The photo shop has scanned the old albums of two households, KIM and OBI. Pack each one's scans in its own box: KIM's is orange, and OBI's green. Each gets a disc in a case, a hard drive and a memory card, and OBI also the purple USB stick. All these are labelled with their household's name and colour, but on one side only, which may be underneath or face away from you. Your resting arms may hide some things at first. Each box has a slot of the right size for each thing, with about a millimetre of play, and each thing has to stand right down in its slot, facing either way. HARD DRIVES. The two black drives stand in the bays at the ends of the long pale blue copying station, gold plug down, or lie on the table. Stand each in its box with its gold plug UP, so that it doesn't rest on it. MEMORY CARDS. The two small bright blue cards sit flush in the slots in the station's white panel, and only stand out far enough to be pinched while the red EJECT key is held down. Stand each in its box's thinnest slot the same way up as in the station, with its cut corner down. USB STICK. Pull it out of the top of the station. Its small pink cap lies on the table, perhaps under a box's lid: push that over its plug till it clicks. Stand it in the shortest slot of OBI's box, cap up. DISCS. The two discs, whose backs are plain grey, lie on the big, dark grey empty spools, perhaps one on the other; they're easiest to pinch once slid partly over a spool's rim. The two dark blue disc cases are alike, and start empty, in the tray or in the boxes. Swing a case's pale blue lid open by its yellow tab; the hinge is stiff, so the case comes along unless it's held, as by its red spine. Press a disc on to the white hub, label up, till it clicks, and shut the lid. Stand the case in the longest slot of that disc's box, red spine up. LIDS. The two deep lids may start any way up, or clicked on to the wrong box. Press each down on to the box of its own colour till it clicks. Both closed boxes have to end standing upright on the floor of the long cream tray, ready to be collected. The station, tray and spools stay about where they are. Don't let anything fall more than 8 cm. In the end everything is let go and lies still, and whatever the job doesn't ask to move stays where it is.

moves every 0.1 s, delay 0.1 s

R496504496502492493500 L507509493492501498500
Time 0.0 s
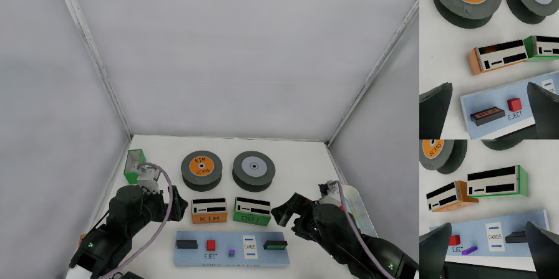C546 R557655315482556581586549485086 L469651326539547579590464476086

R493509492503484486500 L514519487484503497500
R484517487504470479460 L525532479472504496500
R476522485504459476460 L534539473464506495500
R471525485504452476460 L543542468458505496460
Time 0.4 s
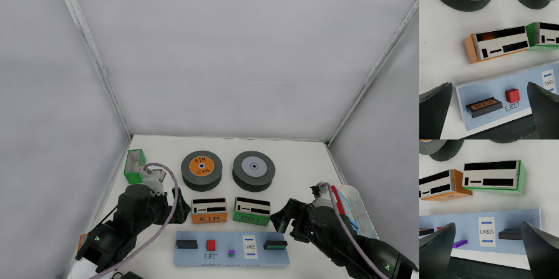C546 R555658313477559578592539498062 L473658323541559570590461480086

R466524487505447478479 L548541466455504497460
R464523487506444482484 L550540465454501500460
R463521487508442486493 L549540465454499503460
R464521487509441490500 L544535469460498506460
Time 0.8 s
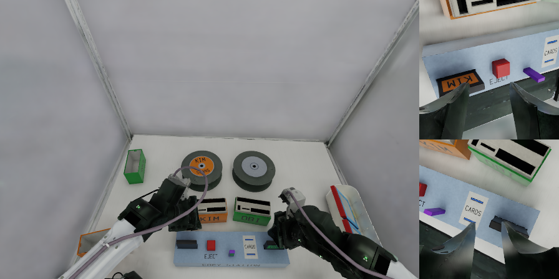C546 R547669308459569560589518541028 L486676314540586533591460494037

R466519487511441494500 L541528473466497506470
R467520487512441497500 L531522483477498504492
R468522486513440500500 L523518489485498502500
R471524485513443503500 L514516495493498500500
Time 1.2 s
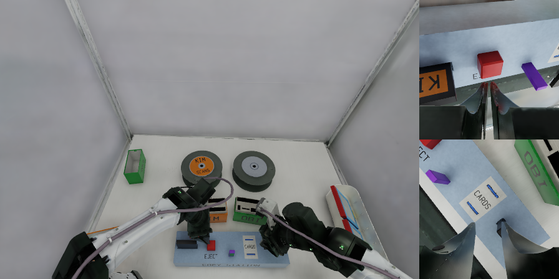C546 R540678304442573534558508581028 L497689307530595503595469506000

R474526484512445505500 L511515499497499498500
R481523486509457505500 L508516499499499497500
R486519488506468505500 L505519497
R490509494505480506500 L502519495497500499500
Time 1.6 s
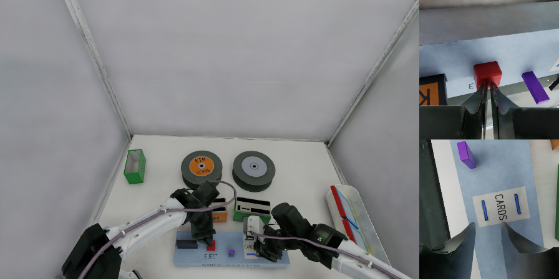C546 R535689299433574508517505598028 L499693307530595501595470508000

R491501497504487506500 L501519494496500500500
R492496500503492506500 L501514493496500501500
R492494501502495505500 L501510493496500500500
R493495501501496505500 L501509493496500500500
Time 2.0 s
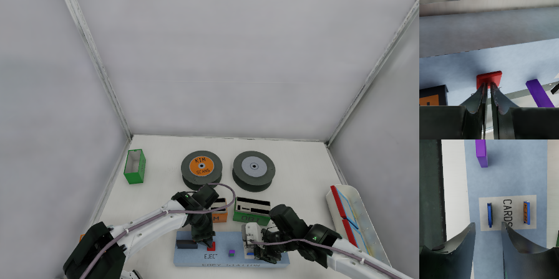C546 R534691298432573502505503600028 L499696307530595501595470508000

R494495501501497504500 L501509493496500500500
R495495501501498504500 L501509493496500500500
R496496501501498503500 L501509493496500500500
R498497501 L501509493496500500500
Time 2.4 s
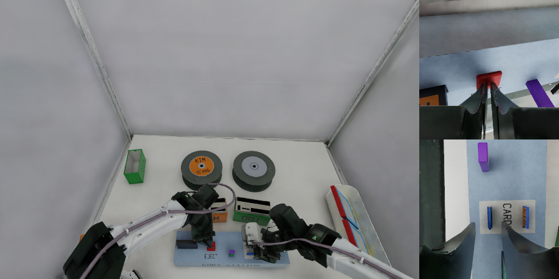C546 R533690298430571500503502600028 L499696307531595501595470508000

L501509493496500500500
L501509493496500500500
L501509493496500500500
L501509493496500500500
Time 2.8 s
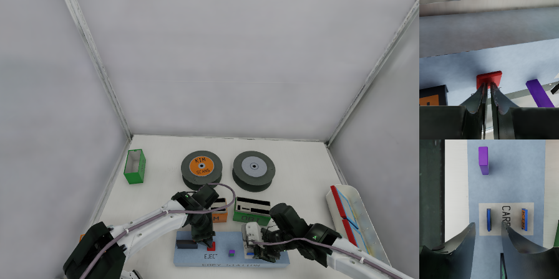C546 R532690298429570500502502600028 L499696307531595501595469508000

R502501500500501494500 L501509493496500500500
R505501501501502488500 L501509493496500500500
R501505502502502487500 L501509493496500500500
R496507504503502488500 L501509493496500500500
R495511504502502492500 L501509493496500500500
R496512504501503494500 L501509493496500500500
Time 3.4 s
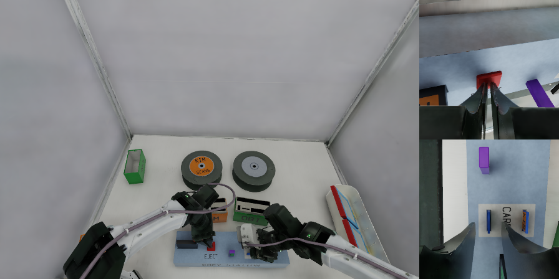C546 R532692298435576499500501600028 L499696307531595501595469508000

R496507506502503497500 L501509493496500500500
R496506504502503499500 L501509493496500500500
R498507502501503498500 L501509493496500500500
R500510500500502497500 L501509493496500500500
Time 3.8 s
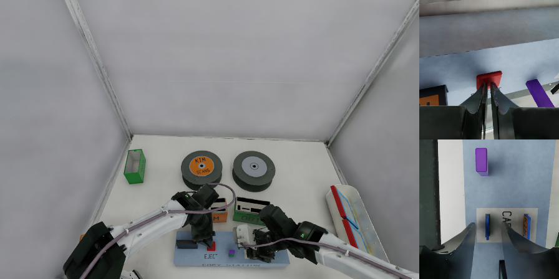C546 R530694299436577500500501600028 L499696307531595501595469508000

R502511499500502496500 L501509493496500500500
R503510498500502496500 L501509493496500500500
R503507498500502497500 L501509493496500500500
R503506499500502497500 L501509493496500500500
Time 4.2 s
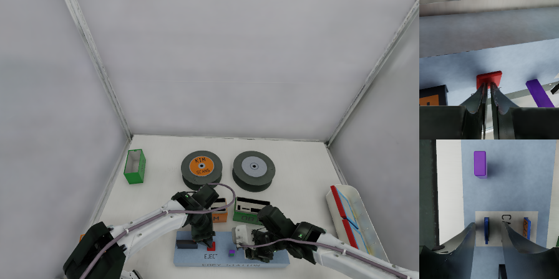C546 R530695299437577500500501600028 L499696307531595501595469508000

R505504500500503497500 L501509493496500500500
R506501500500503497500 L501509493496500500500
R506501500500503497473 L501509493496500500500
R505501500500503498473 L501509493496500500500
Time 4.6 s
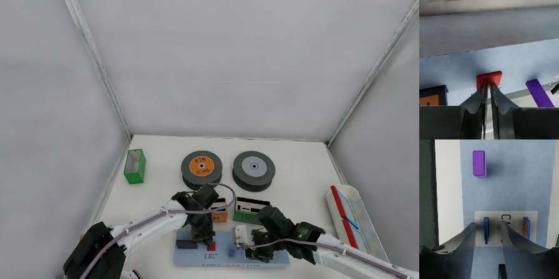C546 R530696299437578500501500600023 L499696307531595501595469508000

R505501499500502498482 L501509493496500500500
R505501502501502498500 L501509493496500501500
R505500502501502498500 L501509493496500501500
R505501502501502498500 L501509493496500501500
R504501501 L501509494496500500500
R504501500 L501509493496500500500
R504500500 L501509493496500501500
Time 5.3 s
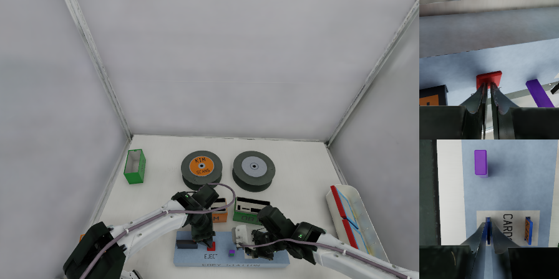C546 R530696298437578500501502600003 L499696307531595501595469508000

R503500500 L501509493496500501500
R503501500 L501509493496500500500
R503501500 L501509493496500500500
R502501499 L501509493496500501500
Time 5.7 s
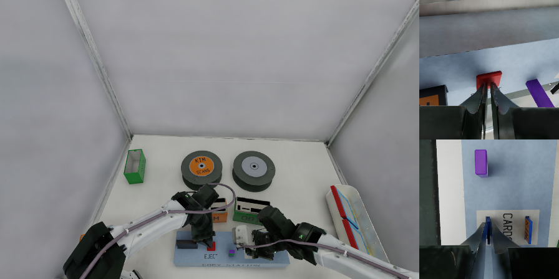C546 R530695298437578500502501600003 L499696307531595501595469508000

R502501499 L501509493496500501500
R502501499 L501509493496500501500
R502501499 L501509493496500501500
R502501499 L501509493496500500500
R502501499 L501509493496500500500
R502501499 L501509493496500501500
R502501499 L501509493496500501500
R502501499 L501509493496500501500
R502501499 L501509493496500500500
R502501499 L501509494496500500500
R505492496498500497499 L501509493496500501500
R507484492497500496499 L501509493496500501500
R507467493496501495499 L501509493496500501500
R508454494495502494499 L501509493496500501500
R508457513490508491499 L501509493496500501500
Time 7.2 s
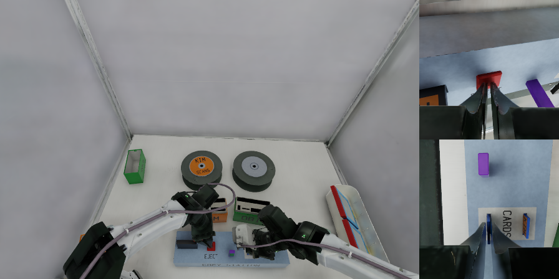C546 R531691298440580501502500600003 L499696307531595501595469508000

R502463531485513491499 L501509493496500501500
R496470556486517492499 L501509493496500501500
R492476569487518494499 L501509493496500501500
R489478572494511497499 L501509493496500501500
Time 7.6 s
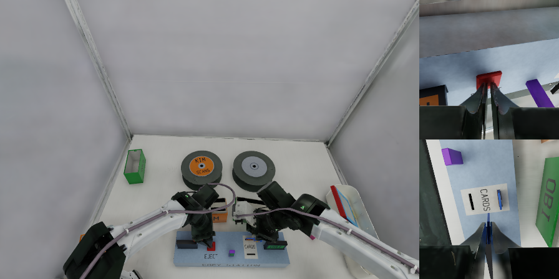C546 R535680309451587501519509598003 L499696307531595501595469508000

R486478573499505500499 L501509493496500501500
R480486561504496502499 L501509494496500501500
R476493550507490504499 L501509493496500501500
R478505529505489504499 L501509493496500501500
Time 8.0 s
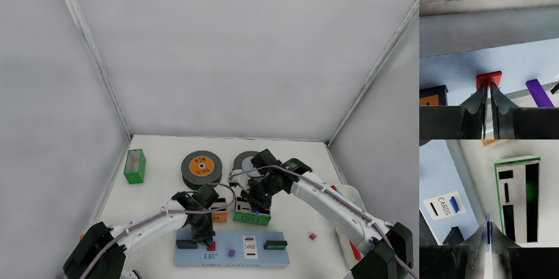C546 R534675331456590504529510595003 L499696307531595501595469508000

R479511516504490505499 L501509493496500501500
R481509510503493506499 L501509493496500501500
R482505509503494507499 L501509493496500501500
R483504510503495507499 L501509493496500501500
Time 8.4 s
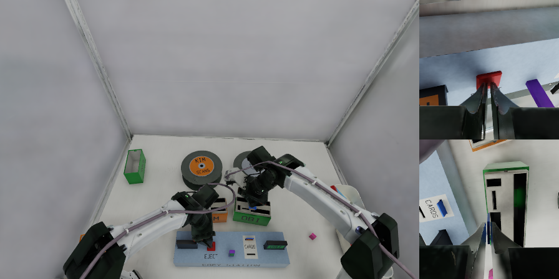C546 R534677334458591503525508597003 L499696307531595501595469508000

R482503510503496507499 L501509493496500501500
R482503510502496507499 L501509493496500501500
R482503510502496507499 L501509493496500501500
R483503509502496507499 L501509493496500501500
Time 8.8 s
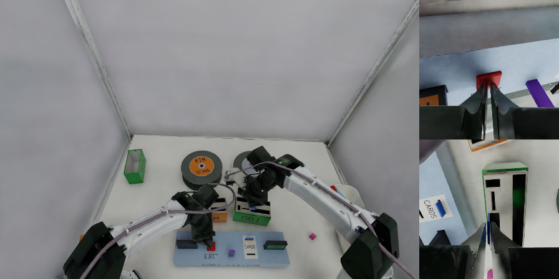C546 R533677335458591504524507597003 L499696307531595501595469508000

R485501507502497506499 L501509494496500501500
R489497504501498506499 L501509493496500501500
R493497501501499504499 L501509493496500501500
R496498499 L501509493496500501500
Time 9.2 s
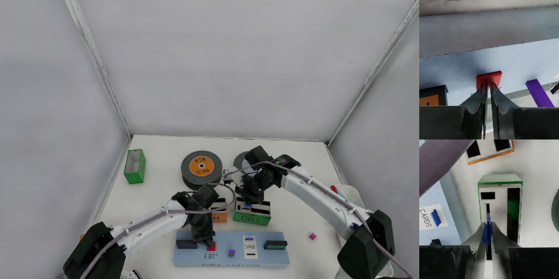C546 R530678337453588504521507598003 L499696307531595501595469508000

L501509493496500501500
R501499498 L501509493496500501500
R502500498 L501509494496500501500
R502500498 L501509493496500501500
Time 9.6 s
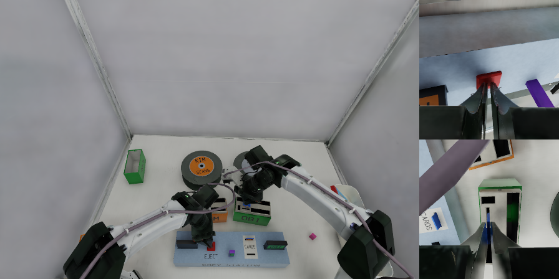C546 R529678337452587504520507598003 L499696307531595501595469508000

R502500498 L501509493496500501500
R502500498 L501509493496500501500
R502500498 L501509493496500501500
R502500499 L501509493496500501500
R502499499 L501509493496500501500
R502499499 L501509493496500501500
R502499499 L501509494496500501500
R502499499 L501509493496500501500
R502499499 L501509493496500501500
R502499499 L501509493496500501500
R501502499499500499499 L501509493496500501500
R500504498498499498499 L501509494496500501500
R500504499 L501509494496500501500
R499504500 L501509493496500501500
R499503501 L501509493496500501500
R498503502 L501509493496500501500
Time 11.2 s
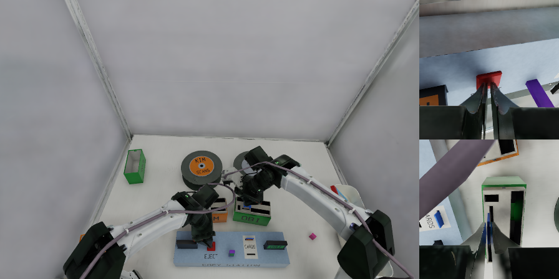C546 R529679336453588502520508598003 L499696307531595501595469508000

R498503503 L501509494496500501500
R498503503 L501509493496500501500
R498503503 L501509493496500501500
R498502503 L501509493496500501500
R499500503 L501509493496500501500
R499497503 L501509493496500501500
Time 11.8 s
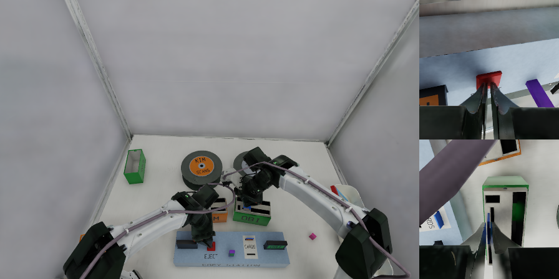C546 R529680336454589501520510598003 L499696307531595501595469508000

R499496503 L501509493496500501500
R499497502 L501509494496500501500
L501509493496500501500
L501509493496500501500
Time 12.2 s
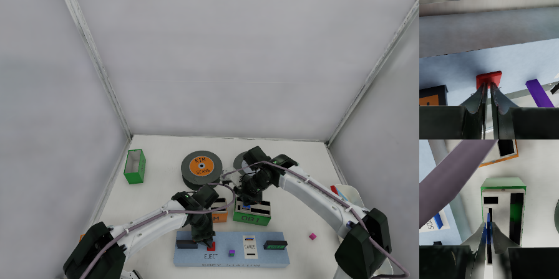C546 R529679336453588502520509598003 L499696307531595501595469508000

L501509493496500501500
R500503500 L501509493496500501500
R500505500499500500499 L501509493496500501500
R500508500498500499499 L501509494496500501500
R500511500 L501509493496500501500
R500513500497500498499 L501509493496500501500
R500513500497500498499 L501509494496500501500
R500513501497501498499 L501509493496500501500
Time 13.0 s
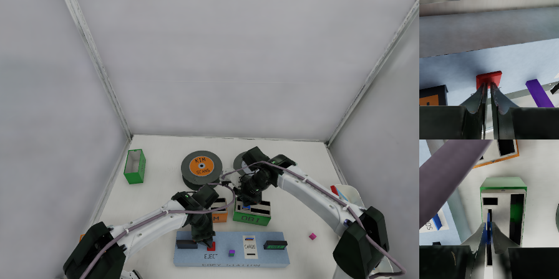C546 R529681336454589500520510598003 L499696307531595501595469508000

R500500500500500500499 L501509494496500501500
R500500500 L501509493496500501500
R500498500 L501509493496500501500
R500498500 L501509493496500501500
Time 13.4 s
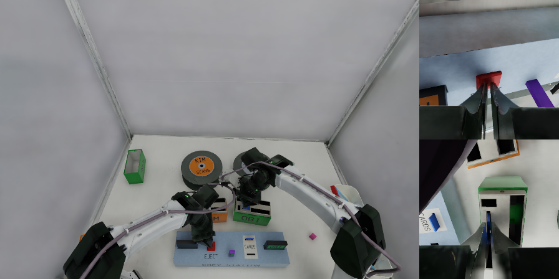C546 R529683337455590500520510597003 L499696307531595501595469508000

R497497501502500503499 L501509493496500501500
R494497503503500505499 L501509493496500501500
R491497504504500506499 L500509494496500501500
R490498504505500507499 L501509494496500501500
R492499504506500509499 L501509493496500501500
R494500504507500511499 L501509493496500501500
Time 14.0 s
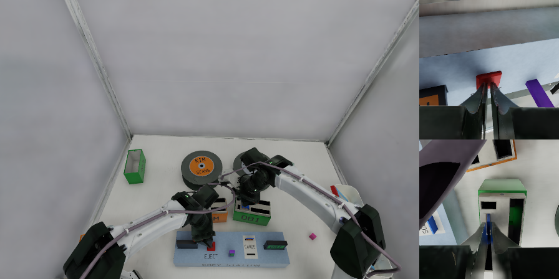C546 R528683337454589501519509598003 L499696307531595501595469508000

R496497503508500514499 L501509494496500501500
R496496503509500515499 L501509493496500501500
R497497502508499515499 L501509493496500501500
R498497502508499515499 L501509493496500501500
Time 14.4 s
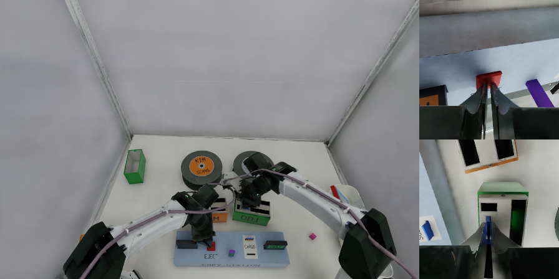C546 R528686337449586505519505598003 L499696307531595501595469508000

R499497501506499513499 L501509494496500501500
R499498500505499511499 L501509494496500501500
R500500499503499508499 L501509493496500501500
R501502498503500507499 L501509493496500501500
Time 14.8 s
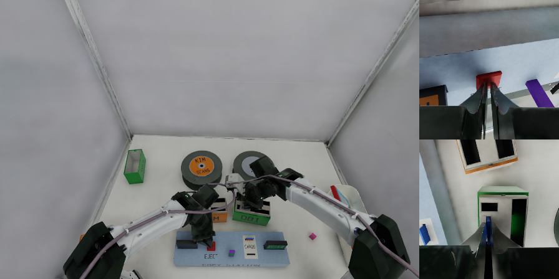C546 R529686337443582509518502598003 L499696307531595501595469508000

R501502498502500506499 L501509493496500501500
R501502499501500505499 L501509494496500501500
R500502499500500504499 L501509493496500501500
R500502499500500503499 L501509493496500501500
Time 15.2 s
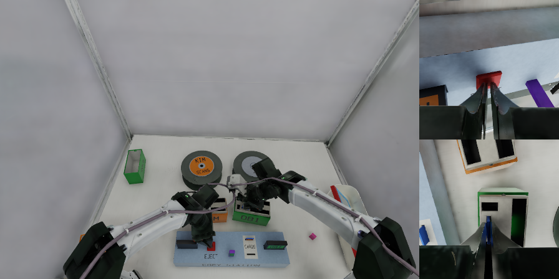C546 R529686336441580510518501598003 L499696307531595501595469508000

R500502499500500503499 L501509493496500501500
R501502499500500503499 L501509493496500501500
R501502499500500503499 L501509493496500501500
R500502499 L501509493496500501500
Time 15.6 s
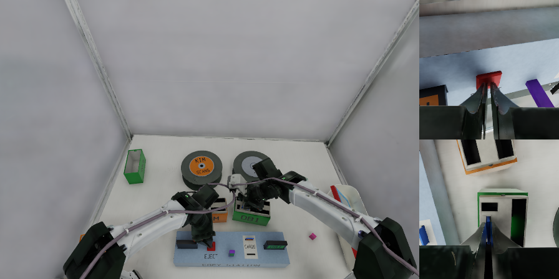C546 R529686337440579510518501598003 L499696307531595501595469508000

R500502499 L501509494496500501500
R500502499 L501509494496500501500
R500502499 L501509493496500501500
R500502499 L501509493496500501500
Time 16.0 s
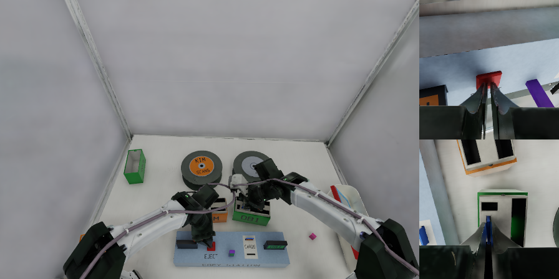C546 R529686336438578511518501598003 L499696307531595501595469508000

R500502499499500500514 L501509493496500501500
R500502499500500500513 L501509493496500501500
R500502499500500500511 L501509494496500501500
L501509493496500501500
L501509493496500501500
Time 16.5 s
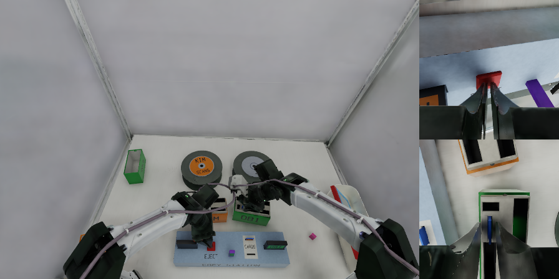C546 R529687336438578510518501598015 L499696307531595501595469508000

L500509493496500501500
R505492496498500498500 L501509493496500501500
R510484492497499497500 L501509493496500501500
R510472483497497497500 L501509493496500501500
R510459476497495498500 L501509494496500501500
R507466467499495500513 L501509494496500501500
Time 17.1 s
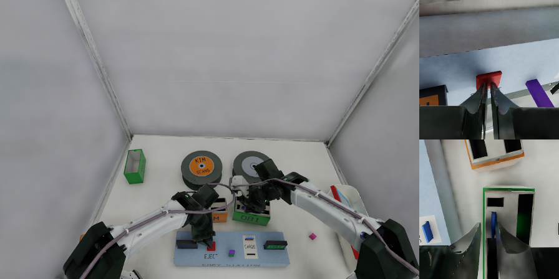C546 R530686334440580508517503599015 L499696307531595501595469508000

R504479459499496502513 L501509493496500501500
R503494457498497502510 L501509493496500501500
R503510457497496501500 L501509493496500501500
R501513468498497501500 L501509493496500501500
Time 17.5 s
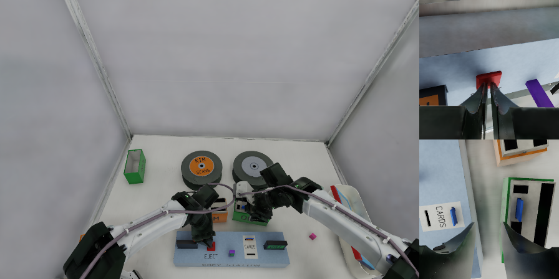C546 R532681324439579505513503599027 L499696307531595501595469508000

R500511477500498502500 L501509493496500501500
R498506483502498503500 L501509493496500501500
R496500489503499504500 L500509493496500501500
R496499491503498504500 L501509493496500501500
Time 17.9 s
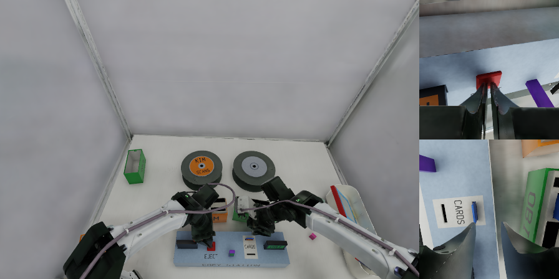C546 R534687315440580502509505599027 L499696307531595501595469508000

R496498492503497503500 L501509494496500501500
R496498492503496502500 L501509493496500501500
R496498492503496502500 L501509493496500501500
R497498492503495502500 L501509493496500501500
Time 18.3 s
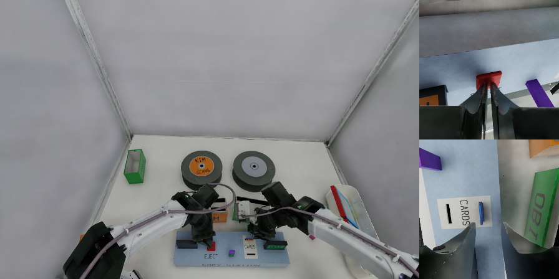C546 R534689313439579502507504600027 L499696307531595501595469508000

R498499492503495502500 L501509494496500501500
R498498494503495502500 L501509494496500501500
R497496496503496502500 L501509493496500501500
R496494498502497502500 L501509493496500501500
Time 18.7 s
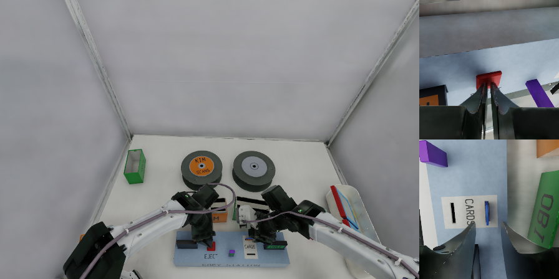C546 R534690311439579501504503600027 L499696307531595501595469508000

R496493498502498502500 L501509493496500501500
R496493498502498502500 L500509493496500501500
R497494498 L501509494496500501500
R497494499 L501509493496500501500
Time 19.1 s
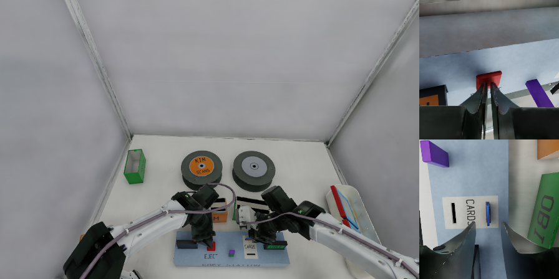C546 R534690310439579501503502600027 L499696307531595501595469508000

R498496500 L501509493496500501500
R499498500 L501509493496500501500
L501509493496500501500
L500509494496500501500
R496506503 L500509494496500501500
R493511505501500501500 L501509493496500501500
R492512505 L501509493496500501500
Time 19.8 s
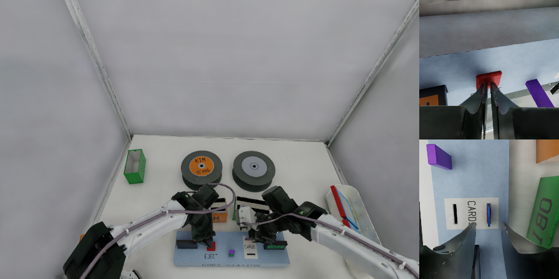C546 R533689310437578501502500600027 L499696307531595501595469508000

R494518502 L501509493496500501500
R496521500 L501509493496500501500
R498519500497501498500 L501509493496500501500
R499518500497502498500 L501509493496500501500
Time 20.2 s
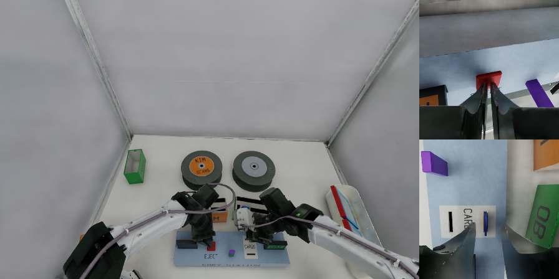C546 R531691311436577502500498600027 L499696307531595501595469508000

R499517500497502498500 L500509493496500501500
R500517498496502498500 L500509493496500501500
R501516497496502497500 L501509493496500501500
R501513498496502497500 L501509493496500501500
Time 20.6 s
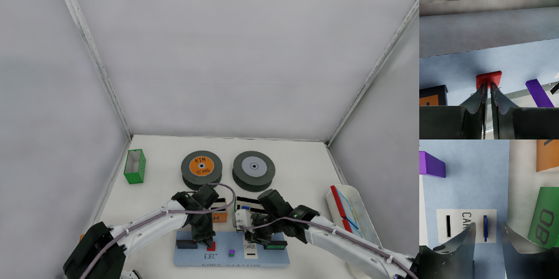C546 R530694311436577501500498600027 L499696307531595501595469508000

R502511498497502498500 L501509493496500501500
R502510498497502498500 L500509494496500501500
R503510499497502498500 L500509493496500501500
R504507499497503498500 L501509493496500501500
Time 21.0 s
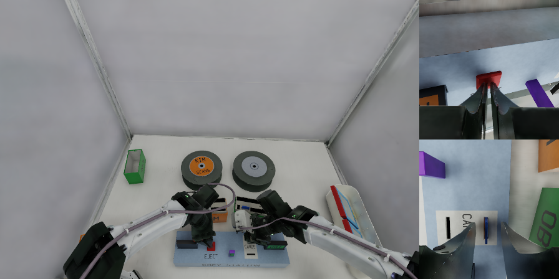C546 R530695311436577501499498600027 L499696307531595501595469508000

R505504500497503498500 L501509493496500501500
R505502500498503498473 L501509494496500501500
R504501501498502498473 L500509494496500501500
R504501500498502498482 L501509493496500501500
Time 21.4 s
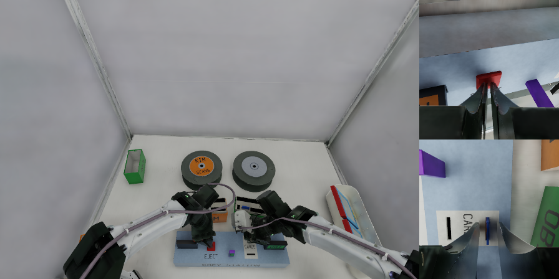C546 R530695310437577500500500600010 L499696307531595501595469508000

R504501502 L501509493496500501500
R503501501 L500509493496500501500
R503500501 L500509493496500501500
R503500501 L501509493496500501500
R503501501 L500509493496500501500
R503501501 L500509493496500501500
R503500501 L500509493496500501500
R503500501 L500509493496500501500
R503500501 L501509493496500501500
R503500501 L501509493496500501500
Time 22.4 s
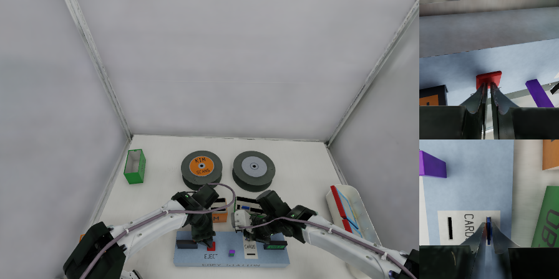C546 R530695310437578500501501600003 L499696307531595501595469508000

R503500501 L500509493496500501500
R503500501 L501509494496500501500
R503500501 L501509493496500501500
R502500500 L500509493496500501500
R502500501 L500509493496500501500
R502500501 L500509493496500501500
L501509493496500501500
L500509493496500501500
R503493497499500499499 L501509493496500501500
R504486493497499498499 L500509493496500501500
R503474493497499498499 L500509493496500501500
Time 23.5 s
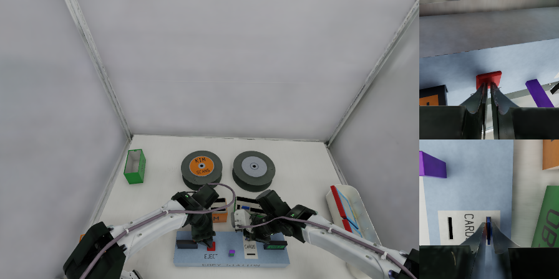C546 R530695310437578499501502600003 L499696307531595501595469508000

R502465493 L500509493496500501500
R501464496500499500499 L501509493496500501500
R499466498502499502499 L500509493496500501500
R496476498502499504499 L500509493496500501500
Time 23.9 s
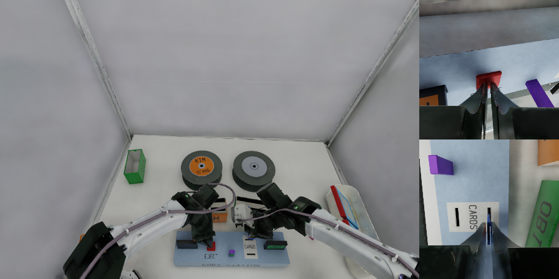C546 R532687310440580498503504600003 L499696307531595501595469508000

R493484498502498505499 L500509493496500501500
R491490498502498505499 L498499490495500502500
R490491499503497505499 L495490487493500503500
R489490500503497506499 L493478487493500503500
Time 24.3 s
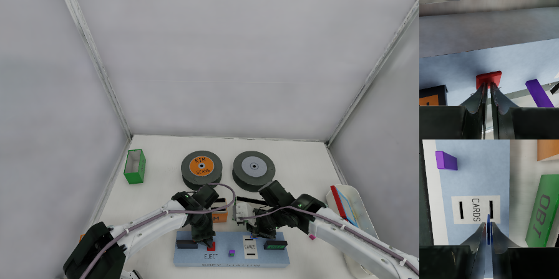C546 R533684310442581498504505600003 L499696307531595501595469508000

R488490500503497506499 L492466486493500502500
R481486505503497508499 L484462482493499500500
R473482510502497509499 L476463477492499498500
R459477519500497511499 L466467469491500496500
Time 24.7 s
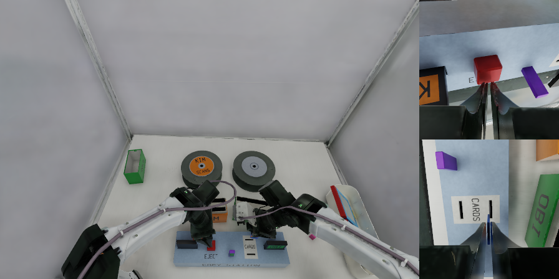C546 R532683310441581499504504600003 L498690305530596498595471510000

R448478524498497511499 L461470465491501495500
R438483528495496511499 L454473452491508492500
R433485529494496511499 L448476439491513491500
R429487530494495511499 L452474437498526488538
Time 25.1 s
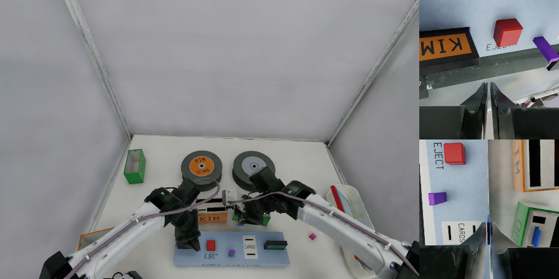C546 R519675319434575499502504600003 L487681299535593496593465512000

R426488529494495512499 L459471440506537486538
R431494525495495511499 L473472456513547488532
R436498520495495510499 L482476469516552491500
R449504514496495509499 L491479485519553495500
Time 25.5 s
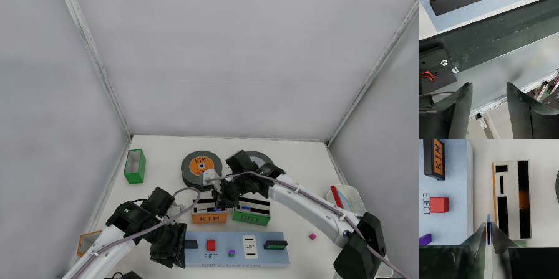C546 R500671331428569495499507600003 L474674286544590494588456483037

R458507511497495508499 L496479496522554496500
R473515504497496505499 L501482503523554499500
R481520500498496504499 L501486508523553502500
R486517497498497503499 L503492512524551507500
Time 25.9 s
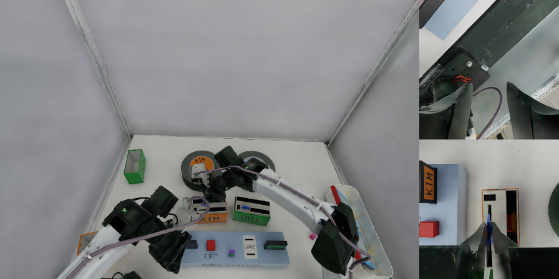C546 R490673335425566492497508600003 L474669285543590490566462435037

R489514496499497503499 L503496515524550510500
R491515495498497502499 L504501513524547512500
R493516494497497501499 L505504514524543513500
R494515494497497501499 L505506508520534511500
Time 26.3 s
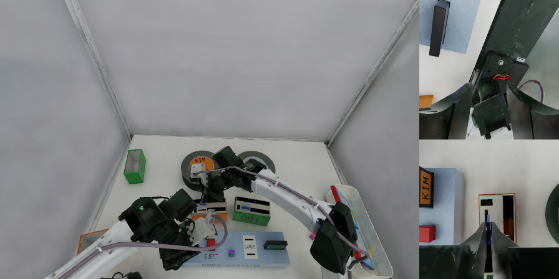C546 R489673336424564493497507600003 L476669287530595491528482406037

R494515493497497501499 L505505505516527509500
R495515494497497500499 L503502505510516506500
R496511496 L500501505506508504500
R497506499 L499500505503503502500
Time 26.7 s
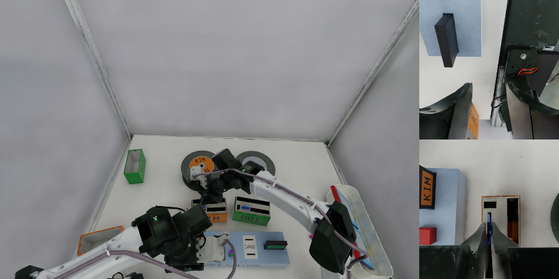C546 R488676335424564490495509599003 L477671287521598498502497400037

L499500504502502501500
R500497501 L500499503
R500496501
R501497501
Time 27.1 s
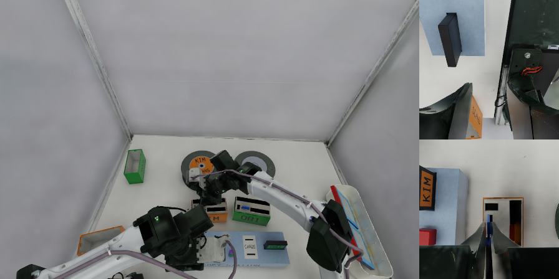C546 R487677334424564489494510599003 L477671288520598499501499400037

R501497501
R501497500
R501497500
R501497501
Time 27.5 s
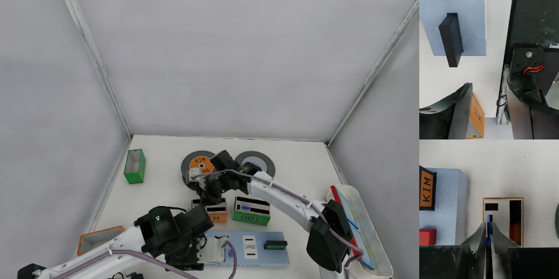C546 R487677334424564489494510599003 L477672288520598499499499400037

R501497500
R501497500
R501497500
R501497500
R501497500
R500497500
R501497500
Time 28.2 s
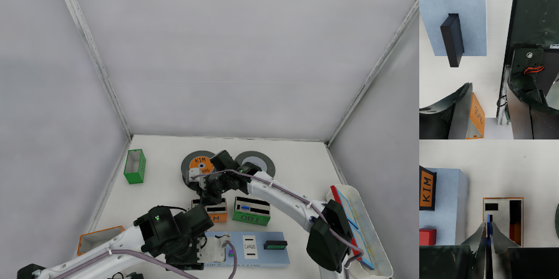C546 R487677334424564489494510599003 L477671288520598500499500400037

R501497500
R501498500
R501497500
R501497500
R501498500
R500498500
R500498500
R502500503
R503501505500502500499
R503501505
R501501502
R501501502
R501501503
R501501503
R501501502
R501501502
R501502502
R501502502
R501503502
R501503502
R500502502
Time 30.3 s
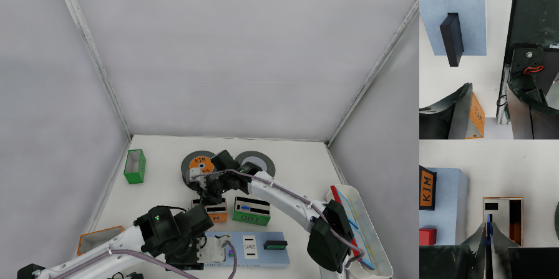C546 R487677335424564489494510599003 L477671288520598499499500400037

hold
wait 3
R500504500
R500506500499500499499
R500509500498500498499
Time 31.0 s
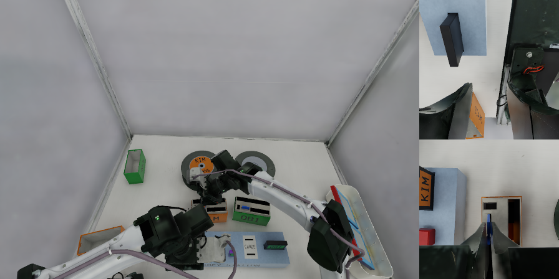C546 R487678335424564490495510599003 L477671288520598499499500400037

R500511500498500498499
R500513500498500497499
R499516500497500497499
R499518500497499497499
R499520500496499496499
R499523500496499496499
R499525500495499496499
R500525501495500495499
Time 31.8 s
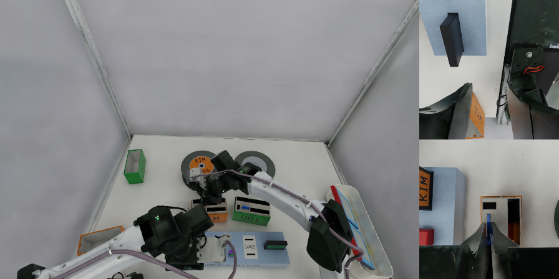C546 R487679335424564490495511599003 L477671288520598499499500400037

R500524501495500496499
R501523501496500496499
R501523502496500496499
R502524502496500496499
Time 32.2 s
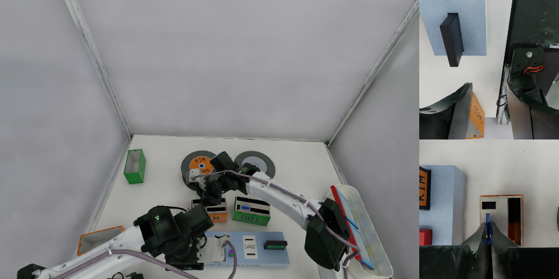C546 R487681335425565489496512599003 L477671288520598499499500400037

R502526503495500495499
R502525502495500495499
R502524502496500496499
R502520502496500496499
R500500500500500500499
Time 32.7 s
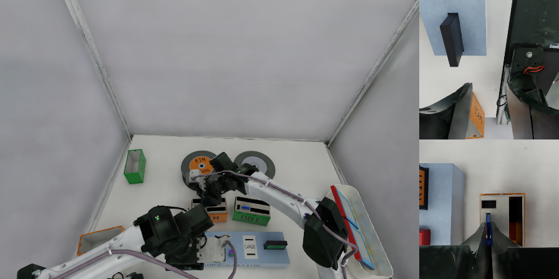C546 R487683336425566488496513599003 L477671288520598499499500400037

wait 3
R502503499502499498499
R504506498505499496499
R505507497506499495499
R504509496507499491499
R503511496508499488499
R499512495508499487499
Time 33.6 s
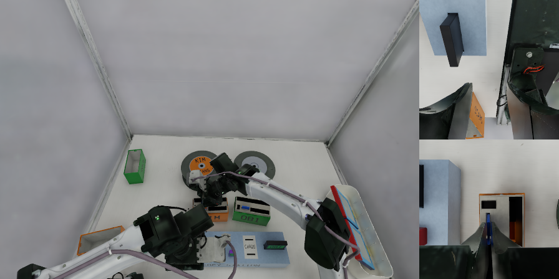C546 R488683336427568492498510600003 L477671288520598499499500400037

R497510495507499487499
R498508496504499489499
R496511496502498491499
R494516496501498492499
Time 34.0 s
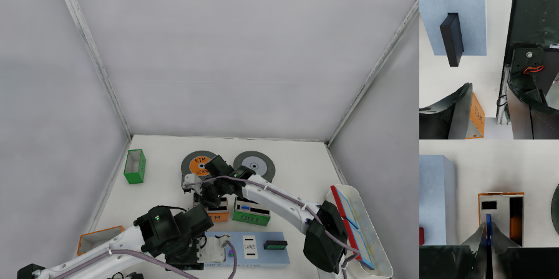C546 R488683335433574498499502600003 L477671288520598499499500400037

R494520495500497492499
R494519495500497493499
R495517495500497494499
R496517495499497495499
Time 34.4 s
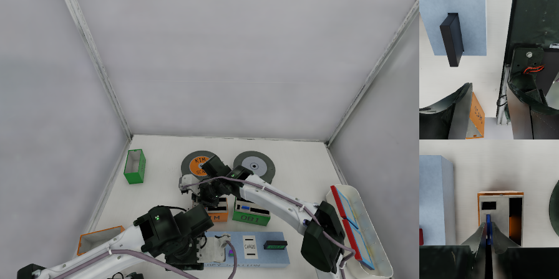C546 R487683335435576499499500600003 L477671288520598499499500400037

R496517495499497495499
R496517495498497495499
R496517495498497495499
R497517495498497496499
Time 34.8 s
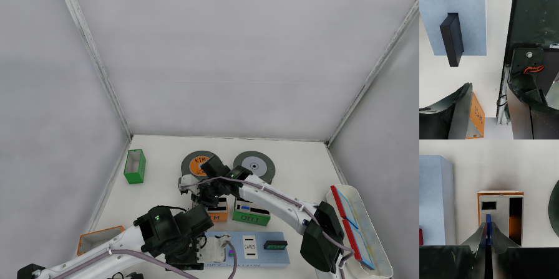C546 R487683336436577499499500600003 L477671288520598499499500400037

R499514495498498497499
R502505497
R502505497
R502505497
R502505497499499499514 L504505510501502499500
R502505497499499499513 L508511521502503498500
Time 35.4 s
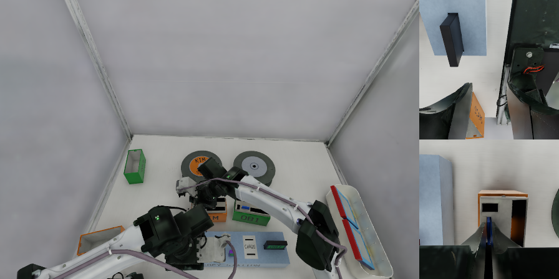C546 R486686335438578498497500600003 L477671288520598499499500400037

R502505497499500499511 L508520534502503498500
R502501498 L508527542502504497500
R509492498497502498500 L502530536500503499500
R515484498496504497500 L498528528499502500500
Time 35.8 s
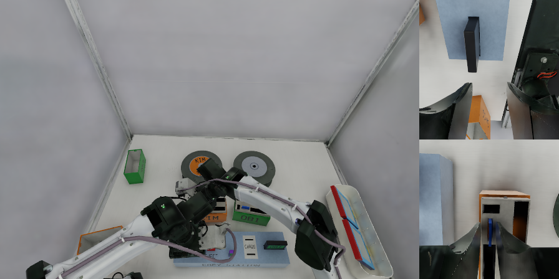C546 R485687335438578497496500600015 L477675298520598501503500400037

R521469502493515497500 L500519515499503499500
R525453508491526499500 L502512506500504499500
R535444515491540502500 L503509500500504498500
R544435521493550505500 L502508498499504499500
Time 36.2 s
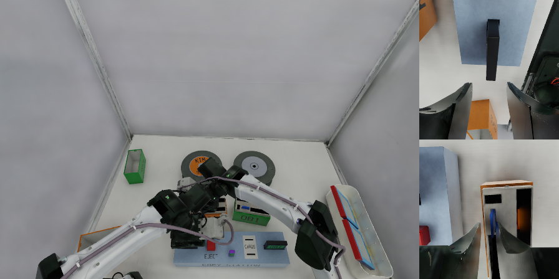C546 R489686333442582497506508599015 L477679304519598501503500400037

R559430515499546505500 L501508497499503499500
R569431507504538503500 L501507497499503500500
R568440497508519501500 L501506497
R565448490510504498500 L501503498
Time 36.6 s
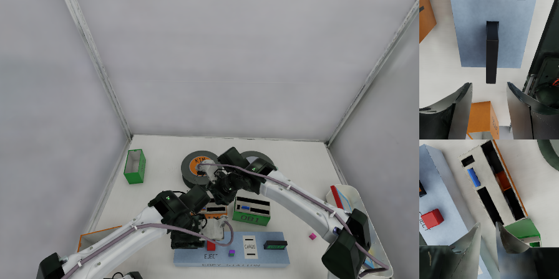C546 R506670336444581517542510590015 L477681303519598500501500400037

R549457492509496499500 L501501499
R536462496508492501500
R521473499506494502500
R510478500505496503500
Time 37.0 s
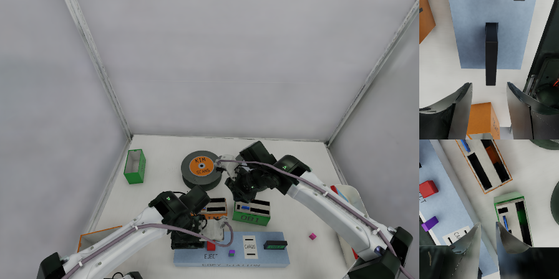C546 R519660334446582521542504591015 L477681303520598500501500400037

R504477500505498504500
R501476501505499505500
R500475501505499506500
R499475502505500506500
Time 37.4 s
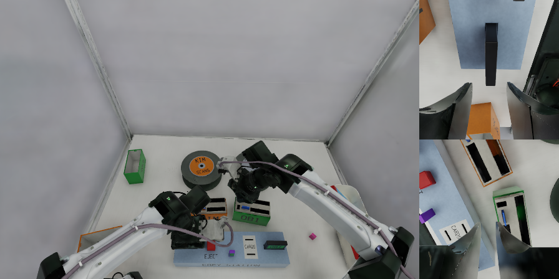C546 R521661333448583519539504592015 L477681303520598500500500400037

R499476502505500506500
R501482502504500505500
R502490501503501503500
R501498502
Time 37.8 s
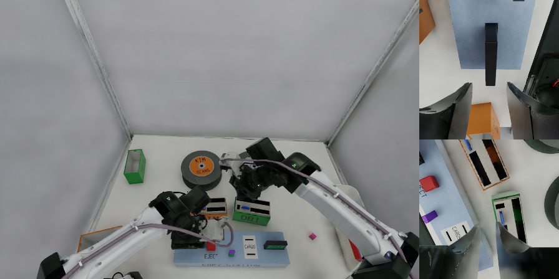C546 R521654333443579522539502592015 L477681303520598500500500400037

R499504502
R498506502
R498506502
R498506502
R498506502
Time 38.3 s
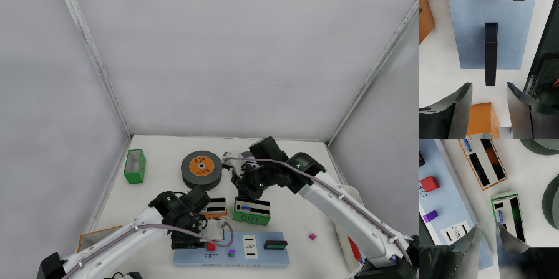C546 R521653333442578524539501592015 L477681303520598500500500400037

R499506502
R500506501
R500506500
R500505500
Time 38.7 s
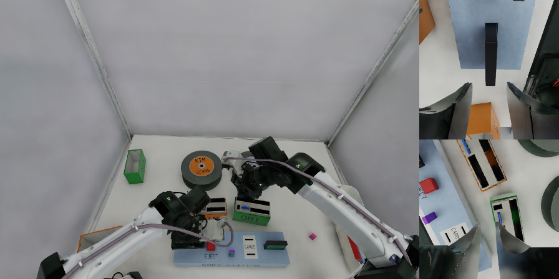C546 R521653334442578524539501592015 L477681303520598500500500400037

R500504501
R501503501
R501503501
R500502501
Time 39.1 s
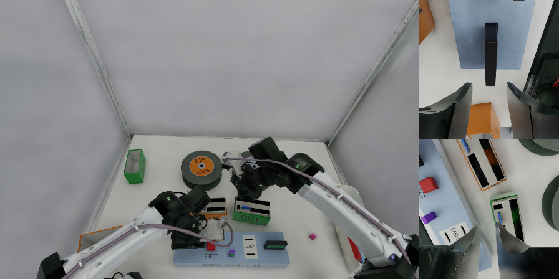C546 R521654334443578524539501592015 L477681303520598500500500400037

hold
hold
hold
hold
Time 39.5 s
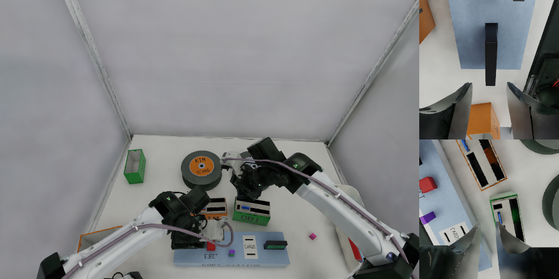C546 R521655334443579524539501592015 L477681303520598500500500400037

hold
R499499496490505504500 L504509501500500498500
R498499493481510509500 L508517502501501497500
R497500492468518512500 L509525502501501497500
R499498493458523515500 L511527503501501497500
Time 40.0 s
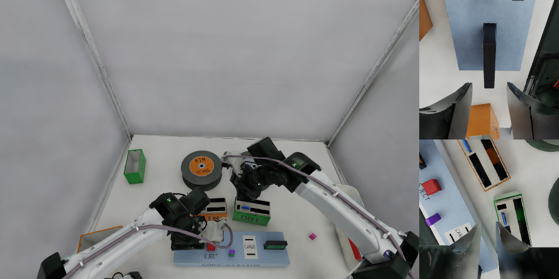C546 R521656334442579521544509589015 L477684302519598499500499400037

R498496492452526514500 L510524503501501497500
R498495489449526514500 L508522503500500498500
R497494486446525512530 L507515503
R496492484445525511530 L507510503
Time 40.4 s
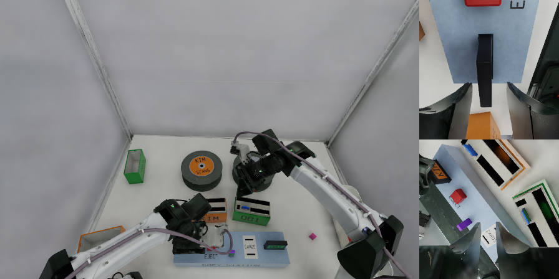C546 R522659336436577506562546563018 L477690302519598499498499400037

R494489486444524510523 L507506503500499498462
R493488487444524509500 L506506502500499498462
R491485490443523508500 L505506502499499499475
R490483492443523507500 L504506500498499499487
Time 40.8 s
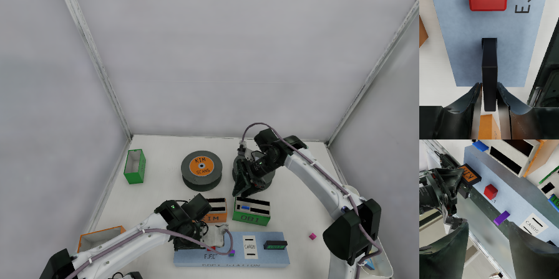C546 R521662335430570488569571516045 L478691303520598500498501400014

R487482496442522506500 L504506500498499499487
R485482499441522506500 L504506500498499499487
R478483499443519505500 L500496496497499501490
R472485498444517505500 L497485493495499502490
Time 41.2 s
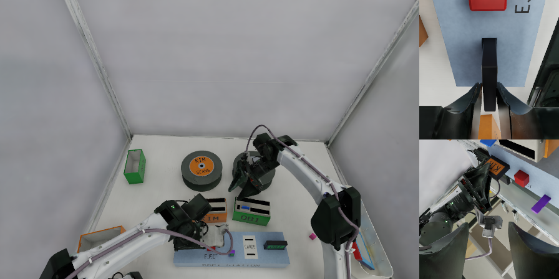C546 R518664336423558472564568465045 L478691303520598500498501400014

R470487493457510504500 L496470493495499502490
R471488489468505504500 L497455495496499502490
R478487487480501505500 L503445500499498497490
R486486490487500505500 L508442505503497494490
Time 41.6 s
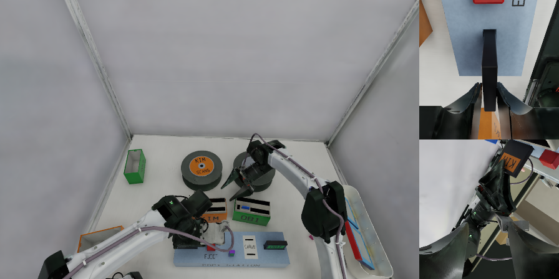C546 R511665336419545462558550435045 L478683303520598500498500400014

R494486495491501505500 L518447516516493479490
R498489497493501504500 L527450527528489465490
R499490498494501504500 L526454528536486457490
R500490497494501504500 L526452531540485452490
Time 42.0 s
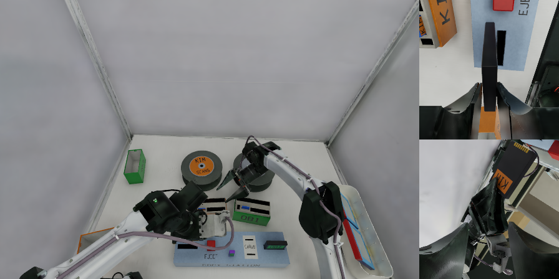C546 R508664334419542460557548433045 L481669305536592514504514401014

R500492497495500503500 L526450534541483451490
R500494498496500502500 L526447539542482451490
R501497498 L524445537541482452490
R501498499 L521442535540483453490
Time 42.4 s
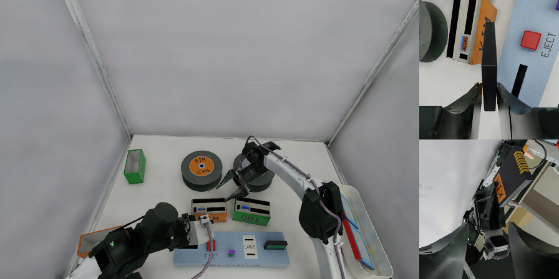C546 R507662334417538459555548432045 L485664308565561545526538411014

L517451528532486461490
L513461523525489469490
L508462518518491477490
L506465516513493483490
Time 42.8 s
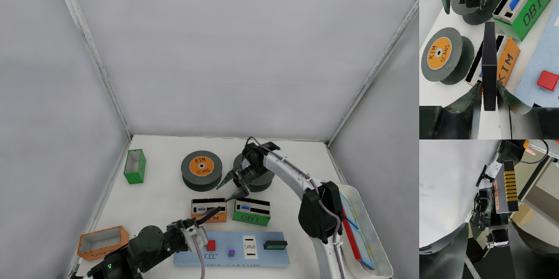C546 R507662334417537458556545430045 L489662312574529560543548424014

L503464513510493485490
L502465512509494487490
L501470510507495488490
L501473509507495490490
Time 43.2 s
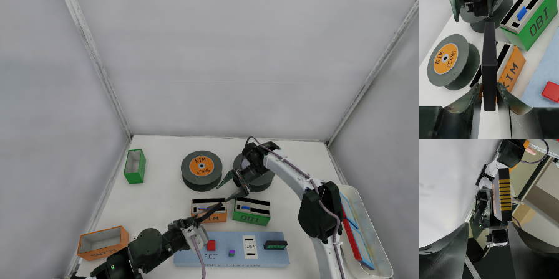C546 R507661334417537458555546430045 L490659313574523563547549427014

L501475508506496491490
L501478506505497492490
L502483504504498494490
L502487502503500495490
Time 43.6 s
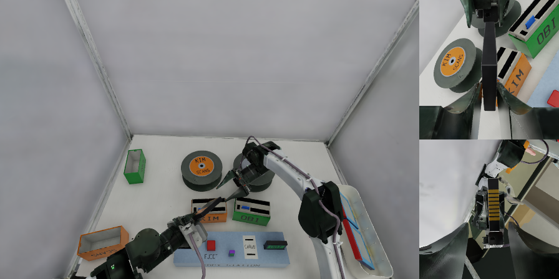C546 R507661334417537459555546431045 L490655315573517566553548430014

L502491501502500497490
L501495500
L501498499
hold
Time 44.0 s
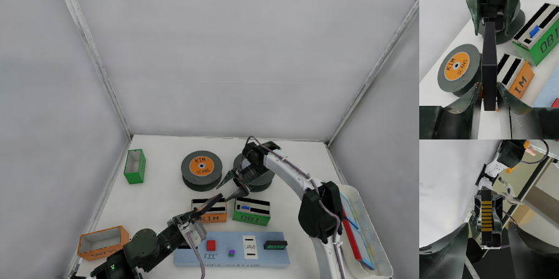C546 R507661334417537459555546431045 L491653316573512567555548432014

hold
R491499497503502497500
R484498495505504495500
R484497494505504495500
R484492489506503497500
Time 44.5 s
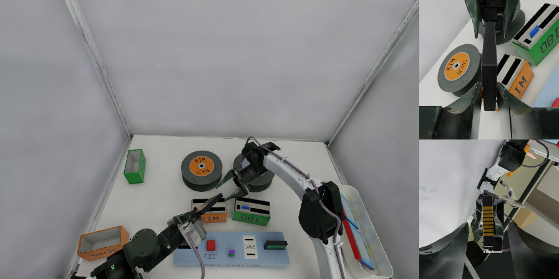C546 R506663335417540460555545429045 L491653316573512567555548432014

R485487486506501499500
R487489486504501500500
R490491487
R492494488
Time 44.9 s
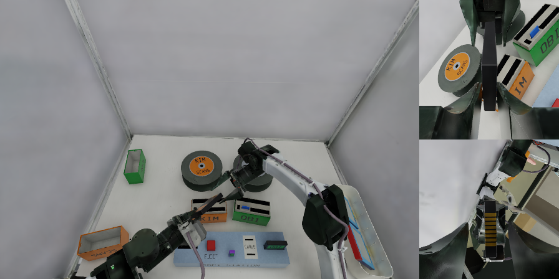C546 R502662332418543463555546430045 L491652316573512567555548432014

R493494488 L500502500
R493493487502500500500 L500503500
R493492485 L500502500
R494491486
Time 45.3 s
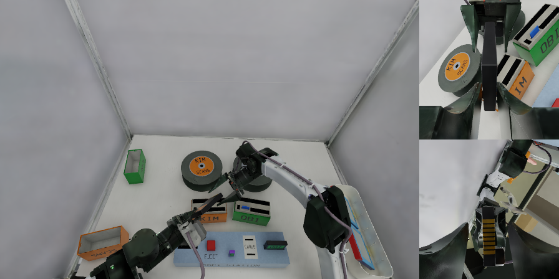C546 R500663331418543463555545430045 L491652316573512567555548432014

R496492488
R498491491
R499492493503499501460
R499493492502499500460
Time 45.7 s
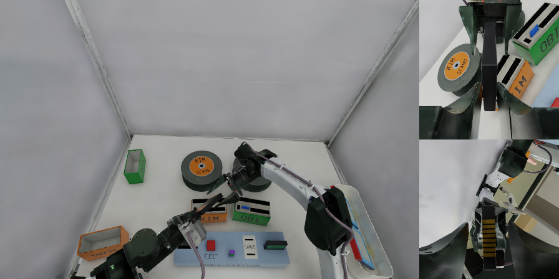C546 R499662329418543462556545430039 L491653316573513567555548432014

R499492492502499500468
R499492493502499500487
R499493493501499500487
R498495494500499501487 L500502500
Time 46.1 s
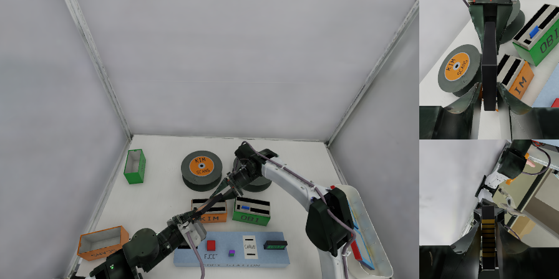C546 R500662329418545464556546431014 L491652315573512567555548431014

R498497494 L500504500
R498497494 L500504500
R497497495 L500504500
R497497495 L499504501
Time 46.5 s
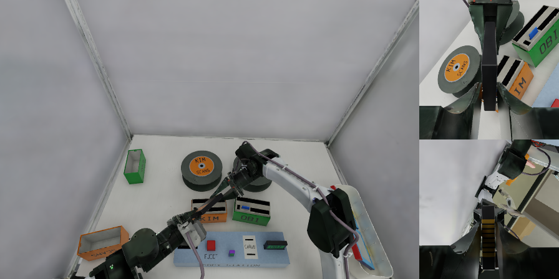C546 R500661329418545464556546431014 L491652315574512567555548431014

R497497495 L499504501
R497497495 L499504501
R497497495 L500504501
R497497495 L499504501
R497497495 L499504501500499501522
R498497495 L499504501500500501522
R498497496 L499504501500500501521
R502498502 L499504501
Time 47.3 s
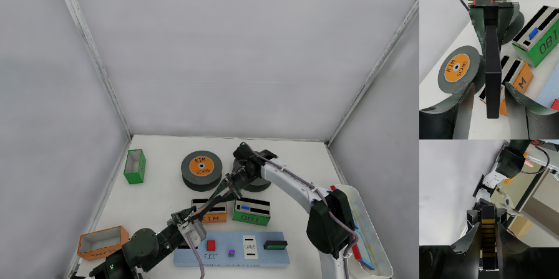C546 R498661326419545462558546433014 L491652315574512567555548431033

R506498509499503501490 L500504500
R507498510499503501490 L500505500
R506498508 L500505500
R503498504 L500504500
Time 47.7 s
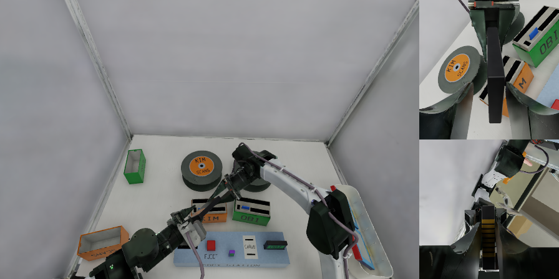C546 R498661326419545462557546432014 L491652315573512567555548431035

L500504500
R508502504500498500490
R518506511
R519509517513493501490 L492508495498500502500
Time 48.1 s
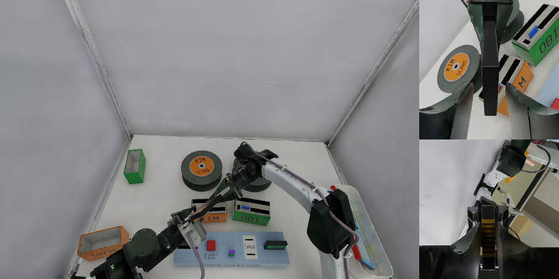C546 R500660327418544462556547432014 L491652315573512567555548431035

R517513521524489502490 L484514489496500503500
R506519515537482502490 L493521481489505509500
R500524505546477500490 L506529474481510514500
R497525501551473499490 L526534468472515522496
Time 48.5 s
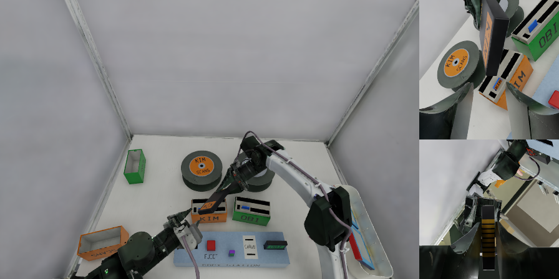C546 R505658333418547467557564449014 L488654313574515566553548430035

R496525500554470499490 L539537462465518527500
R496525503554469498490 L542536456462518530500
R497525506553468498490 L540535451462517530500
R495523506552466497490 L535536445463514532500
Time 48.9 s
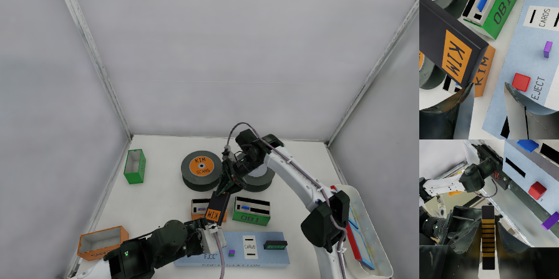C546 R504658333424560474562579502014 L500665304573552543527536411032

R497523510553465497490 L529536442465512534500
R499523514553465496490 L521531444470509532500
R500522517552464495490 L516526448475507530500
R499517518552462495490 L509520458481505524500
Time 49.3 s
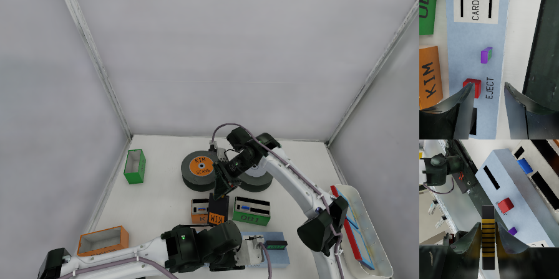C546 R502659332430569480550567555014 L513677290554583513503513401032

R497510518553460496490 L506513467486503519500
R495510517550460496490 L499504478491501512500
R494512516547461495490 L495497486494499507500
R496513514536470495490 L493494490496499504500
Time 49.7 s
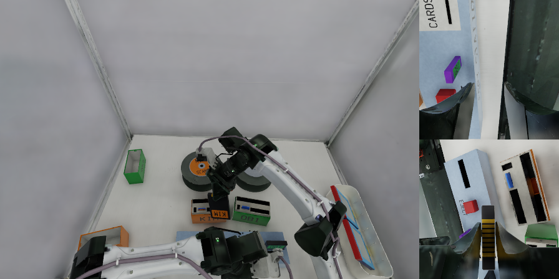C546 R500659333436575487521534591014 L517683282540592501497502400032

R497513511527478496490 L493493492497499503500
R499510512519488496490 L494493492497499503500
R501508512514494497490 L495493492497499502500
R499502514513497498490 L495493493498499502500
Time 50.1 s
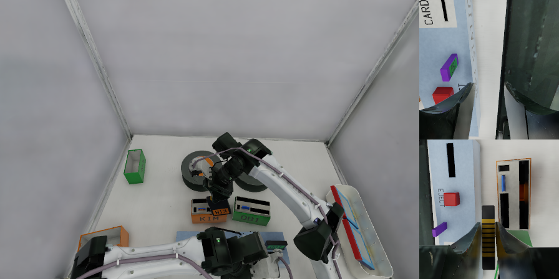C546 R499662332440579486501517598014 L517683281538592500498501400032

R498501513511499499490 L496496495
R498500513510499499490 L496498497
R497500513510500499490 L498499499
R498500511509500499490
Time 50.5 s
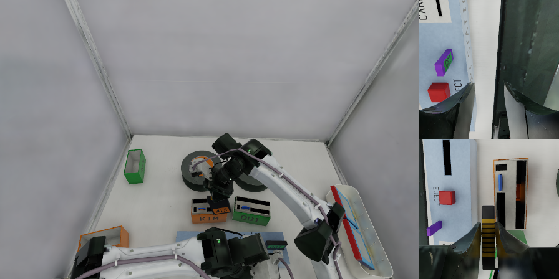C546 R499663333441580488499514599014 L516682280536593499498499400032

R498500508507500499490
R500499505504500499490 L502499501
R501500503 L501499501
L501499501
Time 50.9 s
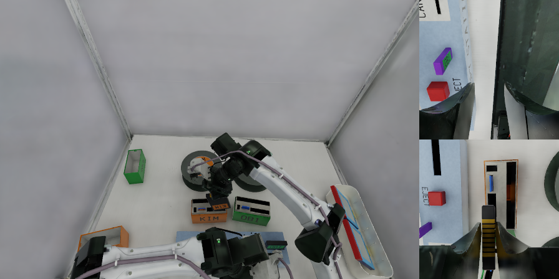C546 R499663335442581493498507600014 L515682280536593499499499400032

L501499501
L501499501
L501499501
L501499501
L501499501
L501499501
hold
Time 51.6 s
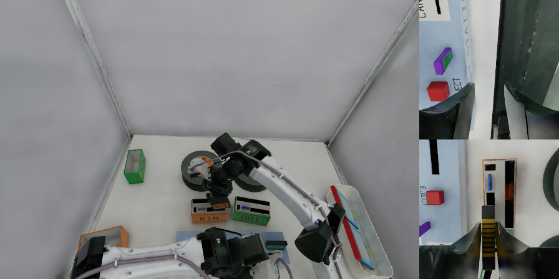C546 R499662336442581494498506600014 L515682280536593499499499400032

hold
R500502498
R500503498
R500503499
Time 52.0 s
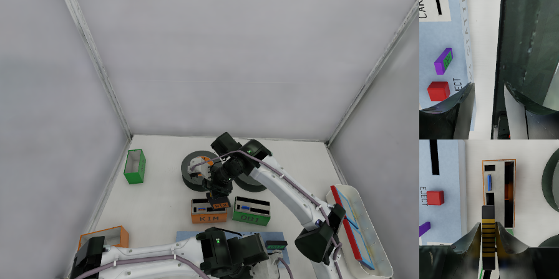C546 R499662336442581494498506600014 L515681280536593499499499400032

R499503499
R499502499
R499502499
R497502502499500504490
R495501505500500507490
R493501506500500509490
R496499504501501509490
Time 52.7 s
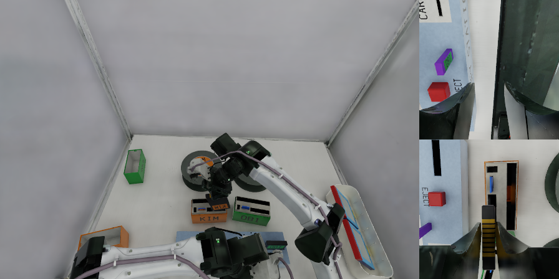C546 R498664335441580492497508600014 L516681280537593499499499400032

R500492503502501509490
R502493501501501508490
R500492501501501506490
R499493502502501505490
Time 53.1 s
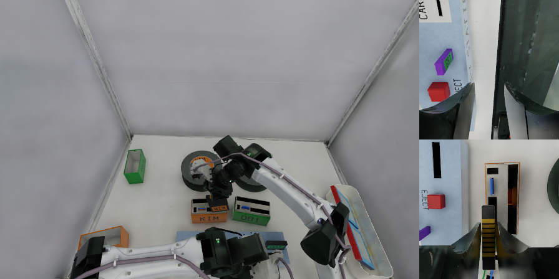C546 R498665335438578491497509600014 L516681280537593499499499400032

R499492502502501504490
R499493501501501504490
R500492500501501504490
R500492500501501504490
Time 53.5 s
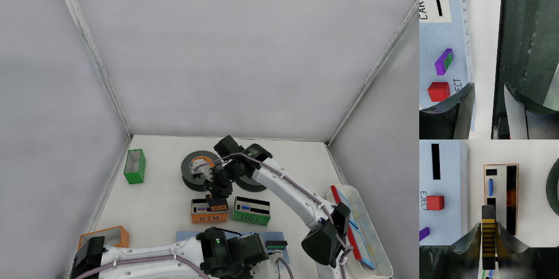C546 R498665336437577491497509600014 L516681280537593499499499400032

R501492501502501503490
R500493501
R500496502
hold
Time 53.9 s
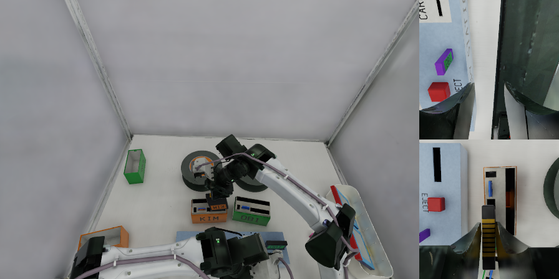C546 R498663336434575493498507600014 L516681280537593499498499400032

R500503500
R500504500
R500503500
R500503500
R500503500
R500503500
R500503500
R500503500
R500503500
R500503500
R500503500
R500502500
R500502500
R500502500
R500502500
R499506499499500499490
R497509498498499498490
R497512498497499498490
R497514500497499497490
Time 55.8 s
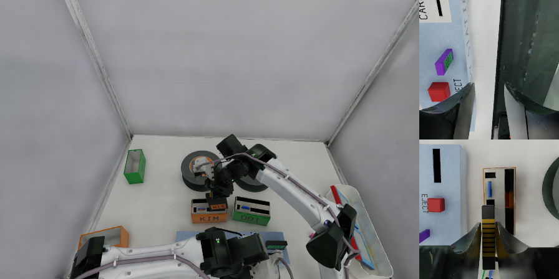C546 R498663336434575493498507600014 L516681280537593499498499400032

R498515501497500497490
R498513500497500497490
R498508500
R499506500
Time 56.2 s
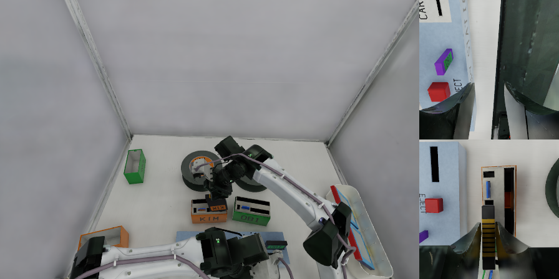C546 R498666336435576492498509600014 L516681280537593499498499400032

R501506502
R503504504499501499490
R501502503
R498501500
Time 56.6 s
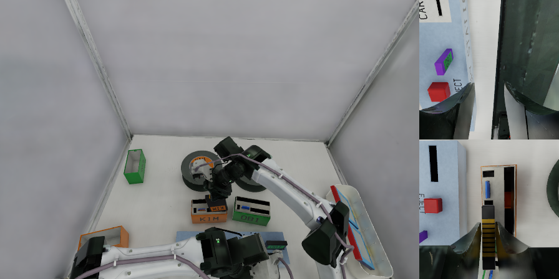C546 R498668336436576491498510599014 L516681280537593499498499400032

R496501500
R494501500
R492501500
R491501501
R490499501
R489499500
R491498500
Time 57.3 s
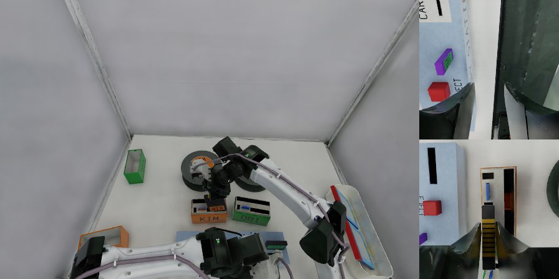C546 R496668337436576491499511599014 L516681280537593499498499400032

R494498499
R496499500
R497500500
R497501500500500499490
R496503501
R496503501
R497502500
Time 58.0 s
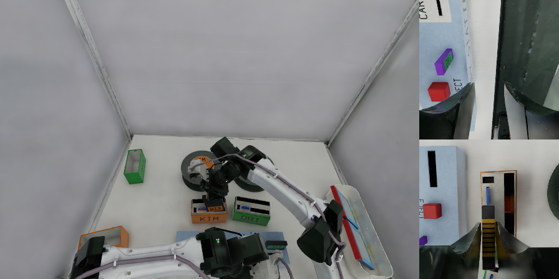C546 R495669337436576491499511599014 L516681280537593499498499400032

R497500500
R497500500
R497500500
R497500500
R497500500
R497500500
R497500500
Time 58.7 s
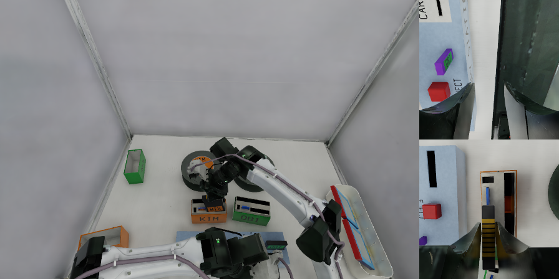C546 R495669337437577491499511599014 L516681280537593499498499400032

hold
hold
hold
hold
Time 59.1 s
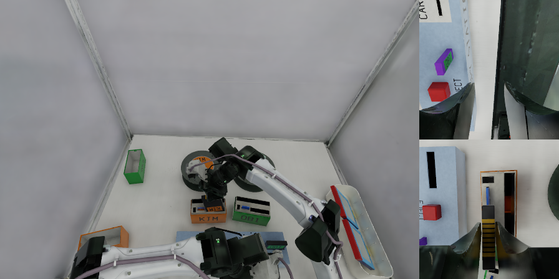C546 R494669337437577491499511599014 L516681280537593499498499400032

R499499503502500503490
R499498505504500506490
R500499504504500507490
R501500503505500509490
R501501503505500509490
R501502502504500510490
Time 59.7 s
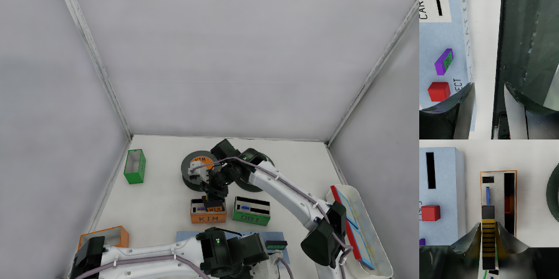C546 R495669336435575493499508600014 L516681280537593499498499400032

R501503502504499509490
R501505502503499509490
R502507501503499508490
R503508501503499508490
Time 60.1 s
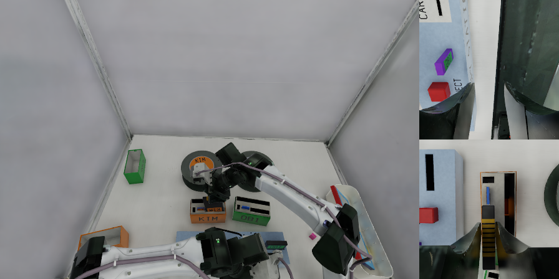C546 R495670336430571495499505600014 L516681280537593499498499400032

R500500500500500500490
R500500500500500500490
hold
R503500501
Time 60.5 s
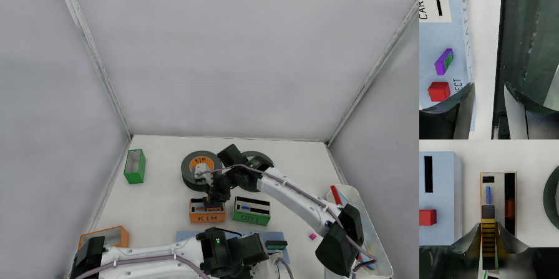C546 R495671336429570496498505600014 L516681280537593499498499400032

R504500500
R504500500
R503500501502501503490
R502501502503501506490
R503504502503501506490
R504505501503500506490
R503504501502500505490
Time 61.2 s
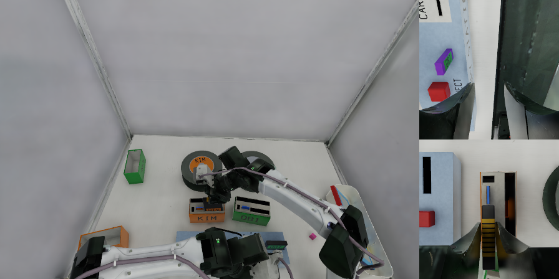C546 R495672336427568497499503600014 L516681280537593499498499400032

R504505500502500505490
R504505499502500504490
R505503499501500504490
R505502499501500504490
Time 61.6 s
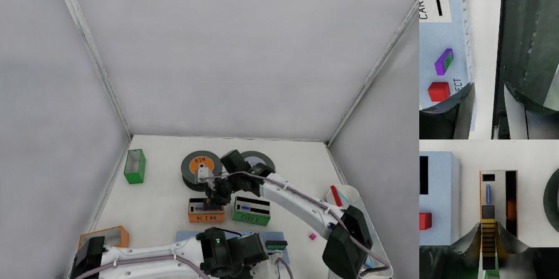C546 R495675336425566498498502600014 L516681280537593499498499400032

R506502499501500504490
R506500499501500503490
R506500499501500503490
R506499499502500503490
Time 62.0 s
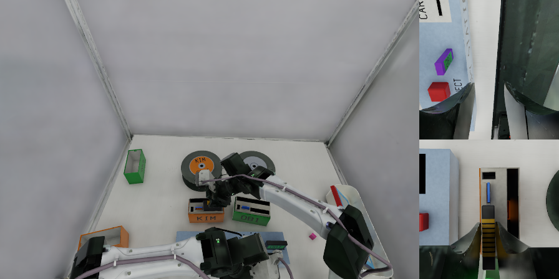C546 R495678335425566497498502600014 L516681280537593499498499400032

R506500499502500503490
R506500499502500503490
R506499500502500503490
R505499500502500503490
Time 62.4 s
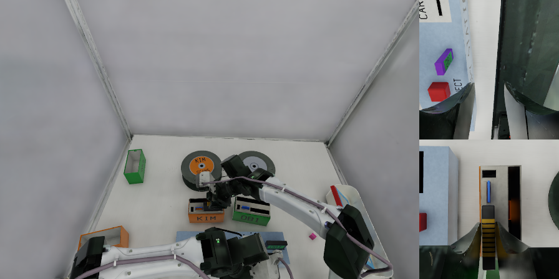C546 R496680335424565497498502600014 L516681280537593499498499400032

R505500500501500503490
R505500500501500503490
R505500500501500503490
R505502500
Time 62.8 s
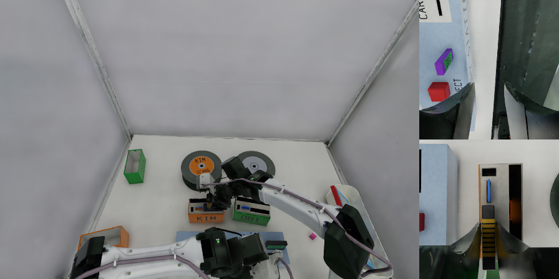C546 R496682335424565497498502600014 L516681280537593499498499400032

R506503500
R506504499501500502490
R506502499
R506502500
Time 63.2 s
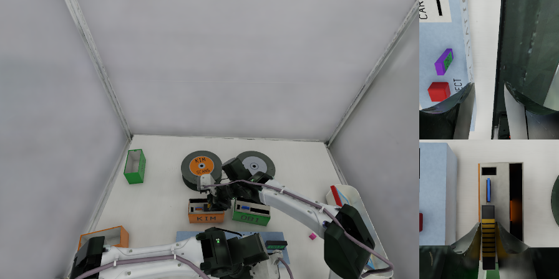C546 R496683335424564497498501600014 L516681280537593499498499400032

R506502500
R506502500
R505502500
R506502499
R505502499
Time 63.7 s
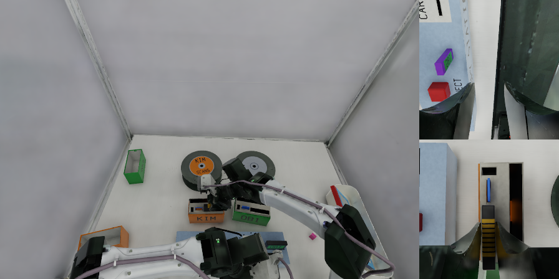C546 R496683335423564498498501600014 L516681280537593499498499400032

R505502500
R504502500
R504502500
R504502500
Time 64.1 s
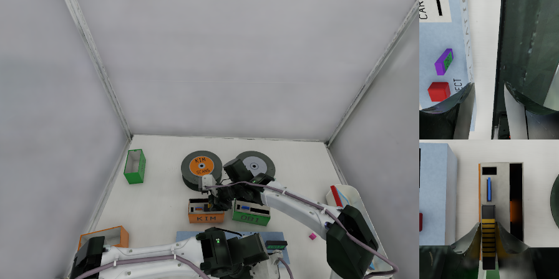C546 R496683335422563498498500600014 L516681280537593499498499400032

R503502500
R503502500
R503502500
R503502500
R503502500
R503502500
R503502499
R503502499
R503502499
R502502499
R502502500
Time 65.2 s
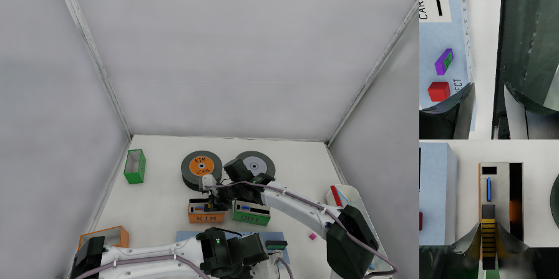C546 R496683335422563498497500600014 L516681280537593499498499400032

R502502500
R502502499
R501501499
R501501499
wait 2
R500501499499501499514
R500501499499500499512
R500501499499500499511
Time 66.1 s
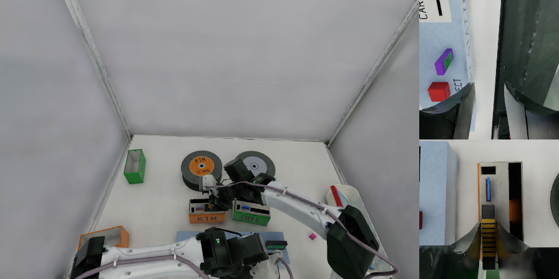C546 R498684335424564498498501600020 L516681280537593499498499400032

R494495501501499503500
R490492503502498505500
R489492503502498505500
R489492503502498505500 L494497508499503503500
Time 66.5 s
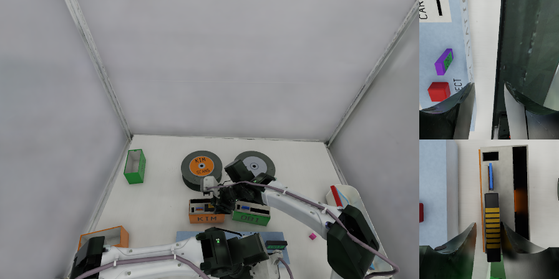C546 R500685334426567498500503600026 L516681280537593499498499400032

R490492503502498505500 L488493516499505506500
R497486500501498503500 L490493530499504513500
R504480497499498501500 L497493540500501518500
R512467496498500499500 L507501537499500515500
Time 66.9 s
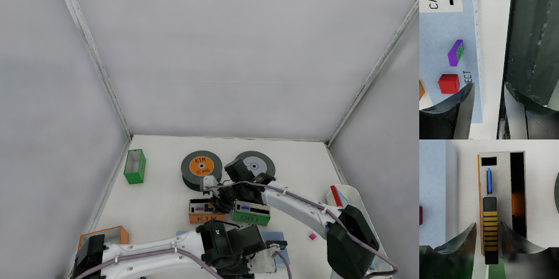C546 R499684334425566498499502600026 L514680286531595500498500400032

R518455497497502497500 L508510529498499511500
R540459497494513491500 L500508516499500507500
R561466496491523485500 L499502508499501504500
R579483491487535480500 L501497504
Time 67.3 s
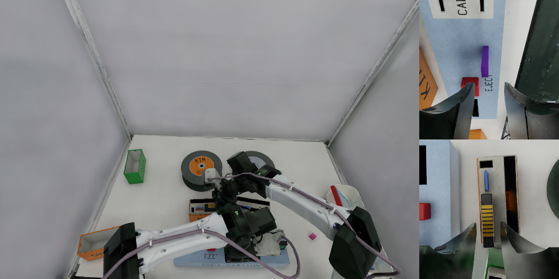C546 R502675335426567499503505600026 L516683294521598499500499400032

R587497490484543476500 L501496503
R588512486483549476500 L501497503
R588523483481553475500 L500498502
R584528482483556477515 L500499502
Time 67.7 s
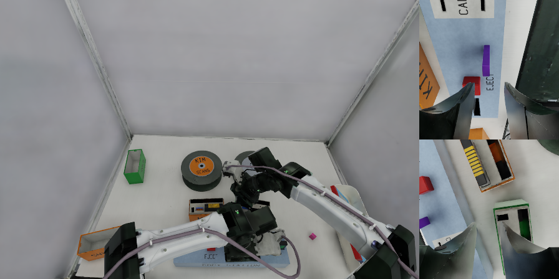C546 R524671334439578516540512591026 L517682294520598499499499400032

R581526484486558479515
R577526485491559482511
R574525487494560484500
R571525489498560486500
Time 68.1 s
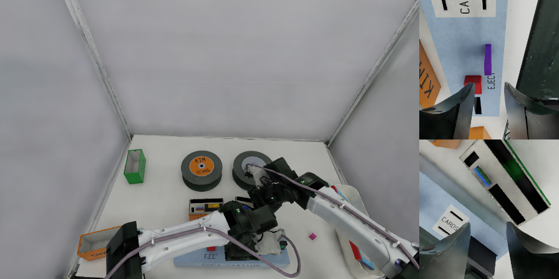C546 R544678329465589529580512558040 L516682295519598499499499400032

R569524492502561487500
R567525494506561488500
R566524497510561489500
R565523499515560490500
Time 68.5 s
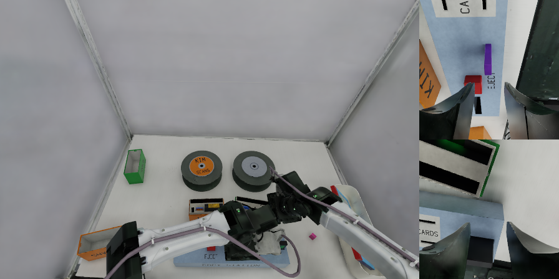C546 R562685323493592538600504509040 L516682295519598499499499400032

R566522501518560490500
R567521500521558489500
R569520500523557489500
R569520497524553487500
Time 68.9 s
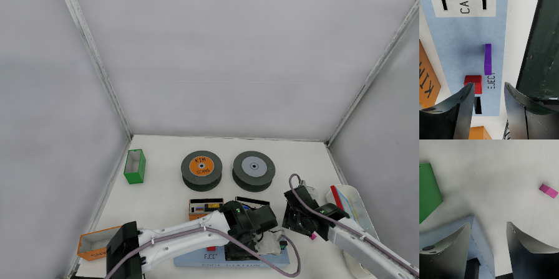C546 R578694320521587545591499458040 L516682295519598499499499400032

R570520494523549486500
R559516492517537485500
R550513490512527486500
R534505494508517488500
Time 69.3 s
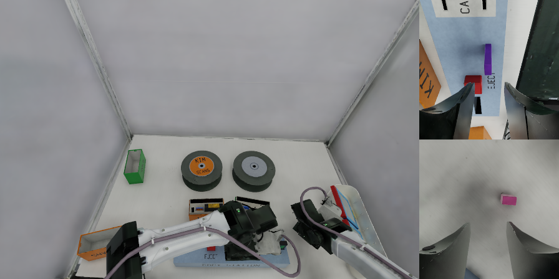C546 R593702316546578543566501425040 L516682295519598499499499400032

R525500496505511490500
R519496497504507491500
R517496496502505491500
R516497495501505491500
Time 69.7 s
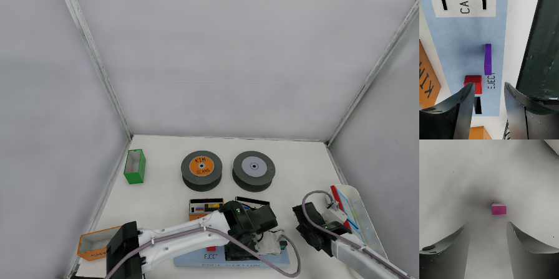C546 R596703316551575542560504420040 L516682295519598499499499400032

R516498494500504491500
R515498494500504492500
R512499494499503493500
R509499495499502495500
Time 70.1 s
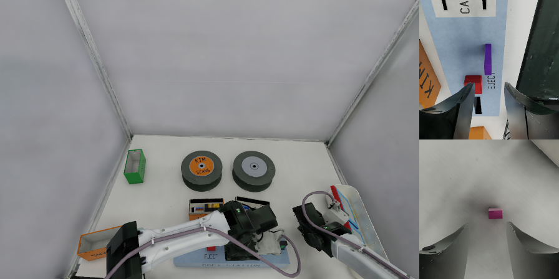C546 R598703316555572542558503419040 L516682295519598499499499400032

R506499496499501497500
R503500496
R501501497
hold
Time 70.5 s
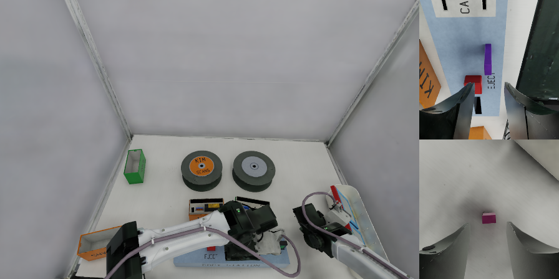C546 R600702315559570541557500418040 L516682295519598499499499400032

hold
hold
hold
R499506505501497501500 L504507502501500498500
R498512510502495502500 L508515504502499497500
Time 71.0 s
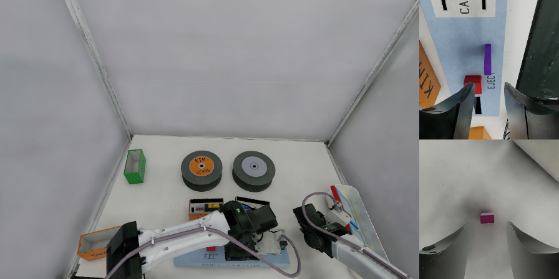C546 R600702315559570541557500418040 L517682295520598499499499400032

R500517510502494502500 L507522502502500497500
R499517513503495502500 L503528500
R497516514503495503500 L499527498500500502500
R496515514502496503500 L498524497
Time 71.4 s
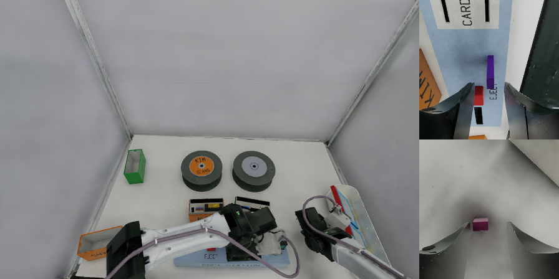C546 R603707314560569541558498419040 L518686296523597500498500400032

R496514511501497503500 L498517497
R497513509501497503500 L496513497
R496510508501497504500 L496509498500500503468
R495507507501498504500 L496508498499500503468
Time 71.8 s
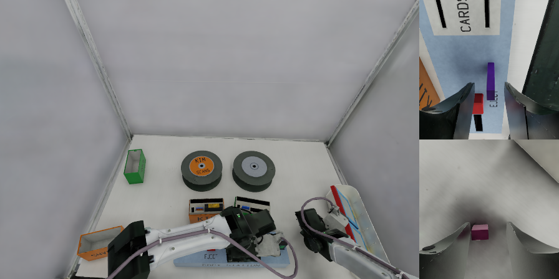C546 R604711315560569541559497419040 L519689296523597500498500400026

R493503509502497504500 L495508497499500503479
R492503508501497503500 L495507497499500503492
R492503507501497503500 L495507498500500503492
R493503506501498503500 L495507498500500503492
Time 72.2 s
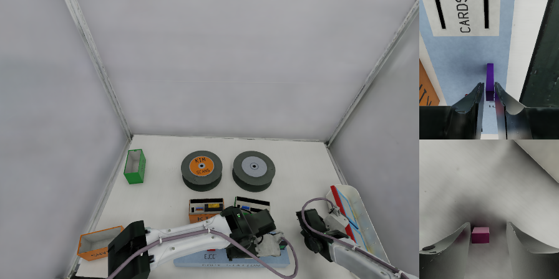C546 R604711315559569541559498419040 L519690296523597499499500400008

R492500505501497503500 L495507499
R492498502500497503500 L495507499
R493498501499498502460 L492499497499500504492
R494498501499498502460 L489490496499500506492
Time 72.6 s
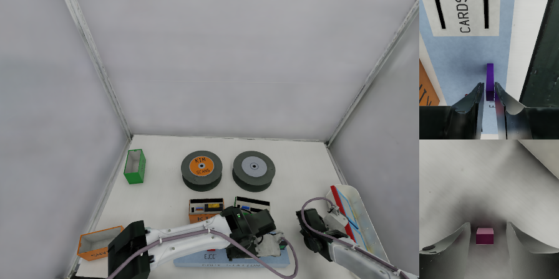C546 R603711316558569543559500419034 L519690296523597499499500400008

R495498500499498502473 L494477499499498502492
R496498500499499501484 L500463502499497498492
R496498500499499501484 L505451514501489481492
R496498500499499501484 L508446524502482467492
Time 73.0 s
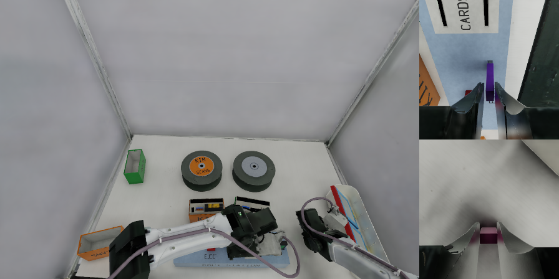C546 R603711317558569543559500420018 L520686296523597499499499400009

R497491496497499501490 L503444534502475455492
R499484491495499500490 L503438538504472448492
R500472493496500500490 L507437538505472445492
R502462497 L511438538505473445492
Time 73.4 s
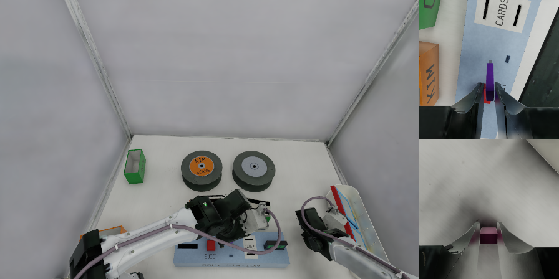C546 R602710315556572541561497421018 L516676305551585510524497403009

R500462501501500500490 L510437540505474444492
R499468501501500500490 L509434542506474444492
R490477501499498507490 L505429542508473442492
R480481505498497514490 L503423541510473441492
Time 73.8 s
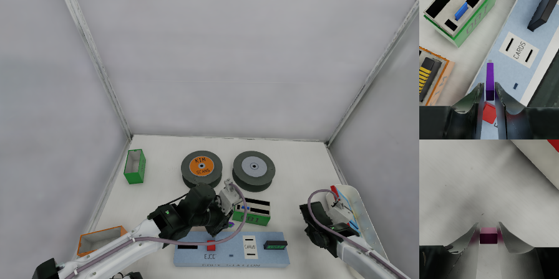C546 R601700316555573542561499421018 L514669316576557531548482414009

R463475513498494525490 L498420540512473441492
R451469518498492533490 L494417541513472441492
R440462523498489540490 L490421540512471444492
R435459525496488544490 L487425537512472446492
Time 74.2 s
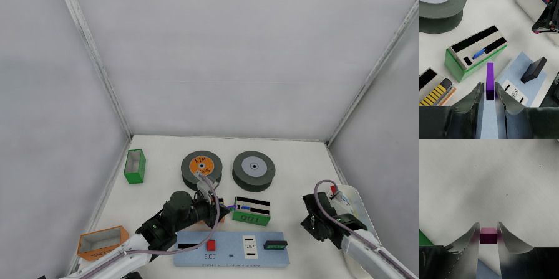C546 R591692321534583545566513426018 L513660325582521553557460428009

R431458525495486547490 L489440530510477457492
R429455526495485548490 L492456523507482468492
R429452525496484548490 L494464514506489478492
R429449525496483548490 L495465507507493484492
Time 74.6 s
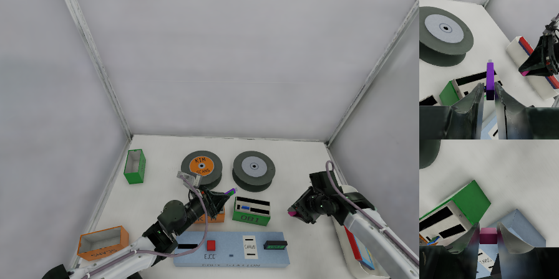C546 R572681330491590543563539432018 L512654334571496570556444439009

R429446526496482548490 L495468504507496488492
R430444526496482547490 L495472502506497491492
R432443526496481547490 L496477501505497492492
R434441526496481546490 L496479501505497493492
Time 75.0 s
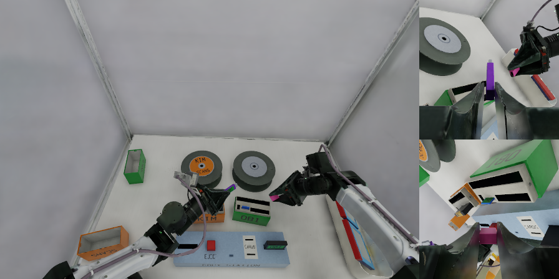C546 R553669339449579533552559439018 L512650335569490572554441440009

R440443527497482542490 L497480501505498494492
R443446526499482539490 L498485500504499496492
R453455520501485531490 L499490499502500498492
R463463515502488525490 L499494499
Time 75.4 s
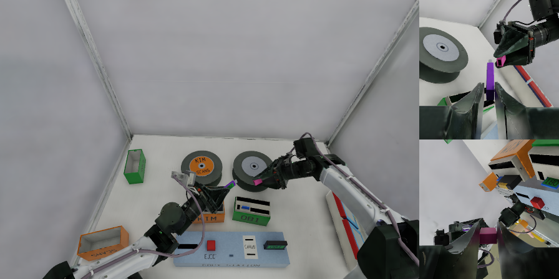C546 R537658348420557519537572441018 L511647336567485573553441439009

R471471506503493517490 L499495499
R475476500504495512490 L500497499
R479481494504497508490
R481486488503497506490
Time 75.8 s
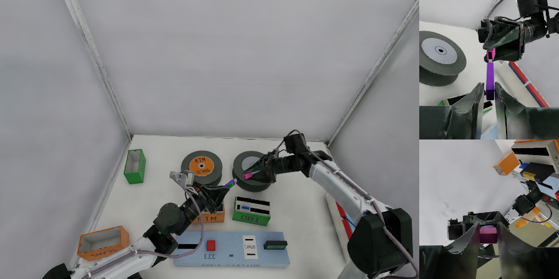C546 R528654349412546513531575442018 L511645335566483573552441439009

R489489490503498505490 L501502501
R495489493503499505490 L501502501
R499486497505500505490 L501502501
R500485498505500504490
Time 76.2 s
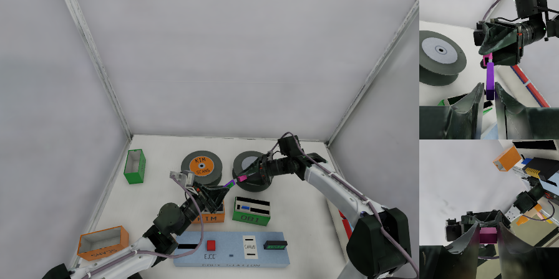C546 R524654347411545511531575441018 L511645335566483573552441439009

R500485497505500504490
R501486497505499504490
R501487497505499504490 L501498501
R500491498503499503490 L501498500
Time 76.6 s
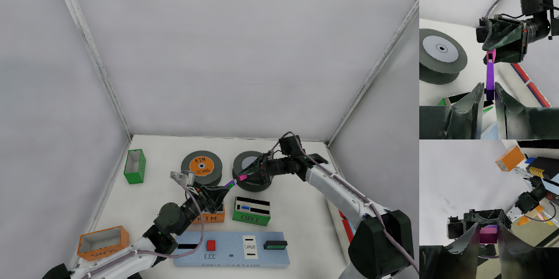C546 R524652347411543513529577443018 L511646335566484573553441439009

R500497500
hold
R501503501
R500503501
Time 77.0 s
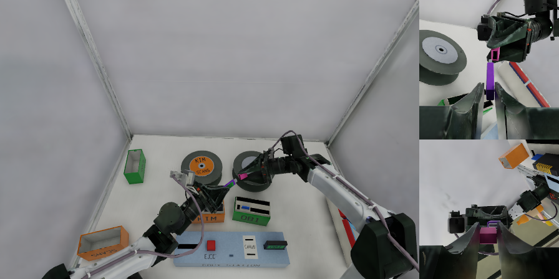C546 R523650347410541513528579446018 L511645336566484573553441439009

R500504501
R500504501
R500503501
R500503501
R500503500
R500503500
R500503500
R500503500
R500503501
R500503501
R500503500
R500503500
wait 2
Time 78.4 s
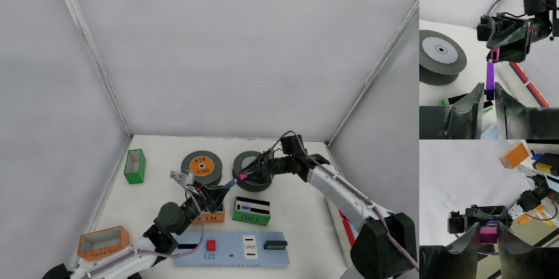C546 R523650347410541513528579445018 L511645336566484573553441439009

R498501498 L498498501501499499492
R496501497500499500490 L496497501
R494501495500498500490 L495495501502499498492
R493500494 L495493501502499498492
R492500494501497500490 L497493499
R492500494 L498493498
R493499495 L498493498
R494499495501498500490 L498493498
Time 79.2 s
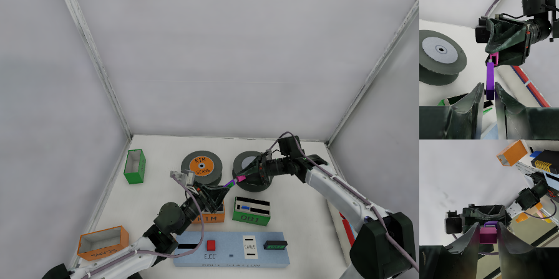C546 R522651345409541510529578445018 L511645336566484573553441439009

R495499496 L498493498
R495499497 L498492497502500498492
R495499497 L499491496502501498492
R495499497 L499491495502501498492
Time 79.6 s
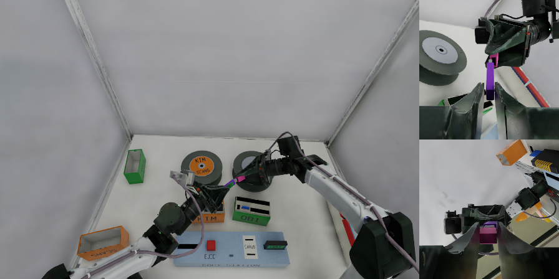C546 R521651345409541510530578445018 L511645335566483573553441439009

R498499499 L501495496
R501499502501501500490 L502498496
R501499502 L503501497501502500492
R501499502 L504502497
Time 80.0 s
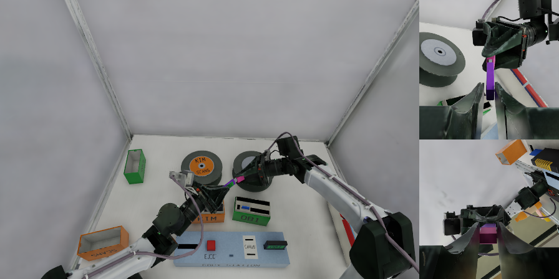C546 R521651344409541509530578445018 L510644335566482573552441439009

R499499500501500500490 L502502499
R496499497501499500490 L501502500500501500492
R495499497
R496499497
R496499497
R496499497
R496499497 L501502500
R496499497 L501502499
R496499497 L502501499
R496498497 L502501498
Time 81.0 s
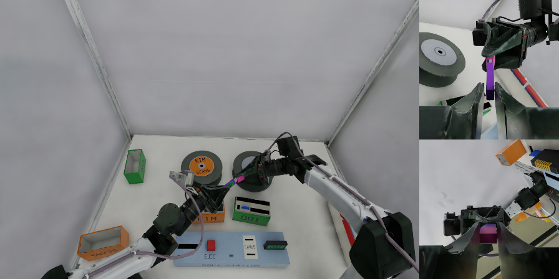C546 R521651345410542510530578445018 L511644335566482573552441439009

R496498497 L501501498
R496498496 L501501498
R496498496 L501501498
R499498499 L500501499
R502498500500500500490 L499500500
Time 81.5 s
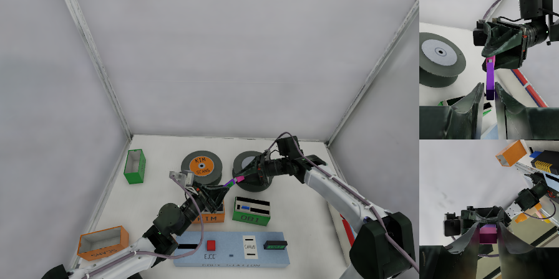C546 R521651345410542510530578446018 L510644335565482574552441439009

R504498502 L498500501501500500492
R504498502
R506498504500501500490
R509498506500502500490
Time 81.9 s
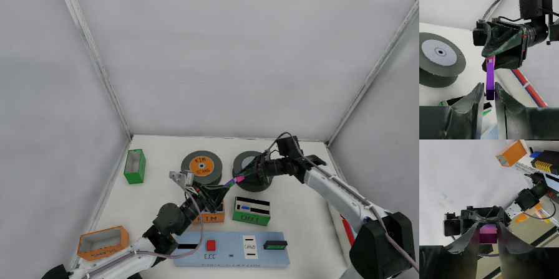C546 R521651345410542510530578446018 L510644335566482573552441439009

R509498507
R509498506
R509498506
R509498506
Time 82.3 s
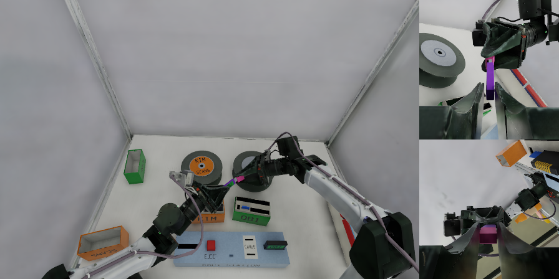C546 R521651345410542510530578445018 L510644335566482573552441438009

R509498506
R509498506
R507497505
R506497505
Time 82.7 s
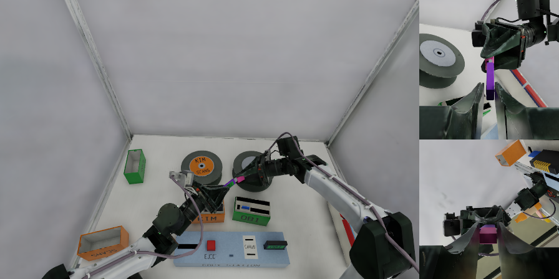C546 R521651345410542510530578445018 L511643335566481572551441438009

R504496504 L499503501
R501495503 L499503502
R499496502 L499503502
R499497501 L499503502
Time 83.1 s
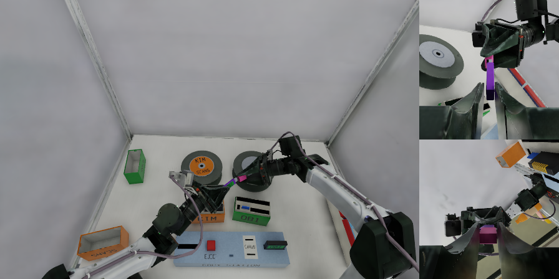C546 R523651346410542511530578445018 L511643335566480572551441437009

L499503501
L499503501
L499503501
L499503501
L499503501
L499503501
L499502501
hold
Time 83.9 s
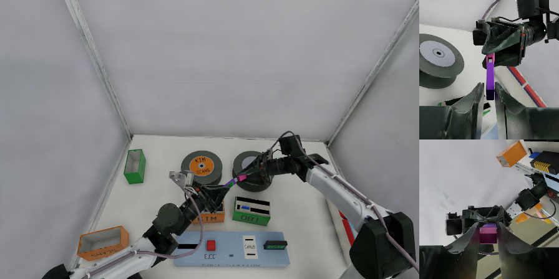C546 R523651346410542511530578445018 L511644335566481572551441438009

hold
hold
hold
hold
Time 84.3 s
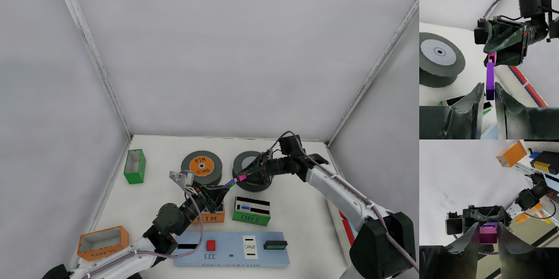C546 R523651346410542511529578445018 L510644335566482573552441438009

R496500498 L499498500
R493500495501498500490 L498497501
R493500494 L499498499
R493501494 L501497498
R493500494500498500490 L502497497
R493501494 L502497497
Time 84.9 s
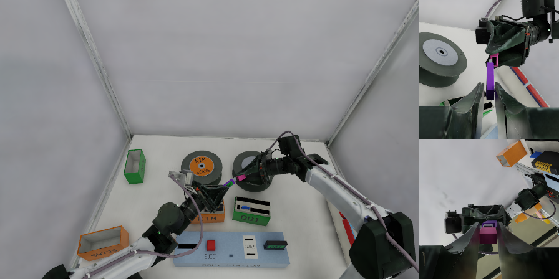C546 R522650345410541511530579446018 L510644336566482573552441439009

R495501494 L502496496
R496501495 L502495495501501499492
R497501496 L503494494
R497502496 L503494494501502499492
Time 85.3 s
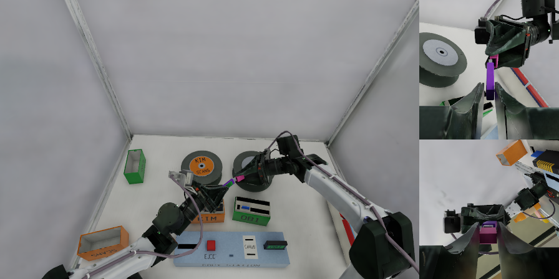C546 R521650345409541510530579447018 L510644336566482573552441439009

R499502497 L504497495
R502502500 L505500497
R503502500 L506502497500502500492
R503502500 L506503497
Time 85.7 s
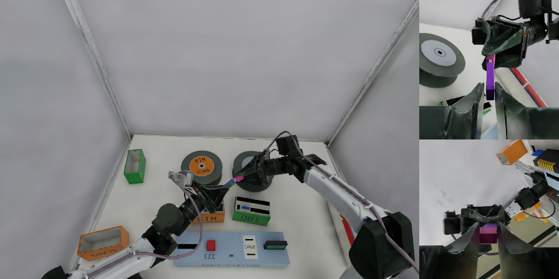C546 R520650345409541510530579447018 L510644335566482573552441438009

R500502497 L505503498
R498502495 L504502499
R497502495499499500490 L503502500
R498502496 L503501500
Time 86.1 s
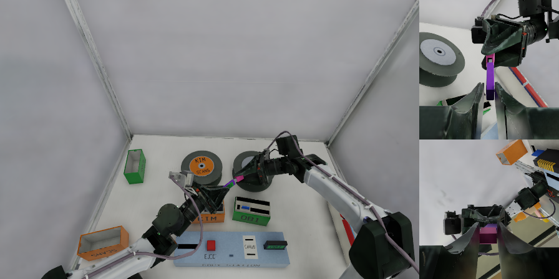C546 R520650345409541510530579447018 L510644335566482573552441438009

R498502496 L503501500
R498502496 L504501499
R498502496 L504501499
R498502496 L504501499
R498502496 L504501499
R499502497 L503501499
L502499498
L501498498
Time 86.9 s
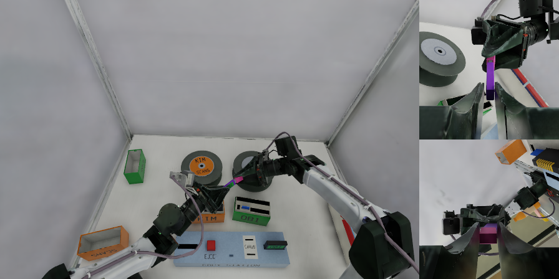C546 R519651344409541509531579447018 L511645335566482573552441438009

R500499498 L501498498
R500499498 L501498498
R501498498 L501498498
R501498499 L501498498
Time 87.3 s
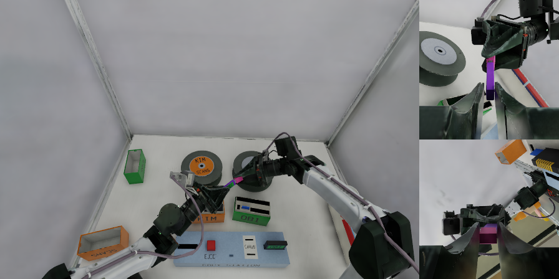C546 R519651344409541509531579446018 L511645335566482573552441438009

R501498500 L500497499
R501498500 L501497499
R501498500 L501498499
R501498500 L501498498
L500498499
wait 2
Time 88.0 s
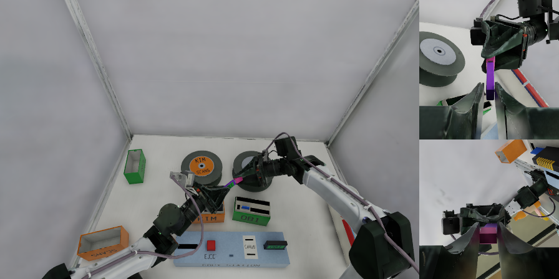C546 R519651343409541508531579447018 L511644335566482573552441438009

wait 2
R501501498500497498490
R500502495501494498490
R498501495503492497490
R497502498503492498490 L499500502
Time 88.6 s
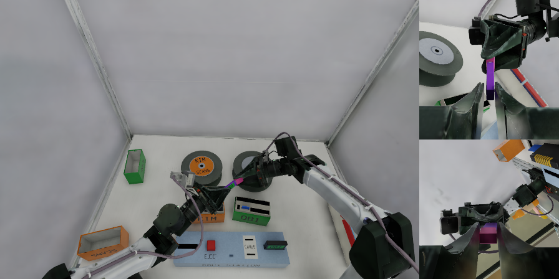C546 R520650342409542507533579447018 L511644334568481571550441436009

R494504499502492498490 L498502503498497501492
R492506499501493499490 L498503503498497501492
R491506499500494499490 L497503504498497501492
R490505498500494500490 L498503503498497501492
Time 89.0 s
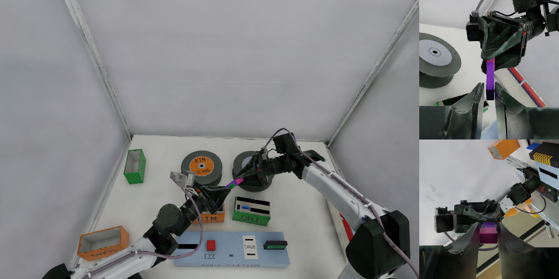C546 R519650342410544504537580452018 L511644334568481571550441436009

R491504498499495500490 L498502503
R491504497499496500490 L499502502
R492504497499496500490 L500502502
R492504497499496500490 L500502502
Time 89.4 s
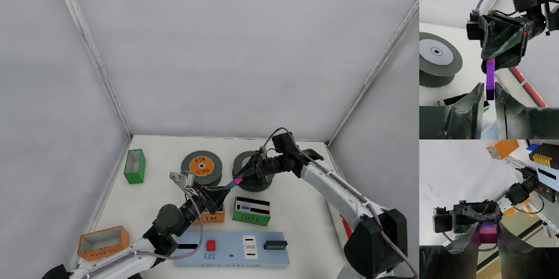C546 R519650342410544503538580453018 L511644334567481571550441437009

R493504497499496500490 L500502502
R492503497498496500490 L500501502
R493503497498496500490 L500501502
R494502496499497501490
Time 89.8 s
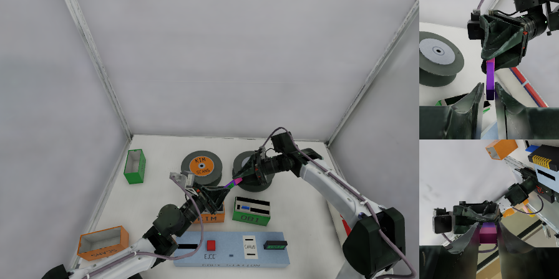C546 R518650343410544503538580453018 L511644334566482573552441438009

R496500495 L502499500
R497499494 L502498499
R497499494 L502498499
R497499494 L502498499501502500526
R497499494 L502497499501502500526
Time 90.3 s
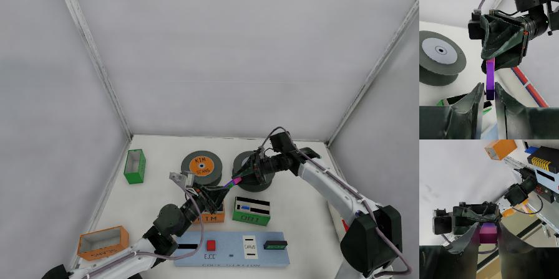C546 R518651343411545502539579453018 L510645335566483574553440439009

R497499494 L502497499501502500523
R503500501 L503496498
R508501507499503500490 L503495498
R509502509500504499490 L502495498
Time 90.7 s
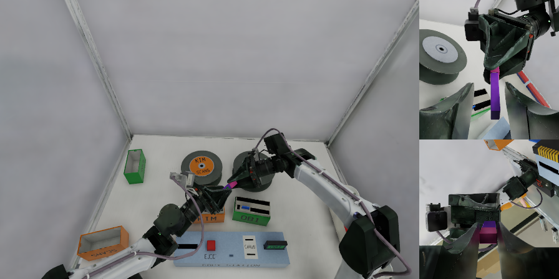C546 R514650339410543496540580455018 L511645335566484574553440439033

R507502507500503499490 L502496499
R504502503 L496500493500501500500
R501502500 L489504488499500501500
R500502499 L480506480
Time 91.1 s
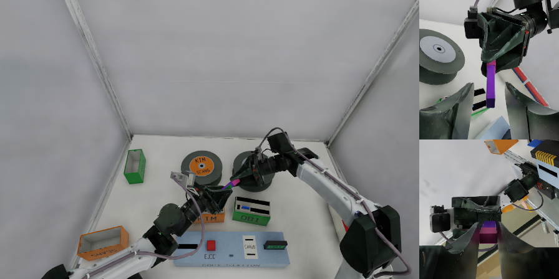C546 R516650341410543499539580454018 L511645334567483572552441438033

L472511472
R502506499511495497490 L472516472498500502500
R504512498521490495490 L477518477498500502500
R506517498534483492490 L487520488497500503500
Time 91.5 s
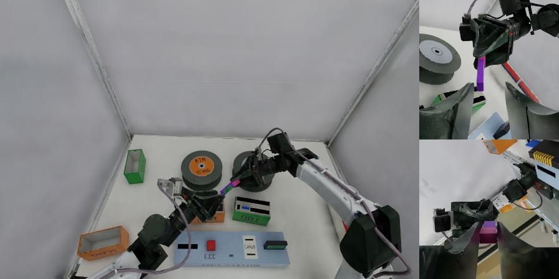C546 R517651340410544498540581457018 L504640327566477571549441436033

R506519500543477490490 L493524495495500505500
R505519504549473489490 L497526500494499505500
R505521505551470488490 L498524501495499505500
R505524503550467487490 L497521501496499504500
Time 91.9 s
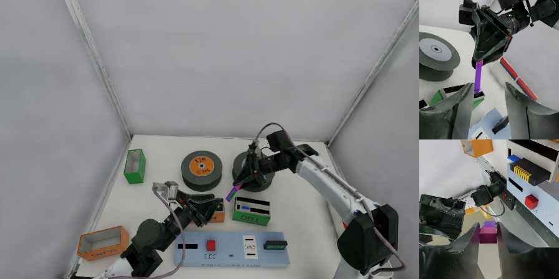C546 R519655341414551499551586497018 L502640324567478571549441435033

R505524503550465487490 L497519501496499503500
R506523505549463487490 L497517500497499503500
R506523505548462487490 L497510500
R505521506547461488490 L498503500
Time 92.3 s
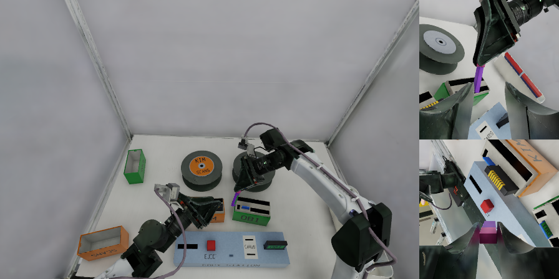C546 R520660341421561497552569550018 L501645324567482572551441437033

R505521506545461488490
R503519507539464490490
R501517509535468492490
R500519507523479494490
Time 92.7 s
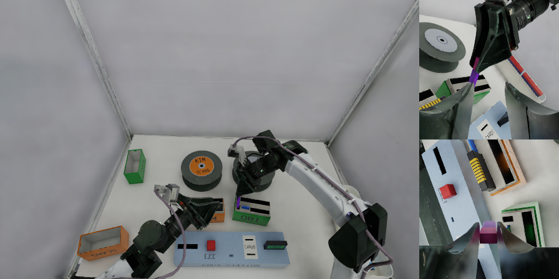C546 R521665340429570496532538587018 L501646324567483572551441438033

R500522504513488495490
R500519502506494496490
R499511503504497498490
R496502506505498499490
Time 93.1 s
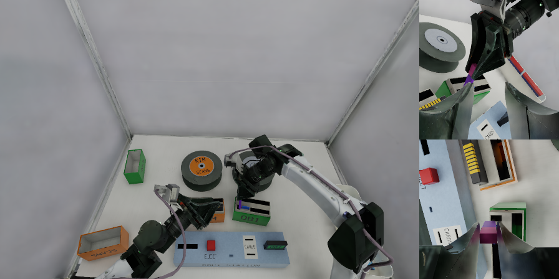C546 R522671340433574494521527594018 L501646324567483572551441438033

R496501505504499500490
R496501505503499500490
R496501504503499500490
R497501503
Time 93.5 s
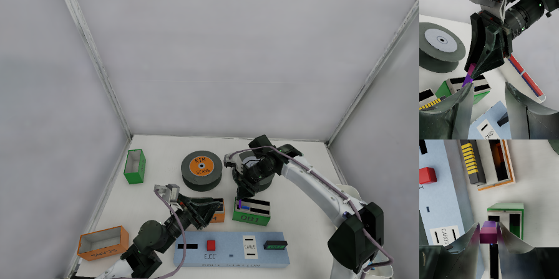C546 R522671341432574495520525595018 L501646324567483572551441438033

R497501503
R498501502
R500501502
hold
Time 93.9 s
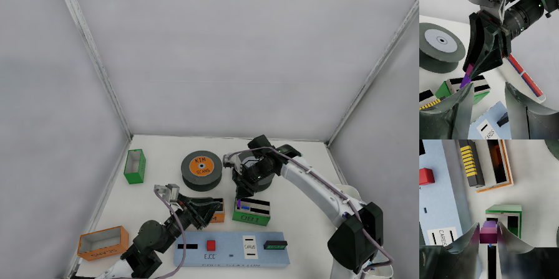C546 R521671341433574495519523595018 L501646324567482572551441438033

hold
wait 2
R500502502
R501503504499501499490
R501504504
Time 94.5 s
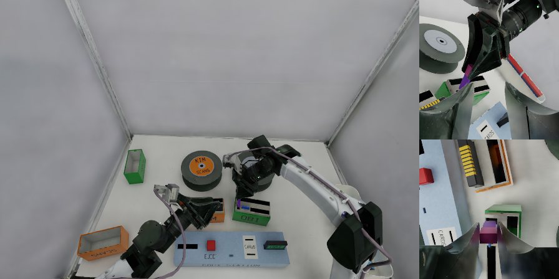C546 R521672341433574495519524595018 L501645324567482572551441437033

R500504505
R500500504
R500498504
R500497503
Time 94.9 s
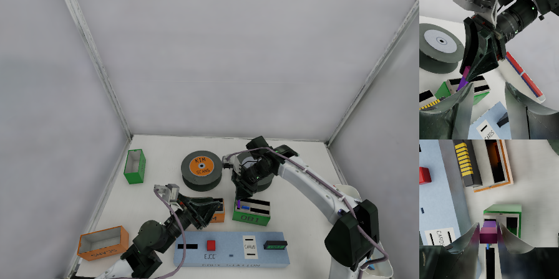C546 R521674342434575494519525595018 L501645324567482572551441437033

R500496503
R500496503
R500496503
R500496503
R499497502
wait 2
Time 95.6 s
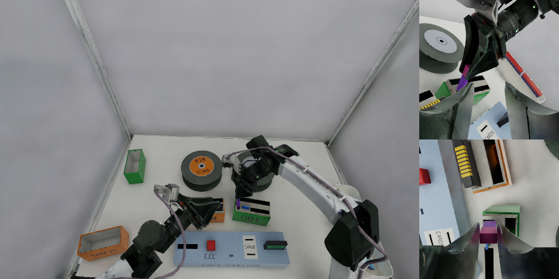C546 R521673342433574495519524595018 L501645324567482572551441437033

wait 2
R500500498499500500490
R499500496
R499500496
R499500496
R500500497
R501500497
R501500497
R500500497
R500500497
R501500497
R501500497
R501501497
R501501497
R501500497
R500498498
R500497499
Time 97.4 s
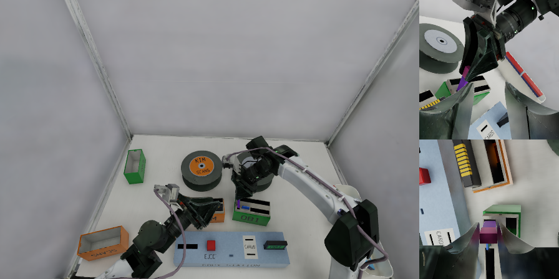C546 R521674342434575494520525595018 L501645324567482572551441437033

R500497499
R500497499
R500497499
R500497499
R500498500
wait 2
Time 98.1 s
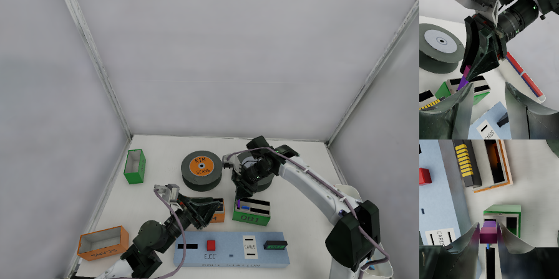C546 R521673342433574495520524595018 L501645324567482572551441437033

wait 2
R499503500499499499490
R499506500
R499509501498499498490
R499511501497500498490
R499514501496500498490
R499517501495500497490
R498519502495499497490
R498521503495499497490
R497522503494498497490
R496520504495498497490
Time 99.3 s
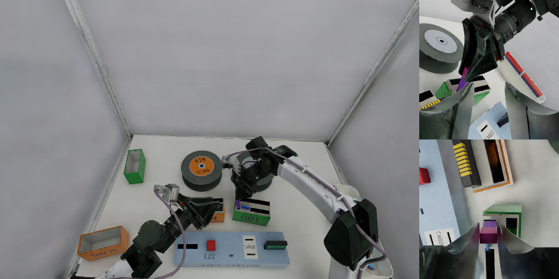C546 R521675342434575494520526595018 L501645324567482572551441437033

R496518504495498497490
R500500500500500500490
R500500500
hold
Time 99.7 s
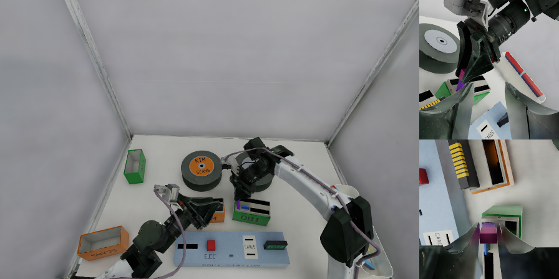C546 R520677342435575492520527594018 L501645324567482572551441437033

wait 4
R501501503501500501490
R501501505502501502490
R503501506502501503490
R504502506502502503490
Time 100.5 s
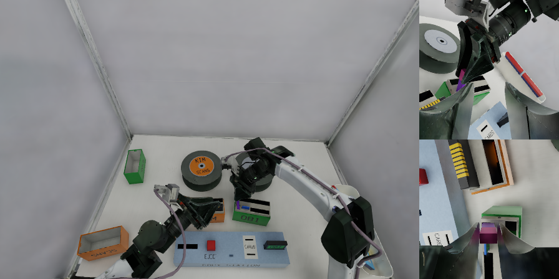C546 R520677342434575493520527594018 L501645324567482572551441437033

R503502505
R503502504
R500502505504501502490
R498502504508500503490
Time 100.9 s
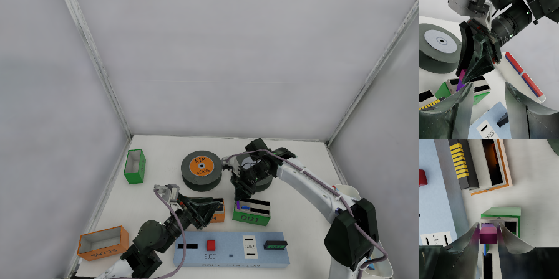C546 R520677342433574494519525595018 L501645324567482572551441437033

R499503503511500504490
R499503502512501504490
R500504502513501503490
R500505502514502503490
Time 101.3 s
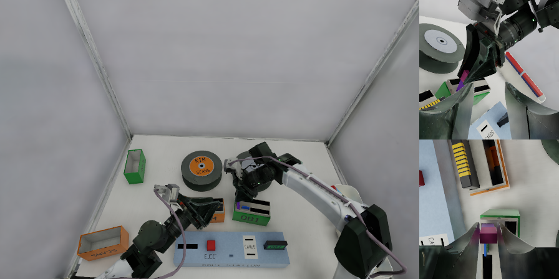C546 R521677341430571500519518597018 L501645324567482572551441437033

R499506503514502502490
R499505504513502503490
R498503505512502503490
R497502506509501502490
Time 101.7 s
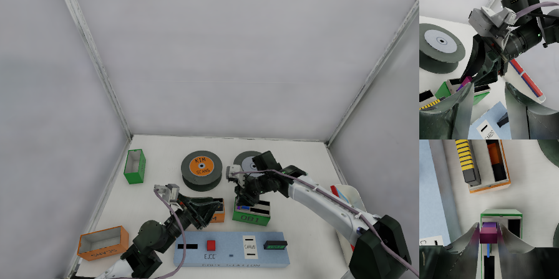C546 R522679338429570508519508598018 L501645324567482572551441437033

R497502505506501502490
R498503505504501501490
R499507502
R500506501
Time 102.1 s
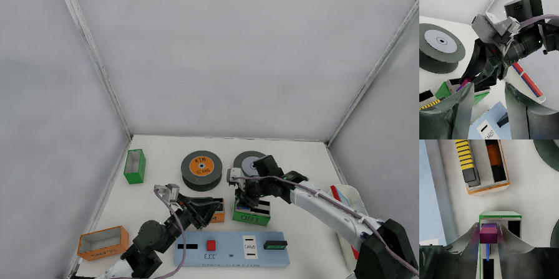C546 R522680338428568511519503598018 L501645324567482572551441437033

R500506501
R500505501
R500505501
R500506501
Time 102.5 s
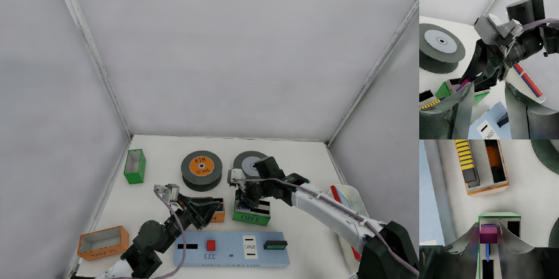C546 R522680338427567513519501598018 L501645324567482572551441437033

R500506501
R500505501
R500505501
R500505501
R500505501
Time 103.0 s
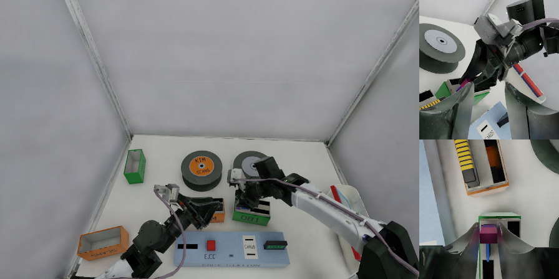C546 R522680338427567513519501598018 L501645324567482572551441437033

R501505501
R501505501
R501505501
R501505501
R501505501
R501505501
R501505501499500499514
R501505501499500499512
R501505501499500499512
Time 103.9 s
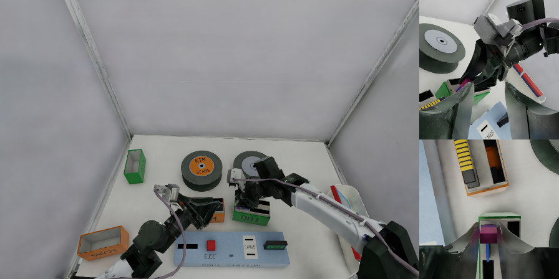C546 R522681338428568514520502598023 L501645324567482572551441437033

hold
R498494500
R498492500
R498492500
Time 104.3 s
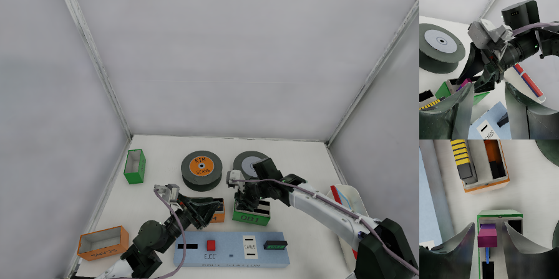C546 R522684338429569513520503598030 L501645324567482572551441437033

R504486497500499501500
R510480494498499500500
R517467493498499498500
R520453493500500497500
R533459483504498488500
R545473468506496478500
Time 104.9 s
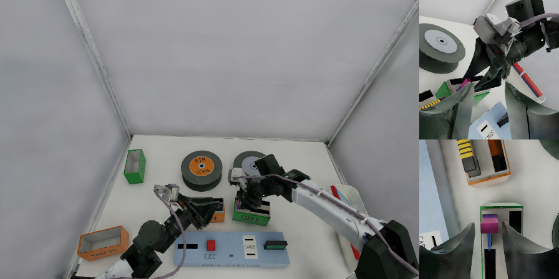C546 R525678337431572511520504598030 L501645324567482572551441437033

R554495450504493467509
R557509441501491460509
R557517436498489456507
R562521435496489453500
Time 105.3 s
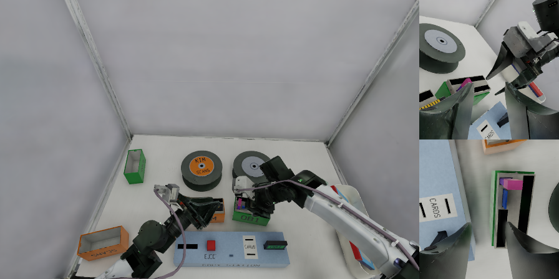C546 R535673326449585512513494599038 L501645324567482572551441437033

R563521442495492455500
R560518450495495458500
R549515463496500468500
R538513473496504476500
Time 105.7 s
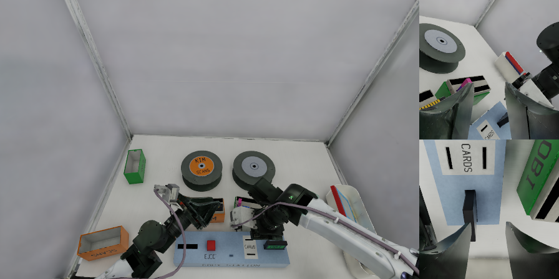C546 R546680309483599503499497600038 L501645324567482572551441437033

R528508483497506484500
R520503489498505490500
R515500493499504493500
R514500492498502493500
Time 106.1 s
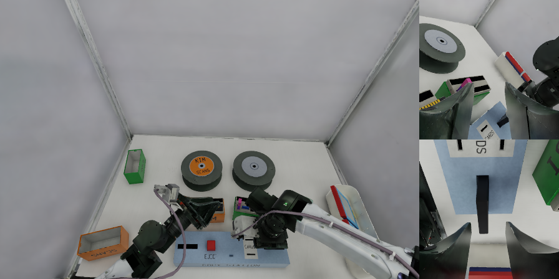C546 R551682306494600502501498600038 L501645324567482572551441437033

R513500492498502494500
R513500492498502494500
R511500493498501495500
R508500495499501496500
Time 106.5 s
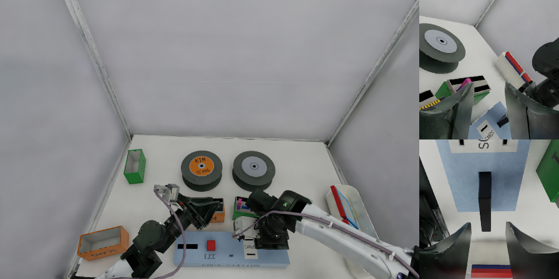C546 R552683305497600501502499600038 L501645324567482572551441437033

R504499497
R502499499
hold
hold
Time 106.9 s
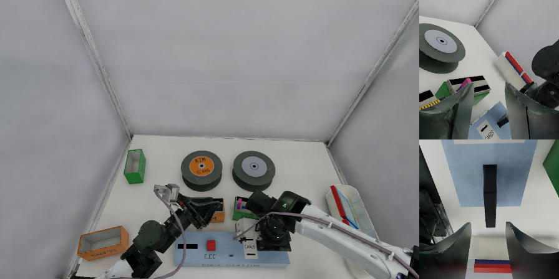C546 R554683303501600500502500600038 L501645324567482572551441437033

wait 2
R497508504501500502500 L505511505491505504500
R495516508502500504500 L510522509482511507500
R495523508502500504500 L516527516466518506510
R493525509503499504500 L523523516455523502510
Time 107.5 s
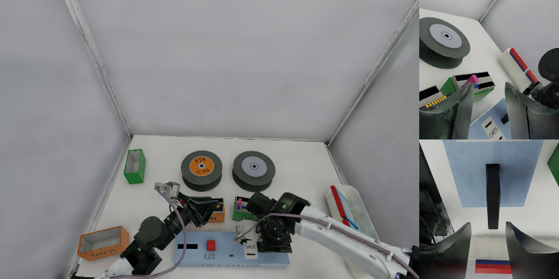C546 R555685302502600499503501600038 L500649327568490572553439441034

R494522509502499503500 L526517511447525496508
R495519507502499503500 L526513504443525491500
R495513507502499503500 L523506495442522487500
R495509507 L521501493441520485500
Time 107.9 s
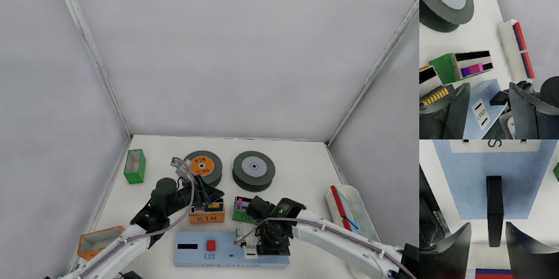C546 R556691302502600499503501600038 L506656338579523557547418468043

R494504508502499502462 L518497490441517484500
R494502508501499502462 L517494489440516483500
R495502507501499502474 L515490489440514483500
R495502502499500502487 L515486489439513483500
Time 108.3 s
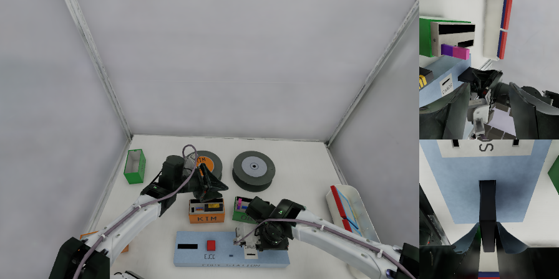C546 R555692304502600502502498600014 L511659340588537531535407511043

R496502501498500502487 L517484488441512485500
R496502501498500502487 L518482487443512487500
R499492498497500500490 L517484487455510490500
R503482495496500499490 L515486488465509492500
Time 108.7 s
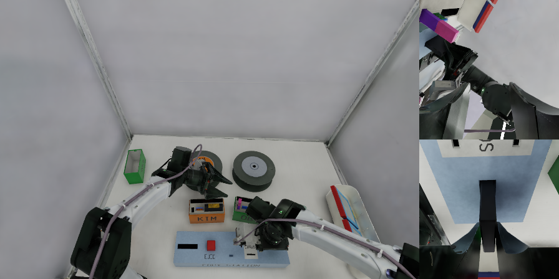C546 R555692304502600502502498600014 L515658341593537505528421554043

R503468495496500499490 L510487488477507494500
R503456495496500499490 L507486489485506495500
R498449498498499501490 L505486490491505496500
R494447500499499503490 L504486491494504496500
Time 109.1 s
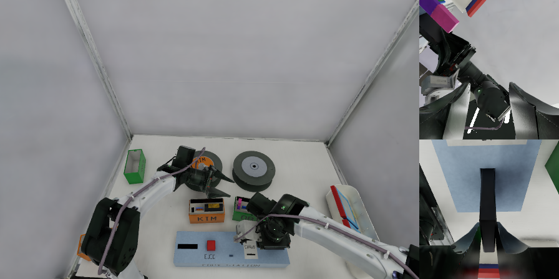C546 R555685304502600500502500600014 L517658341594534496528432568043

R482449512508499518490 L504487492495504496500
R471452523515500532490 L504487492495504496500
R469455529523500542490 L504488493496504497500
R466452535529499549490 L503491495498503498500
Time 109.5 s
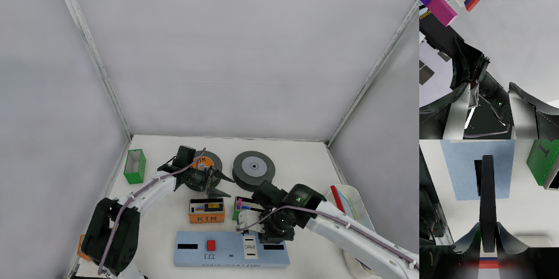C546 R552672307487599507504493600014 L517657340594532493528434570043

R464453536534497549490 L501496497
R462454537535495548490
R461453538538493545490 L499503500
R461448539540493544490 L499503501
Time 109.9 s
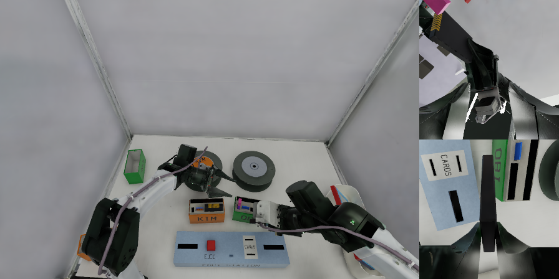C546 R548662313451580534514469594014 L518654338595531490528435570043

R465447536541493539490 L500503501
R468445533540493536490 L500503501
R474453527534494528490 L500502501
R480462522528495522490 L500503501
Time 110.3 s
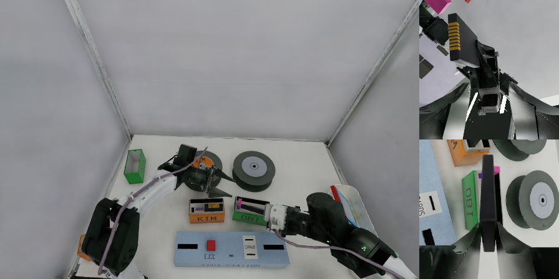C546 R543659320430550551524450583014 L518654338595531490529435571043

R484465517521496516490 L500503501
R487467513517496512490 L500502501
R489466511514497510490 L500502501
R490469509512497508490 L500502501
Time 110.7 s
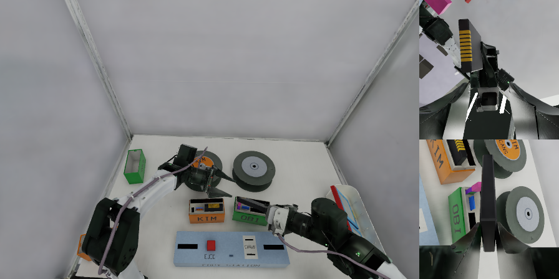C546 R541657323425537555528443577014 L518655338595531490529435571043

R492473507511498507490
R493476507510498506490 L500502501
R494477506509499506490
R495481505507499505490
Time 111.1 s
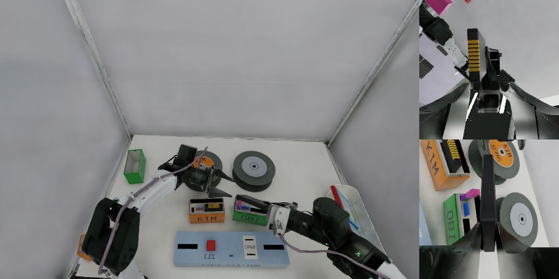C546 R540654324423533555528440575014 L518655338595531490529435571043

R497485504506500504490
R498490503504500503490
R499494502
R500498501
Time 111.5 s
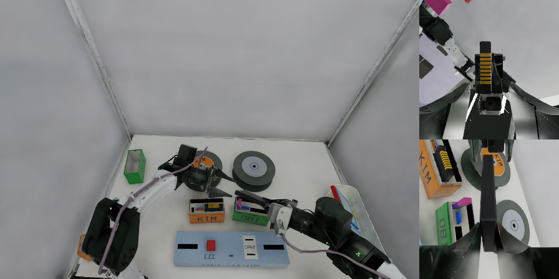C546 R539650325422527556530437572014 L518655338595531490529435571043

hold
R501502499
R501502499
R501502499
R501503500
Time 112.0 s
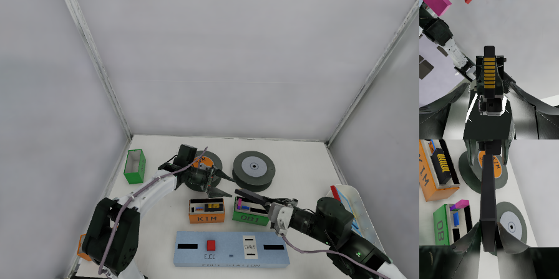C546 R539649325421525556530436571014 L518655339595531490528435570043

R501503500
R501503500
R501503500
R501503500
R501503500
R501503500
R500503499
R500503499
R500502500
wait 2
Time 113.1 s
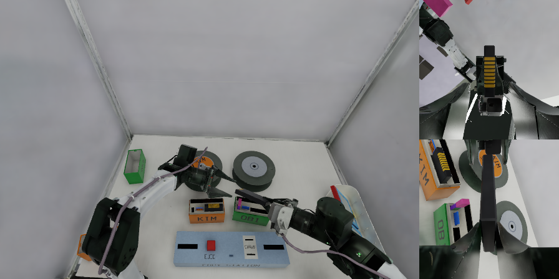C546 R539650325422526556530437571014 L518655339595531490528435570043

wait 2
L509499498500499500500
L517498496500498500500
L518497496
L518494496
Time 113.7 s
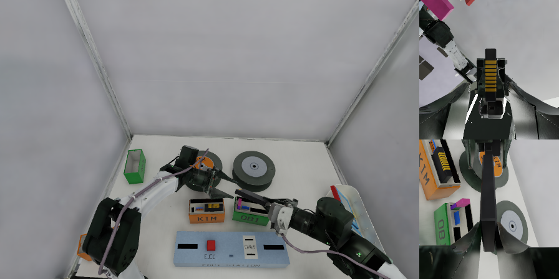C546 R539650325422526556530437571014 L520656337594532490529436571043

L515492498501497500500
L513492498
L510492498
L509491496
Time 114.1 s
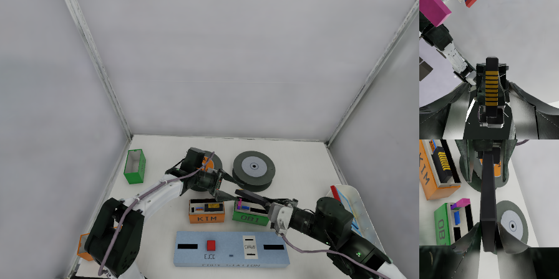C546 R539650325422526556530437571014 L525657336594533491529436571043

L508491496501499499500
L508491495
L508490494
L506491496
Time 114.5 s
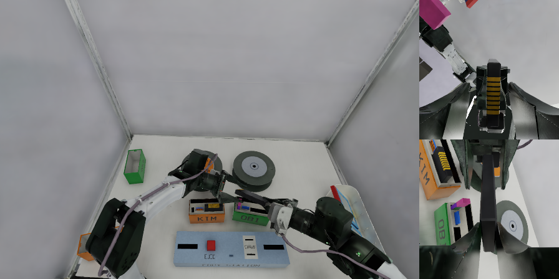C546 R539650325422526556530437571014 L528658335594533490530437572043

L504490497
L502489499
L501489500502500498460
L500489499502500498460
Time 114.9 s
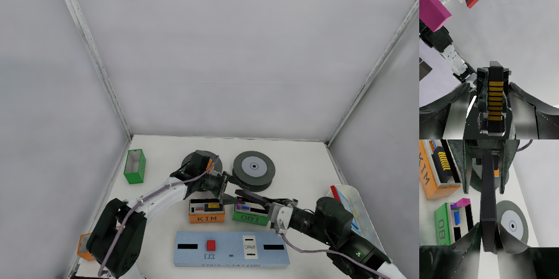C546 R539650325422526556530437571014 L529658334594533490530437572037

L500489499502500498468
R500497501 L500490498502500498487
R500497501 L500490498501500498487
R500497501 L500490498501500498487
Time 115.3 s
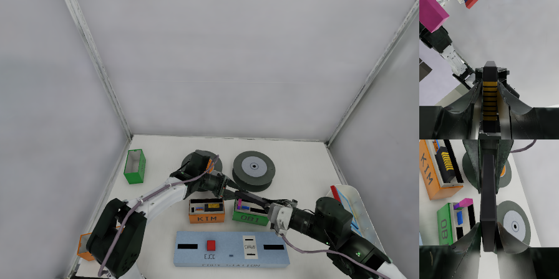C546 R538650324421527555530438572014 L529658334594533491529437572014

R501498501 L500491497
R501499501 L500492497
L500494497
L500495497
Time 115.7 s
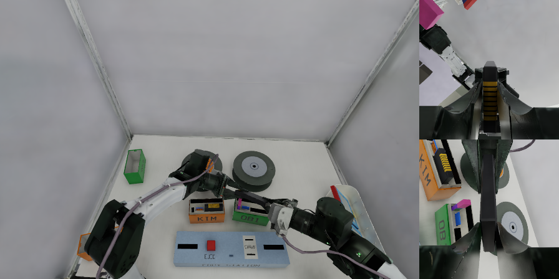C546 R538650324421526556530437571014 L529657334594533493528435571014

L500496497
L500496497
L500496497
L500496498
L500496497
L500496498
L500496498
L500497498
L500497498
L500497498
R501502501 L500497498
L500497498
L500497498
L500497498
R500502500499500499521 L500497498
R500502500499500499521 L500497498
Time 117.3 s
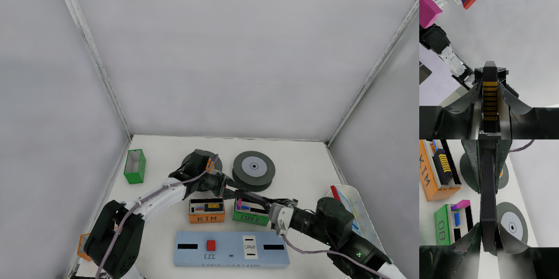C546 R538649325421525556530437571014 L529656334594533493528436571014

R500502500499500499520 L500498498
R498501497 L501505505505499502490
R497500496499497500500 L501512511506496504490
R497499495499497500500 L501513512506496505490
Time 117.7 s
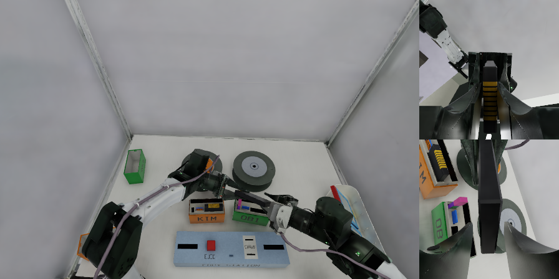C546 R539650326423526558531436570034 L529652331595528486529439574014

R498499496 L501513512506496505490
R506501487498496499500 L501512512505495505490
R514502478496495498500 L501513510503496504490
R531497475495499499500 L501513507500496504490
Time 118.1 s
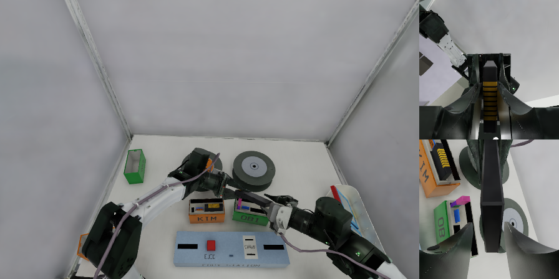C546 R540651325422528557530437572034 L529652332595529488529435570014

R543491474495504501500 L501510505499498503490
R554490490489520505500 L502510501509503503490
R558489503484533508500 L503509498520508503490
R556493513478542513505 L507506497535515503490
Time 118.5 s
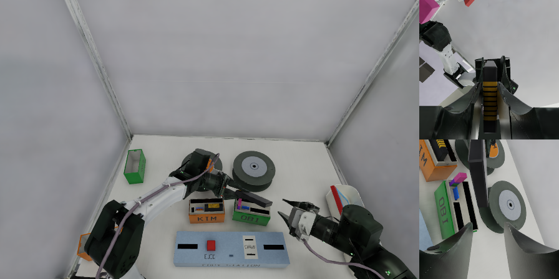C546 R554647320428528564539440570034 L529656334594533491530433568014

R557499519474549517505 L510503496545521503490
R558506522474553519500 L514502495550525502490
R558509524476555519500 L514504494552527502490
R562511527480558515500 L512506494552528503490
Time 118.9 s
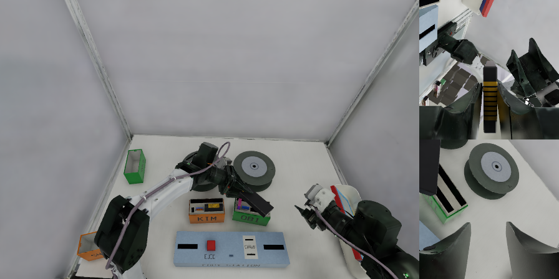C546 R569646325456535582573461556039 L533656334592539489540413530014

R565512529483559511500 L511507494552529503490
R572516531487559501500 L511506496551530503490
R577519531488557492500 L511506496551531502490
R579524527488550480500 L511506497550532502490
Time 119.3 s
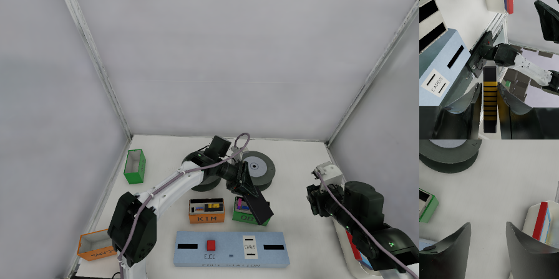C546 R587653333498551586595474518039 L538656333588546486541413473014

R580525523486544472500 L511506497549533502490
R575525516483534467500 L511505497549534502490
R570521512482526464500 L511504497548535501490
R555515508484517470500 L511504497547536501490
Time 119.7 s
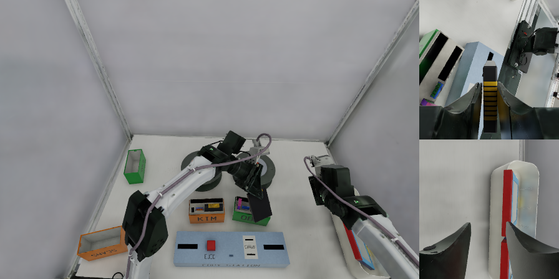C546 R607667340541565564587452492039 L543657333583553484525438425014

R542510506487512476500 L512503498547537501490
R527497505495508484500 L513503500543534500490
R517489505501505490500 L514503500539531499490
R511484505504504493500 L508510498525522499490
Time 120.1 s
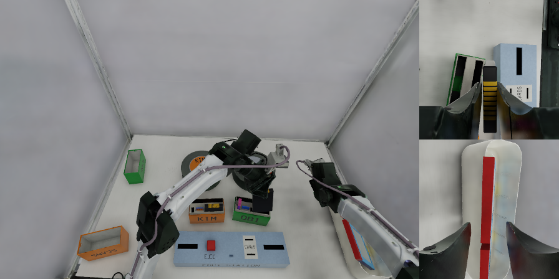C546 R617675340559565548575434497039 L548657333578560482494478403014

R509483505505503495500 L504516497514513500490
R508484504505504495500 L501514498506506500490
R508485504505504496500 L500512498502503500490
R507488503505503497500 L501502500
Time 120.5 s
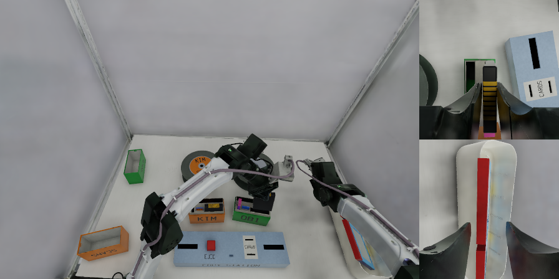C546 R618674341561563548573432496039 L549661332574564480480492402014

R505492502503502498500 L502497500501501497490
R502496500 L502497499
L503497499
L502497499
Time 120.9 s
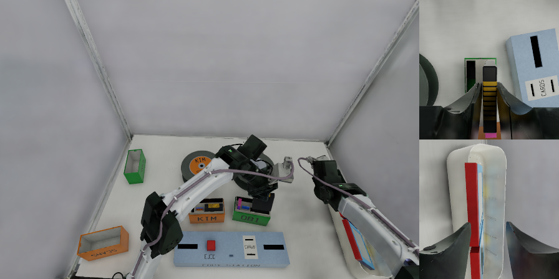C546 R620672342564560548571430492039 L550662332574564480480493402014

L501496498
L501495498
L500495497
L500493497
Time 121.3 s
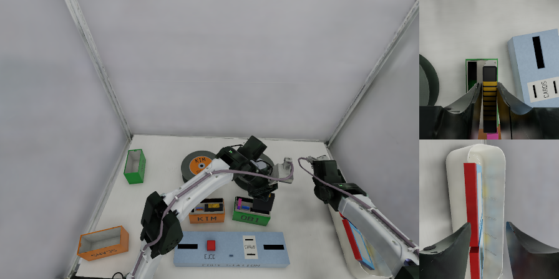C546 R620671342564560548571430492039 L550663333574564480480494402014

L500493497
L500493496
L500494497
L499494498
L499495498
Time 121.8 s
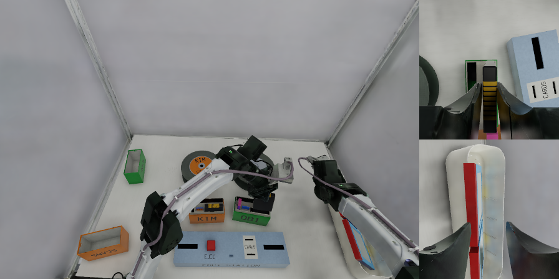C546 R620671342564560548571430491039 L550663332575563480479494402014

L499497499
hold
hold
L500502500
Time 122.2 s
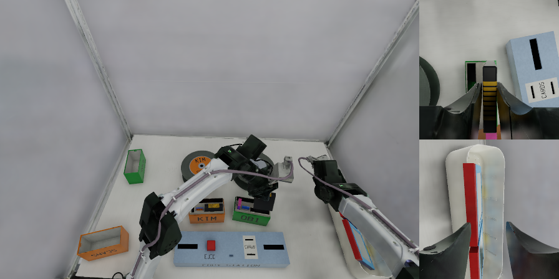C546 R620671342564560548571430491039 L550661332576562480478494403014

L500502500
L500502500
L500502500
L500502500
L500502500
L501506500
L501510500499500502490
L502514501498500503490
L503516502498500503490
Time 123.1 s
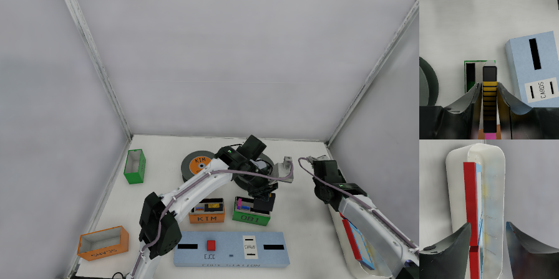C546 R620671341564560548571430492039 L550661332575562480479494402014

L504519502498500503490
L504522502497500504490
L504525502497500505490
L505527502496500505490
L505529502496500505490
L504529503496500505490
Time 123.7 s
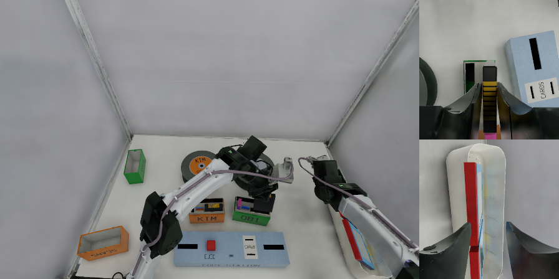C546 R620671341564560548571430492039 L550663332575563479479492403014

L504525502497500504490
L503522502497500504490
L501521505498500504490
L499520508498499504490
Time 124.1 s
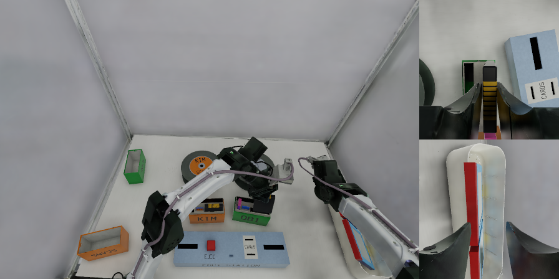C546 R620671341564560548571430492039 L550665332574564478479491403014

L498520509498499503490
L496519508498499503490
L494518507498499503490
L492518507498499503490
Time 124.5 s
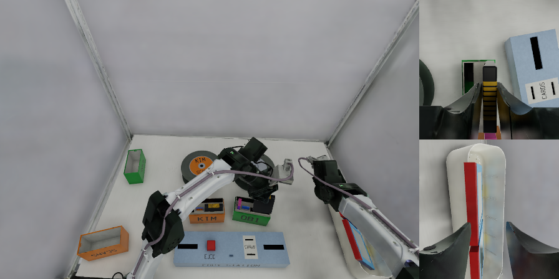C546 R620671341564560548571430492039 L550665332574564478479490403014

L493516507499500503490
L496513507
L496515506
L497517505499500503490
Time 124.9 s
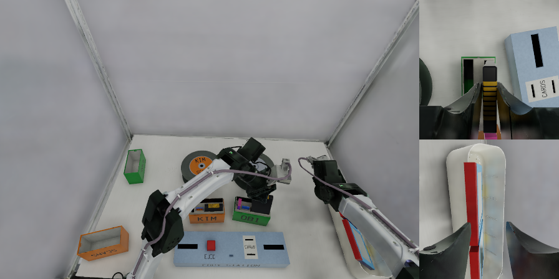C546 R620671341564560548571430492039 L549667333573564478480489403014

L497517505499500503490
L497516506499500503490
L497516505499500503490
L497516505
L497516505499500503490
L497516505499500503490
L497515505
L498514504
L498513503
L498509502
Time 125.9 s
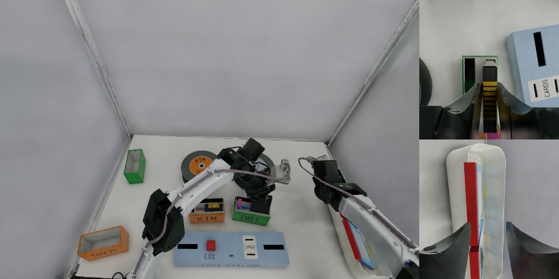C546 R620671341564560548571430492039 L549669333573565477480488403014

L498504502
L498502502
L498502502
L498502502
L498502502
L498502502
L498501501
L498501502
L498501502
L498501501
L498501501
L498501501
L498501501
L498501501
L498501501
L500502500503500501490
L501502498506500501490
L501502496507501501490
L501504495509501501490
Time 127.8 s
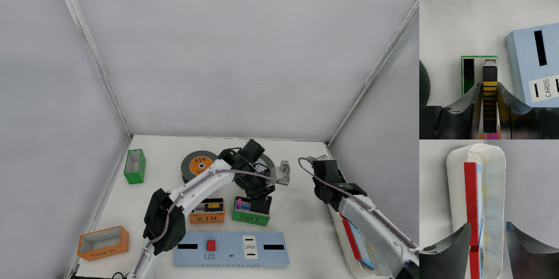C546 R620671341564560548571430492039 L549670333572565476479488403014

L502505494509500502490
L503505494508500503490
L504505494507500503490
L505503494506500503490
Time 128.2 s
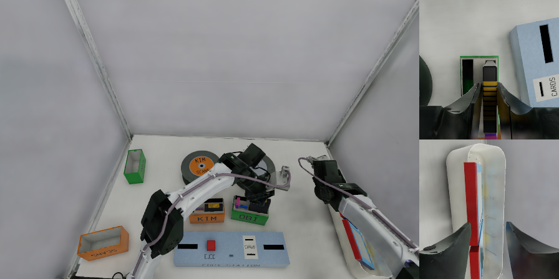C546 R620671341564560548571430492039 L548674333570569480479494402014

L507501493505500501490
L510499492504500500490
L511499491503501499490
L512498491503501498490
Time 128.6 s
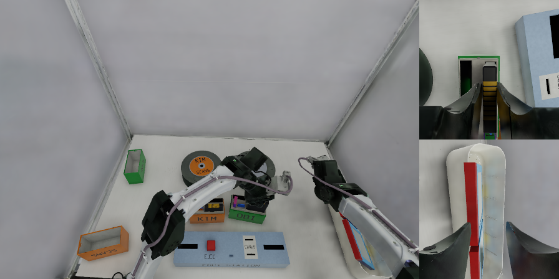C546 R620671341564560548571430492039 L547677333566573484480496402014

L512500492503501498490
L513503492503501498490
L513505492503501498490
L514508492503501499490
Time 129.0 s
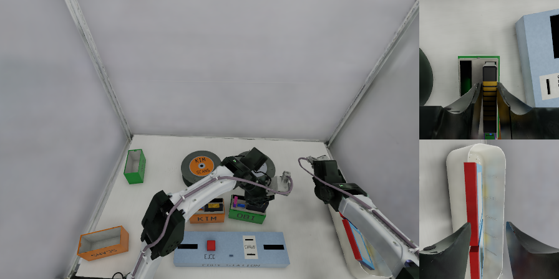C546 R620671341564560548571430492039 L547678333566573485480497402014

L513507492
L513509493
L513511493
L500500500500500500490
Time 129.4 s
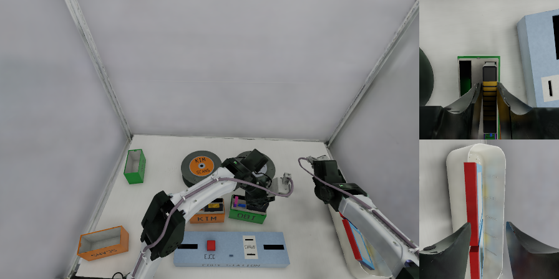C546 R620671341564560548571430492039 L548679333566573486480499402014

L500500500
hold
L502499497
L502499497
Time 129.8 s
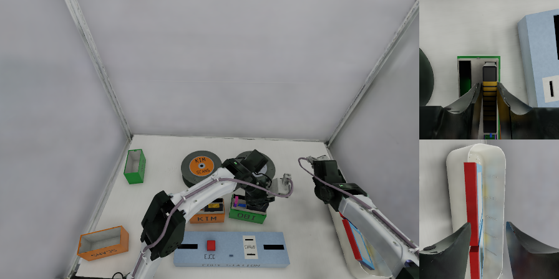C546 R620671341564560548571430492039 L548679333566573486480499402014

L503502498500500499490
L504504499
L503507500
L502510501501500498490
L502511501
L502513501
L504513500
L505508500
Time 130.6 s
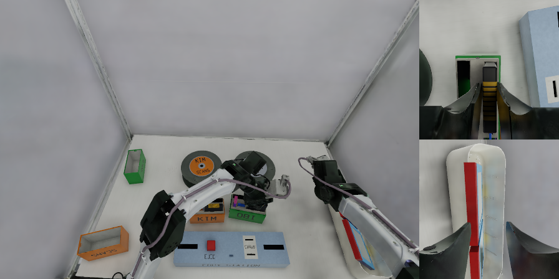C546 R620671341564560548571430492039 L547682333566574486480499402014

L504508499
L504508498
L504509498
L504504498
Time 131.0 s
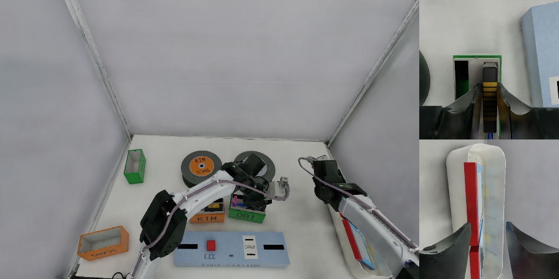C546 R620671341564560548571430492039 L547685334566574486481499402014

L505501498
L505501498
L506501498
L506501498
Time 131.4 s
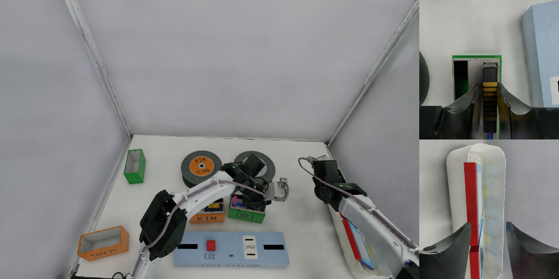C546 R620671341564560548571430492039 L546685333566574486481499402014

L506501498
L506501498
L506501498
R500509503502501500500 L506501498500500498514
R500517506503501500500 L506501498500500498511
R500526506503500500500 L506501498500500498511
R499535503 L507498497499501497500
R506537503 L503488496499501497500
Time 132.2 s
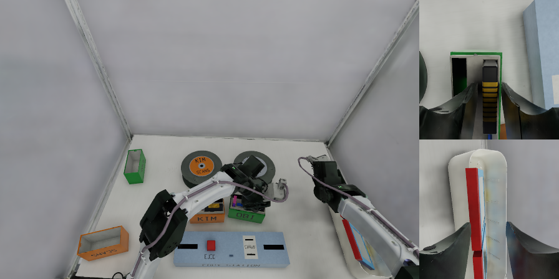C546 R620673343564558550572431489039 L545687334564575487481499402025

R512533505498499499500 L498480494497502498500
R517529507 L493468494497502499500
R519527506 L490456494497502498500
R517527503497499499500 L494448499499501496500
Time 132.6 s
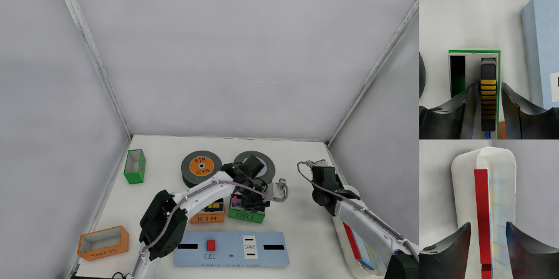C546 R623680343565558549571431488039 L544686334563576487482498402025

R514527501496499499500 L497448499501502494500
R509522500496499499500 L498458496500502495500
R505518499496498499500 L499468493500503495500
R502514498496498500461 L502466483500507494500
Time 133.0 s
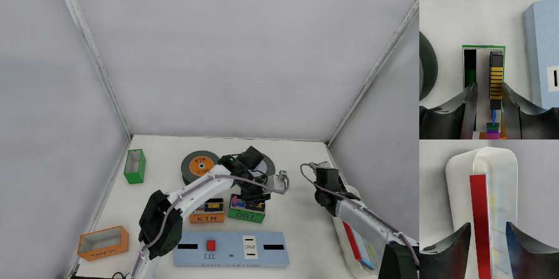C546 R627684344565558548571431487039 L544678336564576488483499401025

R501513497496498500461 L505461474500511493500
R501514496496498500474 L508442465504516489500
R502513495496499499486 L510423459508520484500
R502511496496499499486 L507403457513523479500
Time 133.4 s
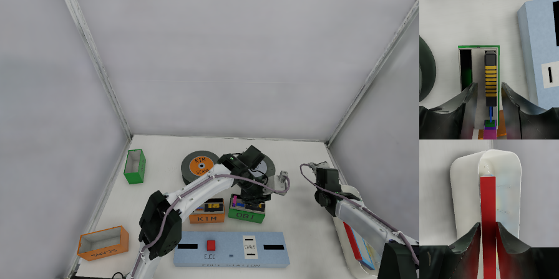C546 R626685345564559549572431489015 L544675333564575485478500403025

R502508496497500499486 L501389458518523474500
R497502494496501500490 L490384467522521472500
R492496491494501500490 L481387473525518471500
R488487490494501501490 L473393479527516472500
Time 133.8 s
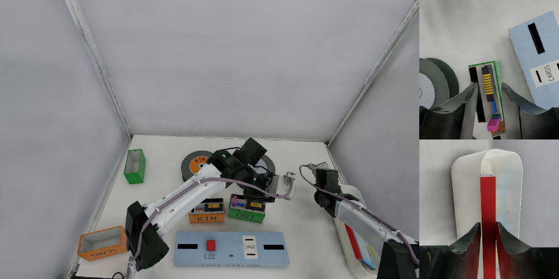C546 R627686345565558549571430490015 L545651325575564485463522410025

R485479489494501501490 L467400485529513472500
R481465490494501500490 L462407488532511473520
R479452493496501500490 L459412488534509473520
R476437496500501500490 L456414487538507474515
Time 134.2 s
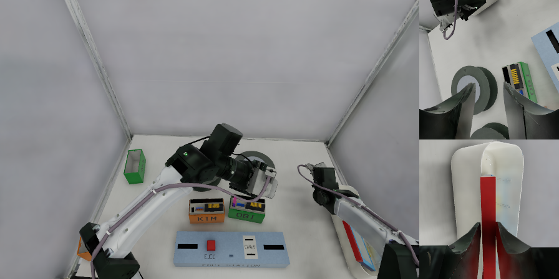C546 R623684343563563545572431495015 L534625324587548493465553423036

R476428497503502500490 L453414486541505474500
R469425498510499506490 L448416483546503475500
R463425499515497513490 L445418481549501476500
R449433503524495527490 L442424477554498479500
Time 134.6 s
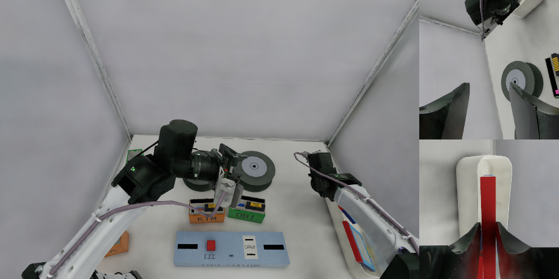C546 R615668346559564548575434495015 L518605323596527508480583448044

R436439509532494541490 L440428473558495481500
R426450516534494551490 L440440469561492484500
R421459522533494557490 L441449466562489487500
R420463529531495560490 L446470469562486491500
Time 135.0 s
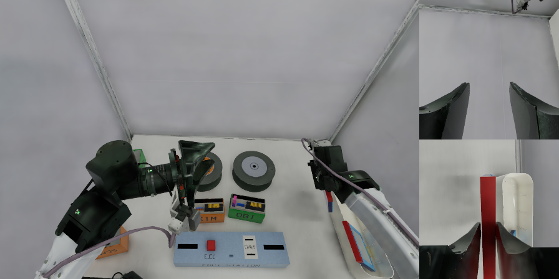C546 R600658349536566565592463486015 L499590319597502525499600494044

R418462534530494563490 L451485472560484495500
R417461531526493565490 L463514490548485498500
R417461527522491566490 L473530503537488500500
R419456521518488566490 L488546520518493501500
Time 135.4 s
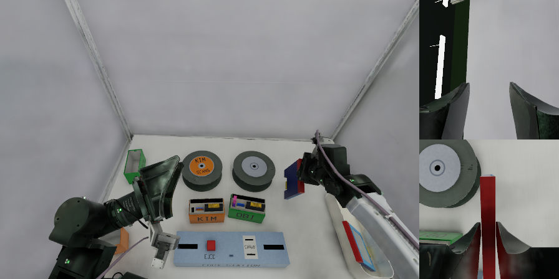C546 R580658357501562578597518485015 L483593315590481538501591542044

R422451516516486566490 L496552527506498501500
R427449507512482565490 L505549525497503499500
R429448499508479565490 L510552527490505499500
R435449486503473562490 L516559527481507498500
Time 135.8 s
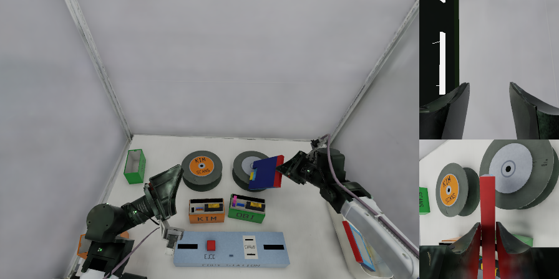C546 R562657361465547581573568492015 L481614326589483542497590543044

R440451476499469559490 L520561525476509498500
R447456461495463553490 L524558517475510498500
R453460449493458548490 L524555513475510498500
R456466441493454538490 L521542506480508499500
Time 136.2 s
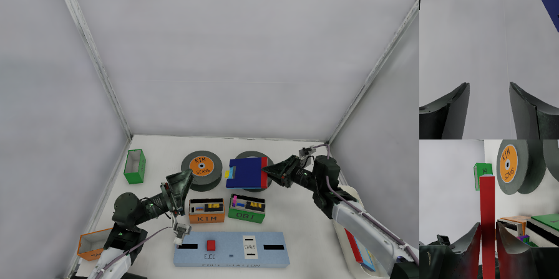C546 R547656357431525568529595494015 L487636336591495540498598518044

R458472437495452530490 L517532502484507499500
R461471451502460519490 L511512498492505498500
R463471465507469511490 L507503497495503498500
R473472476509479506490 L505498496497503498500
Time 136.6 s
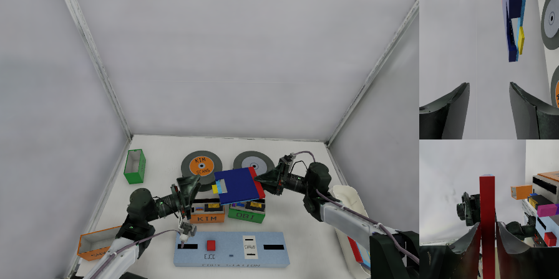C546 R536656346408507539503599489015 L491648338593502536497600501044

R484471486510487504490 L504495495499503498500
R492471493509492503490 L504495496499502498500
R495472495509495503490 L504495496
R495475496507495503490 L504496496
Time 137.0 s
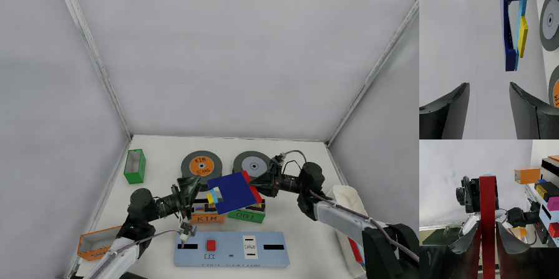C546 R531655342404504529502600491015 L491648338593502536498600500044

R495476496507496503490 L502496497
R496478496507496502490 L500496498
R496484496505497501490 L500497499
R498491496 L500497499
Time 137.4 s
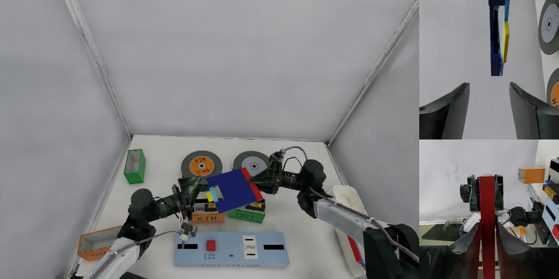C546 R530650342404501526500600496015 L492648337594502535499600499044

R499496497 L500497499
R500498498 L500498500
R501498499
hold
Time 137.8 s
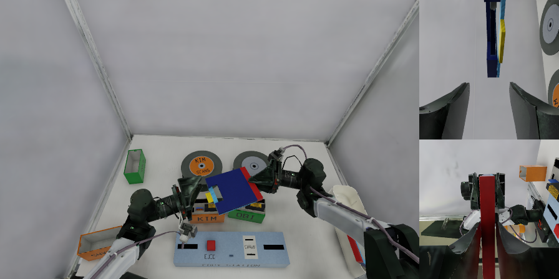C546 R530649342403501524500600498015 L492647337594501534499600499044

hold
hold
R500503501
R500503501
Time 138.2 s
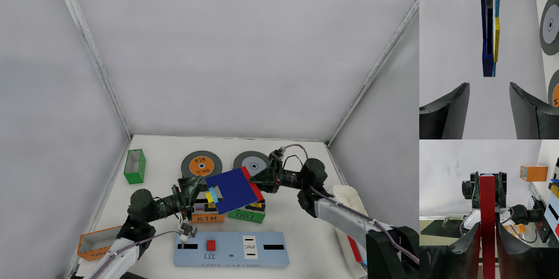C546 R530648341403500524500600498015 L492647337594501534499600499044

R500502501
R500502501
hold
hold
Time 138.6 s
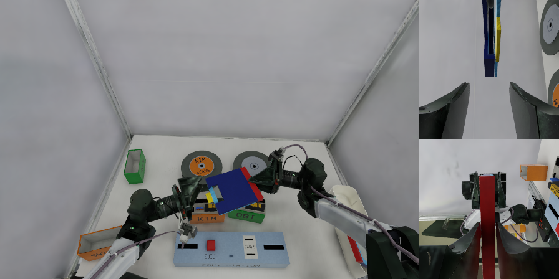C546 R530648341403501524500600497015 L492647337594501534499600499044

L506499504500499500500
L511498506501497499500
L511498507501497499500
L510496508501496499500
L507494510501495499500
L507493510501496499500
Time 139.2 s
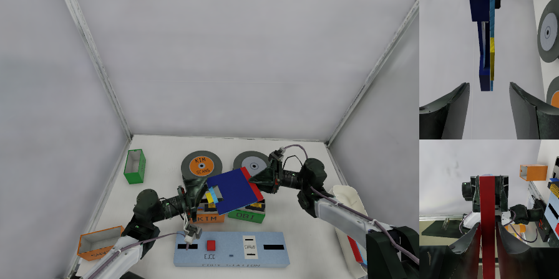C546 R530648341403501524500600497015 L497649336595502532499600499044

L506494508501497499500
L505496508501497499500
L506496507
L508496506501498499500
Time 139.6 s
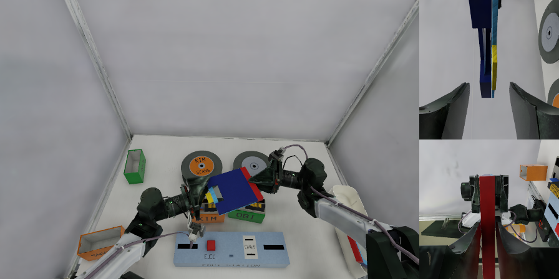C546 R530648341403501524500600497015 L499649337595502533498600499044

L507495506
L503494506
L500494506501497499500
L499494506501497499500
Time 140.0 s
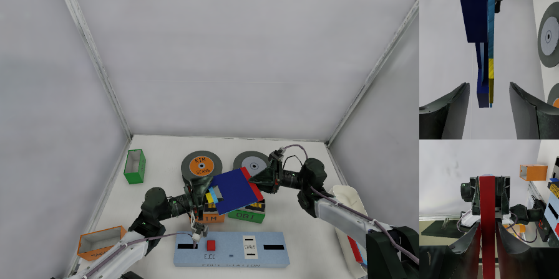C546 R530648341403501524500600497015 L501649337595502532498600498044

L499494505
L499495505
L499496504
L499497503
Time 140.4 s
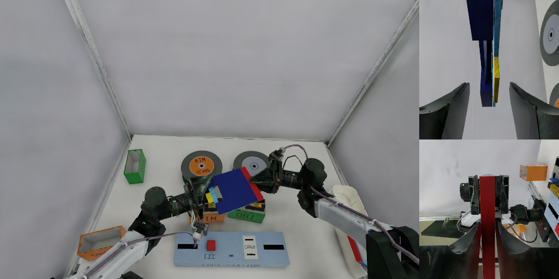C546 R530648341403501524500600497015 L501648338594501533499600499044

hold
hold
hold
hold
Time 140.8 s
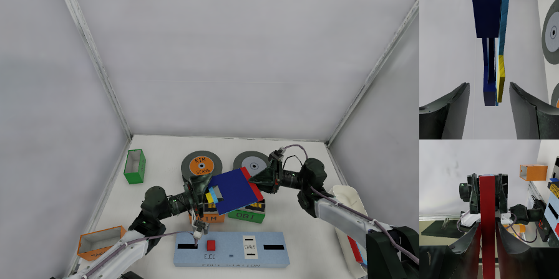C546 R530648341403501524500600497015 L501647339594501534499600499044

L500501499500500500460
L500501499500500500460
L500501499500500500467
L500500499500501500486
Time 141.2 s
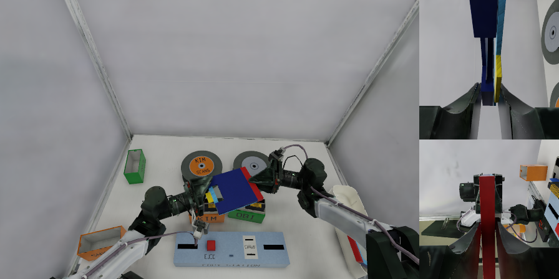C546 R530648341403501524500600497015 L501648339594501534499600499015

L500500499500500500486
L500500499500500500486
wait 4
R500501500500500500529
R500501500500500500529
R500501500500500500527
hold
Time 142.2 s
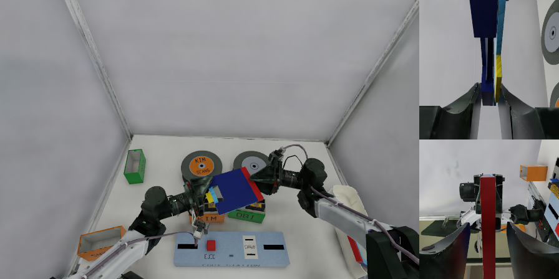C546 R530648341403501524500600498042 L501648339594501534499600499015

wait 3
R511501499
R523501498499498500500
R539502506499504500500
R551502512498511500500
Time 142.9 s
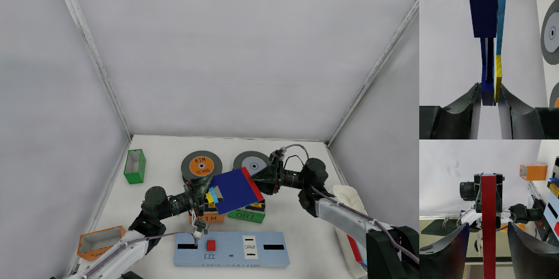C546 R533648342403500525500600498043 L501648339594501534499600499015

R540502511498527500500
R523501505498540501500
R503495491500536501500 L500504497487502496490
R494490486502528501500 L499507494474503492490
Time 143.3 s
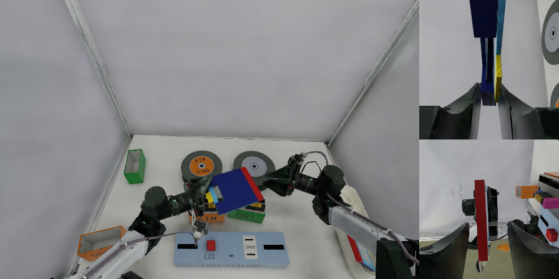C546 R544650344412502547500600496043 L501647339594501534499600498015

R497494496500518501500 L499507488457504485490
R503505504496513501500 L500504482445504480490
R505510508494509500500 L501501478435504476490
R505510505494506500500 L501499477429504473490
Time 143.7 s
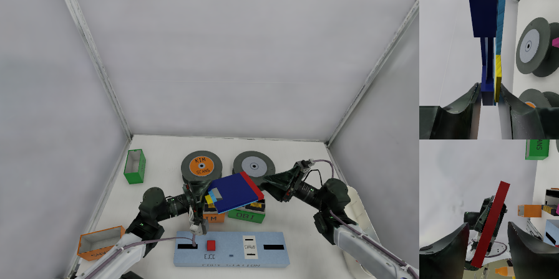C546 R542646341420498560499600502043 L501650335594502533511592463015

R503508502495504500500 L503497478427503471490
R503508501495503500500 L504494479426502470490
R502506500496502500500 L507492479426502470490
R501503499 L508490480426502469490
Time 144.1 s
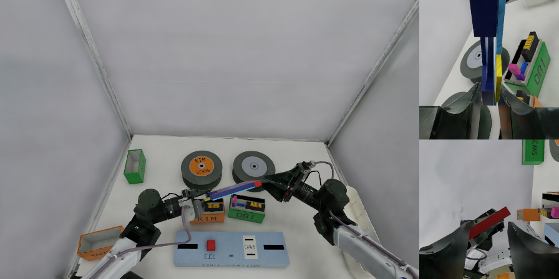C546 R543648342422500563499600499043 L501651329595501532528544415015

R501499498 L509487482427501469490
R500497498 L510486484428500469490
R500497498 L512484487428500469490
L513483490429500469490
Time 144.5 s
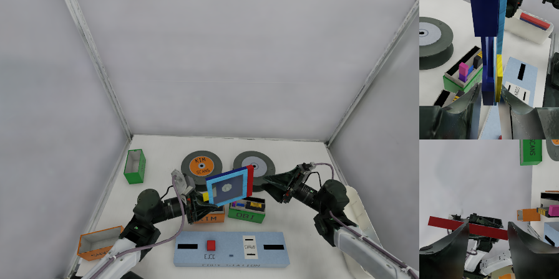C546 R543649342423501564499600497043 L503651322595500532530470410015

L514484493429501470490
L515486495430502471490
L515488497436502474490
L514489498442502476490
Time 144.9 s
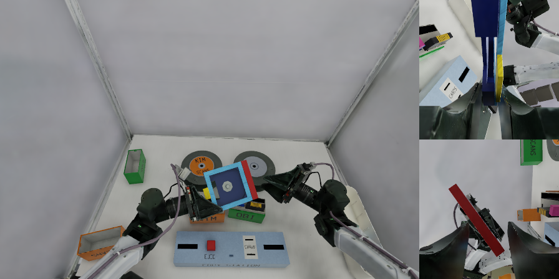C546 R543649342423501564499600497043 L507648320594500533517413453015

L511492499458502482490
L508495500471501487490
L505497501484501492490
L503497501493500495490
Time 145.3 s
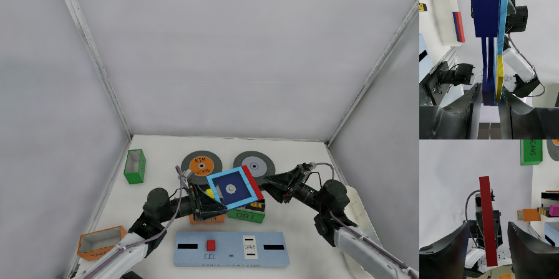C546 R543649342423501564499600497043 L509647319595501532503400497015

L502497501499500497490
L502498501
L502499501503501499490
L502499501503501499490
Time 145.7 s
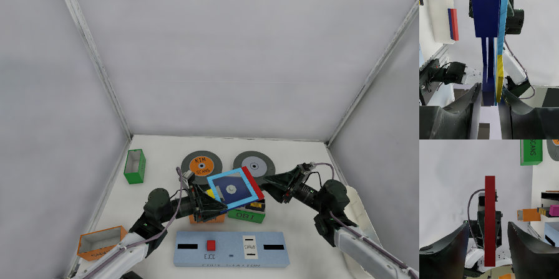C546 R543649342423501564499600497043 L510646319595501532500400503015

L501499501503501499490
hold
hold
hold
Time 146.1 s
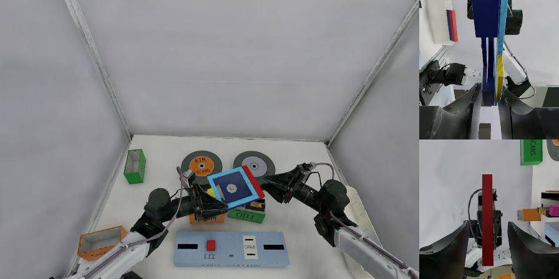C546 R543649342423501564499600497043 L510646320595500532499400501015

hold
L500502500
L500502499
L500502499
hold
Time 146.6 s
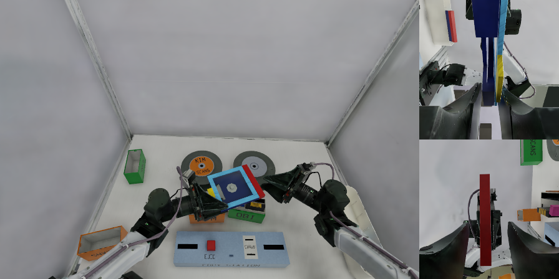C546 R543649342423501564499600497043 L510646320595499532499400501015

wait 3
R492499503
R486498505500502500500
R485498506
R485497508
R488497510
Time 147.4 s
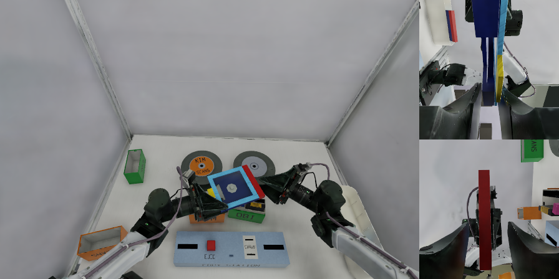C546 R539649341422502562499600496043 L510646320595499532499400500015

R488495510501502500500
R489492509
R490490509503501501500
R490489508503501501500
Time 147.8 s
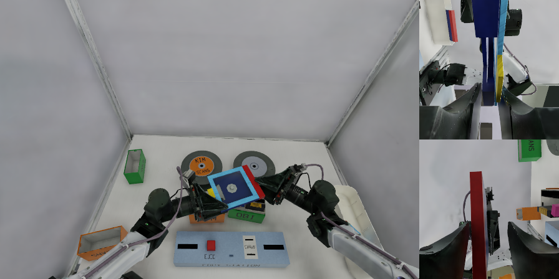C546 R536651341422504563500600494043 L510646319595499532499400500015

R489489507503501501500
R489488507503500501500
R492487507503501501500
R495488508503501501500
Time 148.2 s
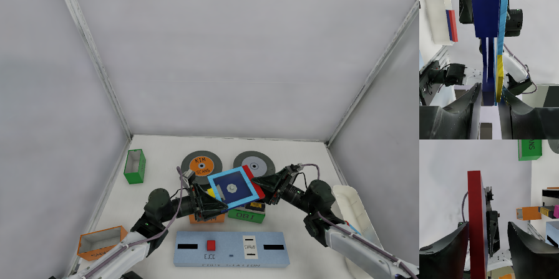C546 R533651341422504562500600494043 L510646319595499532499400500015

R497488507503501501500
R498488507503501501500
R498489507503501501500
R498489507503501501500
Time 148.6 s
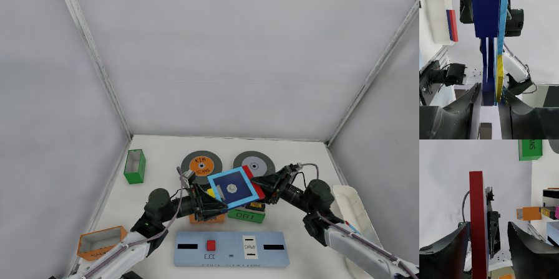C546 R533651342422504562500600495043 L510646319595499532499400501015

R498490506503501501500
R498494503
R499497501
hold
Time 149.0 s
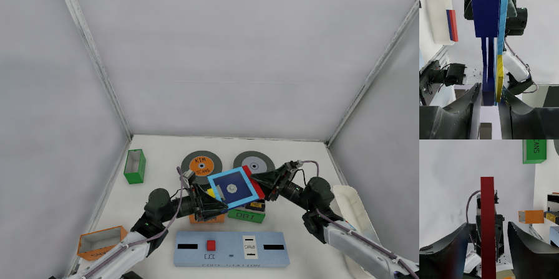C546 R532648343422501563499600497043 L510646319595499532499400501015

hold
hold
R500500500500500500460
R500500500500500500460
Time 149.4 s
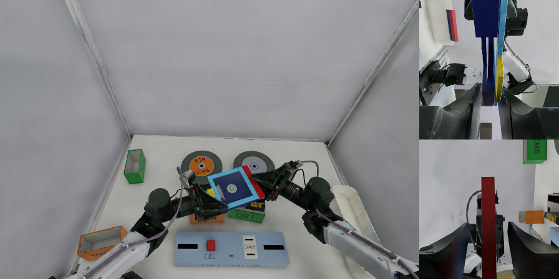C546 R532648343422501563499600497037 L510646319595499532499400501015

R500500500500500500469
R500500500500500500486
R500500500500500500486
R500500500500500500486
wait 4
L500500500500500500529
L500500500500500500528
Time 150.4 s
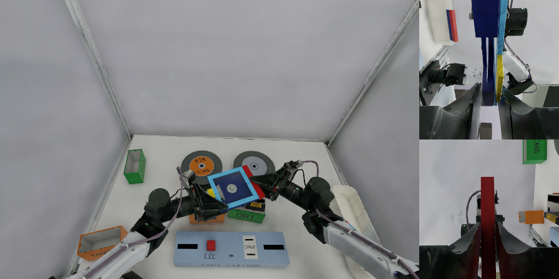C546 R532648343422501563499600497015 L510646319595499532499400501015

L500500500500500500526
hold
L500502501
L500502501
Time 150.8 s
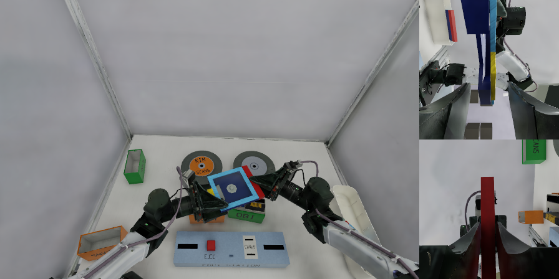C546 R532649343422502563500600497015 L510646319595499532499400500042

hold
L491504494499502501500
L481506488498503502500
L465509484501501504500
L453512484504499506500
L458517492518493515500
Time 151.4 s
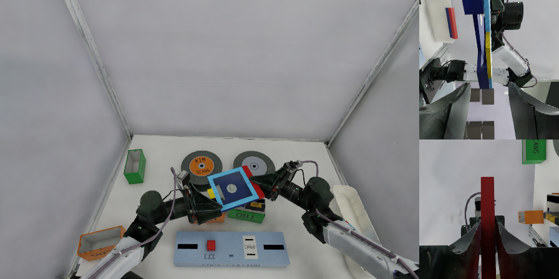C546 R532649343422502563500600497015 L503645317595498532499400496042

L467523501530488524500
R498501500501500501490 L480527506537487531460
R496504501502501501490 L486528511540486536460
R493510501 L486525517541485539470
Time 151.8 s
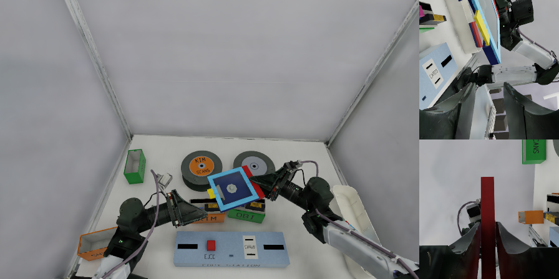C546 R532648343422501563500600497015 L494647315591501541516407466015

R492516501500500500490 L486520520542485541500
R495517501 L484514522543487543500
R498516500 L482512523542487545500
R501512499 L484507524540489545500
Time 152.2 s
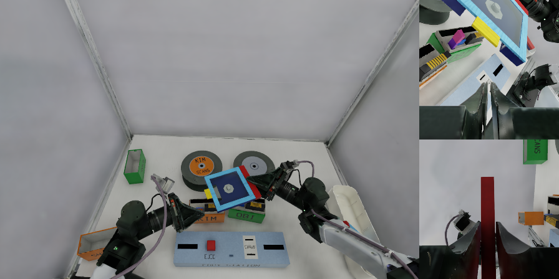C546 R529649344422500562499600498015 L492652318585510552547440435000

R501511498 L486503523537491544500
R501511498 L492500520529494535500
R501512498 L497497518521496526500
R500511499 L497500514512497517500
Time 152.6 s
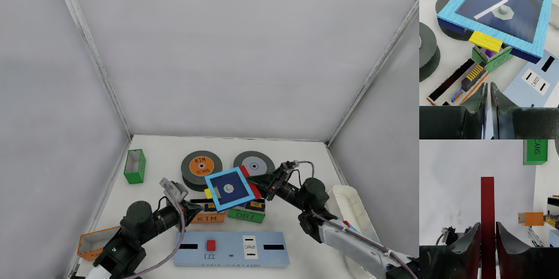C546 R530650344422500563499600499015 L491652321579516560562487422000

R500507500 L496501511505496511500
R500503500 L494499508502496506500
L495497505501497503500
L497495504501497502500
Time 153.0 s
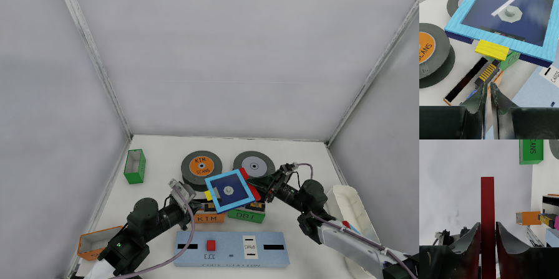C546 R530653344422502563500600497015 L492654324576521561563499422000

L497495503
L498495503
L499498502
hold
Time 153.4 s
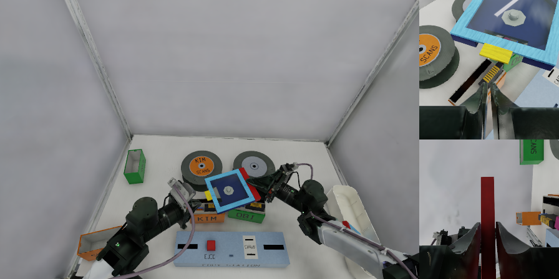C546 R530652344422501563499600497015 L491652325575520563565501424000

L500502499
hold
hold
hold
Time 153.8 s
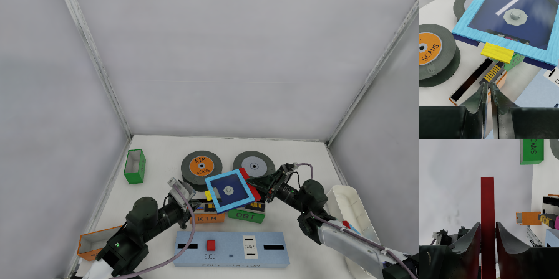C546 R530652344422501563499600497015 L491652325574521564565501424000

hold
L507498505500500498500
L513496509501498498500
L520497511501499498500
L523496513500499498500
L517487511500498497500
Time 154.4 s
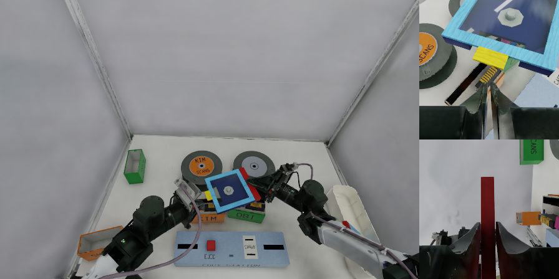C546 R530652344422501563499600497015 L495655326574524562564501423000

L510477508501498497500
L504465504502498496500
L502462502501499496500
L505458502501499497500
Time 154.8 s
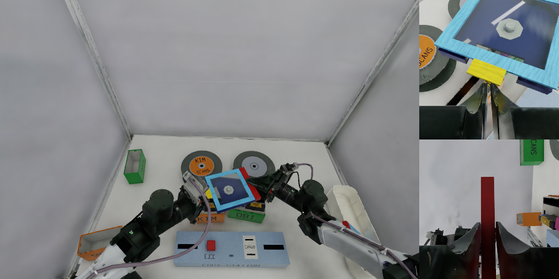C546 R530652344423501564499600497015 L498652328573526563565501424000

L507456503500499497500
L511455505500499497500
L514455506501499496500
L517457507501499496500
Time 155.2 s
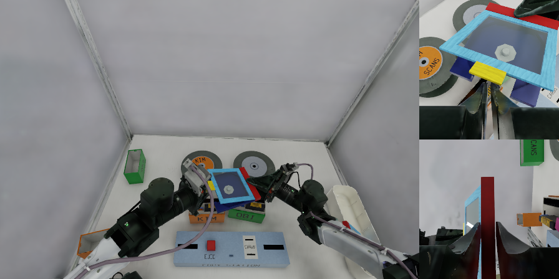C546 R530652344423501564499600497015 L500639329573526564566501424000

L520459508501499496500
L523461509500499496500
L526462510501499496500
L525468510500500496500
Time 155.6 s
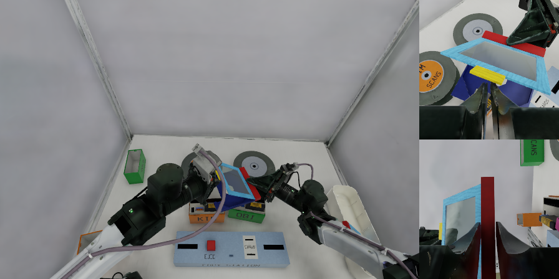C546 R530652344423501564499600497015 L506628332573525563565502424000

L524472508501500496500
L506484501500501497500
L490493494
L469504488500501502500
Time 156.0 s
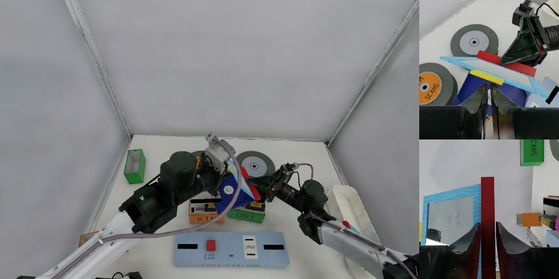C546 R530652344423501564500600498015 L513623334574525563564502423000

L456512484501502506500
L459529501496499513500
L471544520491497520500
L489554545483490514500
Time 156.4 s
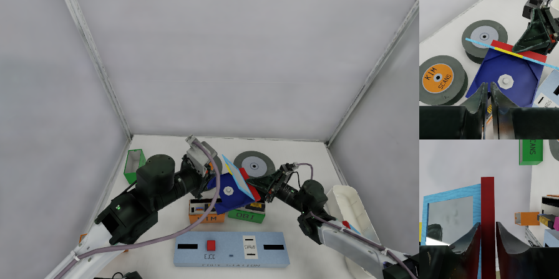C546 R530653344422501563500600499015 L501621333571525566567506426000

L496554558478483506500
L497553564477476497500
L493545563479471490500
L491533563484467485500
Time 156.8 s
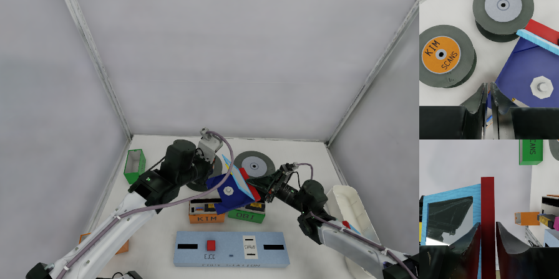C546 R530653344422501563500600498015 L501642350556549567577499436000

L492530566487465483500
L492534567489465483500
L492538566491465484500
L492542563493466487500
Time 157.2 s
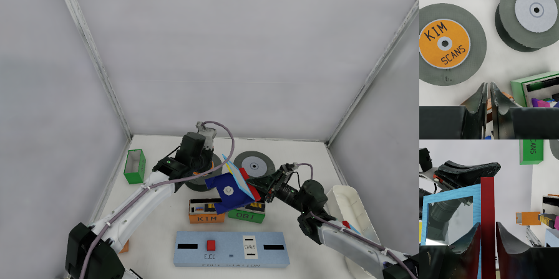C546 R530652344422501563500600498015 L499656367539558572592483464000

L493543561495468490500
L498547556496473497500
L500551550496477502500
L507551539496486511500
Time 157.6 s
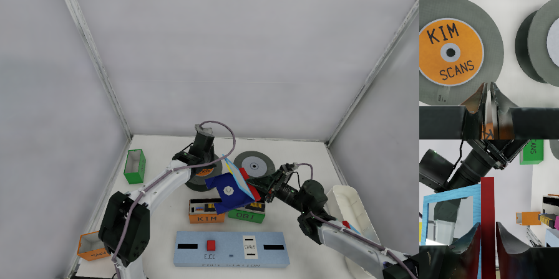C546 R530652344422501563500600497015 L500674383522565573597478491000

L512549528496493517500
L517536516496500517500
L520526506497505516500
L509514500498504512500
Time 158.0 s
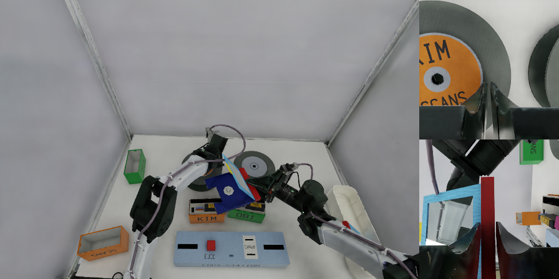C546 R530652344422501563500600497015 L506690393509570571599490497000

L499505500499502509500
L491502500499499506500
L490502501499499505500
L491504501499498504500
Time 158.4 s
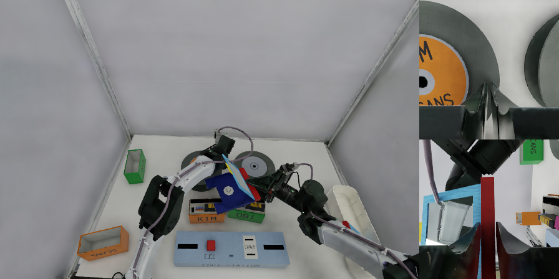C546 R530652344422501563500600497015 L510691393508570571600496493000

L491505500499498504500
L492504500499498503500
L494503501
L496501501
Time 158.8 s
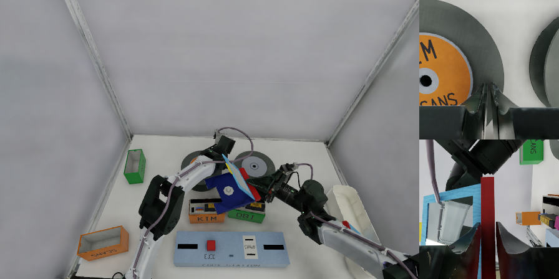C546 R530652344422501563500600497015 L508692392506571570600499493000

L497500501
L498500501
L500499501
hold
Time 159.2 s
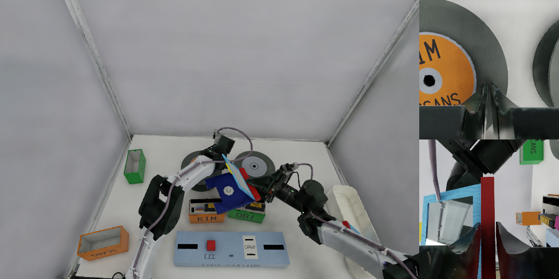C546 R530652344422501563500600497015 L507692393504571570600499494000

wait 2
L500504502501500499500
L499507504
L498513503
L497518501
L497518499
L498516498
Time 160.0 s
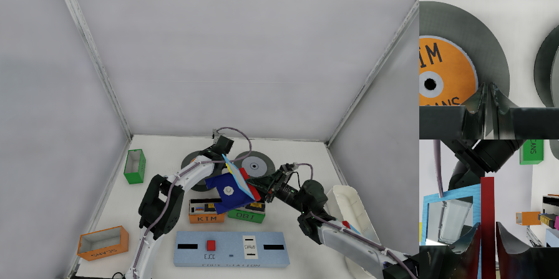C546 R530652344422501563500600497015 L507694393504571571600499495000

L494508501
L487506502500502499500
L478507501
L473506498
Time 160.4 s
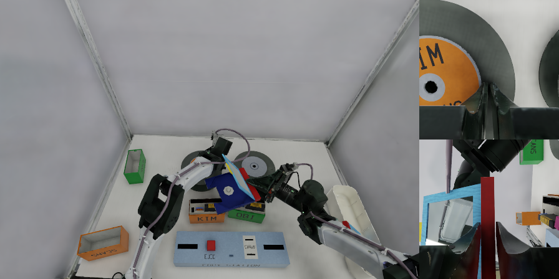C546 R530652344422501563500600497015 L505695395504570572600499495000

L469507494498503500500
L467507491497503501500
L467507490496503501500
L468507489496503501500
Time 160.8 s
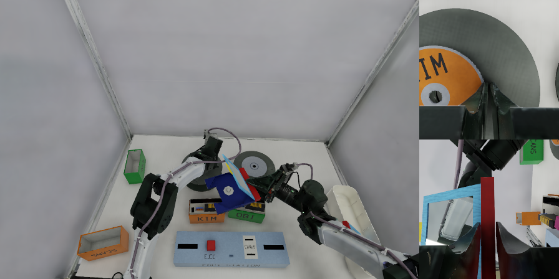C546 R530652344422501563500600497015 L497695397505568573600498496000

L469509487495502501500
L470510486495502501500
L485494487496504500500
L501474489499505498500
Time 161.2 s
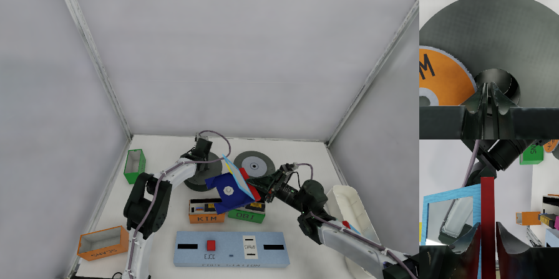C546 R530652344422501563500600497015 L486700395501572569600501497000

L504458490503511497500
L500448491506516495500
L483443494513529496500
L464445494519539498500
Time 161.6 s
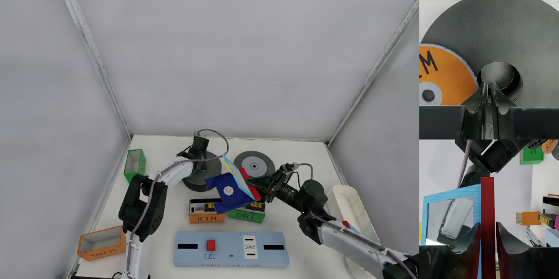C546 R530652344422501563500600497015 L484694394506572569599501490000

L452459495526546505530
L453466500534551509530
L467472502540553515526
L479473501544553518500
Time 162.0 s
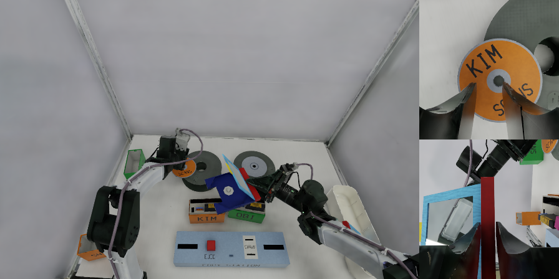C546 R530652344422501563500600497015 L463687392526562574592509461028

L488470500548551521500
L492467499550548523500
L496466496553545525500
L499468492554543527500
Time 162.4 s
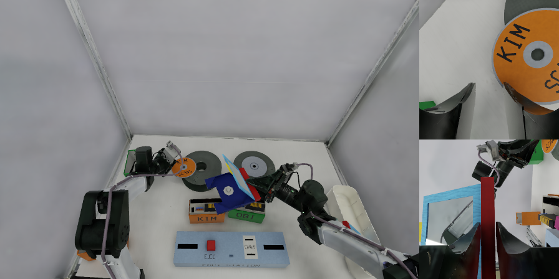C546 R530652344422501563500600497015 L451689392546544577566540437029

L505476487554541529500
L509485483553539530500
L514499479550536529500
L518507475549534529500
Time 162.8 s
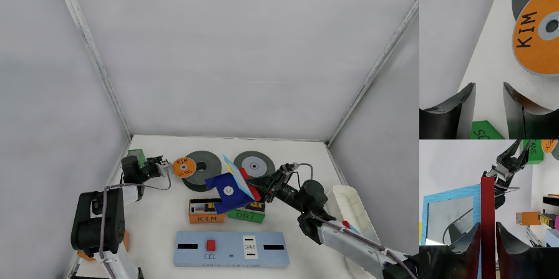C546 R530652344422501563500600497015 L446685392562524575532579448029

L522512472545532526500
L525515470543530524500
L526518471533525518500
L527523473523521512500
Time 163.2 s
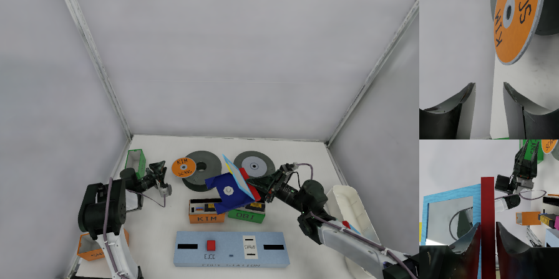C546 R530652344422501563500600497015 L448693388575514565501597477029

L522513477515515507500
L518504481509511503500
L515497484506509501500
L514497485503508500500
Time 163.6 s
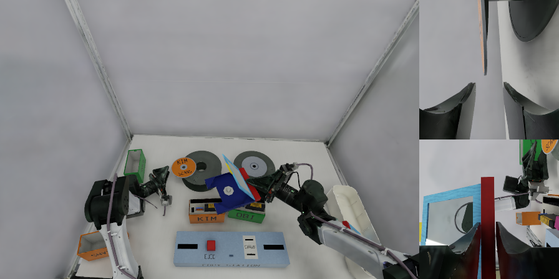C546 R530652344422501563500600497015 L451698385579512560491599492029

L513500485501508499500
L513501485500507498500
L511501487499506498500
L507500491499504499500
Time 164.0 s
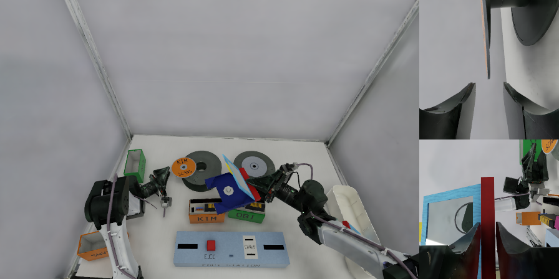C546 R530652344422501563500600497015 L452697383581511557491599495029

L504500496
L502500499
hold
hold
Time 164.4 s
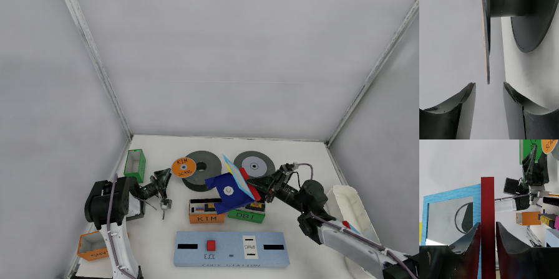C546 R530652344422501563500600497015 L453698381583510555491599495029

hold
hold
hold
hold
L499498501
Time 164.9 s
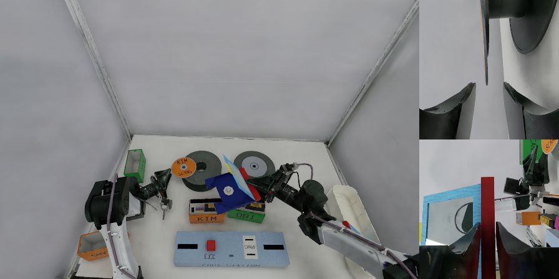C546 R530652344422501563500600497015 L454698381583510555492599494029

L499497501
L499497501
L499497501
L499497501
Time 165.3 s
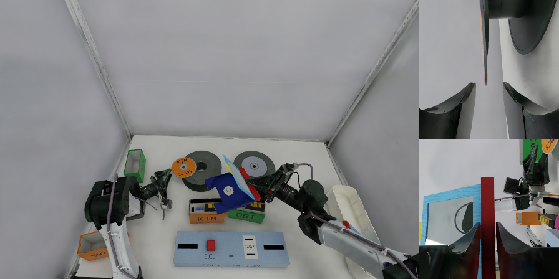C546 R530652344422501563500600497015 L454698381583511555492599493029

L499498501
hold
hold
hold
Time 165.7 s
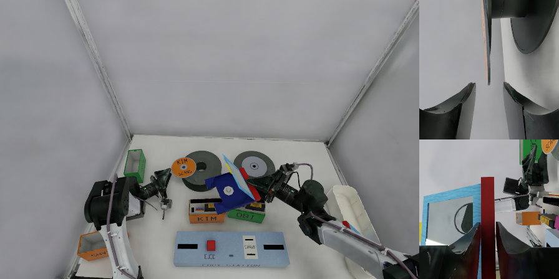C546 R530652344422501563500600497015 L454697381583510555491599494029

hold
L502500499
L504499497
L507499500
L510498504501499500500
L511497508
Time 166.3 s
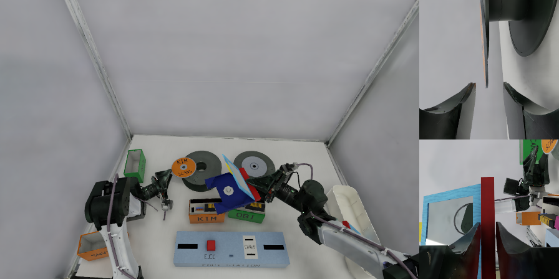C546 R530652344422501563500600497015 L455698381583511555491599493029

L511496509501500499500
L507497507
L501497507
L498496507501499499470
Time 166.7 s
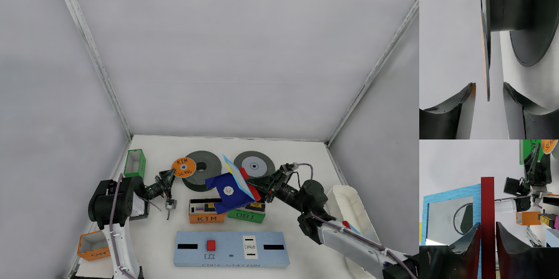C546 R530652344422501563500600497015 L459698381583512554491599493029

L498496506501499499470
L498495506501499499480
L498498505
L498498505
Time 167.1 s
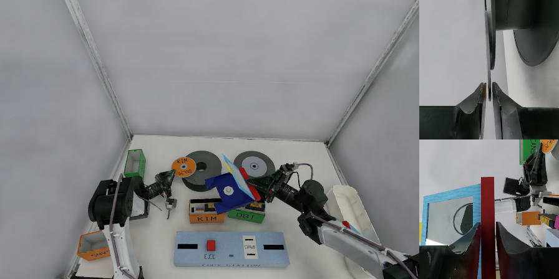C546 R530652344422501563500600497015 L459697382583510554490599495004

L498498505
L498498505
L498498504
L494493502
L489488499497499499497
L488480497498497499497
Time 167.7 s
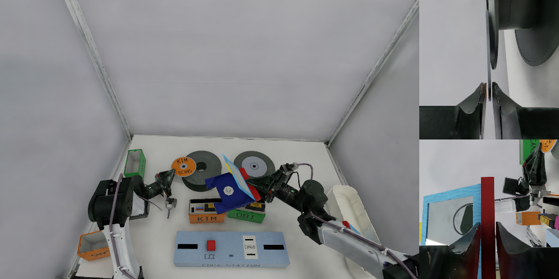C546 R530652344422501563500600497015 L459695382583510554491599495003

L487475495499496499498
L493467490501495500498
L500463486501495500498
L507455480500496499498
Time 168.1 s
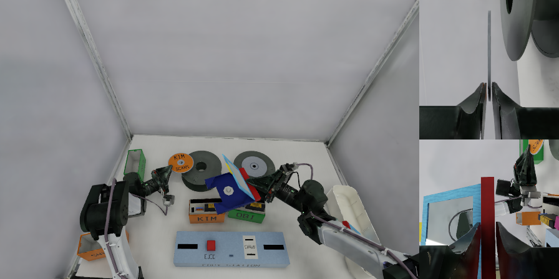C546 R530652344422501563500600497015 L456686381581510557491600497003

L512447477500497498498
L518447470498499497498
L522450466495501496498
L524458461492503495498
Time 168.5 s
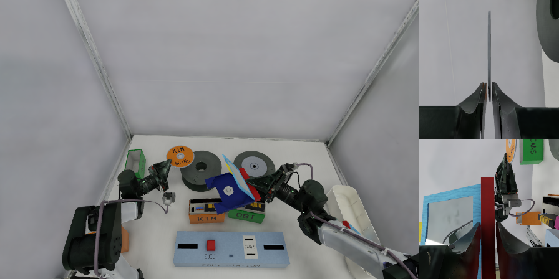C546 R530652344422501563500600497015 L460666374580505560491600503003

L526465458490504495498
L529474454487505495498
L531480451486506495498
L528491455485506496498
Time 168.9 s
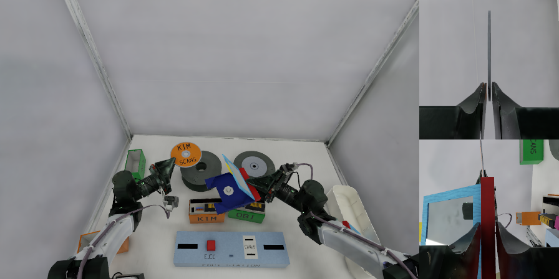C546 R530652344422501563500600497015 L469647359584502555494600505003

L524501460485505498498
L520508467484504499498
L513514480486502499498
L514512479488503500498
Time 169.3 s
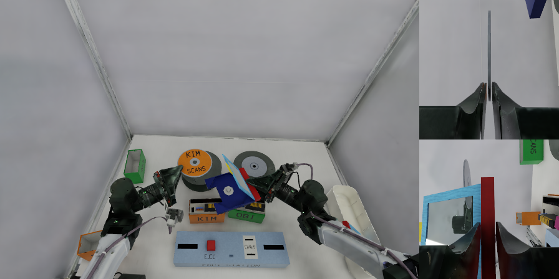C546 R530652344422501563500600497015 L477639344588503548496600500003

L517508477491503502498
L522505471492504503498
L517502478495503502498
L516503485497503504498
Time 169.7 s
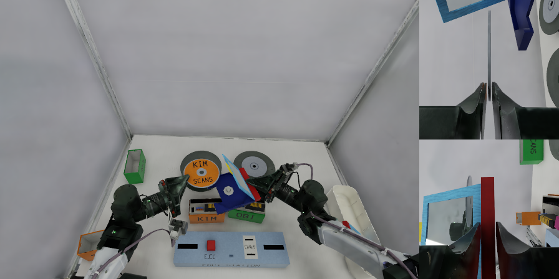C546 R530652344422501563500600497015 L484640335590507543495600493003

L516504492499502505498
L518502492500503506498
L518498492502503505498
L512497497503501504498
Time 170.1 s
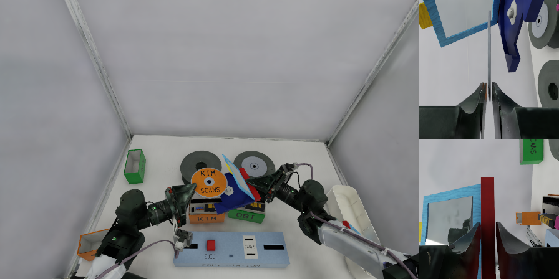C546 R530652344422501563500600497015 L489642329592512538491599490003

L510495500504501503498
L509494501505502503498
L510493502505502502498
L510492502505502502498
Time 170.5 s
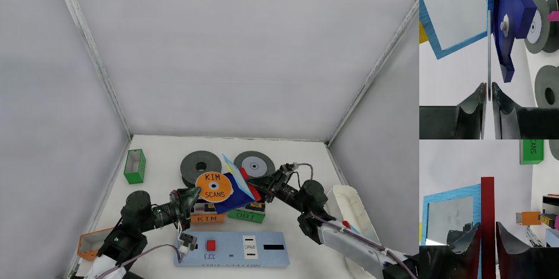C546 R530652344422501563500600497015 L492643327592515536488599489003

L511493502505503502498
L510492503505503501498
L508492504505502501498
L506492505505501501498
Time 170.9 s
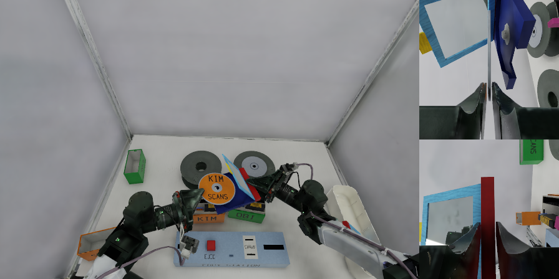C546 R530652344422501563500600497015 L494643325593516534487599491003

L505491505505501500498
L504490505505501500498
L503490505504501500498
L503490505504501500498
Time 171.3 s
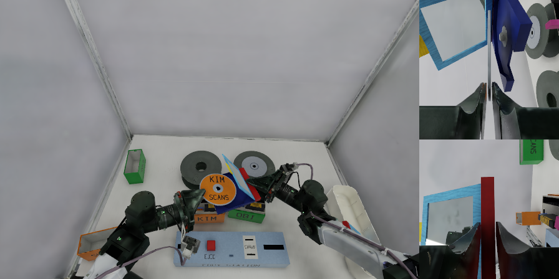C546 R530652344422501563500600497015 L495644325593517533486599491003

L503490505504501500498
L503491504504501500498
L502494503503500499498
L501496501
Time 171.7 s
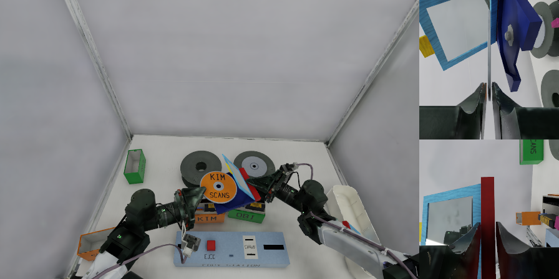C546 R530652344422501563500600497015 L496642326593516533485599493003

L501496500
L500497500
hold
hold
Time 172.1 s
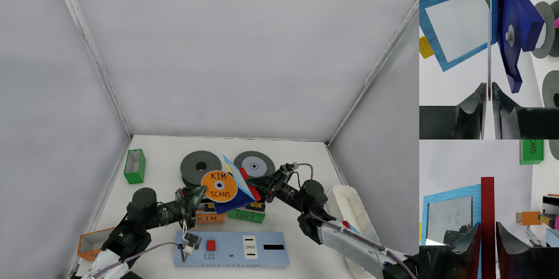C546 R530652344422501563500600497015 L496642327593516533486599494003

hold
L499502499
L499503500
L499504500
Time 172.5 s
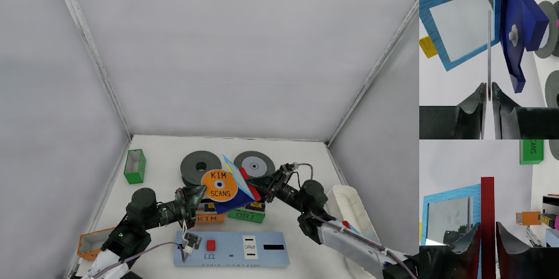C546 R530652344422501563500600497015 L496641327593514533486599496003

L500504500
L500505500
L500505500
L500505500
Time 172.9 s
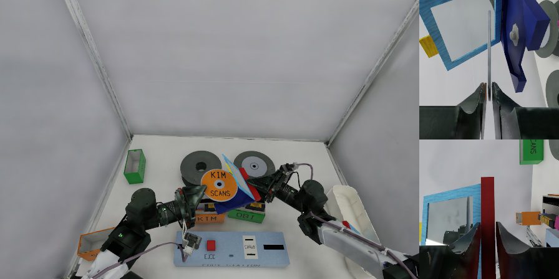C546 R530652344422501563500600497015 L496641327593514534486599496003

L500504500
L500503500
hold
hold
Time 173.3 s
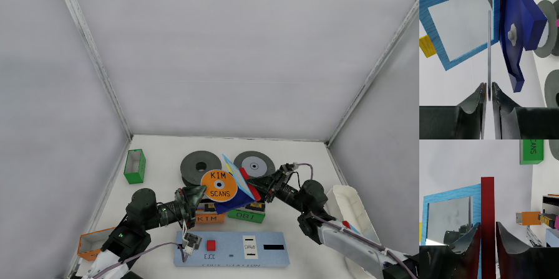C546 R530652344422501563500600497015 L496641327593515534486599495003

L504504501
L507505502500499500498
L511509502
L513510503500499499498
L512510504
L511508505501499498498
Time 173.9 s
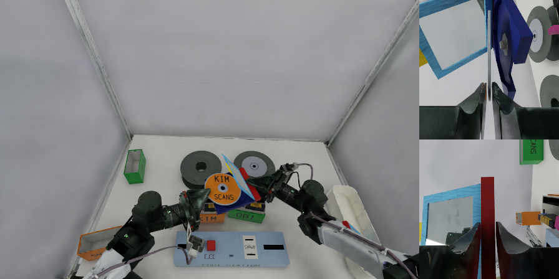C546 R530652344422501563500600497015 L499645326593516532485599494003

L509506505
L507504505502499499498
L507502505
L507501505
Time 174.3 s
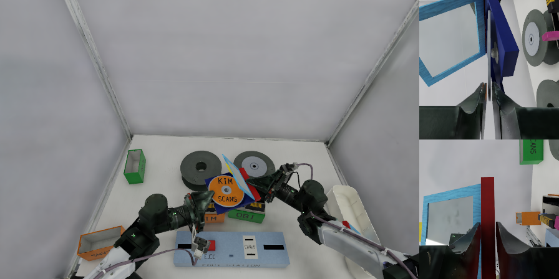C546 R530652344422501563500600497015 L502649326593516532486599493003

L507500505
L507498505501500499498
L504497504502500496498
L502497504502499494498
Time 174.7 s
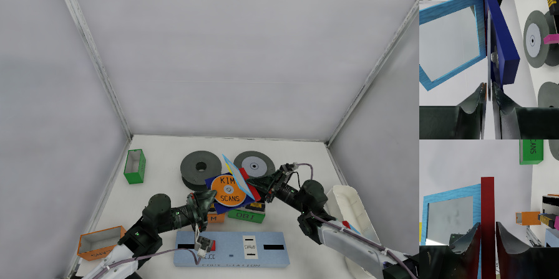C546 R530653344422501563500600497015 L504649327593515532486599494003

L500499502503499493498
L499499502504499493498
L499501502503500493498
L499503502502500494498
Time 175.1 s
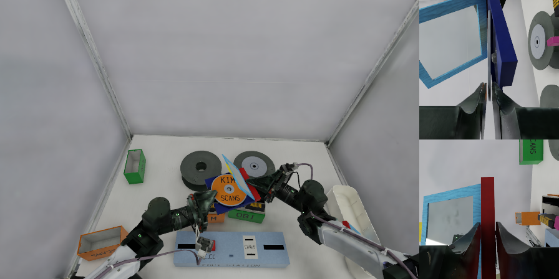C546 R530653344422501563500600498015 L504649327594509533492600497003

L500506502501500495498
L500508501500500497498
L500509501
L500511501
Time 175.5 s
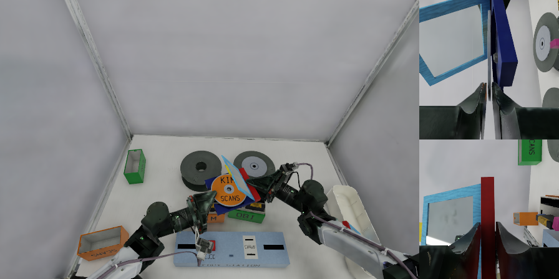C546 R530653344422502563501600499015 L504650327594503533497600499003

L500513501
L500512501
R500498500 L500511501
R500498500 L501510501497500501498
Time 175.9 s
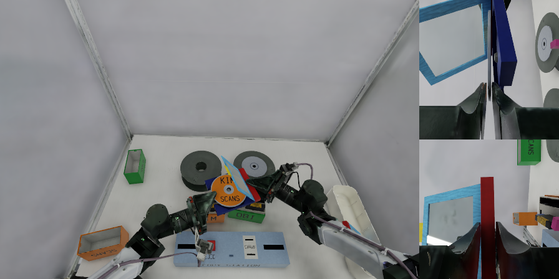C546 R530653344422502563502600499015 L504651327594501533498600501003

R500497500 L501511502496500501498
R500498500 L501511502496500501498
R500498500 L500510502497500502498
R499498500 L500509501497501502498
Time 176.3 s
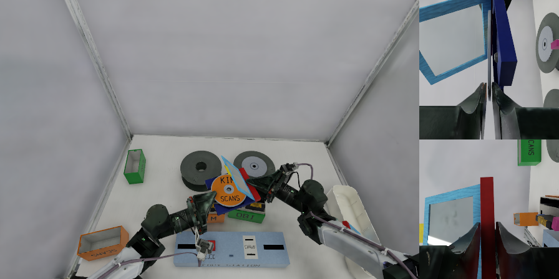C546 R530653344423502564501600498016 L504651327594500533499600500003

R499497500 L500510500497501502498
R499497500 L500509500497501502498
R499497500 L500508499497500502498
R499497499 L500507499497500502498
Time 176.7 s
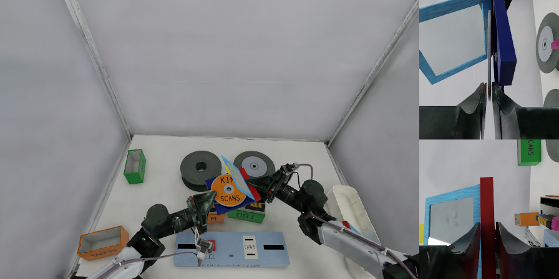C546 R530653344423502564501600497016 L504651327594500533499600500003

R499497499 L500508499497500502498
R499497499 L500509500497500502498
R499497500 L500509500497500502498
R499497500 L500508500497500502498
R499497500 L497509498494501507498
R499497500 L494509496492501512498
R499497500 L496503498493501511498
R501497501 L498494500498501508498
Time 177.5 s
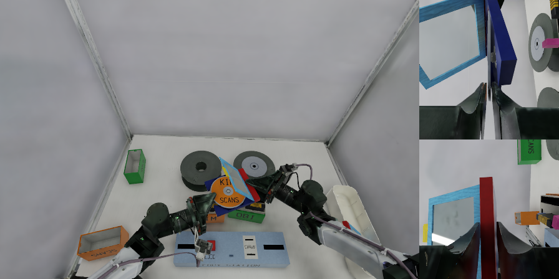C546 R529653343422503563499600495017 L503652327594506533495600497003

R503498503505501498490 L502497503499500505498
R503499503506502497490 L505496504
R502499503507502497490 L507494504502500501498
R501499502506501497490 L508492505502500500498
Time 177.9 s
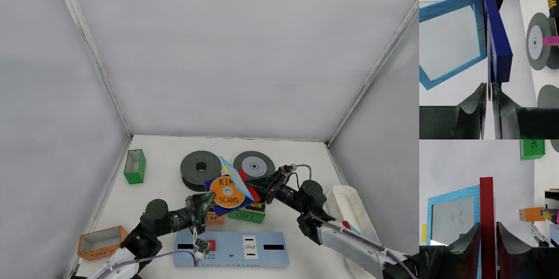C546 R529653343422503562498600493016 L503651327594510532491600496003

R501498501505500498490 L506491505504499497498
R500498500504500499490 L504491504505499494498
R499497499 L503493503505499493498
R499499499 L501496501505499492498
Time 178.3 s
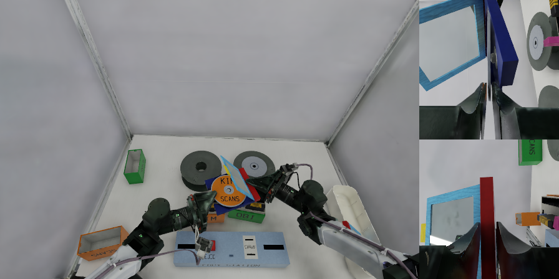C546 R530653344423502564500600497016 L504651328594509532492600497003

L501498501504499492498
L500498501503499492498
R500499499497499503490 L500498501503499493498
R500498499496499503490 L500499501502499494498
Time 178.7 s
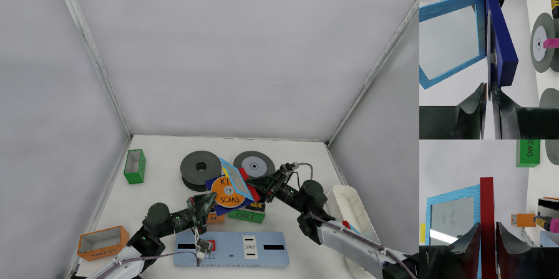C546 R530653344423502564503600501016 L504653328595503533497600499003

R500497499496500503490 L500501501502499496498
R499497499496499503490 L501503501501499497498
R499497499497499503490 L501505501
R500497499497500502490 L501505501
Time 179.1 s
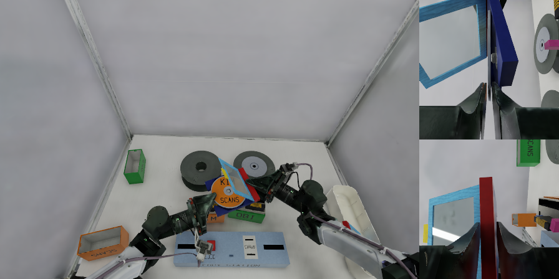C546 R530653344423502563502600500017 L504654328595499533500600501003

R500498499 L501504501
R500498499 L501502501
L501502501
L501503501
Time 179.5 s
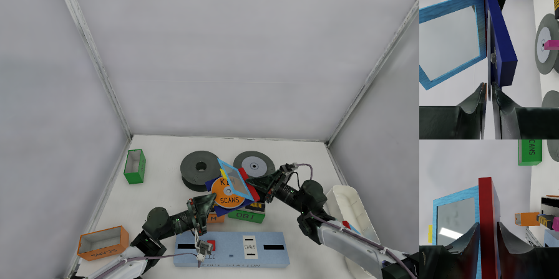C546 R530653344423502563500600497018 L504654328595498533501600502003

L501503501
L501503501
L501503501
L501503501
L500504500495500503498
L499505498494501507498
R500498499 L499499496494502508498
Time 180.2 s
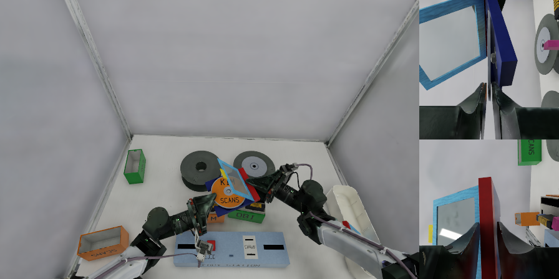C546 R530654344423503563500600496018 L504655328595499533501600501003

R500496499 L499496496494503509498
R500497500504500499490 L498494494495507509498
R500499502505501498490 L497494493495510509498
R500502503505501497490 L493493494495513509498
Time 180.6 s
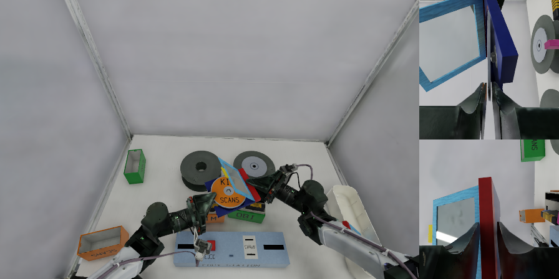C546 R530652343422502562497600493017 L504652327595505530495600498003

R501502504505501497490 L491492493495514508498
R501502503504501498490 L489487498497512506498
R501502503503501499490 L488481502499509505498
R500502503 L493482502501506503498
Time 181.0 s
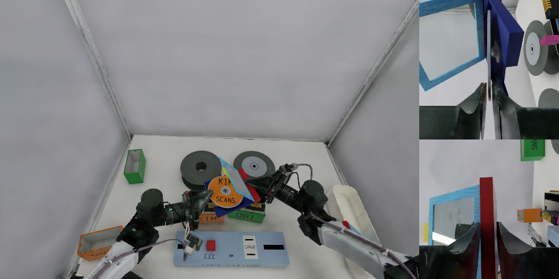C546 R529652342421501562499600497017 L500650327597513521488599494003

R500504503 L496485501502504501498
R500506502 L498488500503502500498
R500507502 L499488500504501500498
R500506502 L499487501504501499498
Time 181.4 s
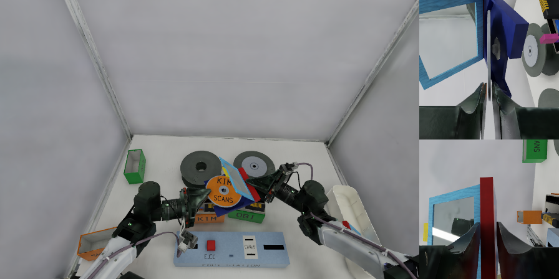C546 R529651343421500562499600500017 L499648327597515517486599493003

R500505502 L500486501504501499498
R500503501 L500486501504501499498
R500503501 L501487500504501499498
R500503500 L501490500504501499498
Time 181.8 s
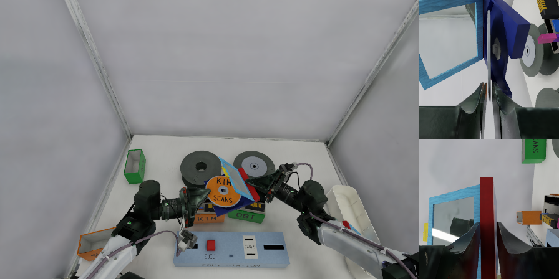C546 R529652343422500562499600499017 L499648328597517516485598492003

R500503500 L501492500504500499498
R500504500 L501493500504500499498
R500504500 L501493500504500499498
R500504500 L501493500504500499498
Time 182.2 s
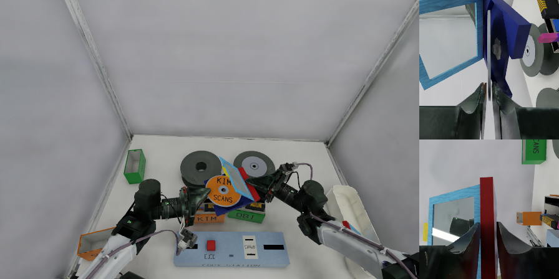C546 R529652343422500562499600500016 L499648328597517516484598492003

R500503499 L501493500503500499498
R500503499 L500493500503500499498
R500502499 L500494501503500499498
R500502499 L500494501503500499498
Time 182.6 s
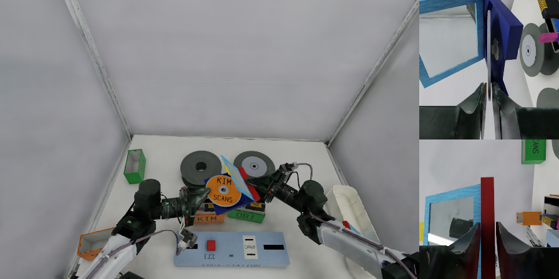C546 R529652343422500562499600499016 L499648328597517516484598492003

R500502499 L500494500503500499498
R500502499 L500494500
R500502499 L500495500
R500503500 L500496500
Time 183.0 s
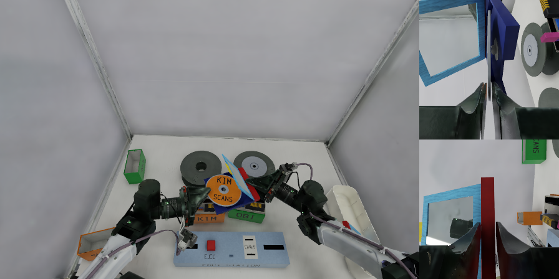C546 R529652343422500562499600499015 L499647328597516516485599493003

R500502500 L500497500
R500503500 L500497501
R500502500 L500497501
R500502500 L500498500
R500502500
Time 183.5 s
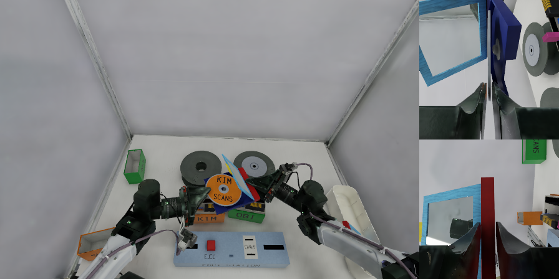C546 R529652343422500562498600499015 L499647328597516517485599494003

R500502500
R500502500
hold
hold
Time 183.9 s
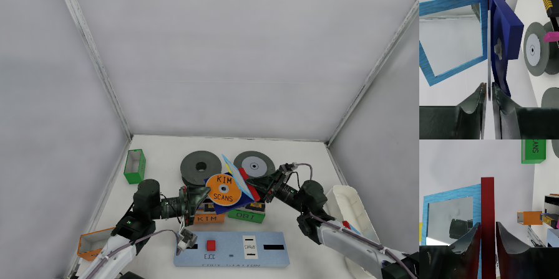C546 R529652343422500562499600498015 L499646328597515517485599495003

hold
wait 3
L505503501
L510505501500501500498
L511507503
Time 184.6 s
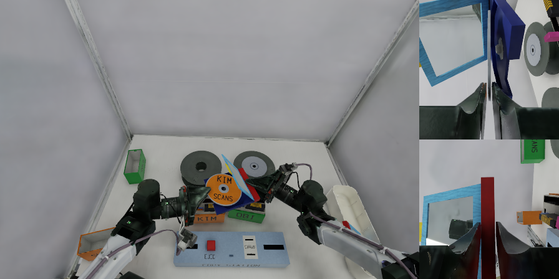C546 R529652343422501562499600497015 L499646328598515516486599496003

L510511505
L508510507497499500498
L507508507497498500498
L504508506497498498498
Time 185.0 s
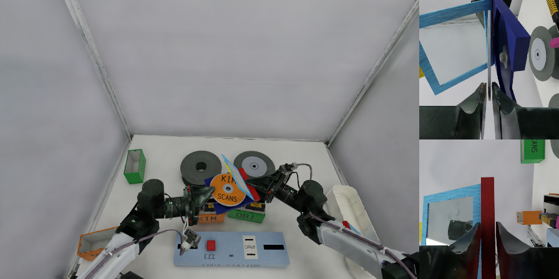C546 R529652343422501563499600497015 L502646328598514515486599498003

L502508505499498496498
L500509504500499494498
L499510503501499494498
L499510503501499494498
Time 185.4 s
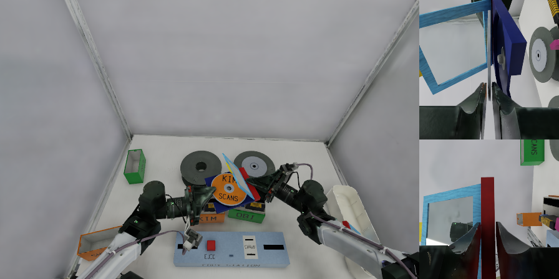C546 R530652344423501563499600497015 L503647328598511515489599498003

L500511501500499494498
L499512501500500495498
L499513501499500496498
L499514501498500497498
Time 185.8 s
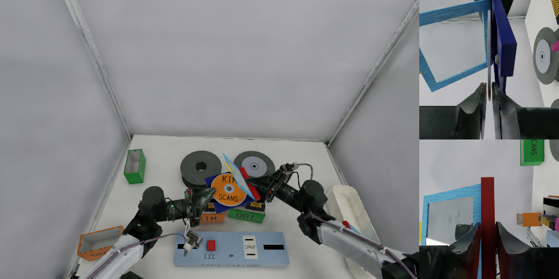C546 R530652344423501564499600498015 L503649328599506516494600501003

L499516500497500498498
L498517500496500499498
L498516500496500499498
L498515500495500500498
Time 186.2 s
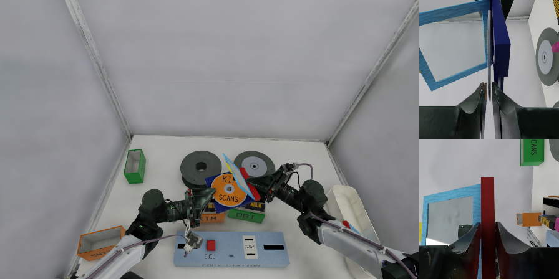C546 R530652344423501563499600498015 L503649329599503516497600502003

L498515500495499500498
L499514500495499501498
L499514500495499501498
L498514501495499501498
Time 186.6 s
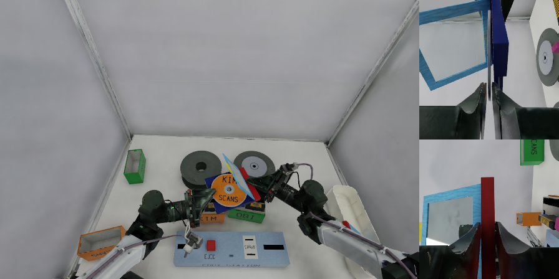C546 R530652344422501563499600498015 L503650328599502515497600502003

L499513501495499501498
L499512501495499501498
L499511501495499501498
L499510501496499501498
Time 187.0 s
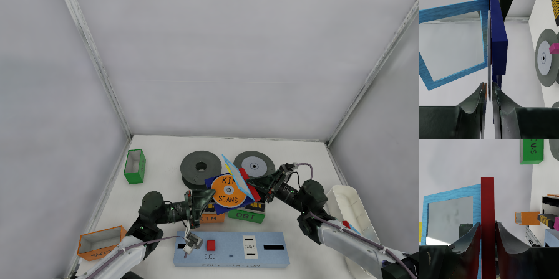C546 R530653344422501563500600498015 L503651328599502515498600502003

L499509501496500501498
R501498501 L499509501496500502498
R501498500 L500508501497500502498
R500497500 L499507501497500502498
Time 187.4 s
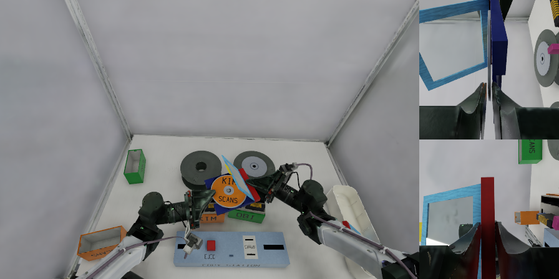C546 R530653344422502562500600498015 L503651328599502515498600501003

R500497500 L499507501497500502498
R500497500 L499507501497500502498
R500497500 L500506501497499501498
R500497500 L500505501
R500497500 L500504501
R500497500 L500504500
R500497500 L500502500
R500497500 L500500500498500501498
R500498500 L500497500
R500498500 L500495501
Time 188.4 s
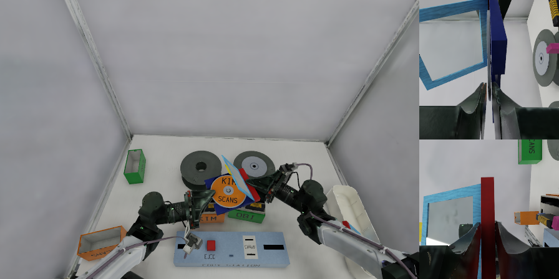C546 R530653344422502563501600498015 L503652328599502516498600500003

R500498500 L500495502
R500498499 L500495504
R500498499 L500495503
R500498499 L500495503
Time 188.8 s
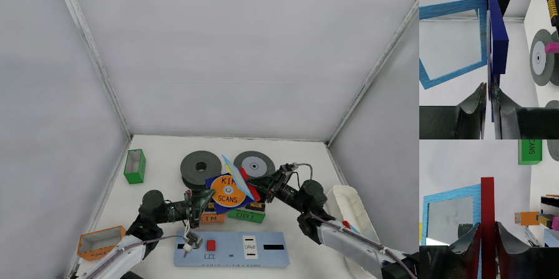C546 R530653344422502563500600497015 L503652329599504516496600497003

L501494501
L502496499502501499498
L502496499
L501496499
L501496499
L501496499
L502496499
L501496499
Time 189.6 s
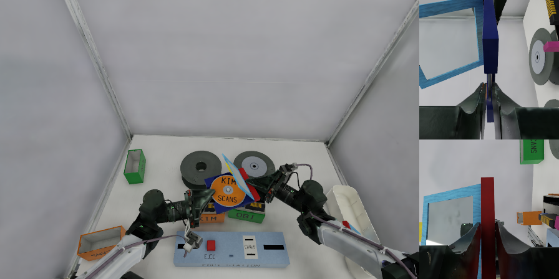C546 R530653344422501563499600496015 L503652329599504516496600498003

L501496499
L501497499
L501497499
L501498499
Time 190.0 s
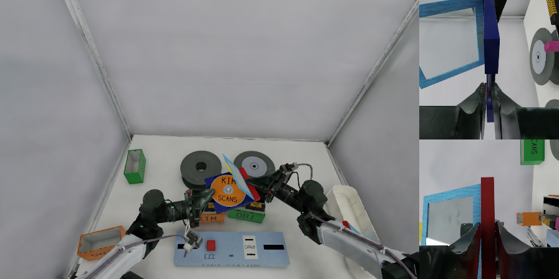C546 R530652344422501563499600498015 L503652329599504516496600498003

L501498499
L501498499
L501499499
L501499499
L501499499
L501498499
L501498499
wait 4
L500499499500500500517
L500499499500500500517
L500498500501500500516
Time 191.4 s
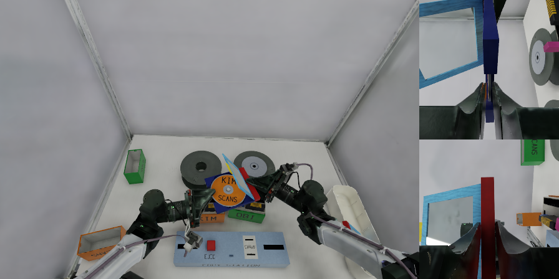C546 R530652344422500563499600499015 L503653329599505516496600496010

R500504500 L499494501504500499500
R500504501 L499493501504500499500
R500504501 L500493501504500499500
R500504501 L500493500504500499500
R500504501 L490496495502501499500
R500504501 L480500490500502500500
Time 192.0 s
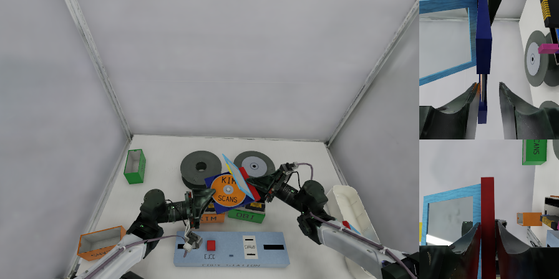C546 R530652344422499563499600500015 L503654329599506515495600494019

R501504501 L472497490499499501480
R501504501 L470495490496496503480
R500503501 L486479496496493506488
R500503501 L500464504495490509500
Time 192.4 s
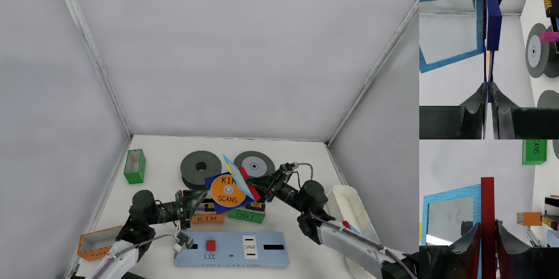C546 R529652344422499563499600500015 L495651328598506518495600493000

R500503501 L513441511498488510500
L516431515499486511500
L516434517499485510500
L516438521499484509500
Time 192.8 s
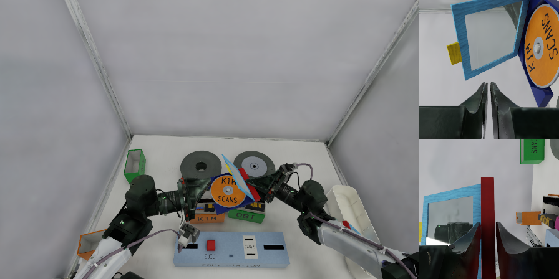C546 R529653344422501563499600498015 L500629328597510522491599495000

L527453523501487506500
L538465524503490503500
L527495517504494502500
L511517511504495500500
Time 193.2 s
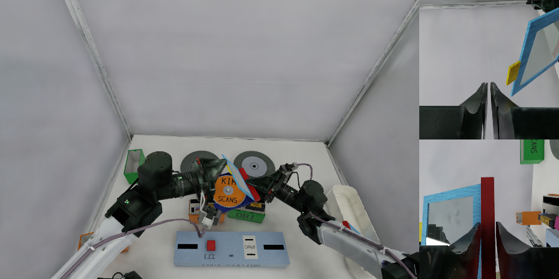C546 R529653344422501563499600498015 L512614332595515527486599494000

L484528502504496499500
L470530494506497498500
R500496500 L465534491505498499500
R500494500 L468538490505499499500
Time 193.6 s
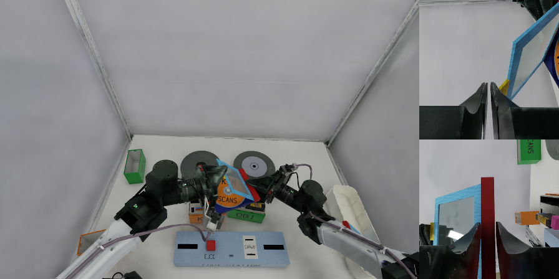C546 R530654344422503563500600496015 L509625332594517530485599492000

R500495500 L477535492506500499500
R500495500 L483531495506500498500
R500495500 L489524496507501498500
R500497500 L492519498508501498500
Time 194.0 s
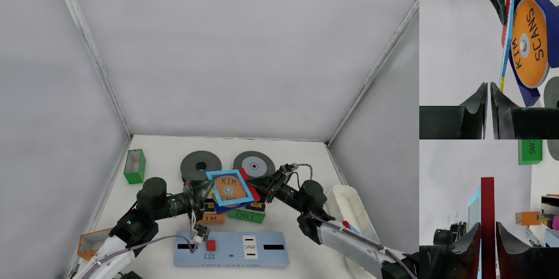C546 R530653344422502563500600497015 L501640330593519531484598489000

L494515498508501498500
L495512499508500498500
L496512498507501498500
L497513498506501499500
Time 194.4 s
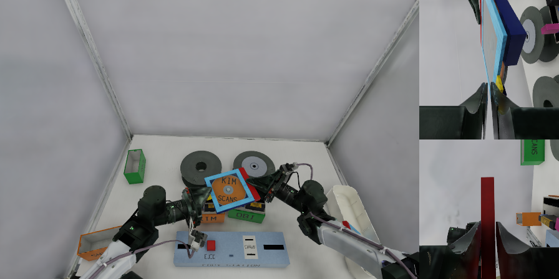C546 R530652344422500563499600499015 L500649329593519531484598490000

L495504495503502500500
L492499492499502502500
L481492488498503502500
L472486484499503501500
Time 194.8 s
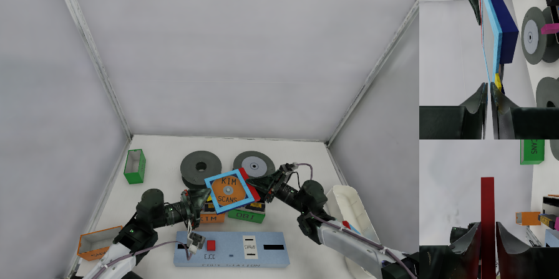C546 R529652344422500563499600499015 L499649328594517530485599492000

L467482487502500500500
L470479489505499500500
L483483491505501500500
L493488493504502500500
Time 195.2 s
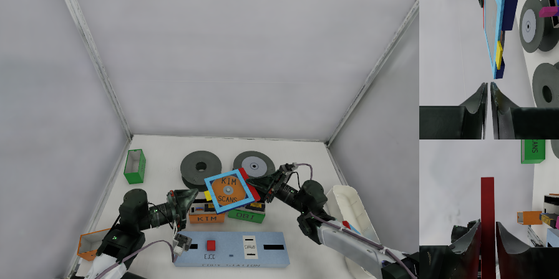C546 R529652343422500562499600497015 L488646327593517534485598491000

L500492494504503500500
L500492495504503500500
L500492497504502500500
L500492498504501501500
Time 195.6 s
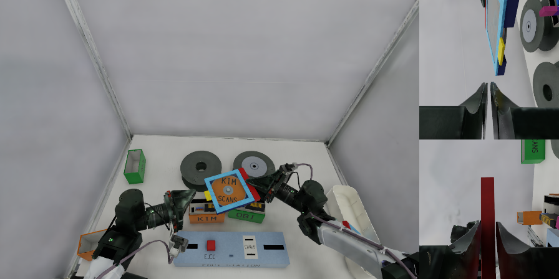C546 R529652343422500562499600497015 L487645326593517532485598491000

L500492499504501500500
L499492500504500500500
L499495500
L499496500
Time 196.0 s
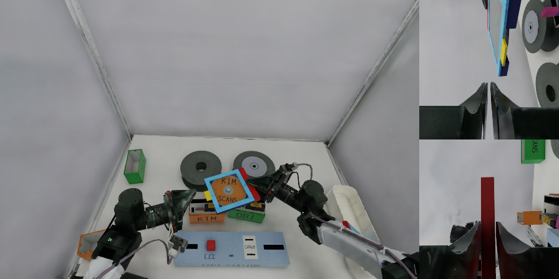C546 R529652343422500562499600498015 L487644325593516531485599493000

L500497500
L500498501
hold
hold
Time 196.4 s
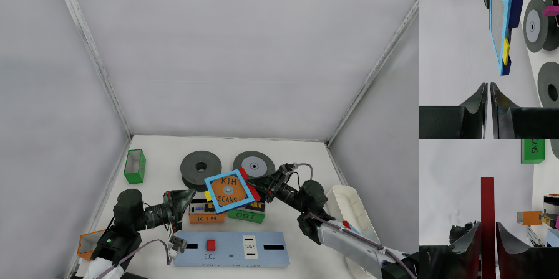C546 R529652343422500562499600498015 L487644325593516532485599494000

hold
hold
hold
hold
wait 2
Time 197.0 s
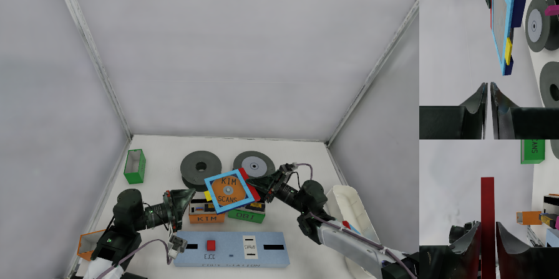C546 R529652343422500562499600498015 L487643325594515532485599495000

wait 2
R492503502505499490490
R484505503511497481490
R474500506521492471490
R466496507528488465490
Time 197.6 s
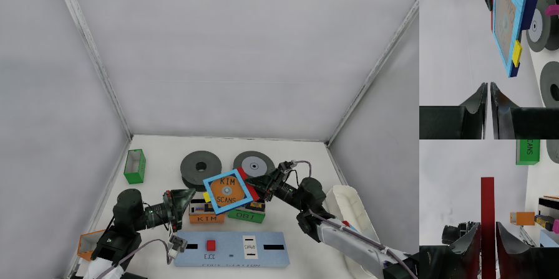C546 R527652344421503561507600504015 L487643325594515532485599495000

R465495509532483462490
R466501509532481461490
R470506506532477462490
R473509502532474463490
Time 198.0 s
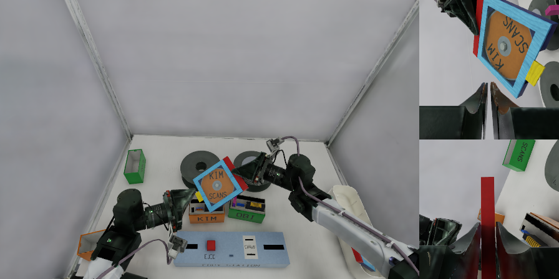C546 R516642349415510552534585540015 L487643325594515532485599495000

R475509496533470465490
R476508493533468468490
R478509489531467472490
R480511486529466475490
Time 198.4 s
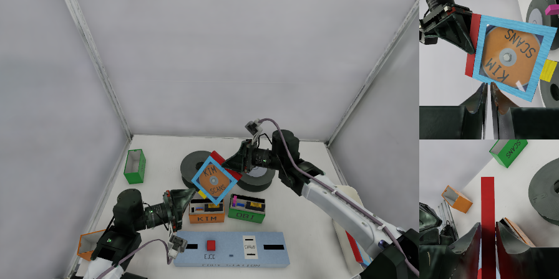C546 R508637353409522536542552574015 L487643326593515532485599495000

R482516483526466478490
R483519481523465480490
R481523478520466483490
R479526476517466485490
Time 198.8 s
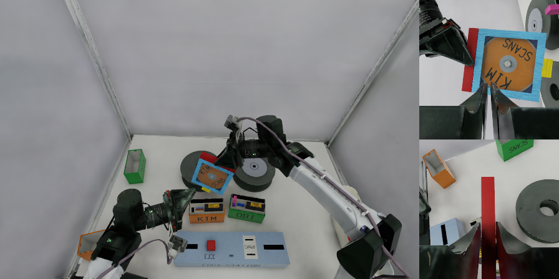C546 R500635354407532518525519595015 L487643326593515532485599495000

R482529477511472489490
R484530479506478492490
R492531481500486494490
R497529484497490496490
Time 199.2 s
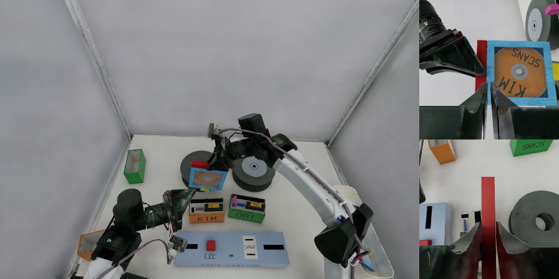C546 R494641351409541503504503600015 L487643326593515532485599495000

R499520486496493498490
R500519487494494498490
R499514488495495499490
R499510488495495500490
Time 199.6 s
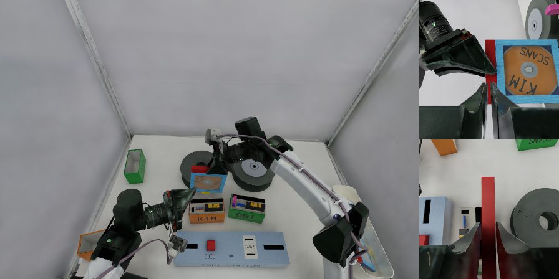C546 R493644351410543500501502600015 L487643326593515532485599495000

R499510488495495500490
R499510488495495500490
R499508489496496500490
R499504492497497500490
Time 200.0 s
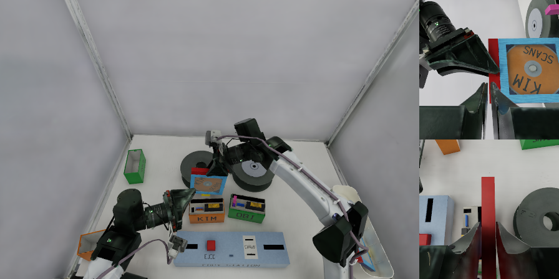C546 R493646349410543498500504600015 L487643326593515532485599495000

R499501494
R500499497
R501499498
hold
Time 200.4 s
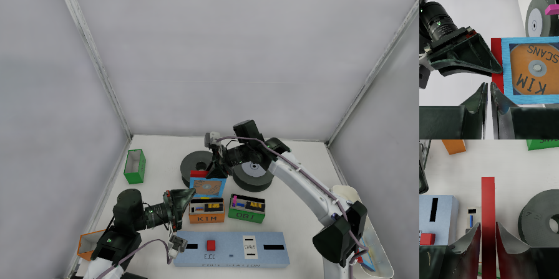C546 R493647348410543495497506600015 L487643326593515532485599495000

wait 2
R500502500501500500490
R499505501
R499508501
R499509501
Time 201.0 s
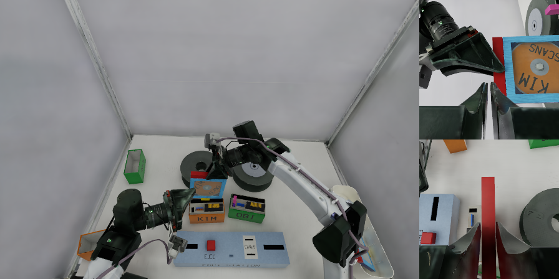C546 R493649347410544494497507600015 L487643326593515532485599495000

R498506501504500503490
R497503502505500504490
R498500500505500504490
R499496499505500503490
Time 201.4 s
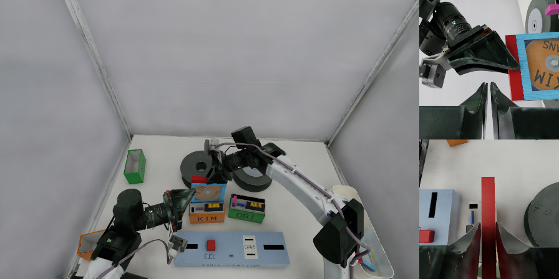C546 R493655347411545493497509600015 L487643326593515532485599495000

R498497500504500503490
R498496501503501502490
R498495501503501502490
R498493500503501502490
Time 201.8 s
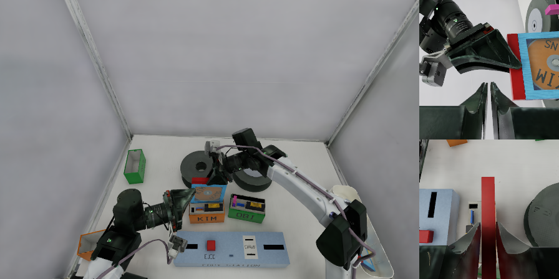C546 R493656346410544493496508600015 L487643326593515532485599495000

R499492499503501502490
R499490498503501502490
R499488497503501502490
R499486496503501502490
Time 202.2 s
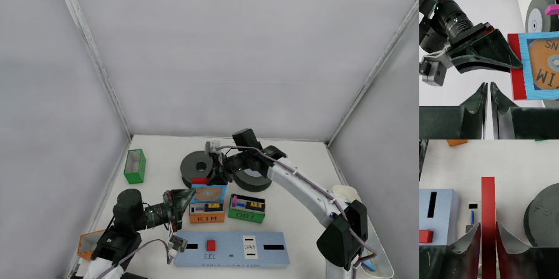C546 R493656346410544493496508600015 L487643326593515532485599495000

R499485495504501502490
R499485495504501502490
R499485495503501502490
R499486497503501502490
R500486498503501502490
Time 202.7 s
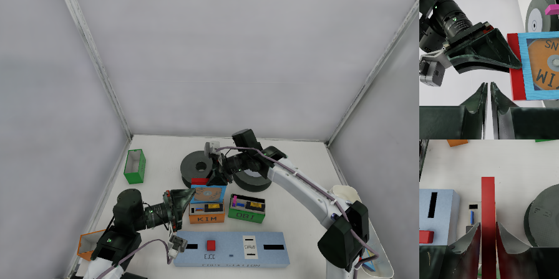C546 R493655345410544493496507600015 L487643326593515532485599495000

R500487498502501502490
R500487498502501502490
R500488498
R500491498
R500496500
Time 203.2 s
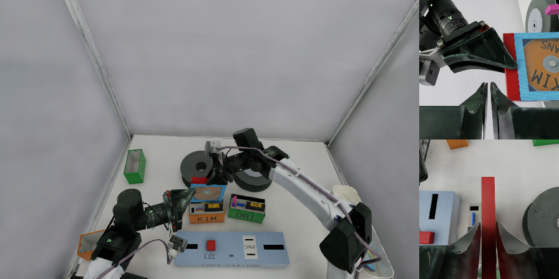C546 R493652345410542494496505600015 L487643326593515532485599495000

hold
R500505502
R500506502
R500505502
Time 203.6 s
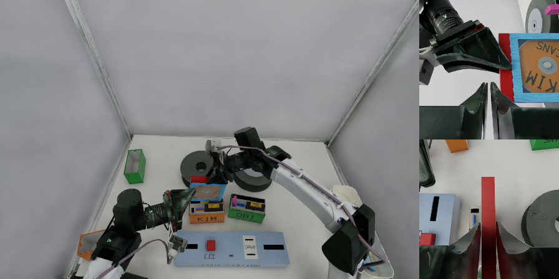C546 R493650344409541495496504600015 L487643326593515532485599495000

R500505502
R500505502
R500505502
R500504502
R500504501
R500504501
R500504501
R500504501
R500504501
R500504501
R500504501
R500503501
R499506501
R499507502501500500490
R499509501
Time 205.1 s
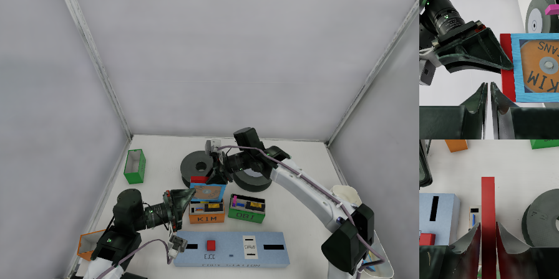C546 R493651345409542495497505600015 L487643326593515532485599495000

R499510500
R499505500
R499502499
R500502498501499501490
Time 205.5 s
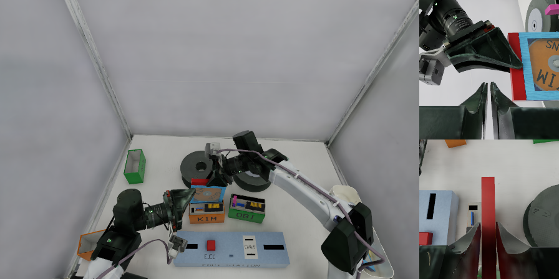C546 R493655345410543495497505600015 L487643326593515532485599495000

R500503498
R500500500500500500490
hold
hold
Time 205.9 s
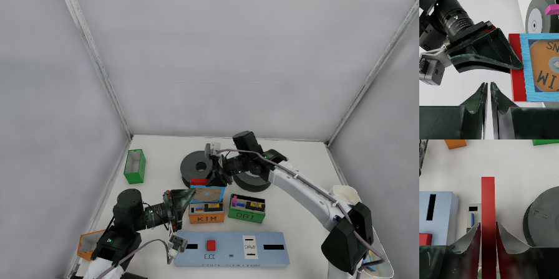C546 R493656345409542495497505600015 L487643326593515532485599495000

hold
R503500501
R506500501
R507500501
R508501500501499500490
R509501498
R511502498
R513502498
R513501498
R511501498
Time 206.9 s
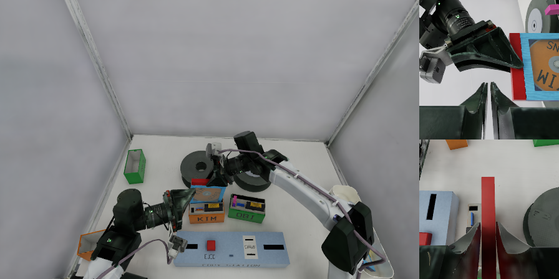C546 R493656345409541494495505600015 L487643326593515532485599495000

R509503497
R507506496502501497490
R507507496502501496490
R504509496502501495490
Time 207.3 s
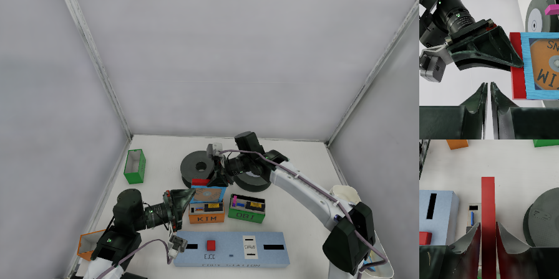C546 R494656345409540493495505600015 L487643326593515532485599495000

R503511497501501494490
R501511497502501494490
R498512497502501493490
R498511497501501493490
R499511497501501494490
R500512498501501494490
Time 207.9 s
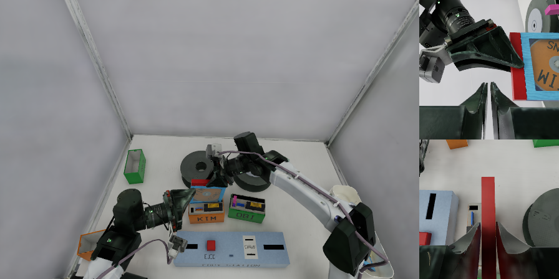C546 R493656345409541494495503600015 L487643326593515532485599495000

R501512499500501494490
R501512499500501494490
R501512499500500495490
R501512498500500495490
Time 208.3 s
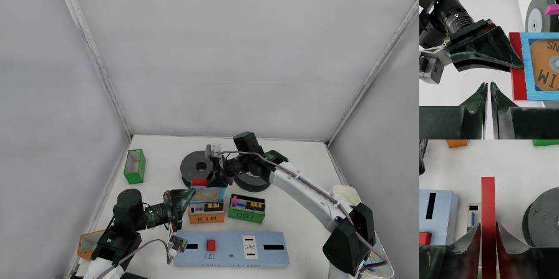C546 R493656344409542494495503600015 L487643326593515532485599495000

R501512499499500496490
R502512499499501496490
R502512499499501496490
R504510500498501497490
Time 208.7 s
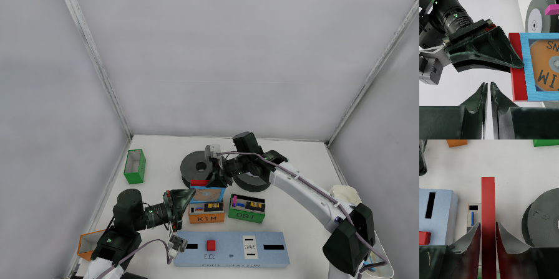C546 R493656344410542494495502600015 L487643326593515532485599495000

R506509501498501497490
R507508502498501498490
R508506502497501498490
R510505503497501499490
R512503504497501499490
R513502504
R512502503
R511502503
R508504502498501498490
R506506501
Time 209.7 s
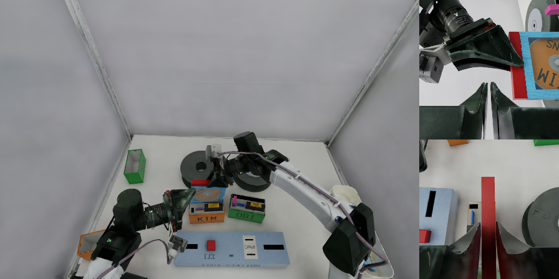C546 R494656344410542494494502600015 L487643326593515532485599495000

R504507500500501498490
R500506500500501498490
R498505499
R495505499501500498490
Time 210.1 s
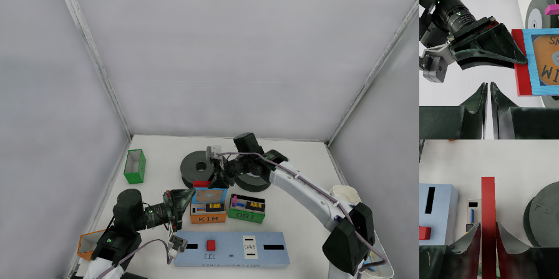C546 R494658344411545494495504600015 L487643326593515532485599495000

R494505500
R494504500
R495503501
R496502501
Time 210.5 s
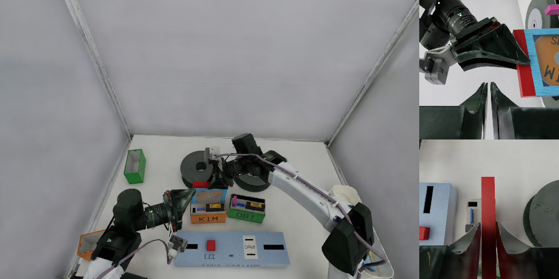C546 R494659344412547495496503600015 L487643326593515532485599495000

R496501501
R497500501
R497500501
R497500501
R497500500
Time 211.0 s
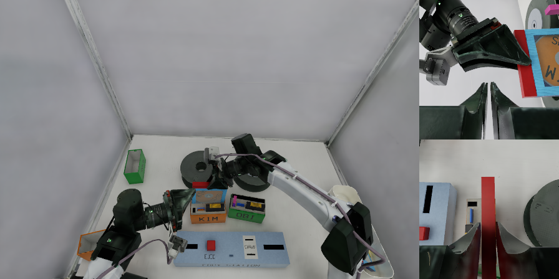C546 R494659344412547495496503600015 L487643326593515532485599495000

R497500500
R497499500
R497499500
R498499500
R498499500
R498499500
R498499500
R498499500
R498499500
R498499500
R498498500
R498498500
R499498500
R500498500
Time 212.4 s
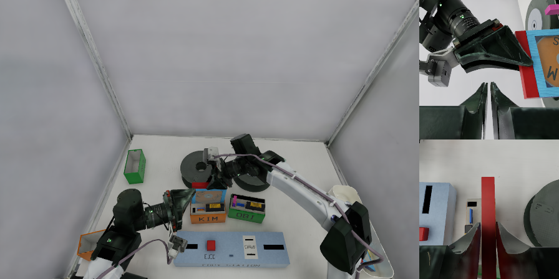C546 R493660344412547495496503600015 L487643326593515532485599495000

R501495500
R502494500
R502494500
R502494500
R501496500 L500499497499500500500
R501497500501500500490 L500499494498500501500
R501499500 L499499491497500501500
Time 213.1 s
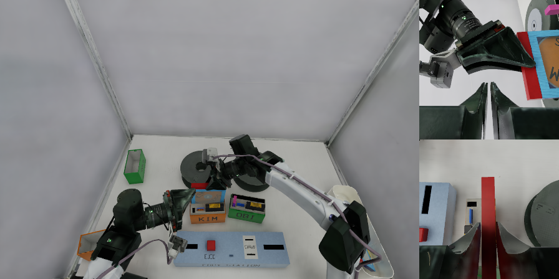C546 R493661344412548494496504600015 L487643325593516532485599494000

R500500500502500499490 L499497490497499501500
R500501500 L499495490
R500502500502501498490 L499493490498499501500
R500503500502501498490 L499491492
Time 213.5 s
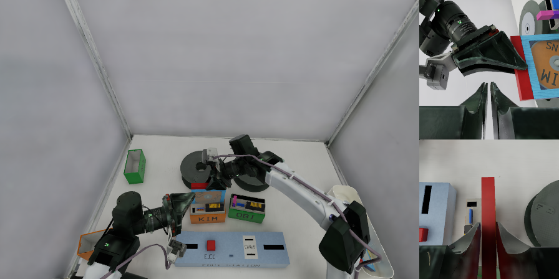C546 R493661344412548495496503600015 L487645322593518531484598491000

R499503500 L499489492
R500503500 L499485492
R500503500 L499484493
R500504500501500498490 L499484493
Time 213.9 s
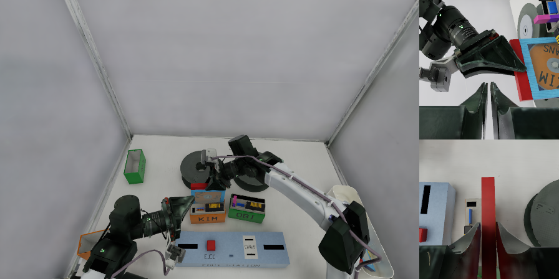C546 R492661344413548495496503600015 L487644319593519531483598490000

R500504500 L499483492
R500504500 L499483492
R500504500 L498483492
R500505500501500497490 L498483492
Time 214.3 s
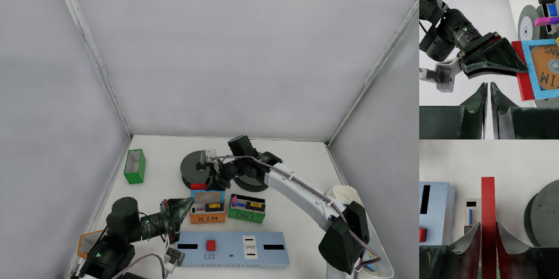C546 R492661344413549495496503600015 L487642317593519531483598490000

R499505500501500497490 L499483492
R499505500502500497490 L499483492
R500505500 L499484493
R500504500 L499484494502498499500
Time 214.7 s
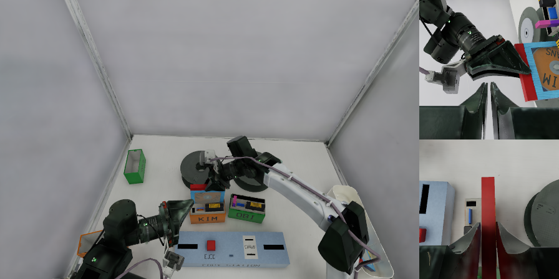C546 R492662344413550495496502600015 L487640315593519531483598490000

R500504501 L499483494503498499500
R500505501 L499481494504499498500
R500506500 L499480494504499498500
R499506500 L499479494504499498500
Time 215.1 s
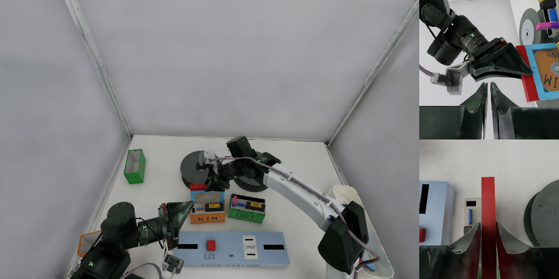C546 R492662344413550496496502600015 L487639313593519531483598491000

R499507500 L499479493504499498500
R499508500 L499479492504499498500
R499508500501500498490 L499479493504499498500
R499508501 L499482495503499498500
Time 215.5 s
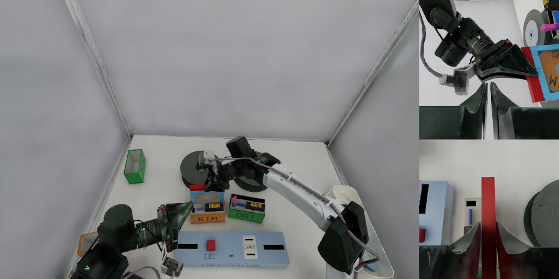C546 R491663344414550496496501600015 L487637311594517531484598493000

R499510501 L498484497503499498500
R499513501 L498486498502499498500
R498513501 L498487498502499499500
R498513501 L499487498
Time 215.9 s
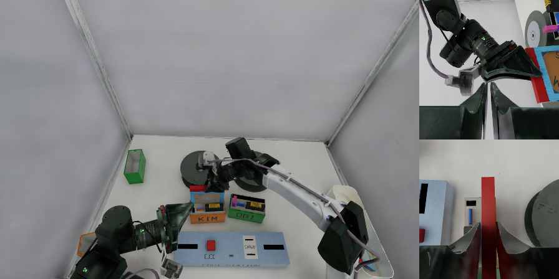C546 R491664343414551496496501600015 L487636310594517531484599494000

R499513502 L499487498
R499513502 L499488499503499499500
R499514502 L499493500
R499514502 L499498501
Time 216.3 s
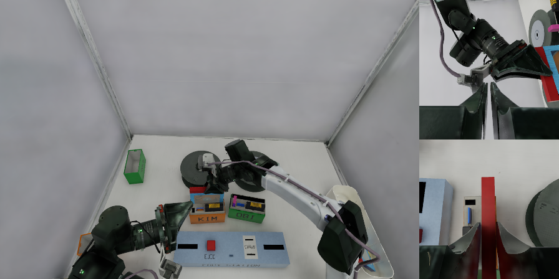C546 R491666343414551496496501600015 L487633310594516531485599495000

R499513502
R500514502
R500514502
R500513502
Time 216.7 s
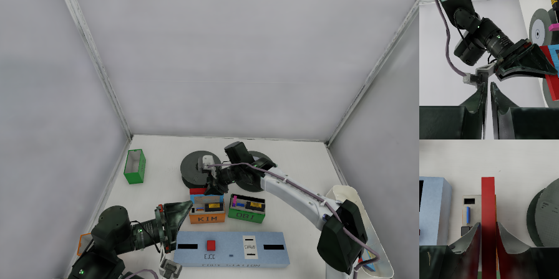C546 R491669343414551496496501600015 L487633310594516532485599495000

R500513501
R500513501
R501514500500500498490
R501511500
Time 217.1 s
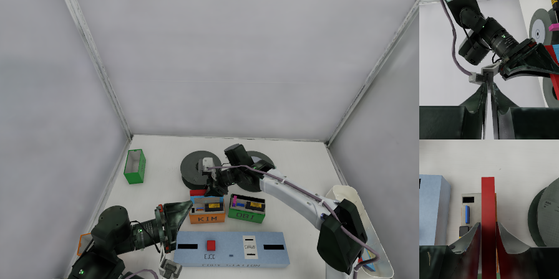C546 R491672343414551496496501600015 L487633310594516532485599495000

R501508501
R501507501
R501507501
R501506501
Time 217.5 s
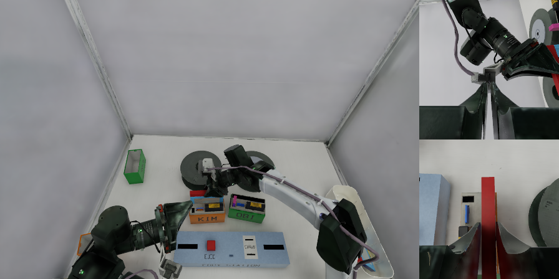C546 R491672343414551495495501600015 L486633310594516532485599495000

R501506501
R501505501
R501504501
R502503500
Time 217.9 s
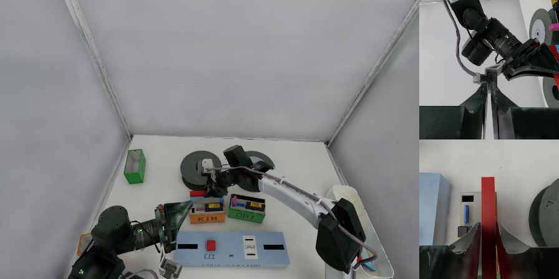C546 R491673343414552495495501600015 L486633310594516532485599495000

R502503500
R501502500
R501503500
R501502500
R502502500
R502502500
R502502500
R502502500
R502502500
R502502500
R502502500
R502502500
R501502500
R501502500
R502502500
R501502500
R501502500499501499514
R501502500499501499512
R502502500499501499511
R500497499
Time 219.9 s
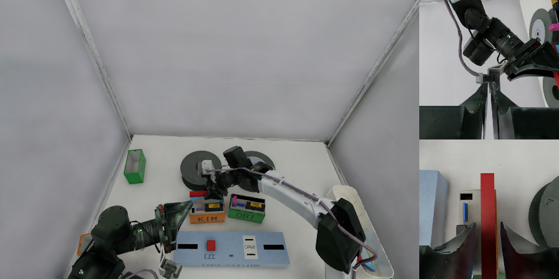C546 R491675344415553496496500600026 L486633310594516532485599495000

R498494498
R498495498
R507488497497500500500
R516482496496500498500
R527470497496504494500
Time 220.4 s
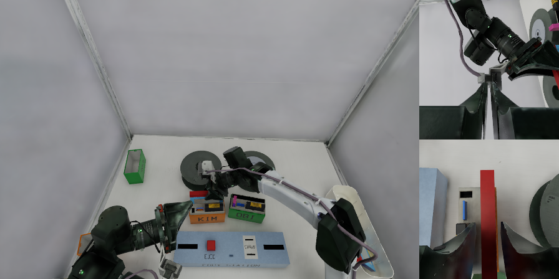C546 R492676343416555496496502600027 L486633310594516532485599495000

R535455501498508491500
R556458504498519482500
R575468503496529473500
R589485497491538469500
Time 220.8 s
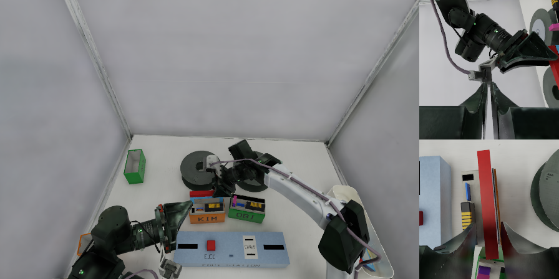C546 R501670344423564500506507600027 L486633310594516532485599495000

R595497495487544467500
R595505491485548468513
R596511487484550468513
R596515481485552469510
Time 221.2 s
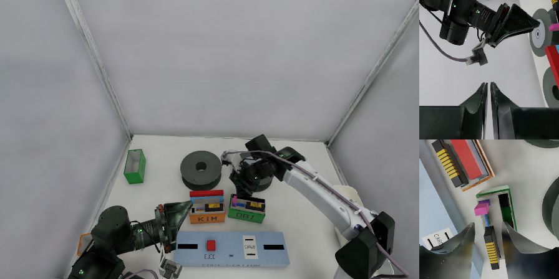C546 R526668343448584517544509589034 L486633310594516532485599495000

R596514479487553469500
R596512477490554470500
R595508477493554470500
R595507476497553469500
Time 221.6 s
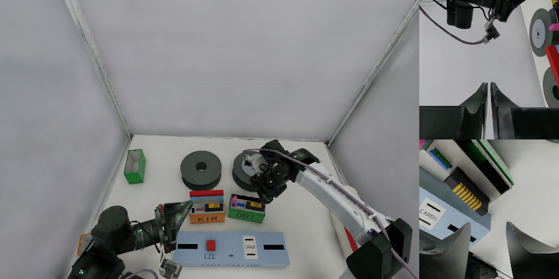C546 R552673337483596520582502558039 L486633310594516532485599496000

R594506475499552467500
R594506474502548465500
R593504474504544464500
R594504475505537462500
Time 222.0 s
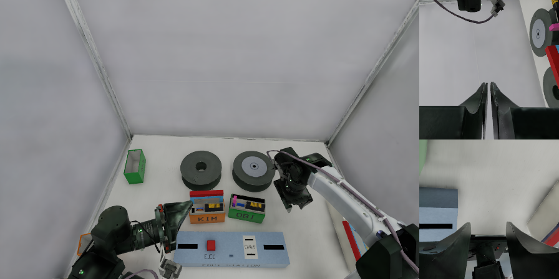C546 R578677330520597515596478516039 L486633310594516532485599496000

R594502476505531461500
R589502479501521462500
R583502482498513464500
R565501487496505472500
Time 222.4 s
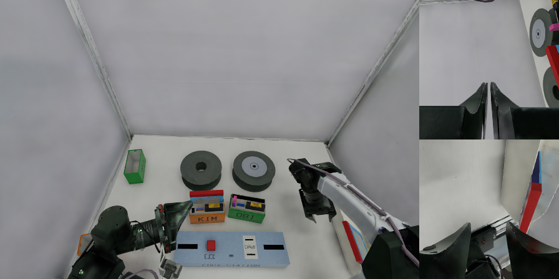C546 R602681321552585501585448491039 L486633310594516532485599496000

R550501491495500479500
R532498497497498485500
R520495500498498489500
R513493501500498492500
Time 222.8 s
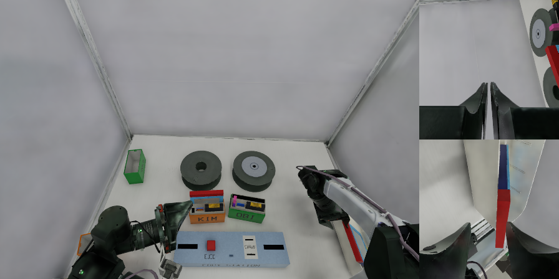C546 R614683318564576496576436491039 L487633310594516532485599496000

R510494500500499493500
R509494500499499493500
R509494499499499493500
R508495499499499494500
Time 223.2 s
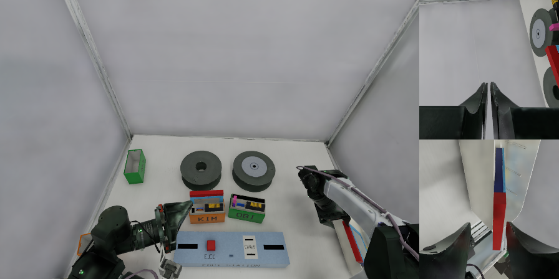C546 R616683318566575497574434491039 L487633310594516532485599496000

R506497498499500496500
R504498498
R502499498
hold
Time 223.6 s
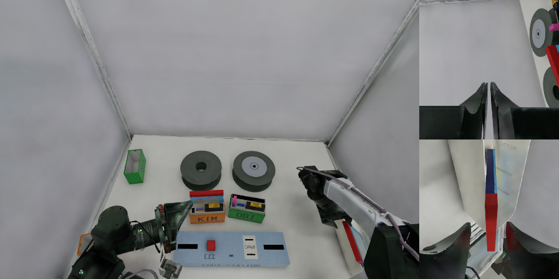C546 R617682318570572497571430492039 L487633310594516532485599496000

hold
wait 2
R505505500 L503493515495490491500
R511509500501500499500 L506487530491480483500
R515513500 L520489541481473472540
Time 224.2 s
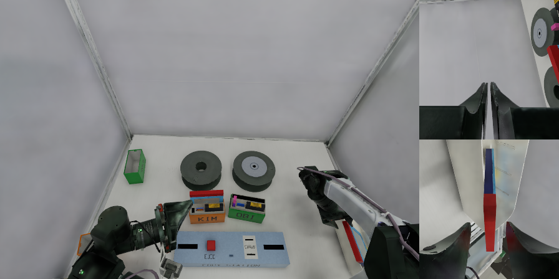C546 R618682317570571496571430492039 L487631310594513533488599496000

R516514503 L528498552471468465540
R514511505503500500500 L539511562462465461538
R512509505504500500500 L542516566458462460508
R508504506504500500500 L541517563460462462500
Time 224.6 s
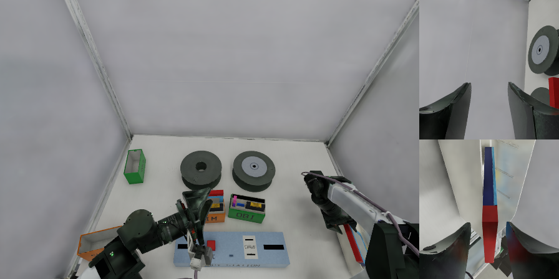C546 R623687315570571492571430493039 L503632317590503544512595471042

R504502506504499500500 L538514555464465464500
R501499507504499500461 L529501542474471470500
R500498506504499500461 L523485531484478474500
R500498505503499499474 L510479519492485480500
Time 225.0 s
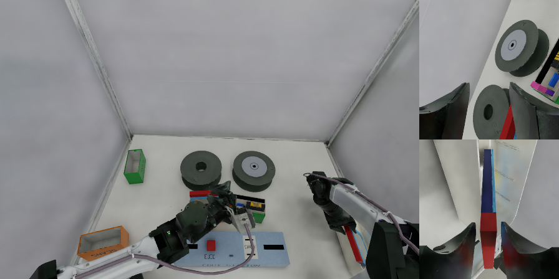C546 R624688315570571492571430493021 L519645332575509565537576446044

R500498505503499499486 L502484511496490486500
R500498505503499500486 L496491507497492490500
R500498504503499500486 L496493504498494493500
R495490501501500500490 L497494504499495494500
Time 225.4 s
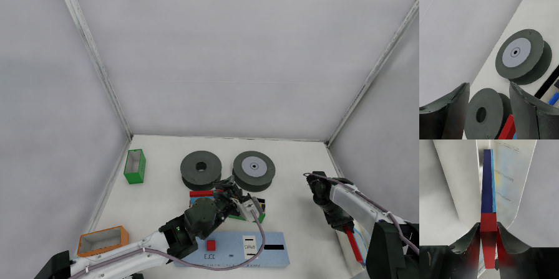C546 R624688315570571493571430493015 L522641334571505570549569446044

R490482496499500500490 L497494503499496495500
R487473494 L498495503500497496500
R485465494497501500490 L499497502500498497500
R483454494497502500490 L499498501
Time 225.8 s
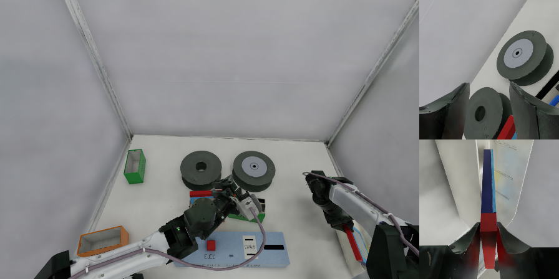C546 R623685316570571494571430493015 L521640335569503572553566447044

R481448491496503500490
R477443492498503500490
R474440493500503501490
R465444504514503506490
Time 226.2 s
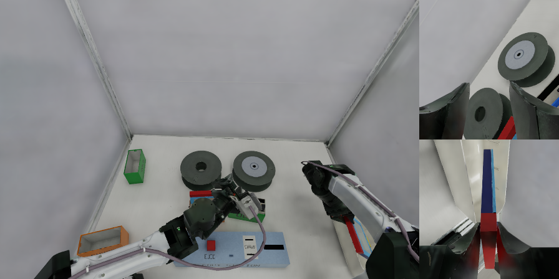C546 R617671319571571498570429490015 L521639335568502573555565448044

R458448514527504511490
R447455522539505518490
R440456527547506524490
R432459530549508531490
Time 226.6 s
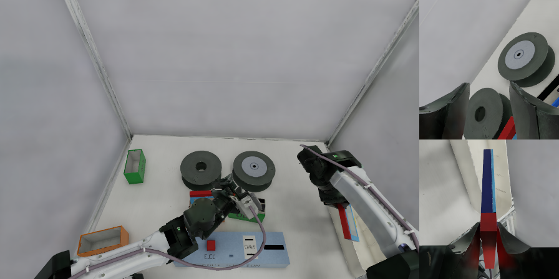C546 R605656325565574519575441471015 L521639335568502573555565448044

R426462535549509536490
R418469541545510541490
R413473545541509545490
R409479545535510548490
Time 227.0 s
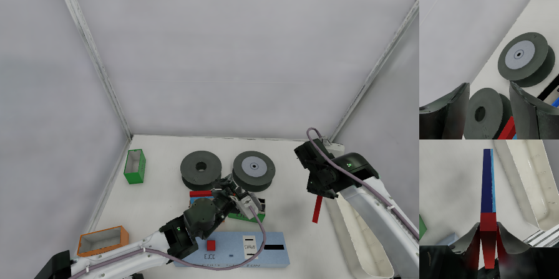C546 R586647333547573549584480449015 L521639335568502573555565448044

R407480545532510550490
R405484543526510550490
R402489541522509551490
R406494535515507547490
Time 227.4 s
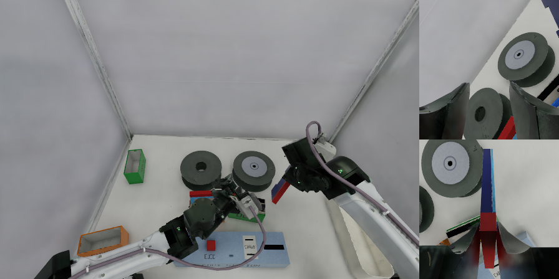C546 R564644343525570568578527444015 L521639335568502573555565448044

R410498530510505544490
R429493521507502535490
R446487514505499528490
R464486509504499519490
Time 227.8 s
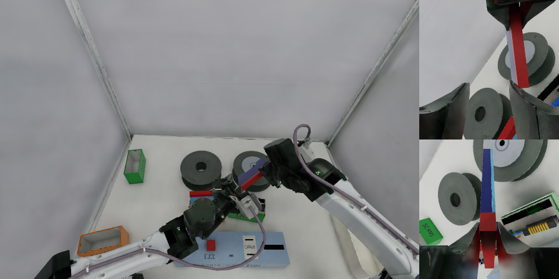C546 R544645350506567574562555444015 L521639335568502573555565448044

R474488507503498514490
R478490507503498511490
R480490507503498510490
R481490507503498509490
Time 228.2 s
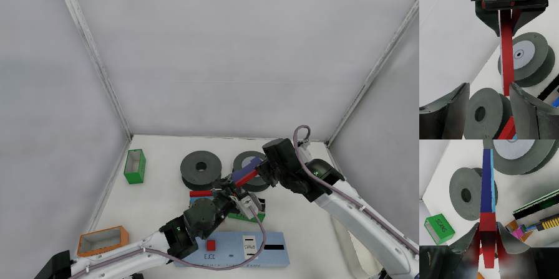C546 R541644350502567575558560445015 L521639335568502573555565448044

R481491506502498508490
R483492506502498507490
R487493505502498505490
R492492504502499504490
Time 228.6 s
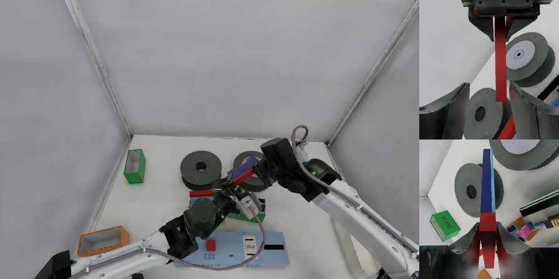C546 R537644351498566575555563445015 L521639335568502573555565448044

R497491502502500502490
R500493501
R501498500
R502503499
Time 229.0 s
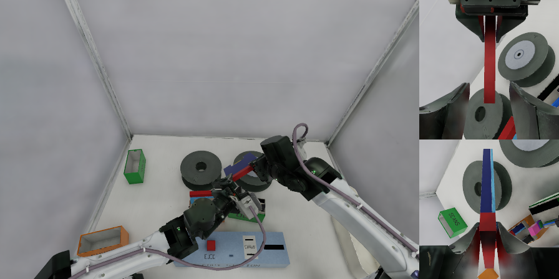C546 R535641352496564576553566447015 L521639335568502573555565448044

R502504499
R502504499
R502504499
R503504499
R503504500
R503504500
R503504500
R503503500
R503504500
R502503500
R502503499
R502503499
R502503499
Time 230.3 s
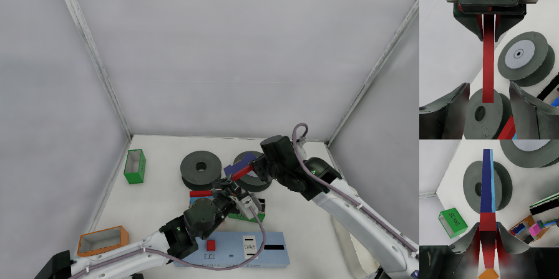C546 R535641352496564577553566447015 L521640335568502573554566447044

R502502499
R501502499
R501502499
hold
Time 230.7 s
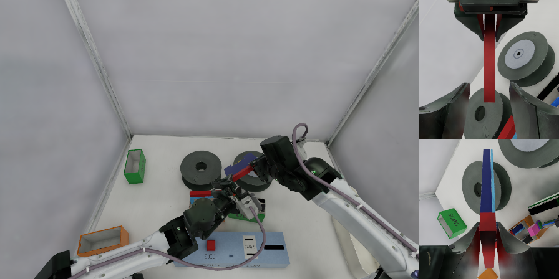C546 R536641352496565576554566447015 L521640335568502573554566447044

hold
hold
hold
hold
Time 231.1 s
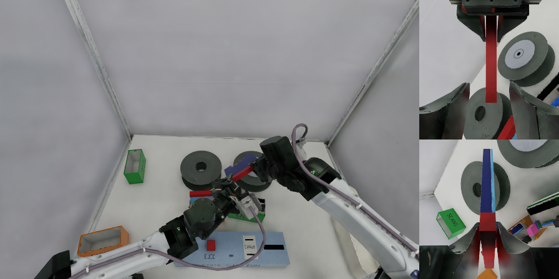C546 R536642352497565576554565447015 L521640335568502573554566447044

hold
L506500508501501499500
L510500515501502497500
L511500515501503497500
L513502518501502497500
L513497516502502497500
L513494515503502495500
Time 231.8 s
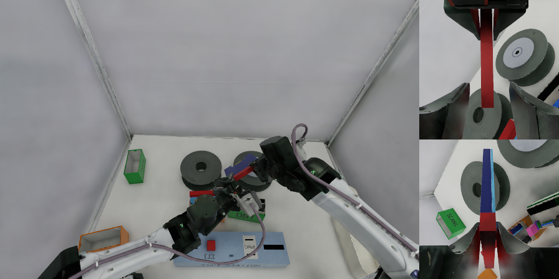C546 R536642352497565576554565447015 L522644339569504572552566446044

L511491515503502495500
L510488514503501495500
L509487513503501495500
L509487513503500495500
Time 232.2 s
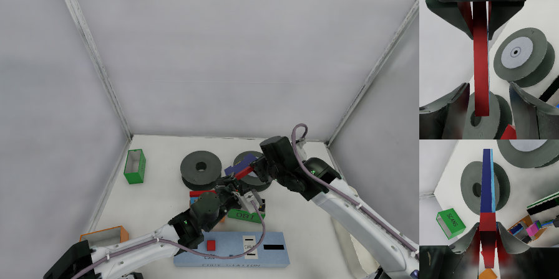C546 R536642352497565576554565447015 L524647341569505572552566445044

L509487514503500496500
L508486513503500496500
L507484510503500495500
L506483508503500495500
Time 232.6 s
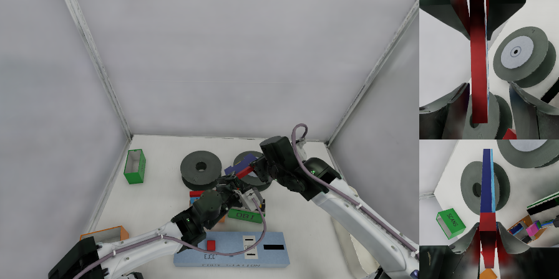C546 R536642352497565576554565447015 L525648343569506572551566445044

L506483507503500495500
L506484507503500495500
L506484507503500495500
L505485506503500496500
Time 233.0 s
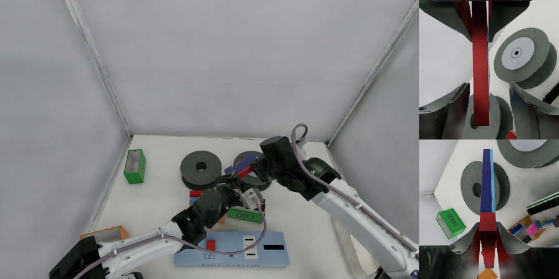C546 R536642352497565576554565447015 L525647344569505572552566446044

L503490503502500497500
L502495501
hold
L501502500
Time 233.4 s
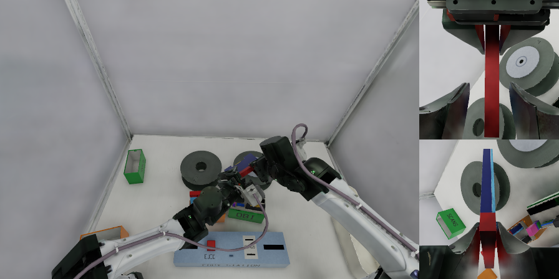C546 R536642352497565576554565447015 L526643345569500572555565447044

L500503500
hold
hold
L500501500499500500460
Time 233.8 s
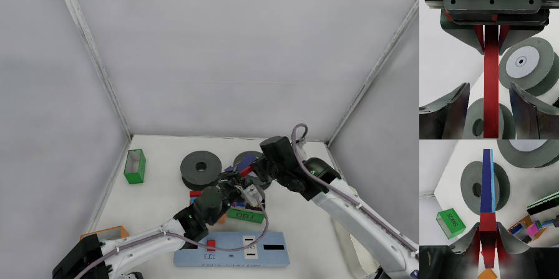C546 R536642352497565576554565447015 L526643345569500572555565447044

L500501500499500500460
L500502500499500500467
L499501500500500500486
L499501500500500500486
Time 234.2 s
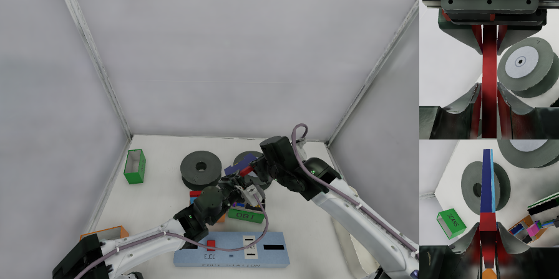C546 R536642352497565576554565447015 L527644345570501572554565447015

L499501500500500500486
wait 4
R500500500500499500529
R500500500500499500529
R500500500500499500527
hold
hold
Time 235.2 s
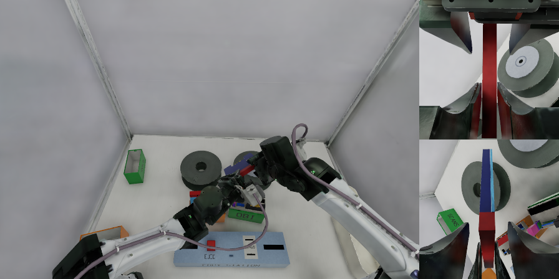C546 R536642352497565576554566447043 L526644346569501572554565447015

hold
hold
R502497489498501499500
R506493479497502498500
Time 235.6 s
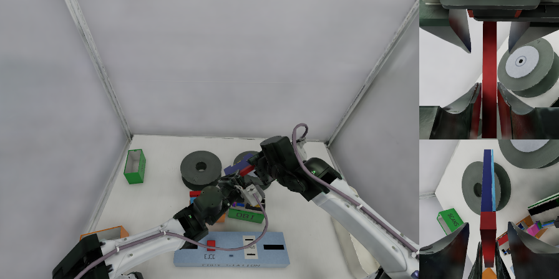C546 R536641352496564577554566447043 L526644346569501572554565447015

R509483468498502498500
R513472459500503498500
R518468453505499496500
R523469450509496495500
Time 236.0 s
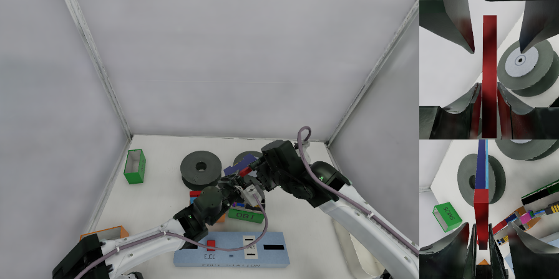C546 R536638344495565576556564448043 L526644346569501572554565447015

R528489449513481488460 L503493499494503488490
R530511450516468480460 L505488498488506477490
R522527463520458474469 L503484498479509463490
R506525475524452474500 L500479499474511454490
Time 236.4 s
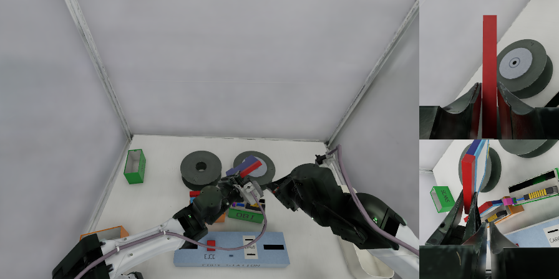C546 R544634326485556581570564468000 L527644345571500571558556441015

R495519490530452475500 L495479497468512450490
R488517497534452476500 L492477494465514449490
R485513502539455476500 L488479490462515450490
R484507504543457478500 L485479487460516451490
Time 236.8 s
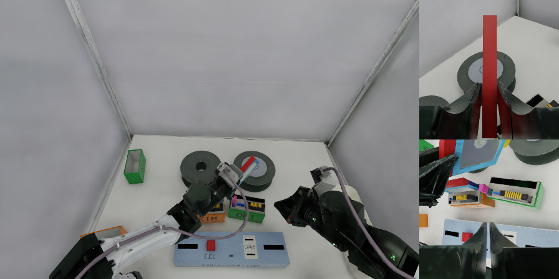C546 R549645320462545581587547515000 L524645347573495568568509427015

R483503507544461479500 L482483484458516453490
R483501509544465481500 L480488483456516455490
R482506511533473486500 L479493481454515458490
R482512511522480490500 L478496480452514460490
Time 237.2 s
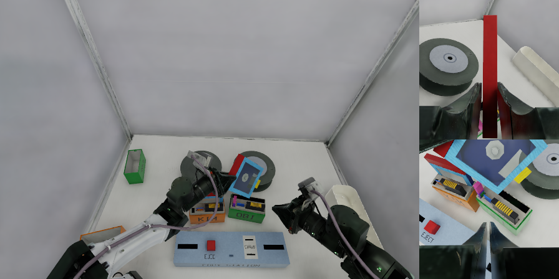C546 R548651321443528577582516555000 L517646347576493565554452431015

R484505509513487495500 L478498479451513462490
R488498506508492499500 L478499478450513463490
R491495505505496500500 L480502480451513466490
R494496504502497501500 L481505482452513468490
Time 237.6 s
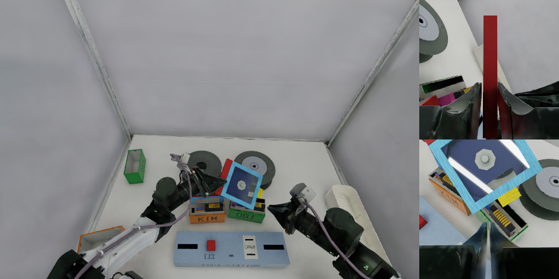C546 R545653322435521573575502566000 L508648344579496561527412461015

R495501504 L486505487462511475490
R495502504 L491504491472509481490
R496501503 L497498494484506488490
R497501502 L500496496492505492490
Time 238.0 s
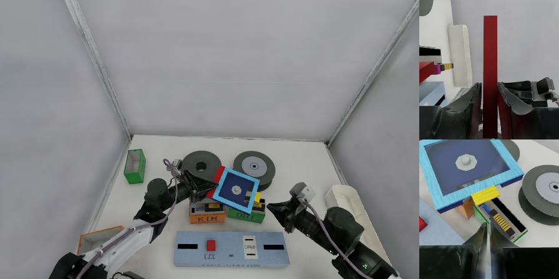C546 R544653323434520572574501567000 L503651341583501556505400495015

L501497498496503495490
L500498499498502497490
R501497500
R501498499
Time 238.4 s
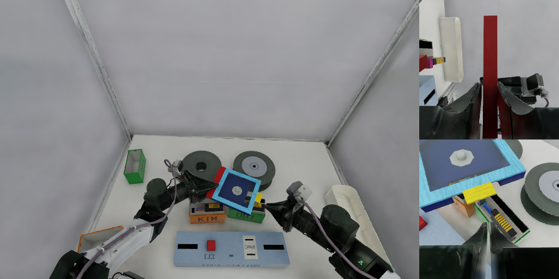C546 R543654324433522571573502568000 L503650341584500554500400499015

R501498499
R500498499
hold
hold
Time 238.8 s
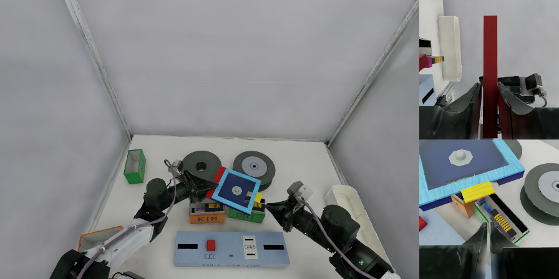C546 R543654324433521571573502568000 L503650341585499553499400500015

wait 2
R493497504501501500500
R487494508501502501500
R480494510
R477493511500501500500
R483485510
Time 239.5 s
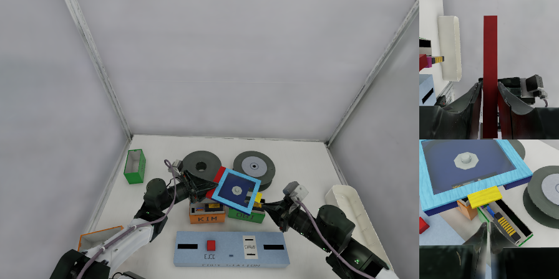C546 R540655324433522571573501569000 L503650341585499553499400500015

R490474508500502501500
R496463505502502502500
R498461503
R496463502
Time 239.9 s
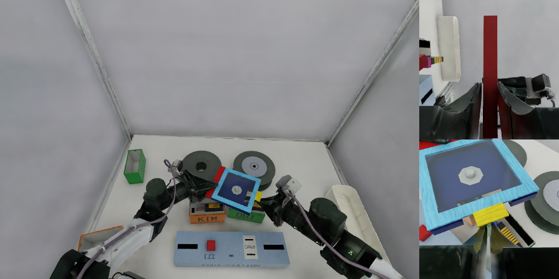C546 R536650326433522571573501568000 L503649341584499554498400500015

R494459503 L502502499
R489455505 L502502499
R486453506500501501500 L502502499
R482455508 L501503499
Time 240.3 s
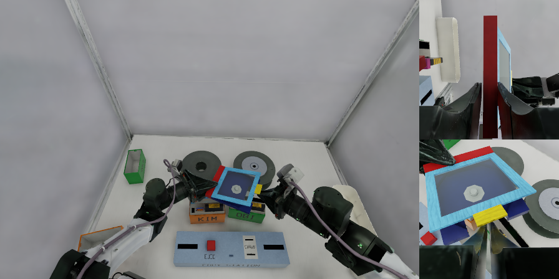C546 R535639328434523571573501568000 L502649341584498554498400500015

R479458509 L501502500
R476462510500502502500 L501502500
R474465511 L501502500
R474471510500501501500 L501502500
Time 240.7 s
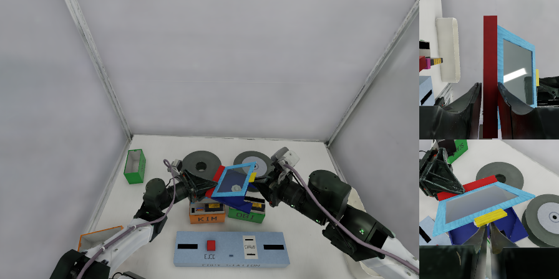C546 R528627331434522571573501568000 L502649341584499554498400500015

R475474508
R493486500499499501500
R510495493
R530506486495501501500
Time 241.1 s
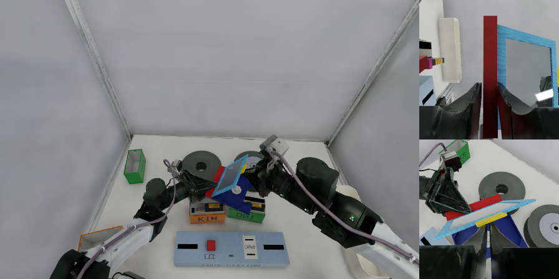C546 R522621334434522571573500568000 L502650341584499554499400500015

R543514482492503501500
R542529499480511502500 L500496500
R534543516469517503500 L499495500
R514554539464518505500 L499495500
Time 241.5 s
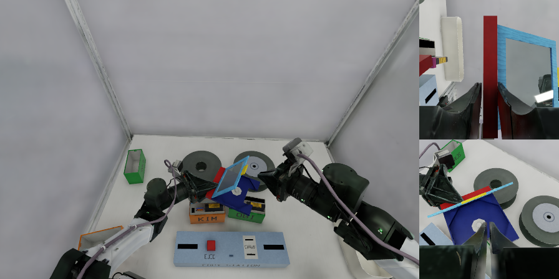C546 R534621331438522575578507563000 L503651341584501554500400501015

R501556553465516507500 L499495500
R491553559471513508500 L499495500
R488547559477512509500 L499495500
R488536557485511509500 L499495500
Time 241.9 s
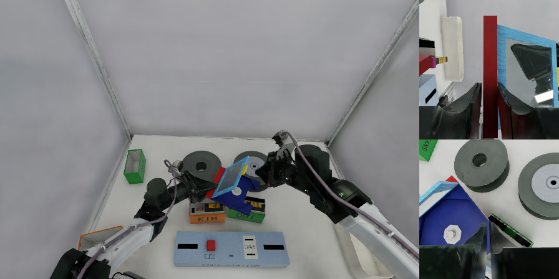C546 R537641348451546574587527541000 L503651341584501554500400501015

R487530560490511508500 L499495500
R488533562493511505500 L500496500
R490537562494512502500 L500496500
R492542560495513497500 L500496499
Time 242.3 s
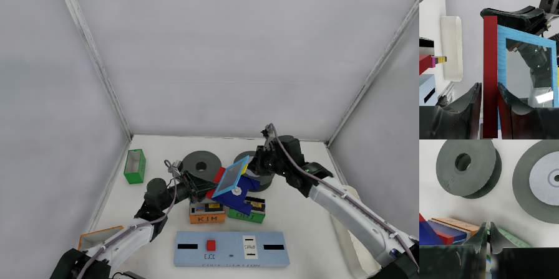C546 R534657365457555571590536527000 L503651341584501554500400502015

R495546557495515493500 L500497500
R500550555496517488500 L500497500
R504554552497518483500 L500498500
R507554544497519478500
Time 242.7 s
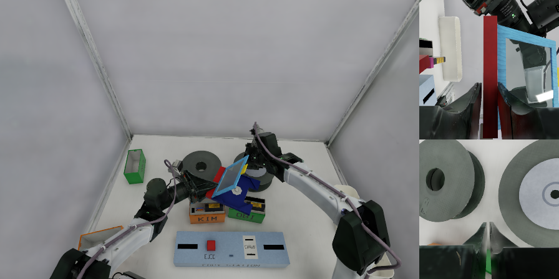C546 R532674381470564571594531513000 L503650341584500554499400501015

R509553535497518474500
R504543522497515476500
R501534513497511478500
R505519505498508484500
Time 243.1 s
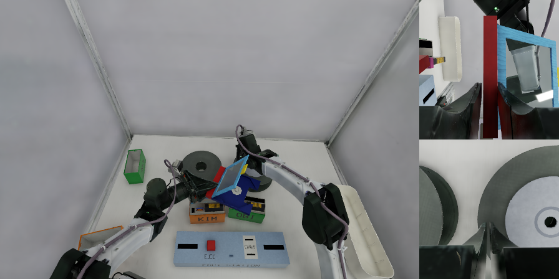C546 R531690393492569572599512500000 L503650341584500554499400501015

R508508501499506489500
R511503498499504492500
R510501498499503494500
R508501498498503495500
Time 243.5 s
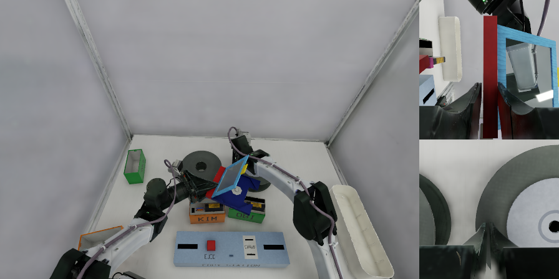C546 R531693394500569572600504496000 L503650341584500554499400501015

R507501497498502496500
R506501498498502496500
R504504498499501497500
R502504498
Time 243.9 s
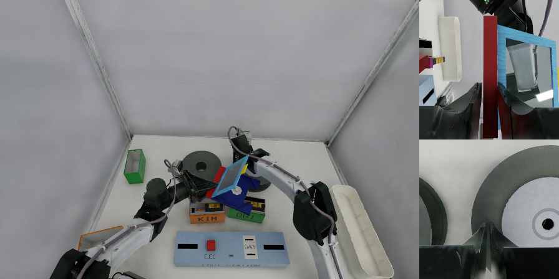C546 R533692394503570572600502494000 L503650341584500554499400501015

R500504499
R499504499
R498504499
R498503499
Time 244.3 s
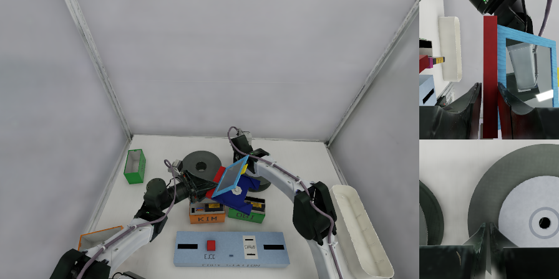C546 R533692394505570571600500493000 L503650341584500554499400501015

R498501499
hold
hold
hold
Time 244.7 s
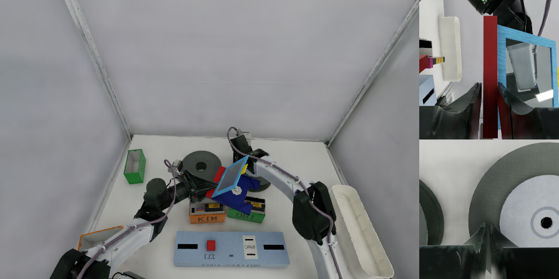C546 R533693394505570571600500493000 L503650341584500554499400501015

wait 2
R500504501
R499508502501500501500
R501513502
R503517501499500501500
R503513502
R502509502
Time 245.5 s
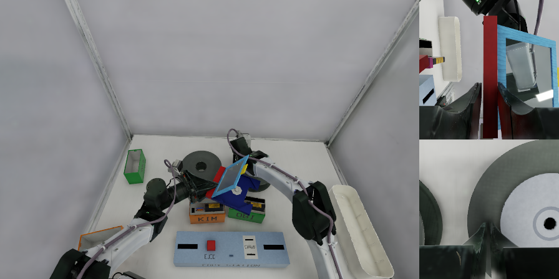C546 R533695394505570571600500493000 L503650341584500554499400501015

R508508501500499501500
R514507502
R522508500
R531508498
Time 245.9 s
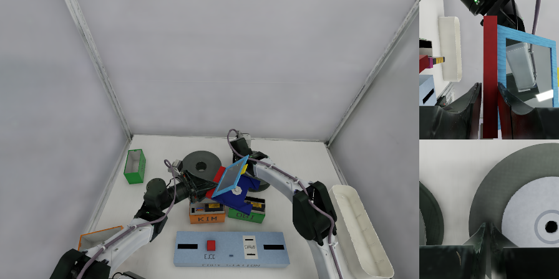C546 R533695395503568573600501494000 L503650341584499554499400501015

R538509497496499499500
R543509495495499498500
R543509493495499498500
R542510491495499498500
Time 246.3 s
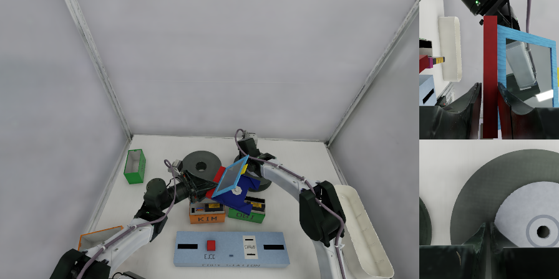C546 R540695396502566575600503494000 L503650341584499554499400501015

R540511489494499497500
R539512488493500497500
R527502489493498496500
R512486492496496497500
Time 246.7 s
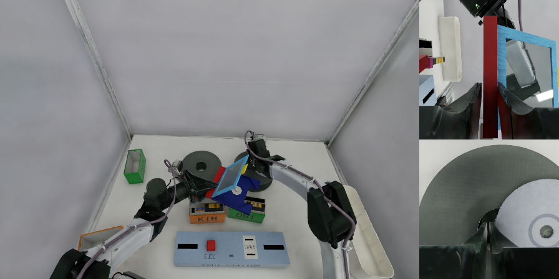C546 R550698394504569572600501493000 L503650341584499554499400501015

R499462504507487498500
R496448514515479497500
R505442520523470497500
R514441522529464497500
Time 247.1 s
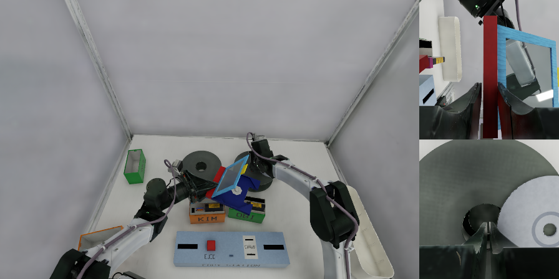C546 R552697393501569572600495503000 L503650341584499554499400501015

R530449519532462494530
R538454518535462492530
R538456511539461488526
R534454505542459485500
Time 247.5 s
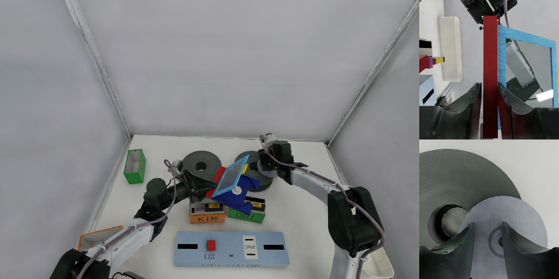C546 R565692396482556581594486530030 L503650341584499554499400500015

R531452496546459481500
R531451489549459478500
R527455481550460474500
R523457475552461471500
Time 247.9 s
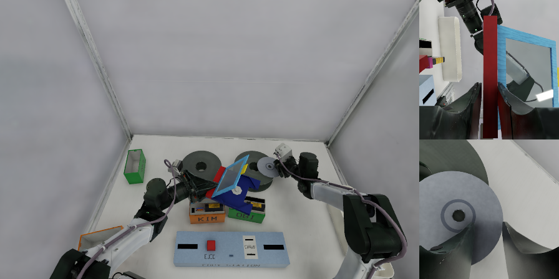C546 R579691392462537585577461551030 L503650341584499554499400500015

R515460471553462468500
R509465467554463466500
R501472467553465464500
R496483468552467463500
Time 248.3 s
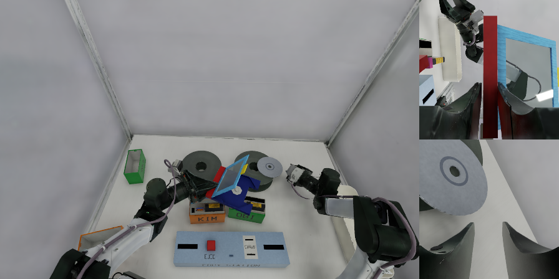C546 R588688384444518581545424548030 L503650341584499554499400500015

R489505474546470465500
R484522479541472468500
R481527487530477476500
R480526492521482484500
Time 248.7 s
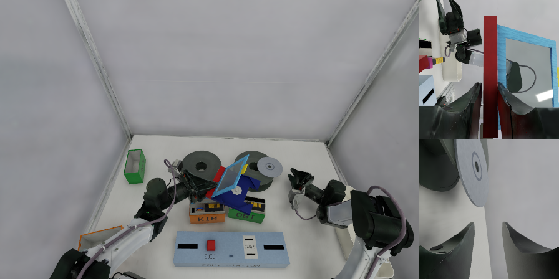C546 R586692378429511570508403523030 L503650341584499554499400500015

R486509496515488490500
R491495500512491494500
R494488501509493497500
R495487501507494499500
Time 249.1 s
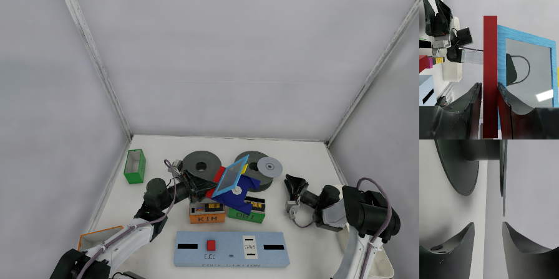C546 R584700377425512565496401513030 L503650341584499554499400500015

R495490500505495500500
R496491499504495500500
R496493499503496500500
R498496499501497500500
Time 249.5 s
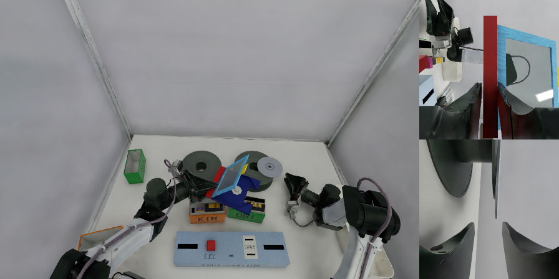C546 R583697377423510563494401508030 L503650341584499554499400500015

hold
hold
hold
hold
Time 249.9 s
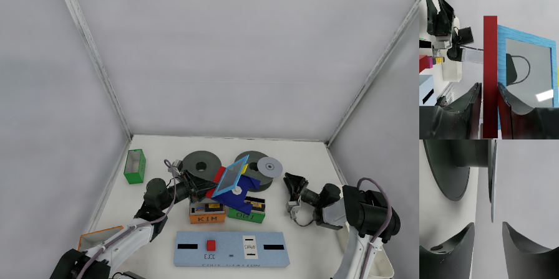C546 R582696377421509561494400507030 L503650341584499554499400500015

hold
R497500506
R493498511499502501500
R490497514
R486499514498502501500
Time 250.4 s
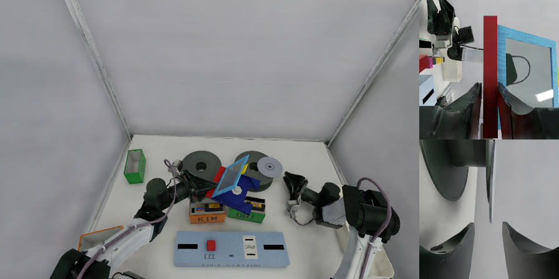C546 R582696378421509561494400506030 L503650341584499554499400500015

R486502512498502501500
R488505511497502501500
R494507508497503501500
R498509505496503501500
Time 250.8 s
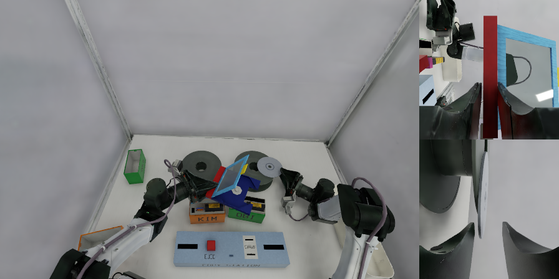C546 R577693381420508560493400503030 L503650341584499554499400500015

R501511503495503501470
R501510502495503502470
R501509502495503502480
R501507502496502501500
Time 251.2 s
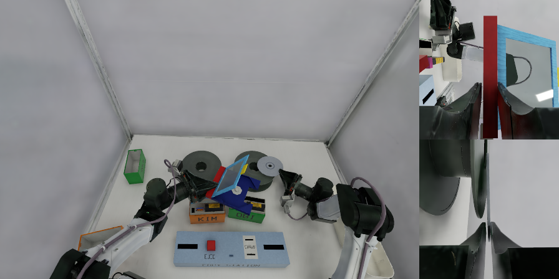C546 R576693382421508560493400504003 L503650341584499554499400500015

R501505501497502501500
R500503501
R500503501
R500503501
R504498498496501502498
R508492495494501502498
R507483495492502505498
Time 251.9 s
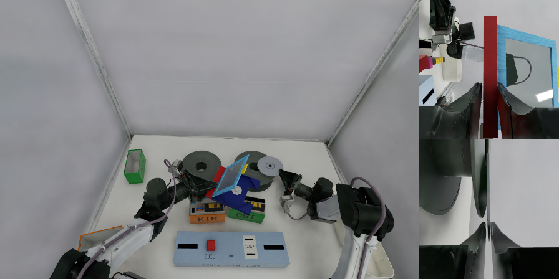C546 R576694382421508561494400506003 L503650341584499554499400500015

R503474495489502508498
R499463496485502514498
R494457496481503518498
R489447493472503526498
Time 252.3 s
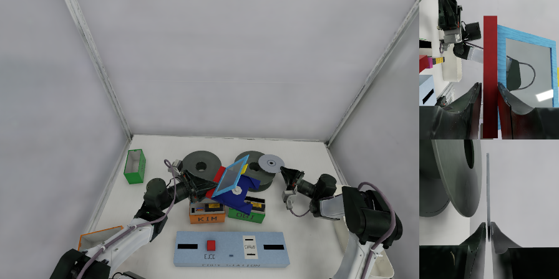C546 R577687382421508561502401515003 L503650341584499554499400500015

R486438491466503531498
R483431484459503536498
R484428480455503539498
R488435473452504539498
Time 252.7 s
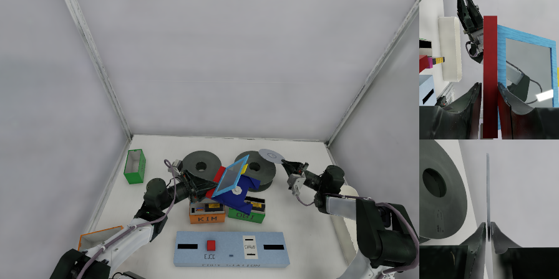C546 R573668379421503561528413540003 L503650341584499554499400500015

R490444469450504539498
R493457464448504539498
R494464461447505538498
R494469459447505537498
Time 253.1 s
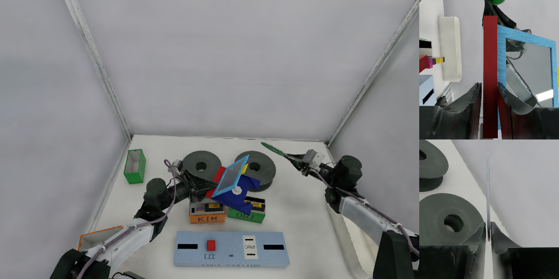C546 R570649371422499562554451568003 L503650341584499554499400500015

R494470457448505536498
R493472456448505536498
R493476455448505536498
R491480455448506535498
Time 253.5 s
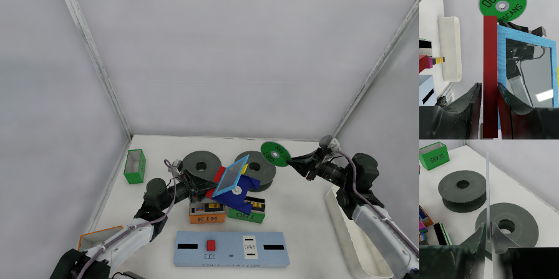C546 R566640358423503564564506577003 L503650341584499554499400500015

R490482455449506534498
R488484457450506534498
R487485459450505534498
R484488463451505533498
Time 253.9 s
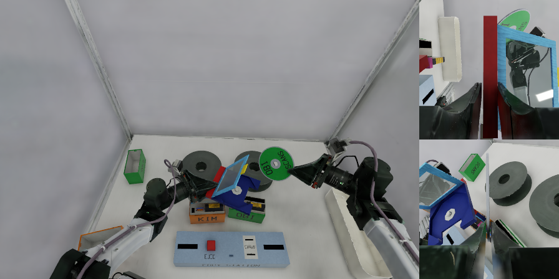C546 R562635345424508565556559558003 L503650341584499554499400500015

R481492466451504533498
R472499470453501531498
R465505473454498530498
R458519477461494524498
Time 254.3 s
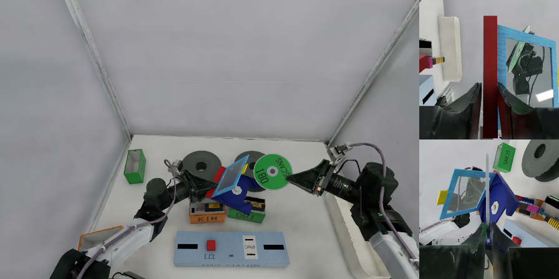C546 R555632334423512562533591524003 L503650341584499554499400500015

R453527481467492520498
R460527486479492513498
R468522490489493508498
R483510499497497504498
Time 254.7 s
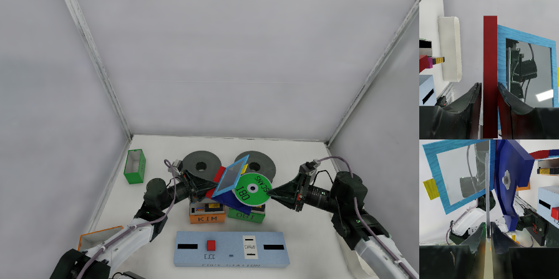C546 R540641326414517548515599492003 L503650341584499554499400500015

R493504503
R498500505504501502498
R499500504505501501498
R499501503504501501498
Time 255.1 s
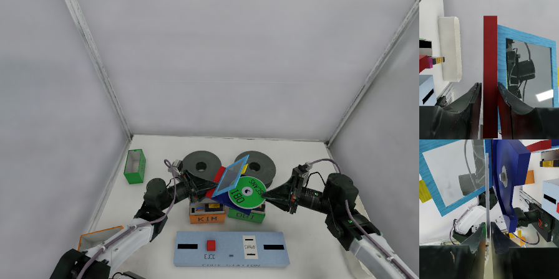C546 R538642325413517546513598488003 L503650341584499554499400500015

R500503503504501501498
R500502502503500500498
hold
R500498502
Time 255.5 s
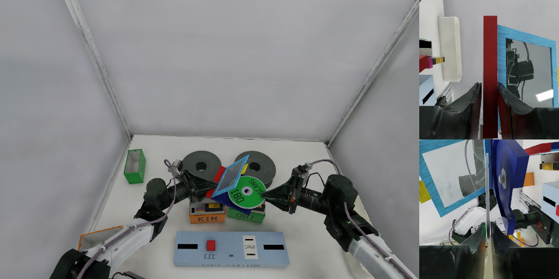C546 R538643326413516546512599489003 L503650341584499554499400500015

hold
hold
hold
hold
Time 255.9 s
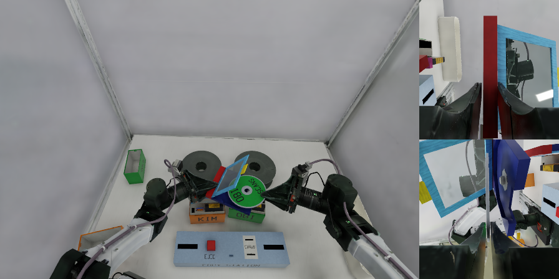C546 R538643326413515547512599490003 L503650341584499554499400500015

R497501505502504501498
R493503510504508502498
R489508510503509502498
R488514509501510502498
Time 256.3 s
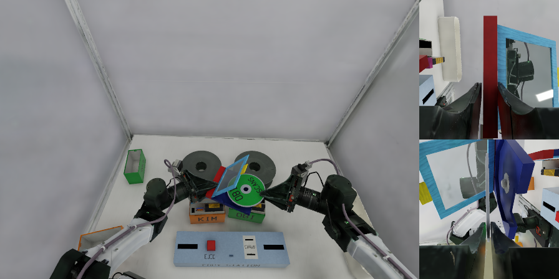C546 R536643327414514549512599494003 L503650341584499554499400500015

R490514507499508502498
R492513507499506502498
R494510507498504501498
R494508506498503501498
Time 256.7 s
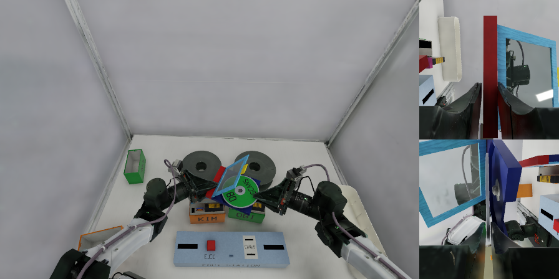C546 R532648328416513553512599494003 L503650341584499554499400500015

R493504505499502502498
R493501503
R496501502500501504498
R500501502501502506498
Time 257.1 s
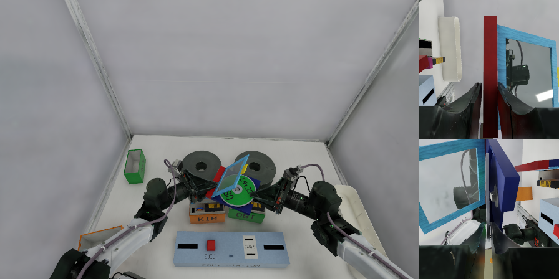C546 R530648329416512554511599495003 L503650341584499554499400500015

R501503501502501507498
R501505500501501507498
R501505500501501507498
R502506499501501507498
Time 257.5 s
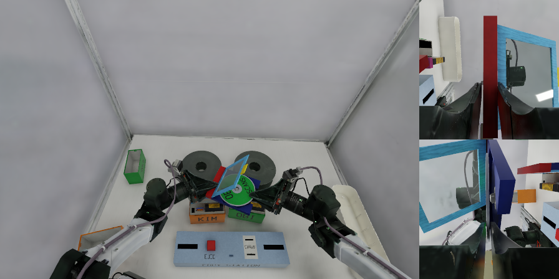C546 R530649330416507554506600497003 L503650341584499554499400500015

R502506500501501506498
R502506500500500505498
R501508499499500504498
R501510499497500503498
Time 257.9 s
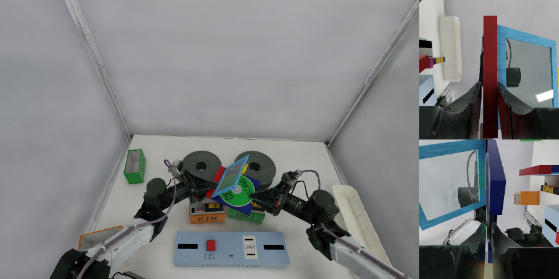C546 R530651330416502555502600500003 L503650341584500554499400501015

R502512498496500502498
R502511499496500501498
R501510499496500501498
R501510499495500500498
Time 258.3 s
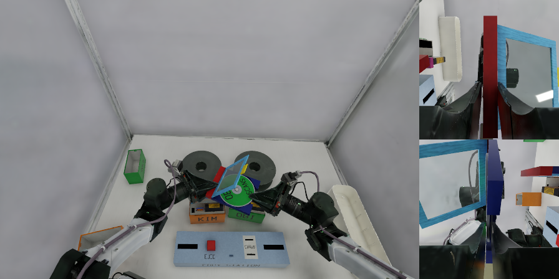C546 R530651330416499555500600502003 L503650341584500554499400501015

R501510499495500500498
R501510498495500500498
R501510498495500500498
R501510499495500500498
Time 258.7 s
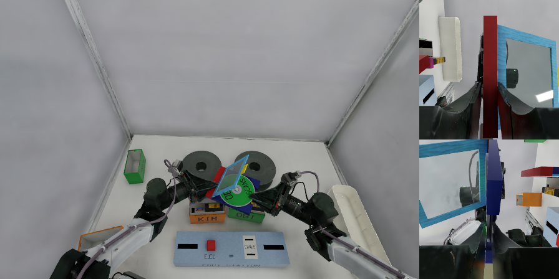C546 R530652330417499555499600502003 L503650341584500554499400501015

R501509499495500499498
R501506499497500499498
R500505499
R500505499
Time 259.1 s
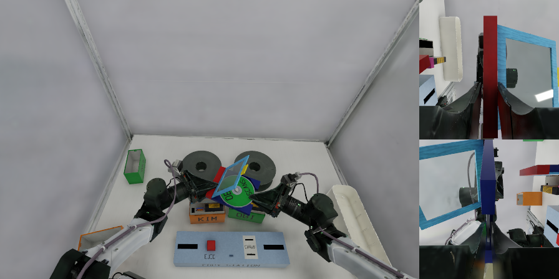C546 R530653330417499555499600499003 L503651341584500554500400500015

R500505499
R501505499
R500505499
R500504499
R500504499
R500504500 L500498500
R500503500 L500497500
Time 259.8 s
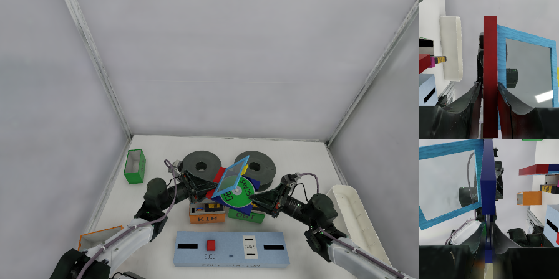C546 R530653329417500555499600498003 L503651341584500553500400501015

R500503500 L500497500
R500503500 L500498500
R500503500 L500498500
R500503500 L500498500
R500503500 L500498500
R500503500 L500498500
R500503500 L500498500
R500503500499500499518 L500498500
R500503500499500499518 L500498500
R500502500500500500516 L500498500
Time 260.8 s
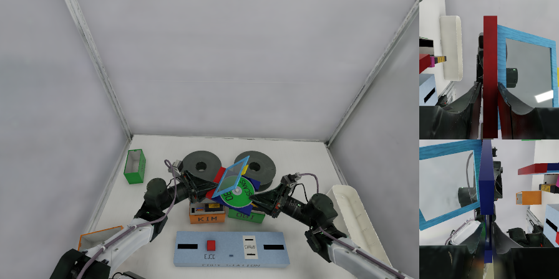C546 R531654329417502555500600497012 L503651341585500553500400501015

R500495501
R500494501
R500494501
R500494501
R509498494501498501500
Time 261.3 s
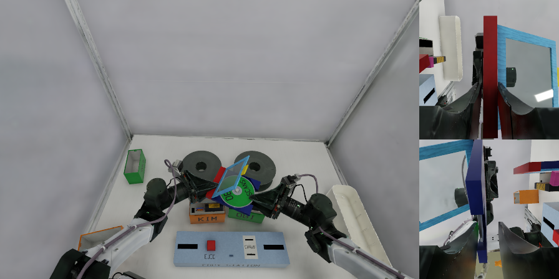C546 R531655329417503555501600496021 L503650341585500553500400500015

R517502487499497500500
R525499485496497499480
R527494486493498497479 L498501501
R512476492491496495487 L498501502
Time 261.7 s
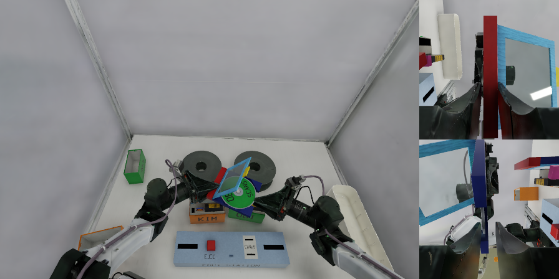C546 R536654327416502554500600496007 L504650340585499552499400500015

R496459497490494494500 L498504502
R483427502495492495500 L498509502498498503490
R479407503500491495500 L499510502498499504490
R477408505501492496500 L499509501498499504490
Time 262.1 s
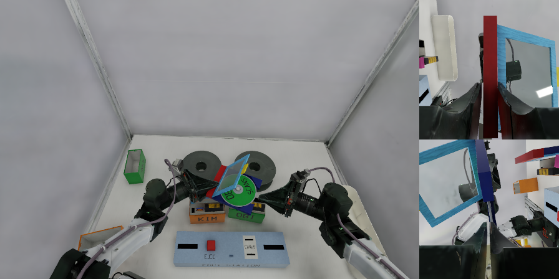C546 R536644327414512550506599487000 L503648340585496553496400499015

R477415508500494496500 L499509500498500503490
R466433513501496498500 L500507500499500503490
R457445517504498500500 L500504499
R468476510506499501500 L500502499
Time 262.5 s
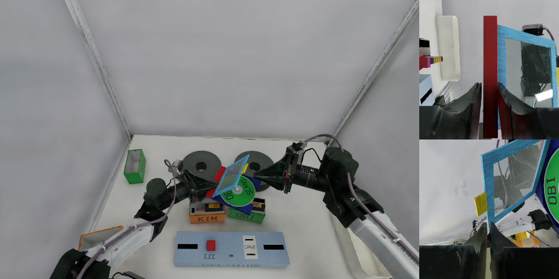C546 R527621331411515542511599489000 L503650341585499553498400501015

R484500505507500502500
R510516496507501503500 L501497498
R522525489506501503500 L502494497
R528529486506501502500 L502491497503501497490
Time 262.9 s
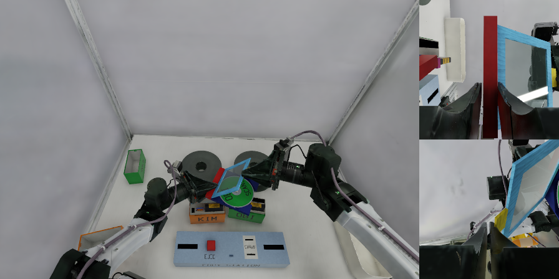C546 R522626332410516540513599489000 L502653342584503555502400503015

R530523487508501503500 L502491497502501497490
R522514489512500504500 L502492497502501497490
R516510491513500505500 L501496498
R509506494513499505500
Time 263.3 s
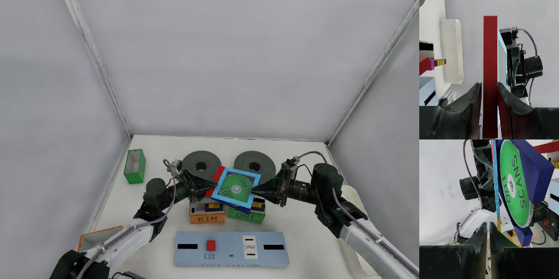C546 R531643329411520541514597482000 L502650341584499555500400499015

R506503496513499505500 L501504499
R504499498513499504500 L501505499
R504503499511500503500 L500504500
R504509499506501502500 L500503500
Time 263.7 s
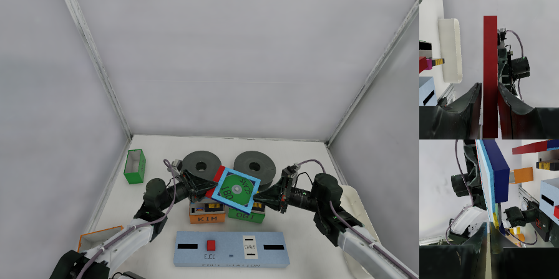C546 R533649327410516541512599488000 L502650341584499554500400499015

R503514500502501501500
R506503498499501500500 L500497501
R509492496497500499500 L500494502
R519484491 L500493502
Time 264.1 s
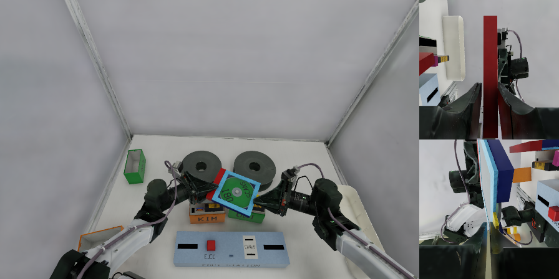C546 R533652326409514540511599491000 L503652340584501554501400501015

R529478486498500500500 L499493502
R532477488501501500500 L499494502
R530477490504502501500 L499496502
R517478493505500501500 L499502502
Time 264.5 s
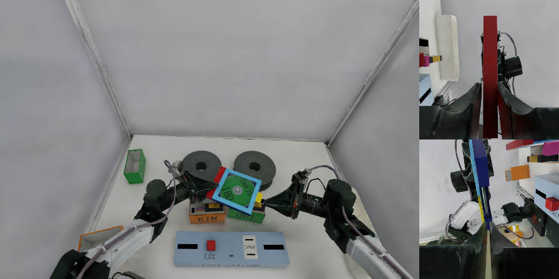C546 R542651324411516543511598486000 L503649340585497553497400500015

R507477494507498501500 L499508503499499504490
R500478495507497501500 L500509503499499504490
R499477496507498501500 L500508502499500504490
R500476498508499501500 L500509502499500504490
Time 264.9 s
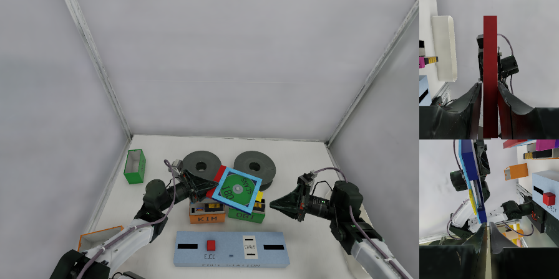C546 R545651322411517542511598484000 L503648340585496553496400499015

R500476499508499501500 L500508501498500503490
R499477499508499501500 L500507501
R500483500506499501500 L500504500
R500492500503500501500
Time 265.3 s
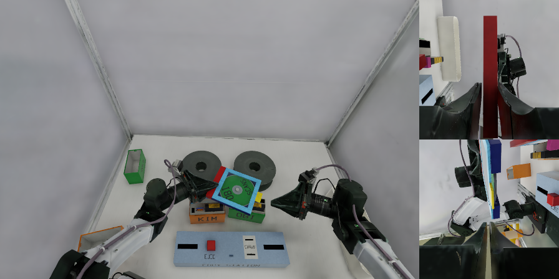C546 R545646322411515542511599489000 L503650341584499554499400500015

hold
hold
hold
hold
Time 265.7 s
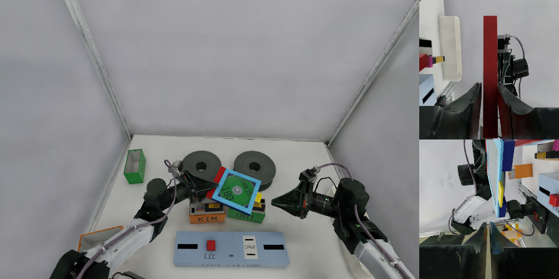C546 R545645322410514542511599491000 L503650341584500554499400501015

hold
R500502501
R500503501
R500503501
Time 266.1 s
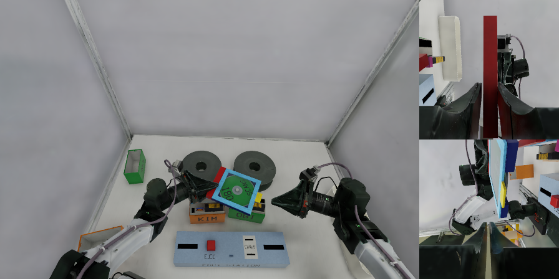C546 R545644322410513542510599492000 L503650341584500554499400501015

R500504500
R500504500
R500504500
R500504500
R500504500
R500503500
hold
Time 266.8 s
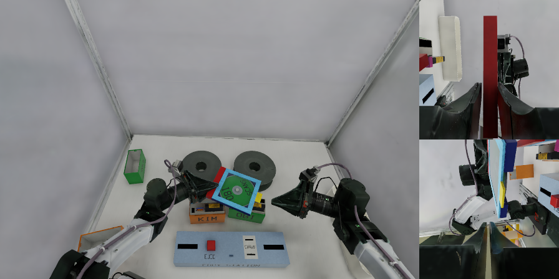C546 R545644322410513542510599491000 L503650341584500554499400501015

hold
hold
L503505504505505510490
L507509508509511520490
L514500515521517529490
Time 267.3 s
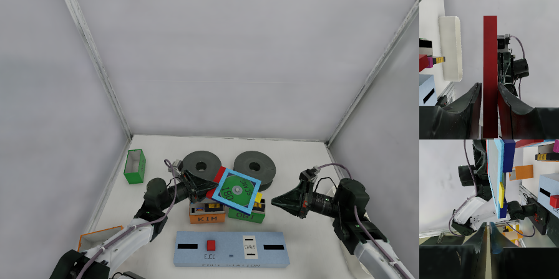C546 R545645322411513543510599491000 L503650341585501553502400498015

L520494517529523535490
L525490514536526535490
L527490510539527534490
L530496504540529532490
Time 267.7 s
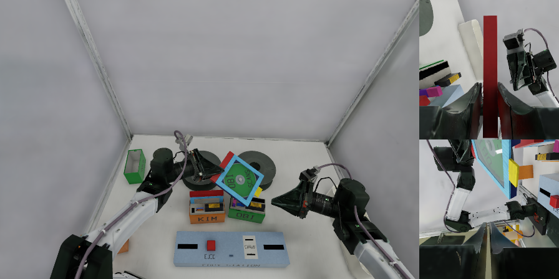C546 R545645322411513543510599491000 L509640351590508542524410464015

L533500499541530531490
L535505495541532529490
L535508492541533527490
L532514488537534525490
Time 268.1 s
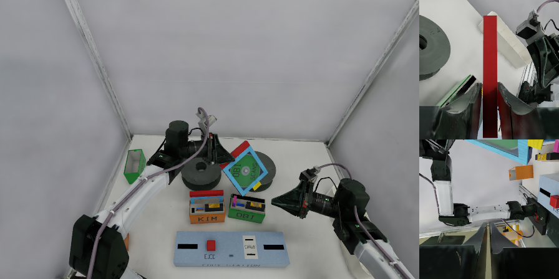C546 R545645322411513543510599491000 L519632357595516526531444423015

L530519484534535523490
L525526477527535521490
L520531472521534519490
L514535467514533517490
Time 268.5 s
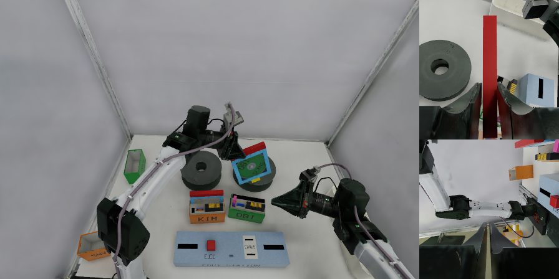C546 R545645322411513543510599491000 L529632358595529509514482403015

L510535464510532514490
L506533466505528511490
L503531467501523508490
L501529470497518505490
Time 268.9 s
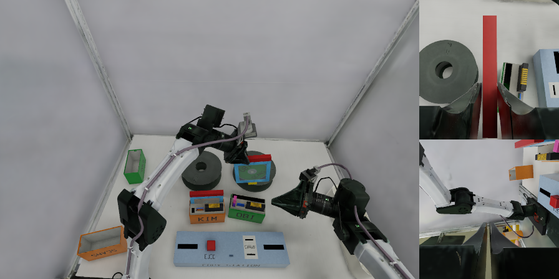C546 R545645322411513543510599491000 L533640356591541494494499400015

L501527472494513503490
L501519475493511501490
L502516476492509500490
L502509477493509499490
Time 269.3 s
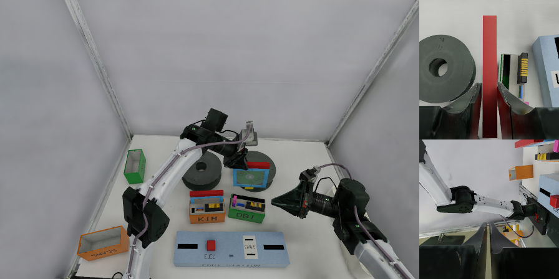C546 R545645322411513543510599491000 L533645354588546489488501401015

L503508477493508499490
L503507477493508499490
L503506477493508499490
L502504479493507499490
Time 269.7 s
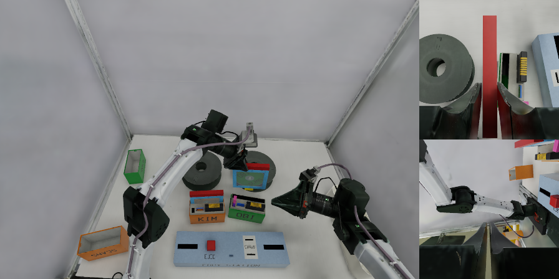C546 R545645322411513543510599491000 L533647353588546487486500401015

L501501483494506499490
L499499488496503499490
L498500494497502499490
L499500497
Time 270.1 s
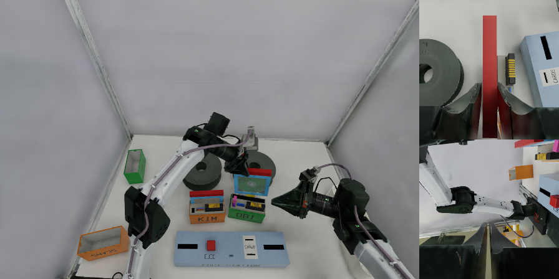C546 R545645322411513543510599491000 L534648349587544480480495402015

L499496499
L499495501
L499496502
L499496501
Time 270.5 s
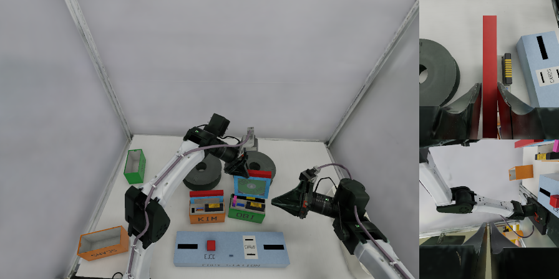C546 R545645322411513543510599491000 L534648348587544479479494402015

L500496501
L500496501
L500496501
L500496501
L500496500
L500496501
L500496500
L500496501
L500497500
L500498500
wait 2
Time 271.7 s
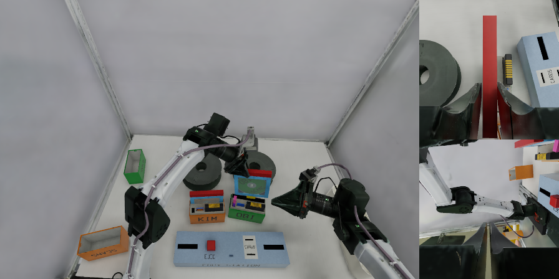C546 R545645322411513543510599491000 L534648348588543479479494402015

L500502501501499500490
L500505502
L499509504502499500490
L498514505
L499519505
L500521505
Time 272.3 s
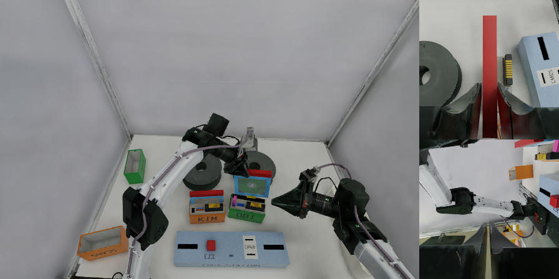C546 R545645322411513543510599491000 L533648348588543479479496402015

L499520504
L499518504501499500490
L499514503
L499509504
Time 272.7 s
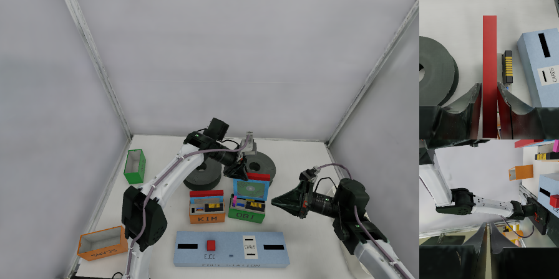C546 R545645322411513543510599491000 L533653347588544479479494402015

L499507504
L500504501
L501502499
L500500497
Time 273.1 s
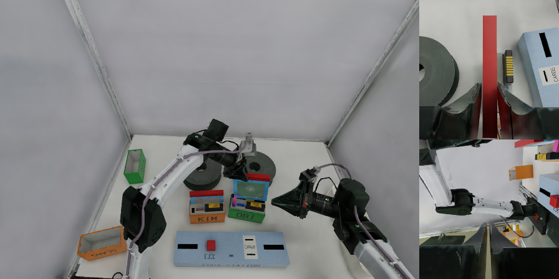C546 R545645322411513543510599491000 L533653347588543479479495402015

L500499496
L499503498
L500507500
L500510501
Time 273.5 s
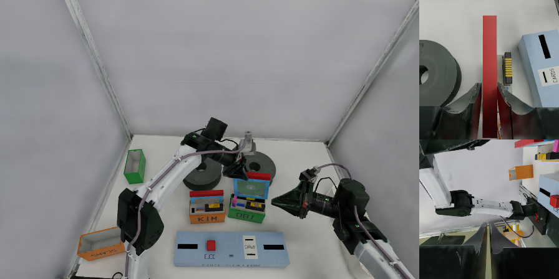C546 R545645322411513543510599491000 L533650346588542480479498402015

L501512501
L501512501
L501512501
L501511501
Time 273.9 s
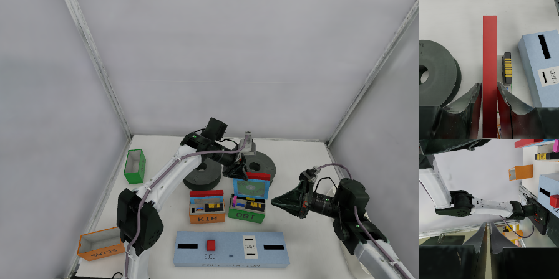C546 R545645322411513543510599491000 L533650346588542480479497402015

L501507501
L500505501
L500504501
L499503501
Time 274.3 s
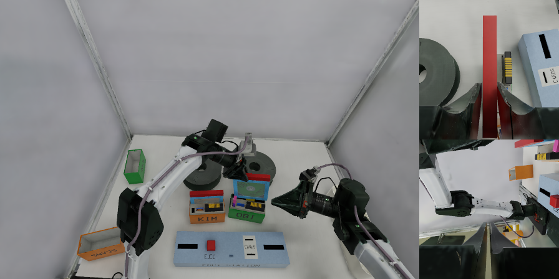C546 R545645322411513543510599491000 L533651346588543480480497402015

L499503501
L499503501
L499502501
L499502500
L499502500
L500502500
L500502500
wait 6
L500504500501501500490
L501507501
L501509501
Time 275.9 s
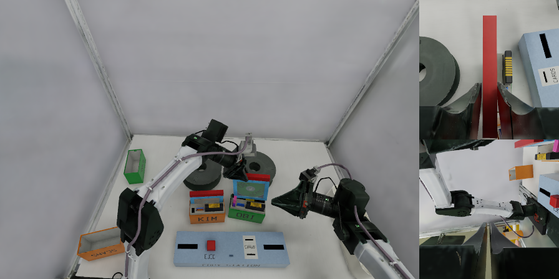C546 R545645322411513543510599491000 L533652346588543481481496402015

L502510500
L502510500
L501509499
L501505498
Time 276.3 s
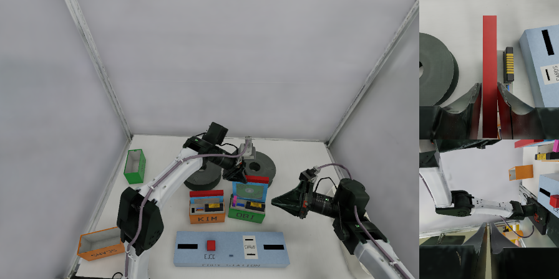C546 R545645322411513543510599491000 L533656347588544481480496402015

L501502498
L502501498
L499501500
L496502500
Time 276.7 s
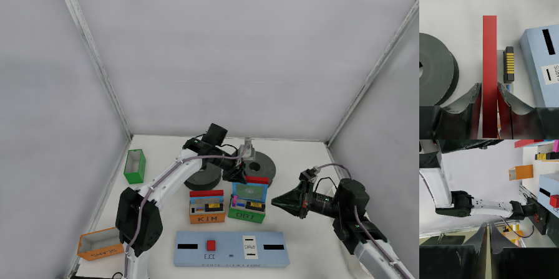C546 R545645322411513543510599491000 L533656346588544481480497402015

L494502501
L492501501
L490501501500500500490
L490501500
L491501500
L493504500
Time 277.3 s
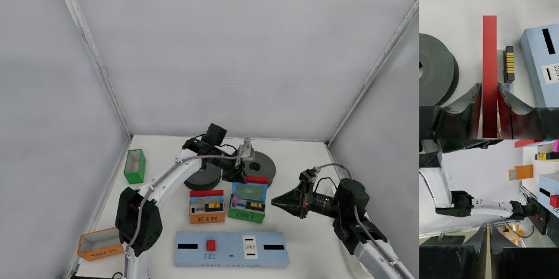C546 R545645322411513543510599491000 L532657347588543480480497402015

L496505499501500502490
L497504498
L499505498502500503490
L500507498502499504490
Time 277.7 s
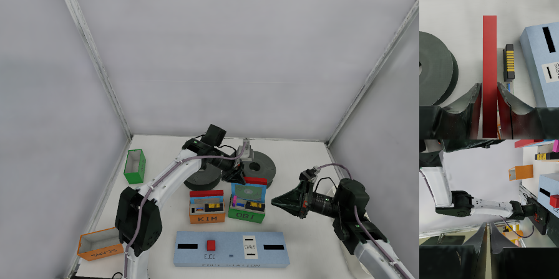C546 R545645322411513543510599491000 L532658347588544480480497402015

L502507498502499504490
L503507498502500504490
L502506498502500504490
L502506498501500503490
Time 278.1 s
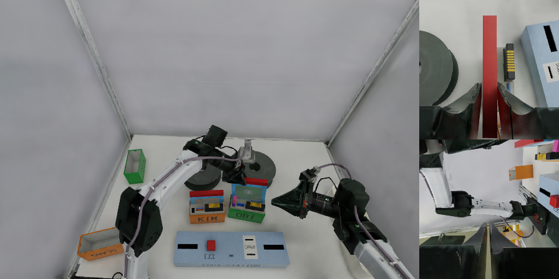C546 R545645322411513543510599491000 L532658346587545481480497402015

L500500500500500500490
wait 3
L501503499501500503490
L501506499502499505490
L501506499502499505490
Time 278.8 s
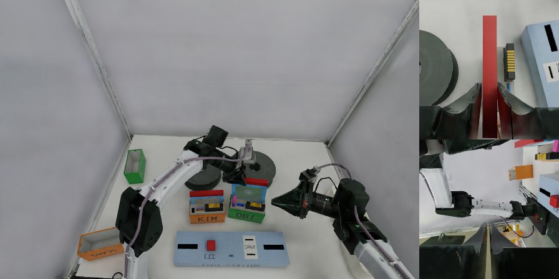C546 R545645322411513543510599491000 L532659346587546481480498402015

L503508499502499506490
L503509499502499506490
L502507500502499505490
L503508501501499505490
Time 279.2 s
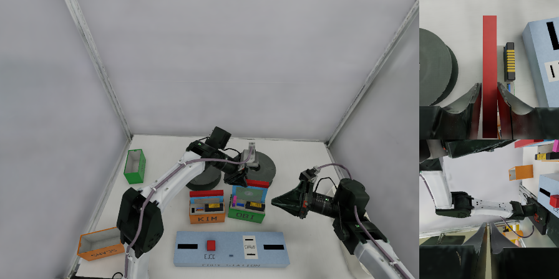C546 R545645322411513543510599491000 L534660345585549482480499402015

L504509501501499504490
L504509501501500504490
L504511502501500503490
L504513502
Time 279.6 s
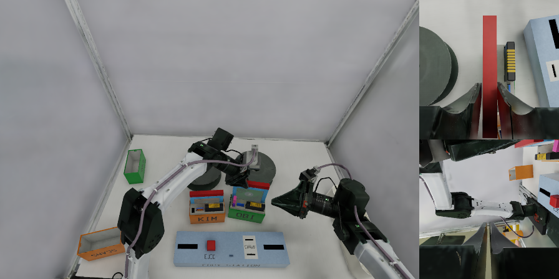C546 R545645322411513543510599491000 L534661345584552483481500402015

L504513502
L504515503
L504516503
L504516503
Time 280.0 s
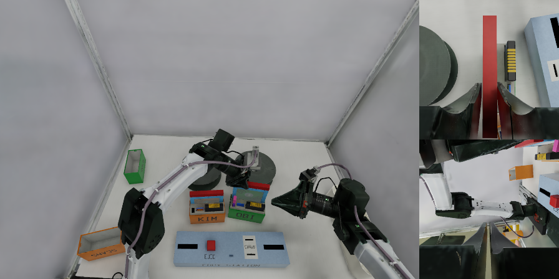C546 R545645322411513543510599491000 L535663345583553484481500402015

L504517503
L504517503
L504517503
L504517503
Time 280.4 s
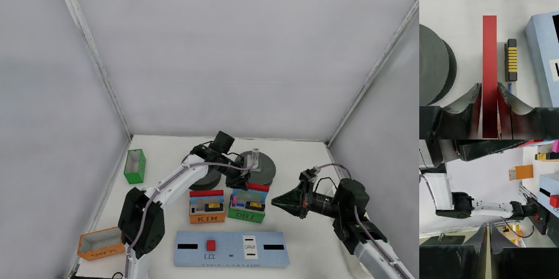C546 R545645322411513543510599491000 L535665345583553484481500402015

L504517503
L504516503
L504516503
L504516503
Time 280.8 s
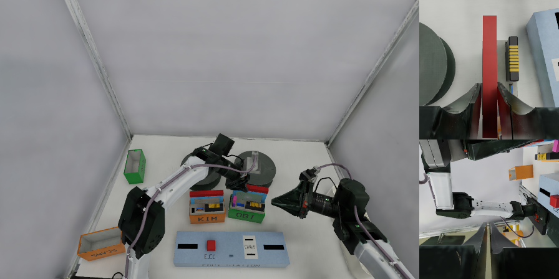C546 R545645322411513543510599491000 L535668345583553484481500402015

L504515503
L503516502
L503516502
L503517501499500501490
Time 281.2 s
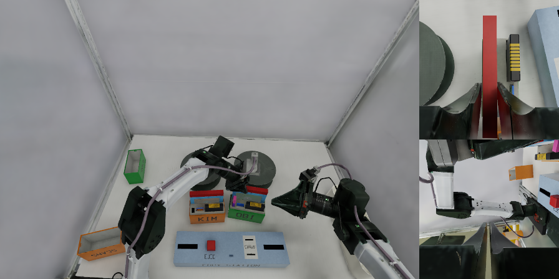C546 R545645322411513543510599491000 L535671345583553484481500402015

L503513501
L503510501
L503509501
L503509501
L503508501
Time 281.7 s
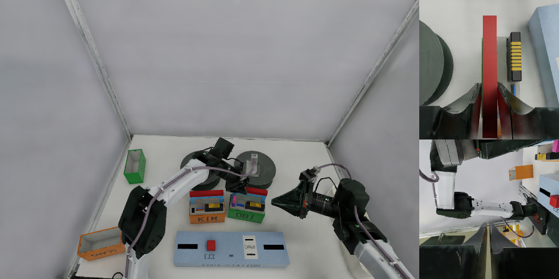C546 R545645322411513543510599491000 L535673345583554484481500402015

L502505501
L501503501
L501503501
L501503501
L501503501
L501503501
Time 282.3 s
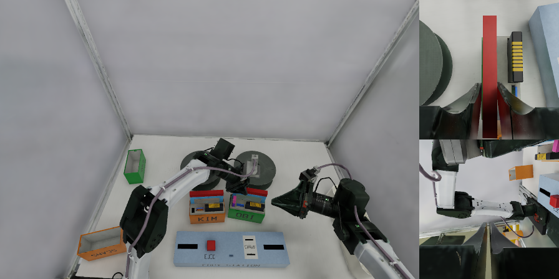C546 R545645322411513543510599491000 L535674345583554483481499402015

L501503500
L500503500
L500503500
L500503500
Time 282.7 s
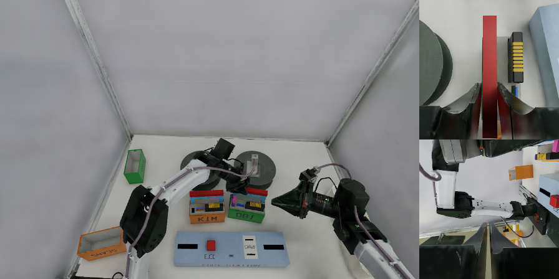C546 R545645322411513543510599491000 L535674345583554483481499402015

L500502500500501500514
L500503500500501500512
L500502500500501500511
L498497499
L497490500
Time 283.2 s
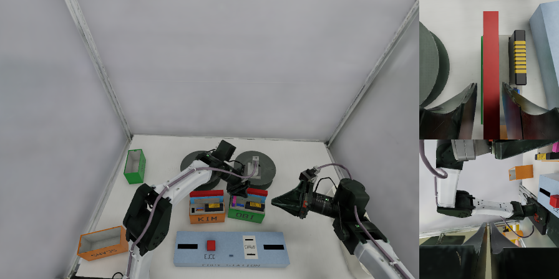C546 R545645322411513543510599491000 L536677345582555482480497402026

L497488500
L490481497500500500500
L482474495498500502500
L474459498495497502500
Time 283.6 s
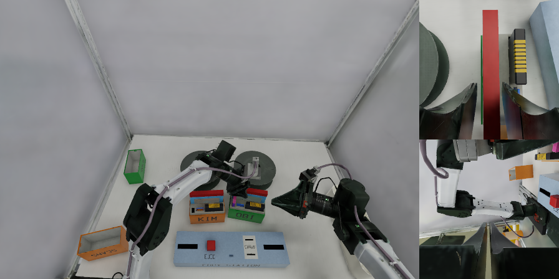C546 R545645322411513543510599491000 L535678344581555481480497402026

L467442505495493501500
L451444520494484502500
L437455529492477503500
L425474534491470506500
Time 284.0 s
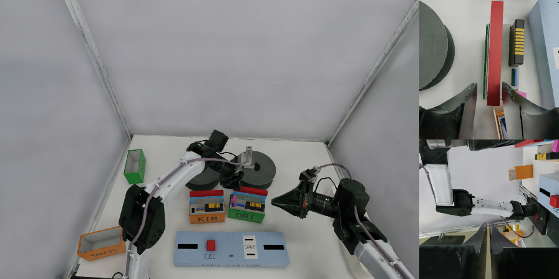C546 R545645322411513543510599491000 L526667349581557486488494401026

L420487538492466509500
L420496537495464511540
L420502534497463512540
L418507531498462513540
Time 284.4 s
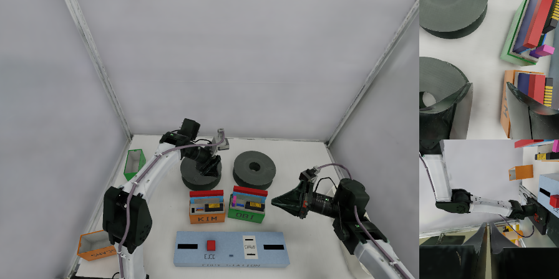C546 R545645322411513543510599491000 L504664362579561507518488402050

L416507535501461513522
L415506537503460512518
L413505536504460512508
L413505534505459511500
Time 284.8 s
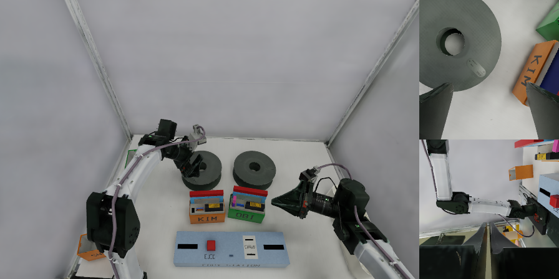C546 R545645322411513543510599491000 L481669371565570530551490415085

L412504532506458511500
L411504529506458510500
L410503528507457509500
L409503527508457507500
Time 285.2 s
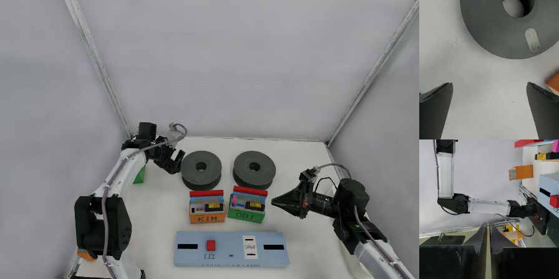C546 R545645322411513543510599491000 L456674379543575550578497438085

L408503525508456506500
L409504525509456503500
L410506525509456502500
L416514525508460499500
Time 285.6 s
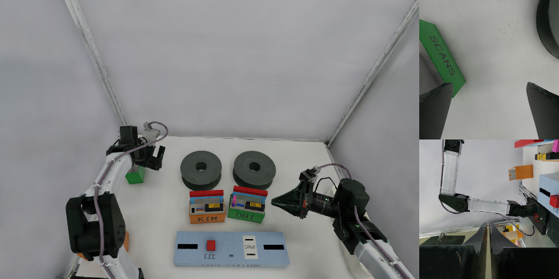C546 R545645322411513543510599491000 L432677385517574565596503471085

L422524524505463496500
L438528520503471496500
L452525516502477496500
L470510513503484499500
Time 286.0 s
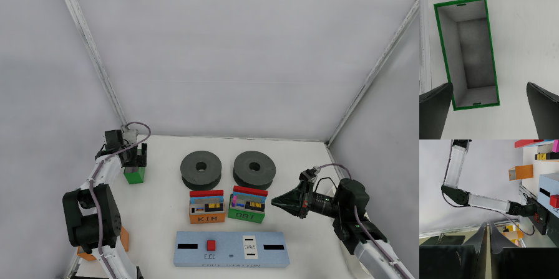C546 R545645322411513543510599491000 L412686390500573568600500501085

L480498512505489500500
L485492511505492501500
L486492510504493502500
L487493509504493502500
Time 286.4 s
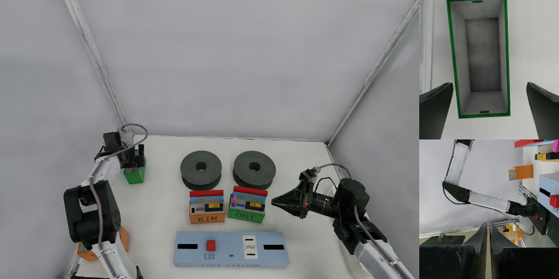C546 R545645322411513543510599491000 L409688391497573568600498506085

L487493509504493502500
L488493508503494502500
L490494506502496501500
L494496504
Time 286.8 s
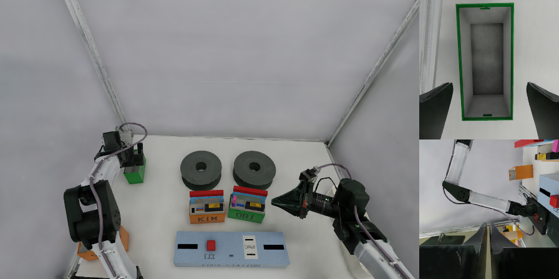C546 R545645322411513543510599491000 L407687393493572569599499511085

L497499501
hold
L502502499
L502502499
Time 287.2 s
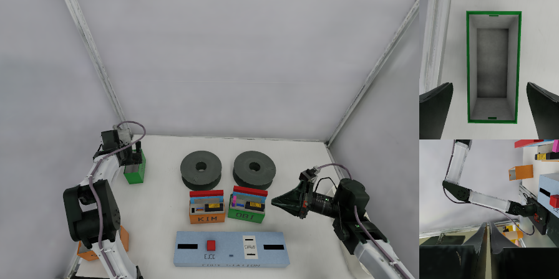C546 R545645322411513543510599491000 L405686394492571570599499513085

L502501499
L502501499
L502501499
L502501499
L502501499
L502501499
L502501499
hold
hold
L502501499
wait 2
R494499511500505499500 L504504502501501500500
R487499522499510499500 L506508506501502501500
R475498536498516500500 L505512507
R465496547497520501500 L504516508
R457492556498524504540 L503518508
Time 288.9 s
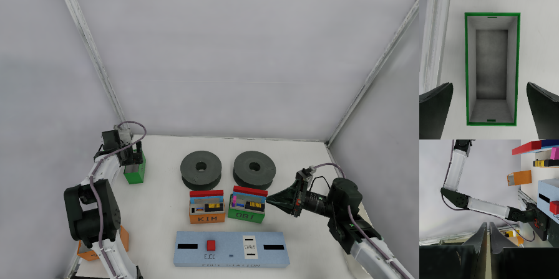C546 R540647325413516547512599488000 L406687395492571570599499512085

R453486562499527506540 L501518507
R451480565501529509540 L500519507
R451476565502529512540 L500520507
R451476564502529515540 L501521505
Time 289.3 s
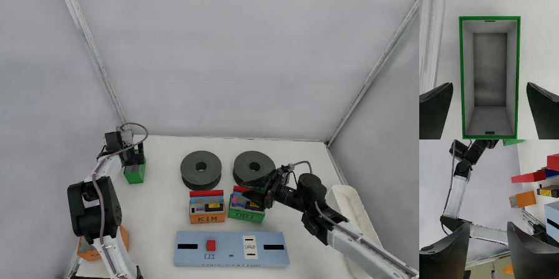C546 R523651338421521558510597479048 L406691397492571570599499512085

R451476563502528517532 L501522504500500500500
R454477558502526517509 L501517503
R458477552503523518500 L501512502
R467478540503518515500 L501507501500500501460
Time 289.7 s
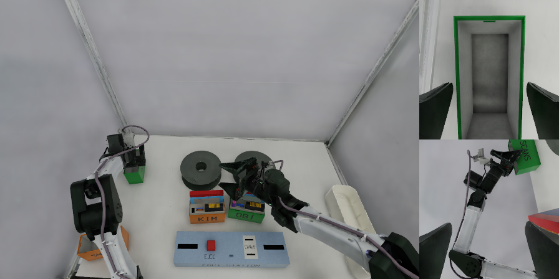C546 R506653352433518572499597475086 L406696398492571570599499512085

R474479531503513513500 L502505501501500501460
R486479521503509510500 L502505500500500501460
R494478514504507509500 L502505500500500500460
R499480510504505507500 L501505500500500500460
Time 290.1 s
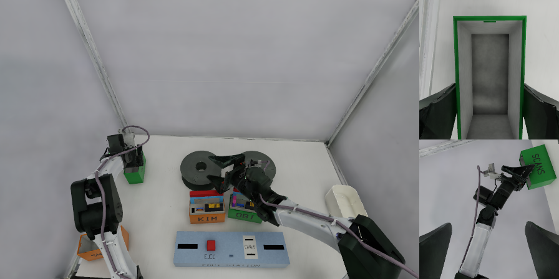C546 R497653360439514578491596475086 L406696398492571570599499512066

R499482507504504506500 L501505500500500500460
R498484506503503505500 L503497498499500499490
R498484505503503505500 L505489496498500498490
R498486505503502505500 L518473495502500489490
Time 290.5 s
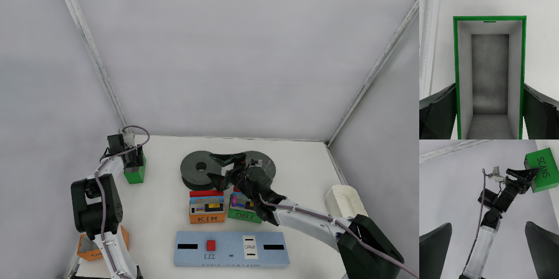C546 R498651361441512580488597477086 L406696398492571570599499511066

R498490503502501503500 L530458494506500481490
R499496502 L552444488509501467490
L570432483513502457490
L578426478512503451490
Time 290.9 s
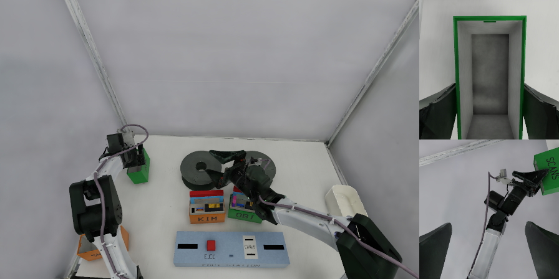C546 R497648362442507581484597480086 L413692397503570571598484513066

L581426475510504448490
L580429476506506448490
L579433474503508447490
L578433473499510448490
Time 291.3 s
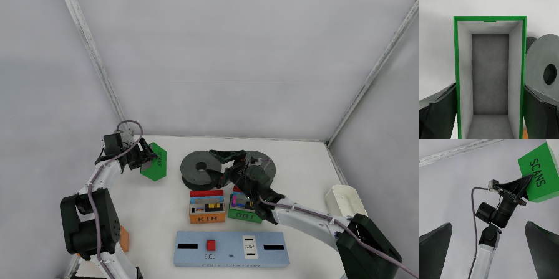C546 R497648362442507581484597480086 L433676390532558575581443510066

L578431473497512449490
L576428472494514451490
L575428470491516453490
L569432470489517458490
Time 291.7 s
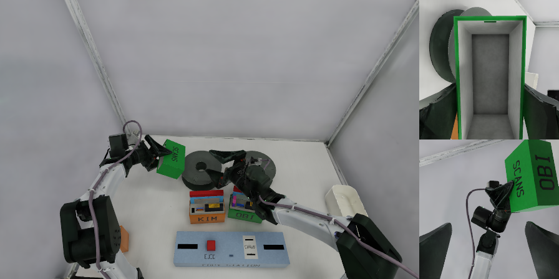C546 R497648362442507581484597480086 L454664383560542568549414511066

L563436470488518463490
L549447474491515472490
L537456478494513480490
L521465483498509487490
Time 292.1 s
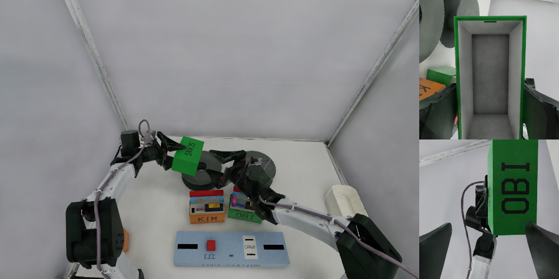C546 R497648362442507581484597480086 L472653378579528554522404518066

L510472487500506492490
L504476489502504495490
L502478490503503496490
L501479491503503497490
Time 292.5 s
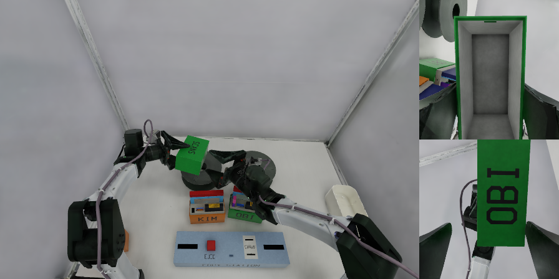C546 R497648362442507581484597480086 L476650377583525550516404521066

L501479490503503497490
L501481491503503498490
L501485493503502499490
L501491496
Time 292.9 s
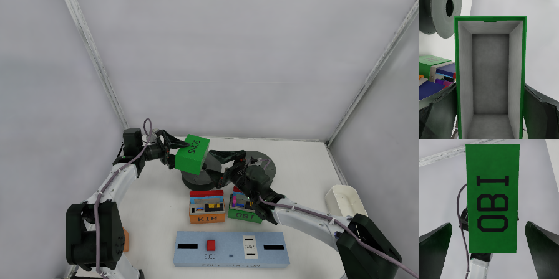C546 R497648362442508581484597479086 L476646374585522549514403519066

L500497500
L499501502
L499502503
L499502503
L499502502
L499501502
L499501502
L499501502
L499501502
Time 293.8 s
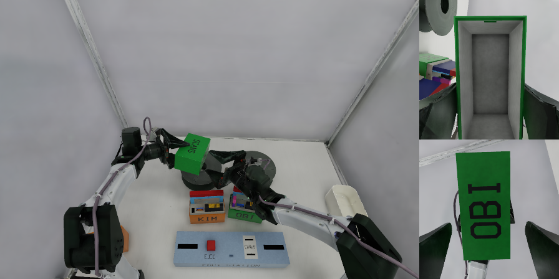C546 R497648362442508581484597479086 L477644373585521548514403517066

L499502502
L499502502
L499503502
L499502502
L499502502
L499502502
L499502502
R497498502501501500500 L499503502
R493497505 L499503502
R489496507 L500502502
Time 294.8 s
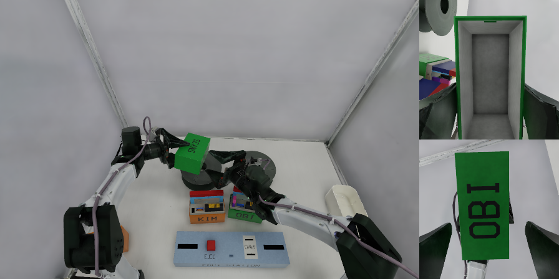C546 R497648362442508581484597480086 L477644374585521548514403517066

R486497507 L500502501
R487499507
R488501508
R489502509
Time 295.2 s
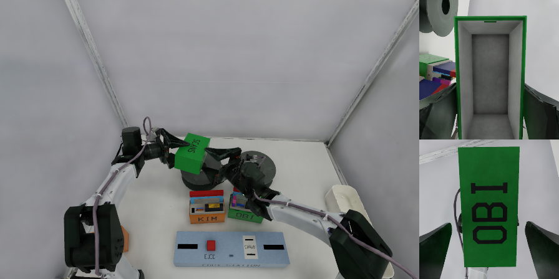C546 R493647365441506580484597481086 L476645374585521548514403518066

R489502510
R489502509
R489502508
R491501507
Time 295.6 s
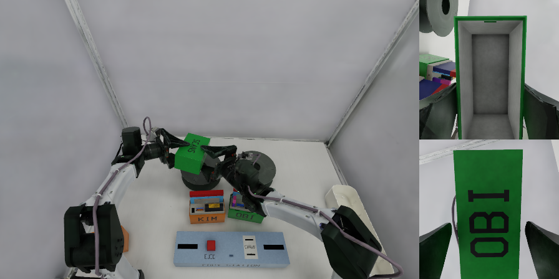C546 R489647367441507580484597480086 L476645374585521548514403518066

R494501505
R495501505
R494501505
R492500506
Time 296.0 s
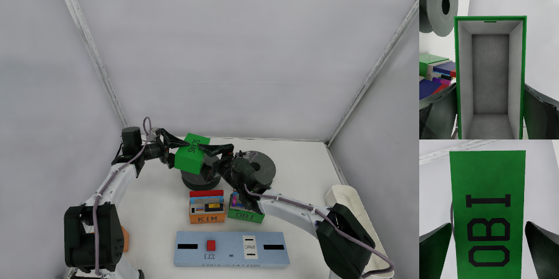C546 R487647369441507580484597480086 L476645374585521548514403518066

R493500505
R496501504
R499502502
R500501502500502500460
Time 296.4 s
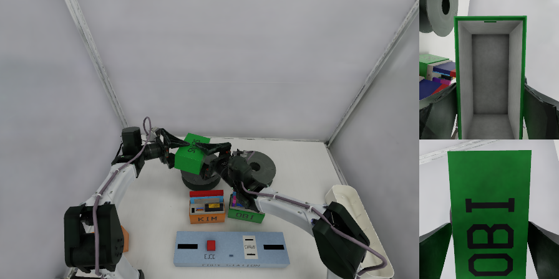C546 R485646370441507580484597480086 L476645374585521548514403518066

R500501502500502500460
R500501501500502500460
R501500502500502501460
R501500501500502501460
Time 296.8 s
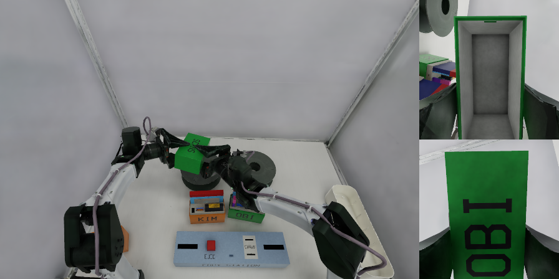C546 R484647370441507580485597480066 L476644374585521549514403518066

R501500501500502501460
hold
hold
hold
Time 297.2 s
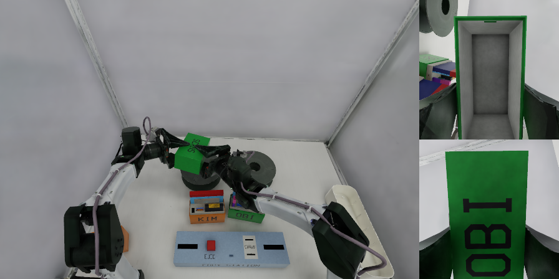C546 R484647370442507581485597480066 L476644374585521549514403518066

hold
hold
L500501500500500500521
L500500500500500500521
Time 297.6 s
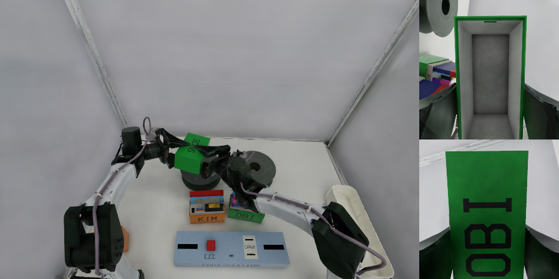C546 R484647370442507581484597481066 L476644374585521549514403518066

L500500499500500500520
R500498499 L500501500
R500495498 L500500500
R500495497
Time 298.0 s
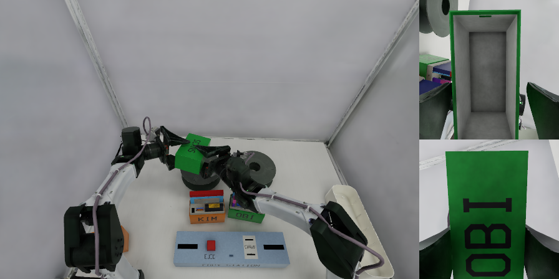C546 R485648371444508582484597480066 L476644374585521549514403518085

R499495497
R500495498 L491500496499501500500
R500495498 L481500491498502500500
R500496498 L467497489498502499500
R500495498 L457493487498502499500
R500496498 L459488491500502499500
R501496499 L466488493500502499500
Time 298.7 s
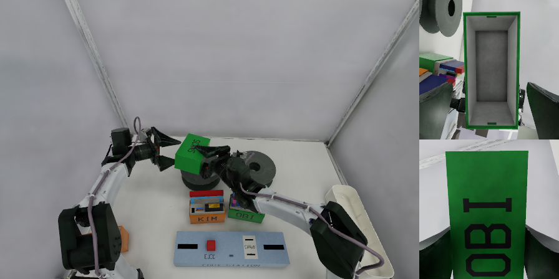C546 R484648371443508582484597480066 L466644373583522551515403518085

R506503495504497488490 L482495494499503498500
R511511491508494475490 L493502494496503498500
R520514486513488461490 L499505494495503497500
R529514482517485451490 L501503496496503497500
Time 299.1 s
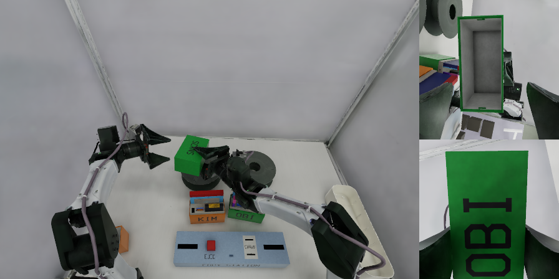C546 R484649369441510580494598483066 L459641373583521552516402515085

R536510481520481447490 L500502497496502497500
R539510480521478445490 L500502497496502497500
R539509478522474445490 L500502498497502498500
R540506477522471446490
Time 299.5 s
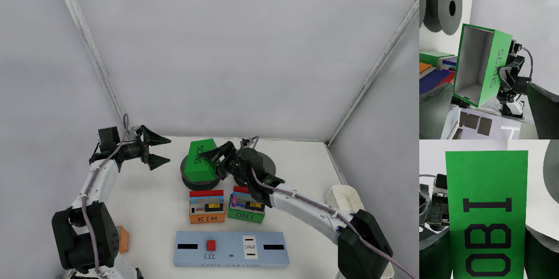C546 R494650365436525573538592502066 L460642372584521550515403517085

R544504474522468449490 L499498499
R548503471522466451490 L499498499
R551502468521463454490 L499498500
R553502465520460456490
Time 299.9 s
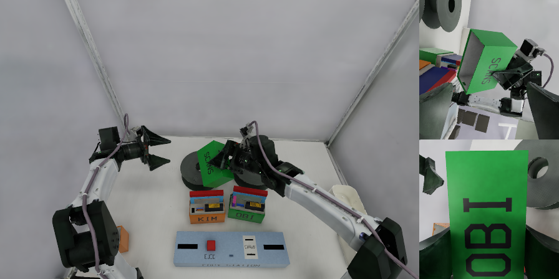C546 R506649361433541562570564533066 L460642372585521548514403518085

R553502462519457459490
R554502459519454462490
R554504456517450466490
R553503454516447469490
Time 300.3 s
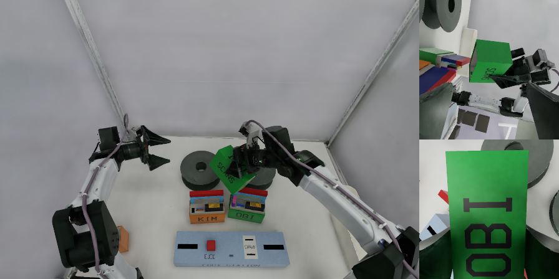C546 R520648355431556546568528568066 L459642372585521549514403518085

R548503457514447476490
R542505461511449481490
R529516470505461487490
R519524478499473491490
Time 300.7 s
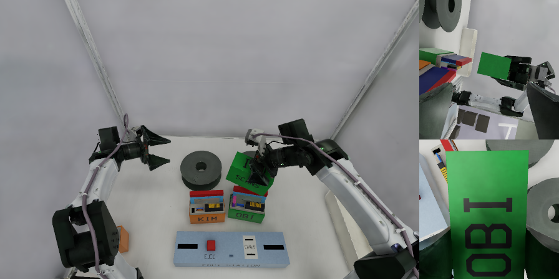C546 R533644348429565528536500593066 L459642372585521549514403518085

R509526483494484495490
R504522485492490497490
R503520486490494498490
R502518486490495498490
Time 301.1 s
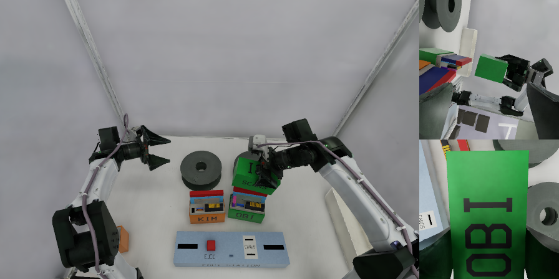C546 R536646347429567521522493597066 L459642372585521549514403518085

R503518487489496498490
R503518487489497498490
R503517488489498498490
R502512489492499498490
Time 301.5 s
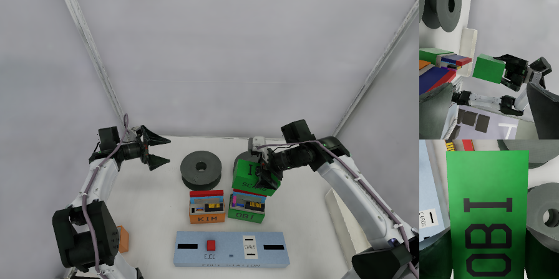C546 R536648346429568517519496598066 L459642372585521549514403518085

R502505491495499499490
R501501494
R500499497
hold
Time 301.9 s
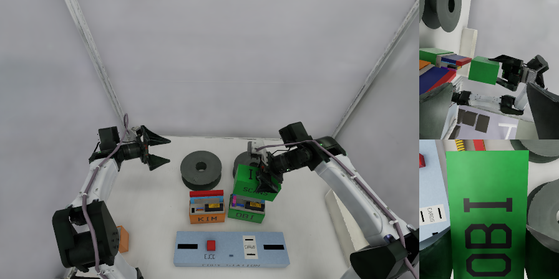C546 R536651343430570512518502598066 L459642372585521549514403518085

R500498501
R500498501
R500498501
R500498501
R500498501
hold
R500498501
R500498501
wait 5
R500501502502501501490
R499504503504501502490
R499504503504501502490
R500503502504501501490
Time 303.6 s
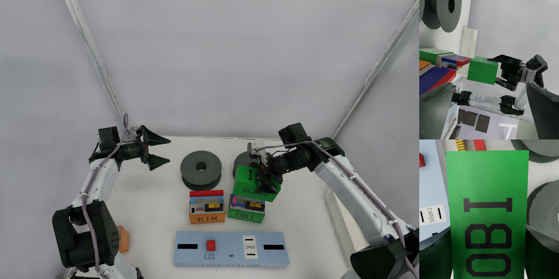C546 R536653343430570512518502598066 L459642372585521549514403518085

R500500502504501502490
R500501501504501502490
R501504500503501501490
R500504501
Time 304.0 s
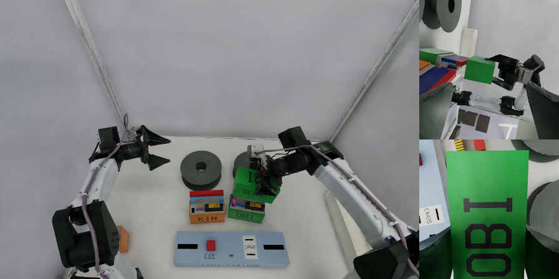C546 R536655343429570512518501598066 L459642372585521549514403518085

R500503502
R499504501
R498503500
R498502499502501501490
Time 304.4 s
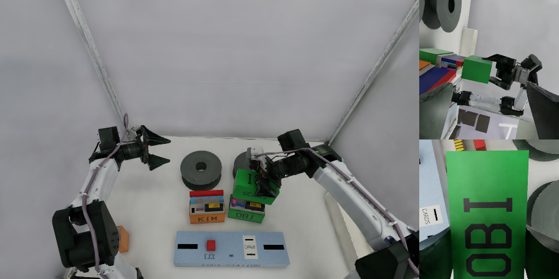C546 R536657343429570513518501598066 L459642372585521549514403518085

R496501497
R495500496
R494500494
R492499493
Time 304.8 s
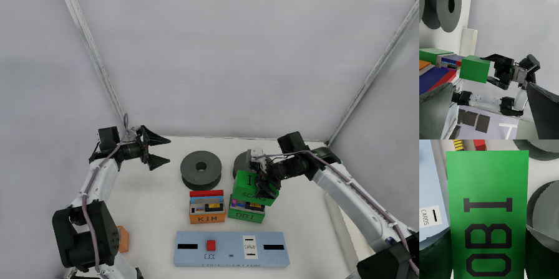C546 R536659342429569513519501598066 L459642372585521549514403518085

R493501495502500499490
R495504497
R498505500502501498490
R499507501501502497490
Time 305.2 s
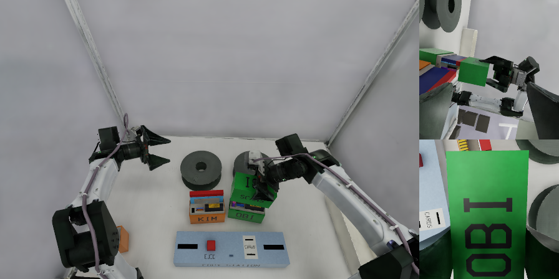C546 R534660341428569512518501598066 L459642372585521549514403518085

R499507501502502497490
R498507501502501497490
R499510501501501497490
R499510501501501497490
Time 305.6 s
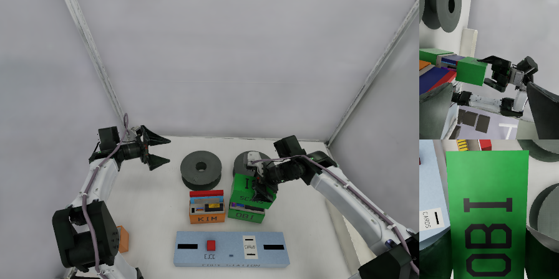C546 R534661341429570512518501598066 L459642372585521549514403518085

R499510501501501497490
R499512501501501497490
R499512501501501496490
R499512501501501497490
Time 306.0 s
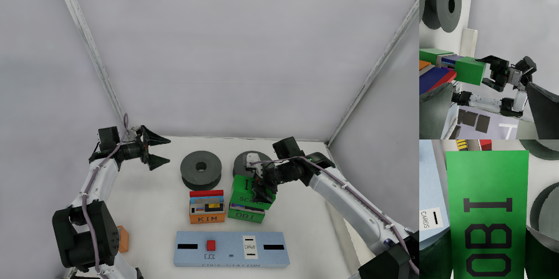C546 R534663341430571512518501598066 L459642372585521549514403518085

R499512502501501496490
R499513502501501496490
R499512502501501496490
R498514503501501497490
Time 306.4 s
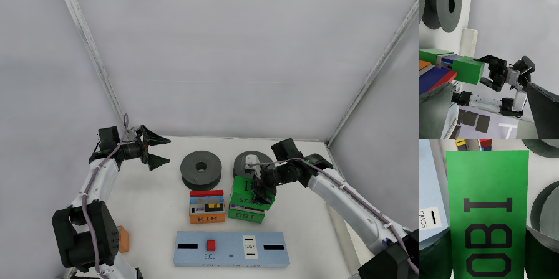C546 R534665341431572513518500598066 L459642372585521549514403518085

R499515504501501496490
R499515504500501497490
R498515504500501496490
R498517504500501496490
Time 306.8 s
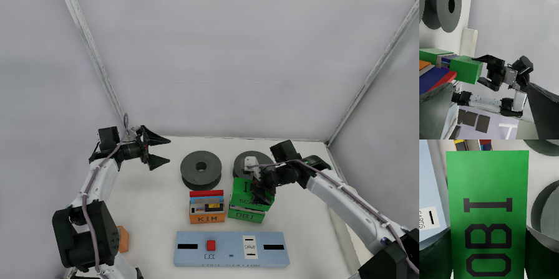C546 R534667341432572513518500598066 L459642372585521549514403518085

R498518504500501496490
R498520504500501496490
R499520505500501496490
R498518505500501497490
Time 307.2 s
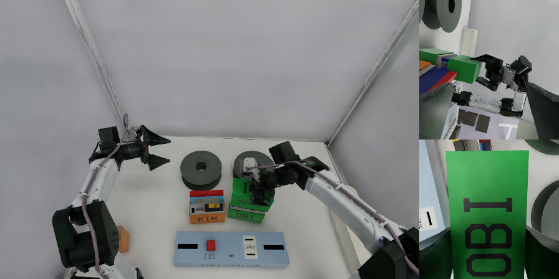C546 R534669341433573513518499598066 L459642372585521549514403518085

R498519504500501497490
R498519504500501497490
R498520503499501497490
R498519504
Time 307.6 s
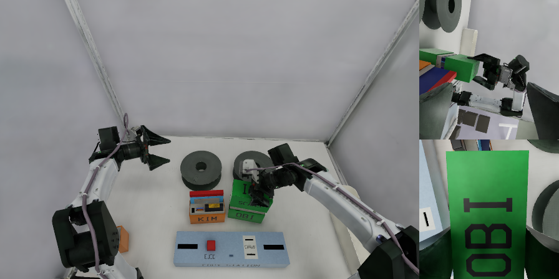C546 R534672341433573513518499598066 L459642372585521549514403518085

R498520504
R498521503
R499521502
R499520501499501497490
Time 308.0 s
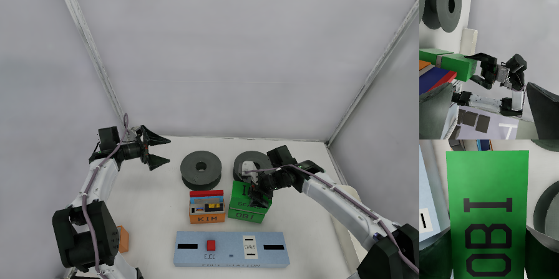C546 R534674342433573513518500598066 L459642372585521549514403518085

R499517502
R499514501499501497490
R499513501499501497490
R499512501499501497490
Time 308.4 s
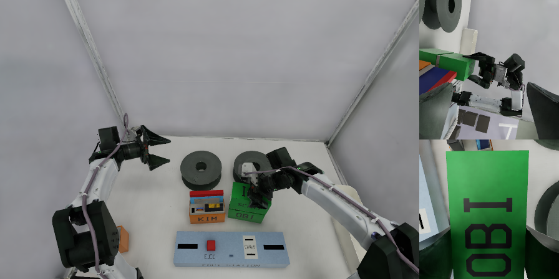C546 R534676342433573513518499598066 L459642372585521549514403518085

R499512501499501497490
R499512501499501497490
R499512501
R499511501
R500510500
R501508500
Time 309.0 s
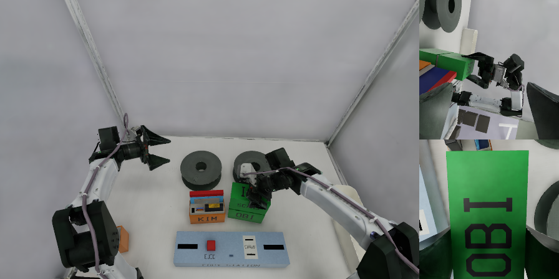C546 R534677342434574514519499598066 L459642372585521549514403518085

R500500500500500500490
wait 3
R501503498499500499490
R503505497498500498490
R504507496497500497490
R504507496497500497490
R506510494496501496490
R507512493495501495490
R508514492495501495490
R509516491494501494490
R510518490493501493490
R511518489492501493490
R512517488492501493490
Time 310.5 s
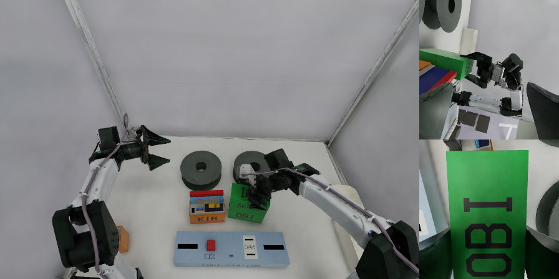C546 R534678342435575513519499598066 L459642372585521549514403518085

R513519486491501492490
R514520485491501491490
R515523484490501490490
R517525483489501490490
R517526482488501489490
R518528480487501489490
R519531479486501488490
R519532478486502488490
R521534478485502487490
R522536476484502486490
R522538476484502486490
R524540474483502485490
R525542473482502484490
R500500500500500500490
hold
R501502498
R502503499
R503498498
R503493497
R503488497
R502482497
R502477497
R502471497
R502466497500500500490
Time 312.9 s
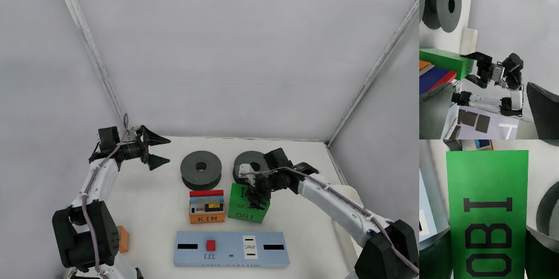C546 R534678342436576512519500598066 L459642372585521549514403518085

R502461498502500502490
R502457500504499504490
R502453503506499506490
R508452506507498507490
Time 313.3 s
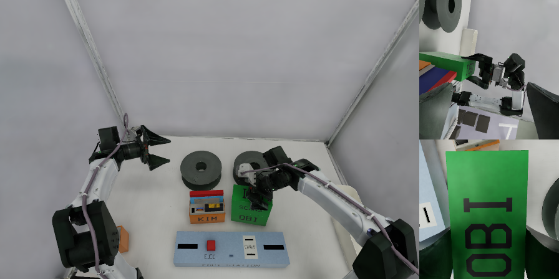C546 R535677340439579509520504598066 L459642372585521549514403518085

R514454506508498507490
R521457507508500507490
R524459506508502507490
R524459505508505507490
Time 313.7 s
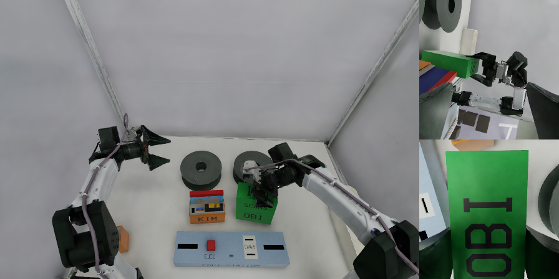C546 R541675341441580510522504597066 L459642372585521549514403518085

R523457504508508506490
R529457504508515505490
R535458504508522504490
R543461504507528503490
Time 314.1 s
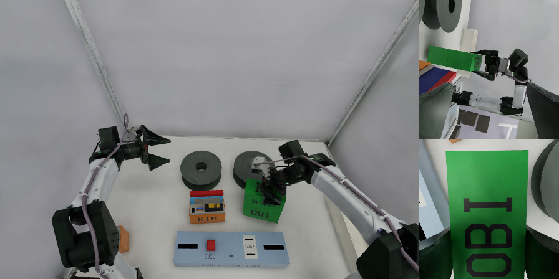C546 R549673343443581515532504595066 L459642372585521549514403518085

R547465505507532502490
R547466509508534502490
R546467512509534502490
R545466514510534502490
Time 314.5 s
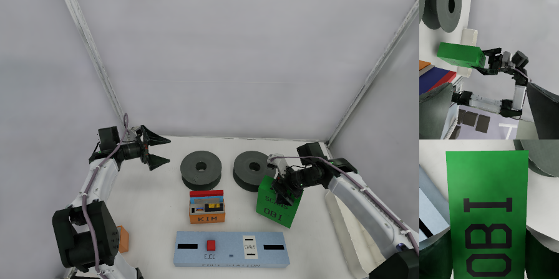C546 R563672343453583529558505581066 L459642372585521549514403518085

R546466515511534502490
R546465515513535502490
R547465515514535502490
R548465515515535502490
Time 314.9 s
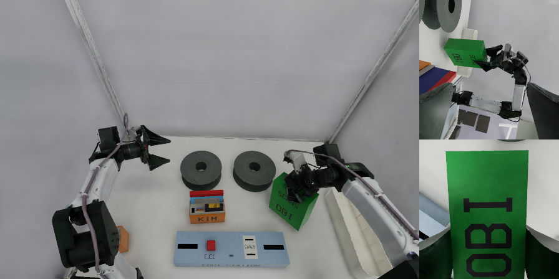C546 R577671344467585541581504558066 L459642372585521549514403518085

R548464516515535502490
R549464518516535502490
R549463518517535502490
R549463517519535501490
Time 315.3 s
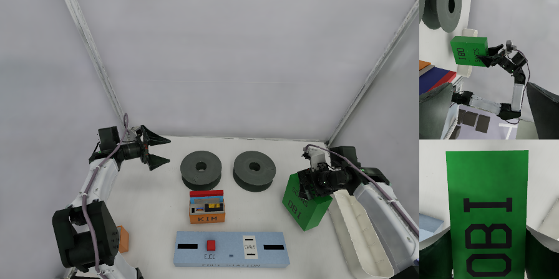C546 R591671345483585550596503529066 L459642372585521549514403518085

R550462517520535501490
R544462515519530500490
R540461515519525499490
R527461515518517498490
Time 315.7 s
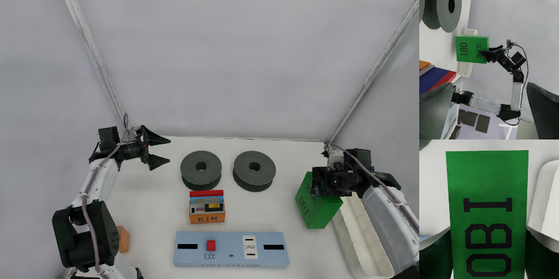C546 R604672345499584555600503498066 L459642372585521549514403518085

R517462514517510498490
R510462512516506497490
R508462512516504497490
R508462512516503497490
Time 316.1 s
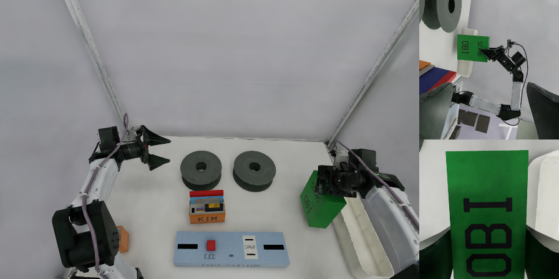C546 R607671345504583556599503489066 L459642372585521549514403518085

R508462512516503497490
R507464512515502497490
R506469511513502497490
R505478509509501498490
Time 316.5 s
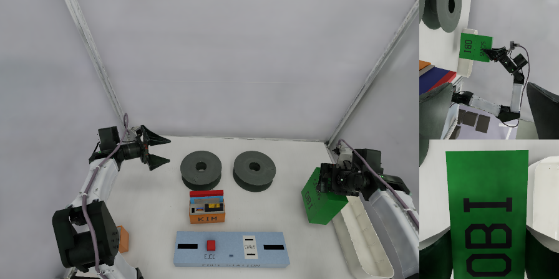C546 R608667346506578562599502488066 L459642372585521549514403518085

R503486508505500499490
R502492506
R501495505
R500499503
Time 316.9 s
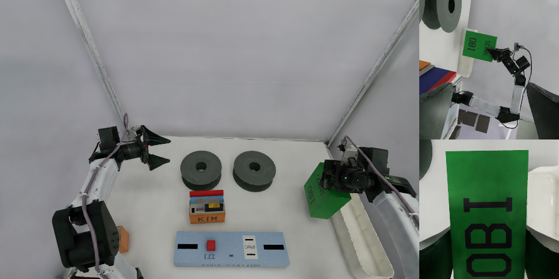C546 R609662348508574566599502487066 L459642372585521549514403518085

R500502502
R500503501
R500503501
R502497496497499500490
R503491492494497501490
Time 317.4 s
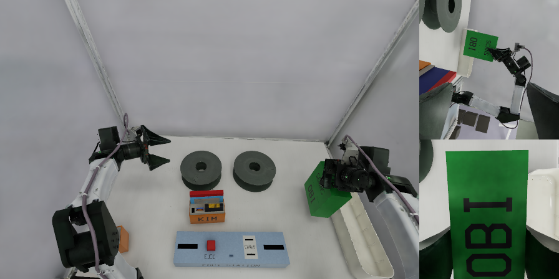C546 R609661348508574567599502487066 L459642372585521549514403518085

R510483491494497501490
R514480490494495501490
R521490489495495501490
R526501488495495501490
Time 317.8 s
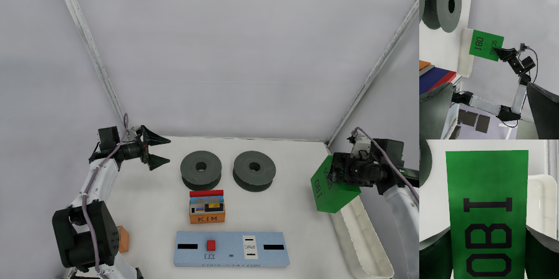C546 R615653349509572568599501486066 L459642372585521549514403518085

R528510488494495501490
R529514488493494502490
R527512491494494502490
R525508492496493503490
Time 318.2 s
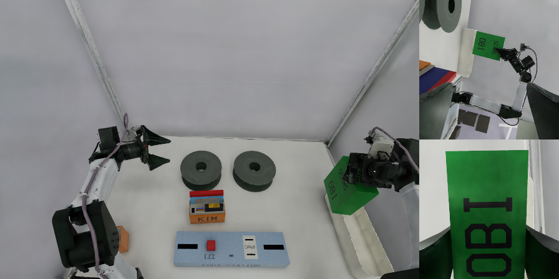C546 R627652347511574567599499484066 L459642372585521549514403518085

R513507493497493503490
R509506494497493504490
R505507494497493504490
R506507495497494505490
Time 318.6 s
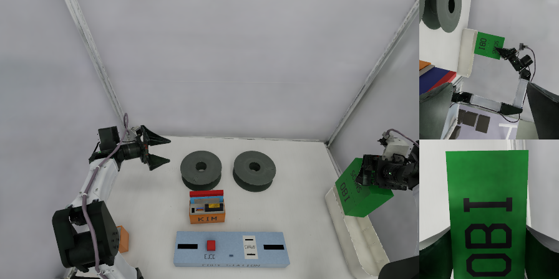C546 R637652345512574566599498485066 L459642372585521549514403518085

R504507495497495505490
R503508494496496505490
R499508494497496505490
R496508494497495505490
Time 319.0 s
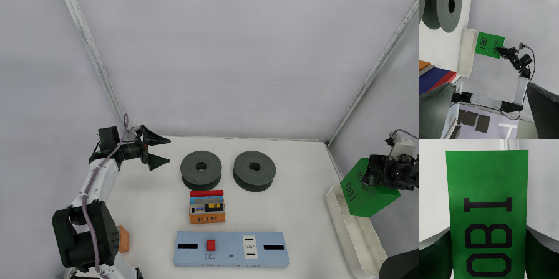C546 R642652345512574566599497485066 L459642372585521549514403518085

R496508494497496505490
R497507495497496505490
R497507496497496506490
R495507496497496506490
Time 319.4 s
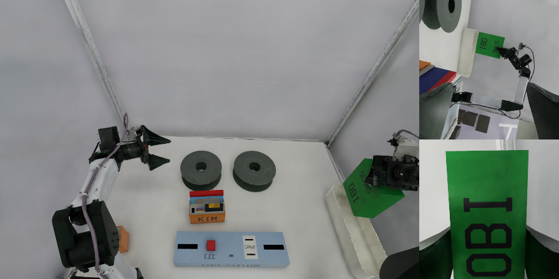C546 R645653345513574566599497484066 L459642372585521549514403518085

R492507496497496506490
R488508495497496506490
R486508495497496506490
R486508495497496506490
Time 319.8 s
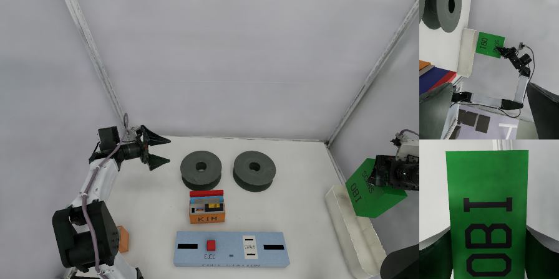C546 R647652345513574566599497484066 L459642372585521549514403518085

R487508495497496506490
R488507496498496506490
R490506497498497504490
R494505498499498503490
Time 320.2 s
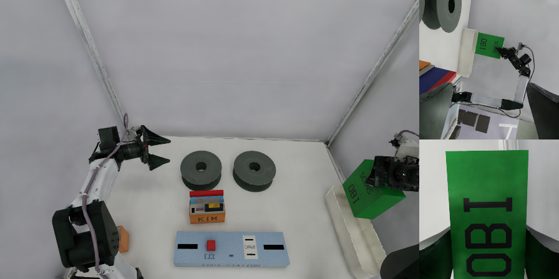C546 R644653344509575565599500486066 L459642372585521549514403518085

R497504499
R499503499
R499503499
R500503499
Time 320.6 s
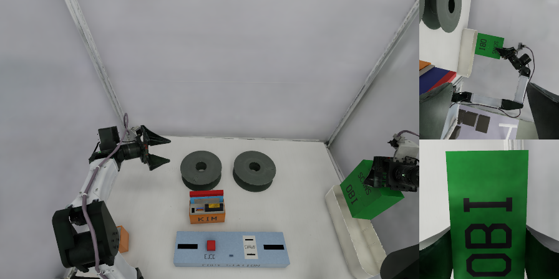C546 R643653344507575565599501488066 L459642372585521549514403518085

R500503499
R499506500
R498508501
R498511500
R499510501500500499490
R501508502
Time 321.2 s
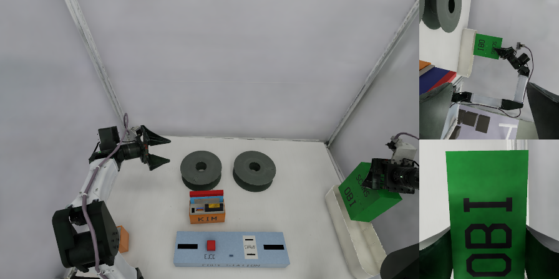C546 R642657343505577563599503488066 L459642372585521549514403518085

R502504504502500497490
R504500504503501496490
R504499504503501496490
R503500504503501496490
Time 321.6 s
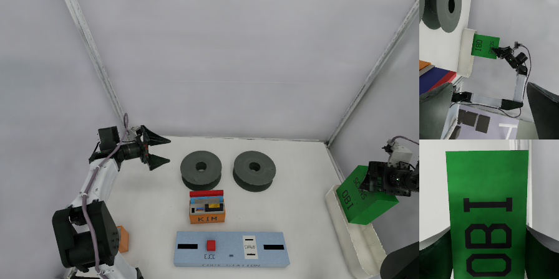C546 R642660343504578562599504488066 L459642372585521549514403518085

R503501503503501496490
R502501503503501497490
R502501503503501496490
R502499503504501496490
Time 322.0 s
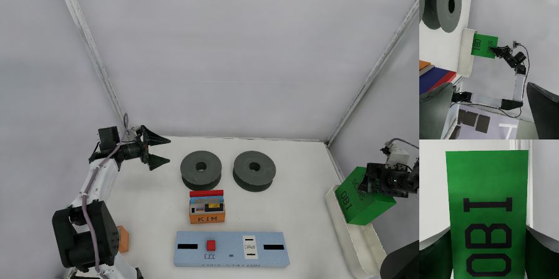C546 R643663343504578562599504488066 L459642372585521549514403518085

R502499503504501496490
R502499502504501496490
R502496502504501496490
R502496502504501496490
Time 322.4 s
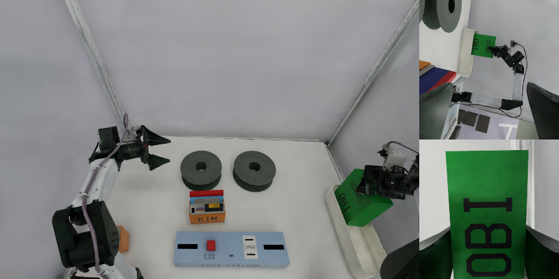C546 R643667343504579562599505488066 L459642372585521549514403518085

R502496502504501496490
R502496502504501496490
R501497501504501496490
R501497501504501496490
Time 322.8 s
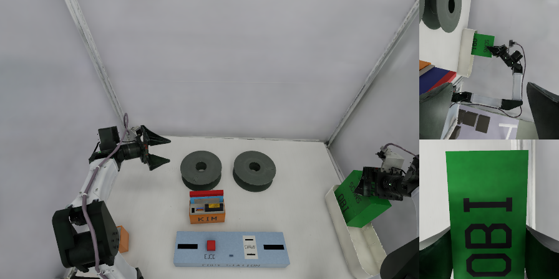C546 R643669343504579562599505488066 L459642372585521549514403518085

R501496502504501495490
R502496502505500495490
R502495502505501495490
R502494502505501495490
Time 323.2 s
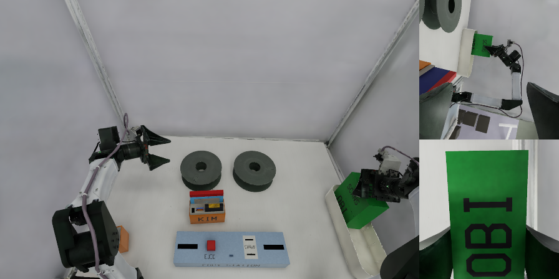C546 R643672343504579561599505488066 L459642372585521549514403518085

R502494502505501495490
R502495502504501495490
R502495502504501495490
R502495502504501496490
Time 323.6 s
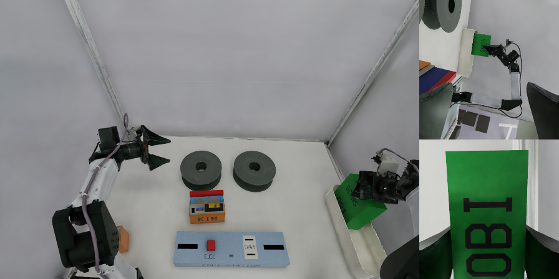C546 R643675343504579562599505488066 L459642372585521549514403518085

R502496502504501496490
R502496502504501496490
R501497502504501496490
R501500501503501496490
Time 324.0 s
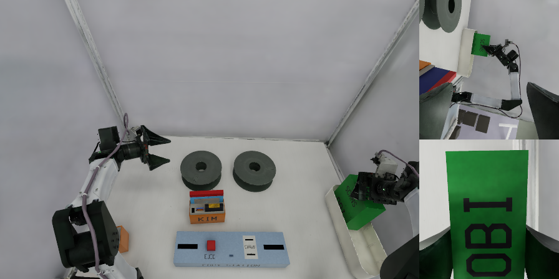C546 R643676343504578562599504488066 L459642372585521549514403518085

R501500501503501497490
R501502500502501497490
R501504500
R501506499
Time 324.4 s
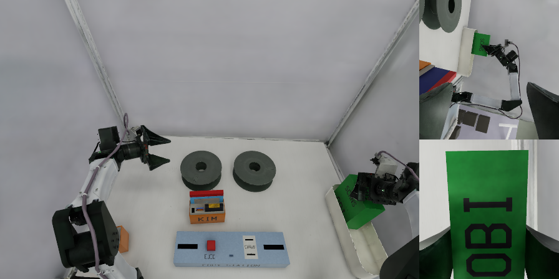C546 R643677344505577564599503488066 L459642372585521549514403518085

R502508498
R501510497
R501512496
R499514495
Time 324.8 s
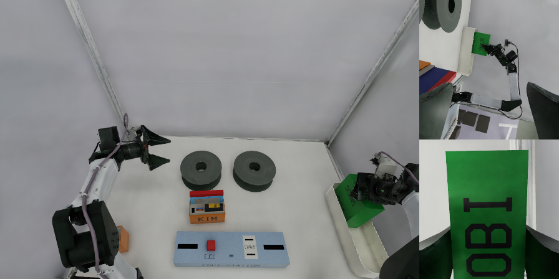C546 R643677345506575566599502488066 L459642372585521549514403518085

R498516494497501500490
R498516494497501500490
R498516494496501501490
R499516494496502501490
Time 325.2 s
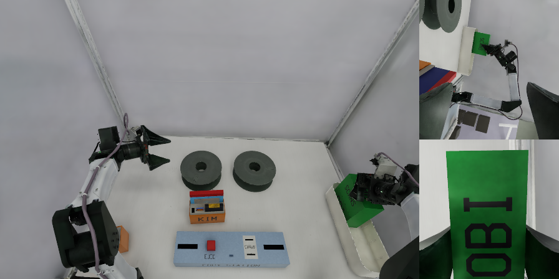C546 R643677345507574567599501489066 L459642372585521549514403518085

R499516494496502501490
R498516494496501501490
R498516494496501501490
R499516494495502501490
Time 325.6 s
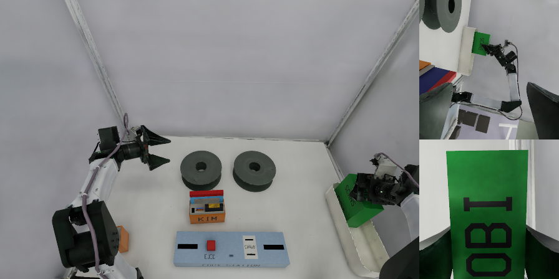C546 R643677345507574567599501489066 L459642372585521549514403518085

R499516494495502501490
R500500500500500500490
R500500500
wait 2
R500501500500500500521 L493511493491493503500
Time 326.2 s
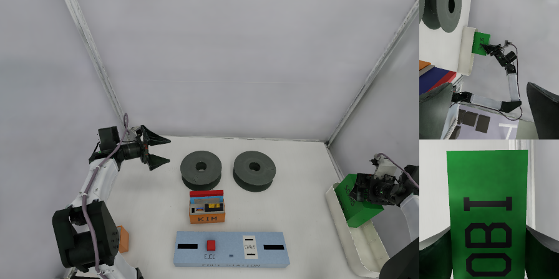C546 R643677345507573568599501489066 L459642372585521549514403518085

R500501500500500500521 L485521486482485506500
R500501500500500500521 L473532472472475511500
R498503497 L463541459464468515500
R497505495497500502500 L456546450460463518500
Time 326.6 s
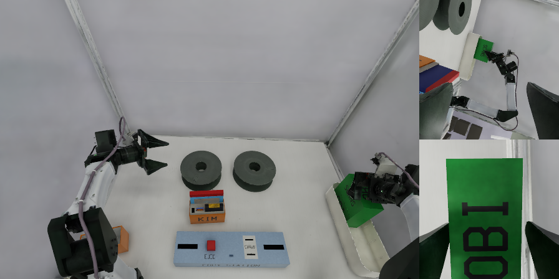C546 R644676346508571569599500489086 L456645368576532556516407532085

R497505495497500502500 L453551446458461520500
R494497489495500503500 L451554443456460522500
R492490484494500504500 L449556441455459523500
R491478480494500504500 L447555439456459525500
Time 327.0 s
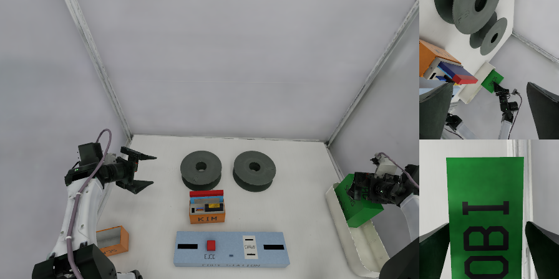C546 R643677345507573568599501489086 L443653355545563563516425564085

R493464482497499502500 L446554436457460527500
R493449482499500502500 L445551435459461530500
R492443480500501502500 L444548435461462532500
R468452485497499509500 L445544437464465534500
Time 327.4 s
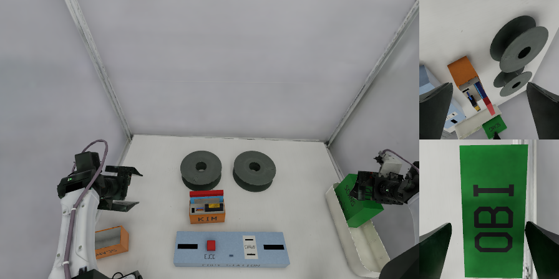C546 R641669342505575566599503489086 L429664341505588547505453588085

R444466491494497516500 L447541438466467535500
R421479497490495522500 L447537438469470537500
R409486500489494526500 L446534438470472540500
R408486501488495527500 L450531440472477540500
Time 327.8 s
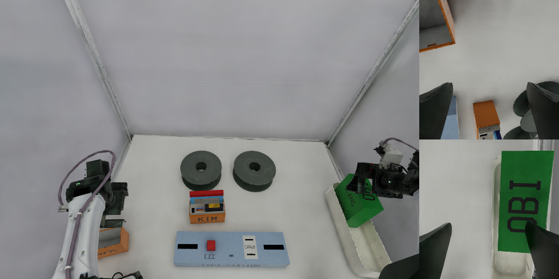C546 R628659342494577564599513494086 L416675327468593518489477597085

R412486501488496527500 L453526444474481539500
R413486503488497527500 L464522452478487531500
R413487505487496527500 L472519460481491525500
R414488506487496528500 L480511473486494518500
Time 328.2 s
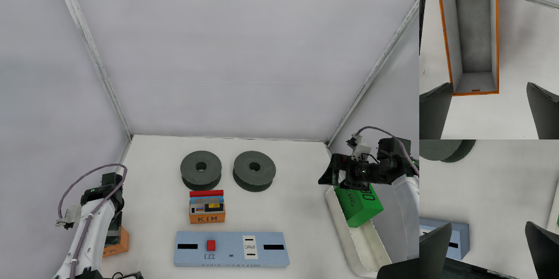C546 R601655345471577556594535501086 L406685313442581493479493597085

R414486508487496527500 L485505483490497513500
R414485508487496527500 L488501489493498509500
R414483510488496527500 L490501490493498507500
R414481512489495527500 L492502489493499506500
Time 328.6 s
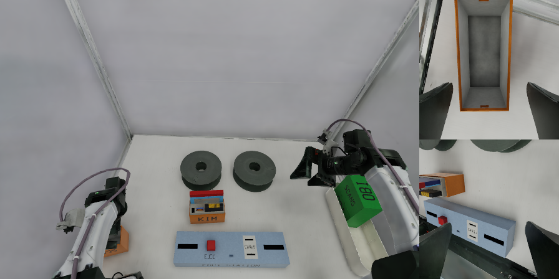C546 R574654347448574544583556503086 L404686311436576488477495597085

R414479515490495527500 L493503489493499506500
R414477517491495527500 L494503490493499505500
R413475517492495527500 L495502492494499504500
R413474517492494528500 L497499495497499502500
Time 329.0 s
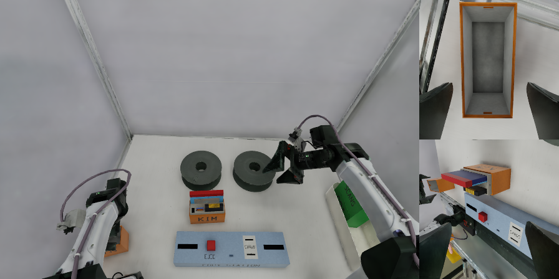C546 R548652350429563532567574502086 L402687309433573485476498597085

R413472517493494528500 L499499497
R413472517493493528500 L500499498
R414471516493493528500 L501499498
R419473515493493526500 L501500498
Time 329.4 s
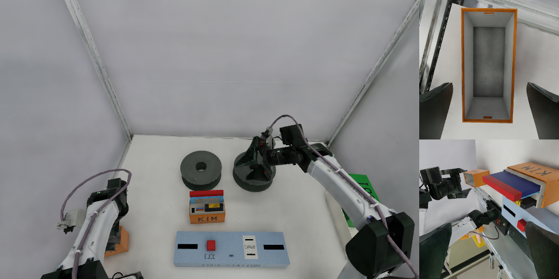C546 R522649353414547521548588498086 L401687309432571484475498597085

R424474513494493524500 L501500499
R440479511495495518500 L501500499
R454484509497496514500
R473485507499498509500
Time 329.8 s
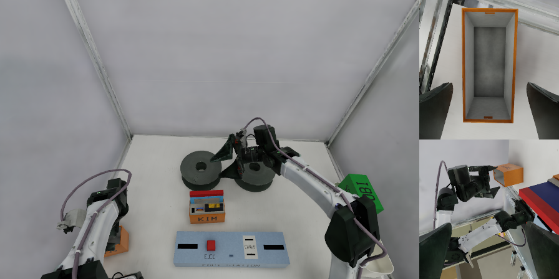C546 R500648355406532511531595492086 L401687309432571484475499597085

R486485507501499506500
R493486506502500504500
R495487506503500504500
R495491505502500503500
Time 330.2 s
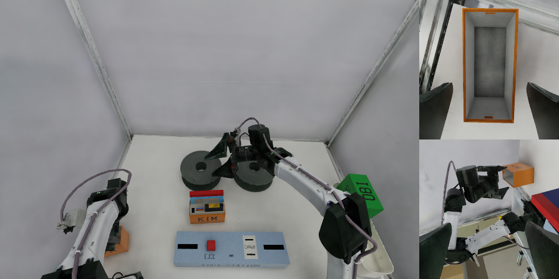C546 R496647356404528510527596491086 L401687309432571484475499597085

R496493505502500502500
R496495504
R497497502
hold
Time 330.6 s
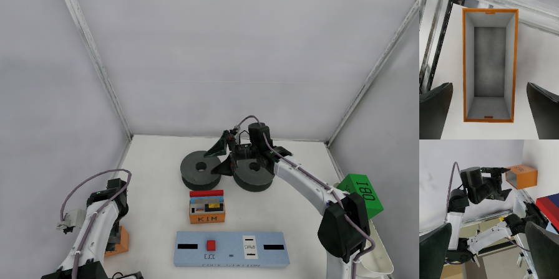C546 R495645357404526510525597493086 L401687309432571484475498597085

hold
hold
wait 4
L497504501500501500500
L493507502501502501500
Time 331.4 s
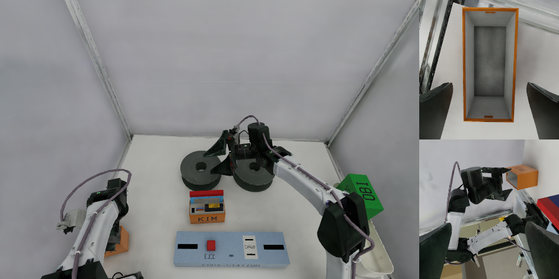C546 R495645357404525510525597493086 L402687309432571484475499597085

L491511502
L489512503
L490511505503501502500
L490511507503501502500
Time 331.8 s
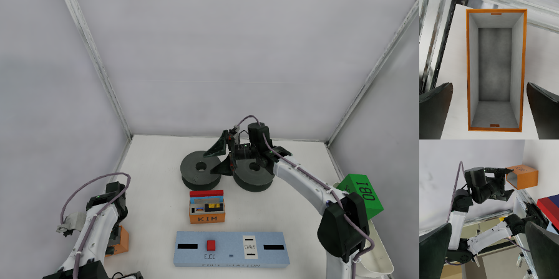C546 R495645357404525510525597493086 L400690307432571483476501597085

L490512507503501502500
L489513507503501502500
L489514504502500501500
L490514501
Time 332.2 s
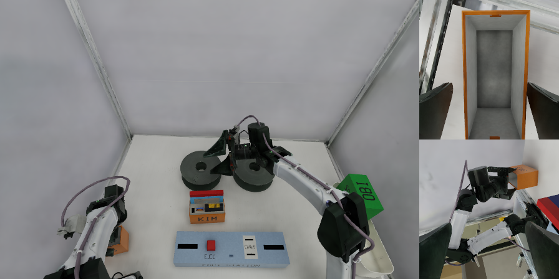C546 R495645357404525510525597493086 L399694306432571483477501597085

L492510503
L494507504
L495502507502500501460
L496501506501500501460
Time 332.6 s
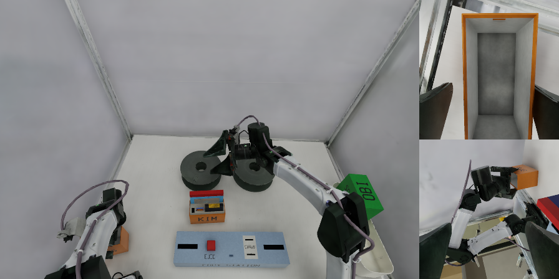C546 R495645357404525510525597493086 L398697305432571483476500597080

L496501505501500501460
L497501504500500500460
L497501504500500500460
L497501504500500501460
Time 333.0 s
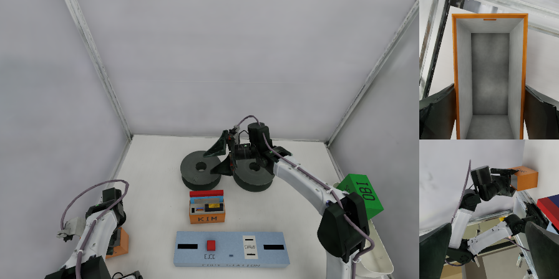C546 R495645357404525510525597493086 L397697306432571484477500597066

L499493501499500499490
L501485498498500498490
L512473506505502495490
L522462515513504492490
L539456529528509489490
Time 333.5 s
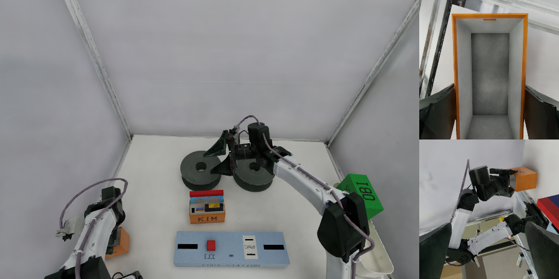C546 R495645357404525510525597493086 L399695306434574484477500597066

L554455539539512486490
L563456543545513483490
L566456545547513481490
L566453548549512480490
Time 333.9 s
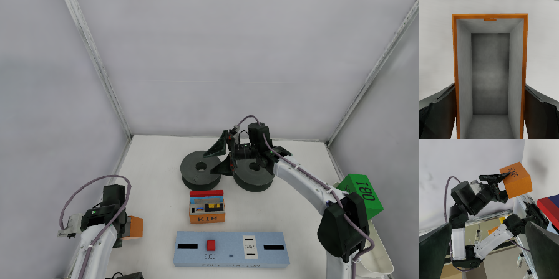C546 R495645357404525510525597493086 L413682315444580519490470595066

L566449551551512480490
L566445553553513479490
L566445553553513478490
L563447549550513478490
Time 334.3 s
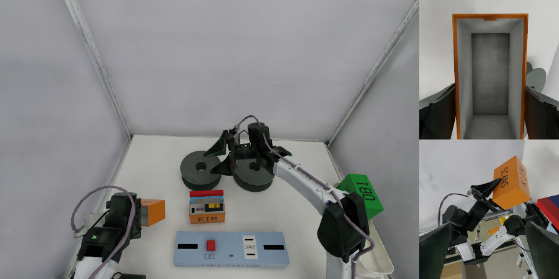C546 R495645357404525510525597493086 L434671325465571561497434575066

L562444547549512478490
L554442542546510479490
L547442537542509481490
L539438533541506481490
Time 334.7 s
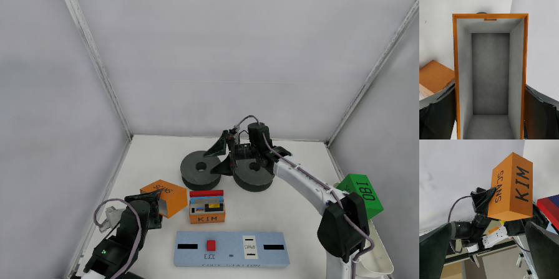C546 R495645357404525510525597493086 L453664334489550586495413550066

L536434530542506480490
L537433527542507480490
L539435525541508480490
L535449522533507483490
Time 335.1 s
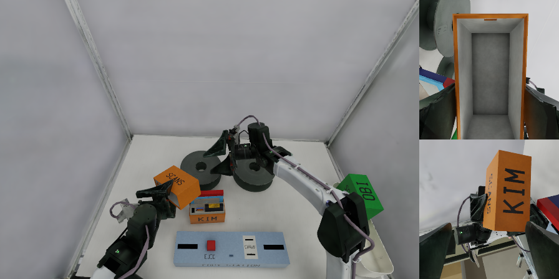C546 R495645357404525510525597493086 L464657341502527596487404527066

L530461518527506486490
L518463510521504489490
L509463505518502491490
L504457500517501491490
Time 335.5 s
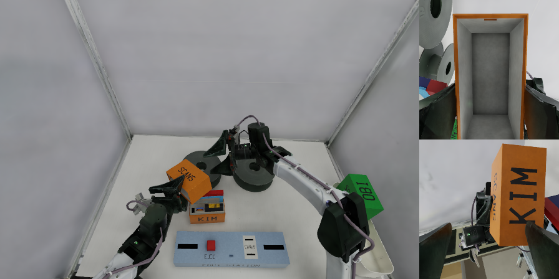C546 R495645357404525510525597493086 L472658346509516598483403517066

L503461499515501492490
L502468499512501494490
L502472499510501495490
L502474499509501495490
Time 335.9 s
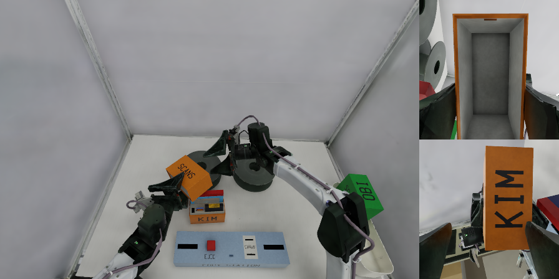C546 R495645357404525510525597493086 L473654347509509599480403511066

L502478498508501495490
L502482499507501496490
L501487500504500497490
L500494500
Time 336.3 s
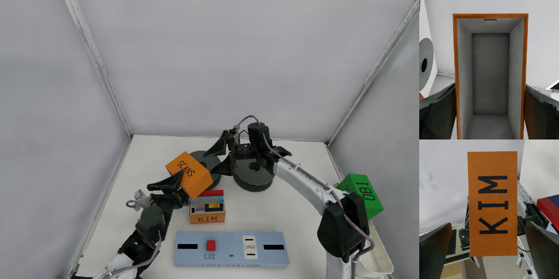C546 R495645357404525510525597493086 L473649346510502599476403505066

hold
hold
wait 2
R495501500
R490502499
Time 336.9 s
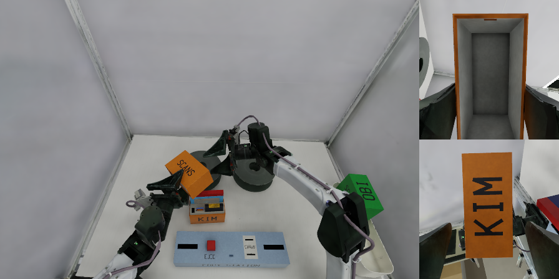C546 R495645357404526510525597493086 L473648346510501599475403504066

R485503497
R482504496501500501500
R482502497
R484500499
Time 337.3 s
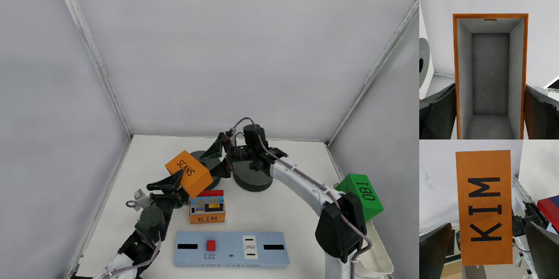C546 R491646355404527509526596493086 L473648346510501599476403504066

R485501501
R485503501
R484503500
R484502500
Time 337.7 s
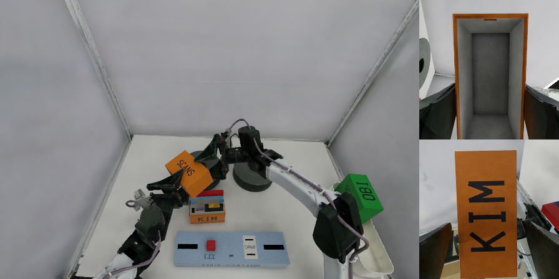C546 R487647354404526509526596494086 L473648346510502599476403504066

R486501500
R489500502
R491499502
R491499502
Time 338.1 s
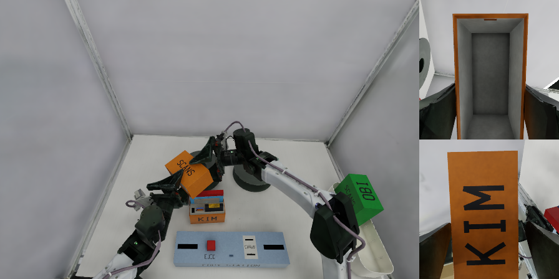C546 R483648352404527509526596493086 L473648346510502599476403504066

R490499500
R489499499500500502500
R491500500
R494500502
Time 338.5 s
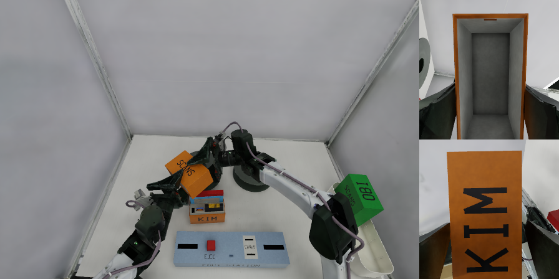C546 R481649351404527509526596494086 L473648346510502599476403504066

R497497504501501502460
R498494504501501503460
R498494504501501502460
R499496503501501502460 L499496501
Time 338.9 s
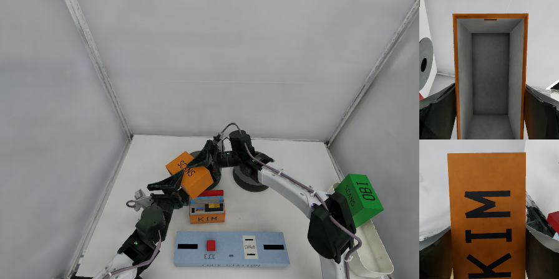C546 R480649351404527508526596493066 L473649346510503599476403506066

R499496503501501502460 L499496501
R499496503501501502460 L499496501
R499497503 L500496500
R499497503 L501497500
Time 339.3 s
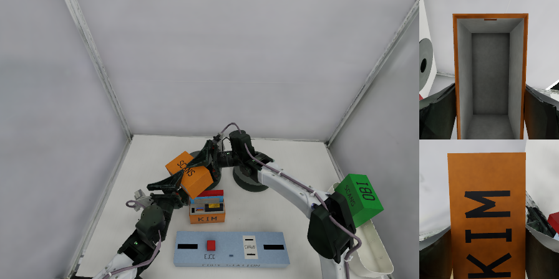C546 R480649351404526508526596493066 L473649346510503599476403505066

R500498502 L501497500
L502498500
L502499500
L502499500
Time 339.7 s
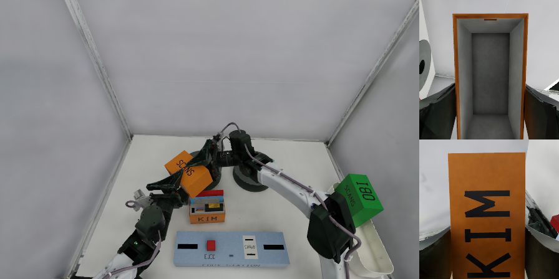C546 R480648352404525509525597494066 L473648346509502600476403504066

hold
L502500500
L502500499
L502500499
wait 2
L501500500500501500521
L501500500501501500521
L501500500500501500520
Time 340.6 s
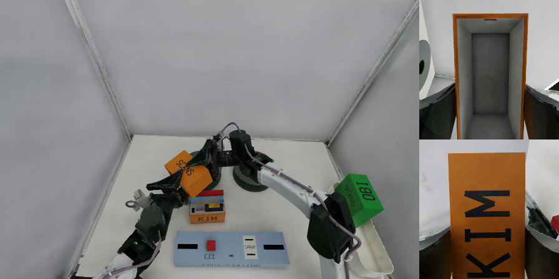C546 R480648352404525509524597494066 L473647346510501600475403503074

R500502499 L499506500498500503500
R501503498 L498512501496499504500
R501503498 L497512501496498505500
R501503498 L497512501496498504500
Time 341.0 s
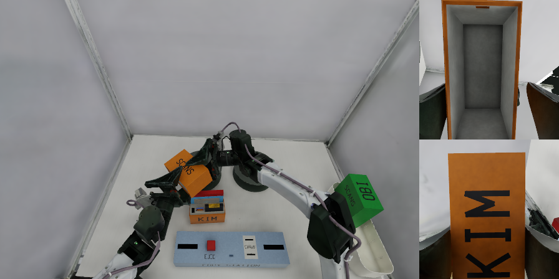C546 R480648352403524510524597494066 L474645346512498599472404501085

R501503498 L492518493494498506500
R501503498 L487524484492497507500
R501503498 L481523471493497506500
R501503498 L477526463493497506500
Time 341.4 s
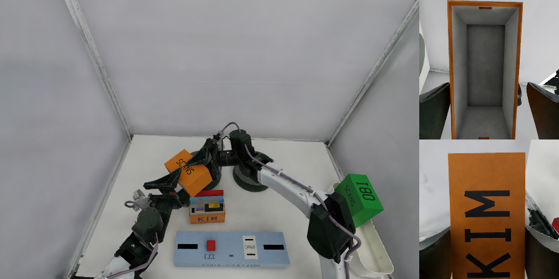C546 R479648352403524510524597494066 L472645343512500599473404503085

R501503499 L479522465496498504500
R501503499 L483516471498498503500
R508507498509497495490 L490518485497498503500
R516512496518494491490 L497527496493498506500
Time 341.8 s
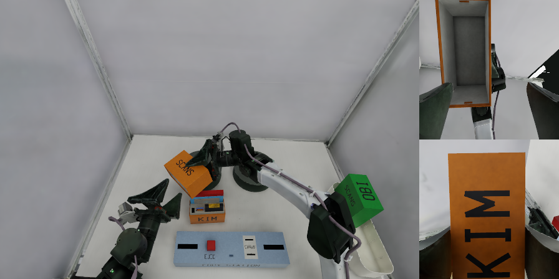C546 R480648351404525509524597494066 L466641331512493599470405497086

R522510494530489487490 L500531503492498507500
R526503494540486486490 L500527503493498506500
R525490492547481486490 L500523503494498505500
R523484491551478487490 L500522503495498505500
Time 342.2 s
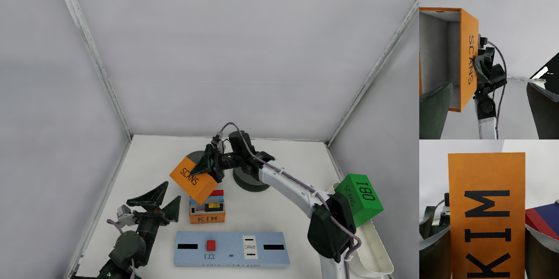C546 R484655350407536505536591518066 L465643330512496599471404499086

R523482489551475487490 L500519503496499504500
R523486488550473487490 L499513502497499503500
R523491486548471486490 L499506501
R522496485546469486490
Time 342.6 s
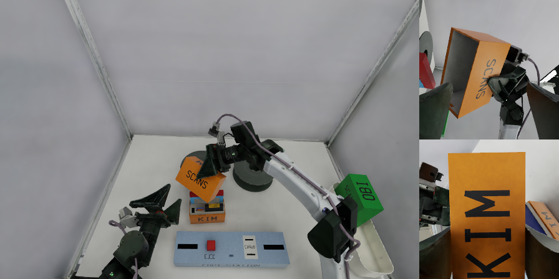C546 R490649349411545505537566565066 L466648331511500599475403503086

R518500483544468485490
R516504482542466485490 L500498501
R511504483539468487490
R507503484536469489490 L500498500
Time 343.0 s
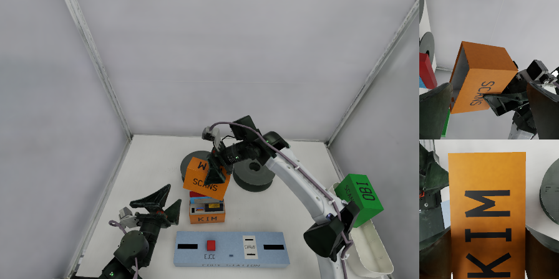C546 R494647346417555500518527594066 L466649331511501599475403504086

R503507486524478492490 L500497500
R499511488515485495490 L500496499
R499510493507493497490 L500496499
R501507495503497498490 L500496499
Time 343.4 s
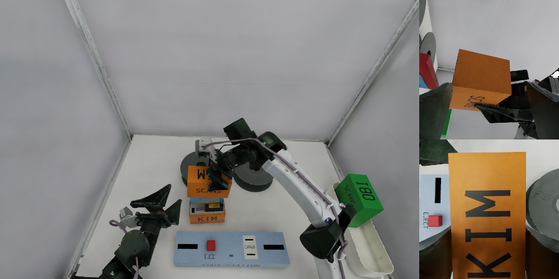C546 R494649342422563495497504600066 L466649331511501599476403504086

R500494498503499501490 L499496499
R499488498504499503490 L499496499
R499487498503499503490 L500496499
R499487497503499503490 L500497500
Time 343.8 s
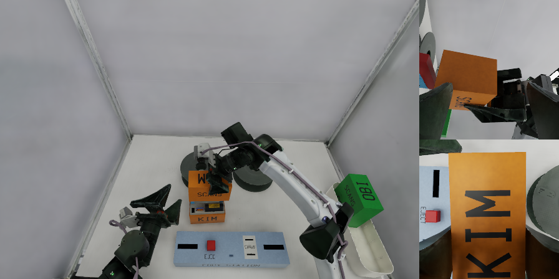C546 R495653342424565494496504600066 L466649331511501599476403504086

R499487497502500503490 L500497500
R499488497502500503490 L499497500
R499488497502500503490 L500497500
R500491497 L500497500
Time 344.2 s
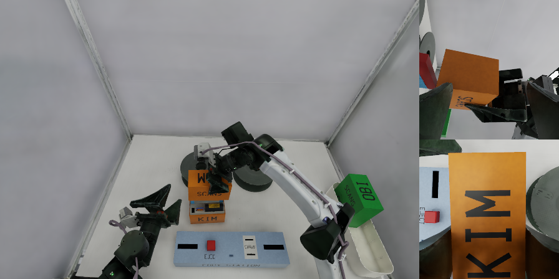C546 R495651342424564495496503600066 L466649331511501599475403504086

R500496498 L500498500
R500503499 L500498500
R499506500 L500498500
R499506500 L500498500
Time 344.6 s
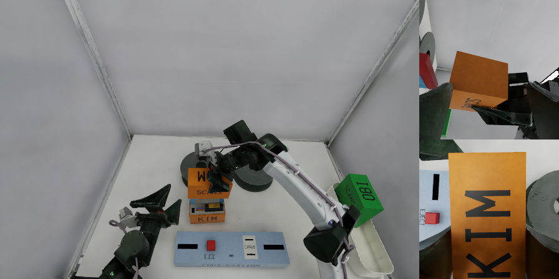C546 R495649341422563496495500600066 L466649331511501599475403504086

R499503500 L500498500
R499503500 L500498500
R499503500
R499503500
R499503501
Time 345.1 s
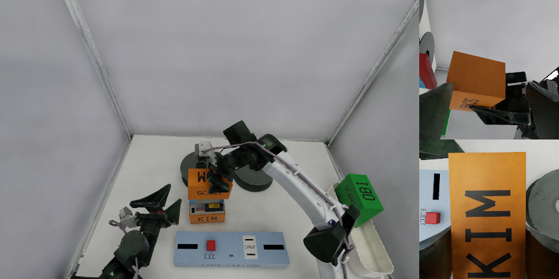C546 R495649341422563496496501600066 L466648331511501599475403503086

R499503501
R499502501
R499502501
R499502500
R499502500
R499502500
R498505502500499500490
R497507502501499501490
R498506502
R498508502
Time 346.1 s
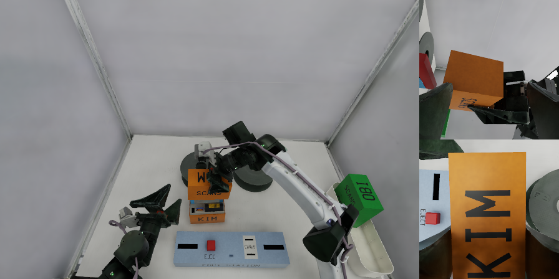C546 R494650341423563496495502600066 L466648331511500599475403503086

R500505500
R500503500503500502490
R501502499503500502490
R502498498504500503490
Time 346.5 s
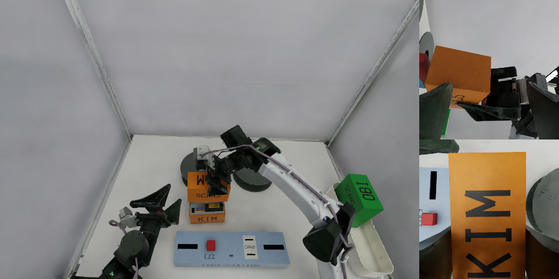C546 R494656342424564494495504600066 L466648331511500599475403503086

R502491497505500504490
R502487497505500504490
R502486497505500504490
R502487497505500504490
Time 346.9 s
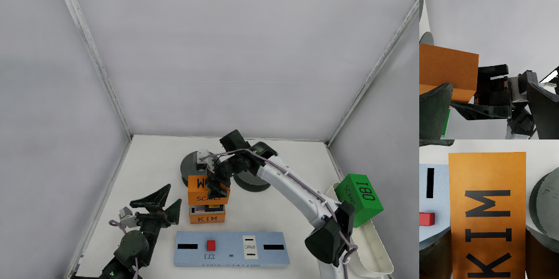C546 R494660342424564494495504600066 L466648331511500599475403503086

R502490494504500503490
R501490492503500503490
R499487490504500503490
R498485489504500503490
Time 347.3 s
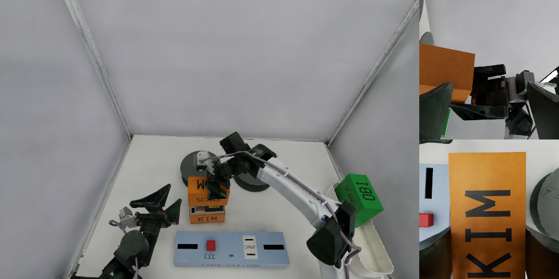C546 R493662341424564494495504600066 L466648331511500599475403503086

R499487490504500502490
R500489493505501502490
R502490496505501501490
R502492497505501501490
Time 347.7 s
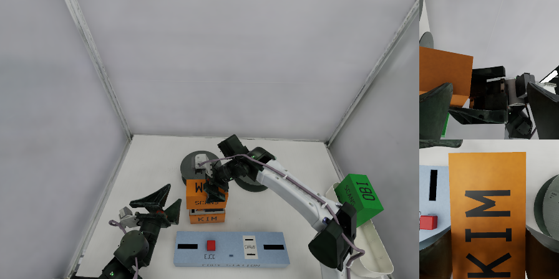C546 R492663339424564493494505600066 L466648331511500599475403503086

R502492499505501500490
R503493499505501500490
R502495499505501500490
R502498499505501500490
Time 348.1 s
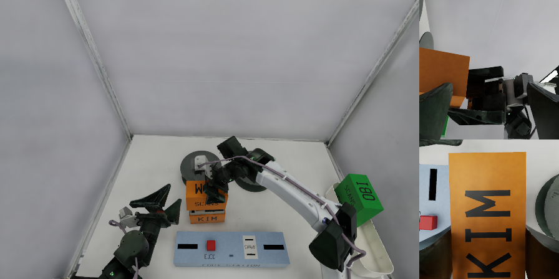C546 R492664338424565493494505600066 L466648331511500599475403503086

R502498499505501500490
R503498500505501499490
R503497500505501499490
R503497500505501499490
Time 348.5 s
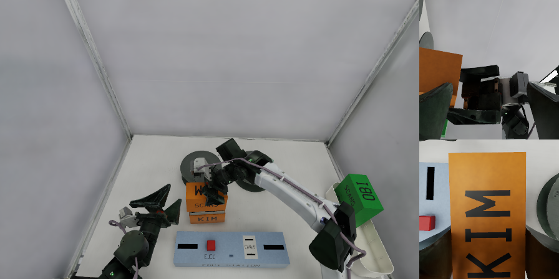C546 R492667338425566493495505600066 L466648331511500599475403503086

R503499500505501499490
R503501501505501499490
R503501501505501499490
R503501501505500499490
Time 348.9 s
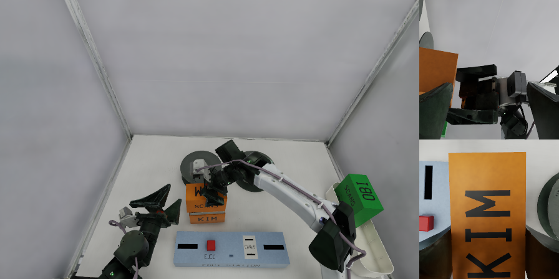C546 R492669338426566493495504600066 L466648331511500599475403503086

R503501502505500498490
R503502502504500498490
R502504502504501498490
R502507503504501498490
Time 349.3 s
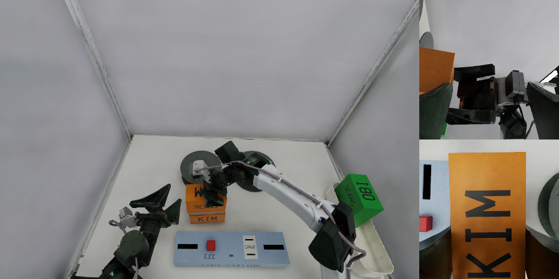C546 R492669338426567494495504600066 L466648331511500599475403503086

R502508503504501497490
R502509504504500498490
R502510504504500498490
R502511504504500498490
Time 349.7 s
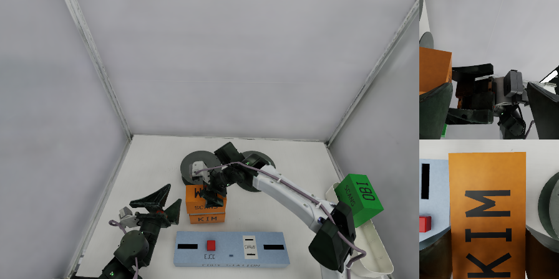C546 R492671338426567494495504600066 L466648331511500599475403503086

R502512504504500498490
R502513504504500498490
R502514504504500498490
R502514504504500498490
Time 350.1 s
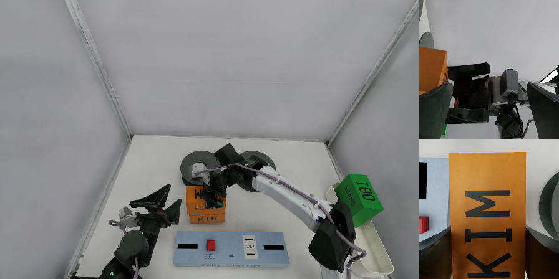C546 R492673338427568494495504600066 L466648331511500599475403503086

R502514504504500498490
R502515504504501498490
R503518504503501498490
R500500500500500500490
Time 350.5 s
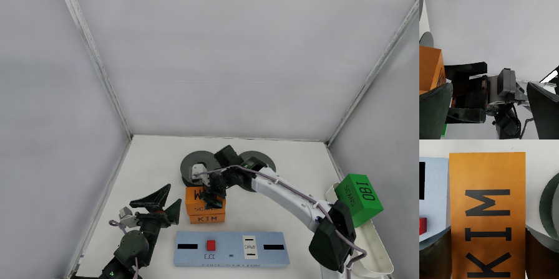C546 R491674338426567494495503600066 L466648331511500599475403503086

hold
hold
hold
hold
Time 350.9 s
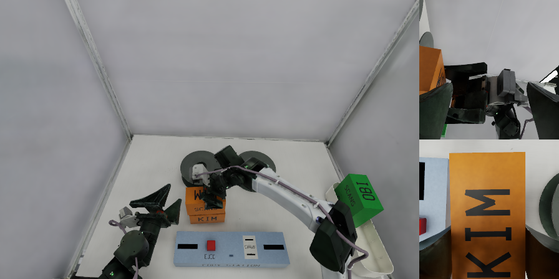C546 R491674338426567494495503600066 L466648331511500599475403503086

hold
hold
hold
hold
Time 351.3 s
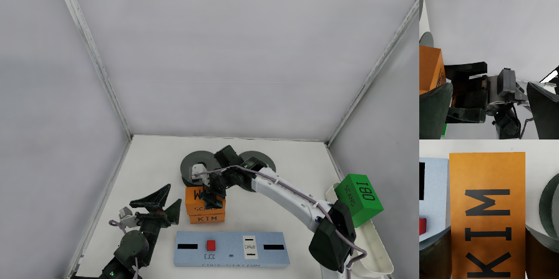C546 R491674338426567494495503600066 L466648331511500599475403503086

R501497500
R501494500
R501493499
R503494501502500501490
R505495504
R506496505503500502490
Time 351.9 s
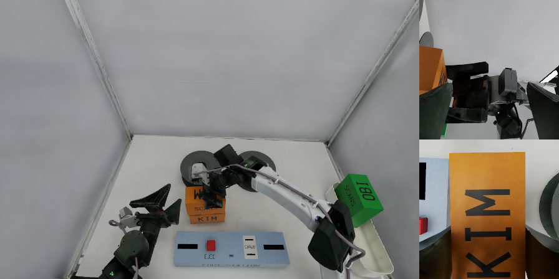C546 R491673338426567494495503600066 L466648331511500599475403503086

R506496505503500502490
R505496503503500502490
R504496502503500502490
R504496502
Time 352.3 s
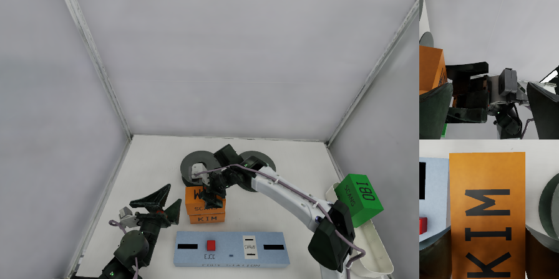C546 R491673338426567494494503600066 L466648331511500599475403503086

R504499503503500502490
R503500504503500502490
R503501504503500502490
R503503503503500502490
R503506503503500502490
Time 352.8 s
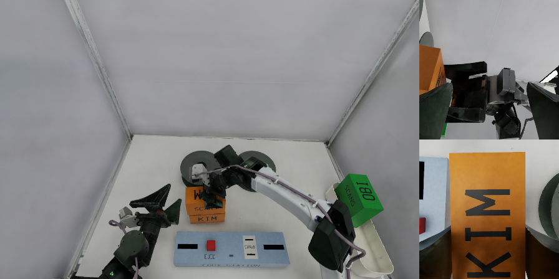C546 R491674339426567494494503600066 L466648331511500599475403503086

R503508503
R503511503
R502513503
R503516503
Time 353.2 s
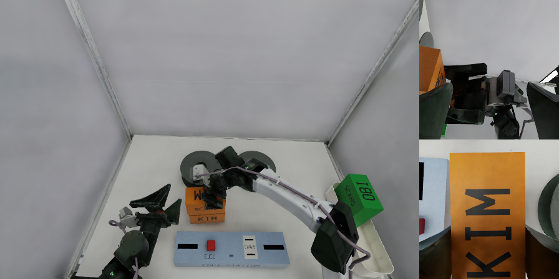C546 R491674338425566495494501600066 L466648331511500599475403503086

R504519503500500499490
R504519503
R500500500500500500490
hold
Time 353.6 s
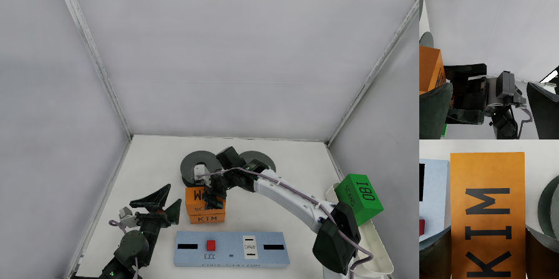C546 R491674338424564495494501600066 L466648331511500599475403503086

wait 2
R501498501
R501495501
R501494500
R503494502500500501490
R505495504
R504495504
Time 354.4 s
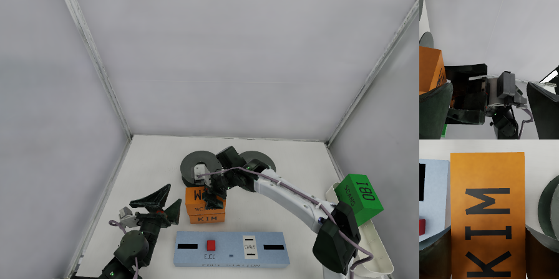C546 R491674338424564494494501600066 L466648331511500599475403503086

R504495503
R503496502
R502496501
R501498501500500502490
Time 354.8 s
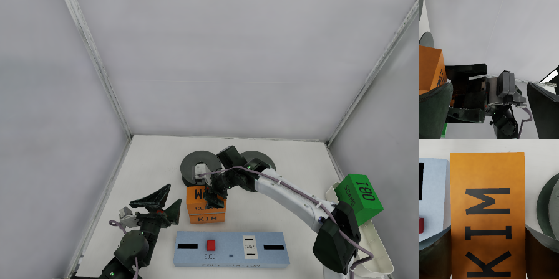C546 R492674339424564495494501600066 L466648331511500599475403503086

R500500502
R500502501
R500505501
R500508501
R500510501
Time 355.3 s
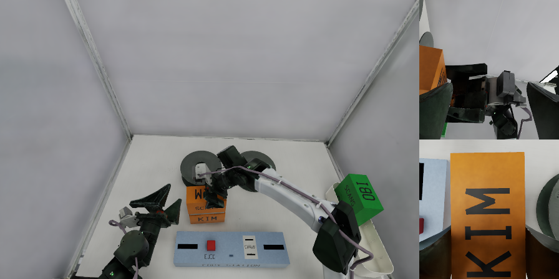C546 R492674339423564495494501600066 L466648331511500599475403503086

R500510501
R500510502
R500511501
R500512500
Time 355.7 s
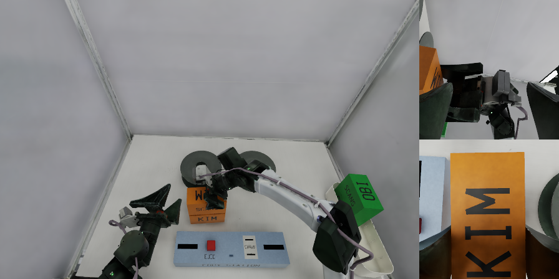C546 R492676339423564494494502600066 L466648331511500599475403503086

R500511500
R500511500
R500511500
R500511500
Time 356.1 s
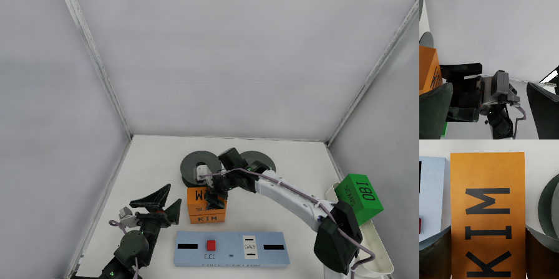C546 R492676339422563494494502600066 L466648331511500599475403503086

R500511500
R500510500
R500510500
R500510501
R501510501
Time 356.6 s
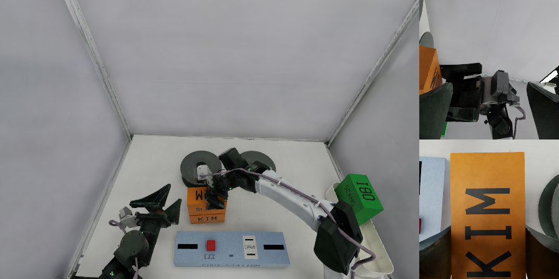C546 R492676339422562494494502600066 L466648331511500599475403503086

R500510501
R501509501
R501509502
R501509501
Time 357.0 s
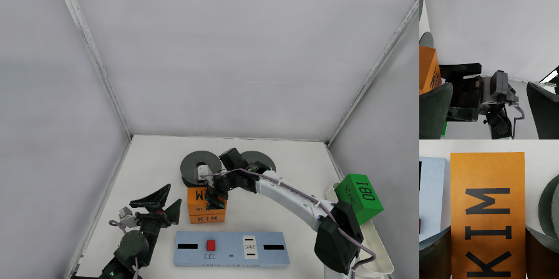C546 R492677339422562494494502600066 L466648331511500599475403503086

R503512500500501497490
R504514500500502496490
R506516499499502495490
R506516499499502495490
R507519498498502494490
R508521497498502493490
R509523496497502492490
R511525496497502491490
R512527495496502490490
R513528494496502490490
R514531493495502489490
R515533493495503488490
R516533492494503487490
R517534492494503487490
R519536491493503486490
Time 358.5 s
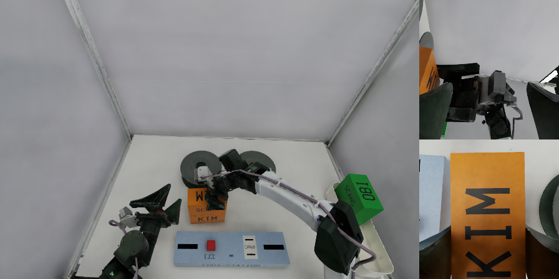C546 R492678339422563494494501600066 L466648331511500599475403503086

R519537490492503486490
R520539488491503485490
R521541486491503484490
R521543486491503483490
R523545485490503483490
R525547485489503482490
R525548484489503481490
R527551483488503480490
R528553483488503480490
R528554482487503479490
R530556481487503478490
R531558481486503478490
R532560480486503477490
R533562479485504476490
R533562479485504476490
R533562479485504476490
R533562479485504476490
R533562479485504476490
R533562479485504476490
R533562479485504476490
R533562479485504476490
R533562479485504476490
R533562479485504476490
R533562479485504476490
R533562479485504476490
R533562479485504476490
R533562479485504476490
R500500500500500500490
hold
R501502500
R502504499
R502499498
R503494497
R503489497
R503483497
R502477498
R501472499
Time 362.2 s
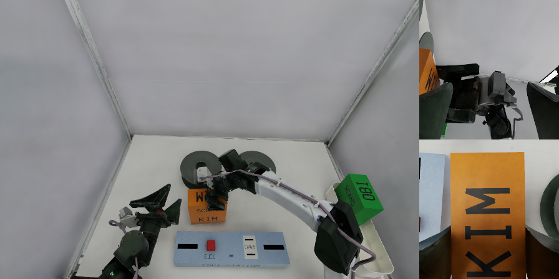C546 R493678338423564494494502600066 L466648331511500599475403503086

R500467502501500502490
R498463504503500504490
R501460506505499506490
R504458506506499507490
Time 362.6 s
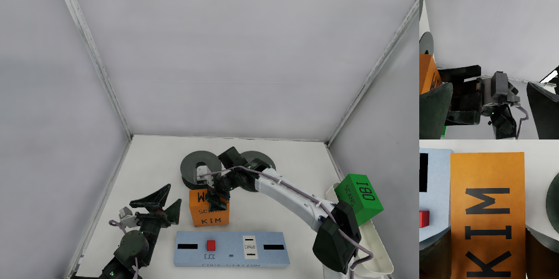C546 R495676337426567492494506600066 L466648331511500599475403503086

R511461507506499507490
R518461507506499507490
R522460507506500508490
R524458504507500509490
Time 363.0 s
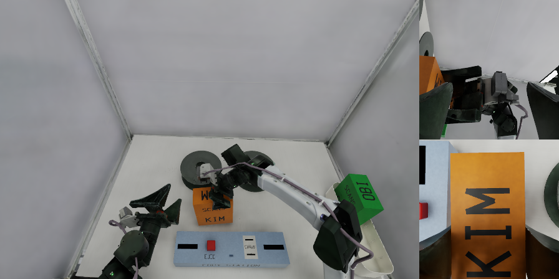C546 R499676339428569492496507600066 L466648331511500599475403503086

R527457500507501510490
R529457495506502510490
R538460494506504509490
R545462495505506509490
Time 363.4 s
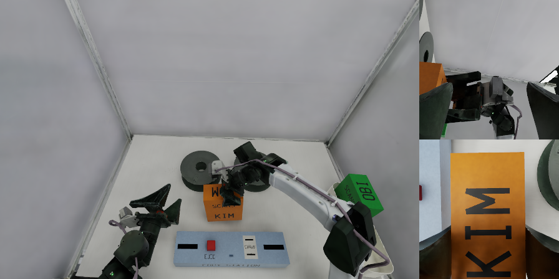C546 R509674341428569497501505600066 L466648331511500599475403503086

R552465495505508509490
R554467497506509509490
R554468496506508508490
R551470495506507508490
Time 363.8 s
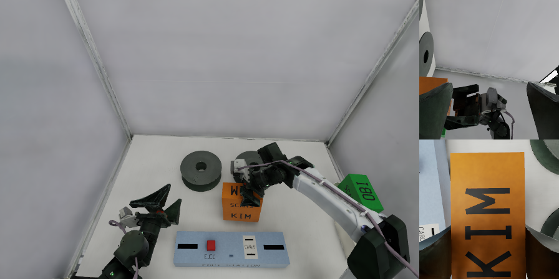C546 R528672341428569506513505599066 L466648331511500599475403503086

R550472495505507508490
R551475493505507507490
R551477492504508506490
R551478492504509506490
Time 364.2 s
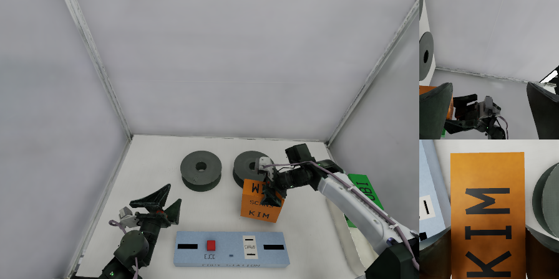C546 R547670342429569516526504596066 L466648331511500599475403503086

R551479490503512505490
R551480488503516504490
R547480483502520502490
R544481480502523501490
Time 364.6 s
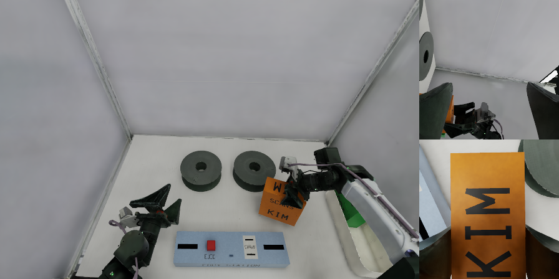C546 R566669341434569529543504590066 L466648331511500599475403503086

R542482476501528500490
R543485475500533498490
R541487473499537498490
R539488474500539498490
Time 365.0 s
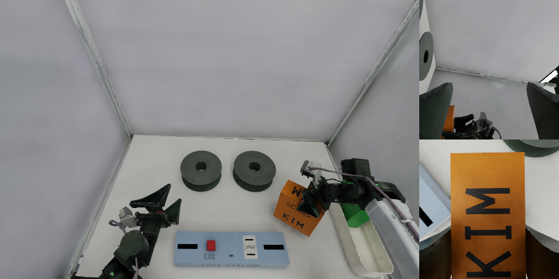C546 R580667333446571545566503575066 L466648331511500599475403503086

R536488475501540499490
R535488476503540499490
R535488479505540500490
R535488479507540501490
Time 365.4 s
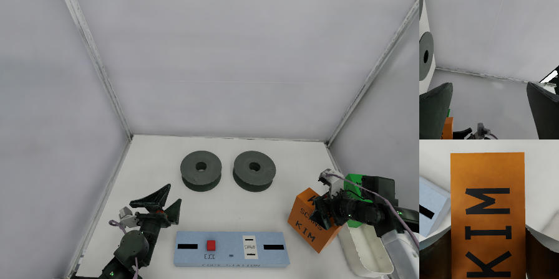C546 R590666322466573559588502547066 L466648331511500599475403503086

R536488481509540501490
R536488482510540501490
R532487485511535501490
R529487488512530500490
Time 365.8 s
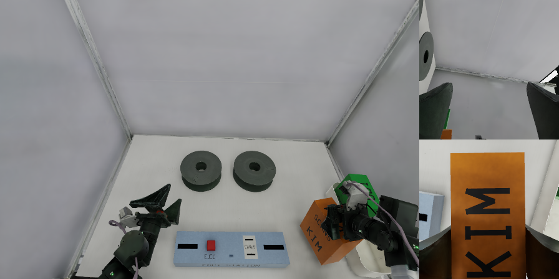C546 R599666313489571570599502513066 L466648331511500599475403503086

R521487496510520499490
R514487503508512499490
R509487508507507498490
R508487509507505498490
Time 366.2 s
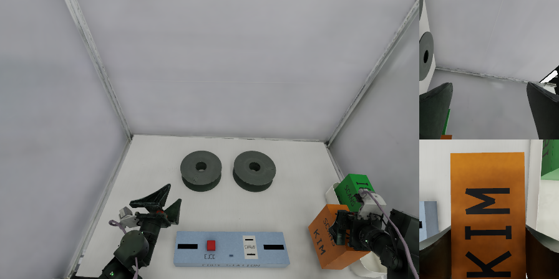C546 R603666308502568573600503495066 L466648331511500599475403503086

R508487509507504497490
R508487510507503497490
R508487510507503497490
R507488510506502497490
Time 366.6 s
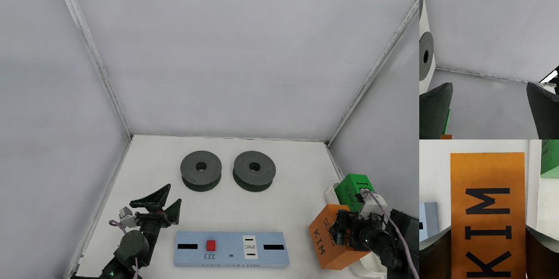C546 R603666308503568573600503493066 L466648331511500599475403503086

R506488509506502497490
R505490507505501498490
R503492505504500498490
R501494503
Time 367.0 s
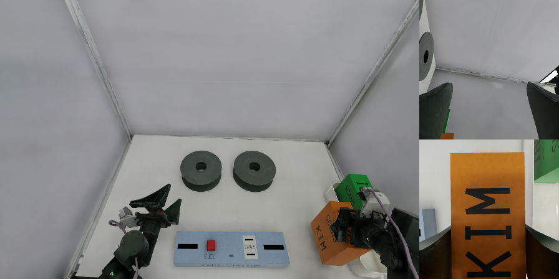C546 R605664310506566575600502491066 L466648331511500599475403503086

R499496501
R498497500
R498497500
R499497500
R500490497500498500490
R500483495499497501490
R502472495499496501490
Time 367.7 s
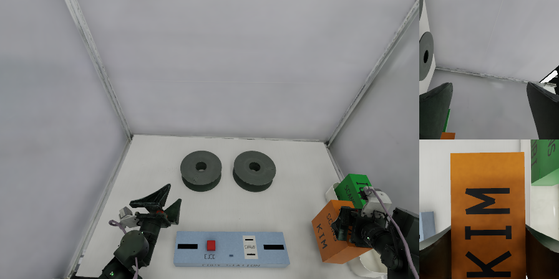C546 R605662311507564576600501490066 L466648331511500599475403503086

R503468495499495501490
R510476495499494501490
R516487495498493501490
R521500493497493502490
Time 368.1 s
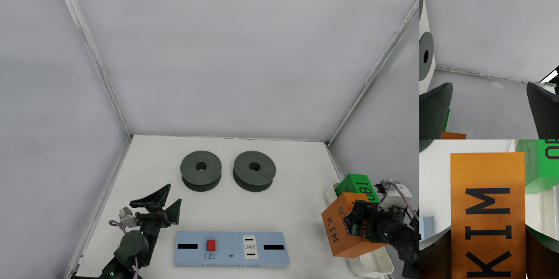C546 R611650311510560579599499489066 L466648331511500599475403503086

R522505494496493502490
R520506495498492503490
R518504496499491503490
R516501496501491503490
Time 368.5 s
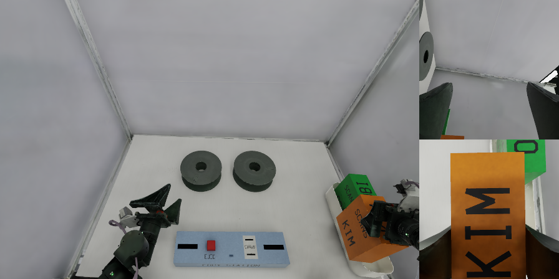C546 R623652309512564576599498486066 L466648331511500599475403503086

R516501498501492503490
R504501499501492504490
R501502500501492506490
R498501500501492507490
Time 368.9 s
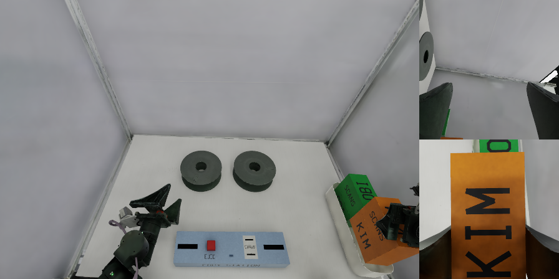C546 R633652308514564576599495486066 L466648331511500599475403503086

R500500499502493507490
R498501499501494507490
R494502499501495507490
R490502500502495508490
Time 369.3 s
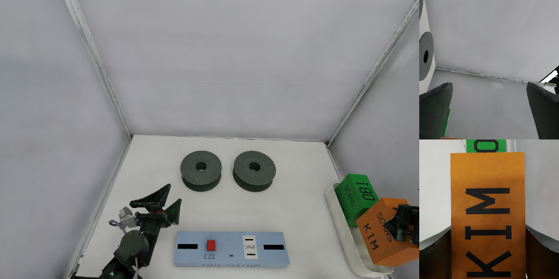C546 R639652307514564576599494487066 L466648331511500599475403503086

R490502500502495509490
R491502500502496509490
R491502500502496510490
R490501501502496509490
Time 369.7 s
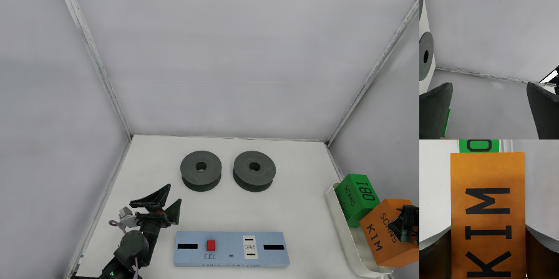C546 R641652306514564575599494487066 L466648331511500599475403503086

R487500501502496509490
R484500502502495509490
R482501501502495509490
R482501501502495509490
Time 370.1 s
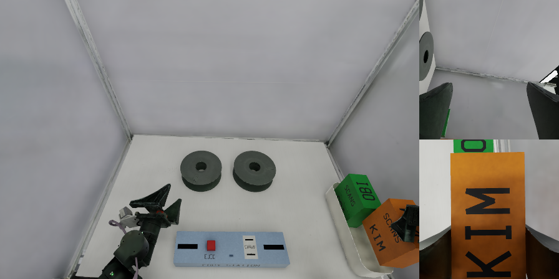C546 R643652306514564575599494487066 L466648331511500599475403503086

R481502501502495510490
R481502501502496510490
R482502501502496509490
R484502500502497508490
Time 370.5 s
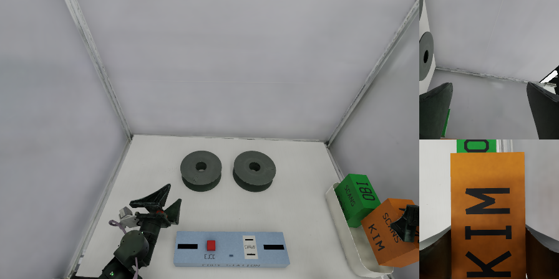C546 R642652307512564576599496488066 L466648331511500599475403503086

R487502500501498506490
R492501500500499504490
R495501500
R498501500
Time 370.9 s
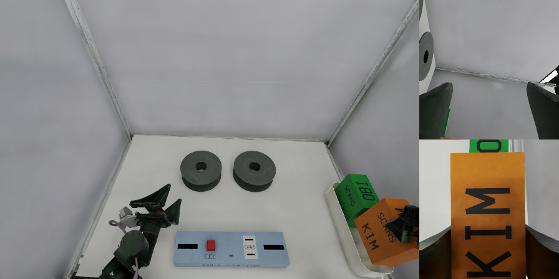C546 R639652307506564577600502490066 L466648331511500599475403503086

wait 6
R502502501
R502504503501500499490
R503507504
R503510505
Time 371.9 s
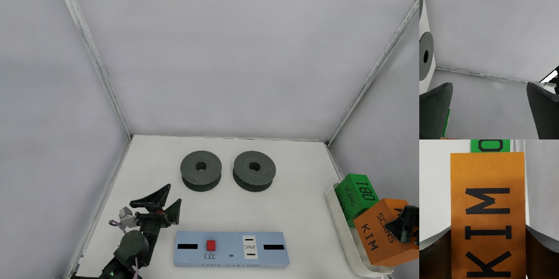C546 R639652307506564577599502490066 L466648331511500599475403503086

R502513505
R501516504501500499490
R500517503
R500516502
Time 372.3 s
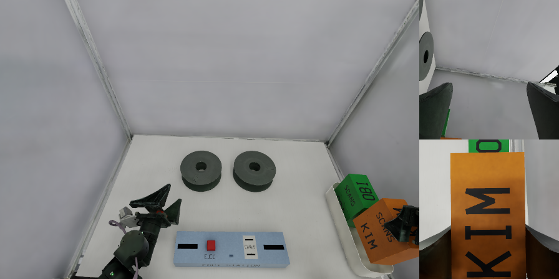C546 R640654308506563577600502491066 L466648331511500599475403503086

R500512502
R500511501
R500512501
R500512501
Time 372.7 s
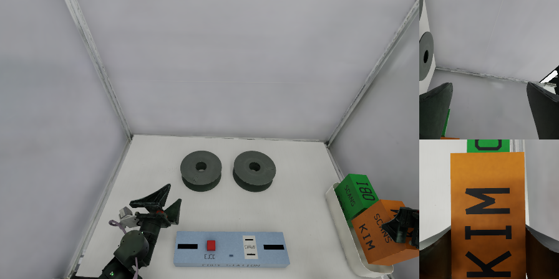C546 R640657308506563577600501490066 L466648331511500599475403503086

R500514501
R500514501
R500513501
R499513501
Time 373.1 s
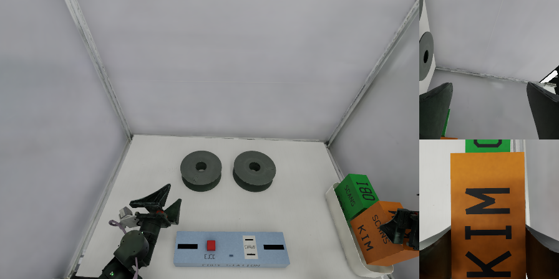C546 R640660308506563577600502490066 L466648331511500599475403503086

R499513501
R499513500
R499513500
R500514501
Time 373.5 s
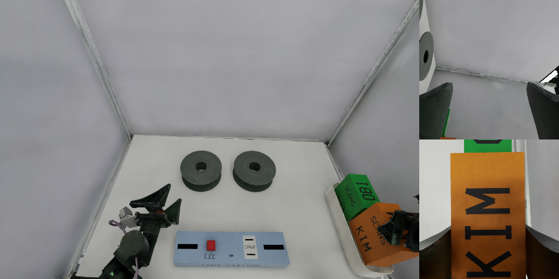C546 R640662308506563577600502490066 L466648331511500599475403503086

R500513501
R500514501
R500514500
R499513500
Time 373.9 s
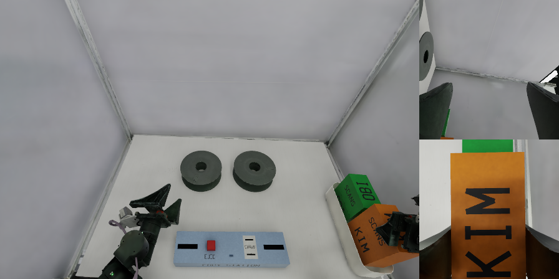C546 R640664308506563577600502490066 L466648331511500599475403503086

R499513500
R499513500
R500513500
R500513500
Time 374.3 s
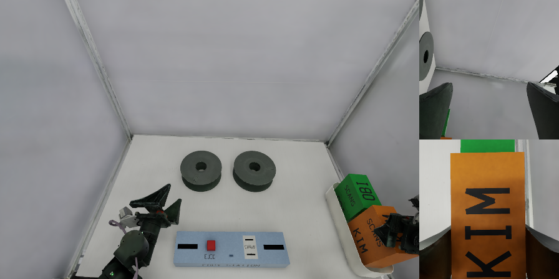C546 R640667308506563577600502490066 L466648331511500599475403503086

R500514500
R500513500
R499514500
R499514500
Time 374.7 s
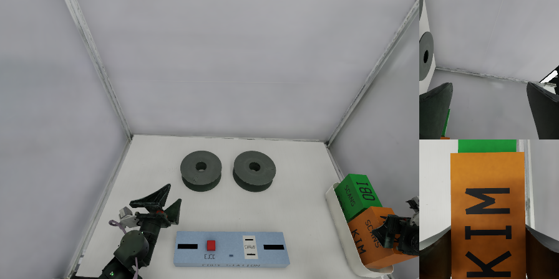C546 R640670308506563577600502490066 L466648331511500599475403503086

R499513500
R499513500
R499513500
R500513500
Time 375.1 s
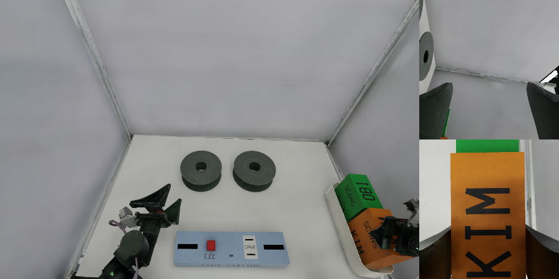C546 R640672308506563577600502490066 L466648331511500599475403503086

R500514499
R500513499
R500513499
R499513500
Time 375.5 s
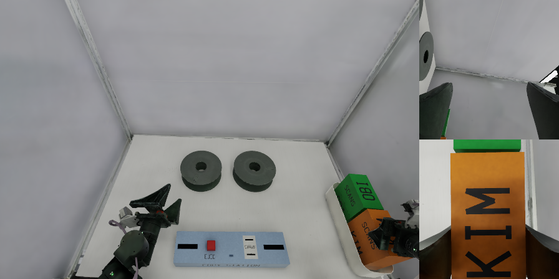C546 R640674308506563577600502490066 L466648331511500599475403503086

R499514500
R498514500500500500490
R498514499
R498512499
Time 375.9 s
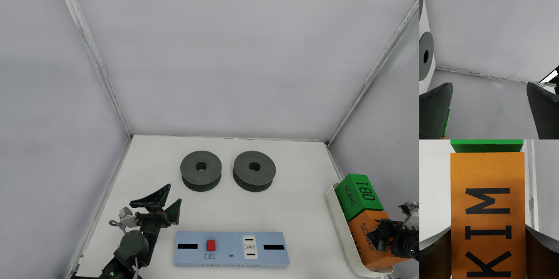C546 R639676308506563577600502490066 L466648331511500599475403503086

R499511499
R498510499
R498511499
R498511498
R498511498
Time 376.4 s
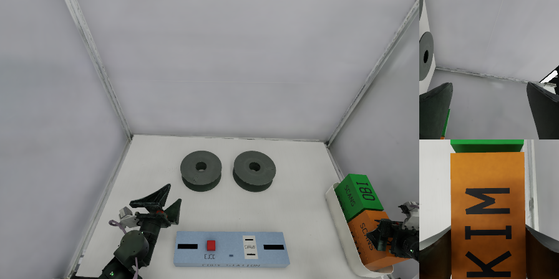C546 R640677308506563578600502491066 L466648331511500599475403503086

R498510498
R498510499
R499510498
R500500500500500500490
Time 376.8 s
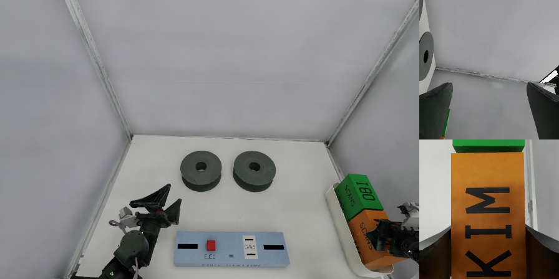C546 R639677308507561579600500491066 L466648331511500599475403503086

R500500500
hold
hold
hold
R500501499500500500521
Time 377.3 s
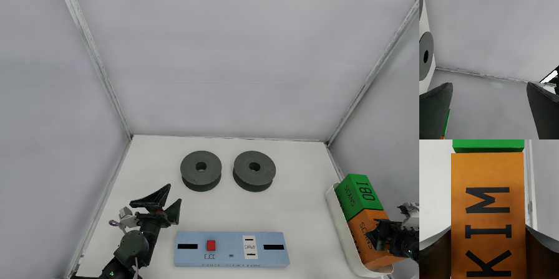C546 R639677309507560579600500491066 L466648331511500599475403503086

R500501499500500500521
R500501499500500500521
R498504497498501502500
R496506495496501503500
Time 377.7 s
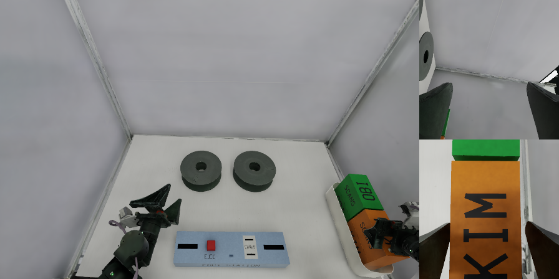C546 R640675310508558581600498492086 L466648331511500599475403503086

R496506495496501503500
R496506495496501503500
R493499491496501504500
R490492487496500505500
R491481485496500504500
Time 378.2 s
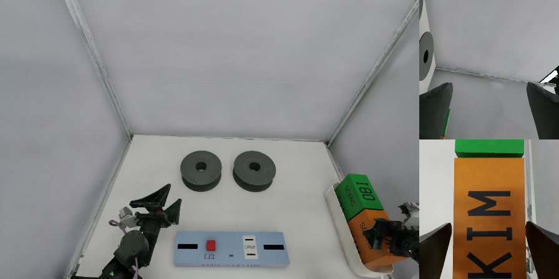C546 R639676309506559580600501492086 L466648331511500599475403503086

R495468485
R497460485
R495458484500499501500
R485457487499498502500
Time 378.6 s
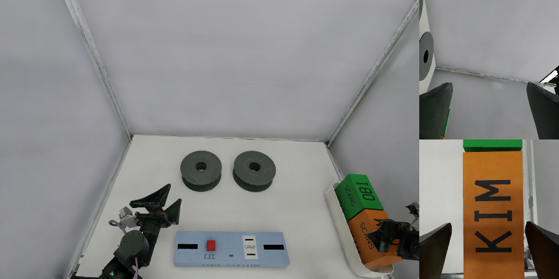C546 R638669305506562578600502491086 L466648331511500599475403503086

R475454493498496503500
R459455503498493504500
R449456508497492504500
R441457512498492503500
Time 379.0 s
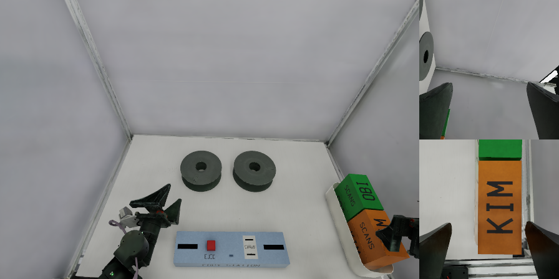C546 R633655304504562578600501495086 L466648331511500599475403503086

R441457511498494502500
R447460510499496502500
R454463510500498502500
R466471507501499502500
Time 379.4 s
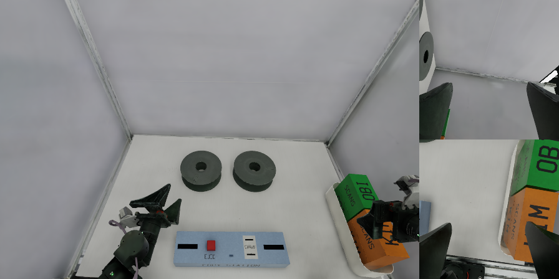C546 R613642310492562578599500510086 L466648331511500599475403503086

R475477506501499501500
R490484504
R499488503501504499500
R504491502501504499500
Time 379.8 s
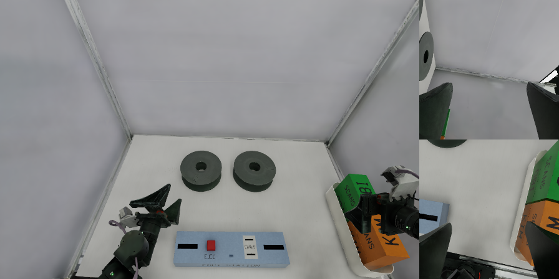C546 R604637312486561578599502516086 L466648331511500599475403503086

R506492502501504498500
R505492502502503498500
R505492502502503498500
R504492503502502498500
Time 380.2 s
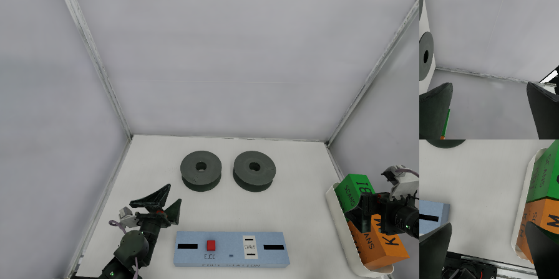C546 R604637311488561578599502514086 L466648331511500599475403503086

R504494503
R503497503
R502499502
R501499502
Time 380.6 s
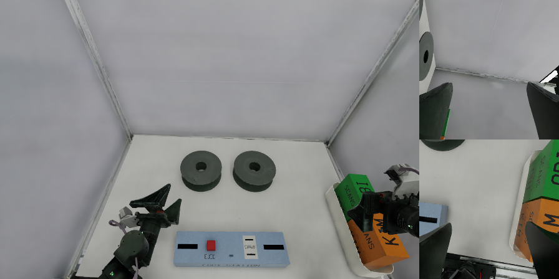C546 R605635311490561579599500512086 L466648331511500599475403503086

R501500502
hold
hold
hold
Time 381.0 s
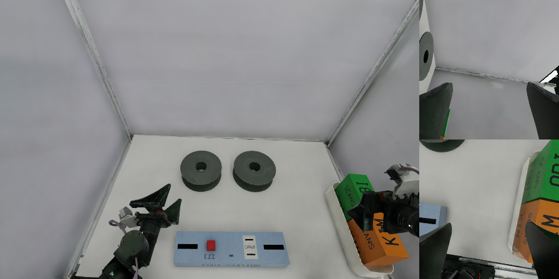C546 R605635312491560579599500512086 L466648331511500599475403503086

hold
hold
hold
hold
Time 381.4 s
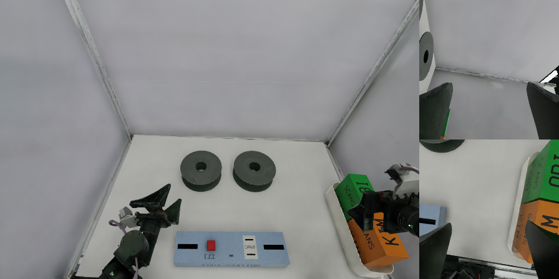C546 R605635312491560579599499512086 L466648331511500599475403503086

hold
hold
hold
hold
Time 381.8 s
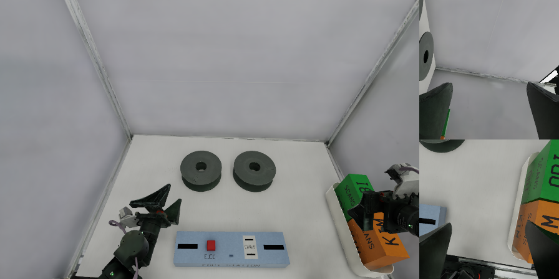C546 R605635312491560579599499512086 L466648331511500599475403503086

hold
hold
hold
hold
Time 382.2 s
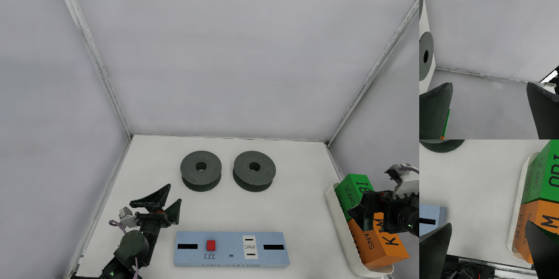C546 R605635312491560579599499512086 L466648331511500599475403503086

done
